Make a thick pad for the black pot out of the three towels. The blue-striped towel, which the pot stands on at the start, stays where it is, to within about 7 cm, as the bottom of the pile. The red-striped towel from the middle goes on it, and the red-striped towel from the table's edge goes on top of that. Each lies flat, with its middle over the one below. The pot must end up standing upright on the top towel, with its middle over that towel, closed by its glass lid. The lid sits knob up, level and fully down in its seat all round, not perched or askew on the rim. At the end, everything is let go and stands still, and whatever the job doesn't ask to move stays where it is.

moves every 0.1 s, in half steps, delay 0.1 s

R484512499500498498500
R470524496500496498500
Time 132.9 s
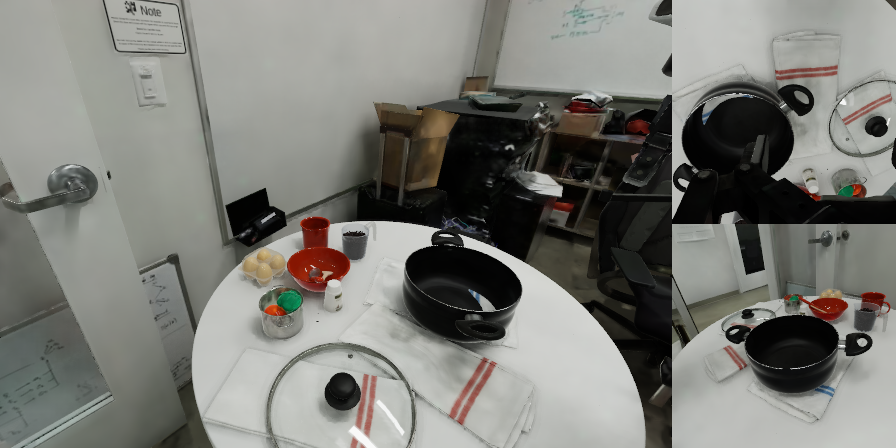C527 R591532345481598501430487430088e691427274

R446542496501492496500
R427554497501490496500
R429552499501492496500
R423556500499492496500
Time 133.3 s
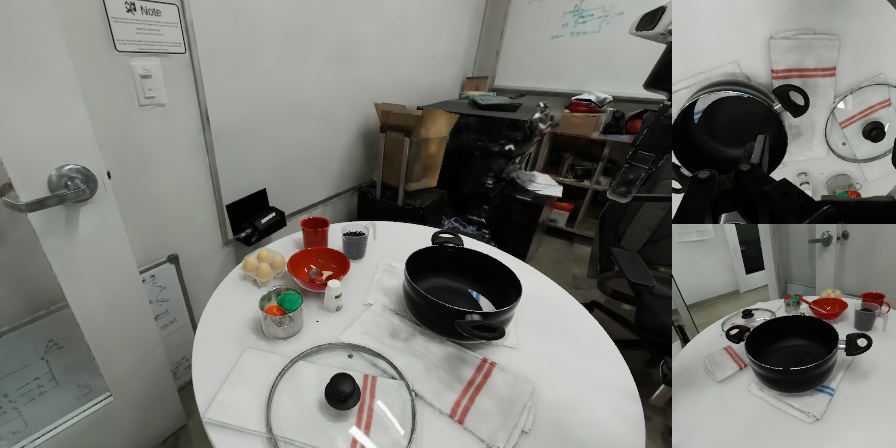C527 R586538343482598502433489426088e685425278

R419558499499492496500
R411560498499492496500
R427548499498494498500
R425550498498494498500
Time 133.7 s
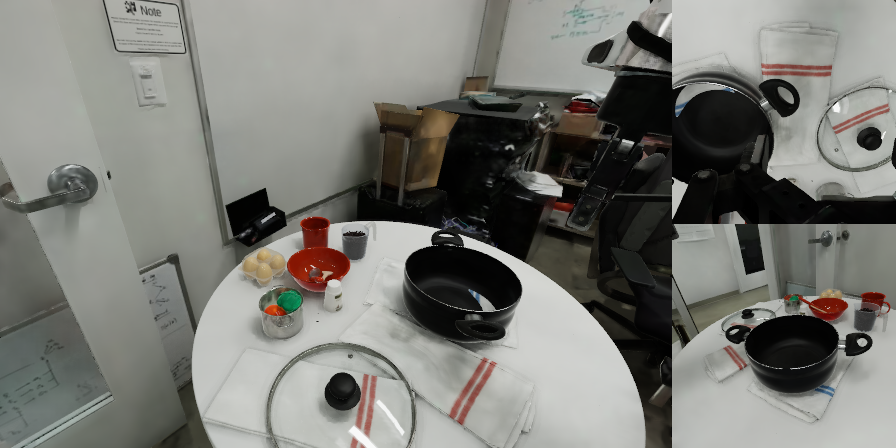C527 R577546343485599501437492423088e672423286

R423552500498494498500
R415558498499492496500
R427548497498494498500
R425552498500494498494
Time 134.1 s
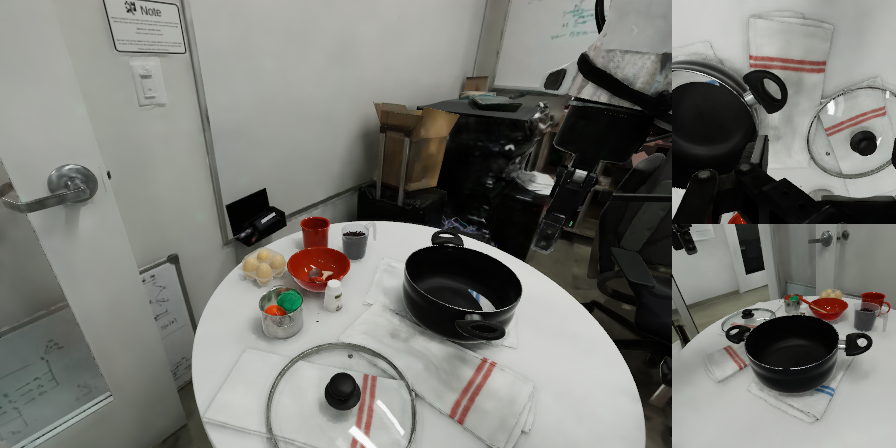C527 R568553342487599500441493420088e660423293

R423554500500494498494
R415558498501492496500
R431548499501494496500
R427552501503494496500
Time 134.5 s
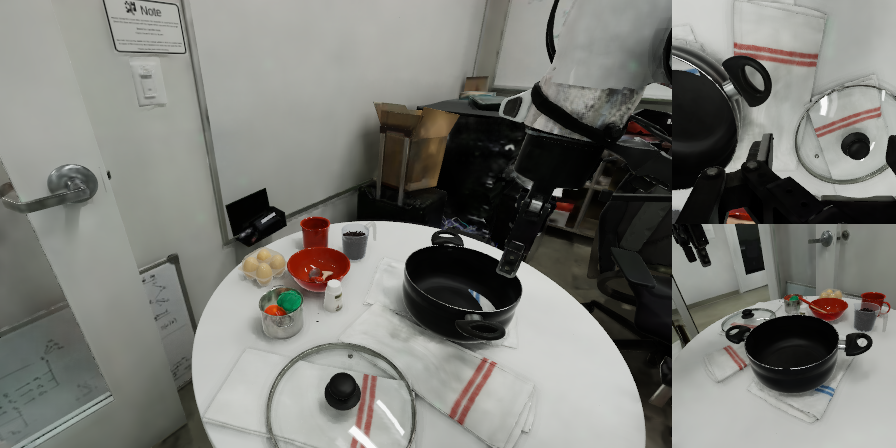C527 R558560341489599499444493417082e649426298

R424554502503494496500
R416560501503492496500
R431548501503494496500
R429552501503494496500
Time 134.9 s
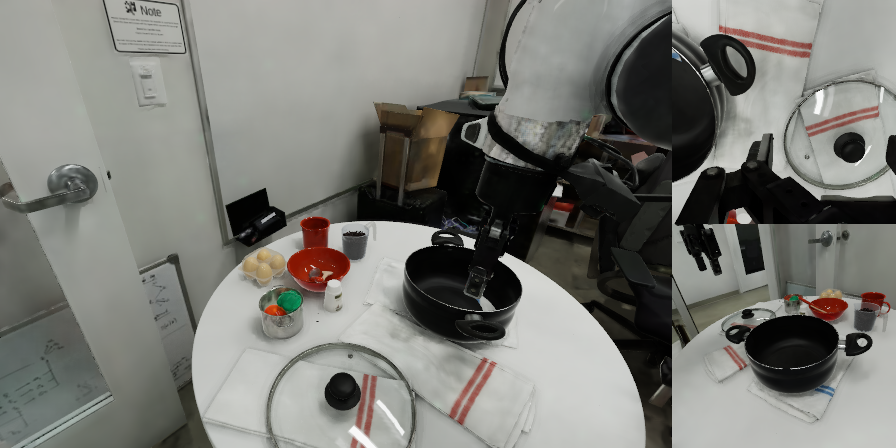C527 R549568340492600499448495415082e638430303

R425556500503492496500
R417560499503492496500
R431550501502494498500
R429552501501494496500
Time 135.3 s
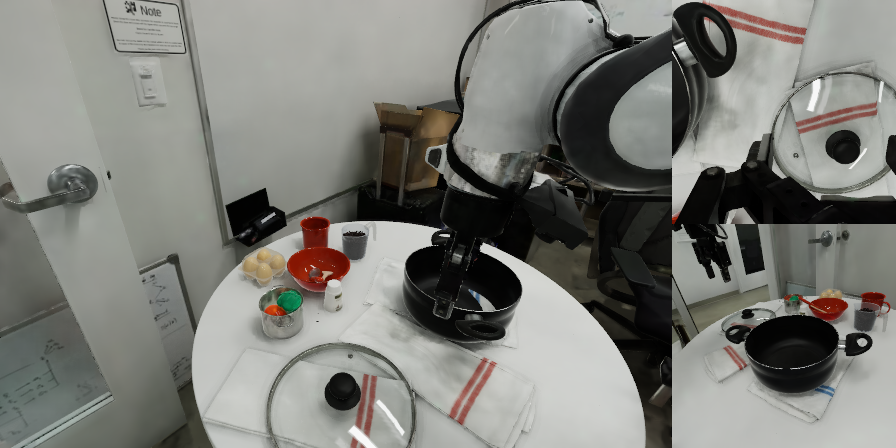C527 R540575339494600499452496412082e628436306

R425554500503492496500
R416560501503492496500
R433548500501494496500
R433552498501494494495
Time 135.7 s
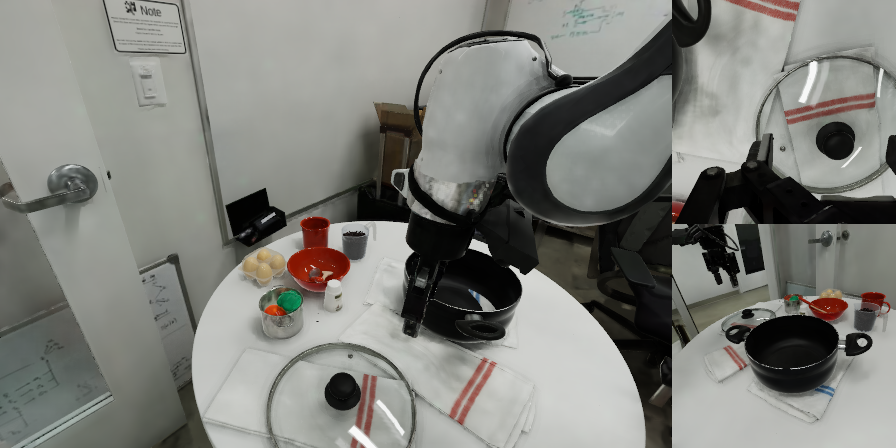C527 R530583339494600500456497410082e619443309

R431554499501492492495
R427556499501492492500
R439546499501494492500
R445544500501494492500
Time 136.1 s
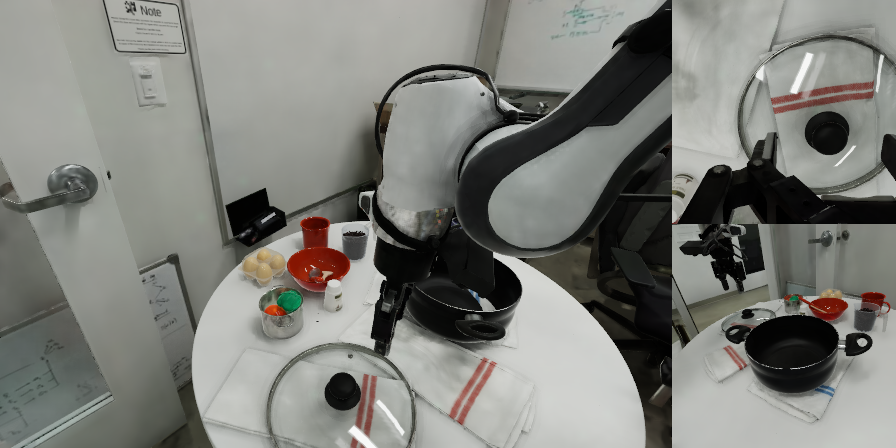C527 R521590338496600500460498408077e611451311

R453538501501494492500
R457532504501496494500
R463526503501496494500
R469522502501496494500
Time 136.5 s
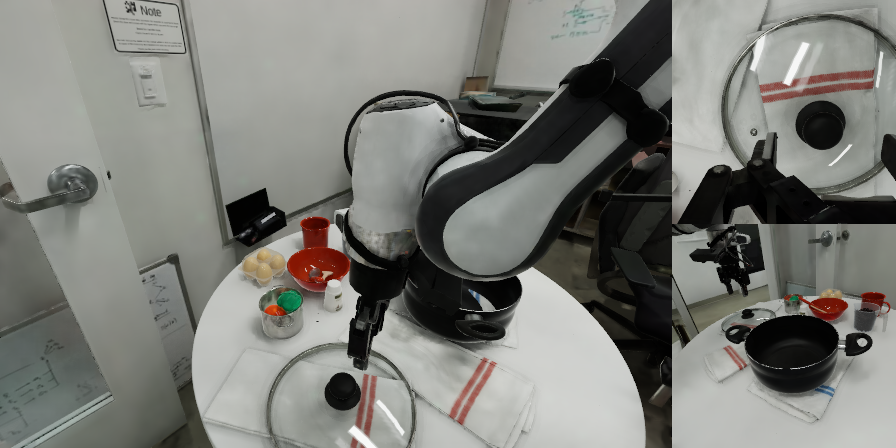C527 R514596337497600500463499407077e605459312

R479514502501498494500
R483512503501498494500
R486510501503498494500
R486510501503496494500
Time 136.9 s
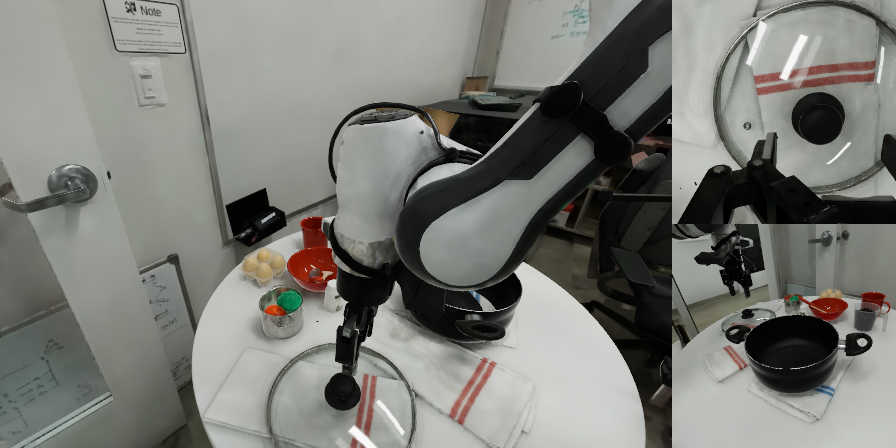C527 R511599337498600500464499407077e602463312

R484510501503496494500
R486512501501498494500
R489510502
R493506505
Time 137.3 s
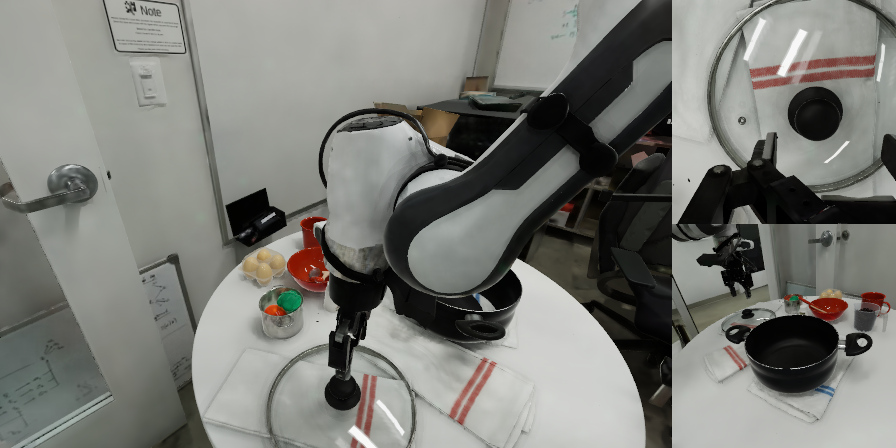C527 R508600337499600500465500406077e601465312

R497502504
hold
hold
hold
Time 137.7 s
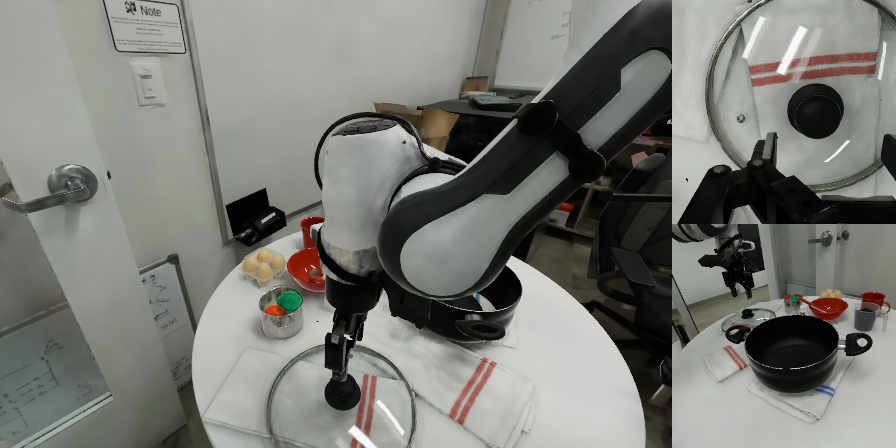C527 R508601337499600500465500406077e600466312

hold
hold
R498518502
R493536503
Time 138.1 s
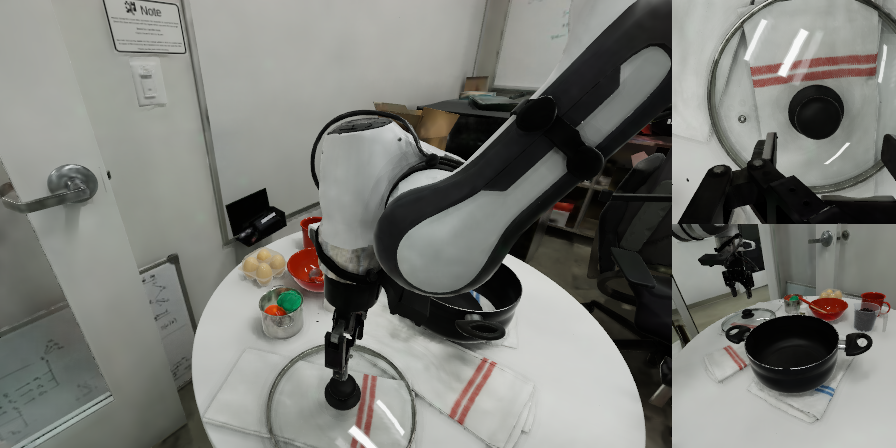C527 R508601337501600500466500406077e600467312

R491556504
R489566506
R487554506
R486548508
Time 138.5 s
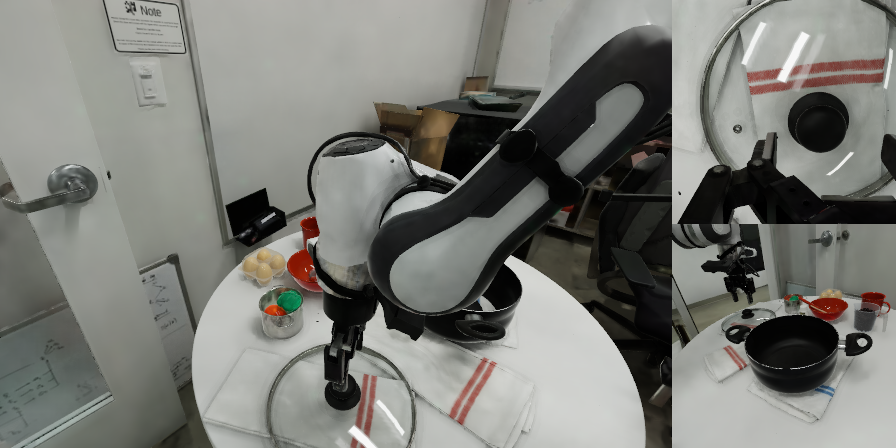C527 R508608337503600499466500406077e598471313

R484538507503500505500
R484534507503500507500
R487530506503500507500
R489526506503502507500
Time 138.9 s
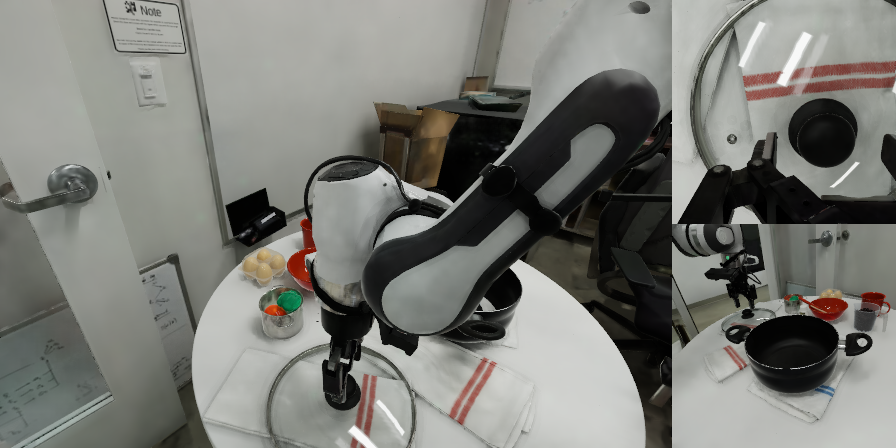C527 R508614337503600499466501406077e596476313

R489524506503502507500
R489522506503502507500
R489522506503502507500
R489518504503502507500
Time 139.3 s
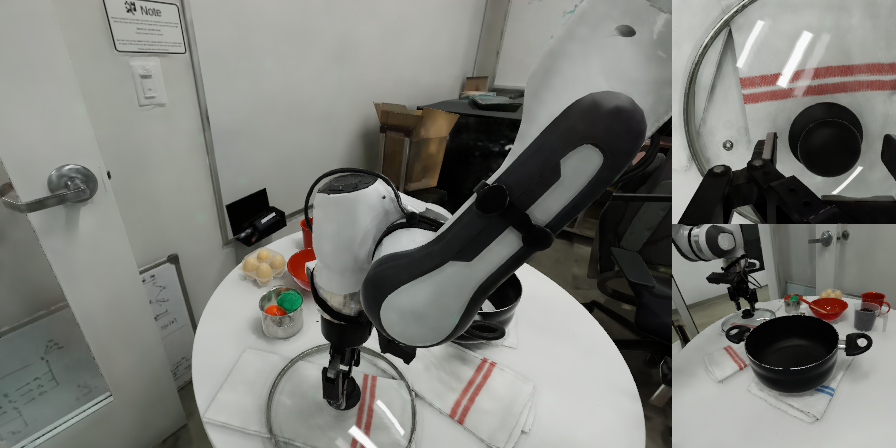C527 R507617337503600499466501406077e595479313

R489514504503500507500
R489508504503500507500
R491504506503502507500
R491502506503502507500
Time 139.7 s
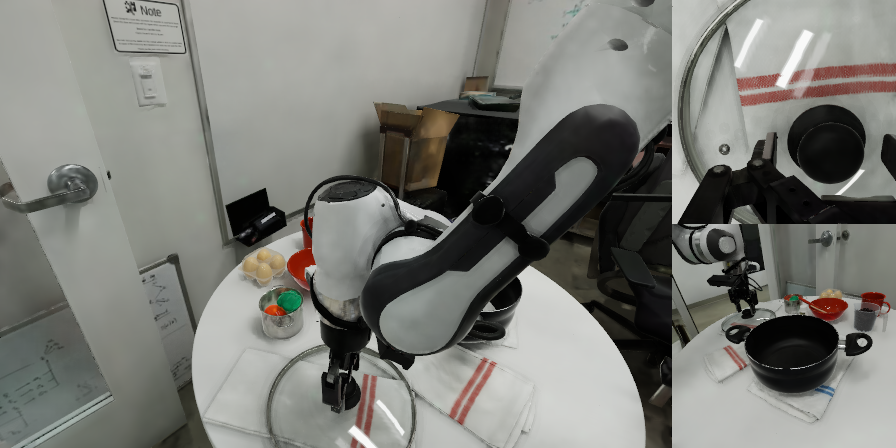C527 R507619337503600500466501406077e595480313

R493500507503502505500
R495502503
hold
hold
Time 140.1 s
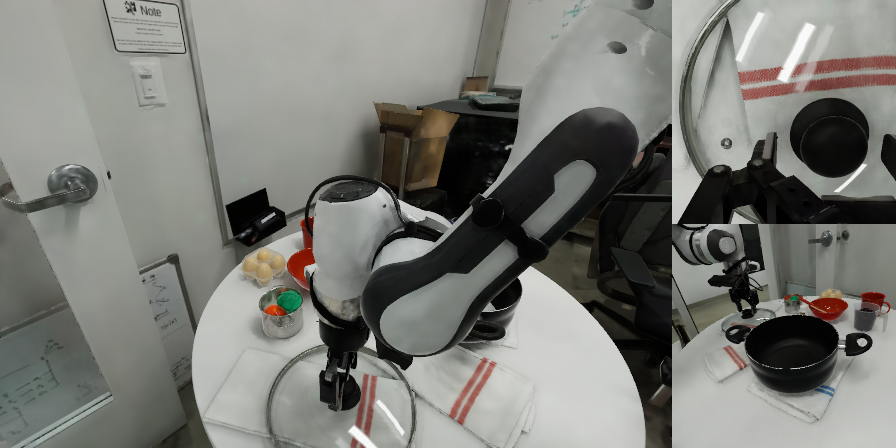C527 R506619338501600501466501406077e594481313

hold
hold
hold
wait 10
R502498500498500500460
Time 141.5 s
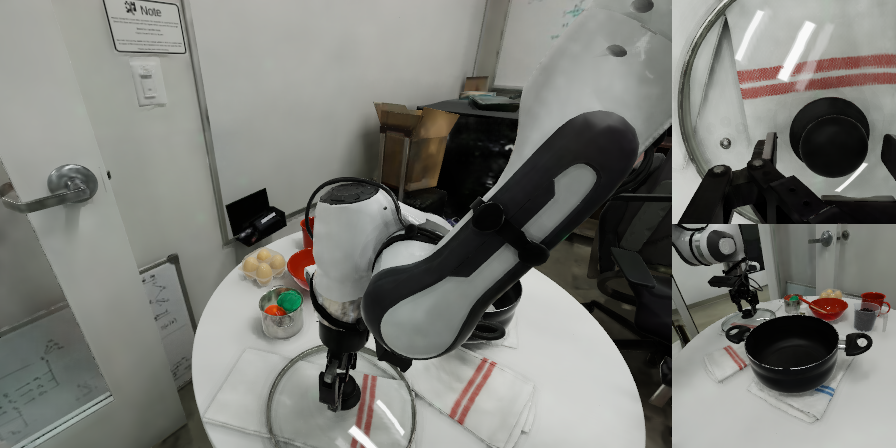C527 R506619338501600501465501406077e594481313

R502498500500500500460
R502498500500500500460
R500498500500500500460
R500498500500500500460
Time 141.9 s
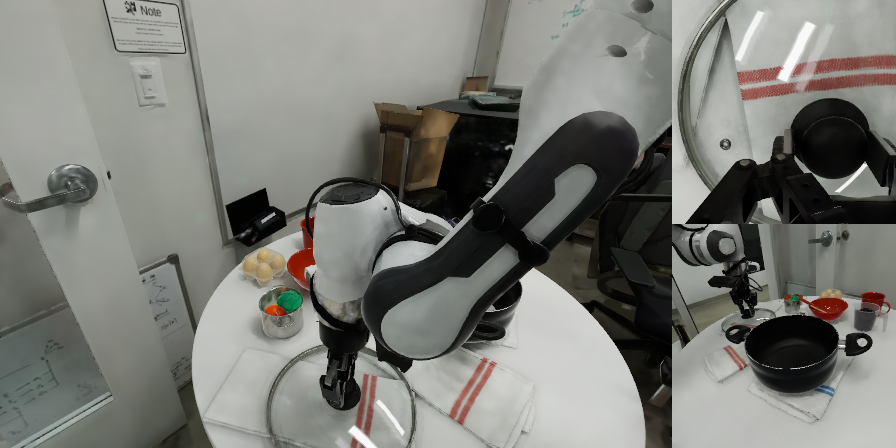C527 R506619338501600501465501406050e594481313

R502498500500500500460
R502498500500500500460
R502498502500500500460
hold
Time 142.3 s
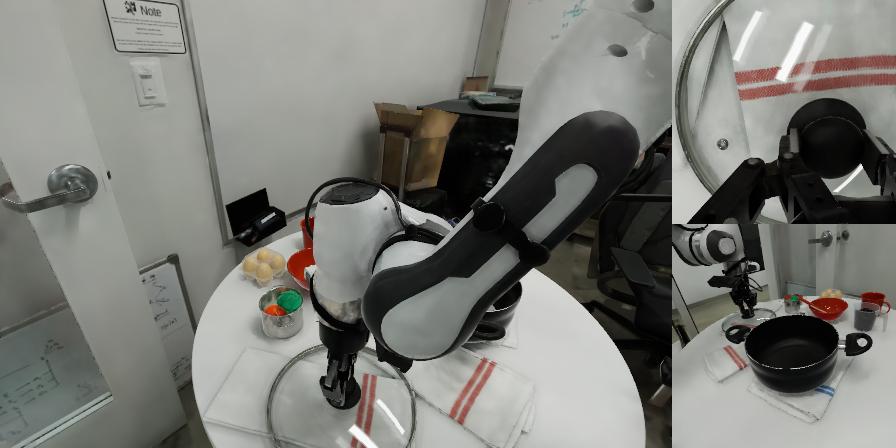C527 R506619338501600501465501406046e594480313

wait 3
R504478503
R505458505
R509420508
R508384510
R512346510
R519324510
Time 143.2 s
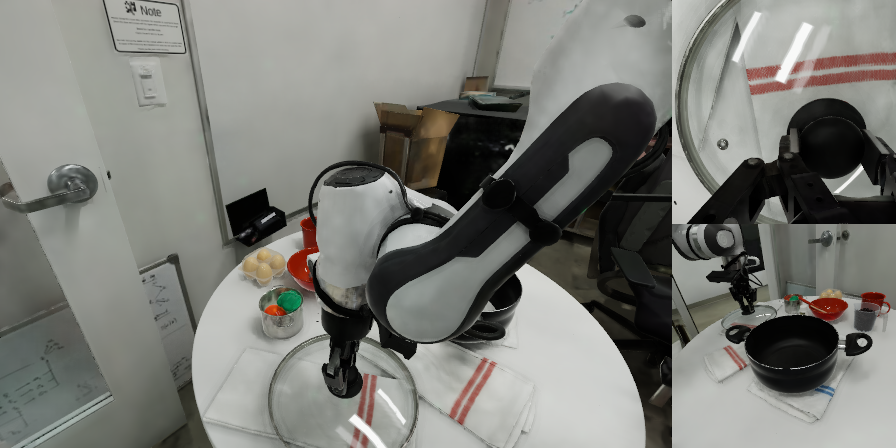C527 R507612340500600502465502406046e596475313

R522360504
R540368514
R556376525494498497490
R570406539494500497490
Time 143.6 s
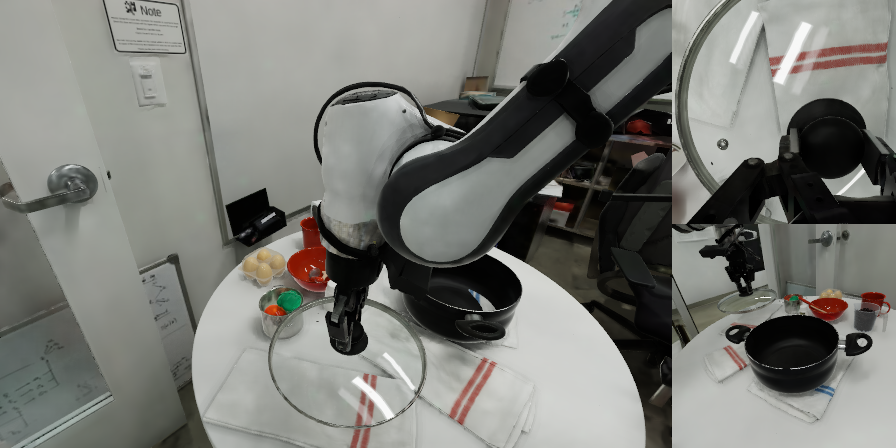C527 R509592343500600503463503407046e603462312

R578428551494500499490
R580448553494500499490
R561464536494500499490
R555474535
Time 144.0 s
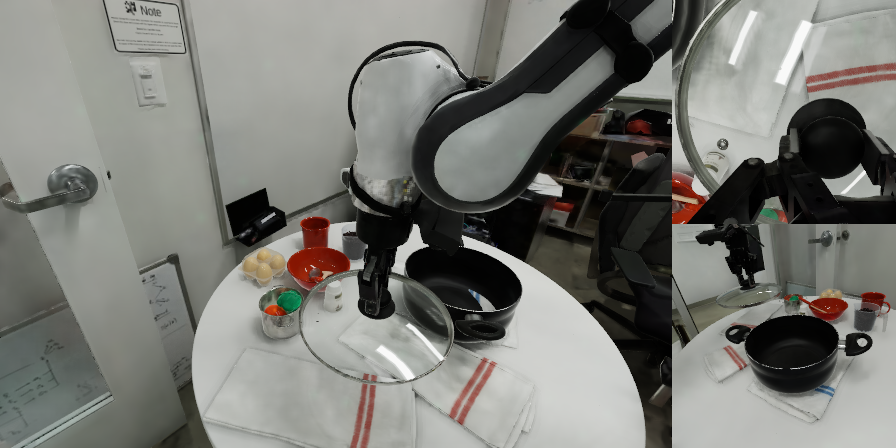C527 R520584352502600503461503408046e611453314

R550476538495500503490
R554478547495500505490
R541476540497500506490
R542476546497500508490
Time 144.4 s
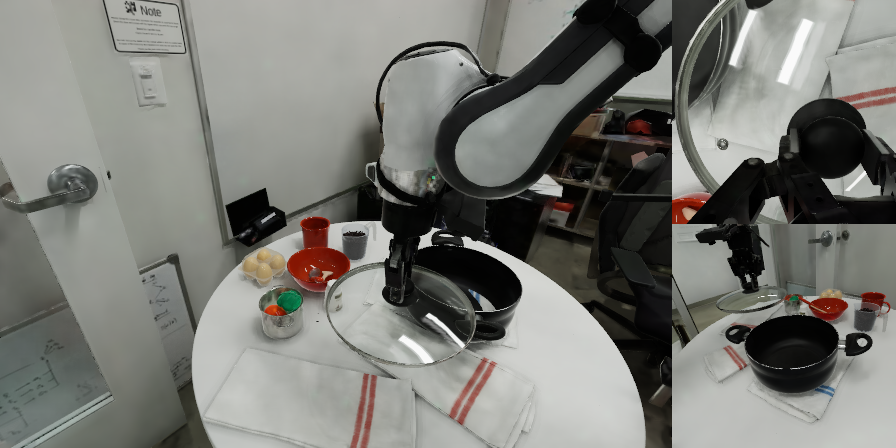C527 R531584359504600502458503409046e615450316

R544474549499500508490
R549474554499500508490
R539474544499500506490
R540474546497500506490
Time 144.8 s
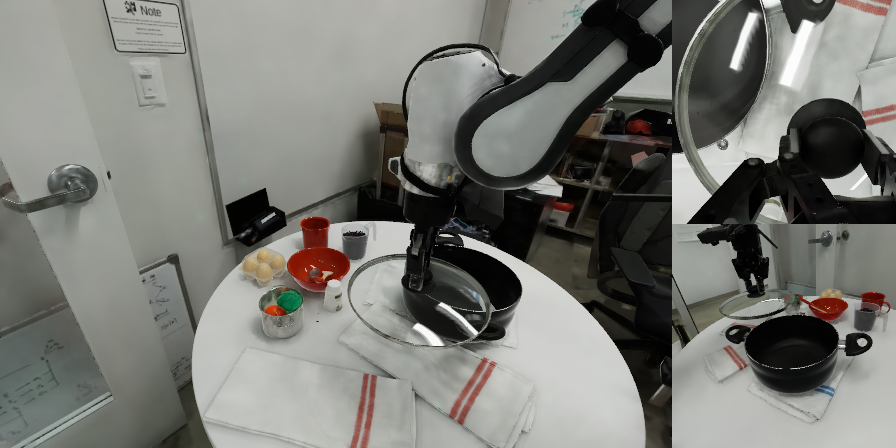C527 R540585367503600502456503410046e619447319

R540474548497500506490
R547476555499500508490
R534476549499498508490
R537476552499500508490
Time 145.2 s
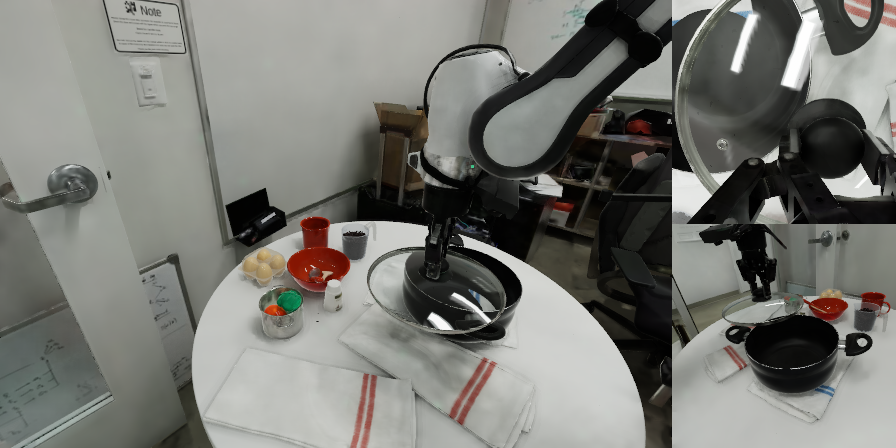C527 R549584374504600501453503412046e622446321

R539476552499500508490
R544476559499500508490
R534476549499498506490
R537476554501500506490
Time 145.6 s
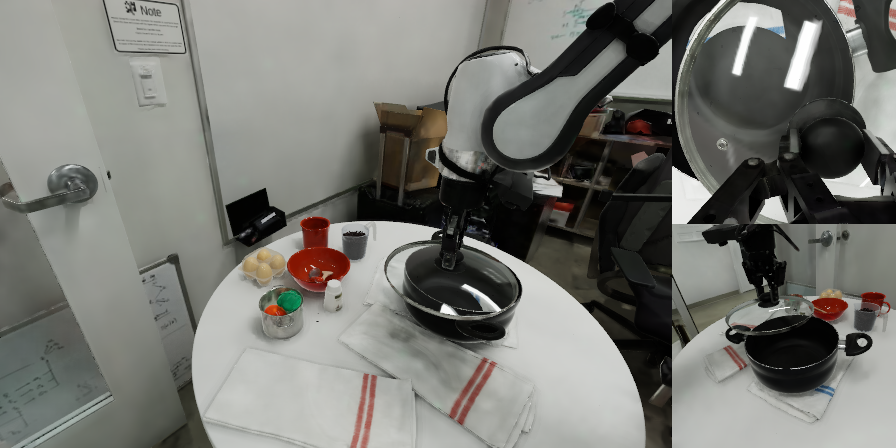C527 R559585382504600500451502413046e626445323

R538474556501500508490
R544476561501500508490
R533476553501500508490
R536476556501500506490
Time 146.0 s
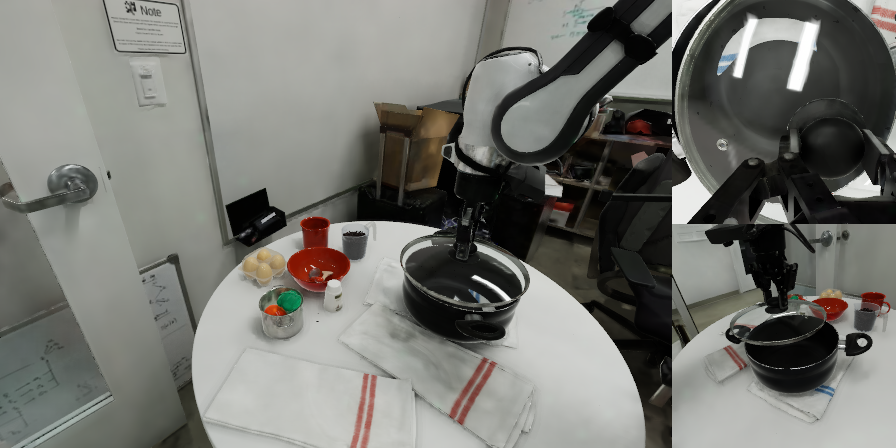C527 R568585390504600500448502414046e629444326

R536476560501500506490
R543476565501500508490
R531476554501498508490
R534476559501498508490
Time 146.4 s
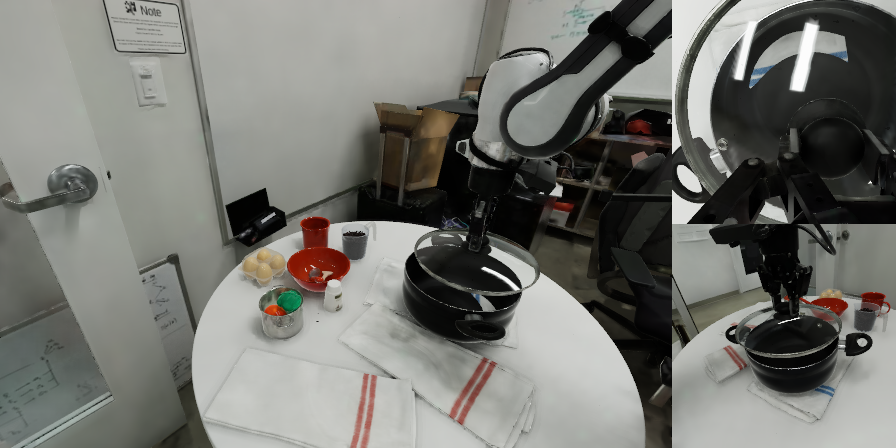C527 R577585398504600500446502416046e632444328

R537476562501500506490
R543476567501500506490
R530476558501500506490
R531478563501500508490
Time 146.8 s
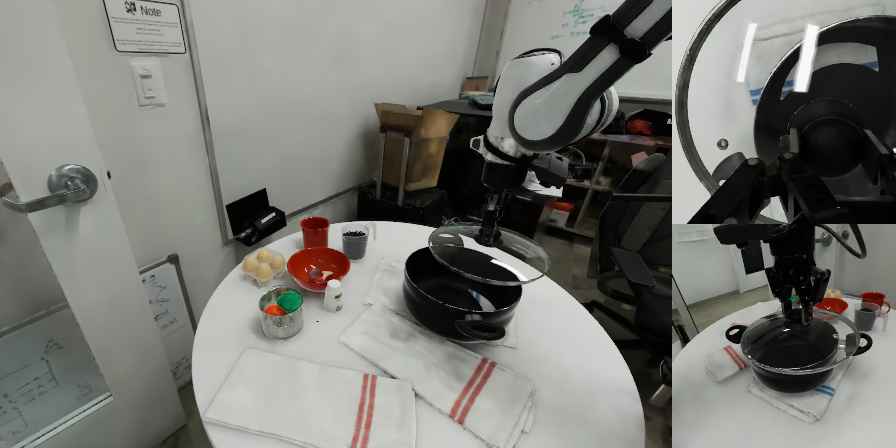C527 R587585405504600500443502418046e635444331

R532478569501500508490
R538478578501500506490
R527478572501498506490
R529482575501498506490
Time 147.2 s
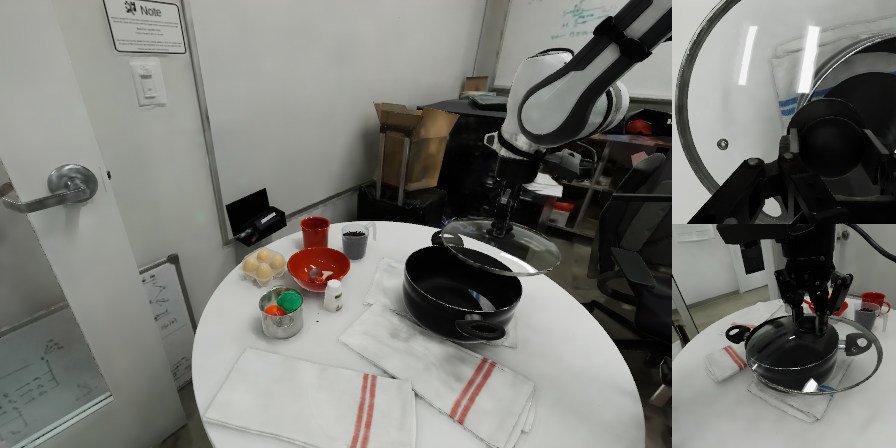C527 R596584412503600500441502419046e638444333

R530484577499498506490
R538488582499500506490
R527490572
R531490575497500504490
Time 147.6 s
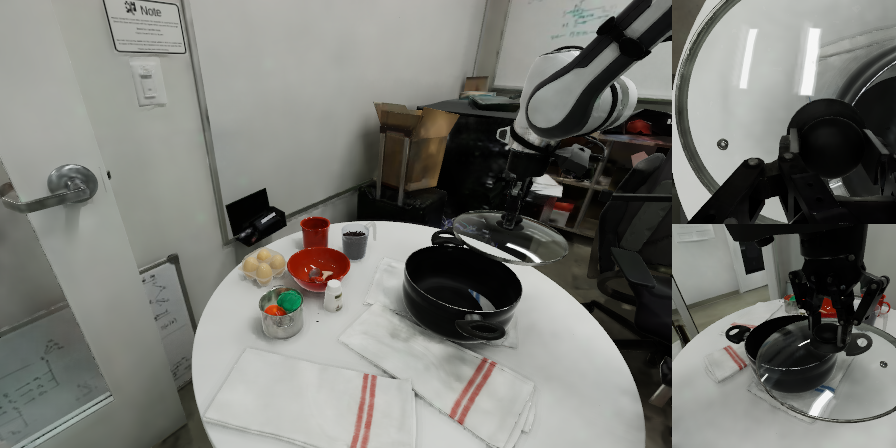C527 R605583420502600501439502421046e641444336

R532490577
R537490584497500504490
R544490590
R548494592497500504490
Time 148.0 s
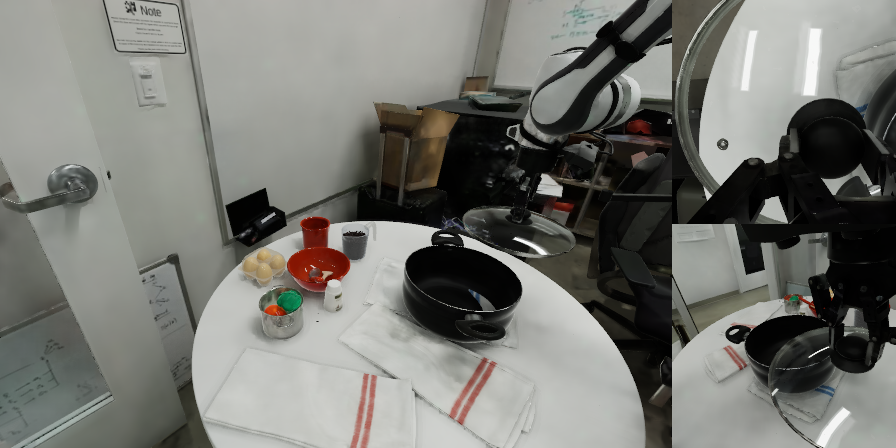C527 R614583428503600501437503423046e643446339

R529494575
R527500574497498506490
R527504576497498506490
R519530571
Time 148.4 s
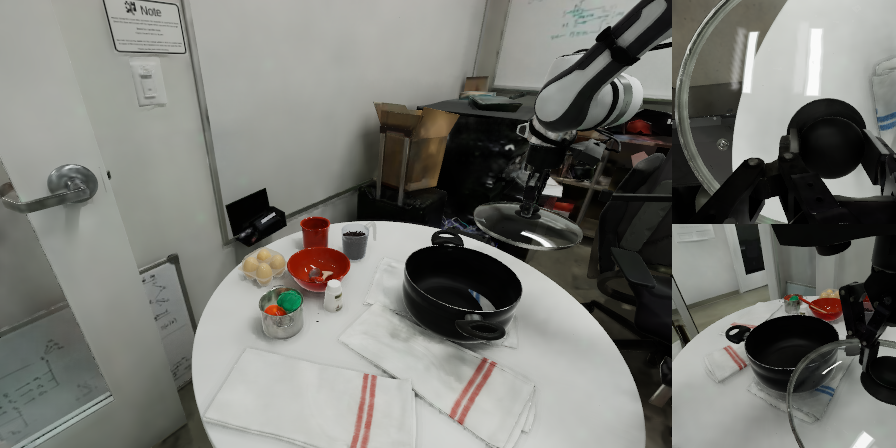C527 R624584436503600501435503424046e646449344

R515554564497498506490
R501550551
R484562540499496504490
R471570535501494506490
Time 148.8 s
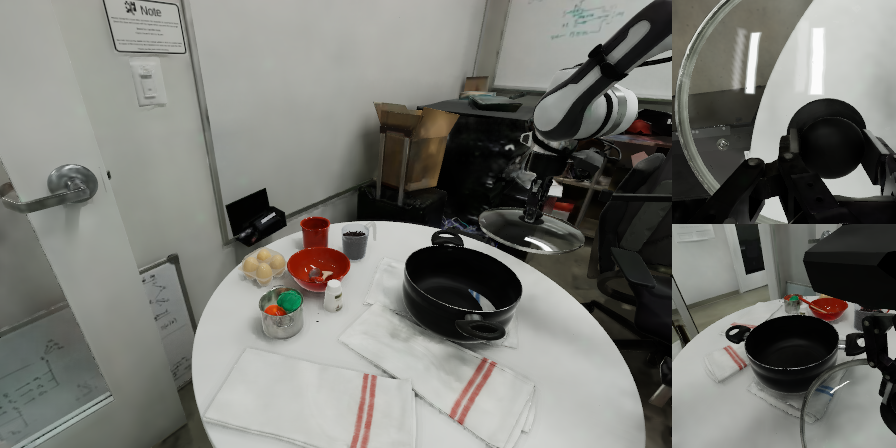C527 R630591440503600499433502426046e647455349

R468558533503494507490
R466568532503494507490
R468572533503494507490
R469562533505494507490
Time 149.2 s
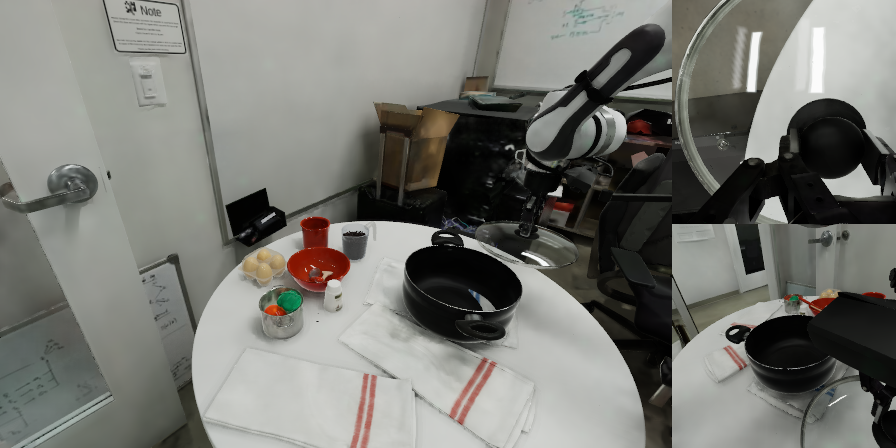C527 R629602440504600498433501426046e645461353

R469560533505494507490
R471552533505496507490
R471546533502496509490
R471538533502496509490
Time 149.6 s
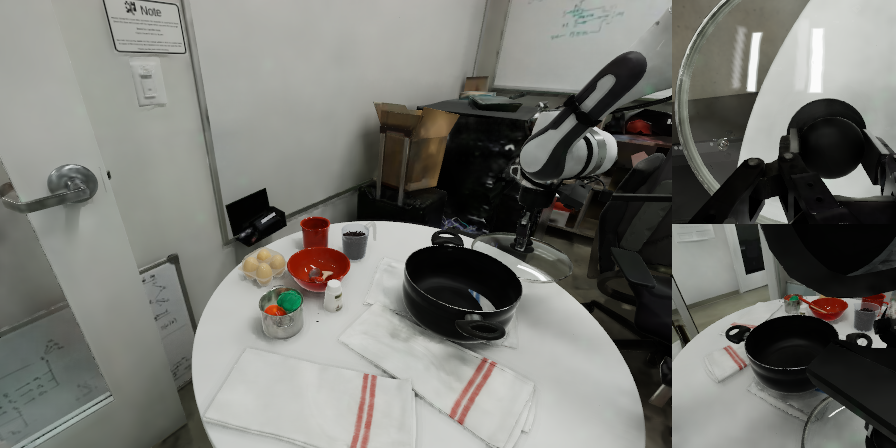C527 R629611439504600499433502425046e644467356

R471530533502496509490
R471524533502496509490
R471520533502496509490
R473518534504496509490
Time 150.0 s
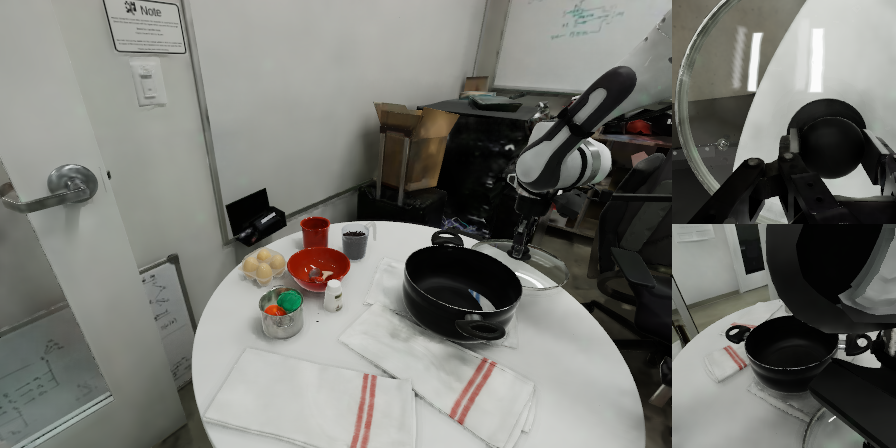C527 R628617440504600499433502425046e643471358

R474518532504496509490
R474518530503496507490
R474514528503496507490
R474508530503496507490
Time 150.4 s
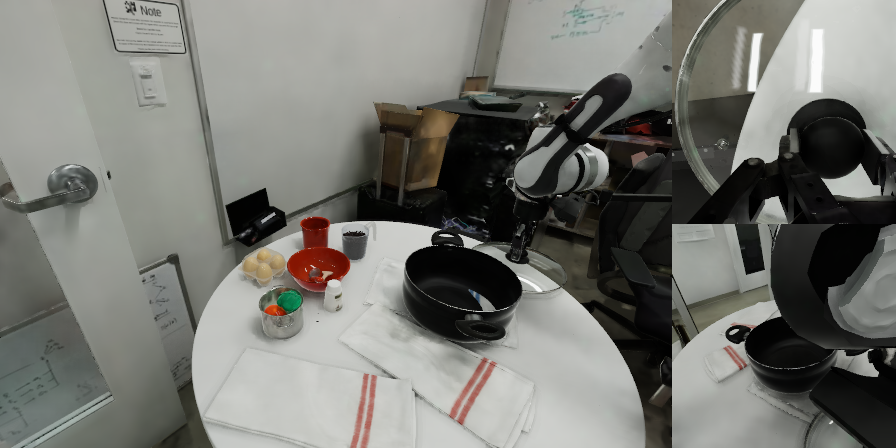C527 R628619440504600499433502425046e643473359

R474504530502496509490
R474502528502496509490
R474500528502496509490
R475500526503496507490
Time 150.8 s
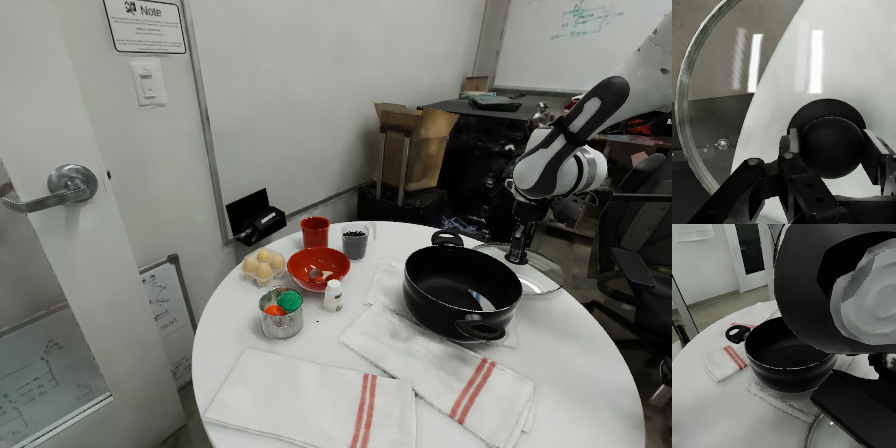C527 R628620440504600499433502425046e643474359

R479500525503496507490
R487500518
R494502509
hold
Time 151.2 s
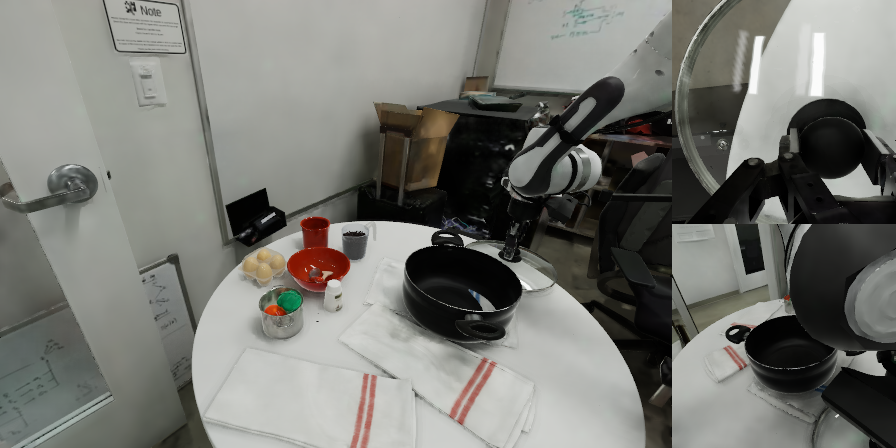C527 R625620443501600501434501424046e643476360

hold
R501498496
R499498496
R499498496
R499496496498500500529
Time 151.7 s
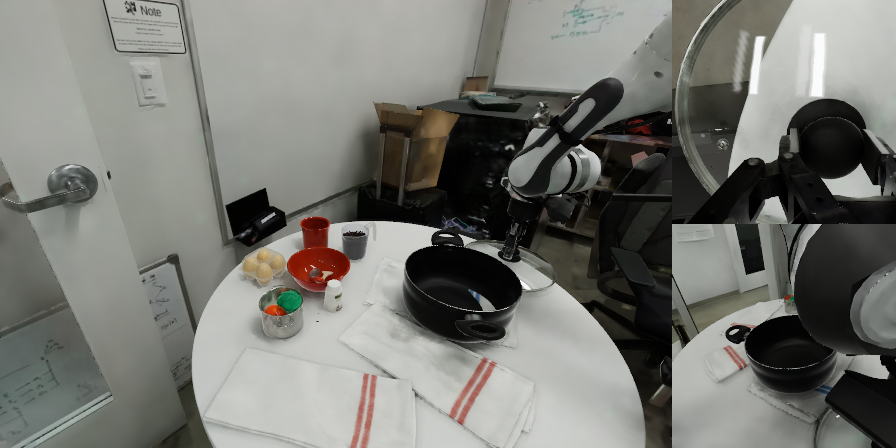C527 R625621444500600501435501424046e643476360

R499496496498500500529
R499496496498500500529
R501496494498500500522
R504484489498500498512
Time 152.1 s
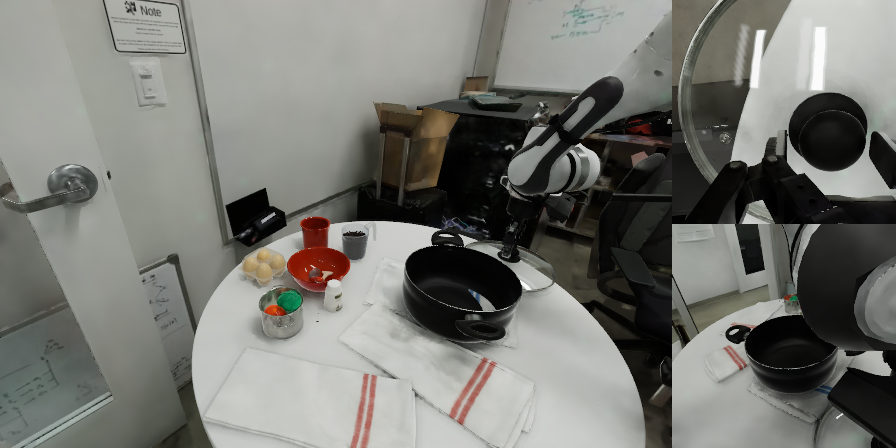C527 R624620445500600501435501424068e643476360

R504468489
R505436487496502497500
R505408483496504497500
R506378479496506497500
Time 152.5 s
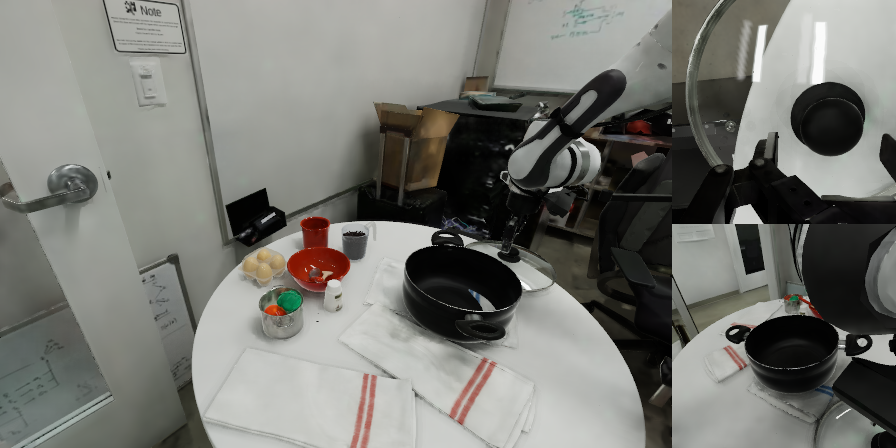C527 R624615446499600502435501424075e644473359

R505360472496508497500
R481370448497512495500
R455386425497514495500
R438432409497514493495
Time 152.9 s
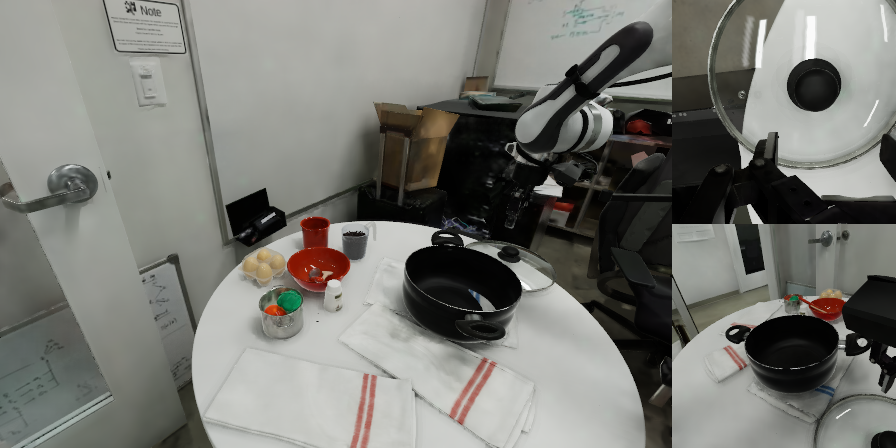C527 R621596446498600501433499425075e645462353

R432468404497514493495
R438496407498514491500
R467506435499512492500
R472508444501512492500
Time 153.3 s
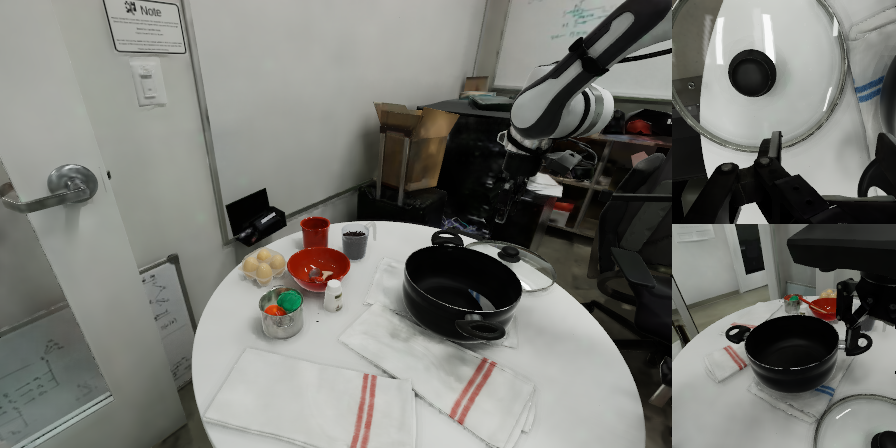C527 R608589434498600499431498428071e641454345

R467504449503512494500
R455502445505514495500
R465500457507512495500
R460500454507510495494
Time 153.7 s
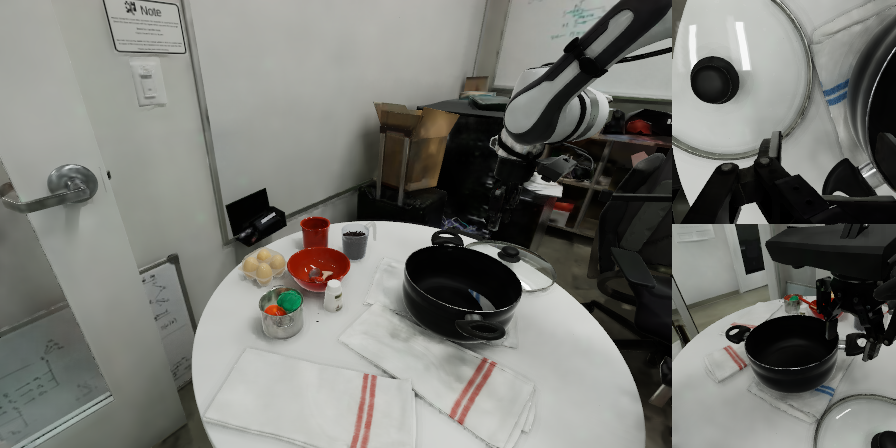C527 R600590426499600497428497431071e637452342

R457502449507512495494
R449502444507512495495
R465502457507510495500
R461502456507510495500
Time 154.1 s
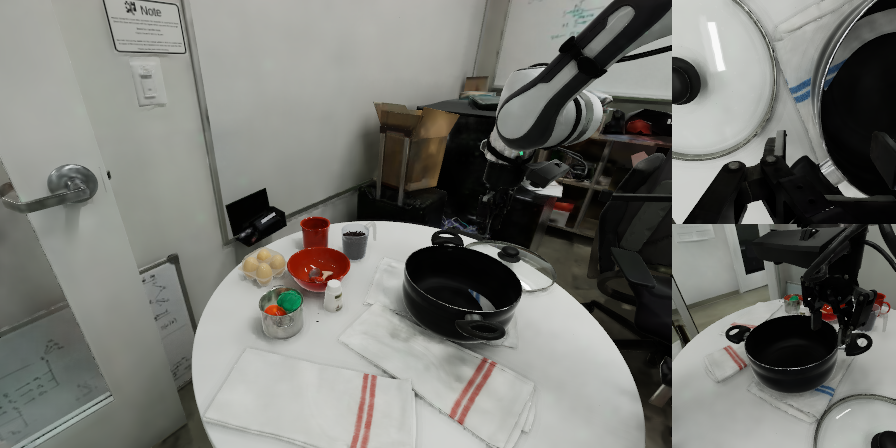C527 R591590418499600498426498433064e634451339

R459502456507512495500
R451502448507512497500
R465502461507510497500
R461502458507510497495
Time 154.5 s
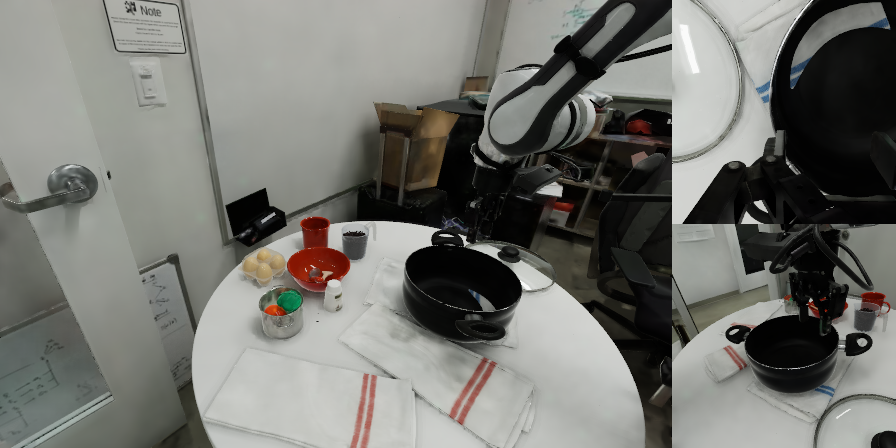C527 R583590411499600498424498435064e630450336

R457502455505512497495
R447502447505512497495
R461502460507510497500
R457502455507510497500
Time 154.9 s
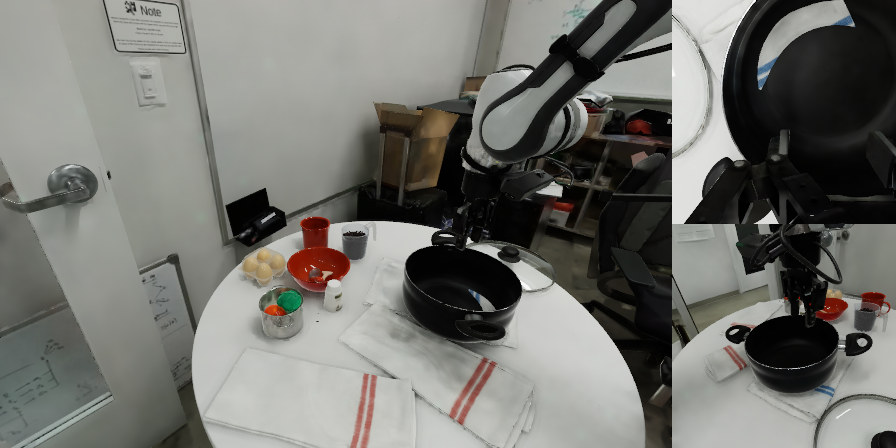C527 R574591404499600498422498437059e627450333

R453502455507512497500
R446504449507512497500
R460504462507510497500
R456504461507510497495
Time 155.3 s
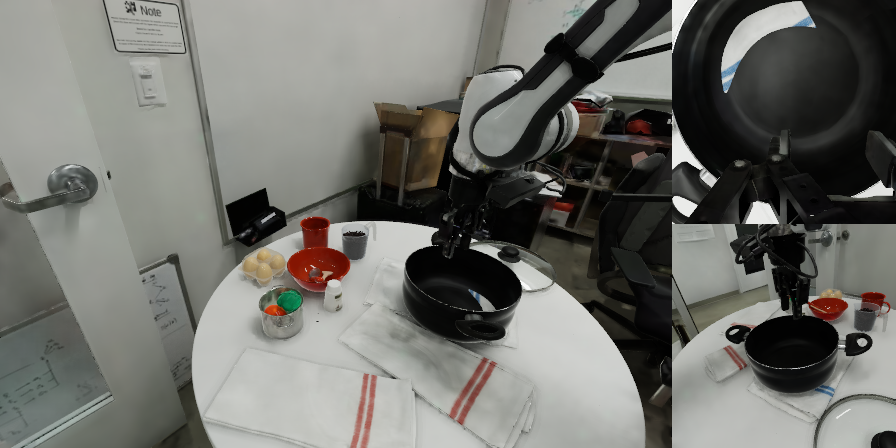C527 R565591397499600498421498439059e624450329

R452506461507512497495
R448506460507512497500
R459506470507510497500
R462506477507510497500
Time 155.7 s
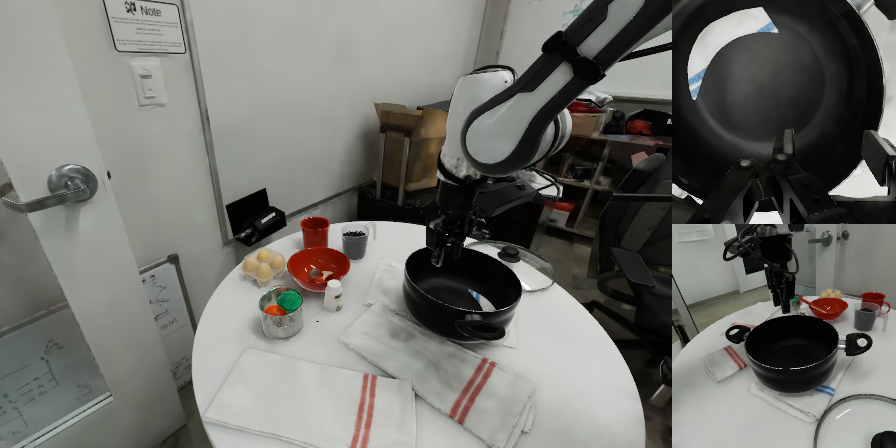C527 R558591389499600498419498442053e621450326

R466508484507508497500
R470508488507508497500
R471510491507508497500
R475512493505508497500
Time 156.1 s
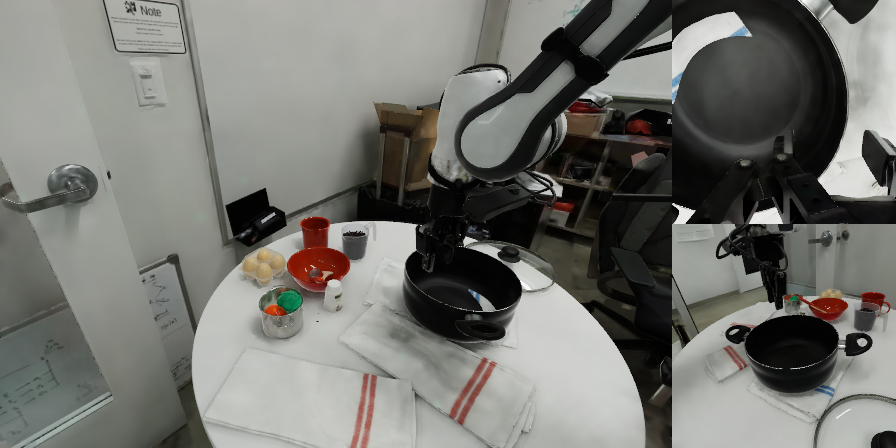C527 R552590384499600498418498443053e619450324

R484512501505506495500
R487514504505506495500
R487516504505506495500
R486516501505506495500
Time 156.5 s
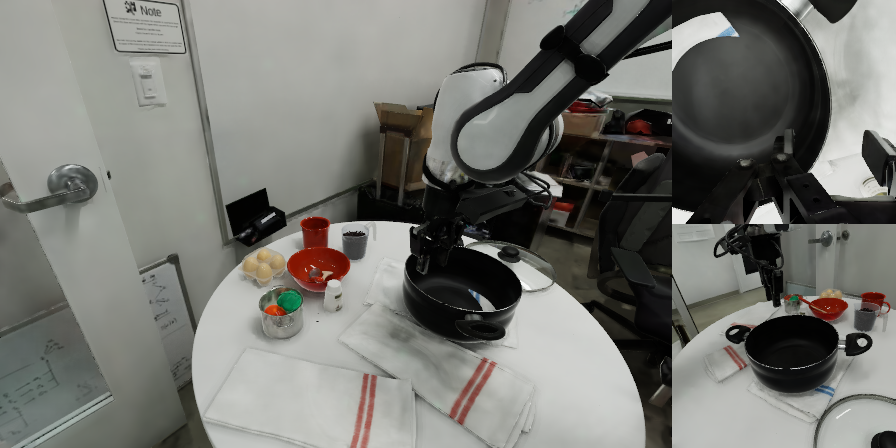C527 R549590382499600498417498444053e618450323

R484516499505506495500
R484514497505506495500
R489514502505506495500
R495514505505506495500
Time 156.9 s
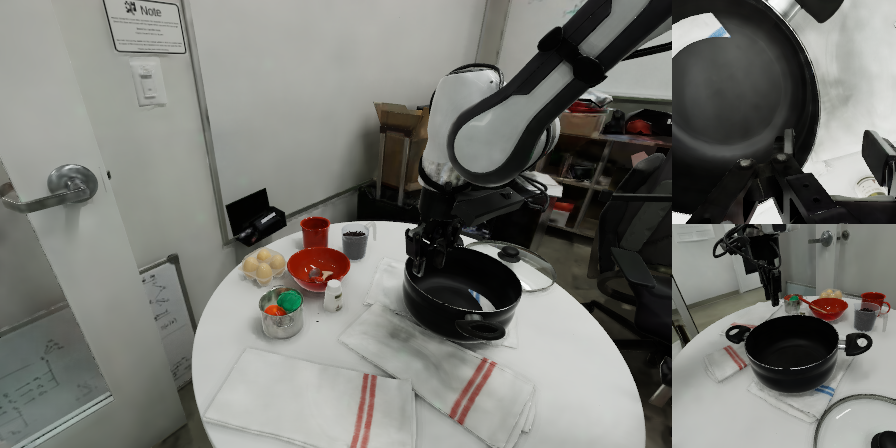C527 R547590381499600498417498445053e617451322

R498514510505506495500
R500514512505504495500
R500514512505504495500
R500514512505504495500
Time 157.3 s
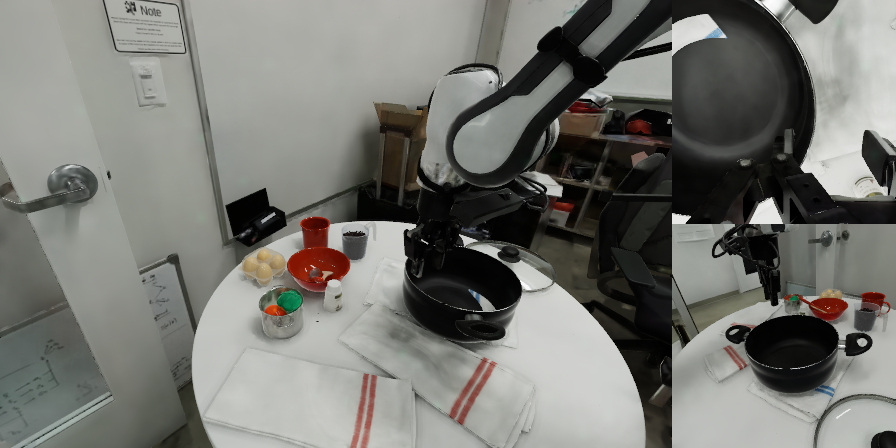C527 R547590380499600498416498445053e617451322

R500512510503504494500
R501508506
R499504504
hold
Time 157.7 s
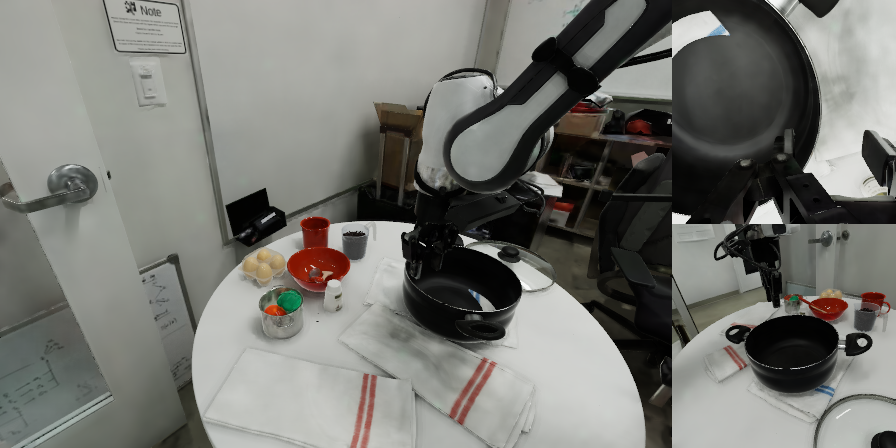C527 R547592381501600500415501447053e616452322

hold
R502496498
R503498496
R503498496
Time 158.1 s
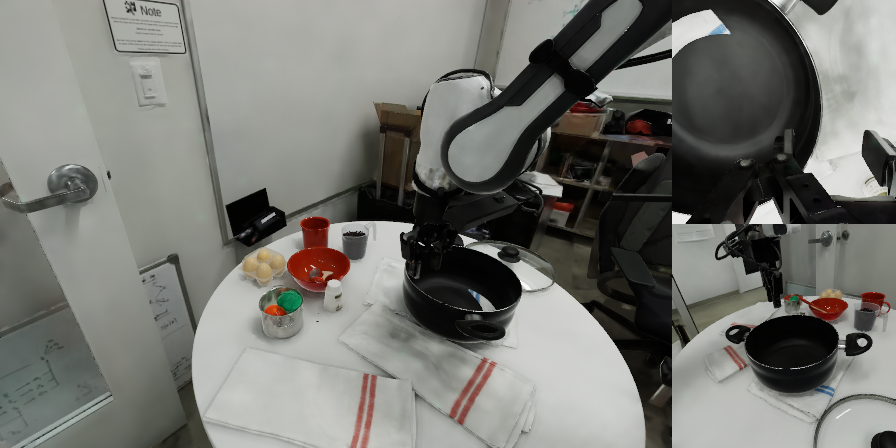C527 R546592382501600500415501447053e615453322

R503498496
R502498498
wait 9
R502518498
R500538498
R500562498
R498578502
R491570504
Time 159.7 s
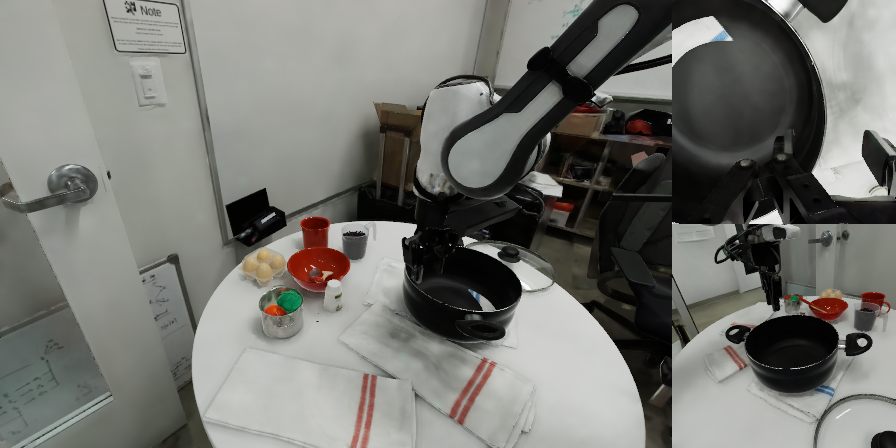C527 R548595381503600499415502447053e614454322

R484566507503500507500
R480558510503500507500
R477552512503500507500
R477546512503500507500
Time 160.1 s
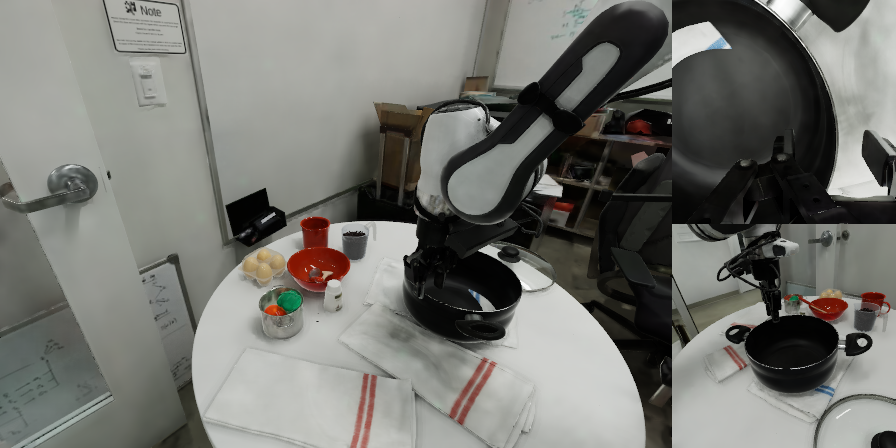C527 R549603380504600500416503446053e612458324

R477542512501500508500
R477540512501500508500
R477538512501502508500
R479538512501502508500
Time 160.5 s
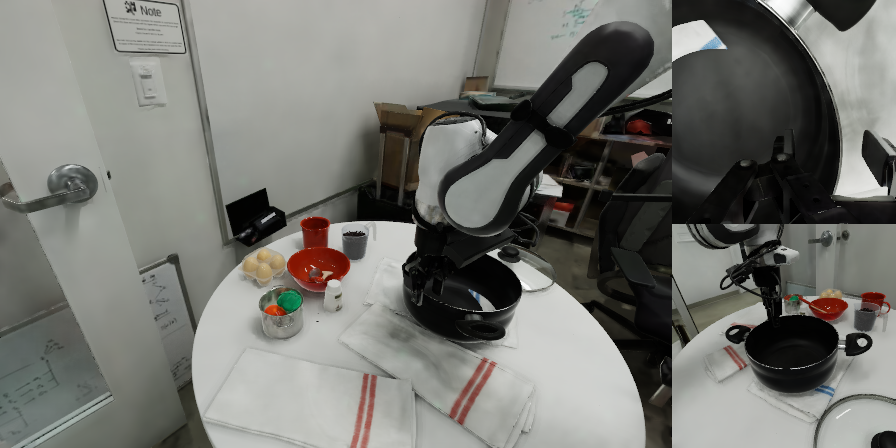C527 R549607380504600500416503446053e610461325

R479538512501502508500
R480532510501500508500
R478526510501500508500
R478522510501500508500
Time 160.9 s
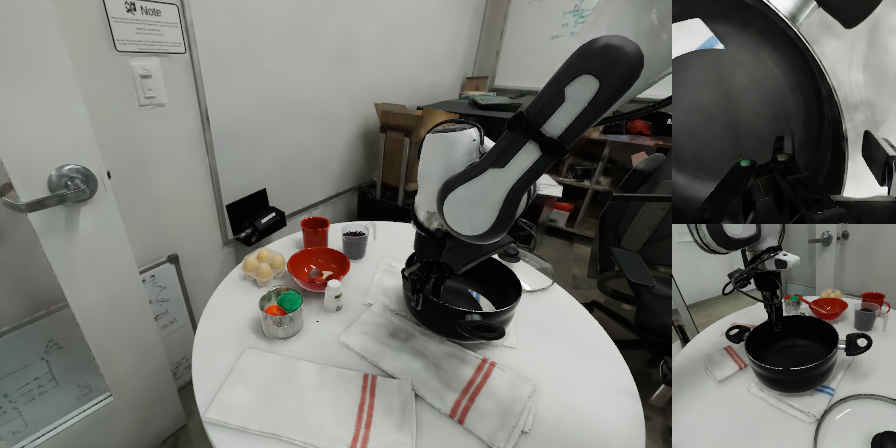C527 R549610380504600500416503446053e609463326

R478518510501500508500
R480516510501502508500
R480516509501502506500
R484516507
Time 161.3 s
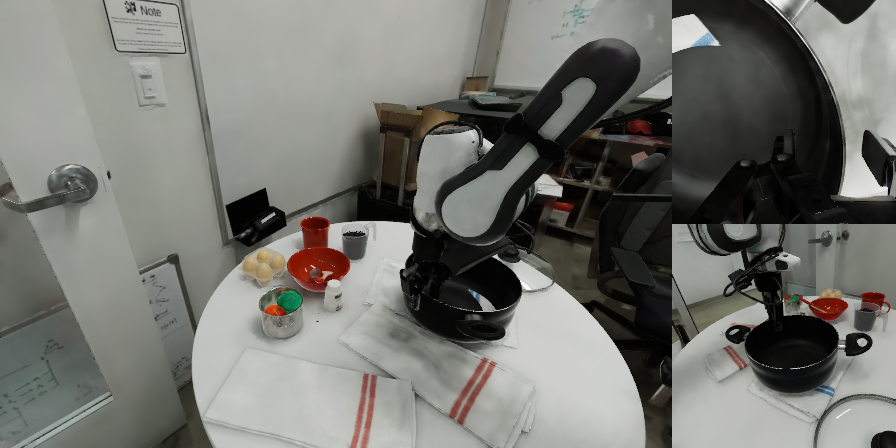C527 R548610381503600500415502447053e609464326

R489512506
R493508503
hold
hold
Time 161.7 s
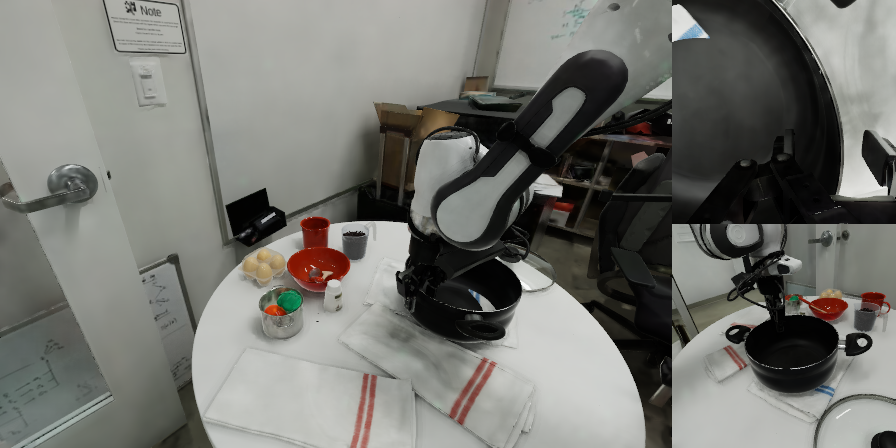C527 R547613382501600500415501447053e608466327

R502496498
R502496498
R502496498
R502496498
R502496498
R502496498
R502496498
R502496498
R502496498
R502496498
R502496498
R503496496
R505498497
R505498497
R505500497
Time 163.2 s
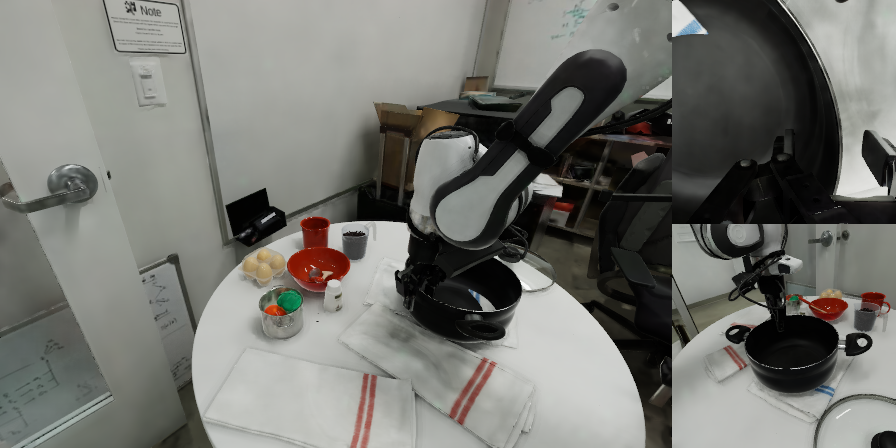C527 R546612382501600500415501447053e608466327

R505500497
R505500497500500500460
R505500497500500500460
R503498496500500500460
R500498498500498500460
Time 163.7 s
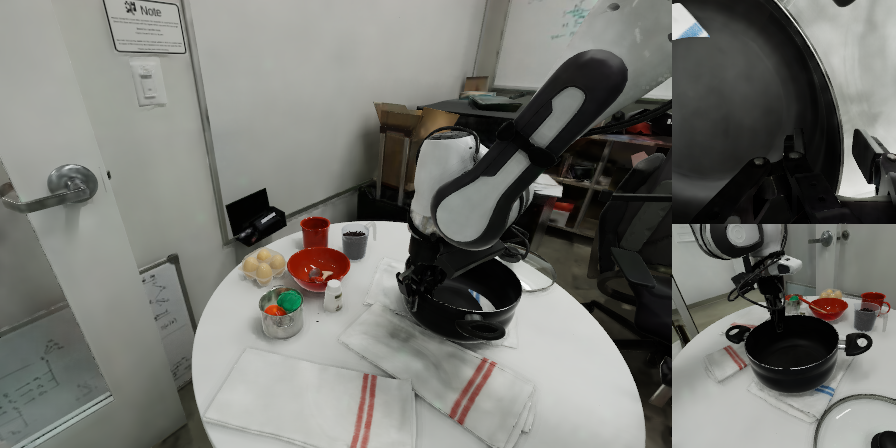C527 R547612382501600500415501447035e608466327

R500498500500498500470
R500500500500500500480
R500502500500500500490
hold
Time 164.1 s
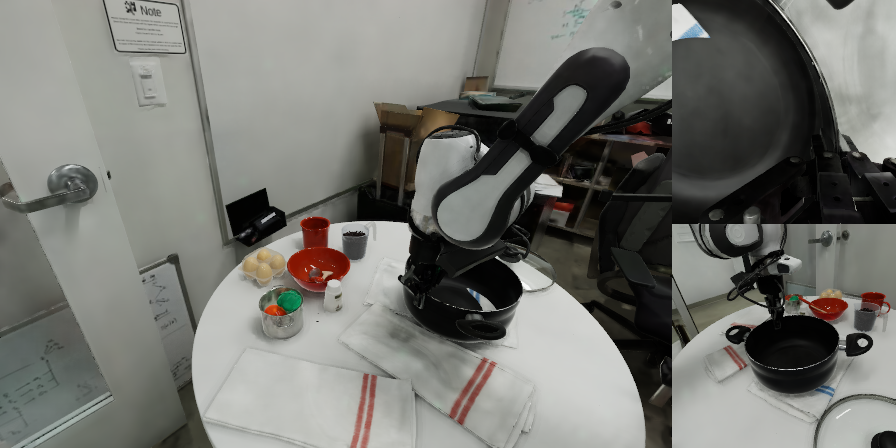C527 R547612381501600500415501447004e608465327

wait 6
R501482504
R503464507
R503432515
R506402521
R512394545500490500497
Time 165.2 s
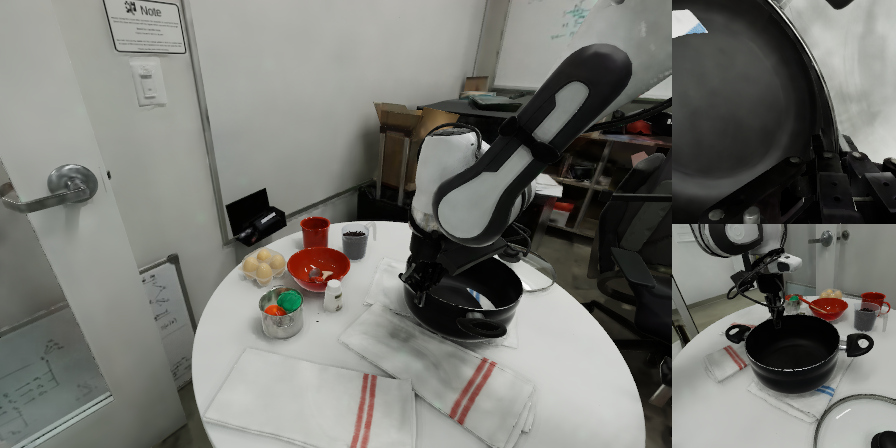C527 R547610382501600500415501447004e609464327

R515396564500482500497
R519416564500480500497
R522440577502476498497
R518462587502472498497
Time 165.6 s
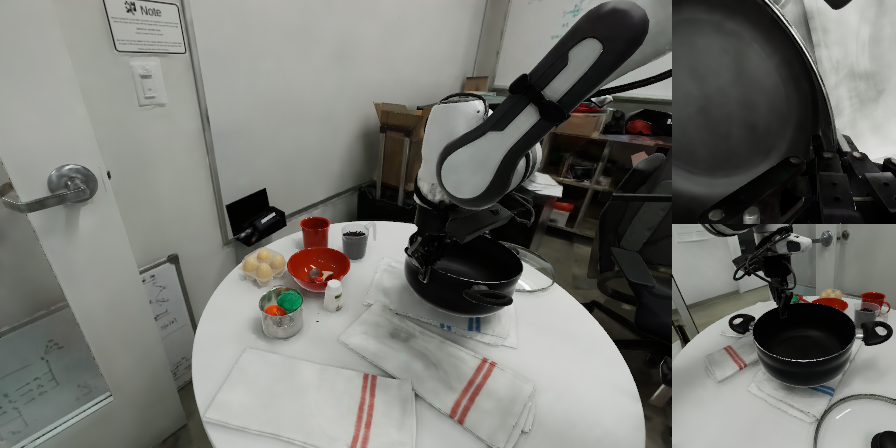C527 R550600389500600499419500442004e614459328

R511474592502468498497
R508480601502466498497
R504486611502466498497
R500490610502466498497
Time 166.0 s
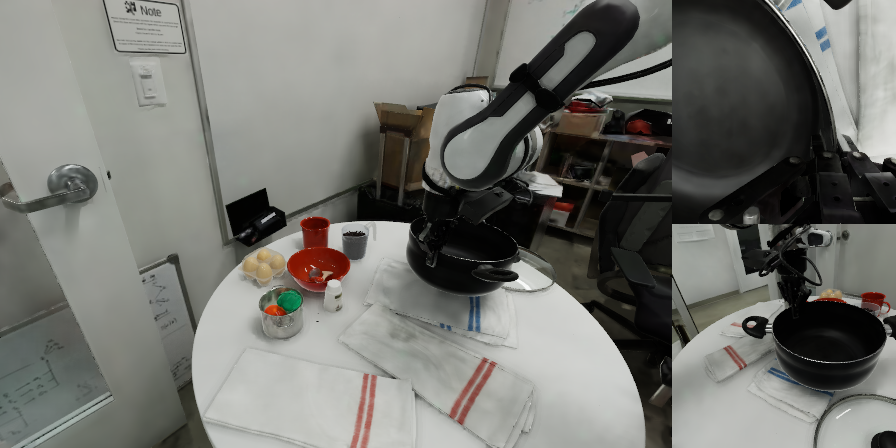C527 R555598400500600499428499431004e617459333

R499492614504466499497
R497492615504464499497
R497490613504466499497
R497490615504466499497
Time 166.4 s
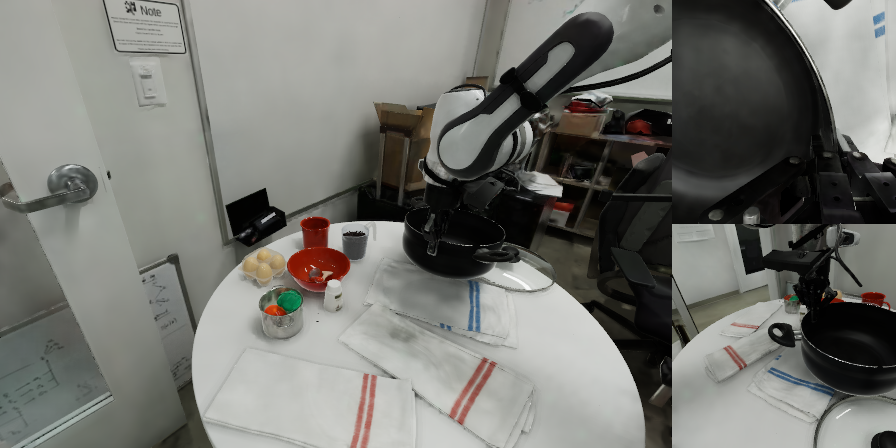C527 R559599413500600498440499420004e620465340

R498490620504466501497
R498490618504466501497
R500490620506466499497
R502490622506466499497
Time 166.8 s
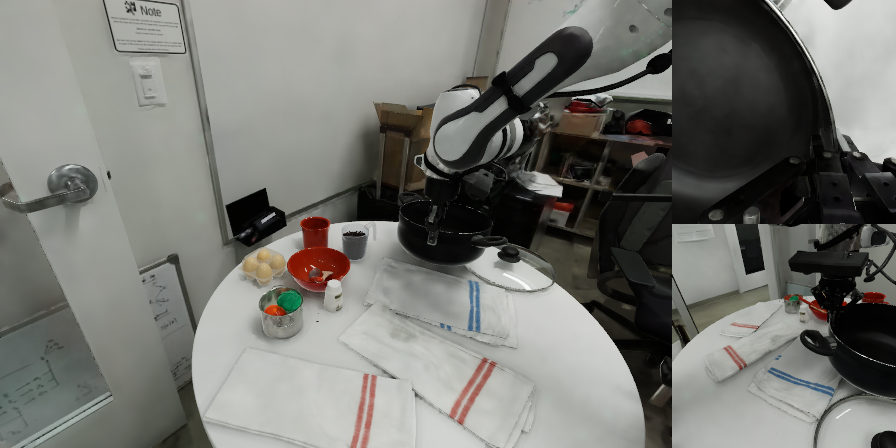C527 R563600425500600498453498412004e622471346

R499490616506468499497
R495500613506470499497
R496508609506472499497
R490506588506480499497
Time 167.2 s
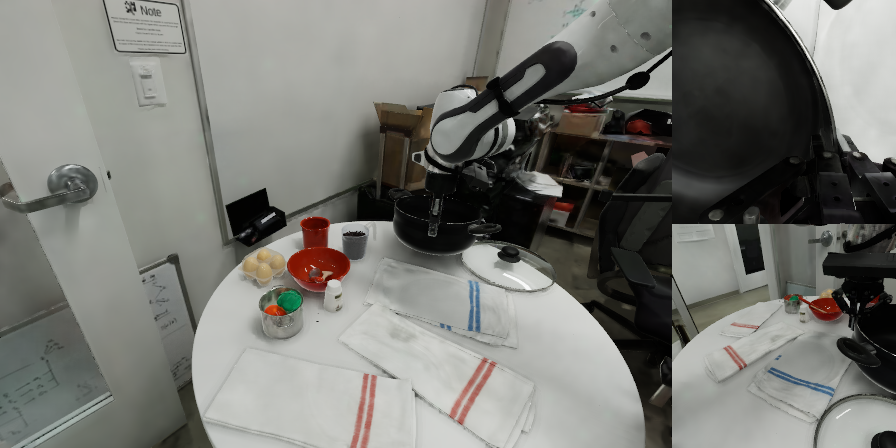C527 R566602438500600497467497406004e625480352

R488514573508484499497
R486518563508486499497
R485510550508490499497
R483510546506492499497
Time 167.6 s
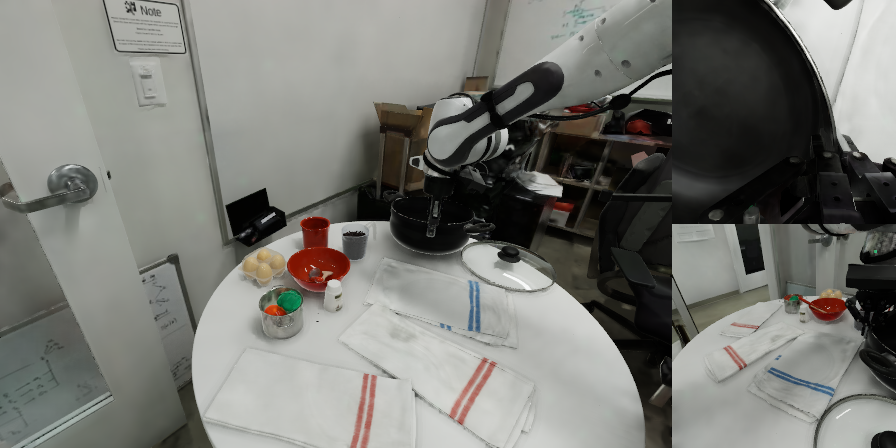C527 R567607444500600497475497403004e626489356

R484508542506494499497
R486506540506494499497
R488508532506496499497
R491510527506496499497
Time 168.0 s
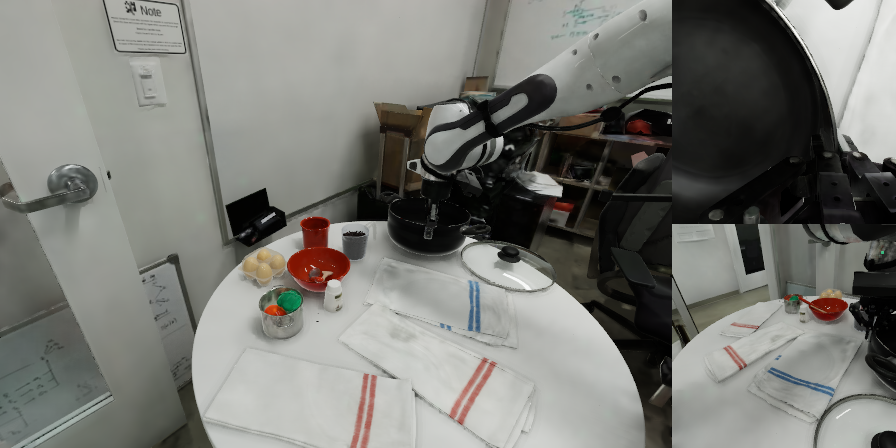C527 R566609447500600498477498403004e625494356

R492514523
R492516519
R492520519
R492520519
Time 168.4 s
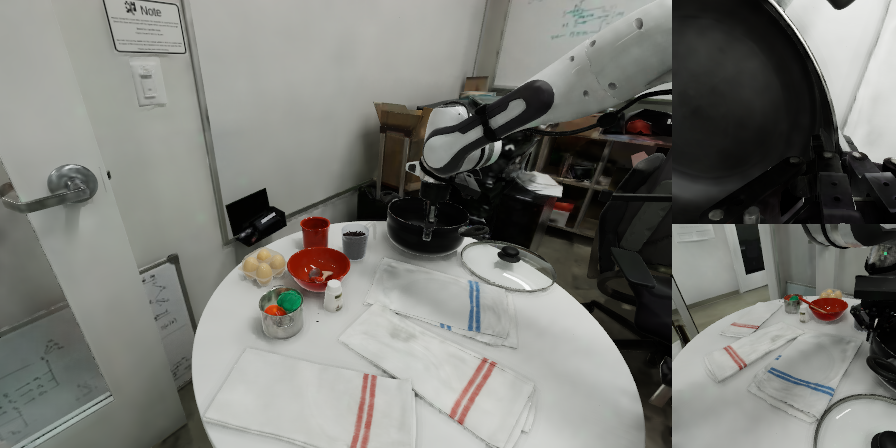C527 R566611448500600499477499403004e625497357

R494516519
R494510519
R495506517
R495506515
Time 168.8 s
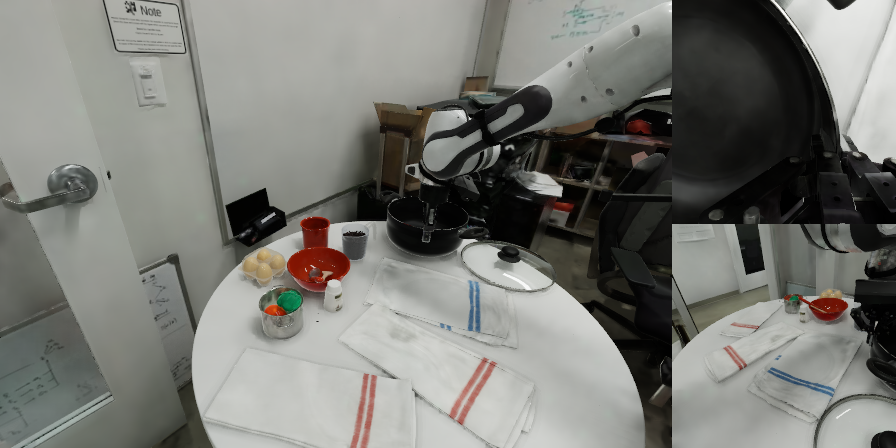C527 R566613448500600499477499403004e625499357

R495506515
R495506515
R494504513
R496504509
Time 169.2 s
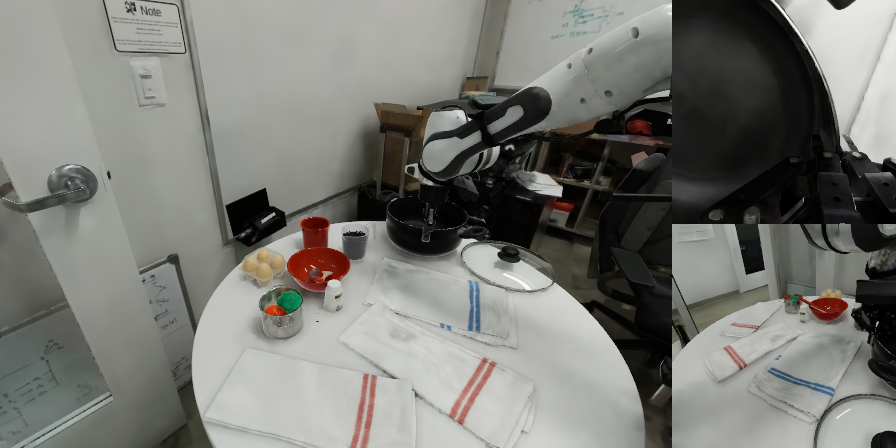C527 R566613449500600500478500402004e625500357

R497504506
R497504504
R500504500
R500504498
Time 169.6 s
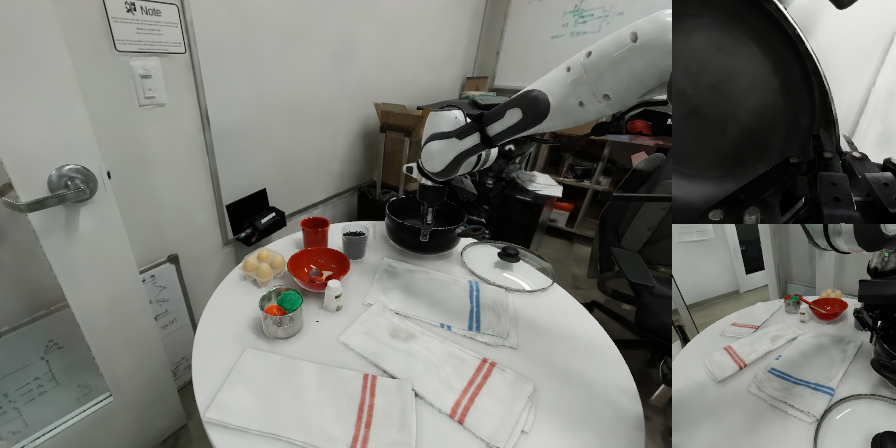C527 R565613450500600501479501402004e625501357

R501504496
R501504496
R501504496498502500539
R501502496498502500539
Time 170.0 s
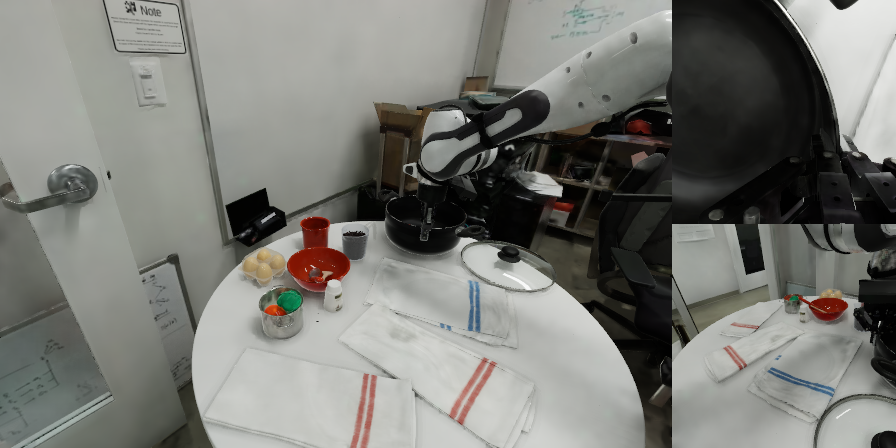C527 R565613451500600501479501402005e625502357

R501502496500502500537
R498494500500502500527
R496470501500502500517
R496454501500502500508
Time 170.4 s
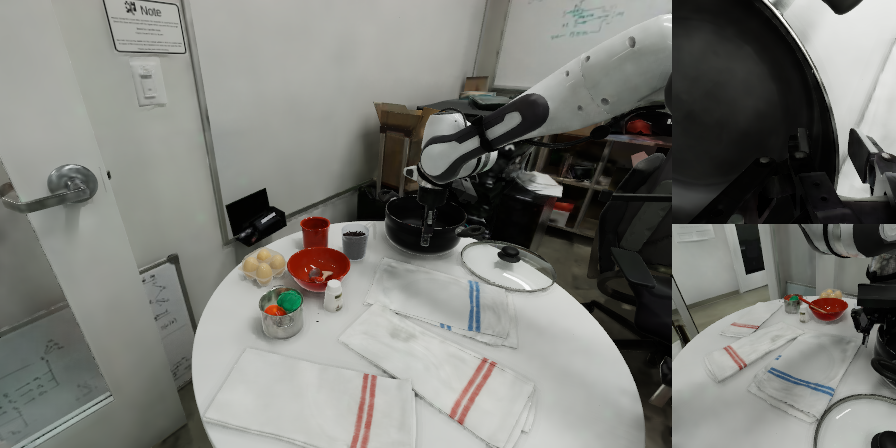C527 R566614450500600500478500402039e625502357

R498422500
R501396496498504498500
R505378462498510498500
R509374428496516497500
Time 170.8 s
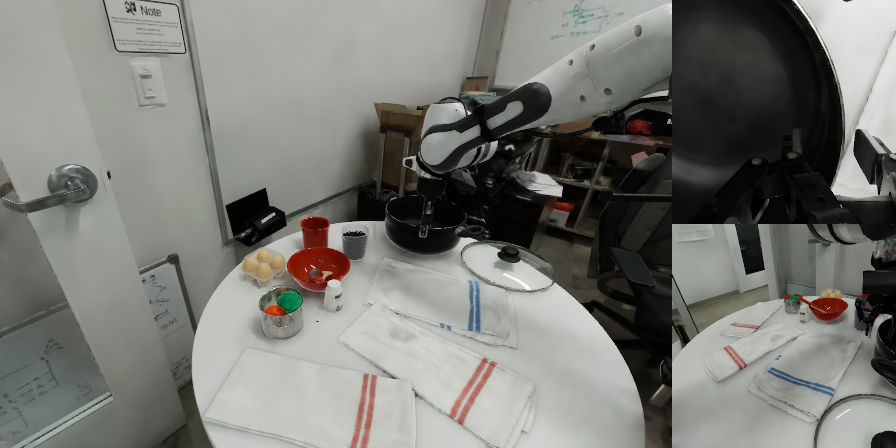C527 R564607453499600502478502403043e625498357

R514406393494520497500
R516438373495520495500
R519468363497520495500
R524486362498522498500
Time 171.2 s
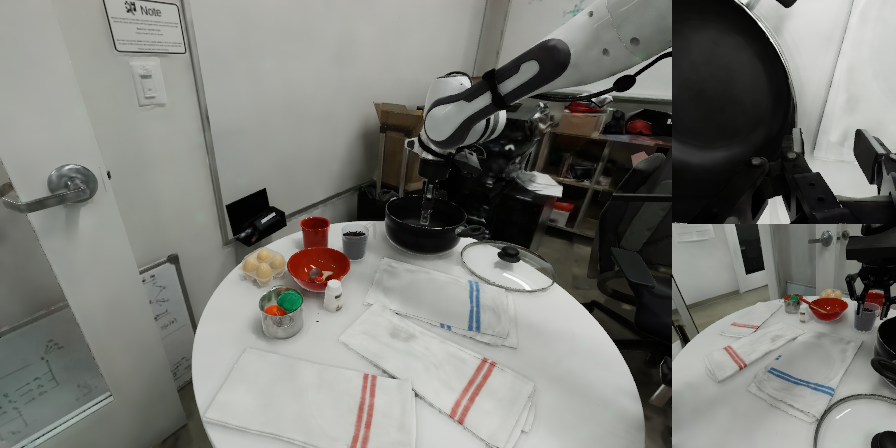C527 R562595444499600501471501404043e625482353

R529490365500522498500
R532488370500522498500
R534486374500522498500
R533484378502522498500
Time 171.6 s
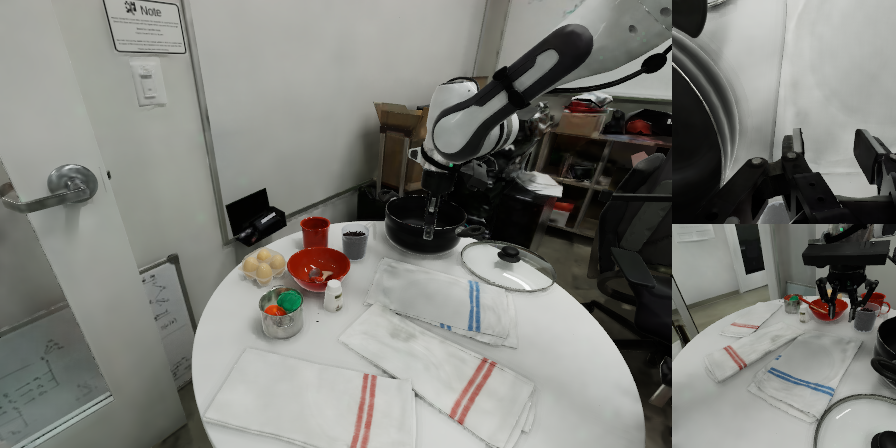C527 R561597427500600500463500407043e624471347

R532484380502524500500
R530488382502522500500
R530492383502522500500
R529494385502522500500
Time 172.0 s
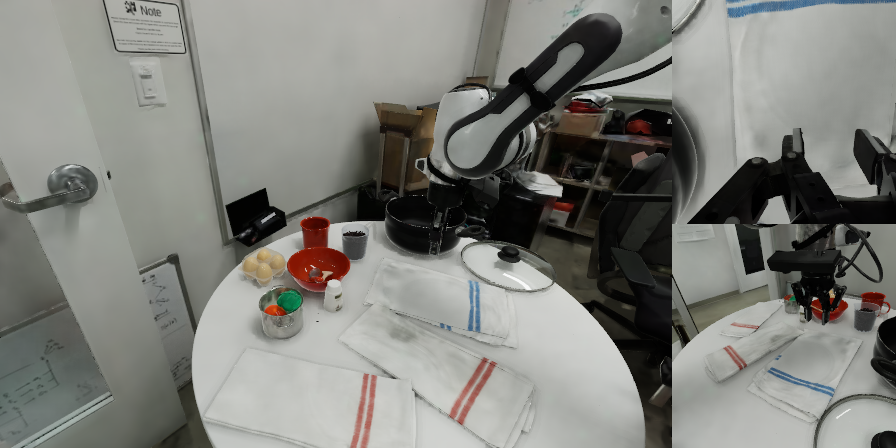C527 R561599411501600500456500410043e623463341

R529496387502522500500
R528498391502522500500
R528500393502520500500
R528492424504516501500
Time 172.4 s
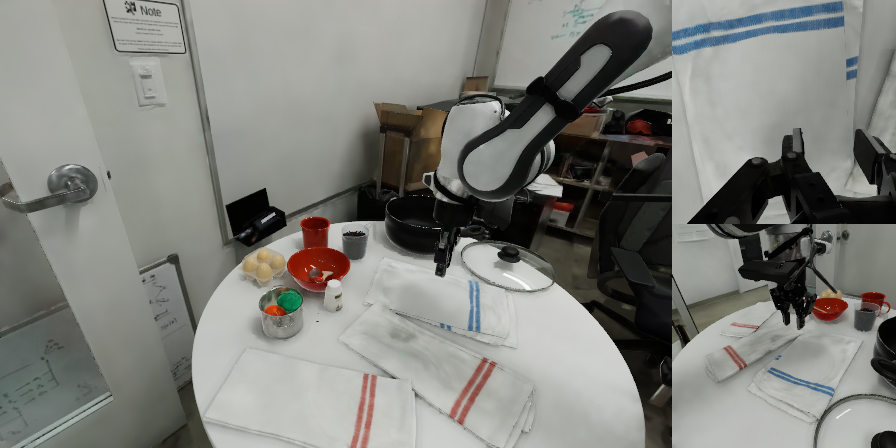C527 R561603396501600499449500414043e621458336

R528492426504516501500
R528494424504518501500
R527496420504518503500
R524492435502516502500
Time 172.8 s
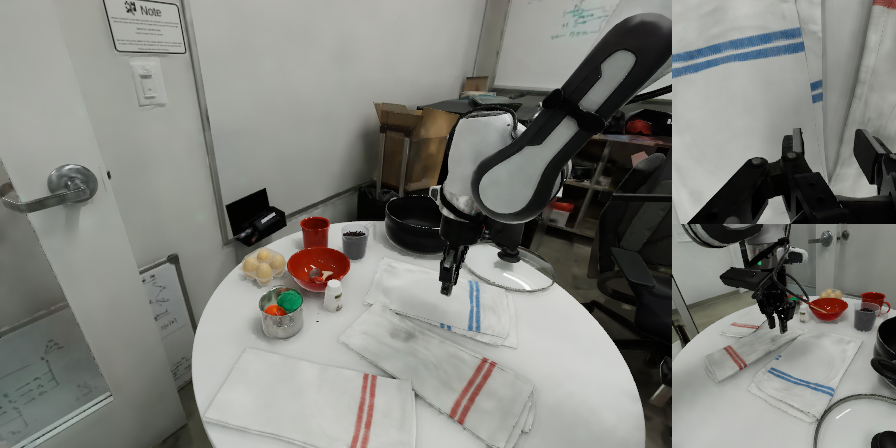C527 R562606385501600499445500416043e619456332

R525490442502516500500
R525486452504514501500
R522486457504514501500
R522486459504512501500
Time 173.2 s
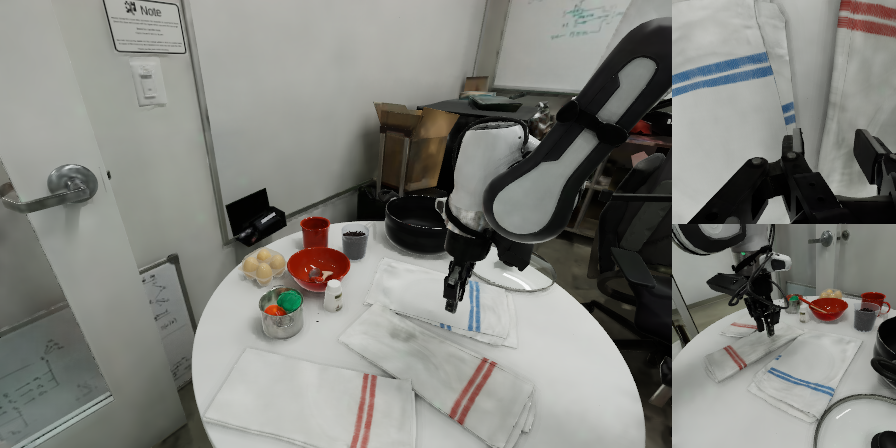C527 R562608376501600499442500419043e618455329

R523484466504512503500
R522480478504510503500
R523480484504510501500
R523480484502510500500
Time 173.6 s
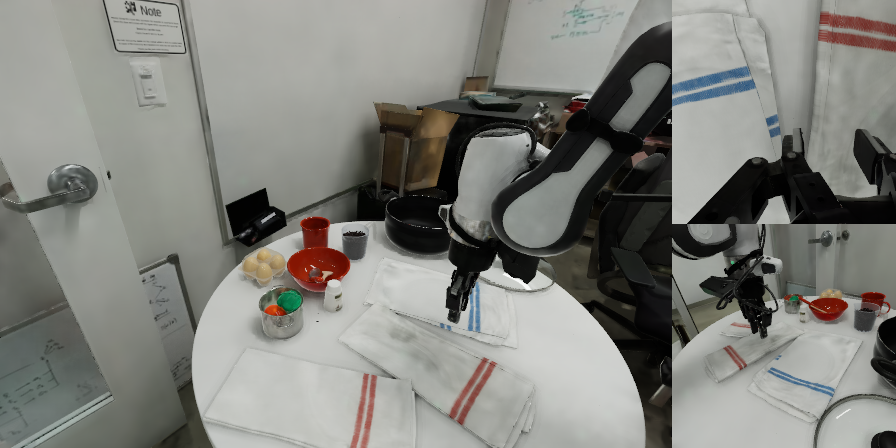C527 R562609371501600499440500420043e617455327

R520480481504510501500
R520482479504510503500
R520482479504510503500
R521480484502510500500
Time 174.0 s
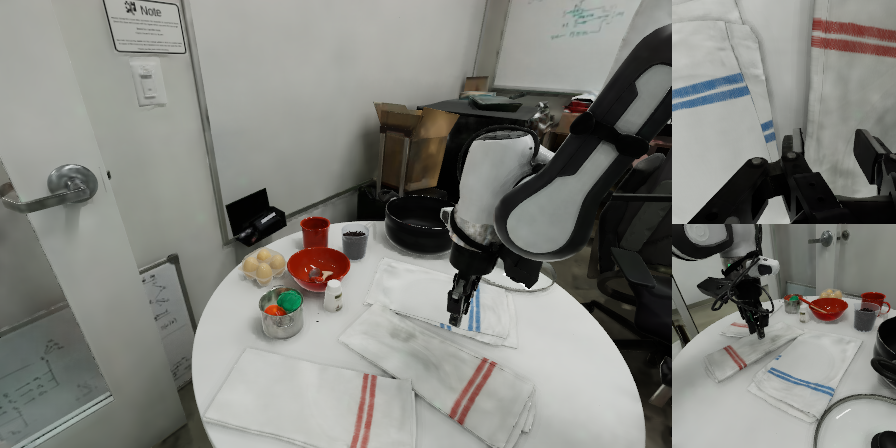C527 R562610369501600499439500420043e616455326

R520478490502510500500
R519476495504508501500
R519476495504508501500
R521476498504508501500
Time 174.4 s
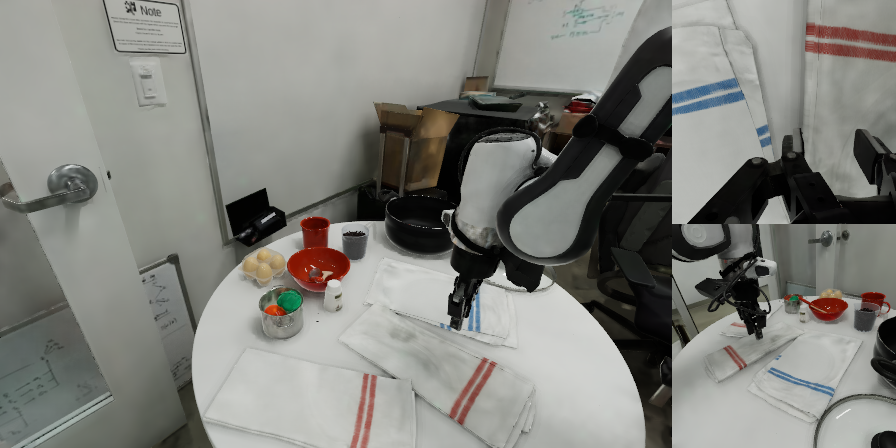C527 R562610368501600499439500421043e616454326

R521476496502508500500
R519480495502506502500
R513484496
R509492498
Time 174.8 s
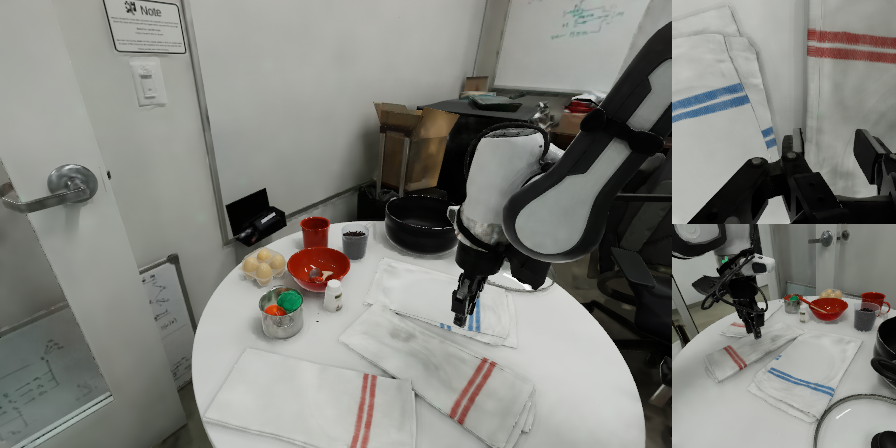C527 R564608368501600500436501423043e617452324

R504498499
hold
R496506501
R495506503
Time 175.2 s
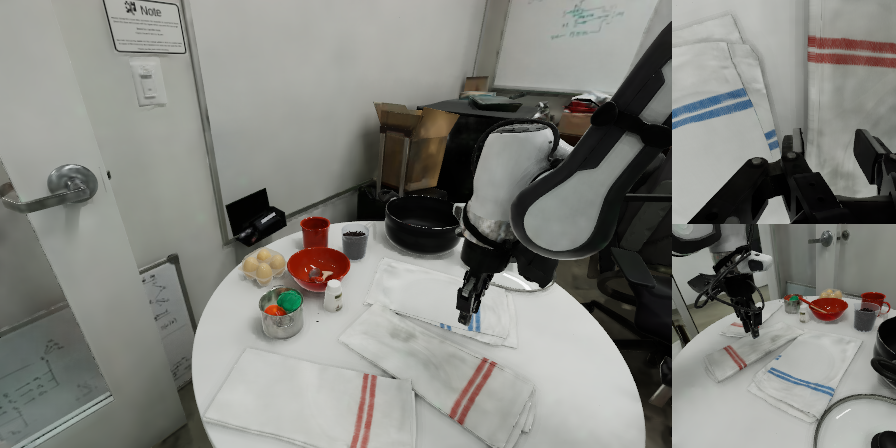C527 R565607367500600500436501423043e618451324

R495506503
R495506503
R495506503
R495506503
R495506503
R495506503
R495504503
R495504503
R496502501
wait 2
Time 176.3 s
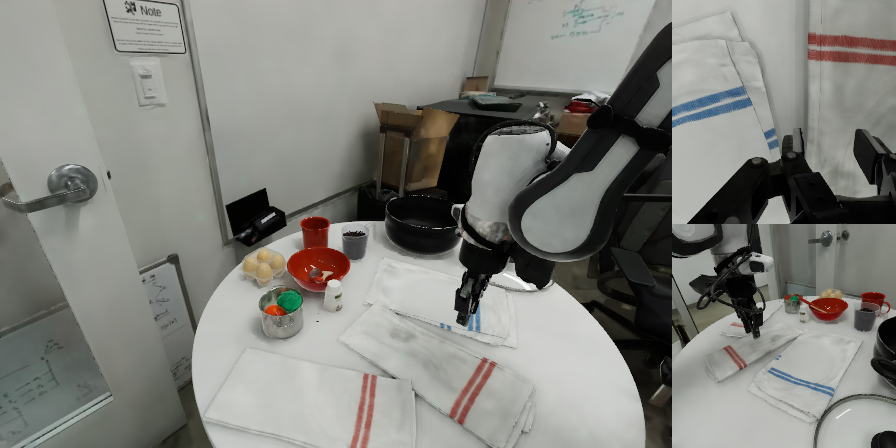C527 R565607368500600501436501423043e617452324

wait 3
R493516507
R485532514500502500500
R480554519
R478572522
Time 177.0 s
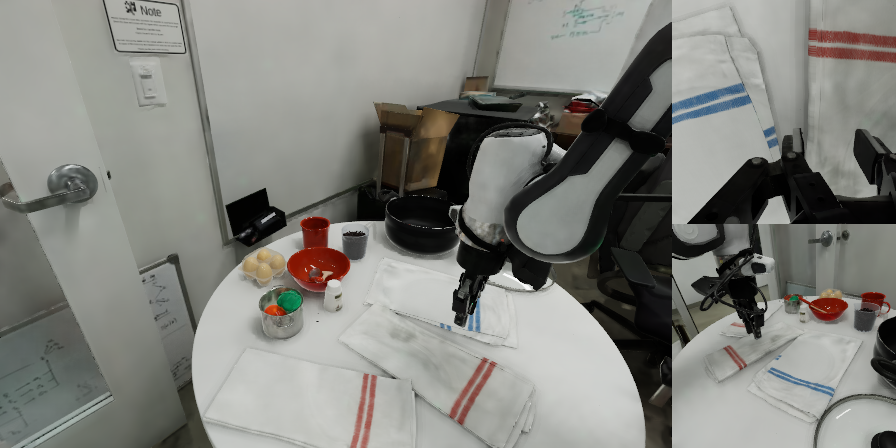C527 R564609368500600501436501423043e616454325

R480580519
R485578516500502500500
R490560512
R492550509
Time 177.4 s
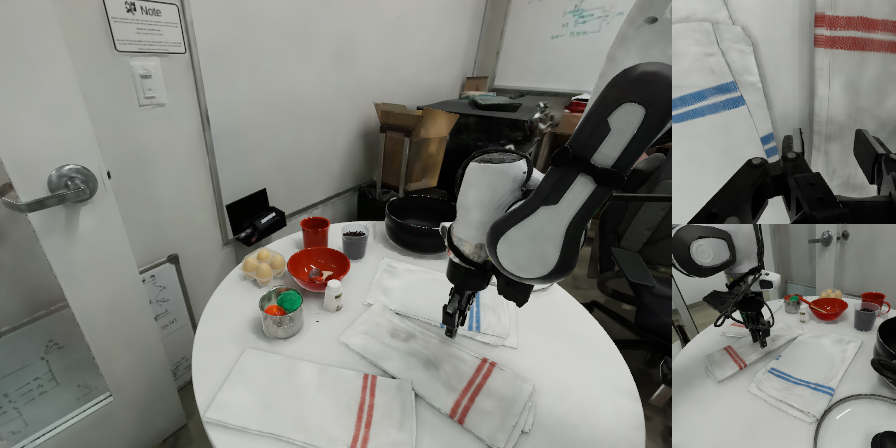C527 R562619370501600501436501423043e612461328

R493540507
R495534505
R495528505
R497524506
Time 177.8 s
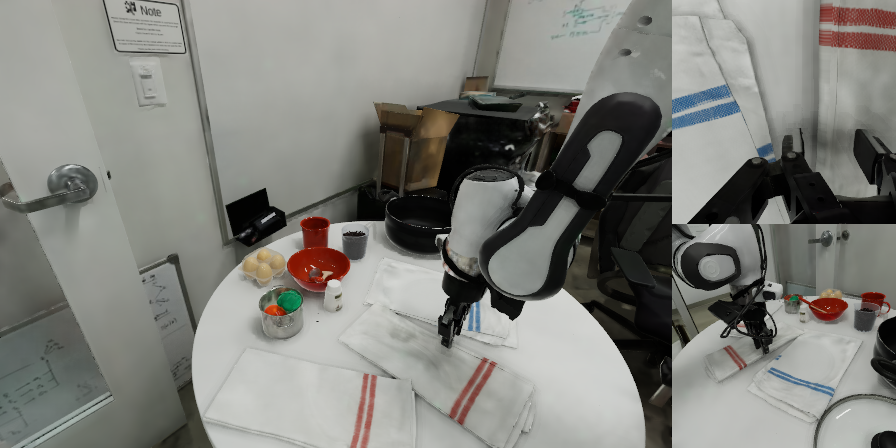C527 R561625371501600501436501423043e609467329

R497522504
R497516504
R497518504
R497518504
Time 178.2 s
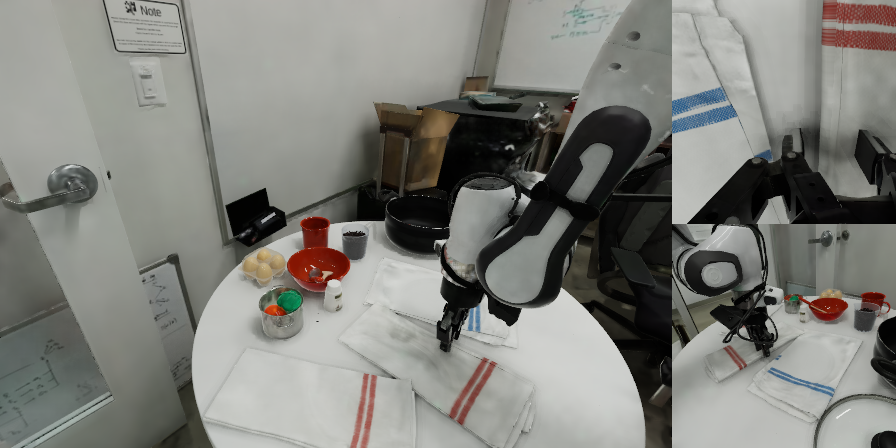C527 R561628371501600501436502423043e608469330

R497516504
R500516502
R500516502
R500516502498502502460
R500516502498502502460
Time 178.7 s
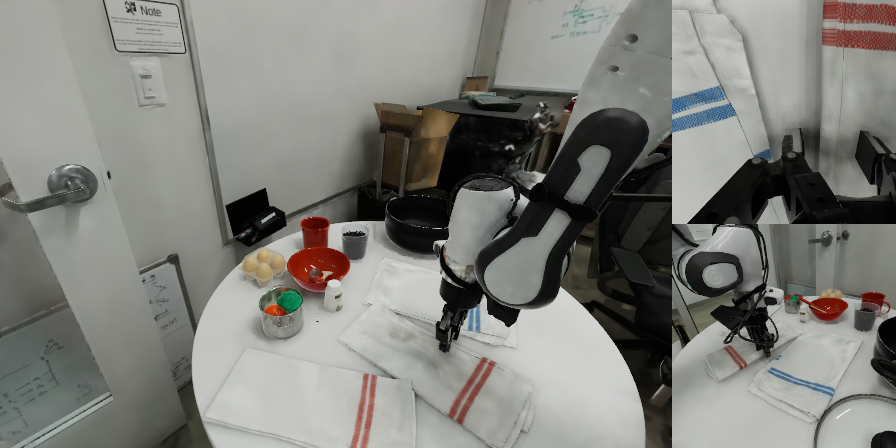C527 R561628371501600501436502423041e608470330

R502516502500502502460
R509518506500504500471
R512520502498502500481
R511520498498502500490
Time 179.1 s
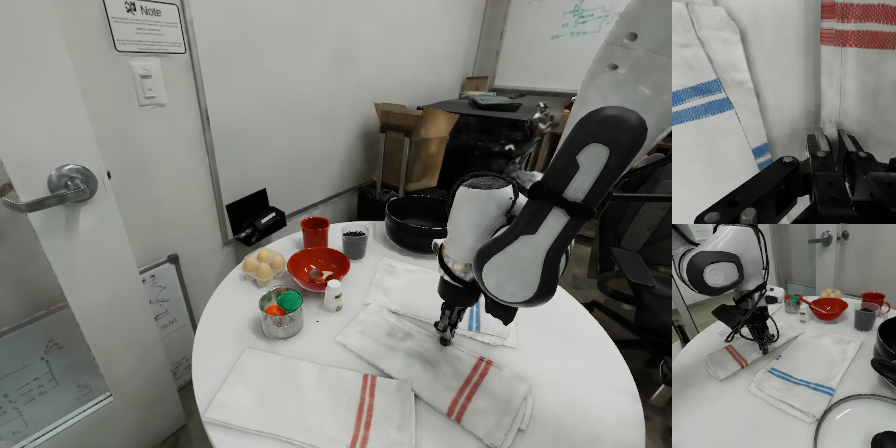C527 R560628371500600501436501424010e608470330

R509518498498502500491
R509516498498502500491
R509516498
R509516498
R509516498
R509516498
R509516498
R509516498
R509516498
R509516498
R509516498
R509516498
R509516498
R509516498
R509496498
R508476499
R510442502
R512412502
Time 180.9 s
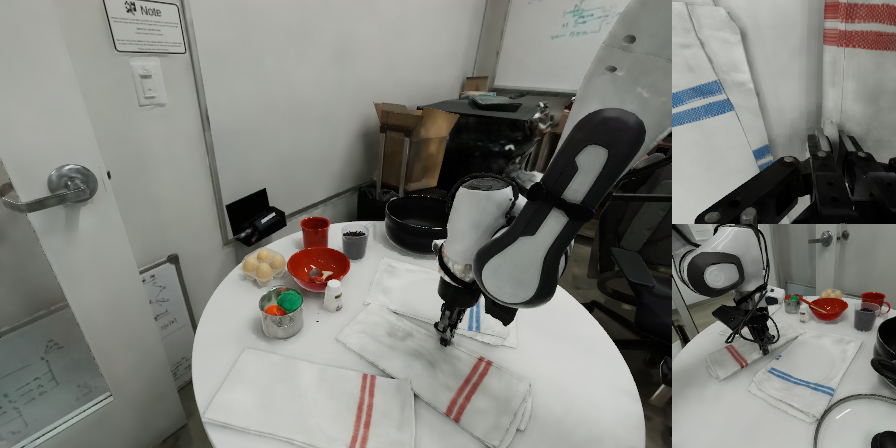C527 R560628372500600501435501424010e608469330

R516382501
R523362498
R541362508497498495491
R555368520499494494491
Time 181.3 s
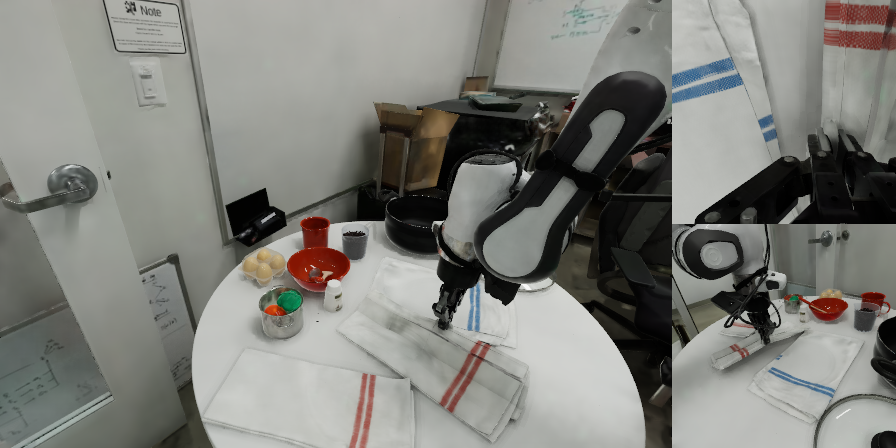C527 R558617374499600502435500424010e612462329

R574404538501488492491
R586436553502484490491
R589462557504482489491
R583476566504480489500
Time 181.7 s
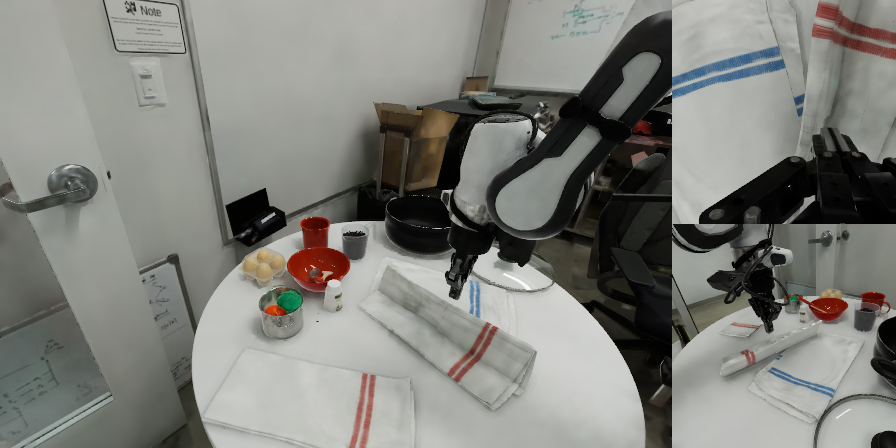C527 R564605382500600504439503421002e618454327

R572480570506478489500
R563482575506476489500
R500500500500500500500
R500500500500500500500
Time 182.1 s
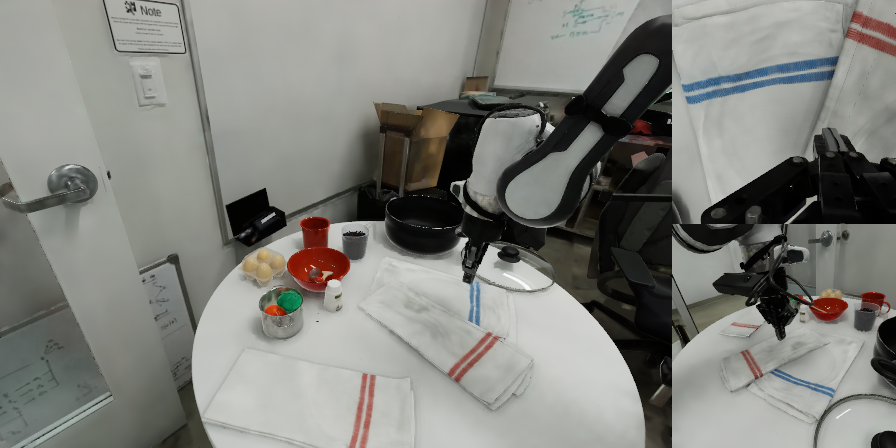C527 R574604392503600507446507416000e621453330

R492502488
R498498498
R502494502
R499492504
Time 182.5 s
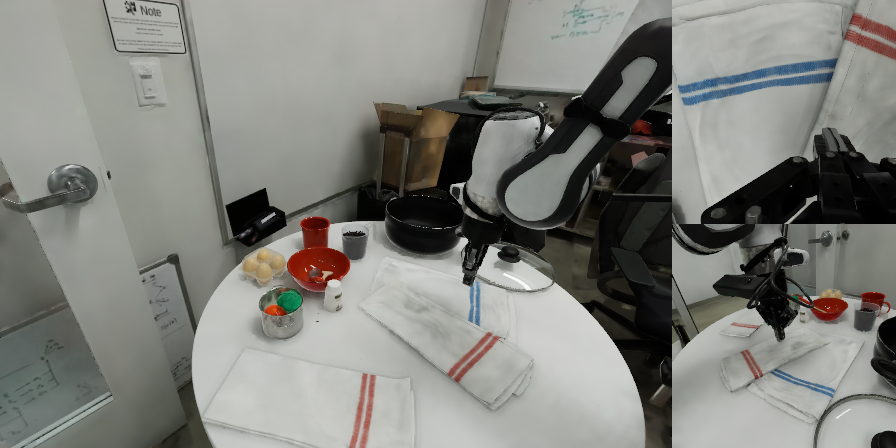C527 R573605391503600506447507415000e621454331

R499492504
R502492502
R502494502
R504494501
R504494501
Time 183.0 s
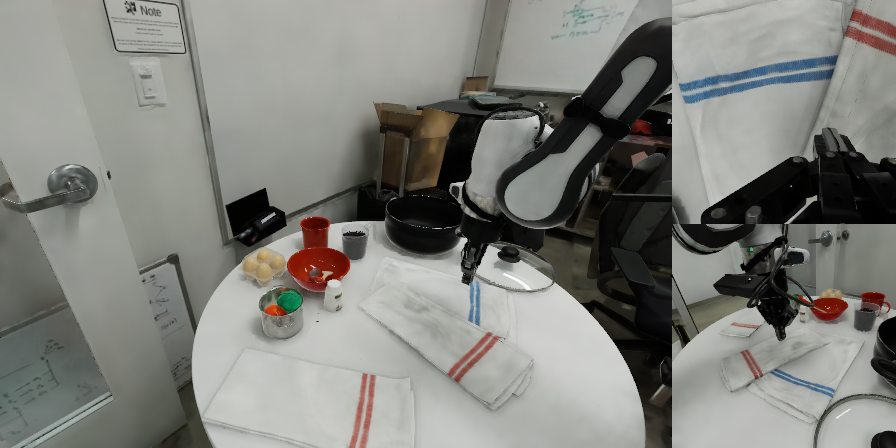C527 R573605391502600507446507416000e621454331

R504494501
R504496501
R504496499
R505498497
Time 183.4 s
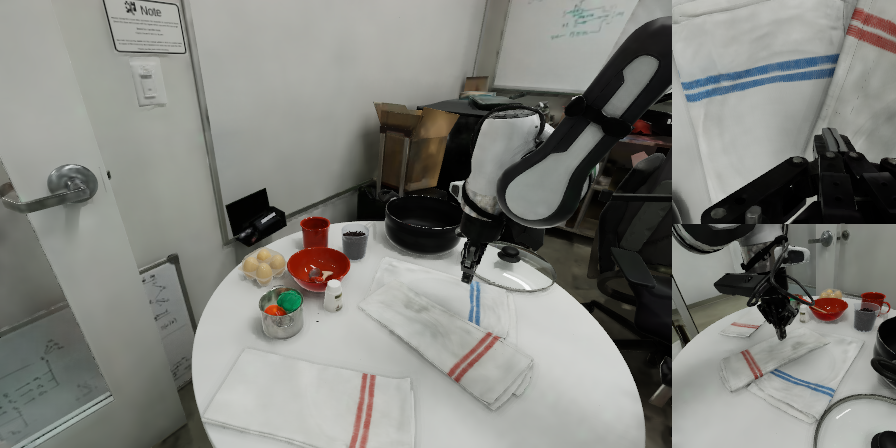C527 R573604392502600507446507416000e621454331

R503500496
R503500494
R503500494
R501518492496512499514
R499534492496522501514
R496548491493530503529
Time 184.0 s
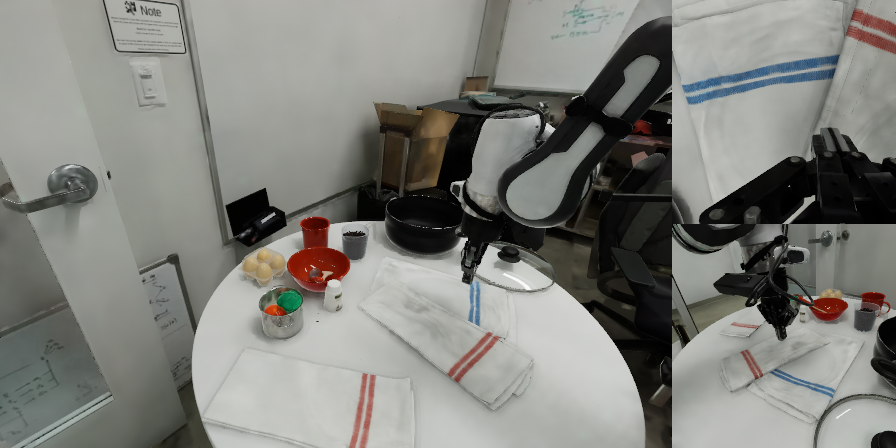C527 R573605391503600507444507417008e621454331

R492556490491530502519
R487558494493528505517
R480552498493524505509
R477542504495518505500
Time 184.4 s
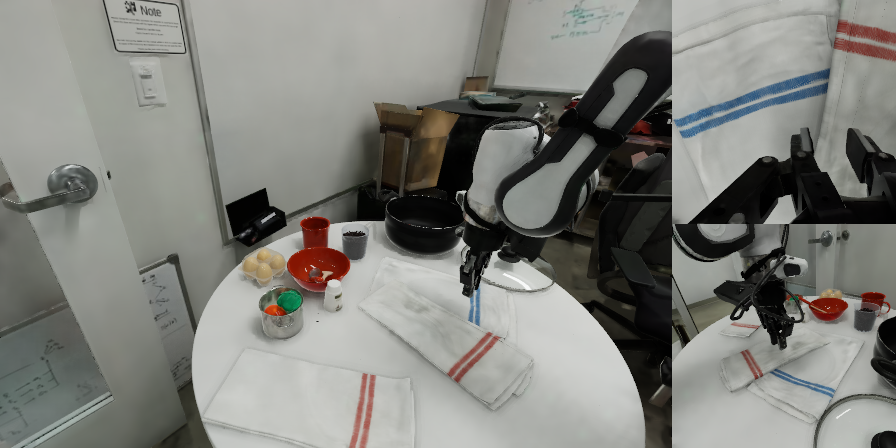C527 R575610389504600503433505426032e620456332

R476536508497516506511
R478534508497516506511
R479536506497516506508
R479538504497516506500
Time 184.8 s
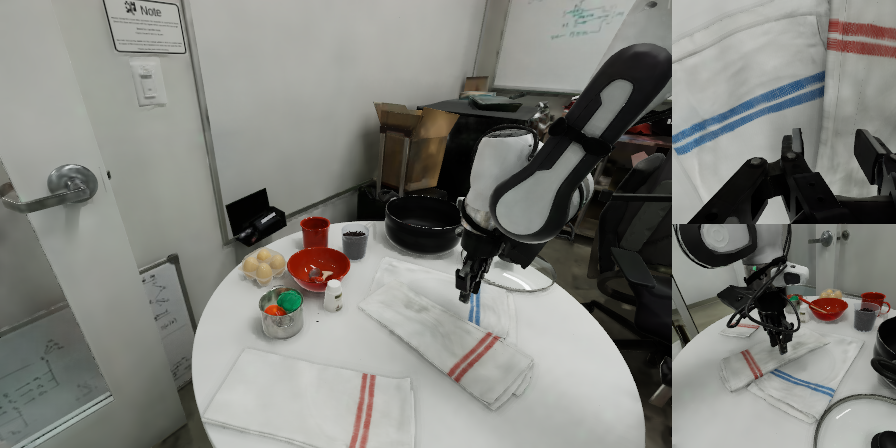C527 R575613389503600502428504431043e619458333

R479538504497514506500
R479532506497510506500
R479526506497508506500
R478522508499506504500
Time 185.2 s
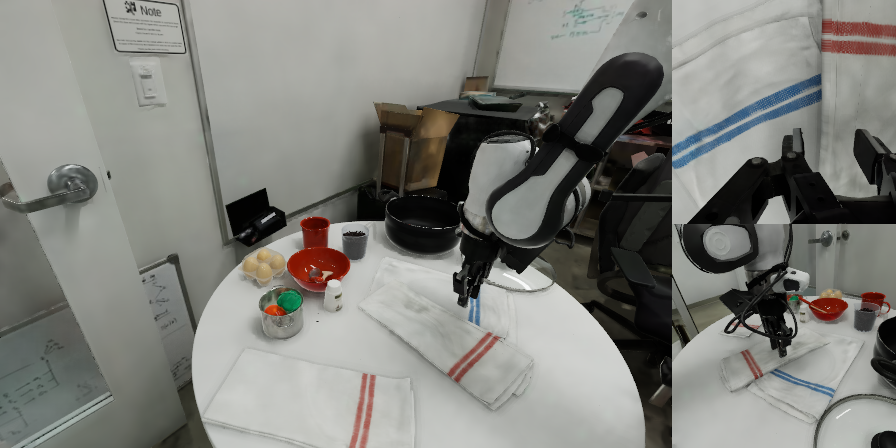C527 R574615388503600501425503434043e618460334

R480518507499504504500
R480518507
R481518505
R485518505
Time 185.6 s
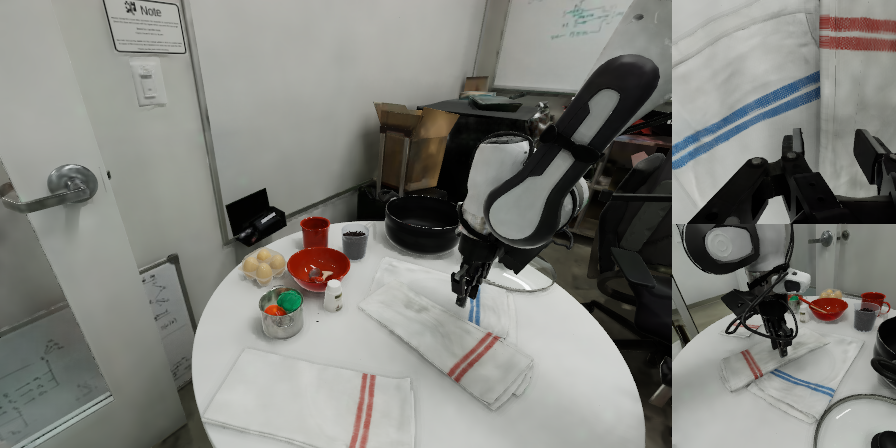C527 R573616389502600500424502436043e618461335

R489514504
R495508503
hold
hold
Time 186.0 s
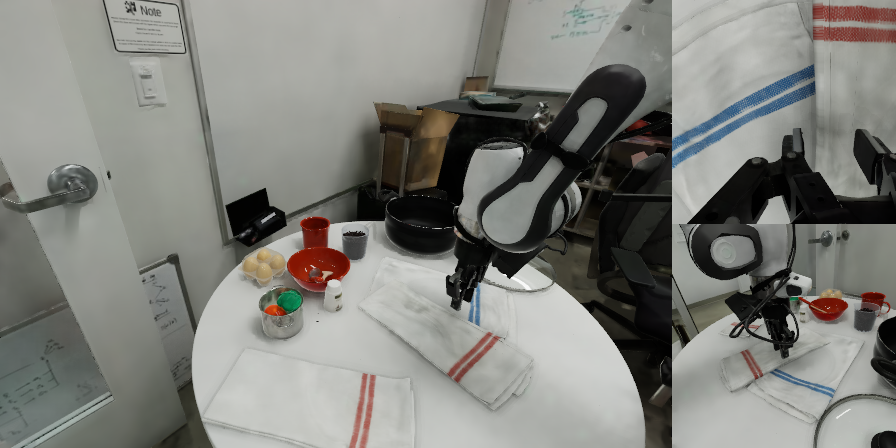C527 R572618389501600500423501437043e617463336

R502496500
R502496498
R502496498
R502496498
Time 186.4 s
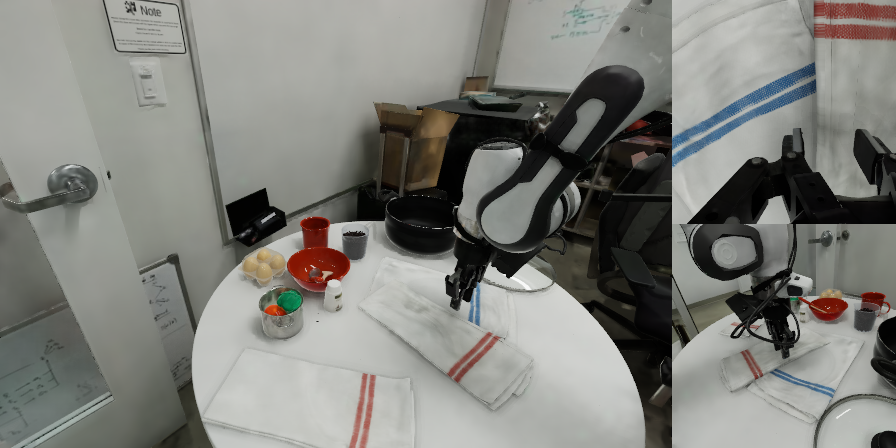C527 R572618390501600500423501436043e617464336

R502496498
R502496498
R500496498
R501496496
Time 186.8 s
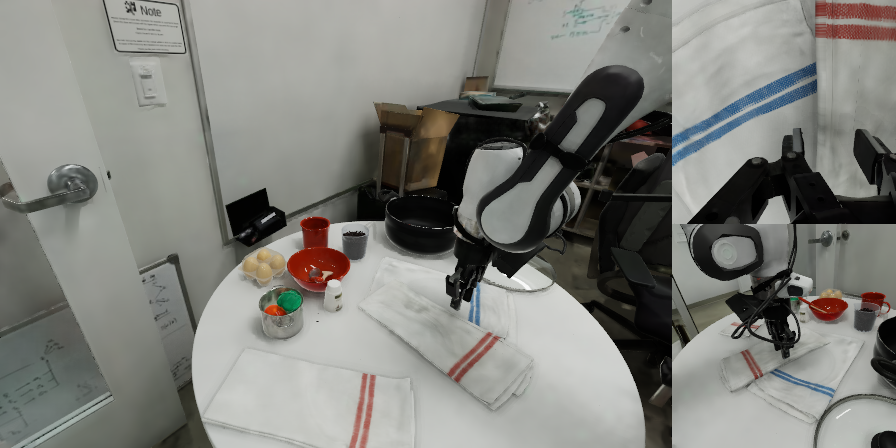C527 R571618390501600500423501436043e617463336

R501496496
R502496498
R502496498
R502496498
R503498496
R505498497
R505500497
R505500497
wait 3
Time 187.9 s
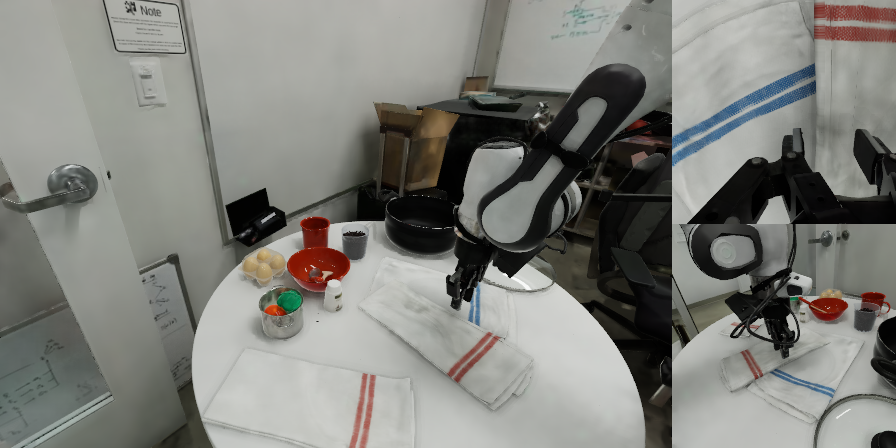C527 R572618389501600500423501436043e617463336

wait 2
R500516500
R498530500
R498532500
R496542501
R493546505
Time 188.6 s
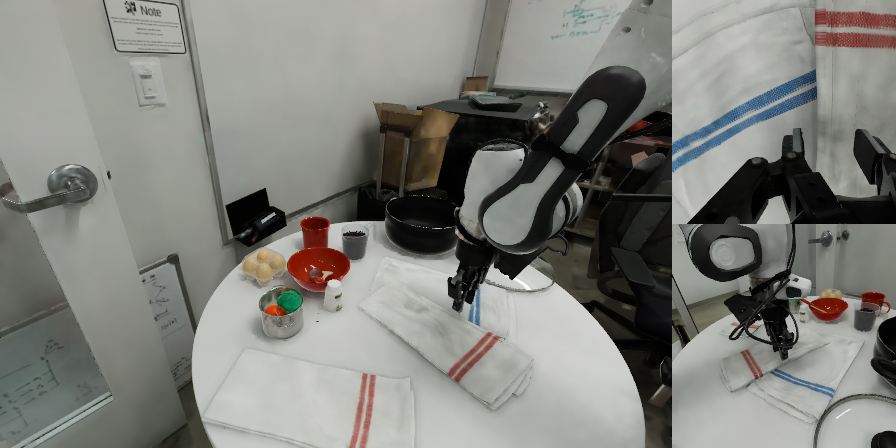C527 R573619388502600499423501436043e617464336

R490546508
R488542510
R485540514
R483538513
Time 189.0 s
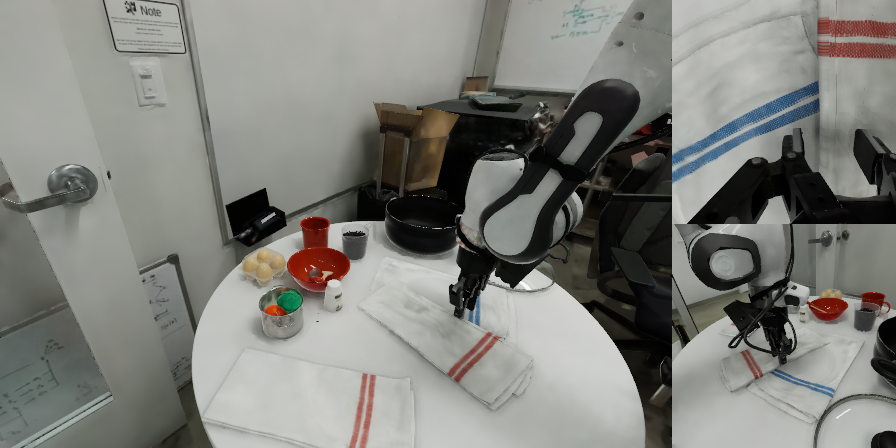C527 R574623388502600499423501436043e616466337

R483534513
R483536513
R483536513
R485534514
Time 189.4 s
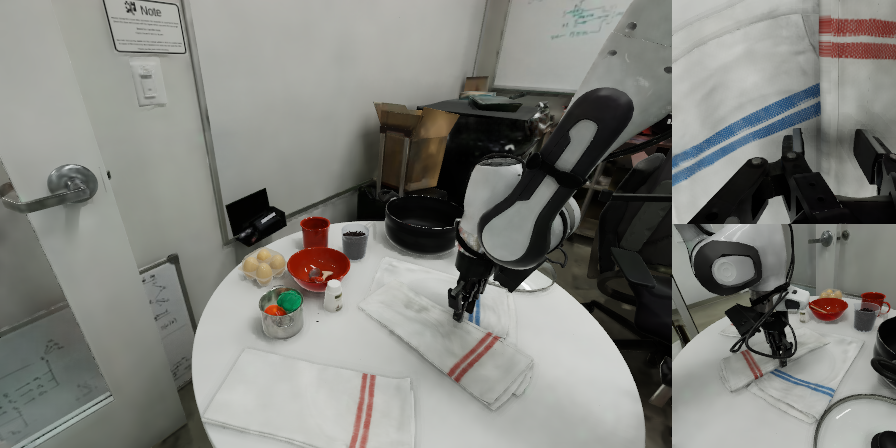C527 R574625388502600499423501436043e615468338

R485528514
R485524514
R485520514502498502460
R486520512502498502460
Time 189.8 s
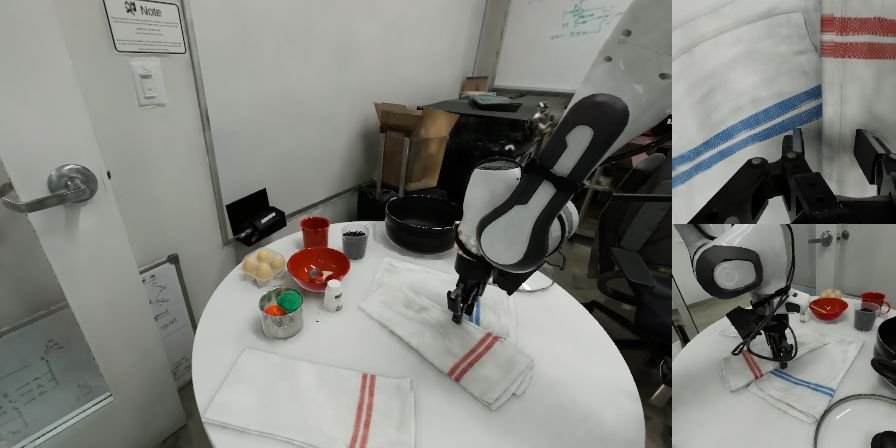C527 R574627388502600499423501436041e615469338

R486520512502498502461
R488520510502498502471
R492516509502500502481
R497512504500500500490
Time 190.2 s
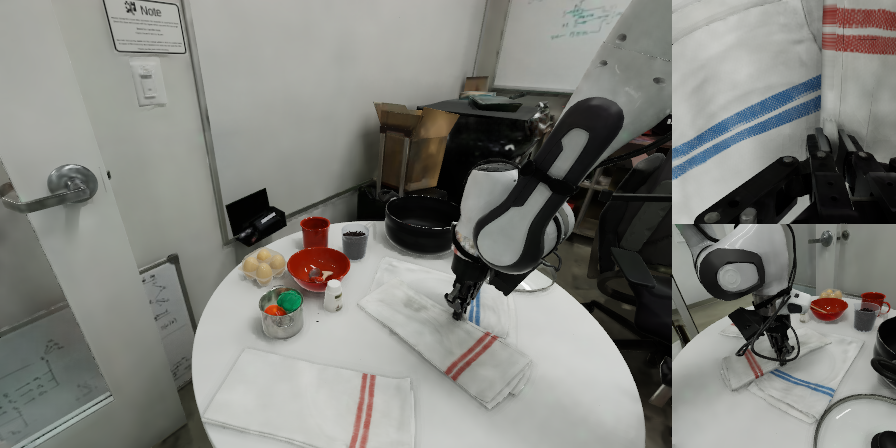C527 R572627389501600500424501435010e614470339

R500512502500500500491
R500510500500500500491
R500510500500500500491
R500510500
R502510500
R502510500
R502510500
R502510500
R502510500
R502510500
R502510500
R502510500
R502510500
R502510500
R502510498
R502494500
R502478500
R502458500
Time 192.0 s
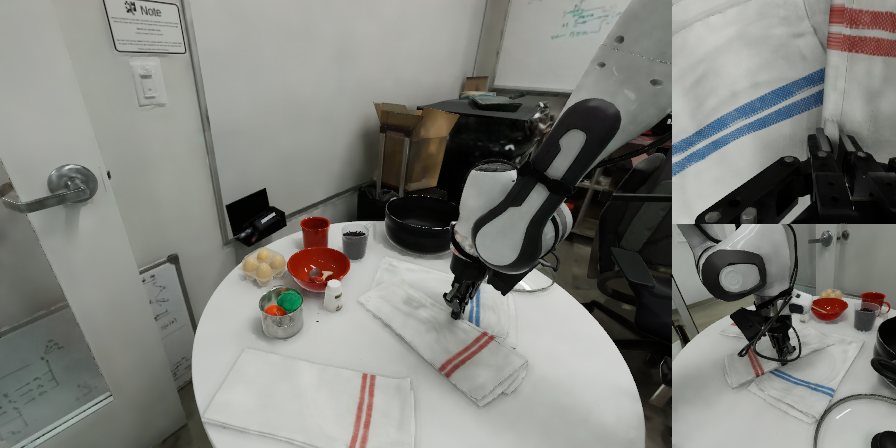C527 R571628390500600500424500435009e615471339

R504438501
R506428501
R511424496
R519440487497500495491
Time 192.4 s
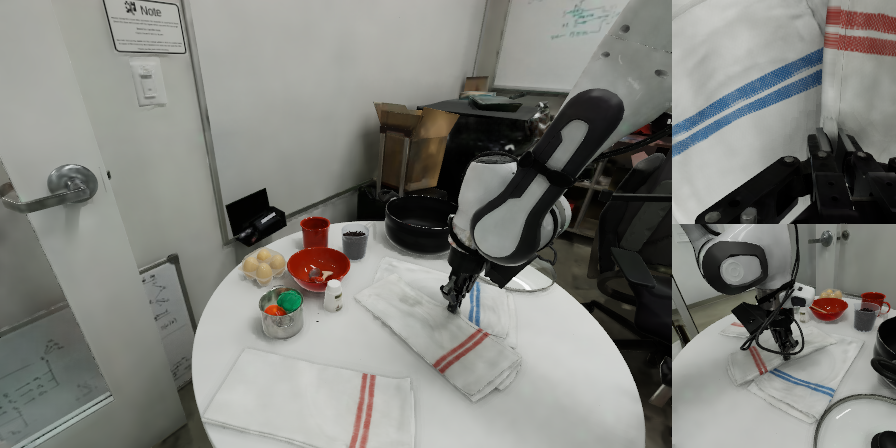C527 R569623392499600502423500436009e615469338

R523454484495500493491
R526468480495500493491
R526476482495500493491
R524478482497498493491
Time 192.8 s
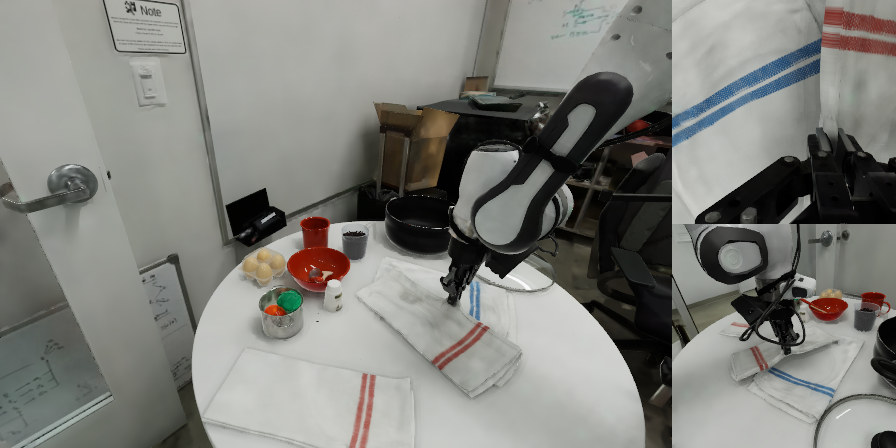C527 R569620392498600502423500436009e617466337

R523478484497498493491
R519478485
R512480490
R505486493
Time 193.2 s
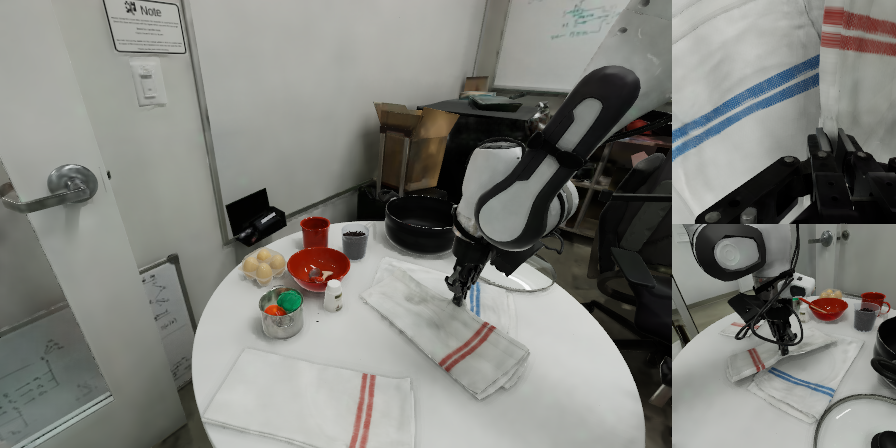C527 R571618391500600500423500436009e617464337

R501494496
hold
R500506502
R499508504
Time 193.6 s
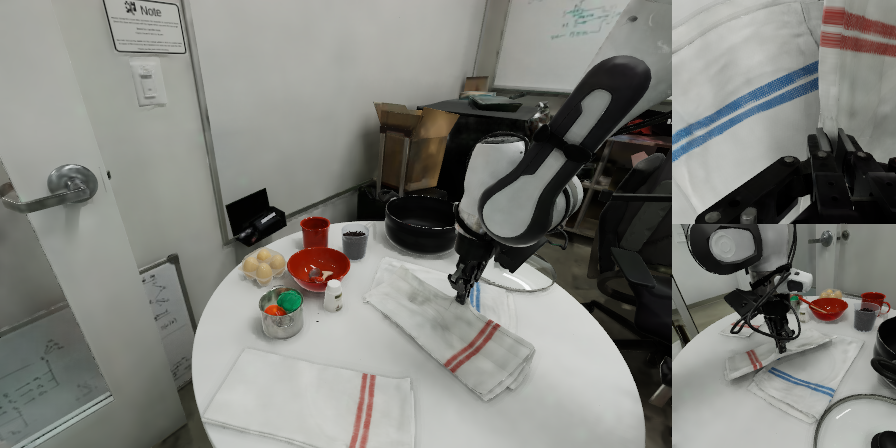C527 R572616389501600500424501435009e618462335

R499506506
R497506506
R495506503
R495506503
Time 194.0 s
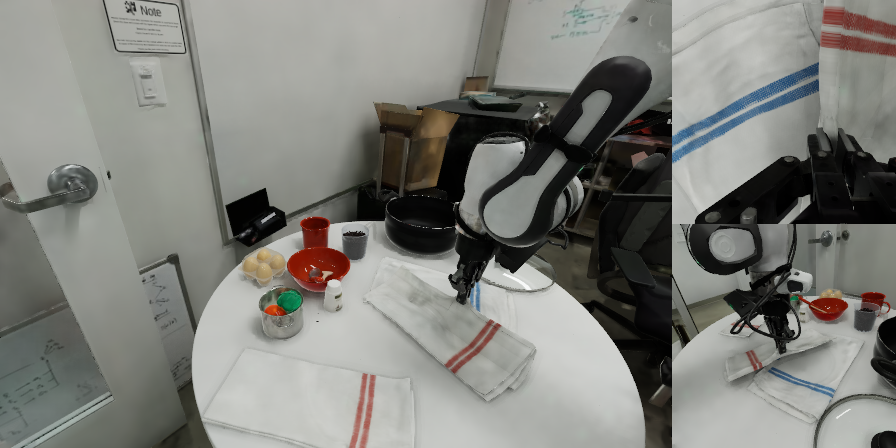C527 R572616390502600500424501435009e617462335

R495506503
R495506503
R495506503
R495504505
R493502505
R493502505
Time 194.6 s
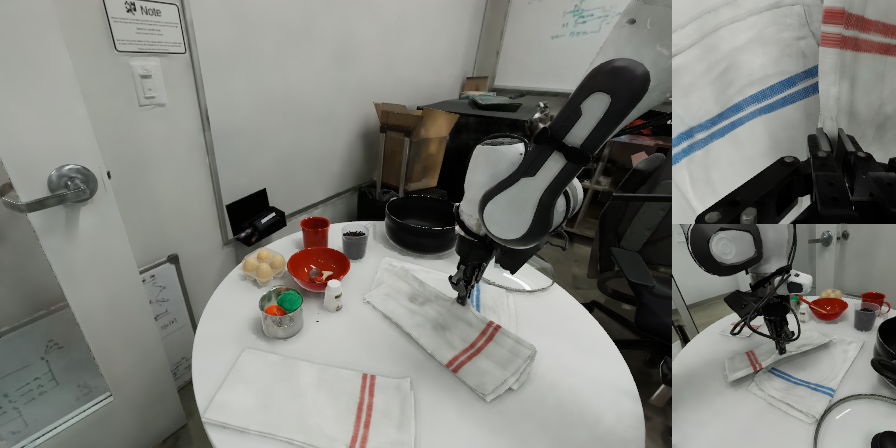C527 R572617390502600500424501435009e617462335

R495500503
hold
hold
hold
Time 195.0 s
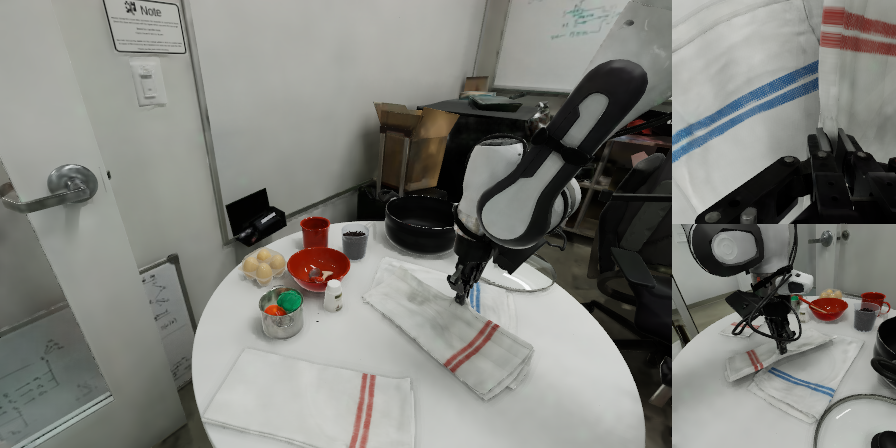C527 R572617390502600500424501435009e617462335

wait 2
R500480502
R501460506500496500491
R501432514502488498491
R507408520503482496491
R516412534505470493491
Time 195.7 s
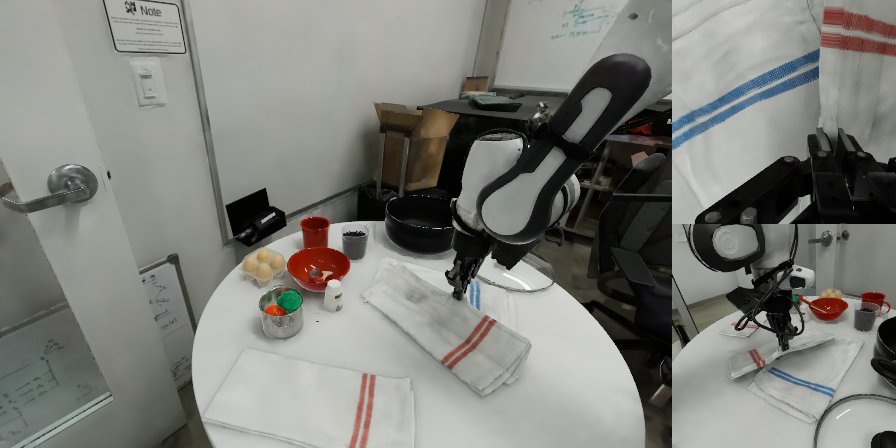C527 R570613392501600502426502433009e618461335

R525424543506458489491
R529450550507450485491
R528474556507446485491
R524498559507448485491
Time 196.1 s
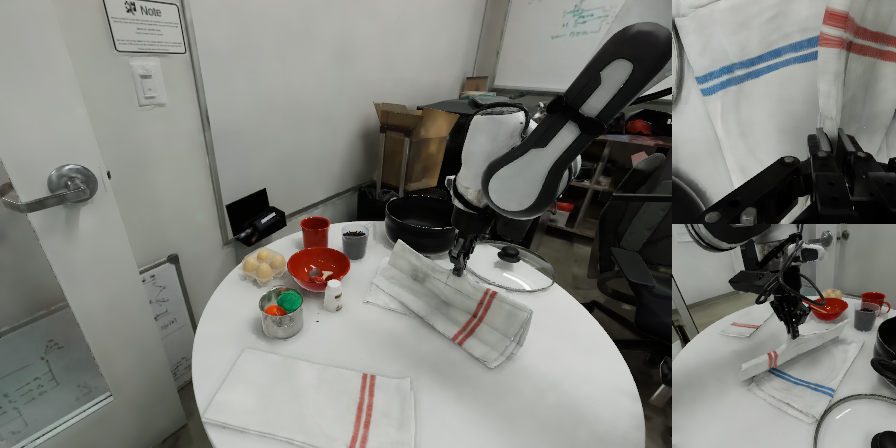C527 R571604400503600508439509421009e621457334

R521514563506452487491
R519536561504464489491
R516550558501476492491
R513560553499484496491
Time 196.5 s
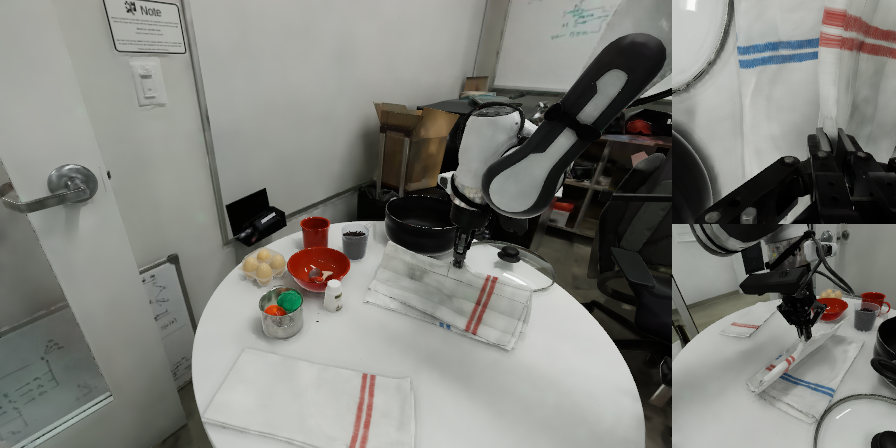C527 R574605408506599514456515411009e620459336

R509564552498488498491
R505566552500492498491
R501564549500492500491
R497548536500492502491
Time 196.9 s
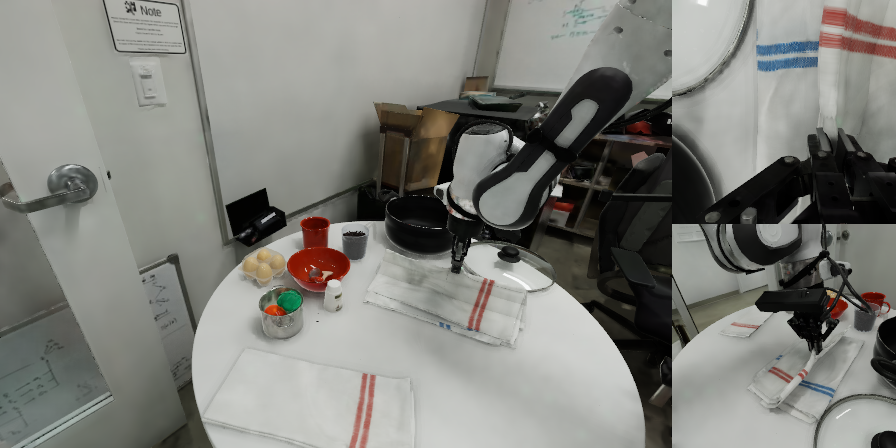C527 R576614414508599514459516410009e619467341

R496542532500494502491
R496536530498494502491
R497532528498494502491
R498528524498494502491
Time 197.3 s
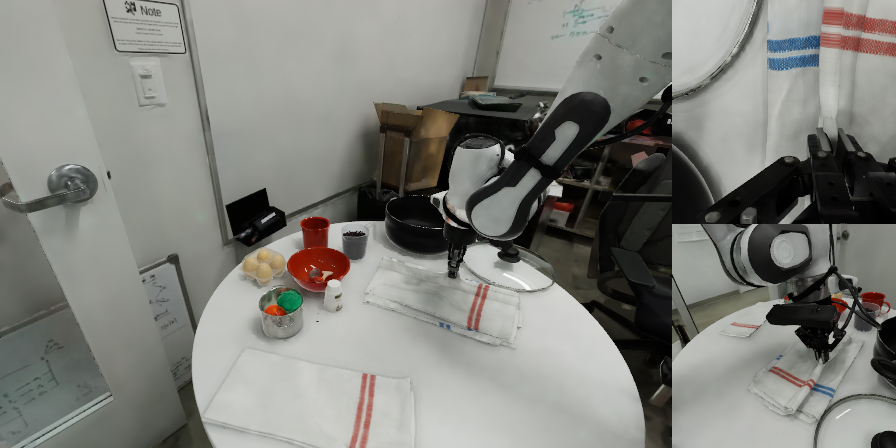C527 R576620418508599514459517410009e618474344

R498526520498494502491
R497522518498494502491
R497520516498494502491
R497520514498494502491
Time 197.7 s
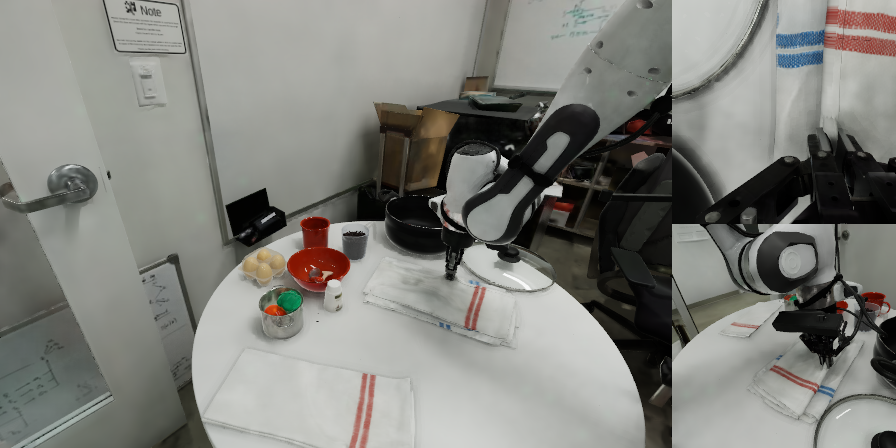C527 R576624421508599515459517410009e617478346

R499520514498494502491
R500516512498494502491
R500510510498494502491
R499506506498494502491
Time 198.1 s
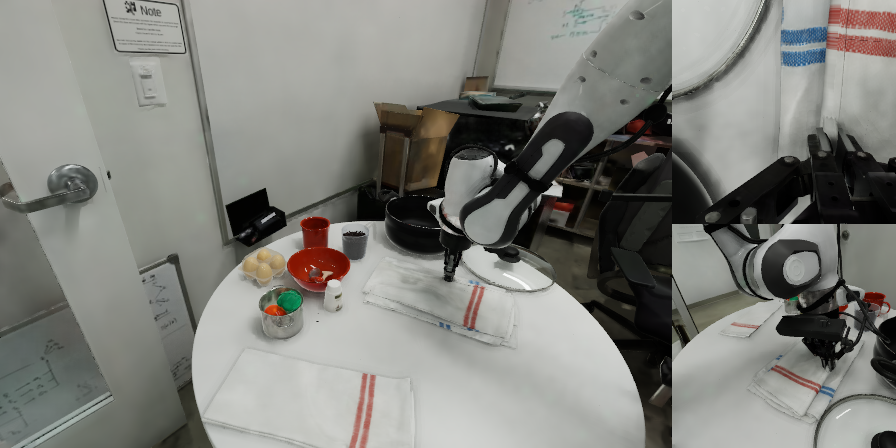C527 R576626422508599515460517410009e617480347

R499502504498494502491
R498500502496494501491
hold
hold
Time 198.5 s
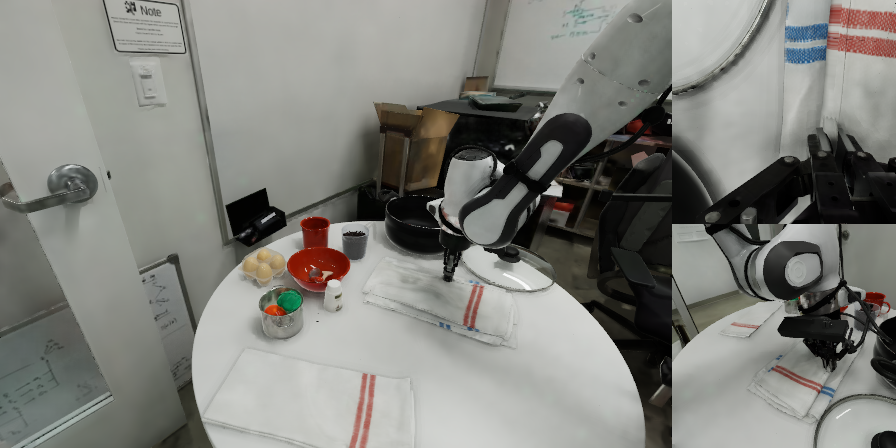C527 R576627423508599515461517409009e617481347

hold
R501502496
R501502496
R501500496
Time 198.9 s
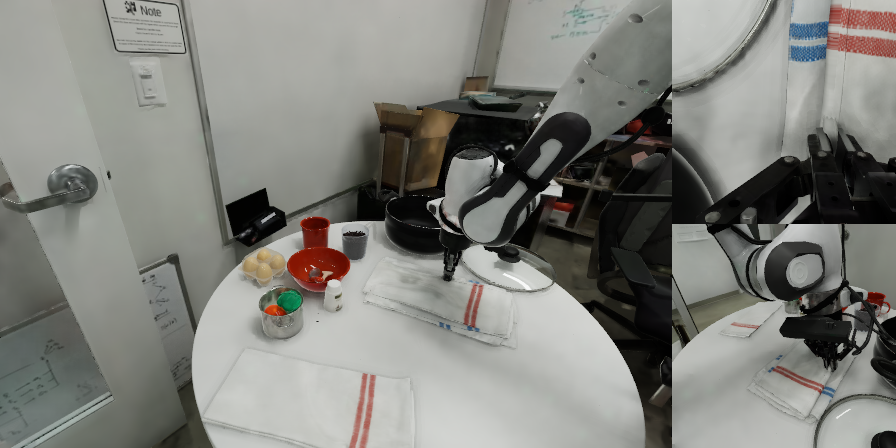C527 R576627424507599514462516409009e618481348

hold
hold
hold
hold
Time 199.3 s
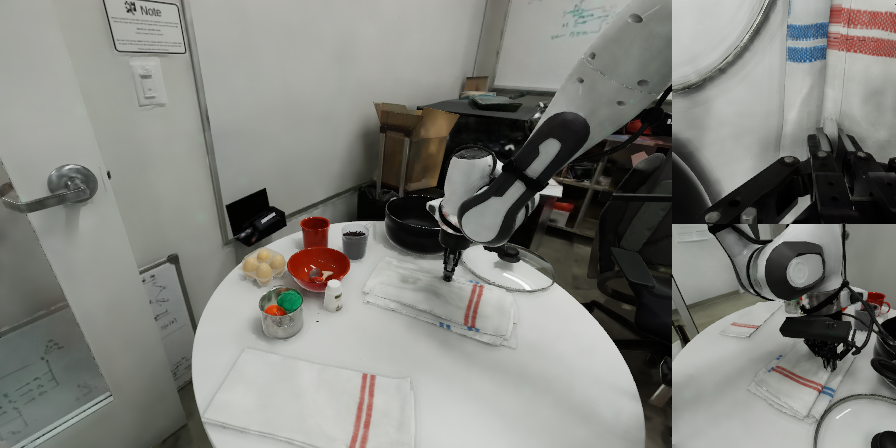C527 R576627423507599513462515409009e618481348

hold
R500498498502500500523
R500498498502500500523
R500496498502500500523
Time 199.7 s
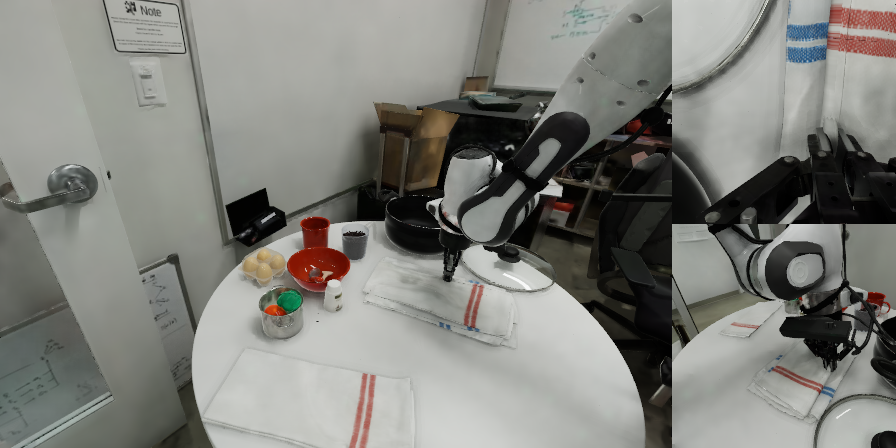C527 R576627423507599513462515409011e618481348

R500496498502500500520
R499478496502500500511
R495460493
R485428483
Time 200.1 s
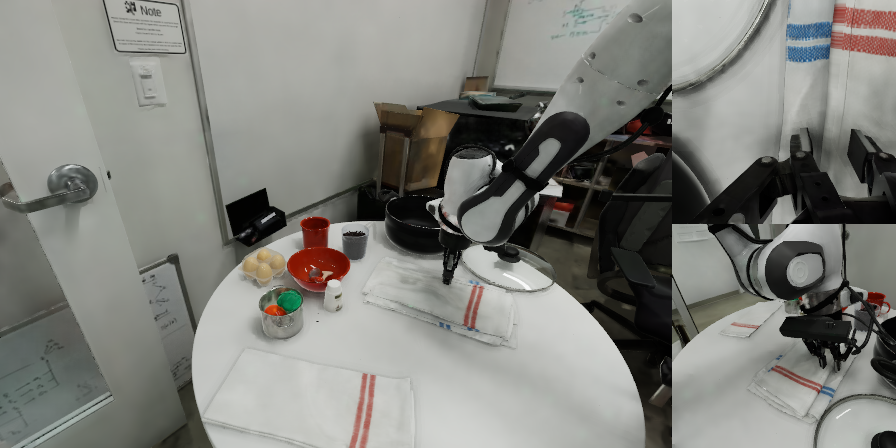C527 R576626423507599513462515409033e618481347

R481400472
R471400450498500500500
R463412434496500497500
R458430421494500499500
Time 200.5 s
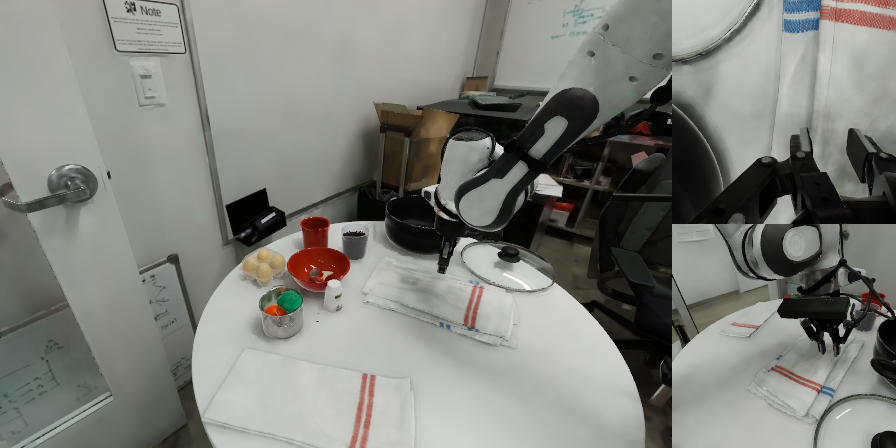C527 R570616422506599514464515408033e618474344

R472454434494502499500
R470474433494504499500
R466484433496504499500
R457490427496502499500
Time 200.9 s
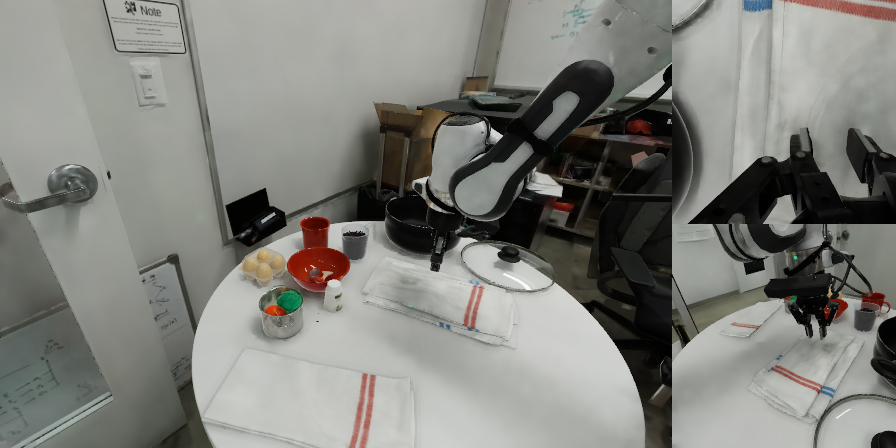C527 R562610413505599512466513407033e616468339

R465490439
R461488438496502499500
R457486437
R450486432496502499500
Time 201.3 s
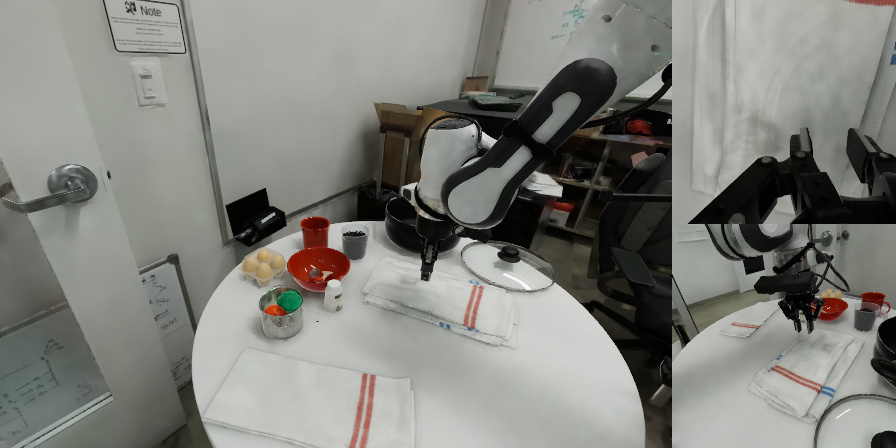C527 R554610404504599511468512406033e613468336

R462486444
R458488443496504499505
R453488445496504499505
R444488439496502501500
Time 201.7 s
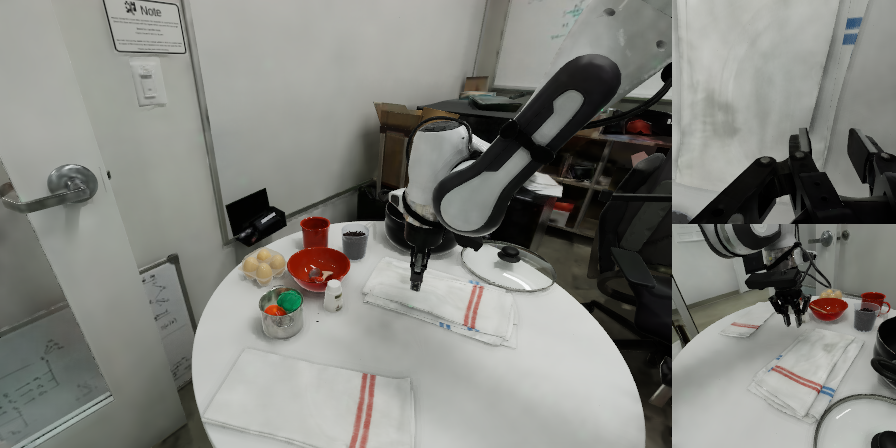C527 R546610394504600509470510405036e611468332

R454488453
R452488450496504499500
R448490450496504499500
R439492444496502499500
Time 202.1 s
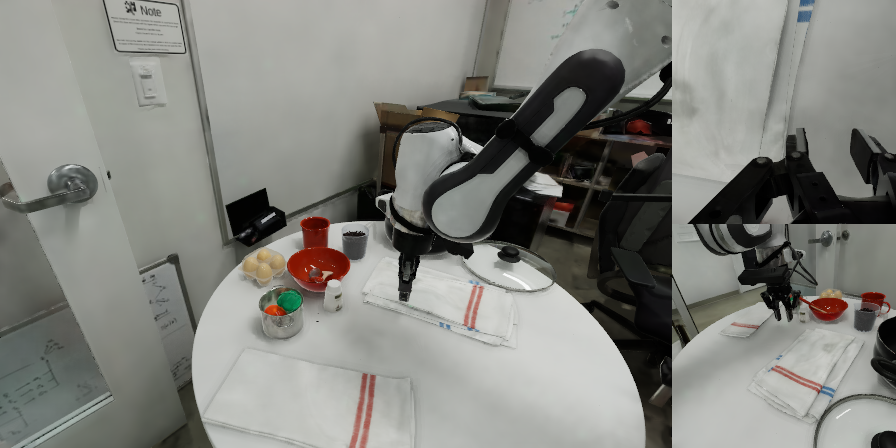C527 R538609385503600507472507404038e609468330

R449494456
R448498454
R444502451498502500500
R435504445
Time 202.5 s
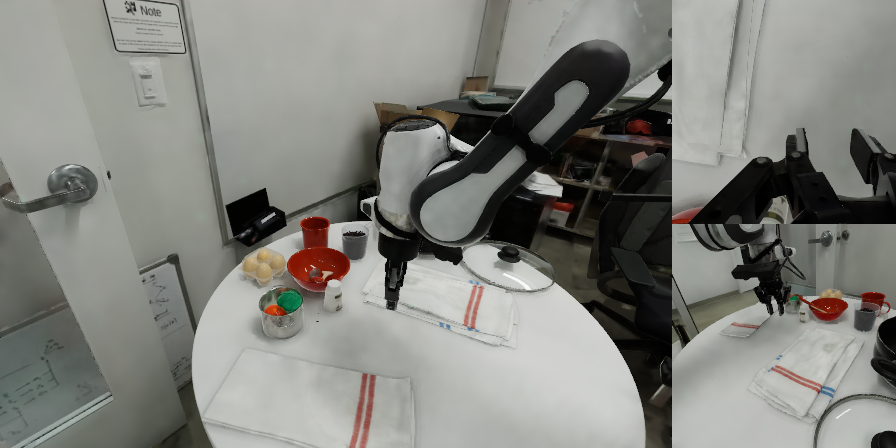C527 R530607377502600505473505404038e606468326

R447506458
R445506457498504500500
R441506455496502499500
R436506451
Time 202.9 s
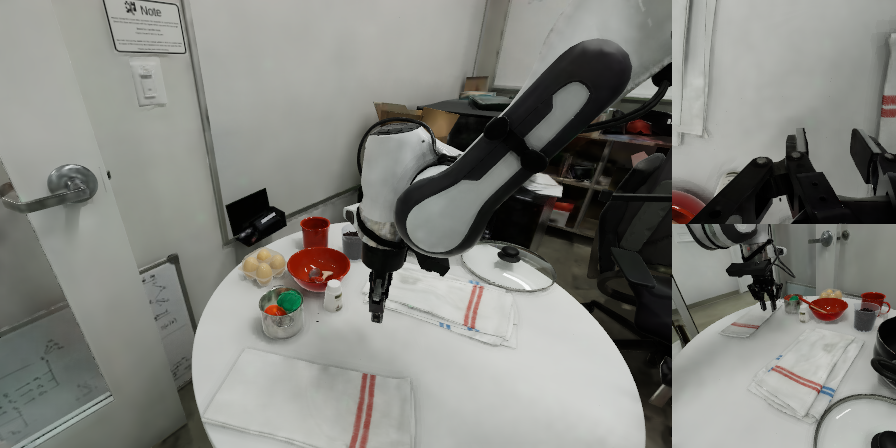C527 R522607368502600503475504403038e604470323

R446506462
R451506467498504500500
R456506472
R462506477
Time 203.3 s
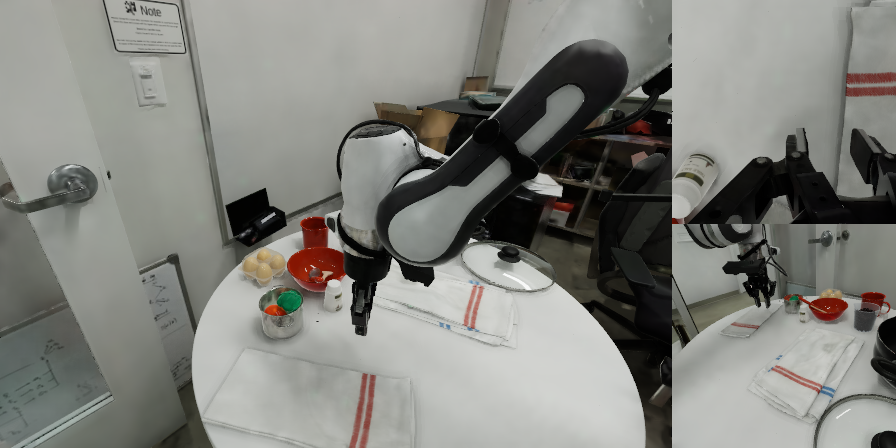C527 R514607360501600502477502403038e601472321

R465506479500504500500
R470506484
R479506492
R483506495500506500505
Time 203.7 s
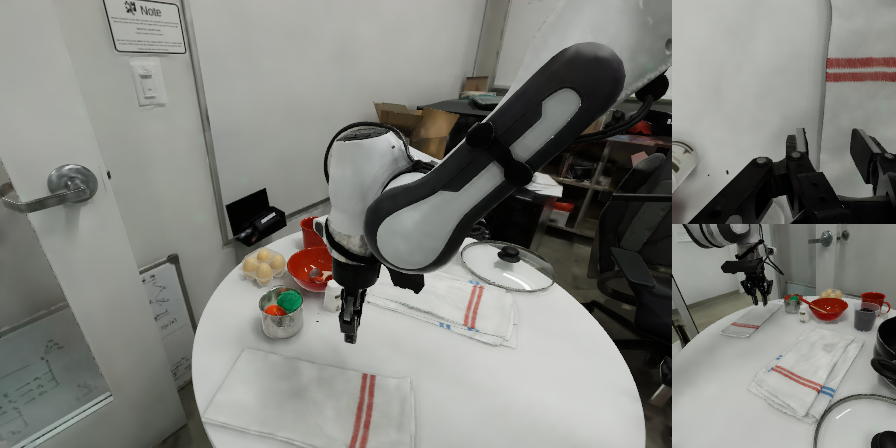C527 R510607356500600501478501402038e600474320

R485504495500506500505
R483504493498506498500
R481504490500506498500
R479504490500506498500
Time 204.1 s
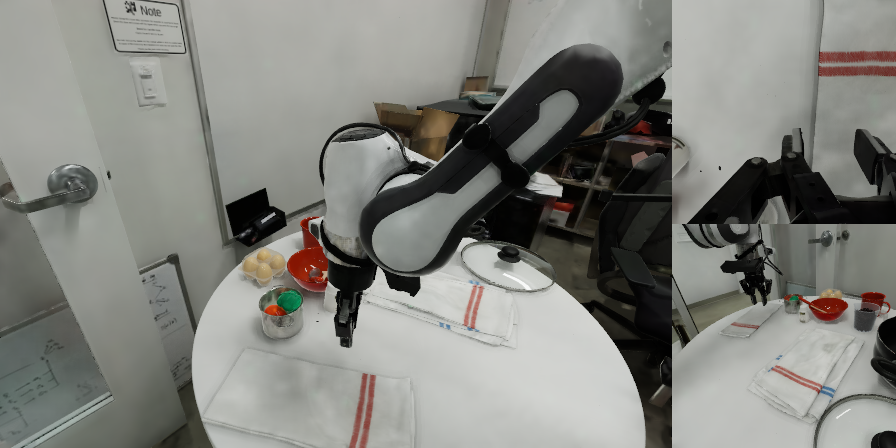C527 R508607355500600500479500402043e599475319

R483506493500506498500
R488506498500506498500
R493506503500506498500
R497504506500506498500
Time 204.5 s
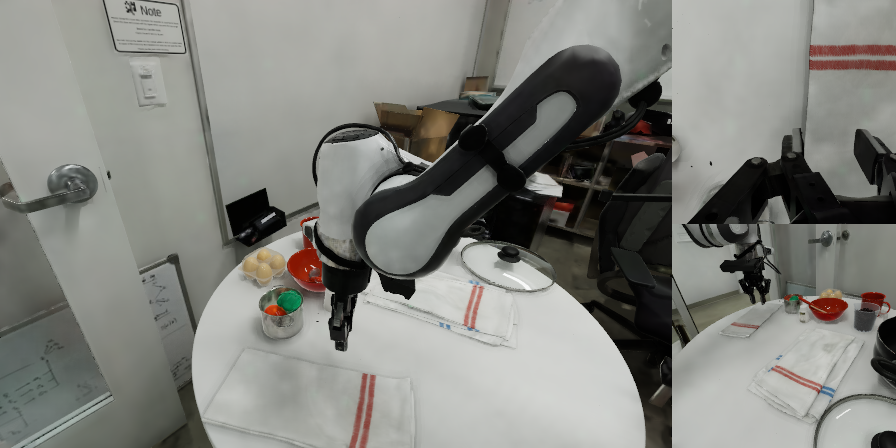C527 R506607353500600500479500402043e598476319

R497504506500506498500
R497504506500506500500
R497504506
R499502504
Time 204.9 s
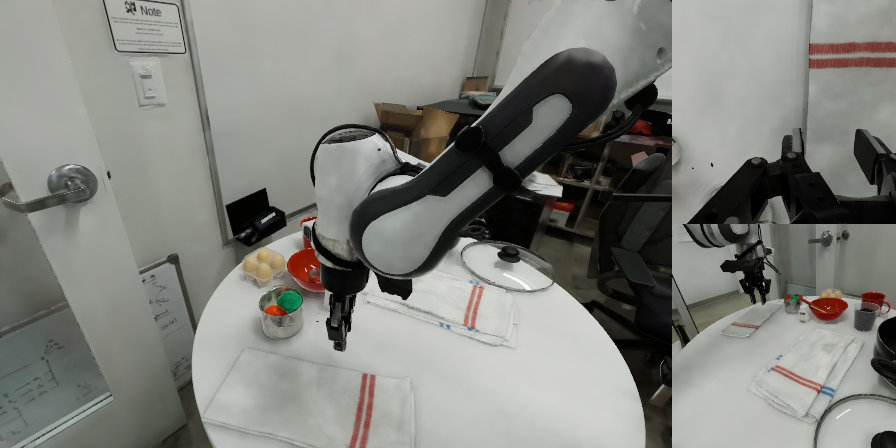C527 R506607353501600500477500403043e598477319

hold
hold
hold
hold
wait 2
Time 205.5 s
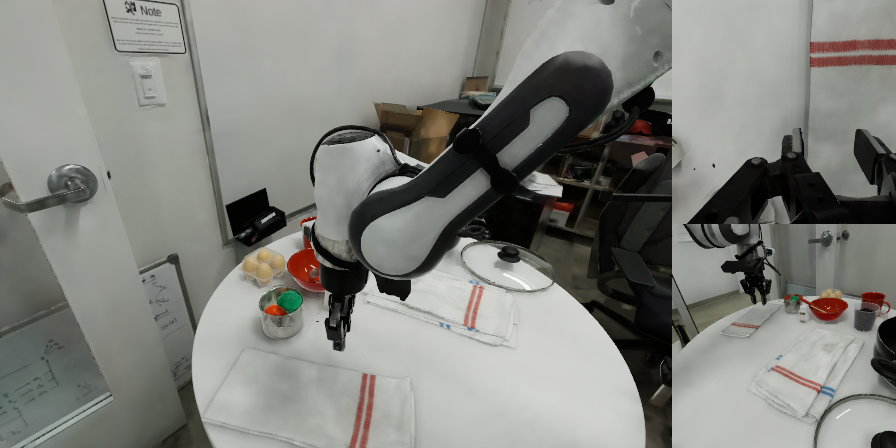C527 R506608354501600500476500403043e598477319

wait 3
R487514502
R473528503500496500500
R462548505
R456568506
R464580506
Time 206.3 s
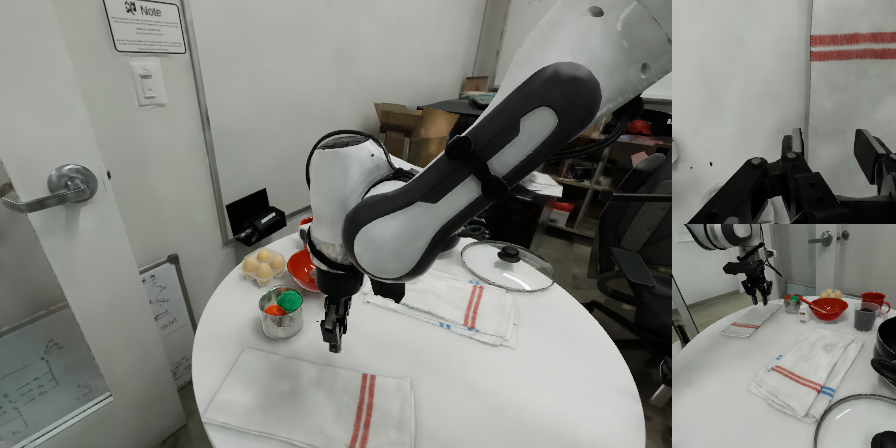C527 R503610354501600499476500403043e597481319

R473582505
R479564504502494500500
R483552503504494501500
R483542503504494501500
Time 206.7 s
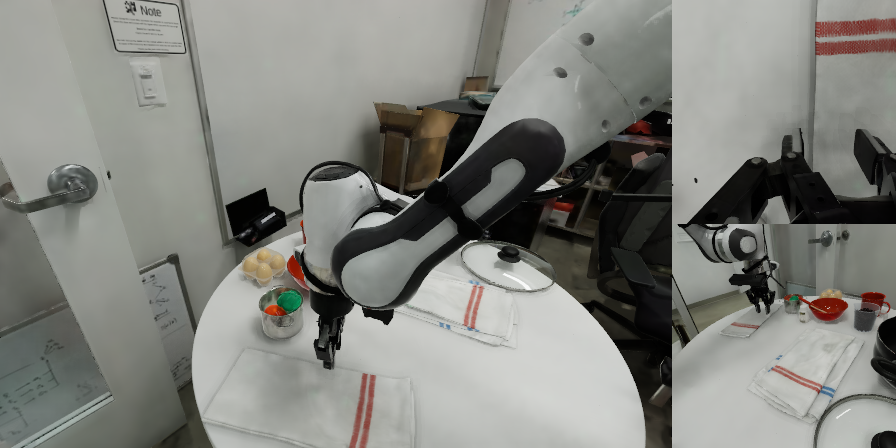C527 R501621354501600499475499403043e595491320

R486536501504494501500
R486532501504494501500
R488528500504494501500
R490526500504494501500
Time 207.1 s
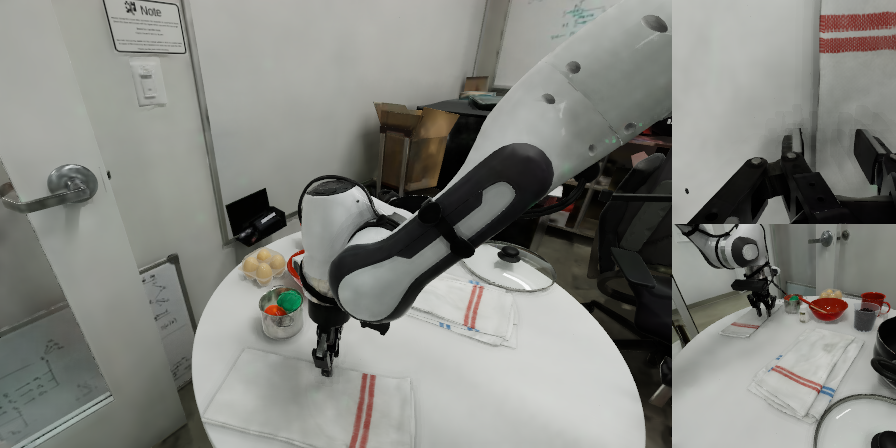C527 R501626355501600499475499403043e594496320

R492522501504494501500
R492522501504494501500
R491524502504494501500
R491522502504494501500
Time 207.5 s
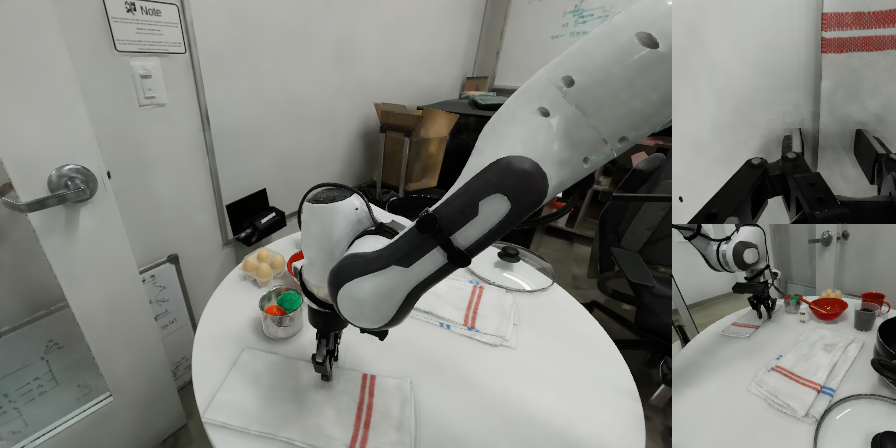C527 R500628355501600499475499403043e594499320

R492518501504494501500
R494516499504494501500
R496516499504494499460
R498516500504494499460
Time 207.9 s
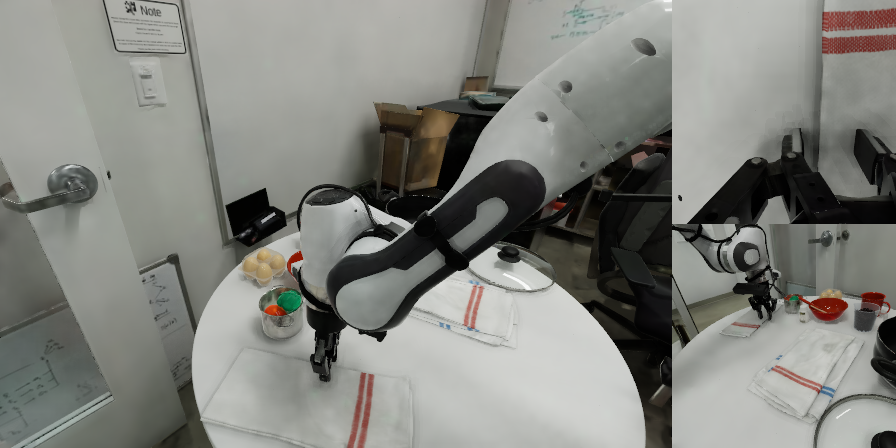C527 R500629355500600499475499403042e594500320

R498516498502494498460
R504518501502496498471
R508522499502496498481
R507522497502496498490
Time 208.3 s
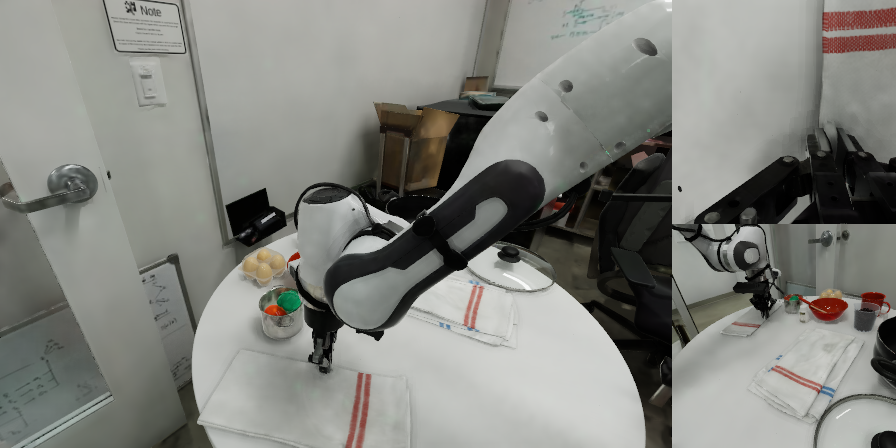C527 R498628355500600500476500403010e593500320

R507520497502496498491
R507520497502496498491
R507520497502496498491
R507520497
R507520497
R507520497
R507520497
R507520497
R507520497
R507520497
R507520497
R507518497
R507518497
R507518497
R507518497
R517502495
R529486495502498498491
R548460493504500499491
R565432492505502497491
R579406490505504497491
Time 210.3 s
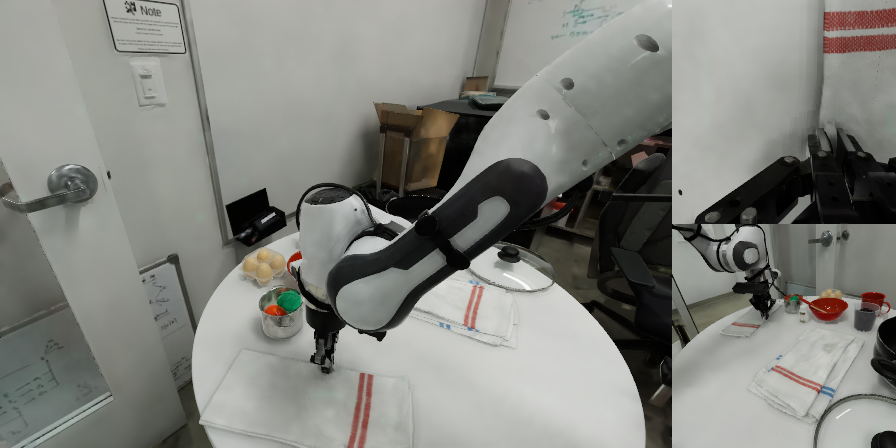C527 R500627355500600500476500403009e594497320

R585386489506508499491
R596382487506510499491
R609386484506510499491
R621408482506508499491
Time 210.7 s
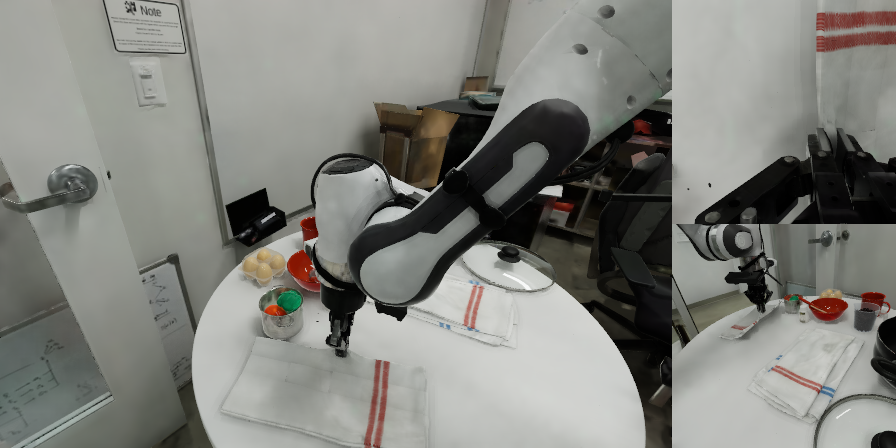C527 R507615355501600501474501403009e597482319

R628430479506508499491
R624448480506506499491
R623462482506506499491
R623468484508506501491
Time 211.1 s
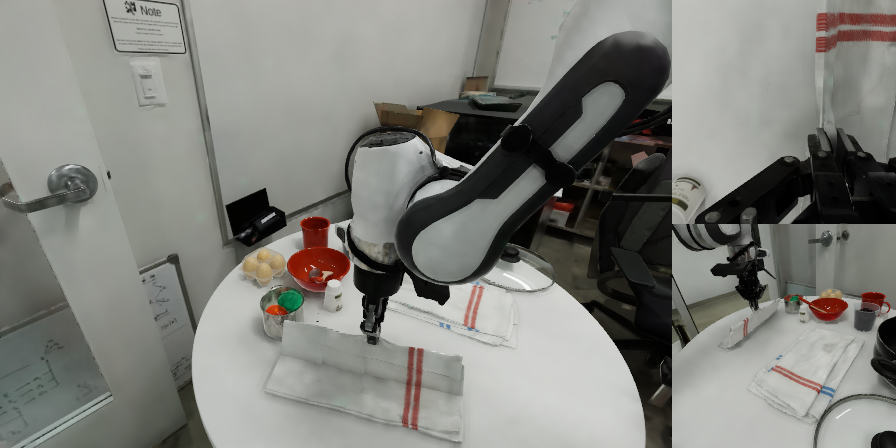C527 R521607353503600503472503404009e602467317

R621470486508506501491
R618470502508508501491
R613468517508508501491
R607468528508508503491
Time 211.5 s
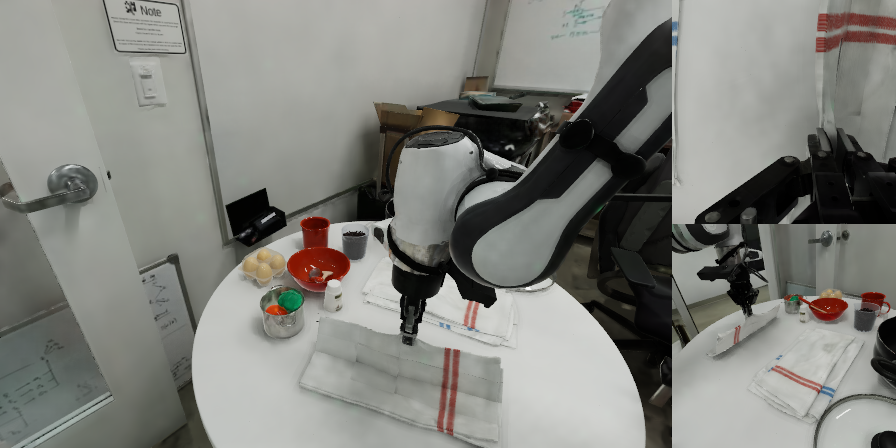C527 R536606353504600505469506405009e607459316

R593470546508508503491
R582472560508508503491
R572474570506508503491
R561478578506506503491
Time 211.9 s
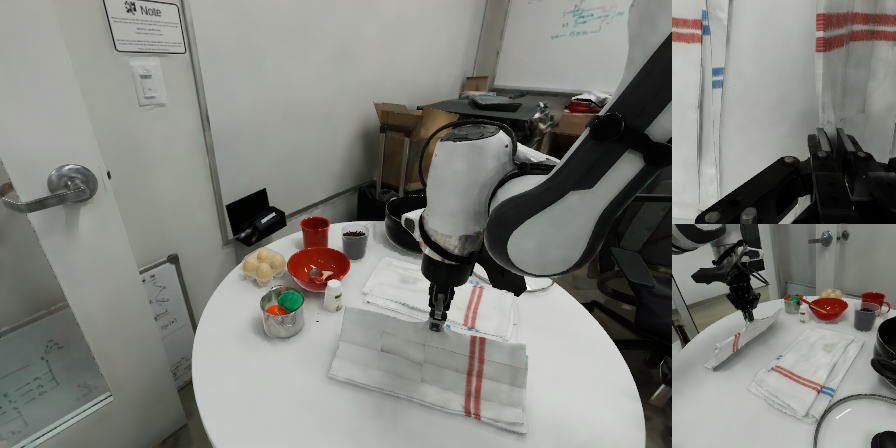C527 R549605361506600507465509407009e611454317

R554480583506504503491
R547482584505504505491
R543482587505504505491
R538484590506504503491
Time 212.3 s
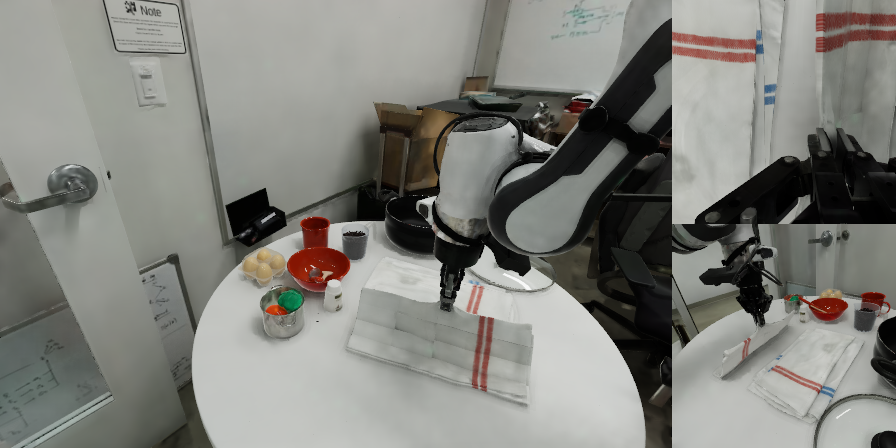C527 R557604373507599509460511409009e614454321

R534486592506502503491
R531488593506502503491
R533494596506502501491
R533498596506504501491
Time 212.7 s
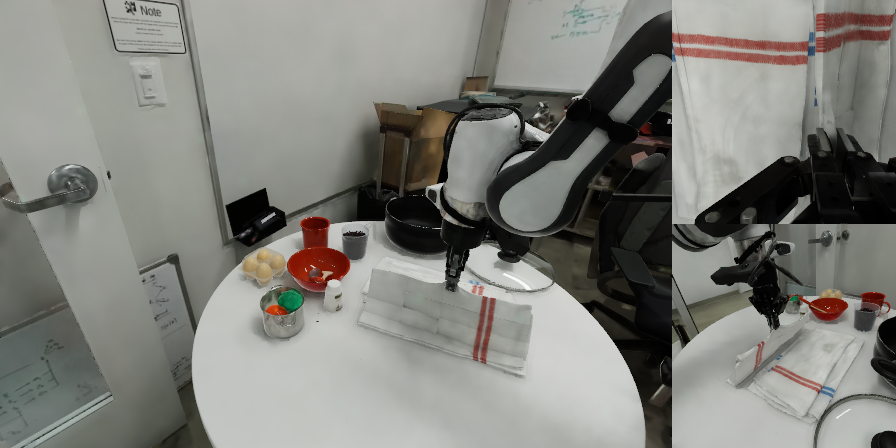C527 R563603386507599511457512411009e617454326

R535502596
R533504596504504499491
R526504580
R524514569
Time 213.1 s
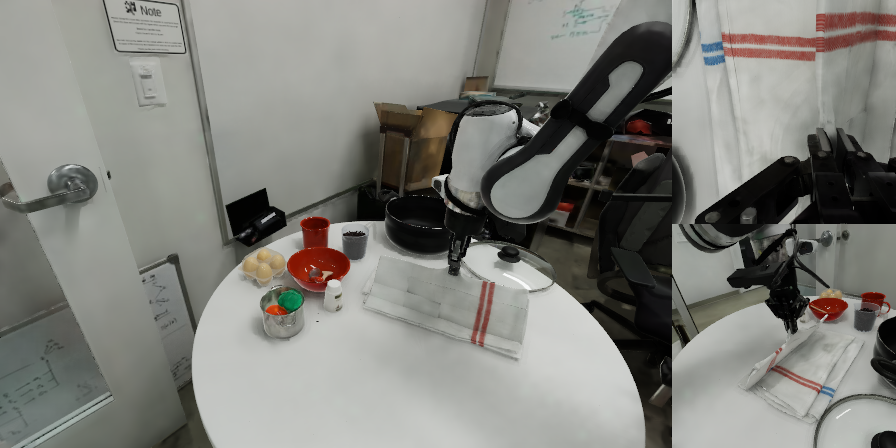C527 R568603399507599513454514412009e618457331

R519522563
R518534556
R518544554
R515552550
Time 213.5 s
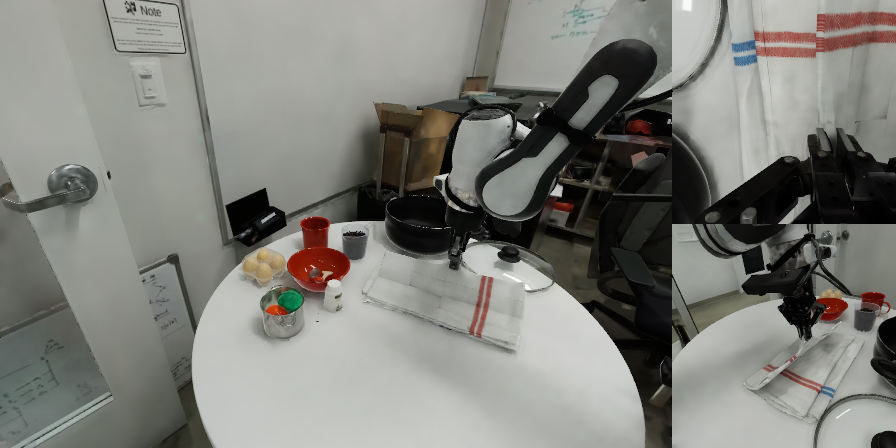C527 R572606408508599513453516413009e618461335

R512556547
R508556546
R504556545
R499540536
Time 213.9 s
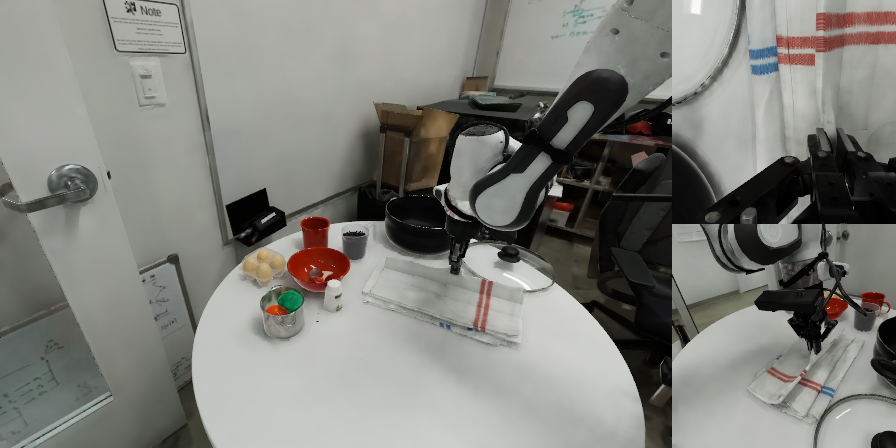C527 R576614414510599513453516413009e618468340

R496536534
R494530531503498507491
R495526529503498507491
R495524526503498507491
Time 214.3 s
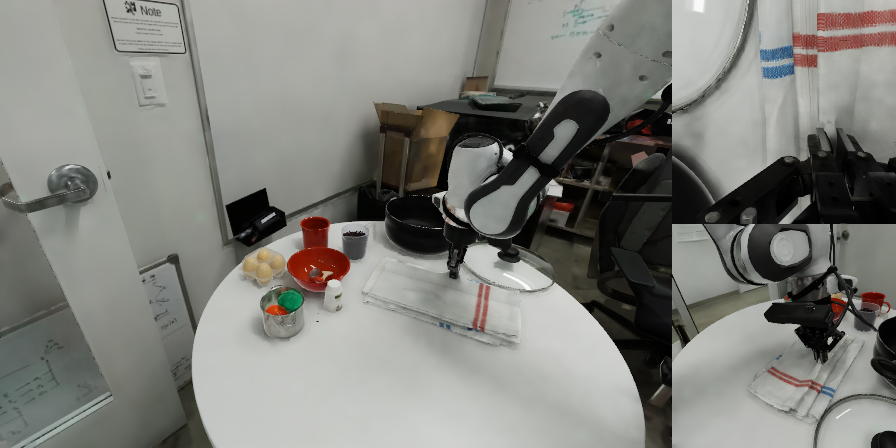C527 R577620417510599513453516413009e617473343

R496520524501498506491
R494518521501498506491
R494516521501498506491
R494516521501498506491
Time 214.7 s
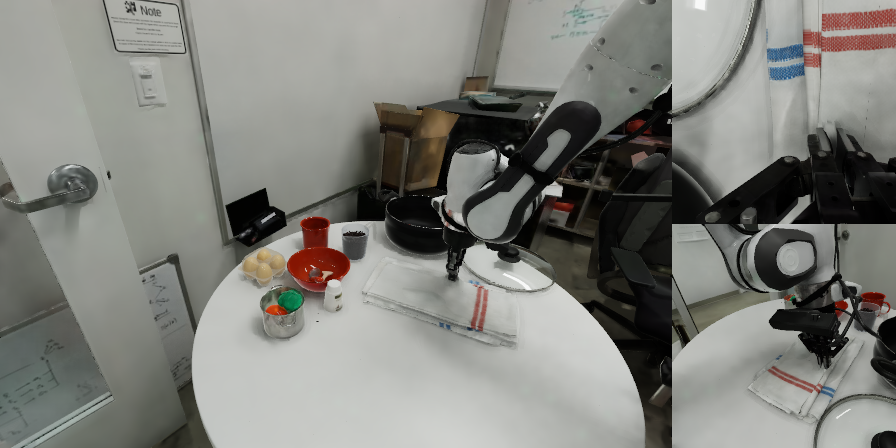C527 R578623420510599513453516413009e617477345

R494516519501498506491
R495512515501498506491
R494506513501498506491
R492502511501496506491
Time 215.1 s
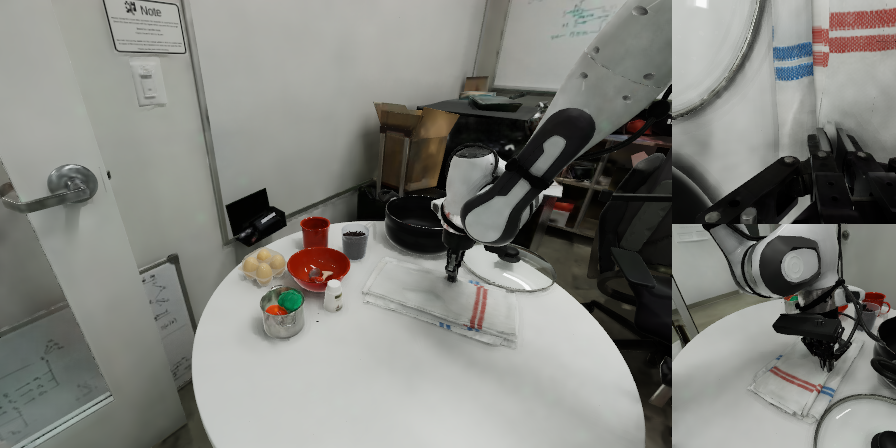C527 R578626421510599513453516413009e617479346

R492500509501496506491
R493500507501498506491
R493500507501498506491
R493500505
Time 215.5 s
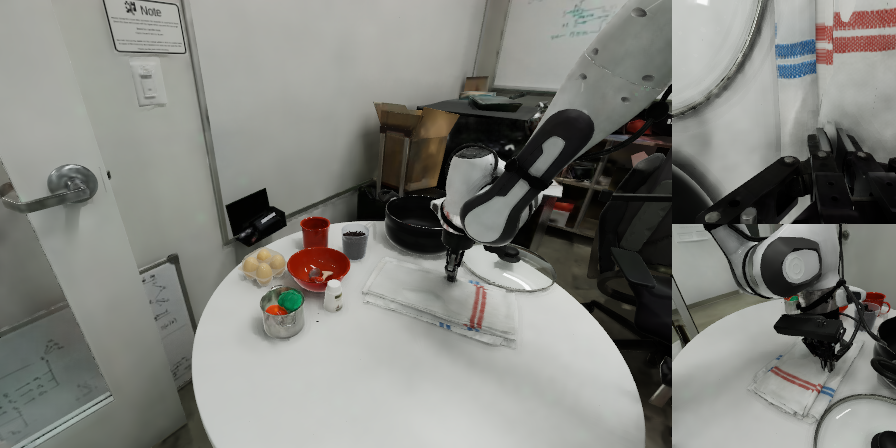C527 R578626422510599513453516413009e617480346

R495500503
hold
hold
hold
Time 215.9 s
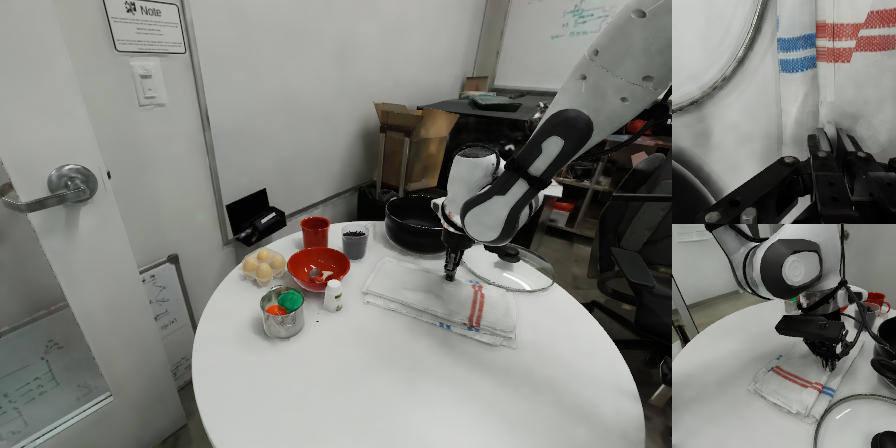C527 R577626422507599514454515413009e618480347

R500498498500500500523
R500498498500500500523
R500498498500500500523
R503498496500500498513
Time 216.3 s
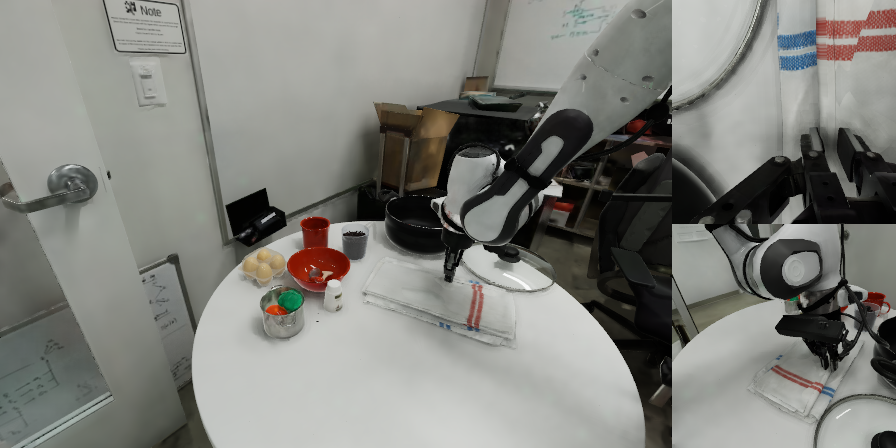C527 R577626423507599514454515413024e618480347

R503478496498498500500
R501460494
R499422492496494499500
R502388488494492501500
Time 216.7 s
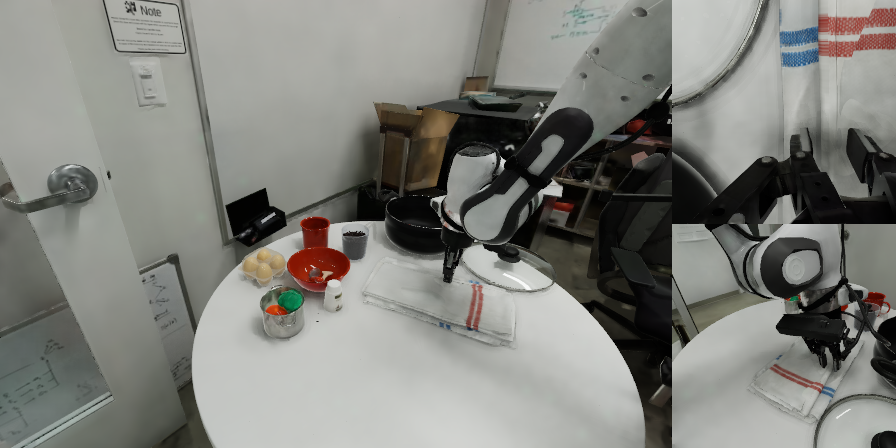C527 R576624423506599514454516412033e618478347

R508352479490490500500
R513330472488488498500
R512336482486486497500
R509352494484484497500
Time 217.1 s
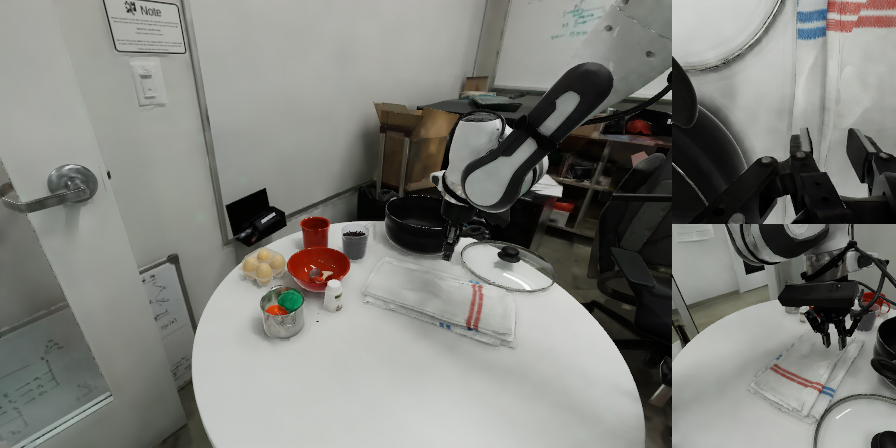C527 R574607425504599513459514410033e622468345

R500402520484484499507
R494446546486484499507
R494480544490490498507
R485502558490490498507
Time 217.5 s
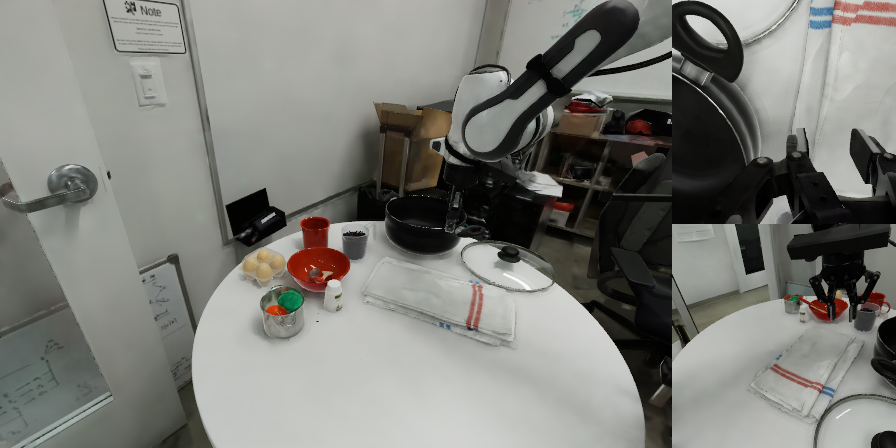C527 R573590429502600508467508406038e628461344

R478514565490490498500
R475516560490492498500
R476516563492492499505
R477514557492492499500
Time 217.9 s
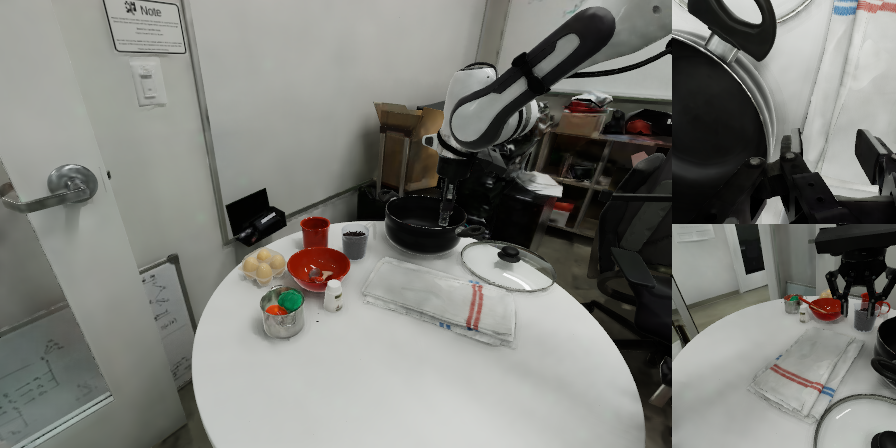C527 R570591437501600505472505404044e628467348

R480510553492494499500
R481508545492494499500
R485506538494496499500
R488506530494496499500
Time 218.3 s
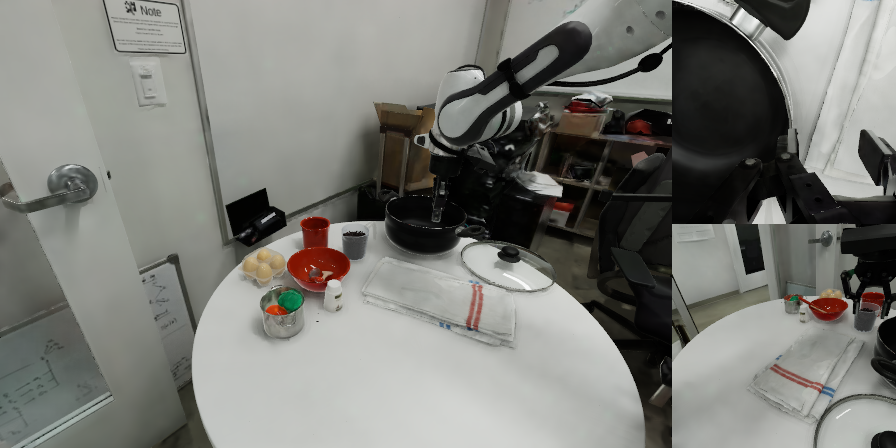C527 R568592444500600503475503403049e628475352

R489504524
R492504523
R492502521
R492502519496498497500
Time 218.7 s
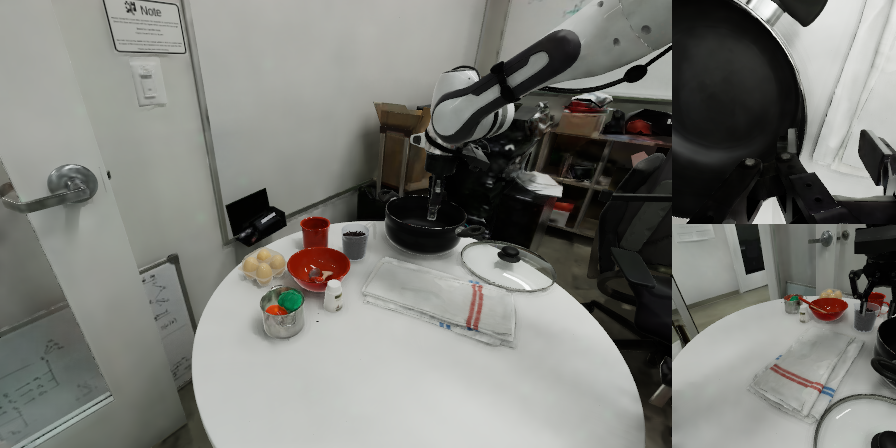C527 R566592448500600502477502403049e627481354

R495502515
R498502510
R501502506
hold
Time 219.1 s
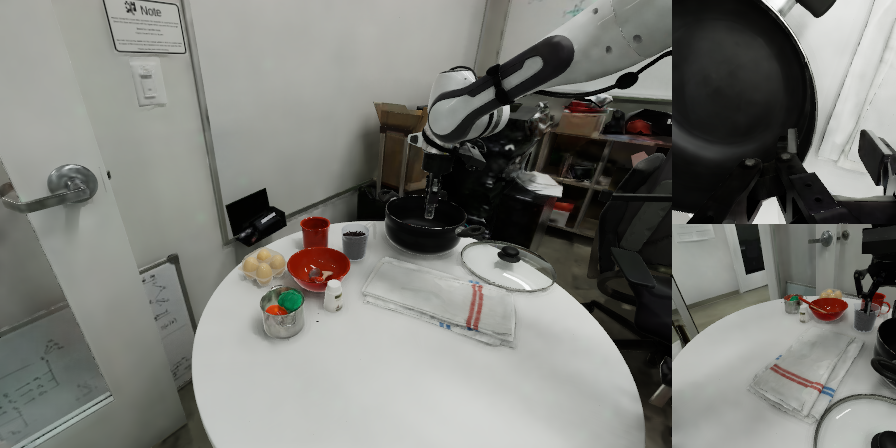C527 R565593450499600502478502402049e627484355

hold
R503498496
R503498496
hold
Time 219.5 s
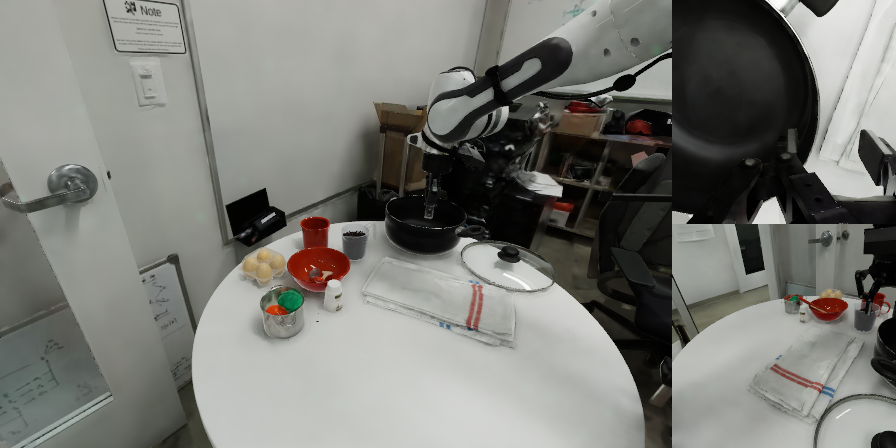C527 R565593450500600502478501402049e627485355

hold
hold
hold
hold
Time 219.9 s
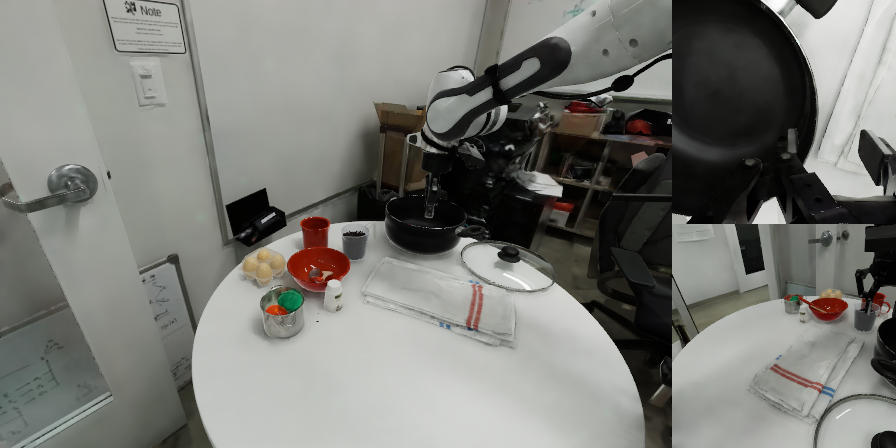C527 R565593450500600500478500402049e627486356

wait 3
R502520500
R502540500
R502562502
R501572506
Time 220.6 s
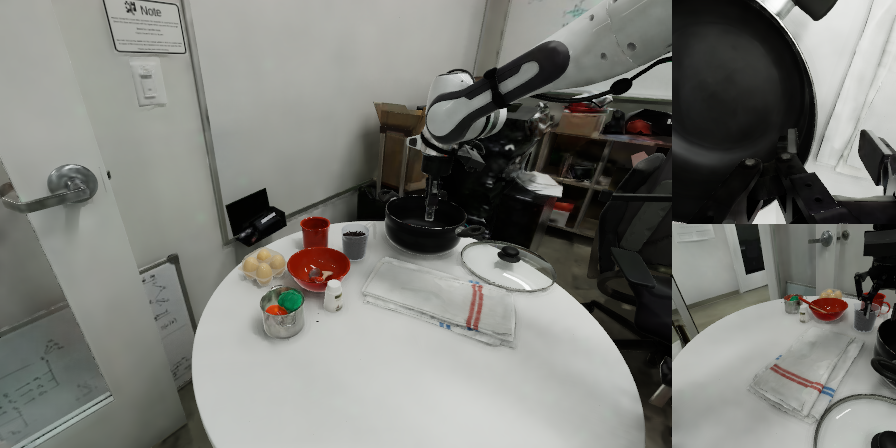C527 R566595449501600499478500402049e627488356

R498558510
R495552513
R495542517
R495538517506500503500
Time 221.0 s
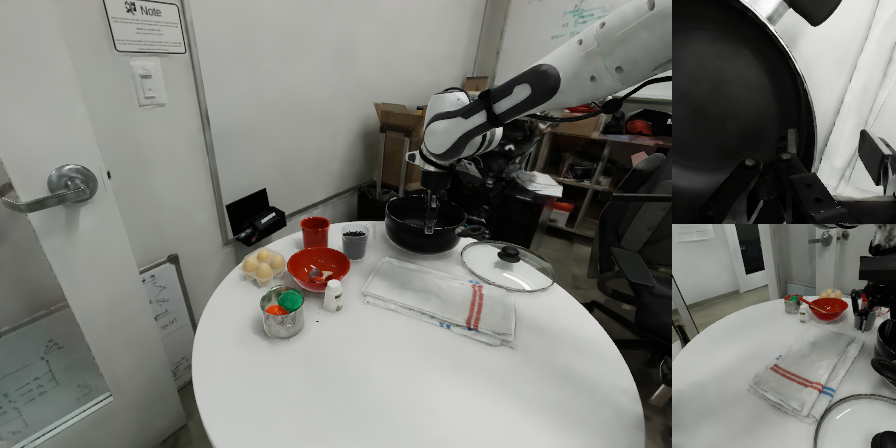C527 R566604448502600498478498403049e626494357

R495532517506500503500
R495528515506500503500
R495526515506500503500
R495524515506500503500
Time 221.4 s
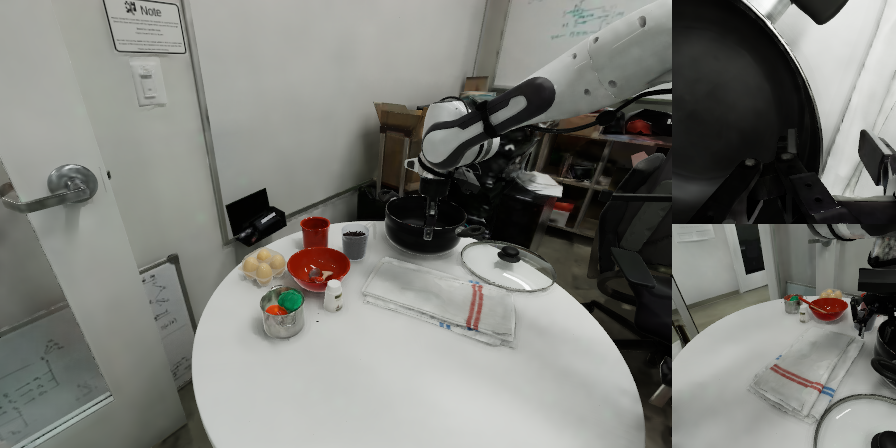C527 R566609448502600497478498403049e626498357

R495524515506500503500
R495524515506500503500
R495518513506500503500
R495512513506500503500
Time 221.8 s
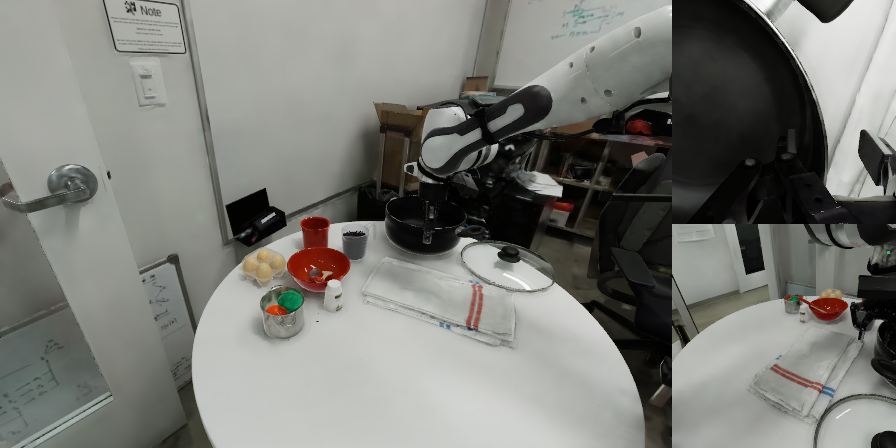C527 R566612449502600497478498403049e626501357

R495508513506498503500
R495504513506498503500
R496504511506498503500
R496504511506498503500
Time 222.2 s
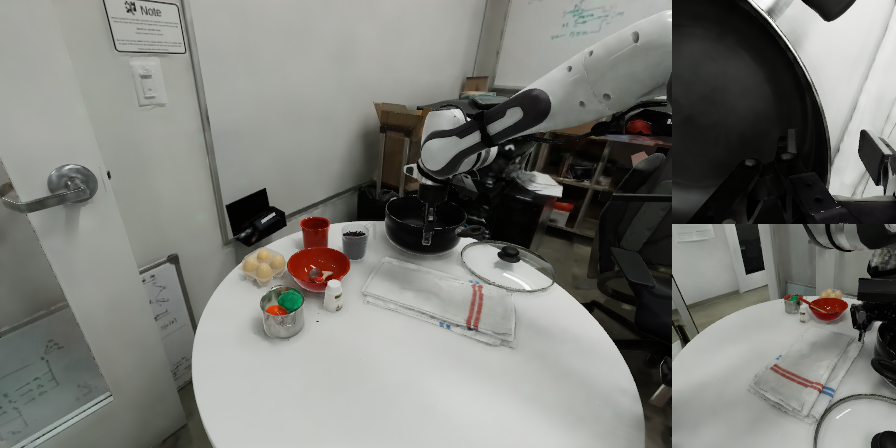C527 R566613449502600498478498403049e626502357

R498504510
R501502506
R502502502
hold
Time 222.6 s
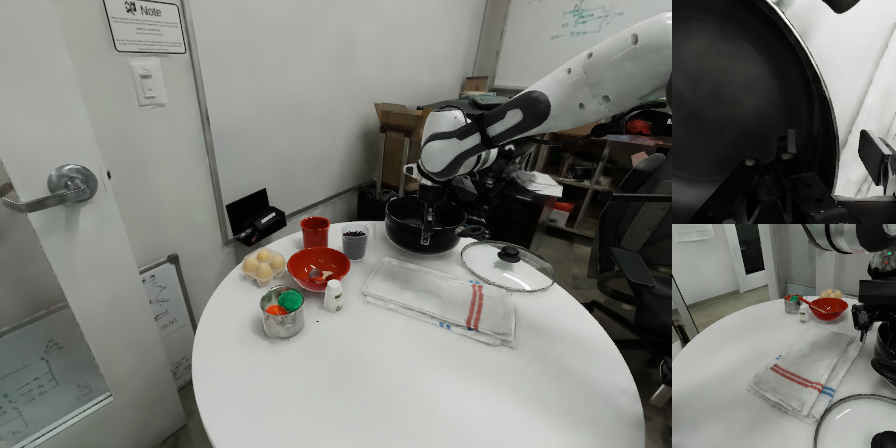C527 R566613450500600500478500402049e626503357

hold
hold
R502500498500500498460
R502500498500500498460
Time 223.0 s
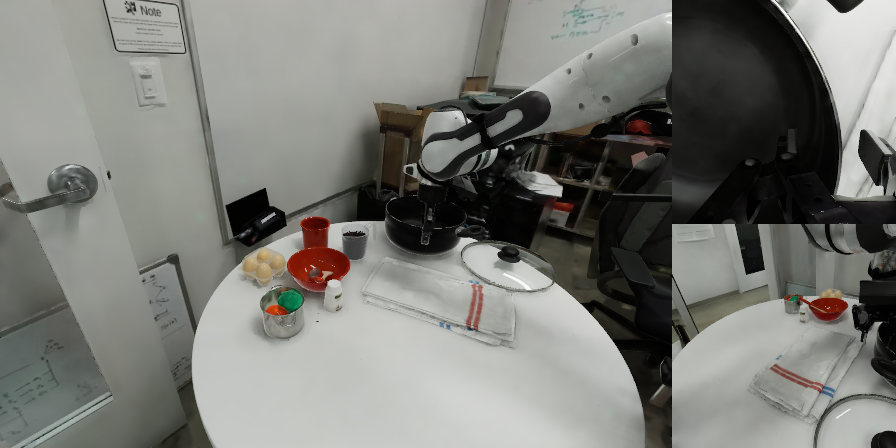C527 R566613451500600500478500402048e626503357

R502500498500500498460
R502500498500500498465
R502500498500500498475
R502500498500500498485
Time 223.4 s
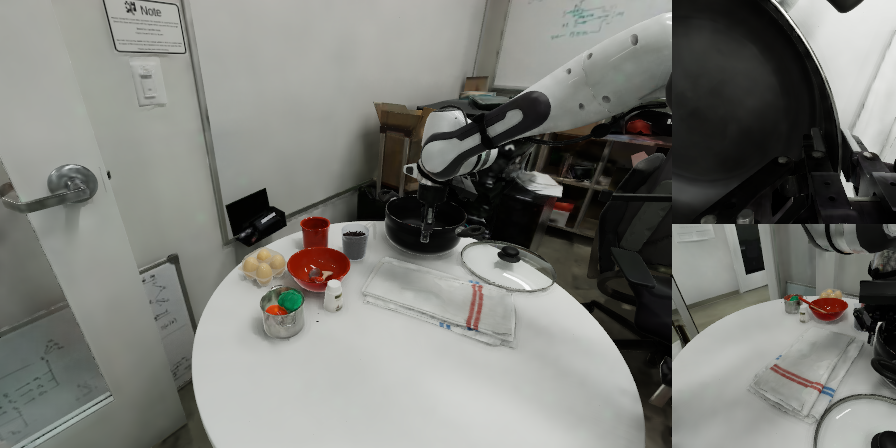C527 R566613451500600500478500402011e626503357

R502500498500500498495
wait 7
R501480494
R501460492
R499428486
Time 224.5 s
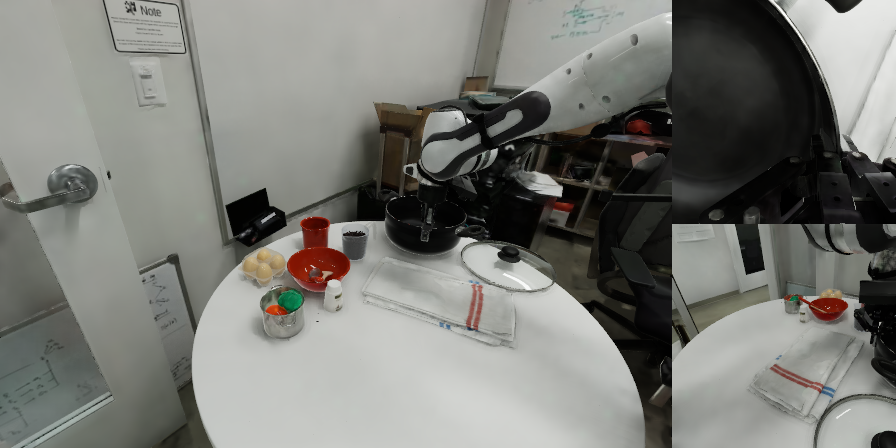C527 R566613451500600500478500402004e626502357

R496396479
R488382453500506500497
R483380428500512500497
R476400408502516500497
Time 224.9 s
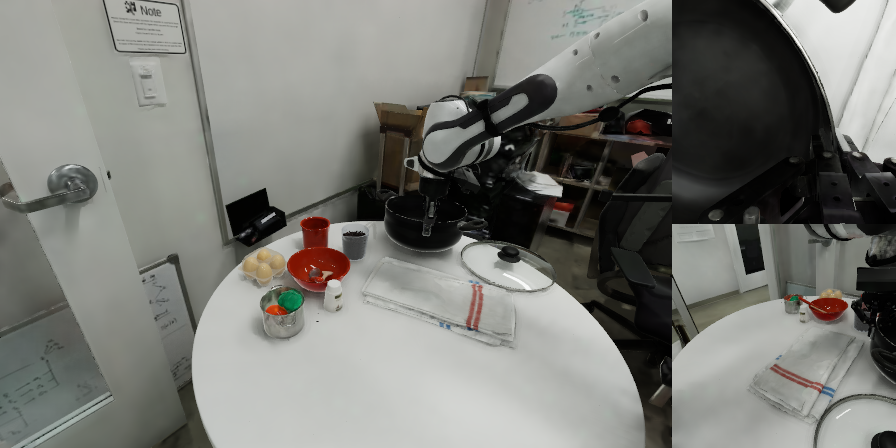C527 R565606447501600499479500402004e625493356

R477420396502518500497
R481438397502518500497
R484448399502520502497
R485452404504522503497
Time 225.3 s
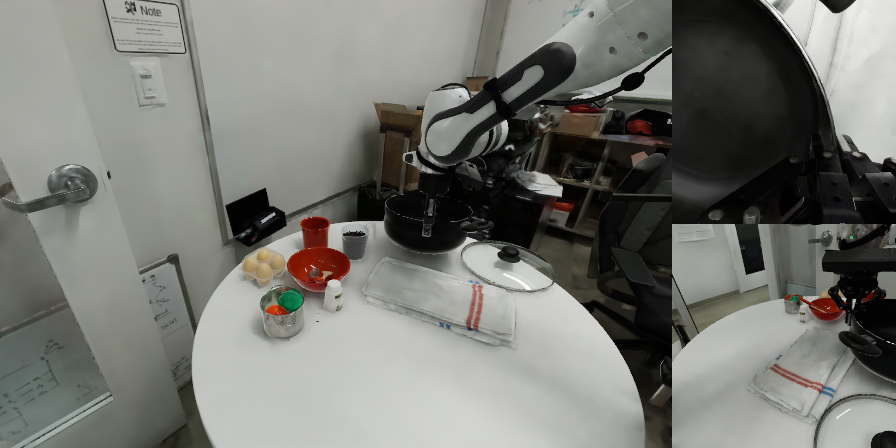C527 R561601433502600498473499404004e624479351

R484450412506522503497
R480446413506520503497
R476444410506520503497
R475442414505520505497
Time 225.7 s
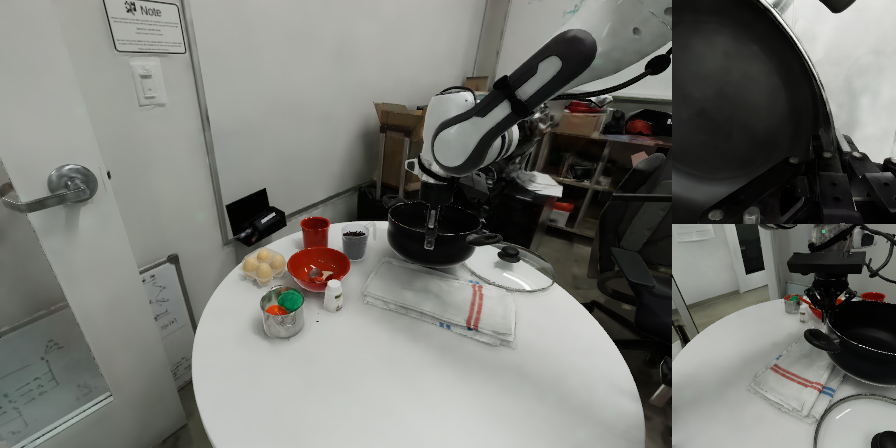C527 R559601419503600498466499406004e622470345

R473444414505520505497
R473444414505522505497
R475446416503522505497
R473446416503520505497
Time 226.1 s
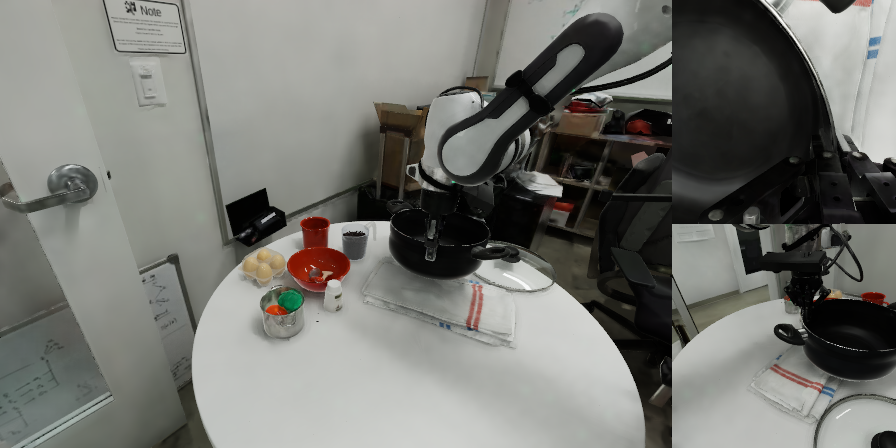C527 R556600404503600498459500409004e620463339

R471446415505520505497
R471448425505520505497
R472456430505518505497
R474462434503518505497
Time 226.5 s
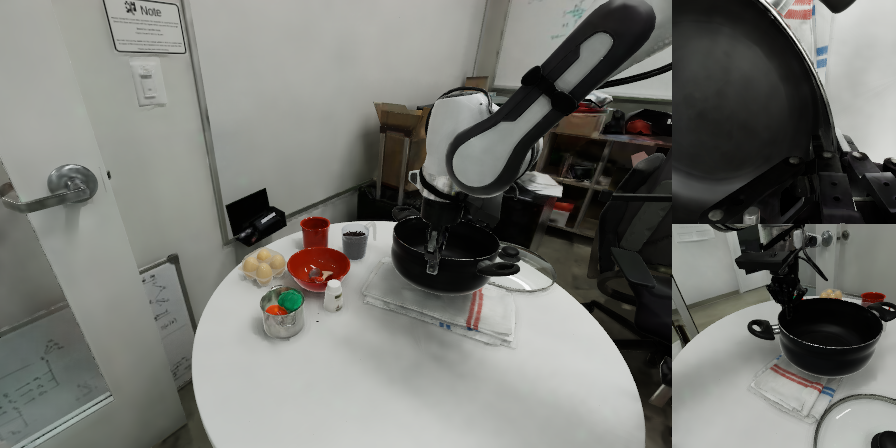C527 R554599391503600498453500412004e619458333

R476478453503516505497
R479490470503514505497
R480500488505510505497
R481508503505508505497
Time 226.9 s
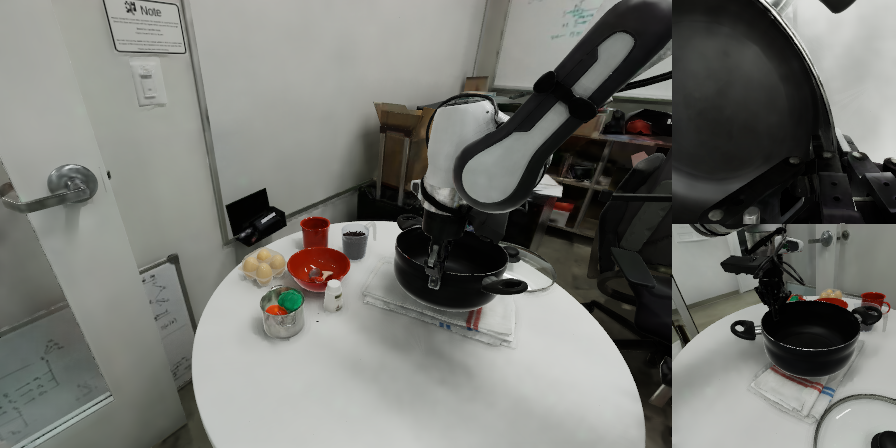C527 R553601382503600498449500414004e617456330

R478514510505506505497
R475516514503506505497
R473506515503506505497
R468500517503506505497
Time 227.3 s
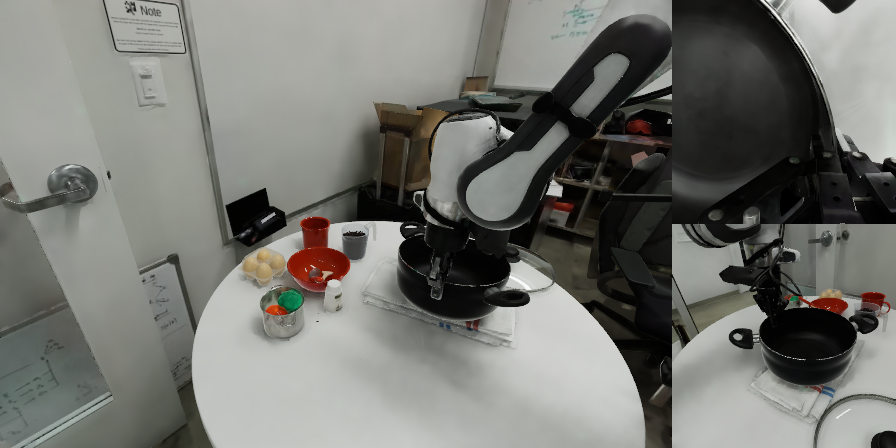C527 R554606381503600499448500415004e616458330

R466496518503506505497
R466500516503506505497
R466506516503506505497
R466506516503504505497
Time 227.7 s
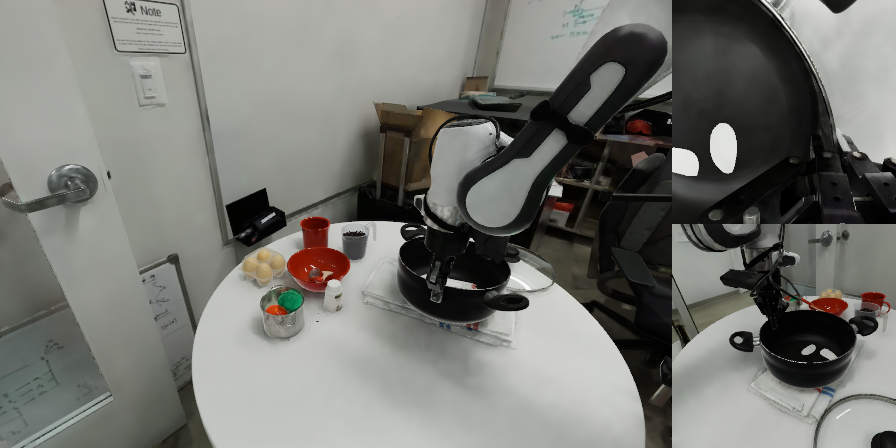C527 R554608381503600499448501415004e615459331

R468508517503504505497
R468512517503504505497
R470514517501504504497
R471510515502504502497
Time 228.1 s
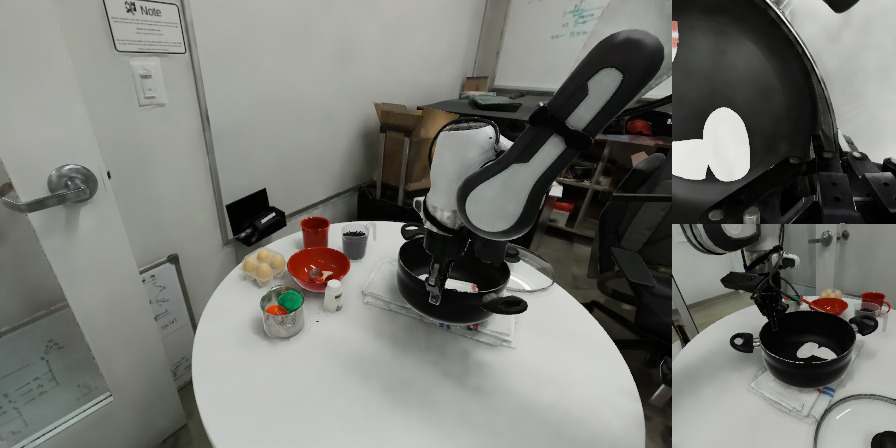C527 R554609381502600499448501415004e615460331

R473508515502506502497
R473506515502506502497
R473506515502506502497
R475506516
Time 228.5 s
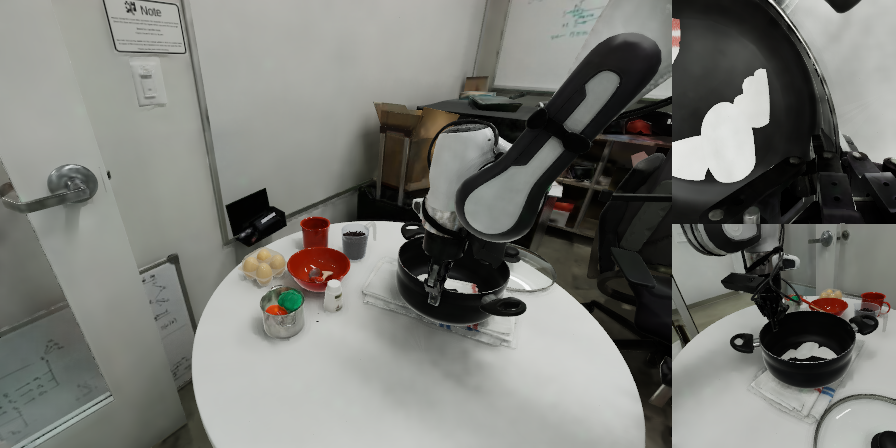C527 R553610381502600500448501415004e614461331

R477506514
R482504509
R487504504
R494502499
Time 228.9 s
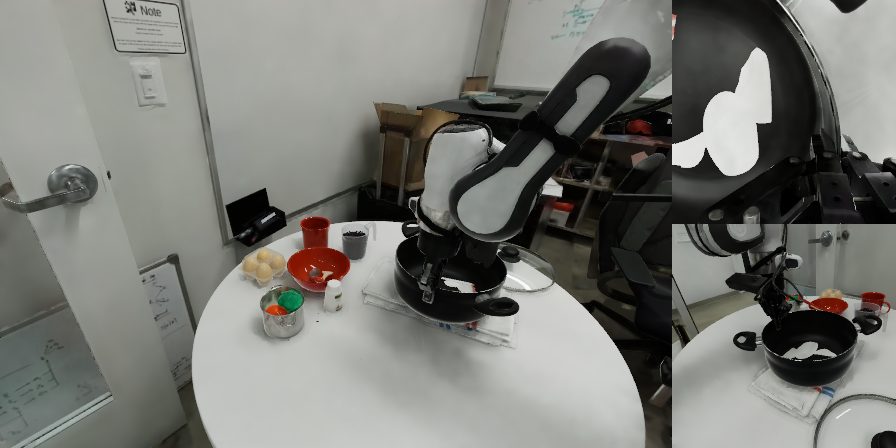C527 R551610383501600501446501416004e614462331

R497502495
R497502495
R497502495
R499502496498498500540
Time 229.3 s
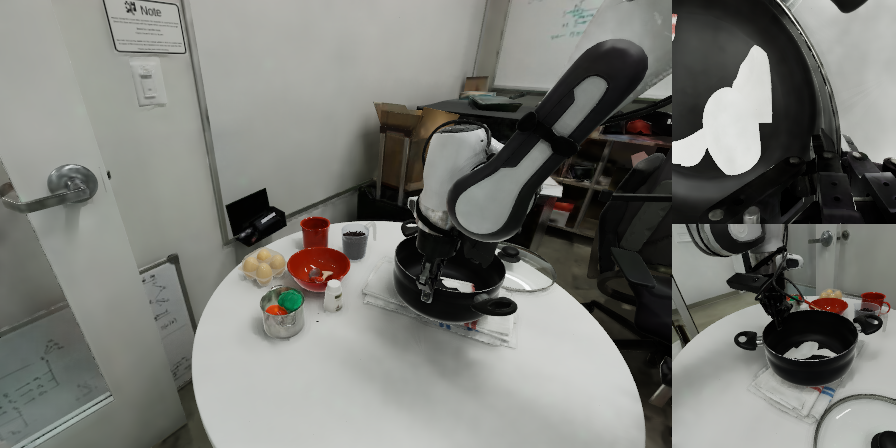C527 R550610383501600501445501416004e613463331

R499500494498498500540
R499500494498498500540
R503496492498498500535
R506476491498498500525
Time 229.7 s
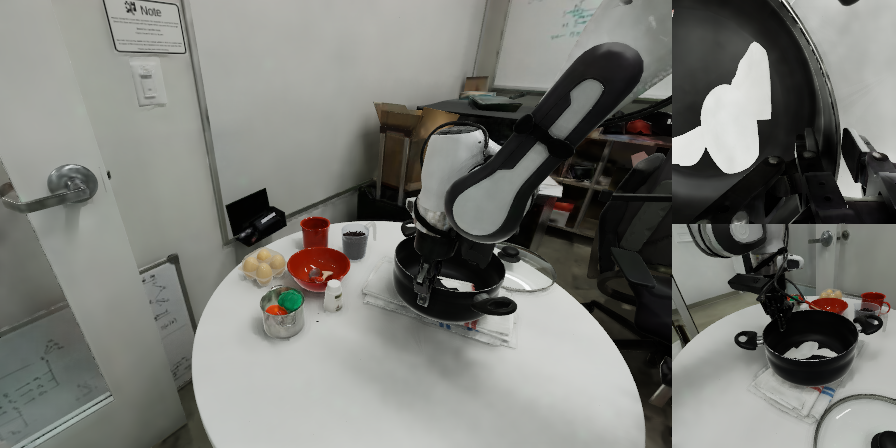C527 R549611384501600501445501416030e613464332

R505458493498498500516
R505424493498498500506
R510392492
R534372504496500497500
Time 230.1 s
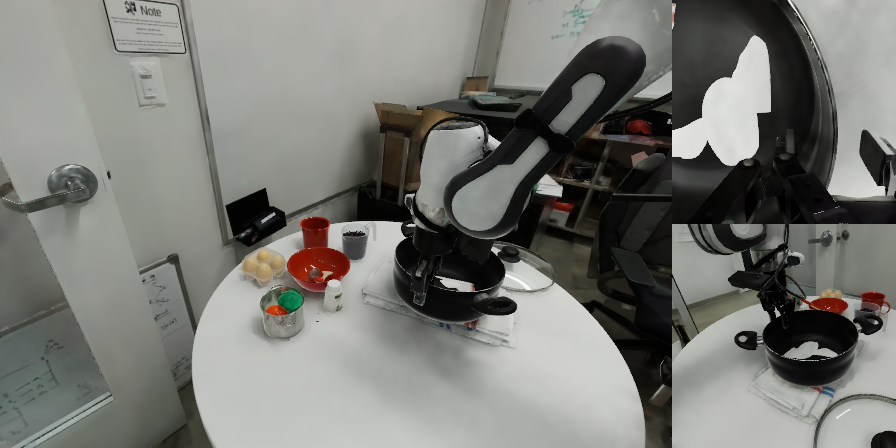C527 R548608385500600502446501416051e614462331

R558362515
R586396528496502497500
R606434534
R613466537494502499500
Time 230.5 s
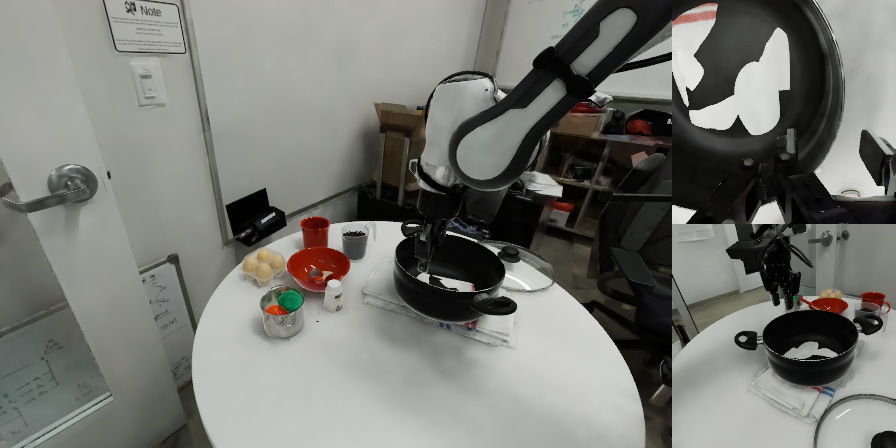C527 R551592390500600502444502417050e619454329

R592486519
R586490520
R581488523496500499500
R586484532
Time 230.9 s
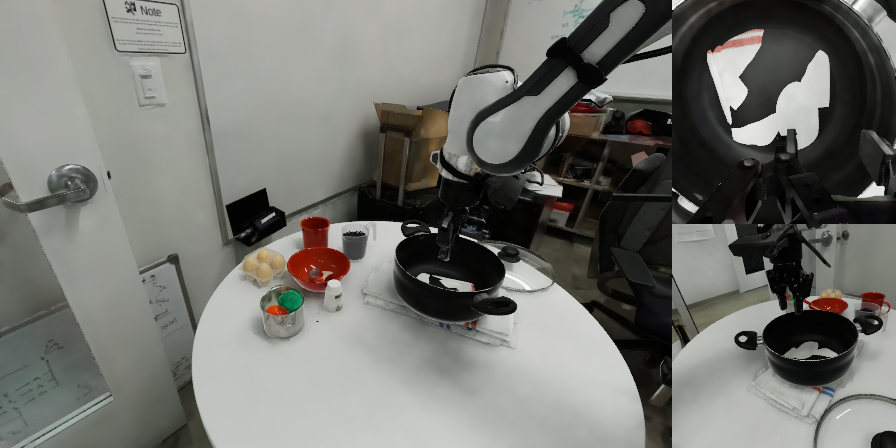C527 R563591398501600501443502418050e624451331

R571482521498500502500
R575480524498500502500
R578480527498502502500
R587482534
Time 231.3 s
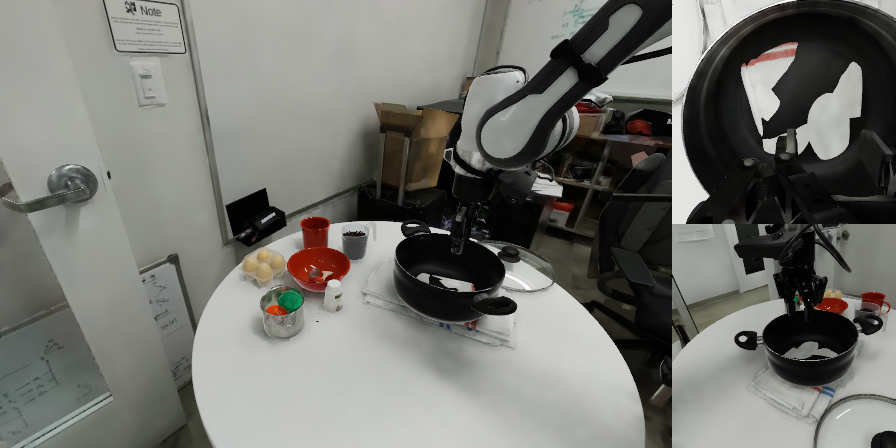C527 R572591405502600501441502419050e627451334

R573482522
R575482524498500502500
R576482526
R583482534498500502500
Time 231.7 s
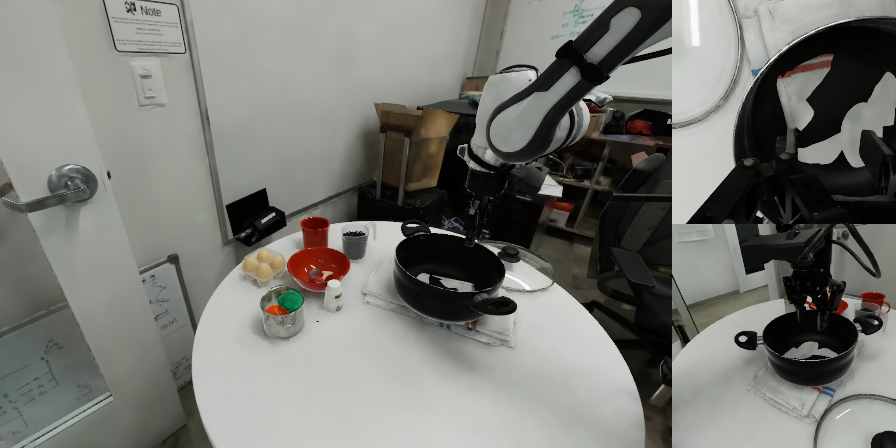C527 R581591412502600501440502420050e631451337

R567482523
R568484527498500502500
R569486531498500502500
R578488539498502502500
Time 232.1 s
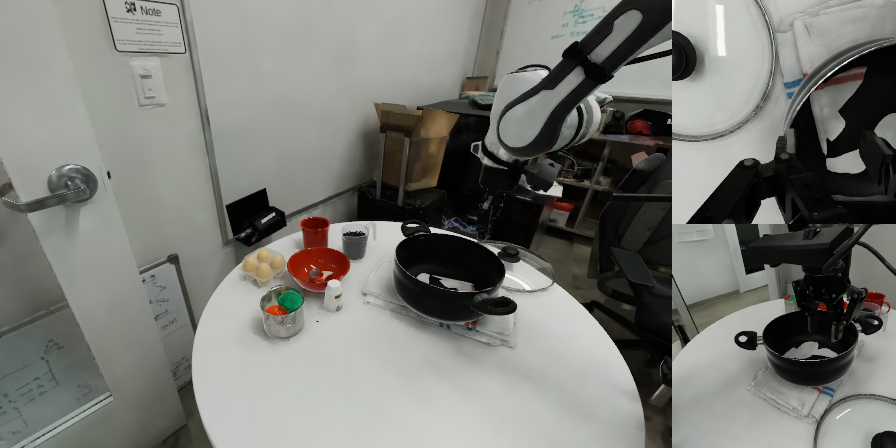C527 R591591418502600501439502421050e634451339

R562488530
R565494534498500502506
R566498539498500502506
R573504546498500502505
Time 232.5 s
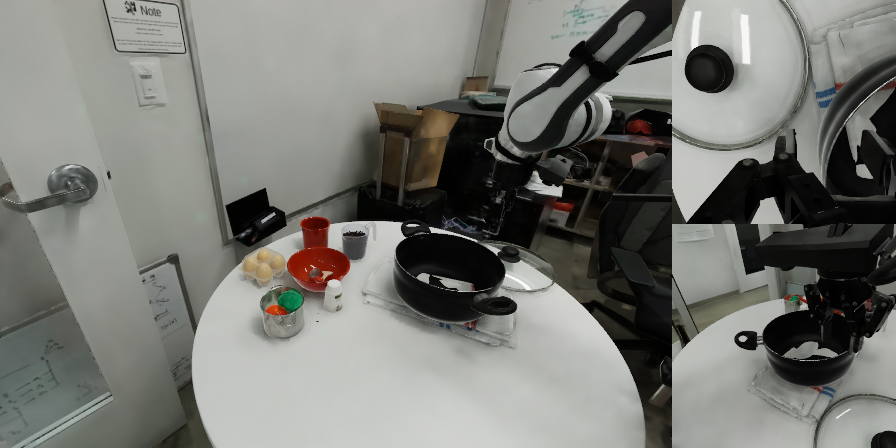C527 R600590425502600501437502422054e638451341

R559504535
R562508538496500501509
R564510540496500501509
R567510543496500501508
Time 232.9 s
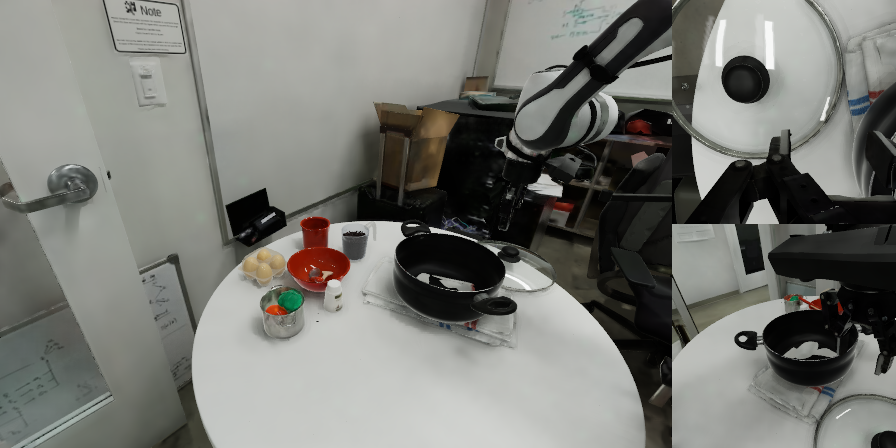C527 R610591431502600502436502423062e641453345

R555508535
R549508530496498501507
R540508524496498501507
R537506521496498501506
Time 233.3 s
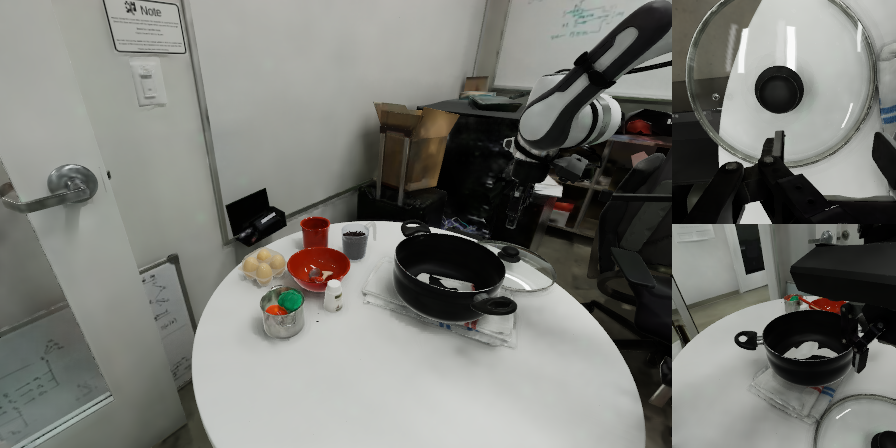C527 R618593438502600502435502424070e643456348

R533504518
R532504516
R523500508
R521500506
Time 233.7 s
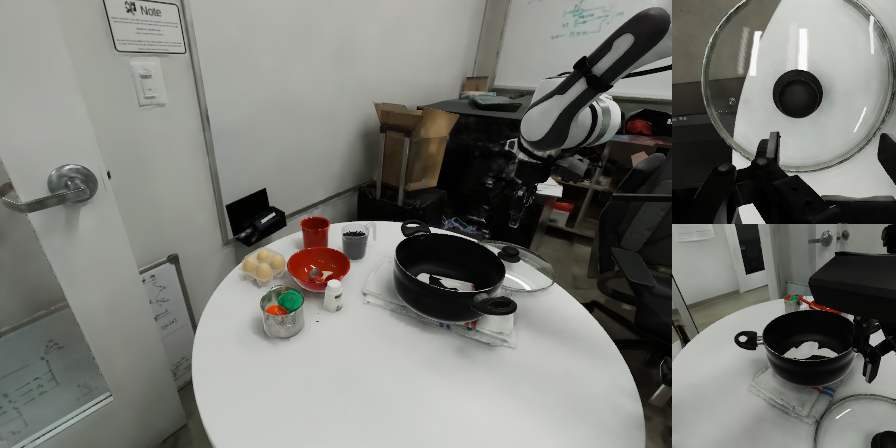C527 R621594441502600502435502424073e644458350

R520500504
R522500504
R524500504
R526500505496500501500
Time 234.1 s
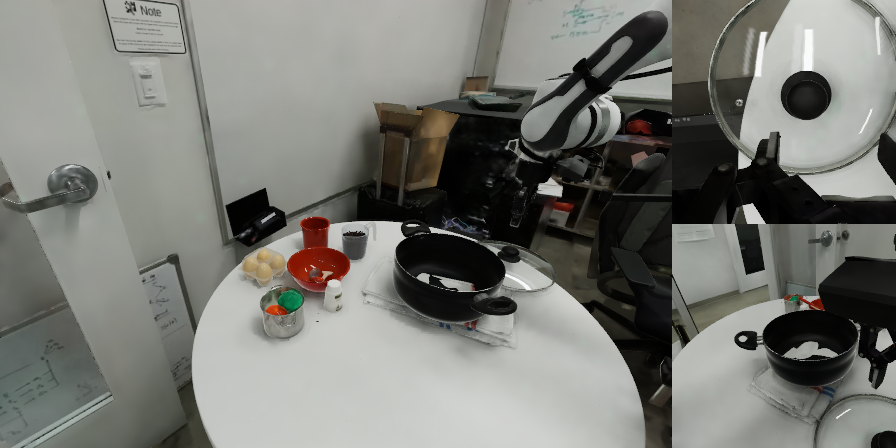C527 R623595443502600502435502424073e645459351

R520498502
R516496499
R511496496
R509494494
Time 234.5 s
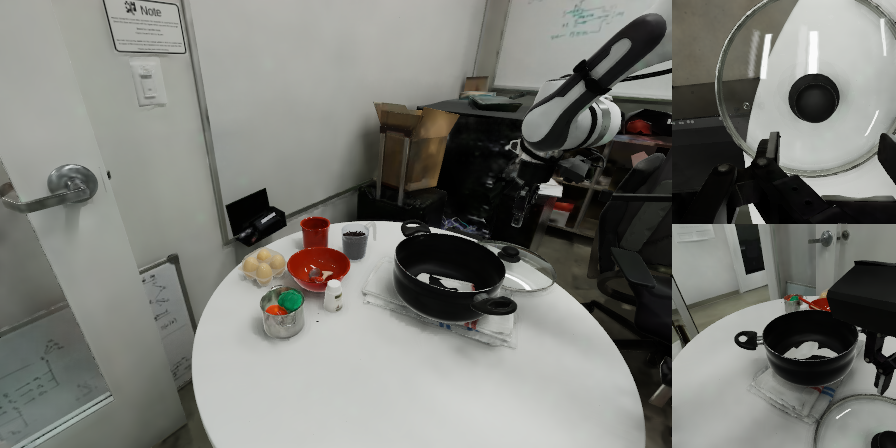C527 R625595444502600502434502425073e646459352

R509494494
R509494494
R509494496
R505494495
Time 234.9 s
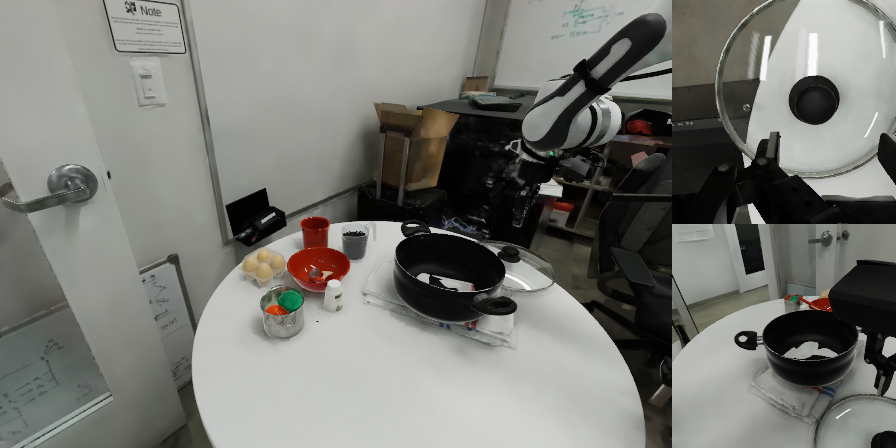C527 R626595444502600501434502424073e646460352

R501496496
R497496495
R495496495
R497494495
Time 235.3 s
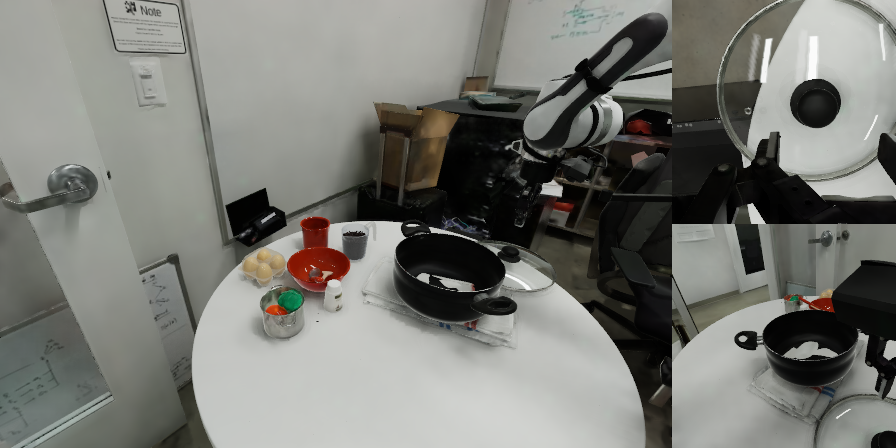C527 R626596444502600500435501424073e646459352

R499494496
R501496496
R503498496
R503500496
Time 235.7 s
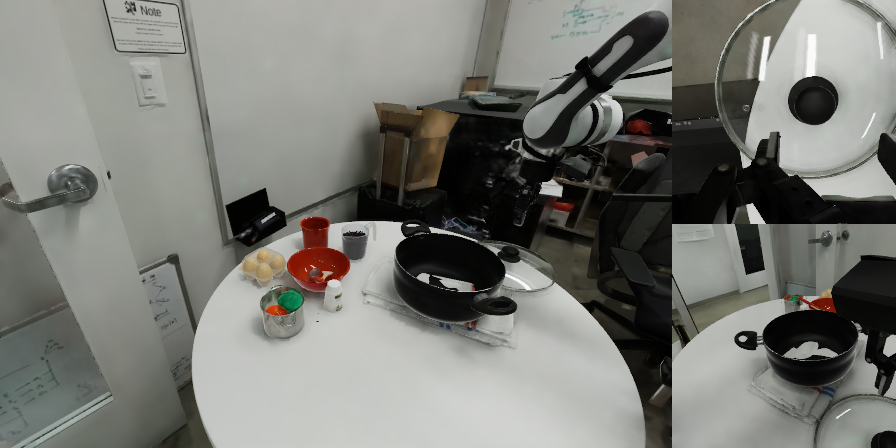C527 R626595444501600500435501424073e647459352

R503502496
R501502496
R501502496
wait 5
R500516502
R498536502
R497562504
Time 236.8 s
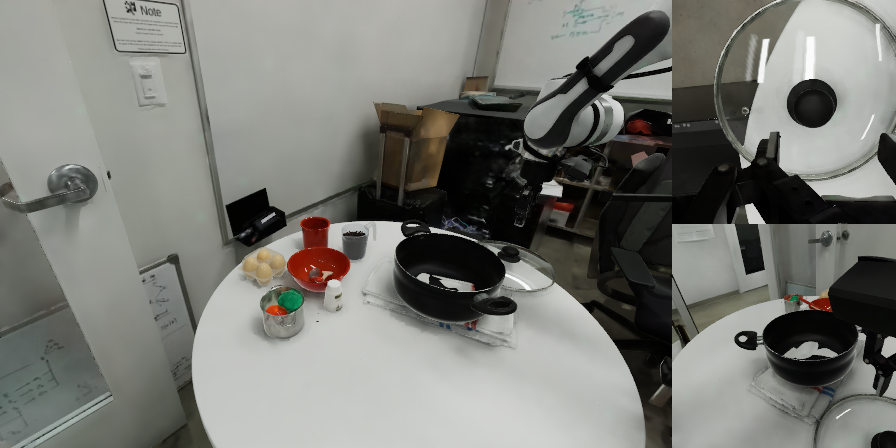C527 R626595443501600499435500424073e647459352

R496584509
R495598515
R494598521
R493578527
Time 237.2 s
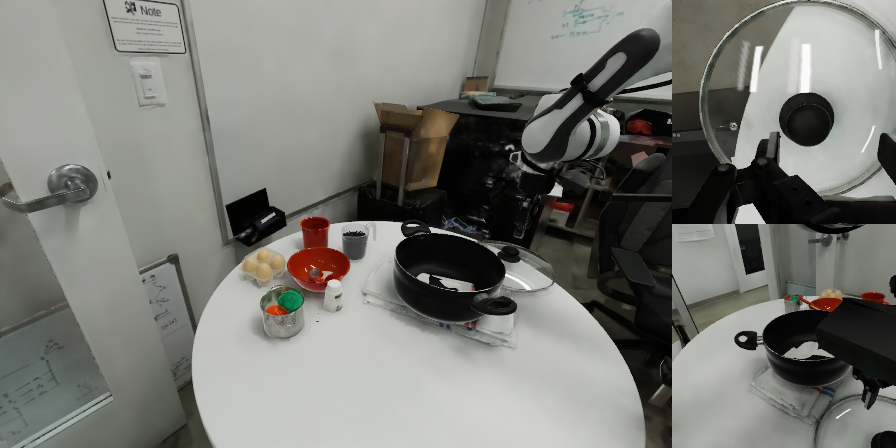C527 R626604440502600498435499424073e646463354

R492566531506500503500
R492554531506500503500
R493550529506500503500
R493546529
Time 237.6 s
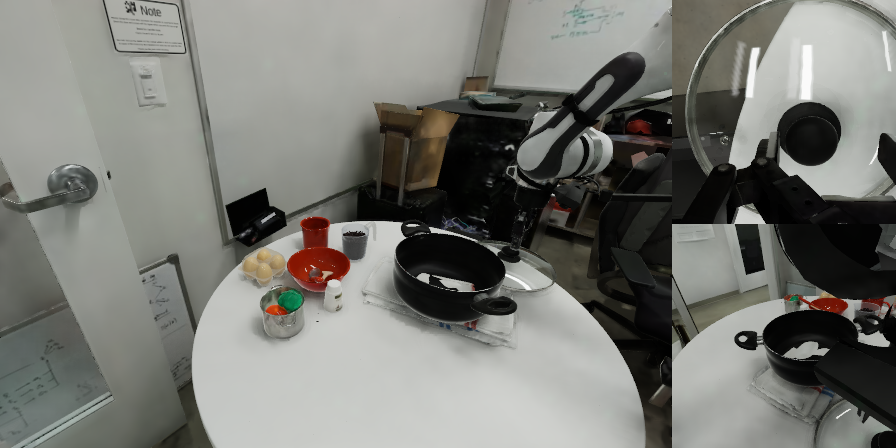C527 R626612440502600498435499424073e645468357

R493544527
R493542527
R493540525
R495540526
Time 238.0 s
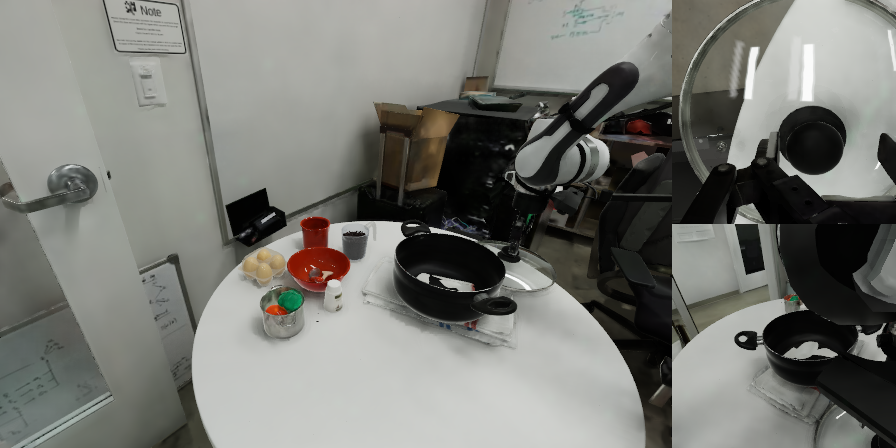C527 R626615441501600498435499424073e645471359

R495538526
R495532526
R495526526
R493522525
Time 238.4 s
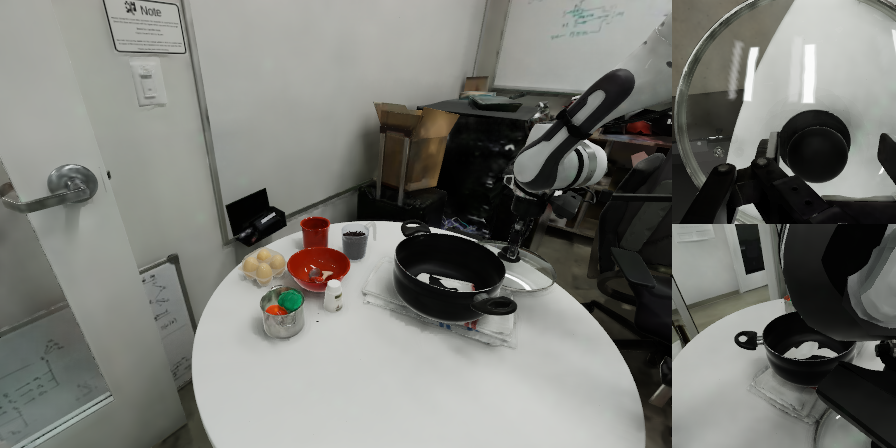C527 R626618441501600498435499424073e645473359

R494520523
R494518519
R497514514
R499508508
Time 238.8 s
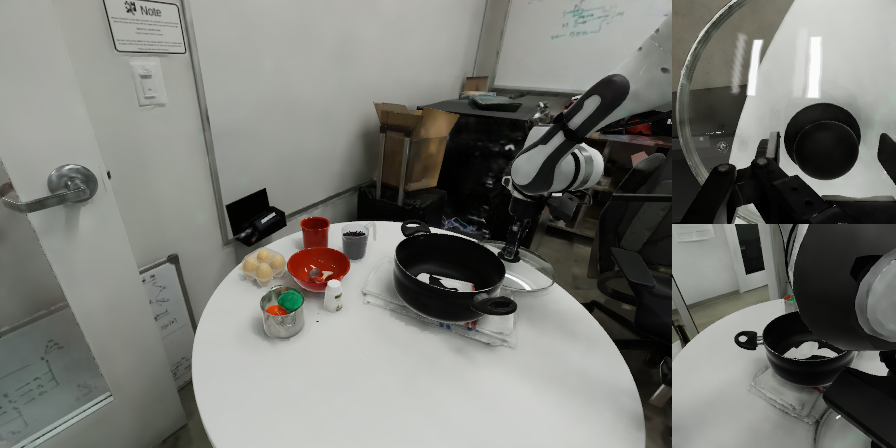C527 R625620443501600499435500424073e645475360

hold
hold
R500496498
R501496496
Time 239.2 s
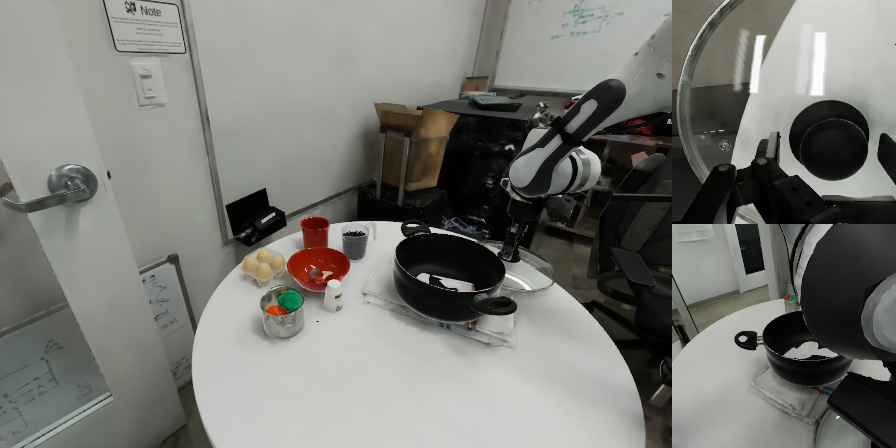C527 R625621444501600500435500424073e645477361

R501496494
R501496494
R501496494
R501496494
R501496494
R501496494
R501496494
R501496494
R501496494
R501496496
R501496496
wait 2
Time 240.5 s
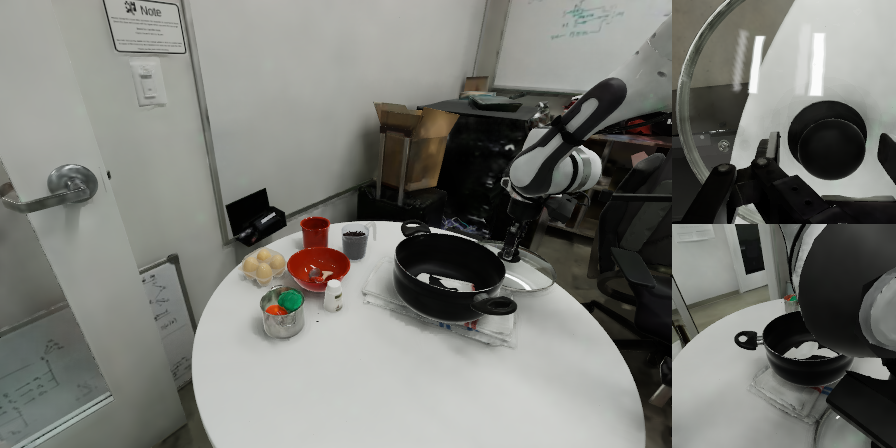C527 R625621444501600500435500424073e645476361

hold
hold
hold
hold
R500502502500500500460
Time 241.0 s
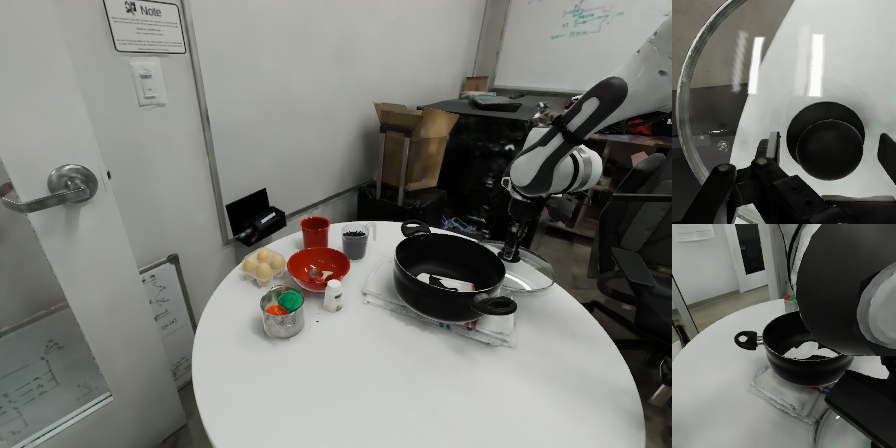C527 R625620443501600500435500424073e645476361

R500502502500500500460
R500502502500500500460
R500502502500500500460
R500502502500500500460
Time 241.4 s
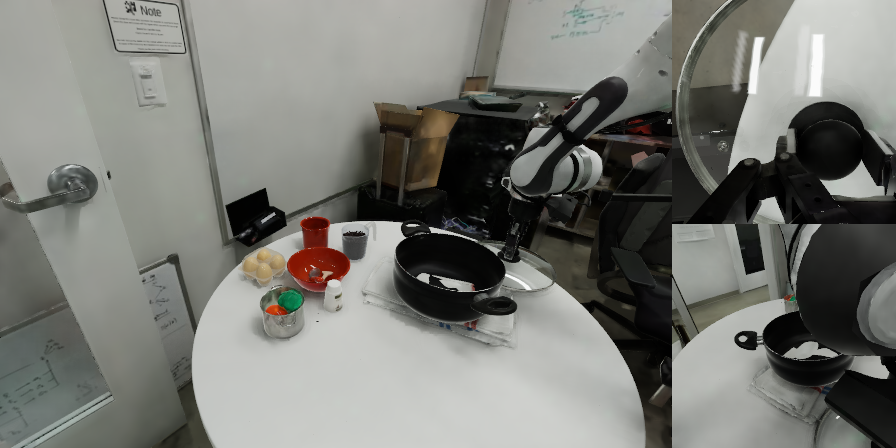C527 R625620443501600500435500424048e645476361

R500502502500500500460
R500502502500500500460
R500502502500500500460
hold
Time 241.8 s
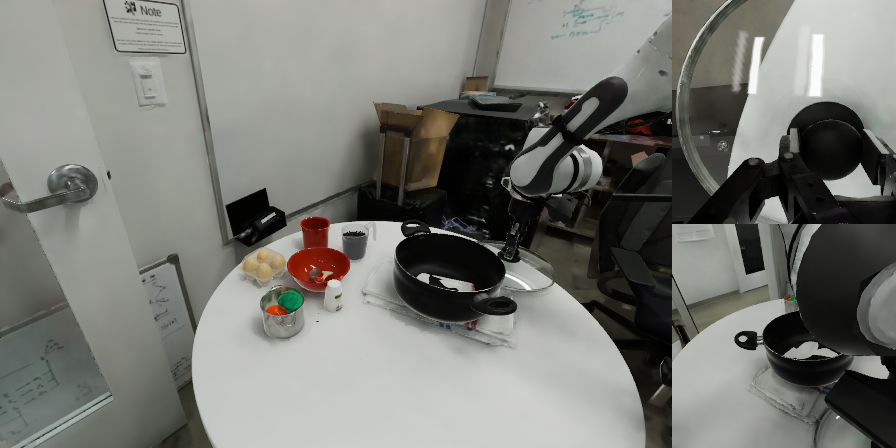C527 R625620443501600500435500424046e645476360

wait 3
R500482502
R500464502
R502430502
R502396502
R502356498
R505330493
R508316487
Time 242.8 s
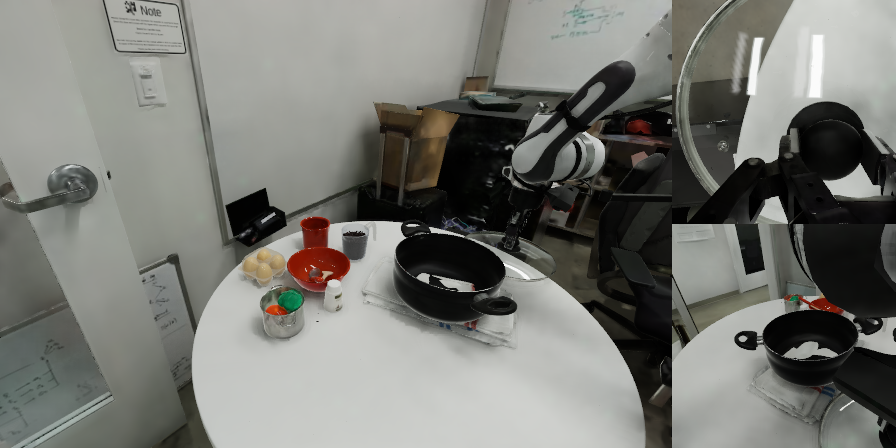C527 R624611446499600501435500424046e646470358

R511358484
R512362480
R494378466497498493490
R475382457499498494490
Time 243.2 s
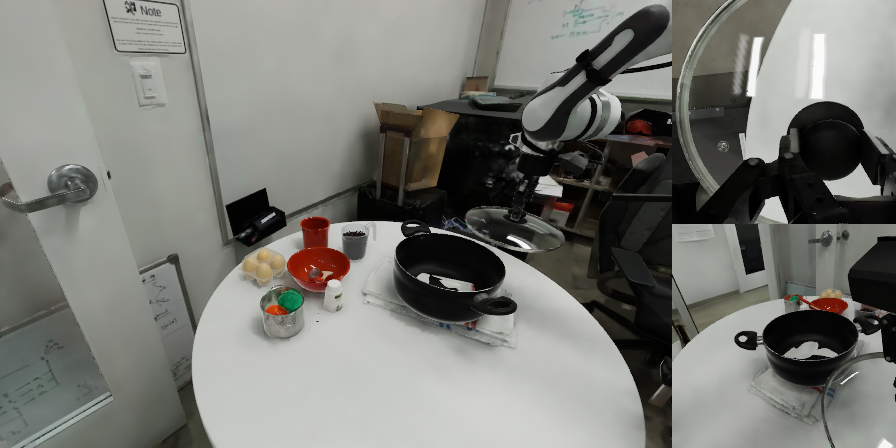C527 R623591446498600500435499424046e648458352

R451410444499500494490
R437436435499502492490
R444460439499504492490
R446476441499504492490
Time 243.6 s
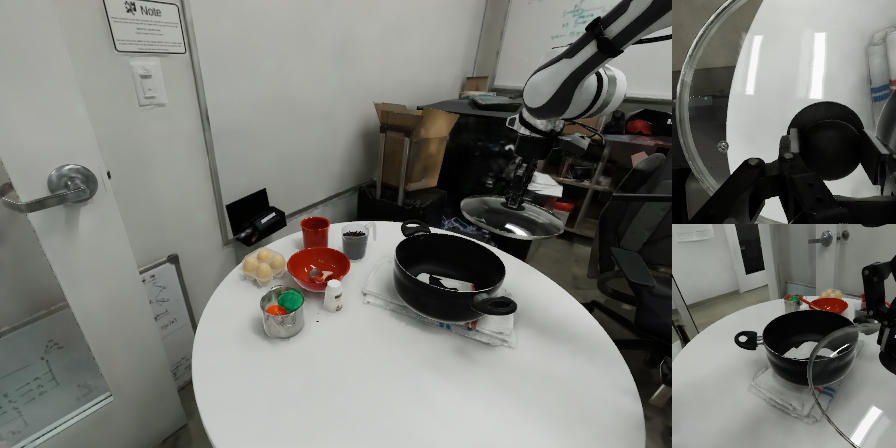C527 R615580440498600500436498423046e646451346

R445480445501504492490
R455478455503506492490
R447476456505506495490
R441474456505506495490
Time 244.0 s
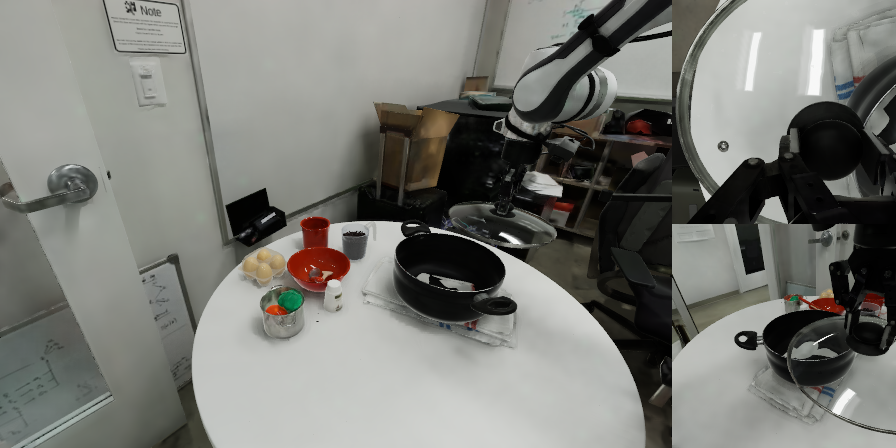C527 R605581432499600497437497423046e642450342

R446474463507506495490
R440476460507504495490
R436476460507504497490
R444476463507504497490
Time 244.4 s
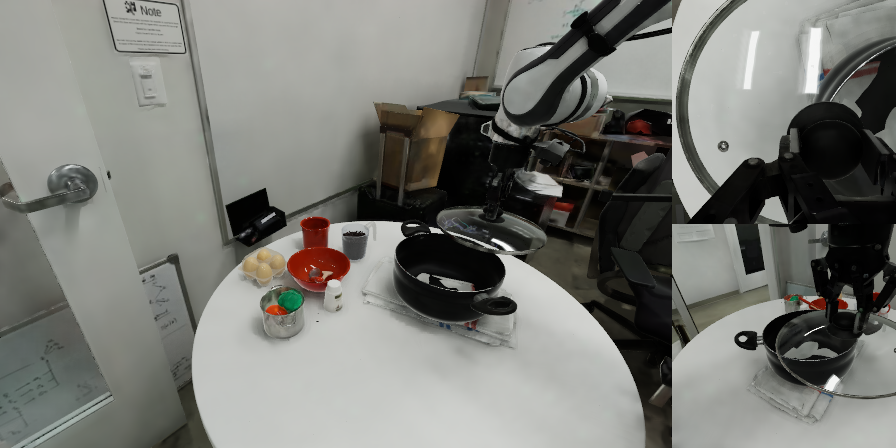C527 R595582425500600497437497423046e639449340

R440476462507506497490
R436476462509506498490
R443476465509506498490
R438476462509506498490
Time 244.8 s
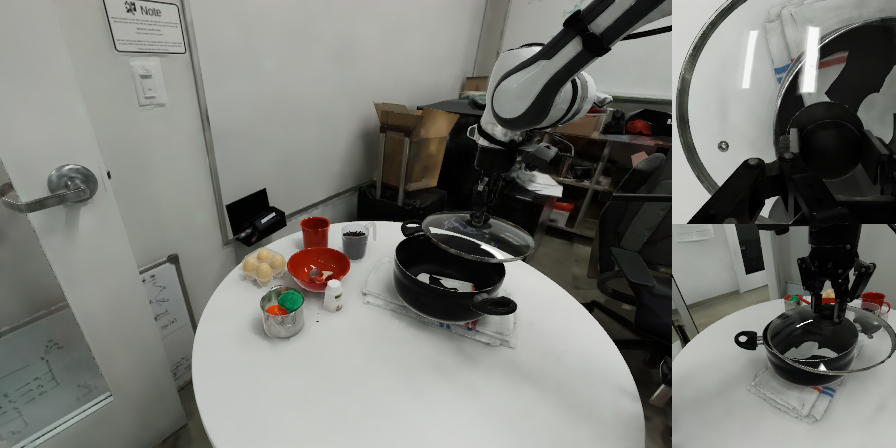C527 R585582418499600497437497423046e635449337

R439476464507506497490
R445476467507504497490
R463476481507504497490
R470480486507506497490
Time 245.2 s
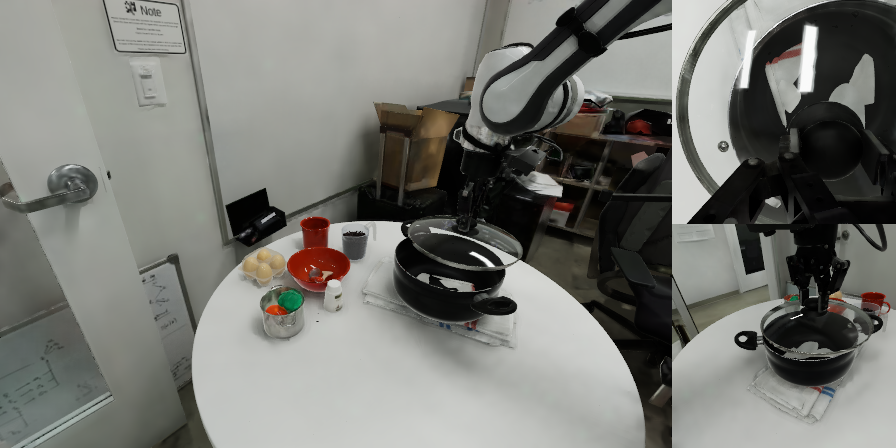C527 R575582411499600497437497423046e632449335

R475482491509506498490
R477486494509506498490
R477486494509504498490
R478488496507504497490
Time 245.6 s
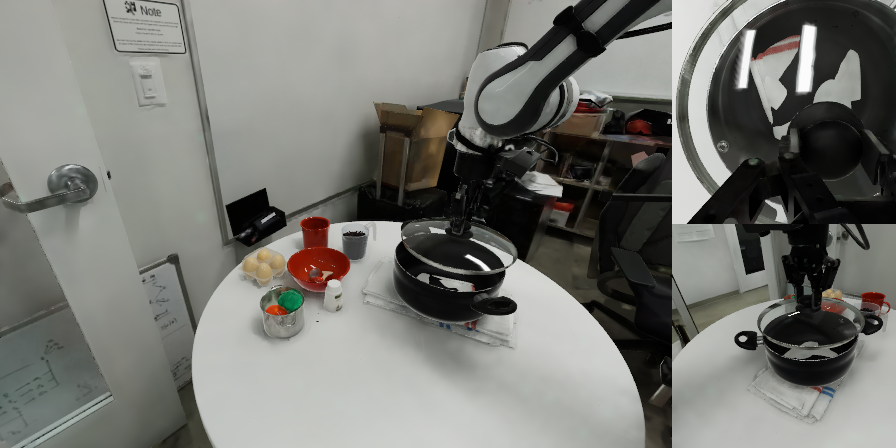C527 R571582408500600497437497423046e630449334

R482494501507504497490
R487498504507506497490
R488504508507506497490
R490506510509506498490
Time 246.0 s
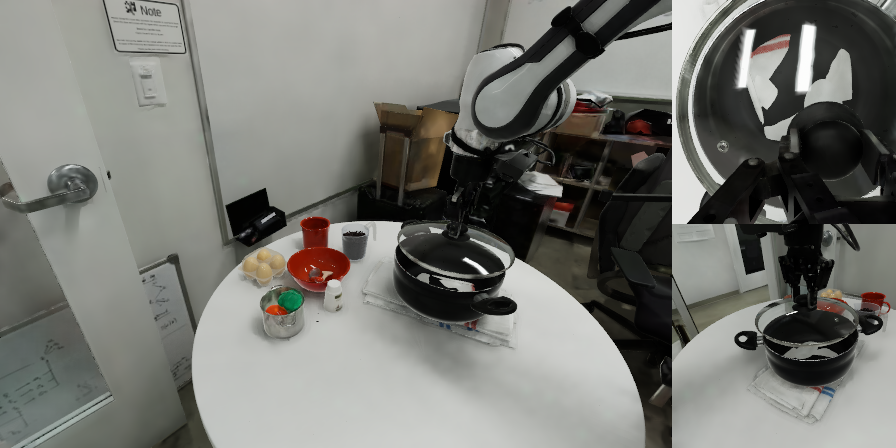C527 R569583406500600497437497423046e629449333

R490502512509504498490
R490496512509504498490
R492490513507504497490
R491486515507504497490
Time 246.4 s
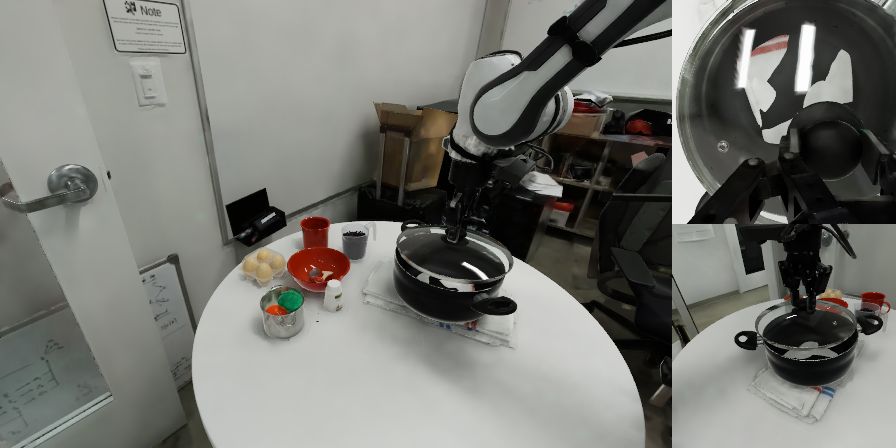C527 R568585405500600497437498423046e629450334

R493486515509506498490
R493486515509506498490
R494486513506504499490
R496488509
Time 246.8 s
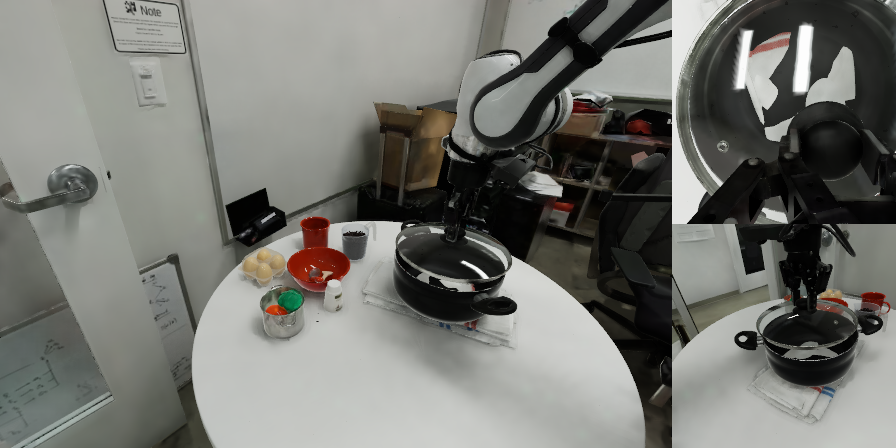C527 R568585406501600499436499423046e628450334

R501490508
R503494505
R504496501
R502498498
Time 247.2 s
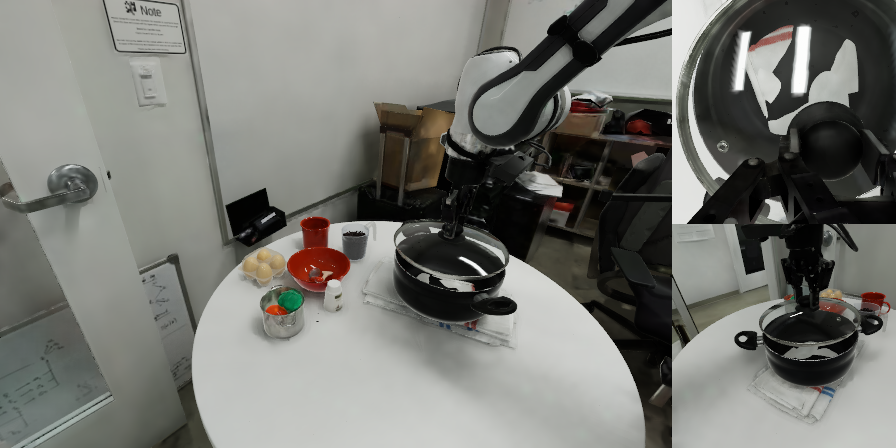C527 R567584408501600500435501424046e628450334

R503498496
R503498496
R505508497
R507518495
R507526495
R507532495
R505536497
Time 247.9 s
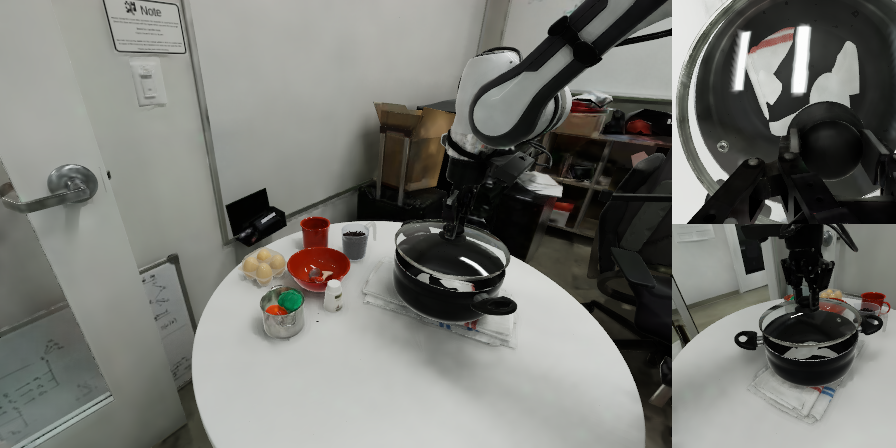C527 R568584407501600500435501424046e628450334

R504538499
R502538500
R502536500
R500536502
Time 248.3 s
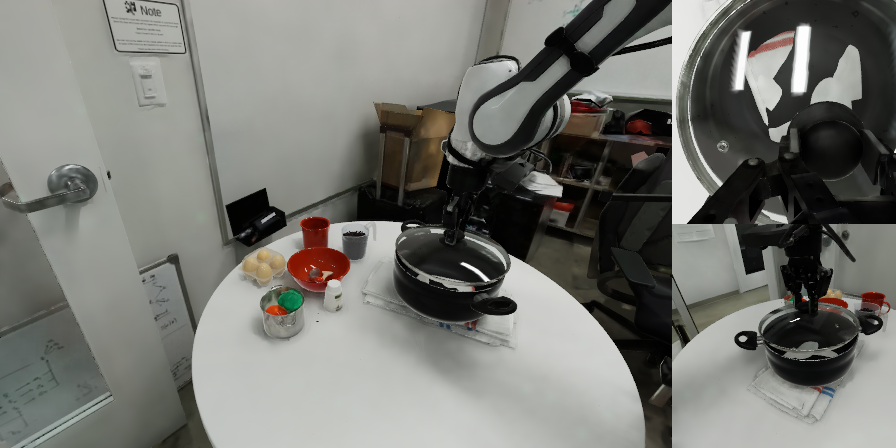C527 R568588407501600500435501424046e627451334

R500534502
R500528502
R500528502
R498530502
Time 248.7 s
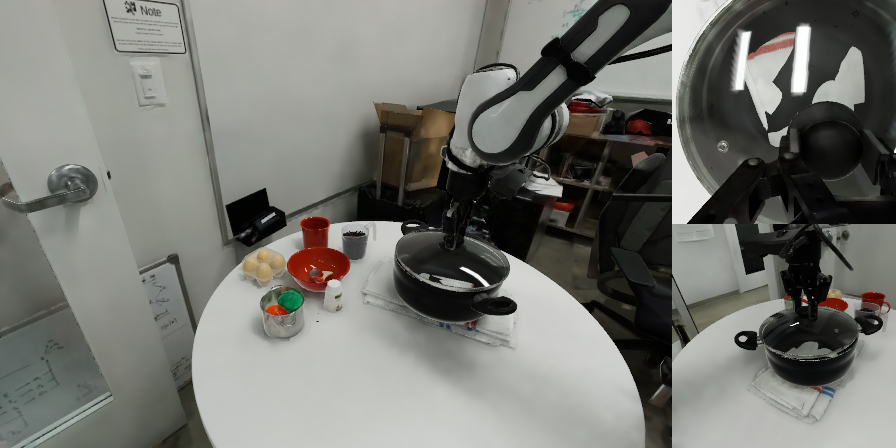C527 R569591407502600500435501424046e627453335

R497526504
R497524504
R497524504
R497522504
R497522504
R497522504
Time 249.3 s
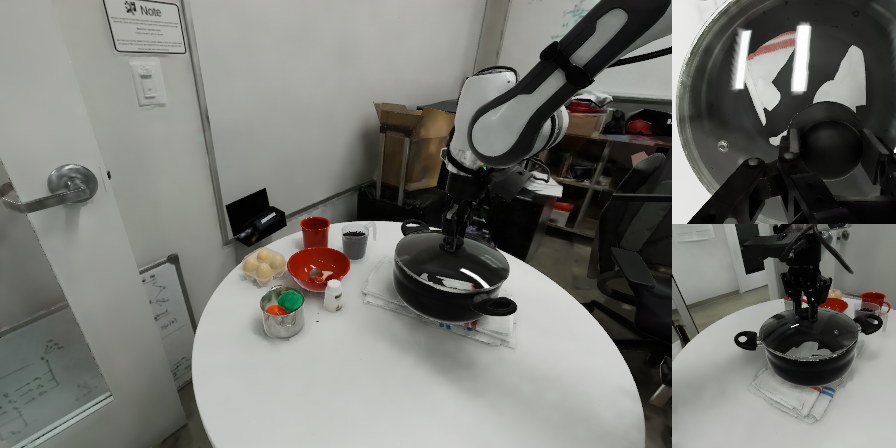C527 R568592407501600500435501424046e626453336

R498518502
R500516500
R500510498
R500506498
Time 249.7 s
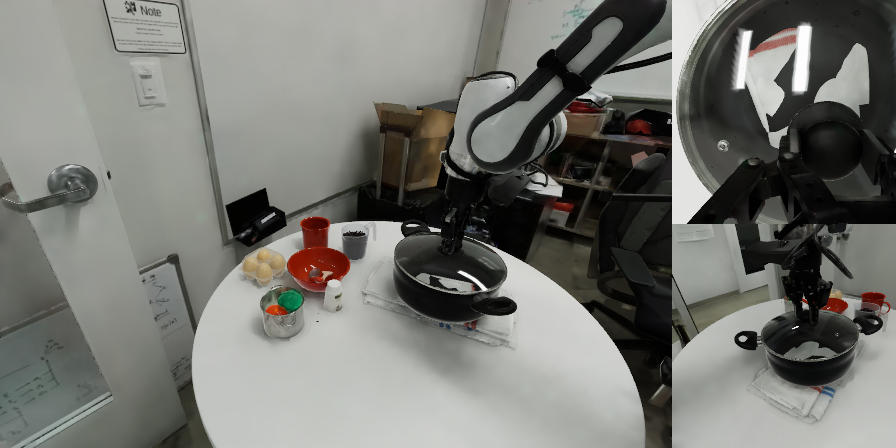C527 R568593407501600501435501424046e626454336

R500506498
R500504498498500500535
R500504498498500500535
R500504498498500500535
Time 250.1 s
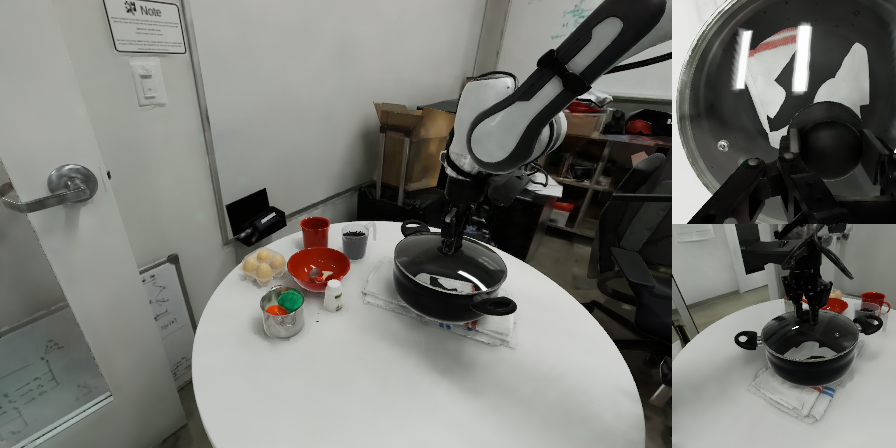C527 R568594407501600501435501424050e626454336

R500500498498500500527
R500480498498500500517
R500460498498500500508
R503430494
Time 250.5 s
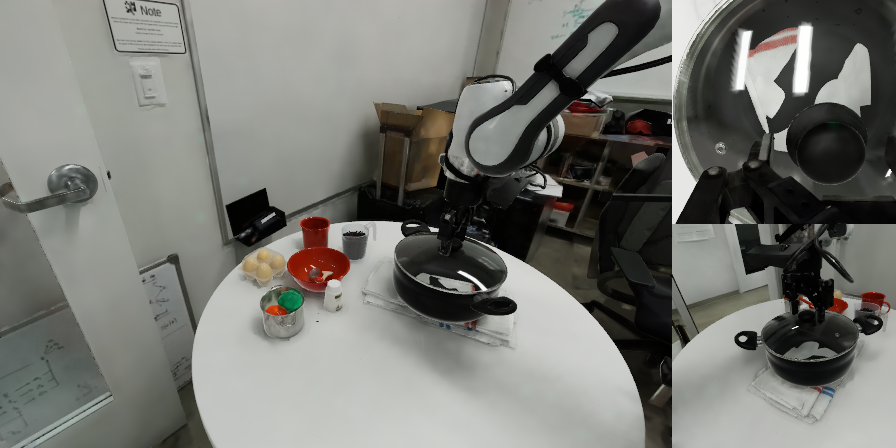C527 R568595408501600501435501424081e625455336

R510406490
R525380476
R537366464
R552374453
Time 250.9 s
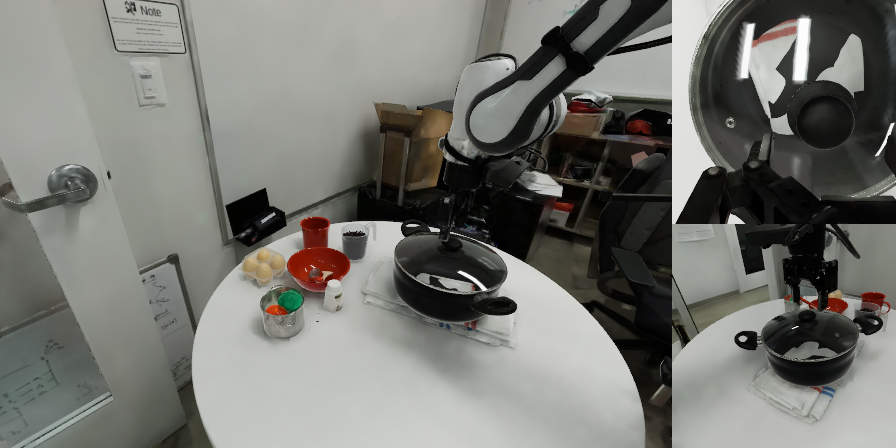C527 R567584409500600501435501424081e628451334

R562388442
R562414442
R557432447
R546456458
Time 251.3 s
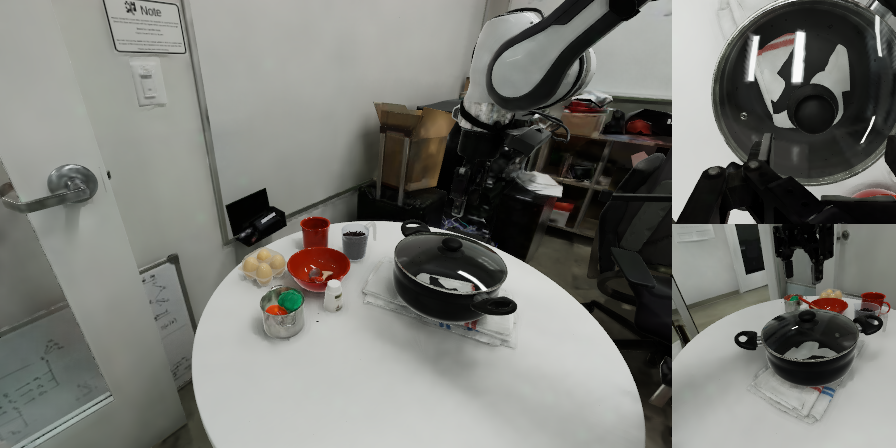C527 R570570405500600501434500425081e634442327

R537474466
R531484473
R527488476
R524488480
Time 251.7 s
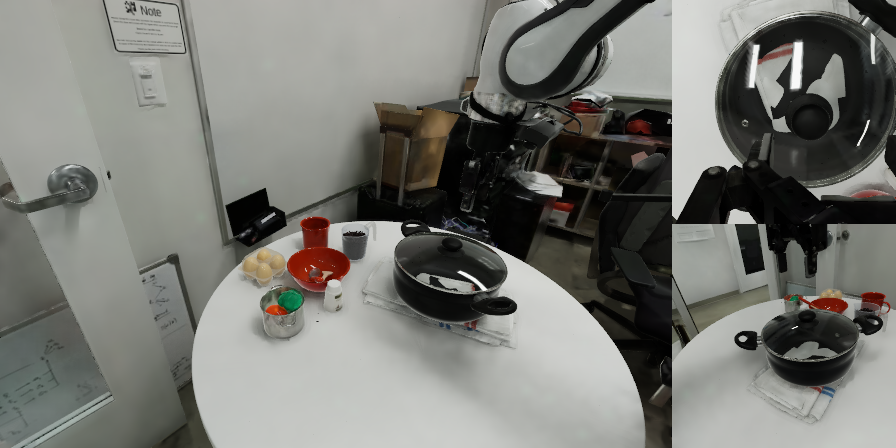C527 R573567403500600500434500425081e637439324

R524486482
R521486484
R516488489
R510492492
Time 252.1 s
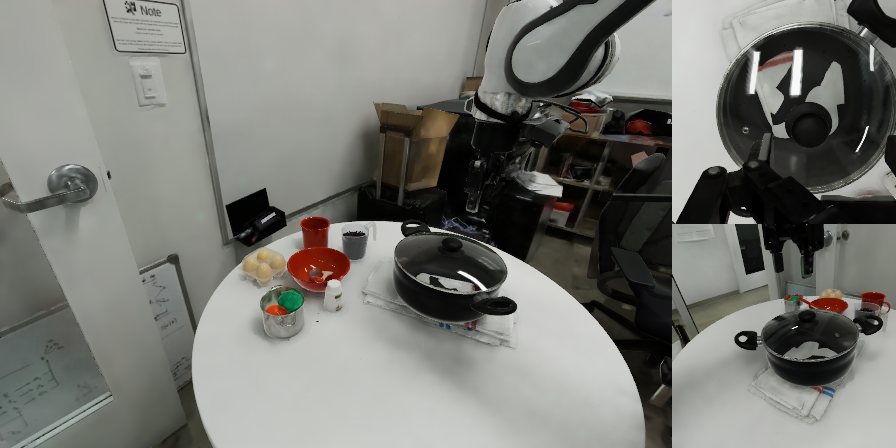C527 R575566401501600500435500424081e638438323

R503498496
hold
R498504502
R495504503
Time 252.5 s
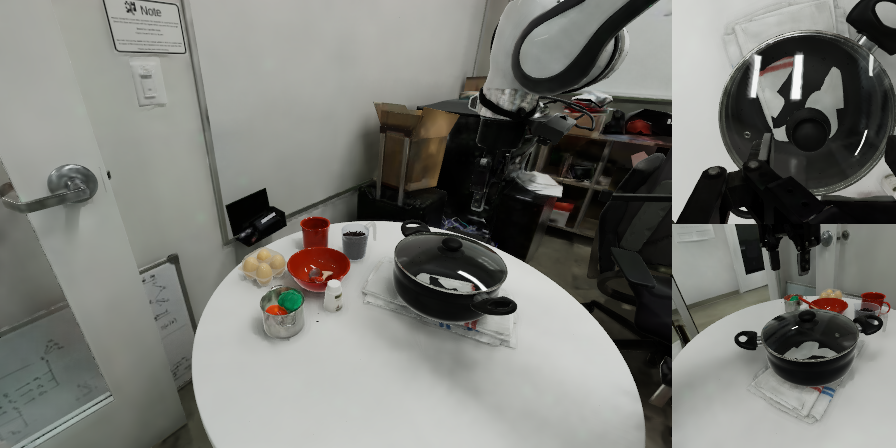C527 R576565400501600500435501424081e639436322

R495504503
R495504503
R495504503
R495504503
R495504503
R495504503
R495504505
R497502506
R497500506
R497500506
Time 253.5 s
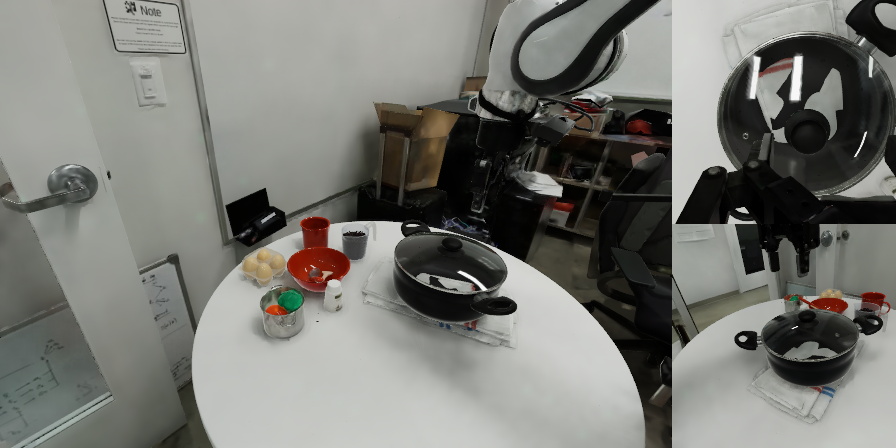C527 R576565400502600499435501424081e639437322

R497500506
R497500504
hold
hold
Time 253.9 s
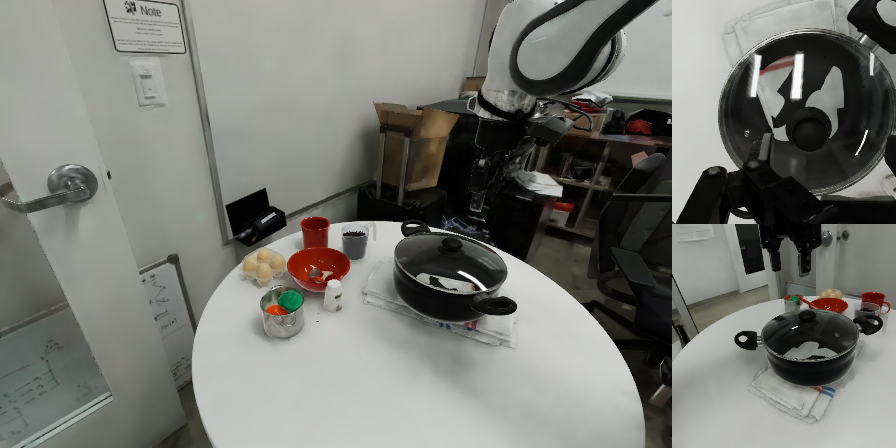C527 R576565401501600500435501424081e638437323

hold
hold
hold
hold
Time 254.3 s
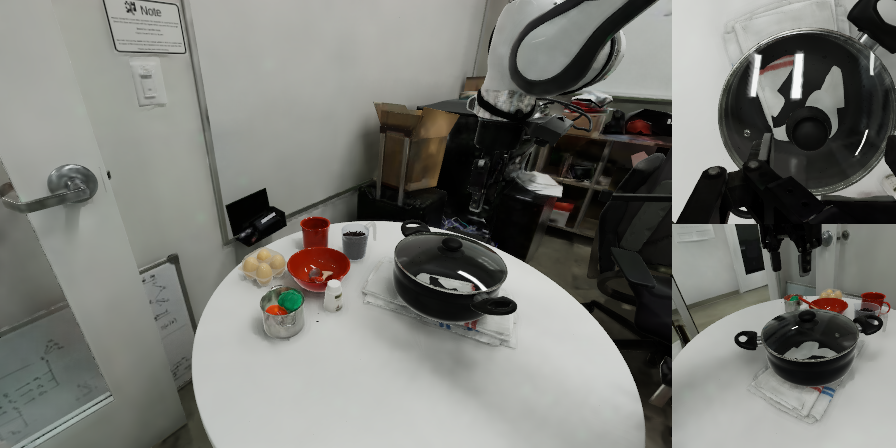C527 R576565401501600500435501424081e638437323

hold
hold
hold
hold
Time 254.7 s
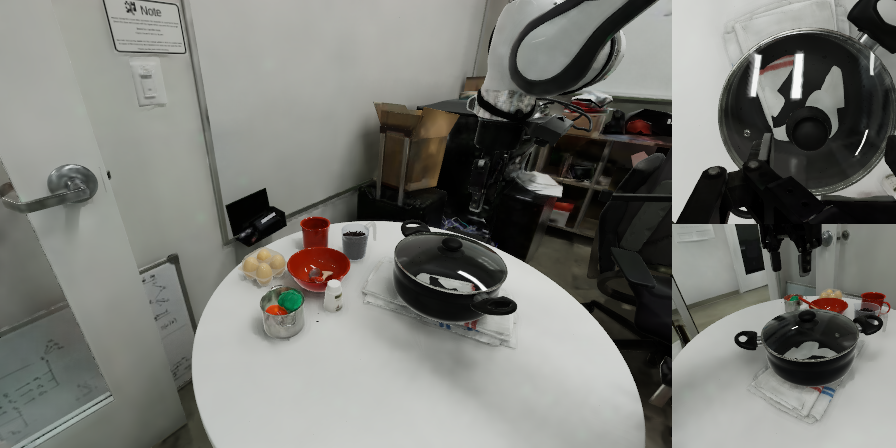C527 R576565401501600500435501424081e638437323

hold
hold
hold
hold
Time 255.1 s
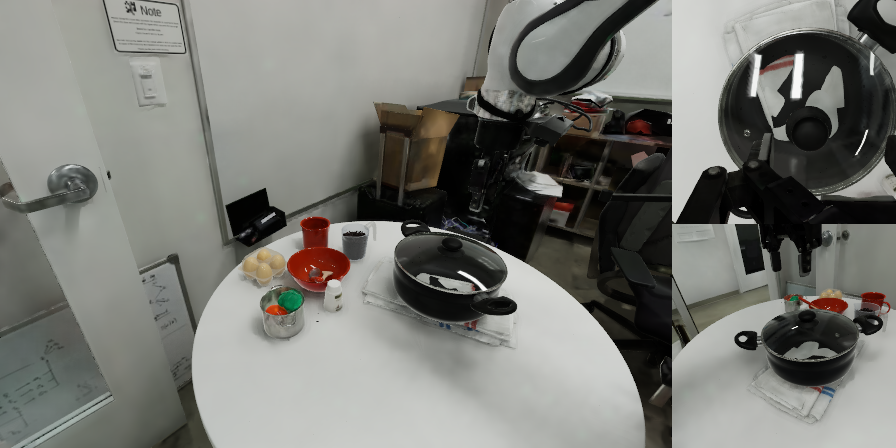C527 R576565401501600500435501424081e638437323

done
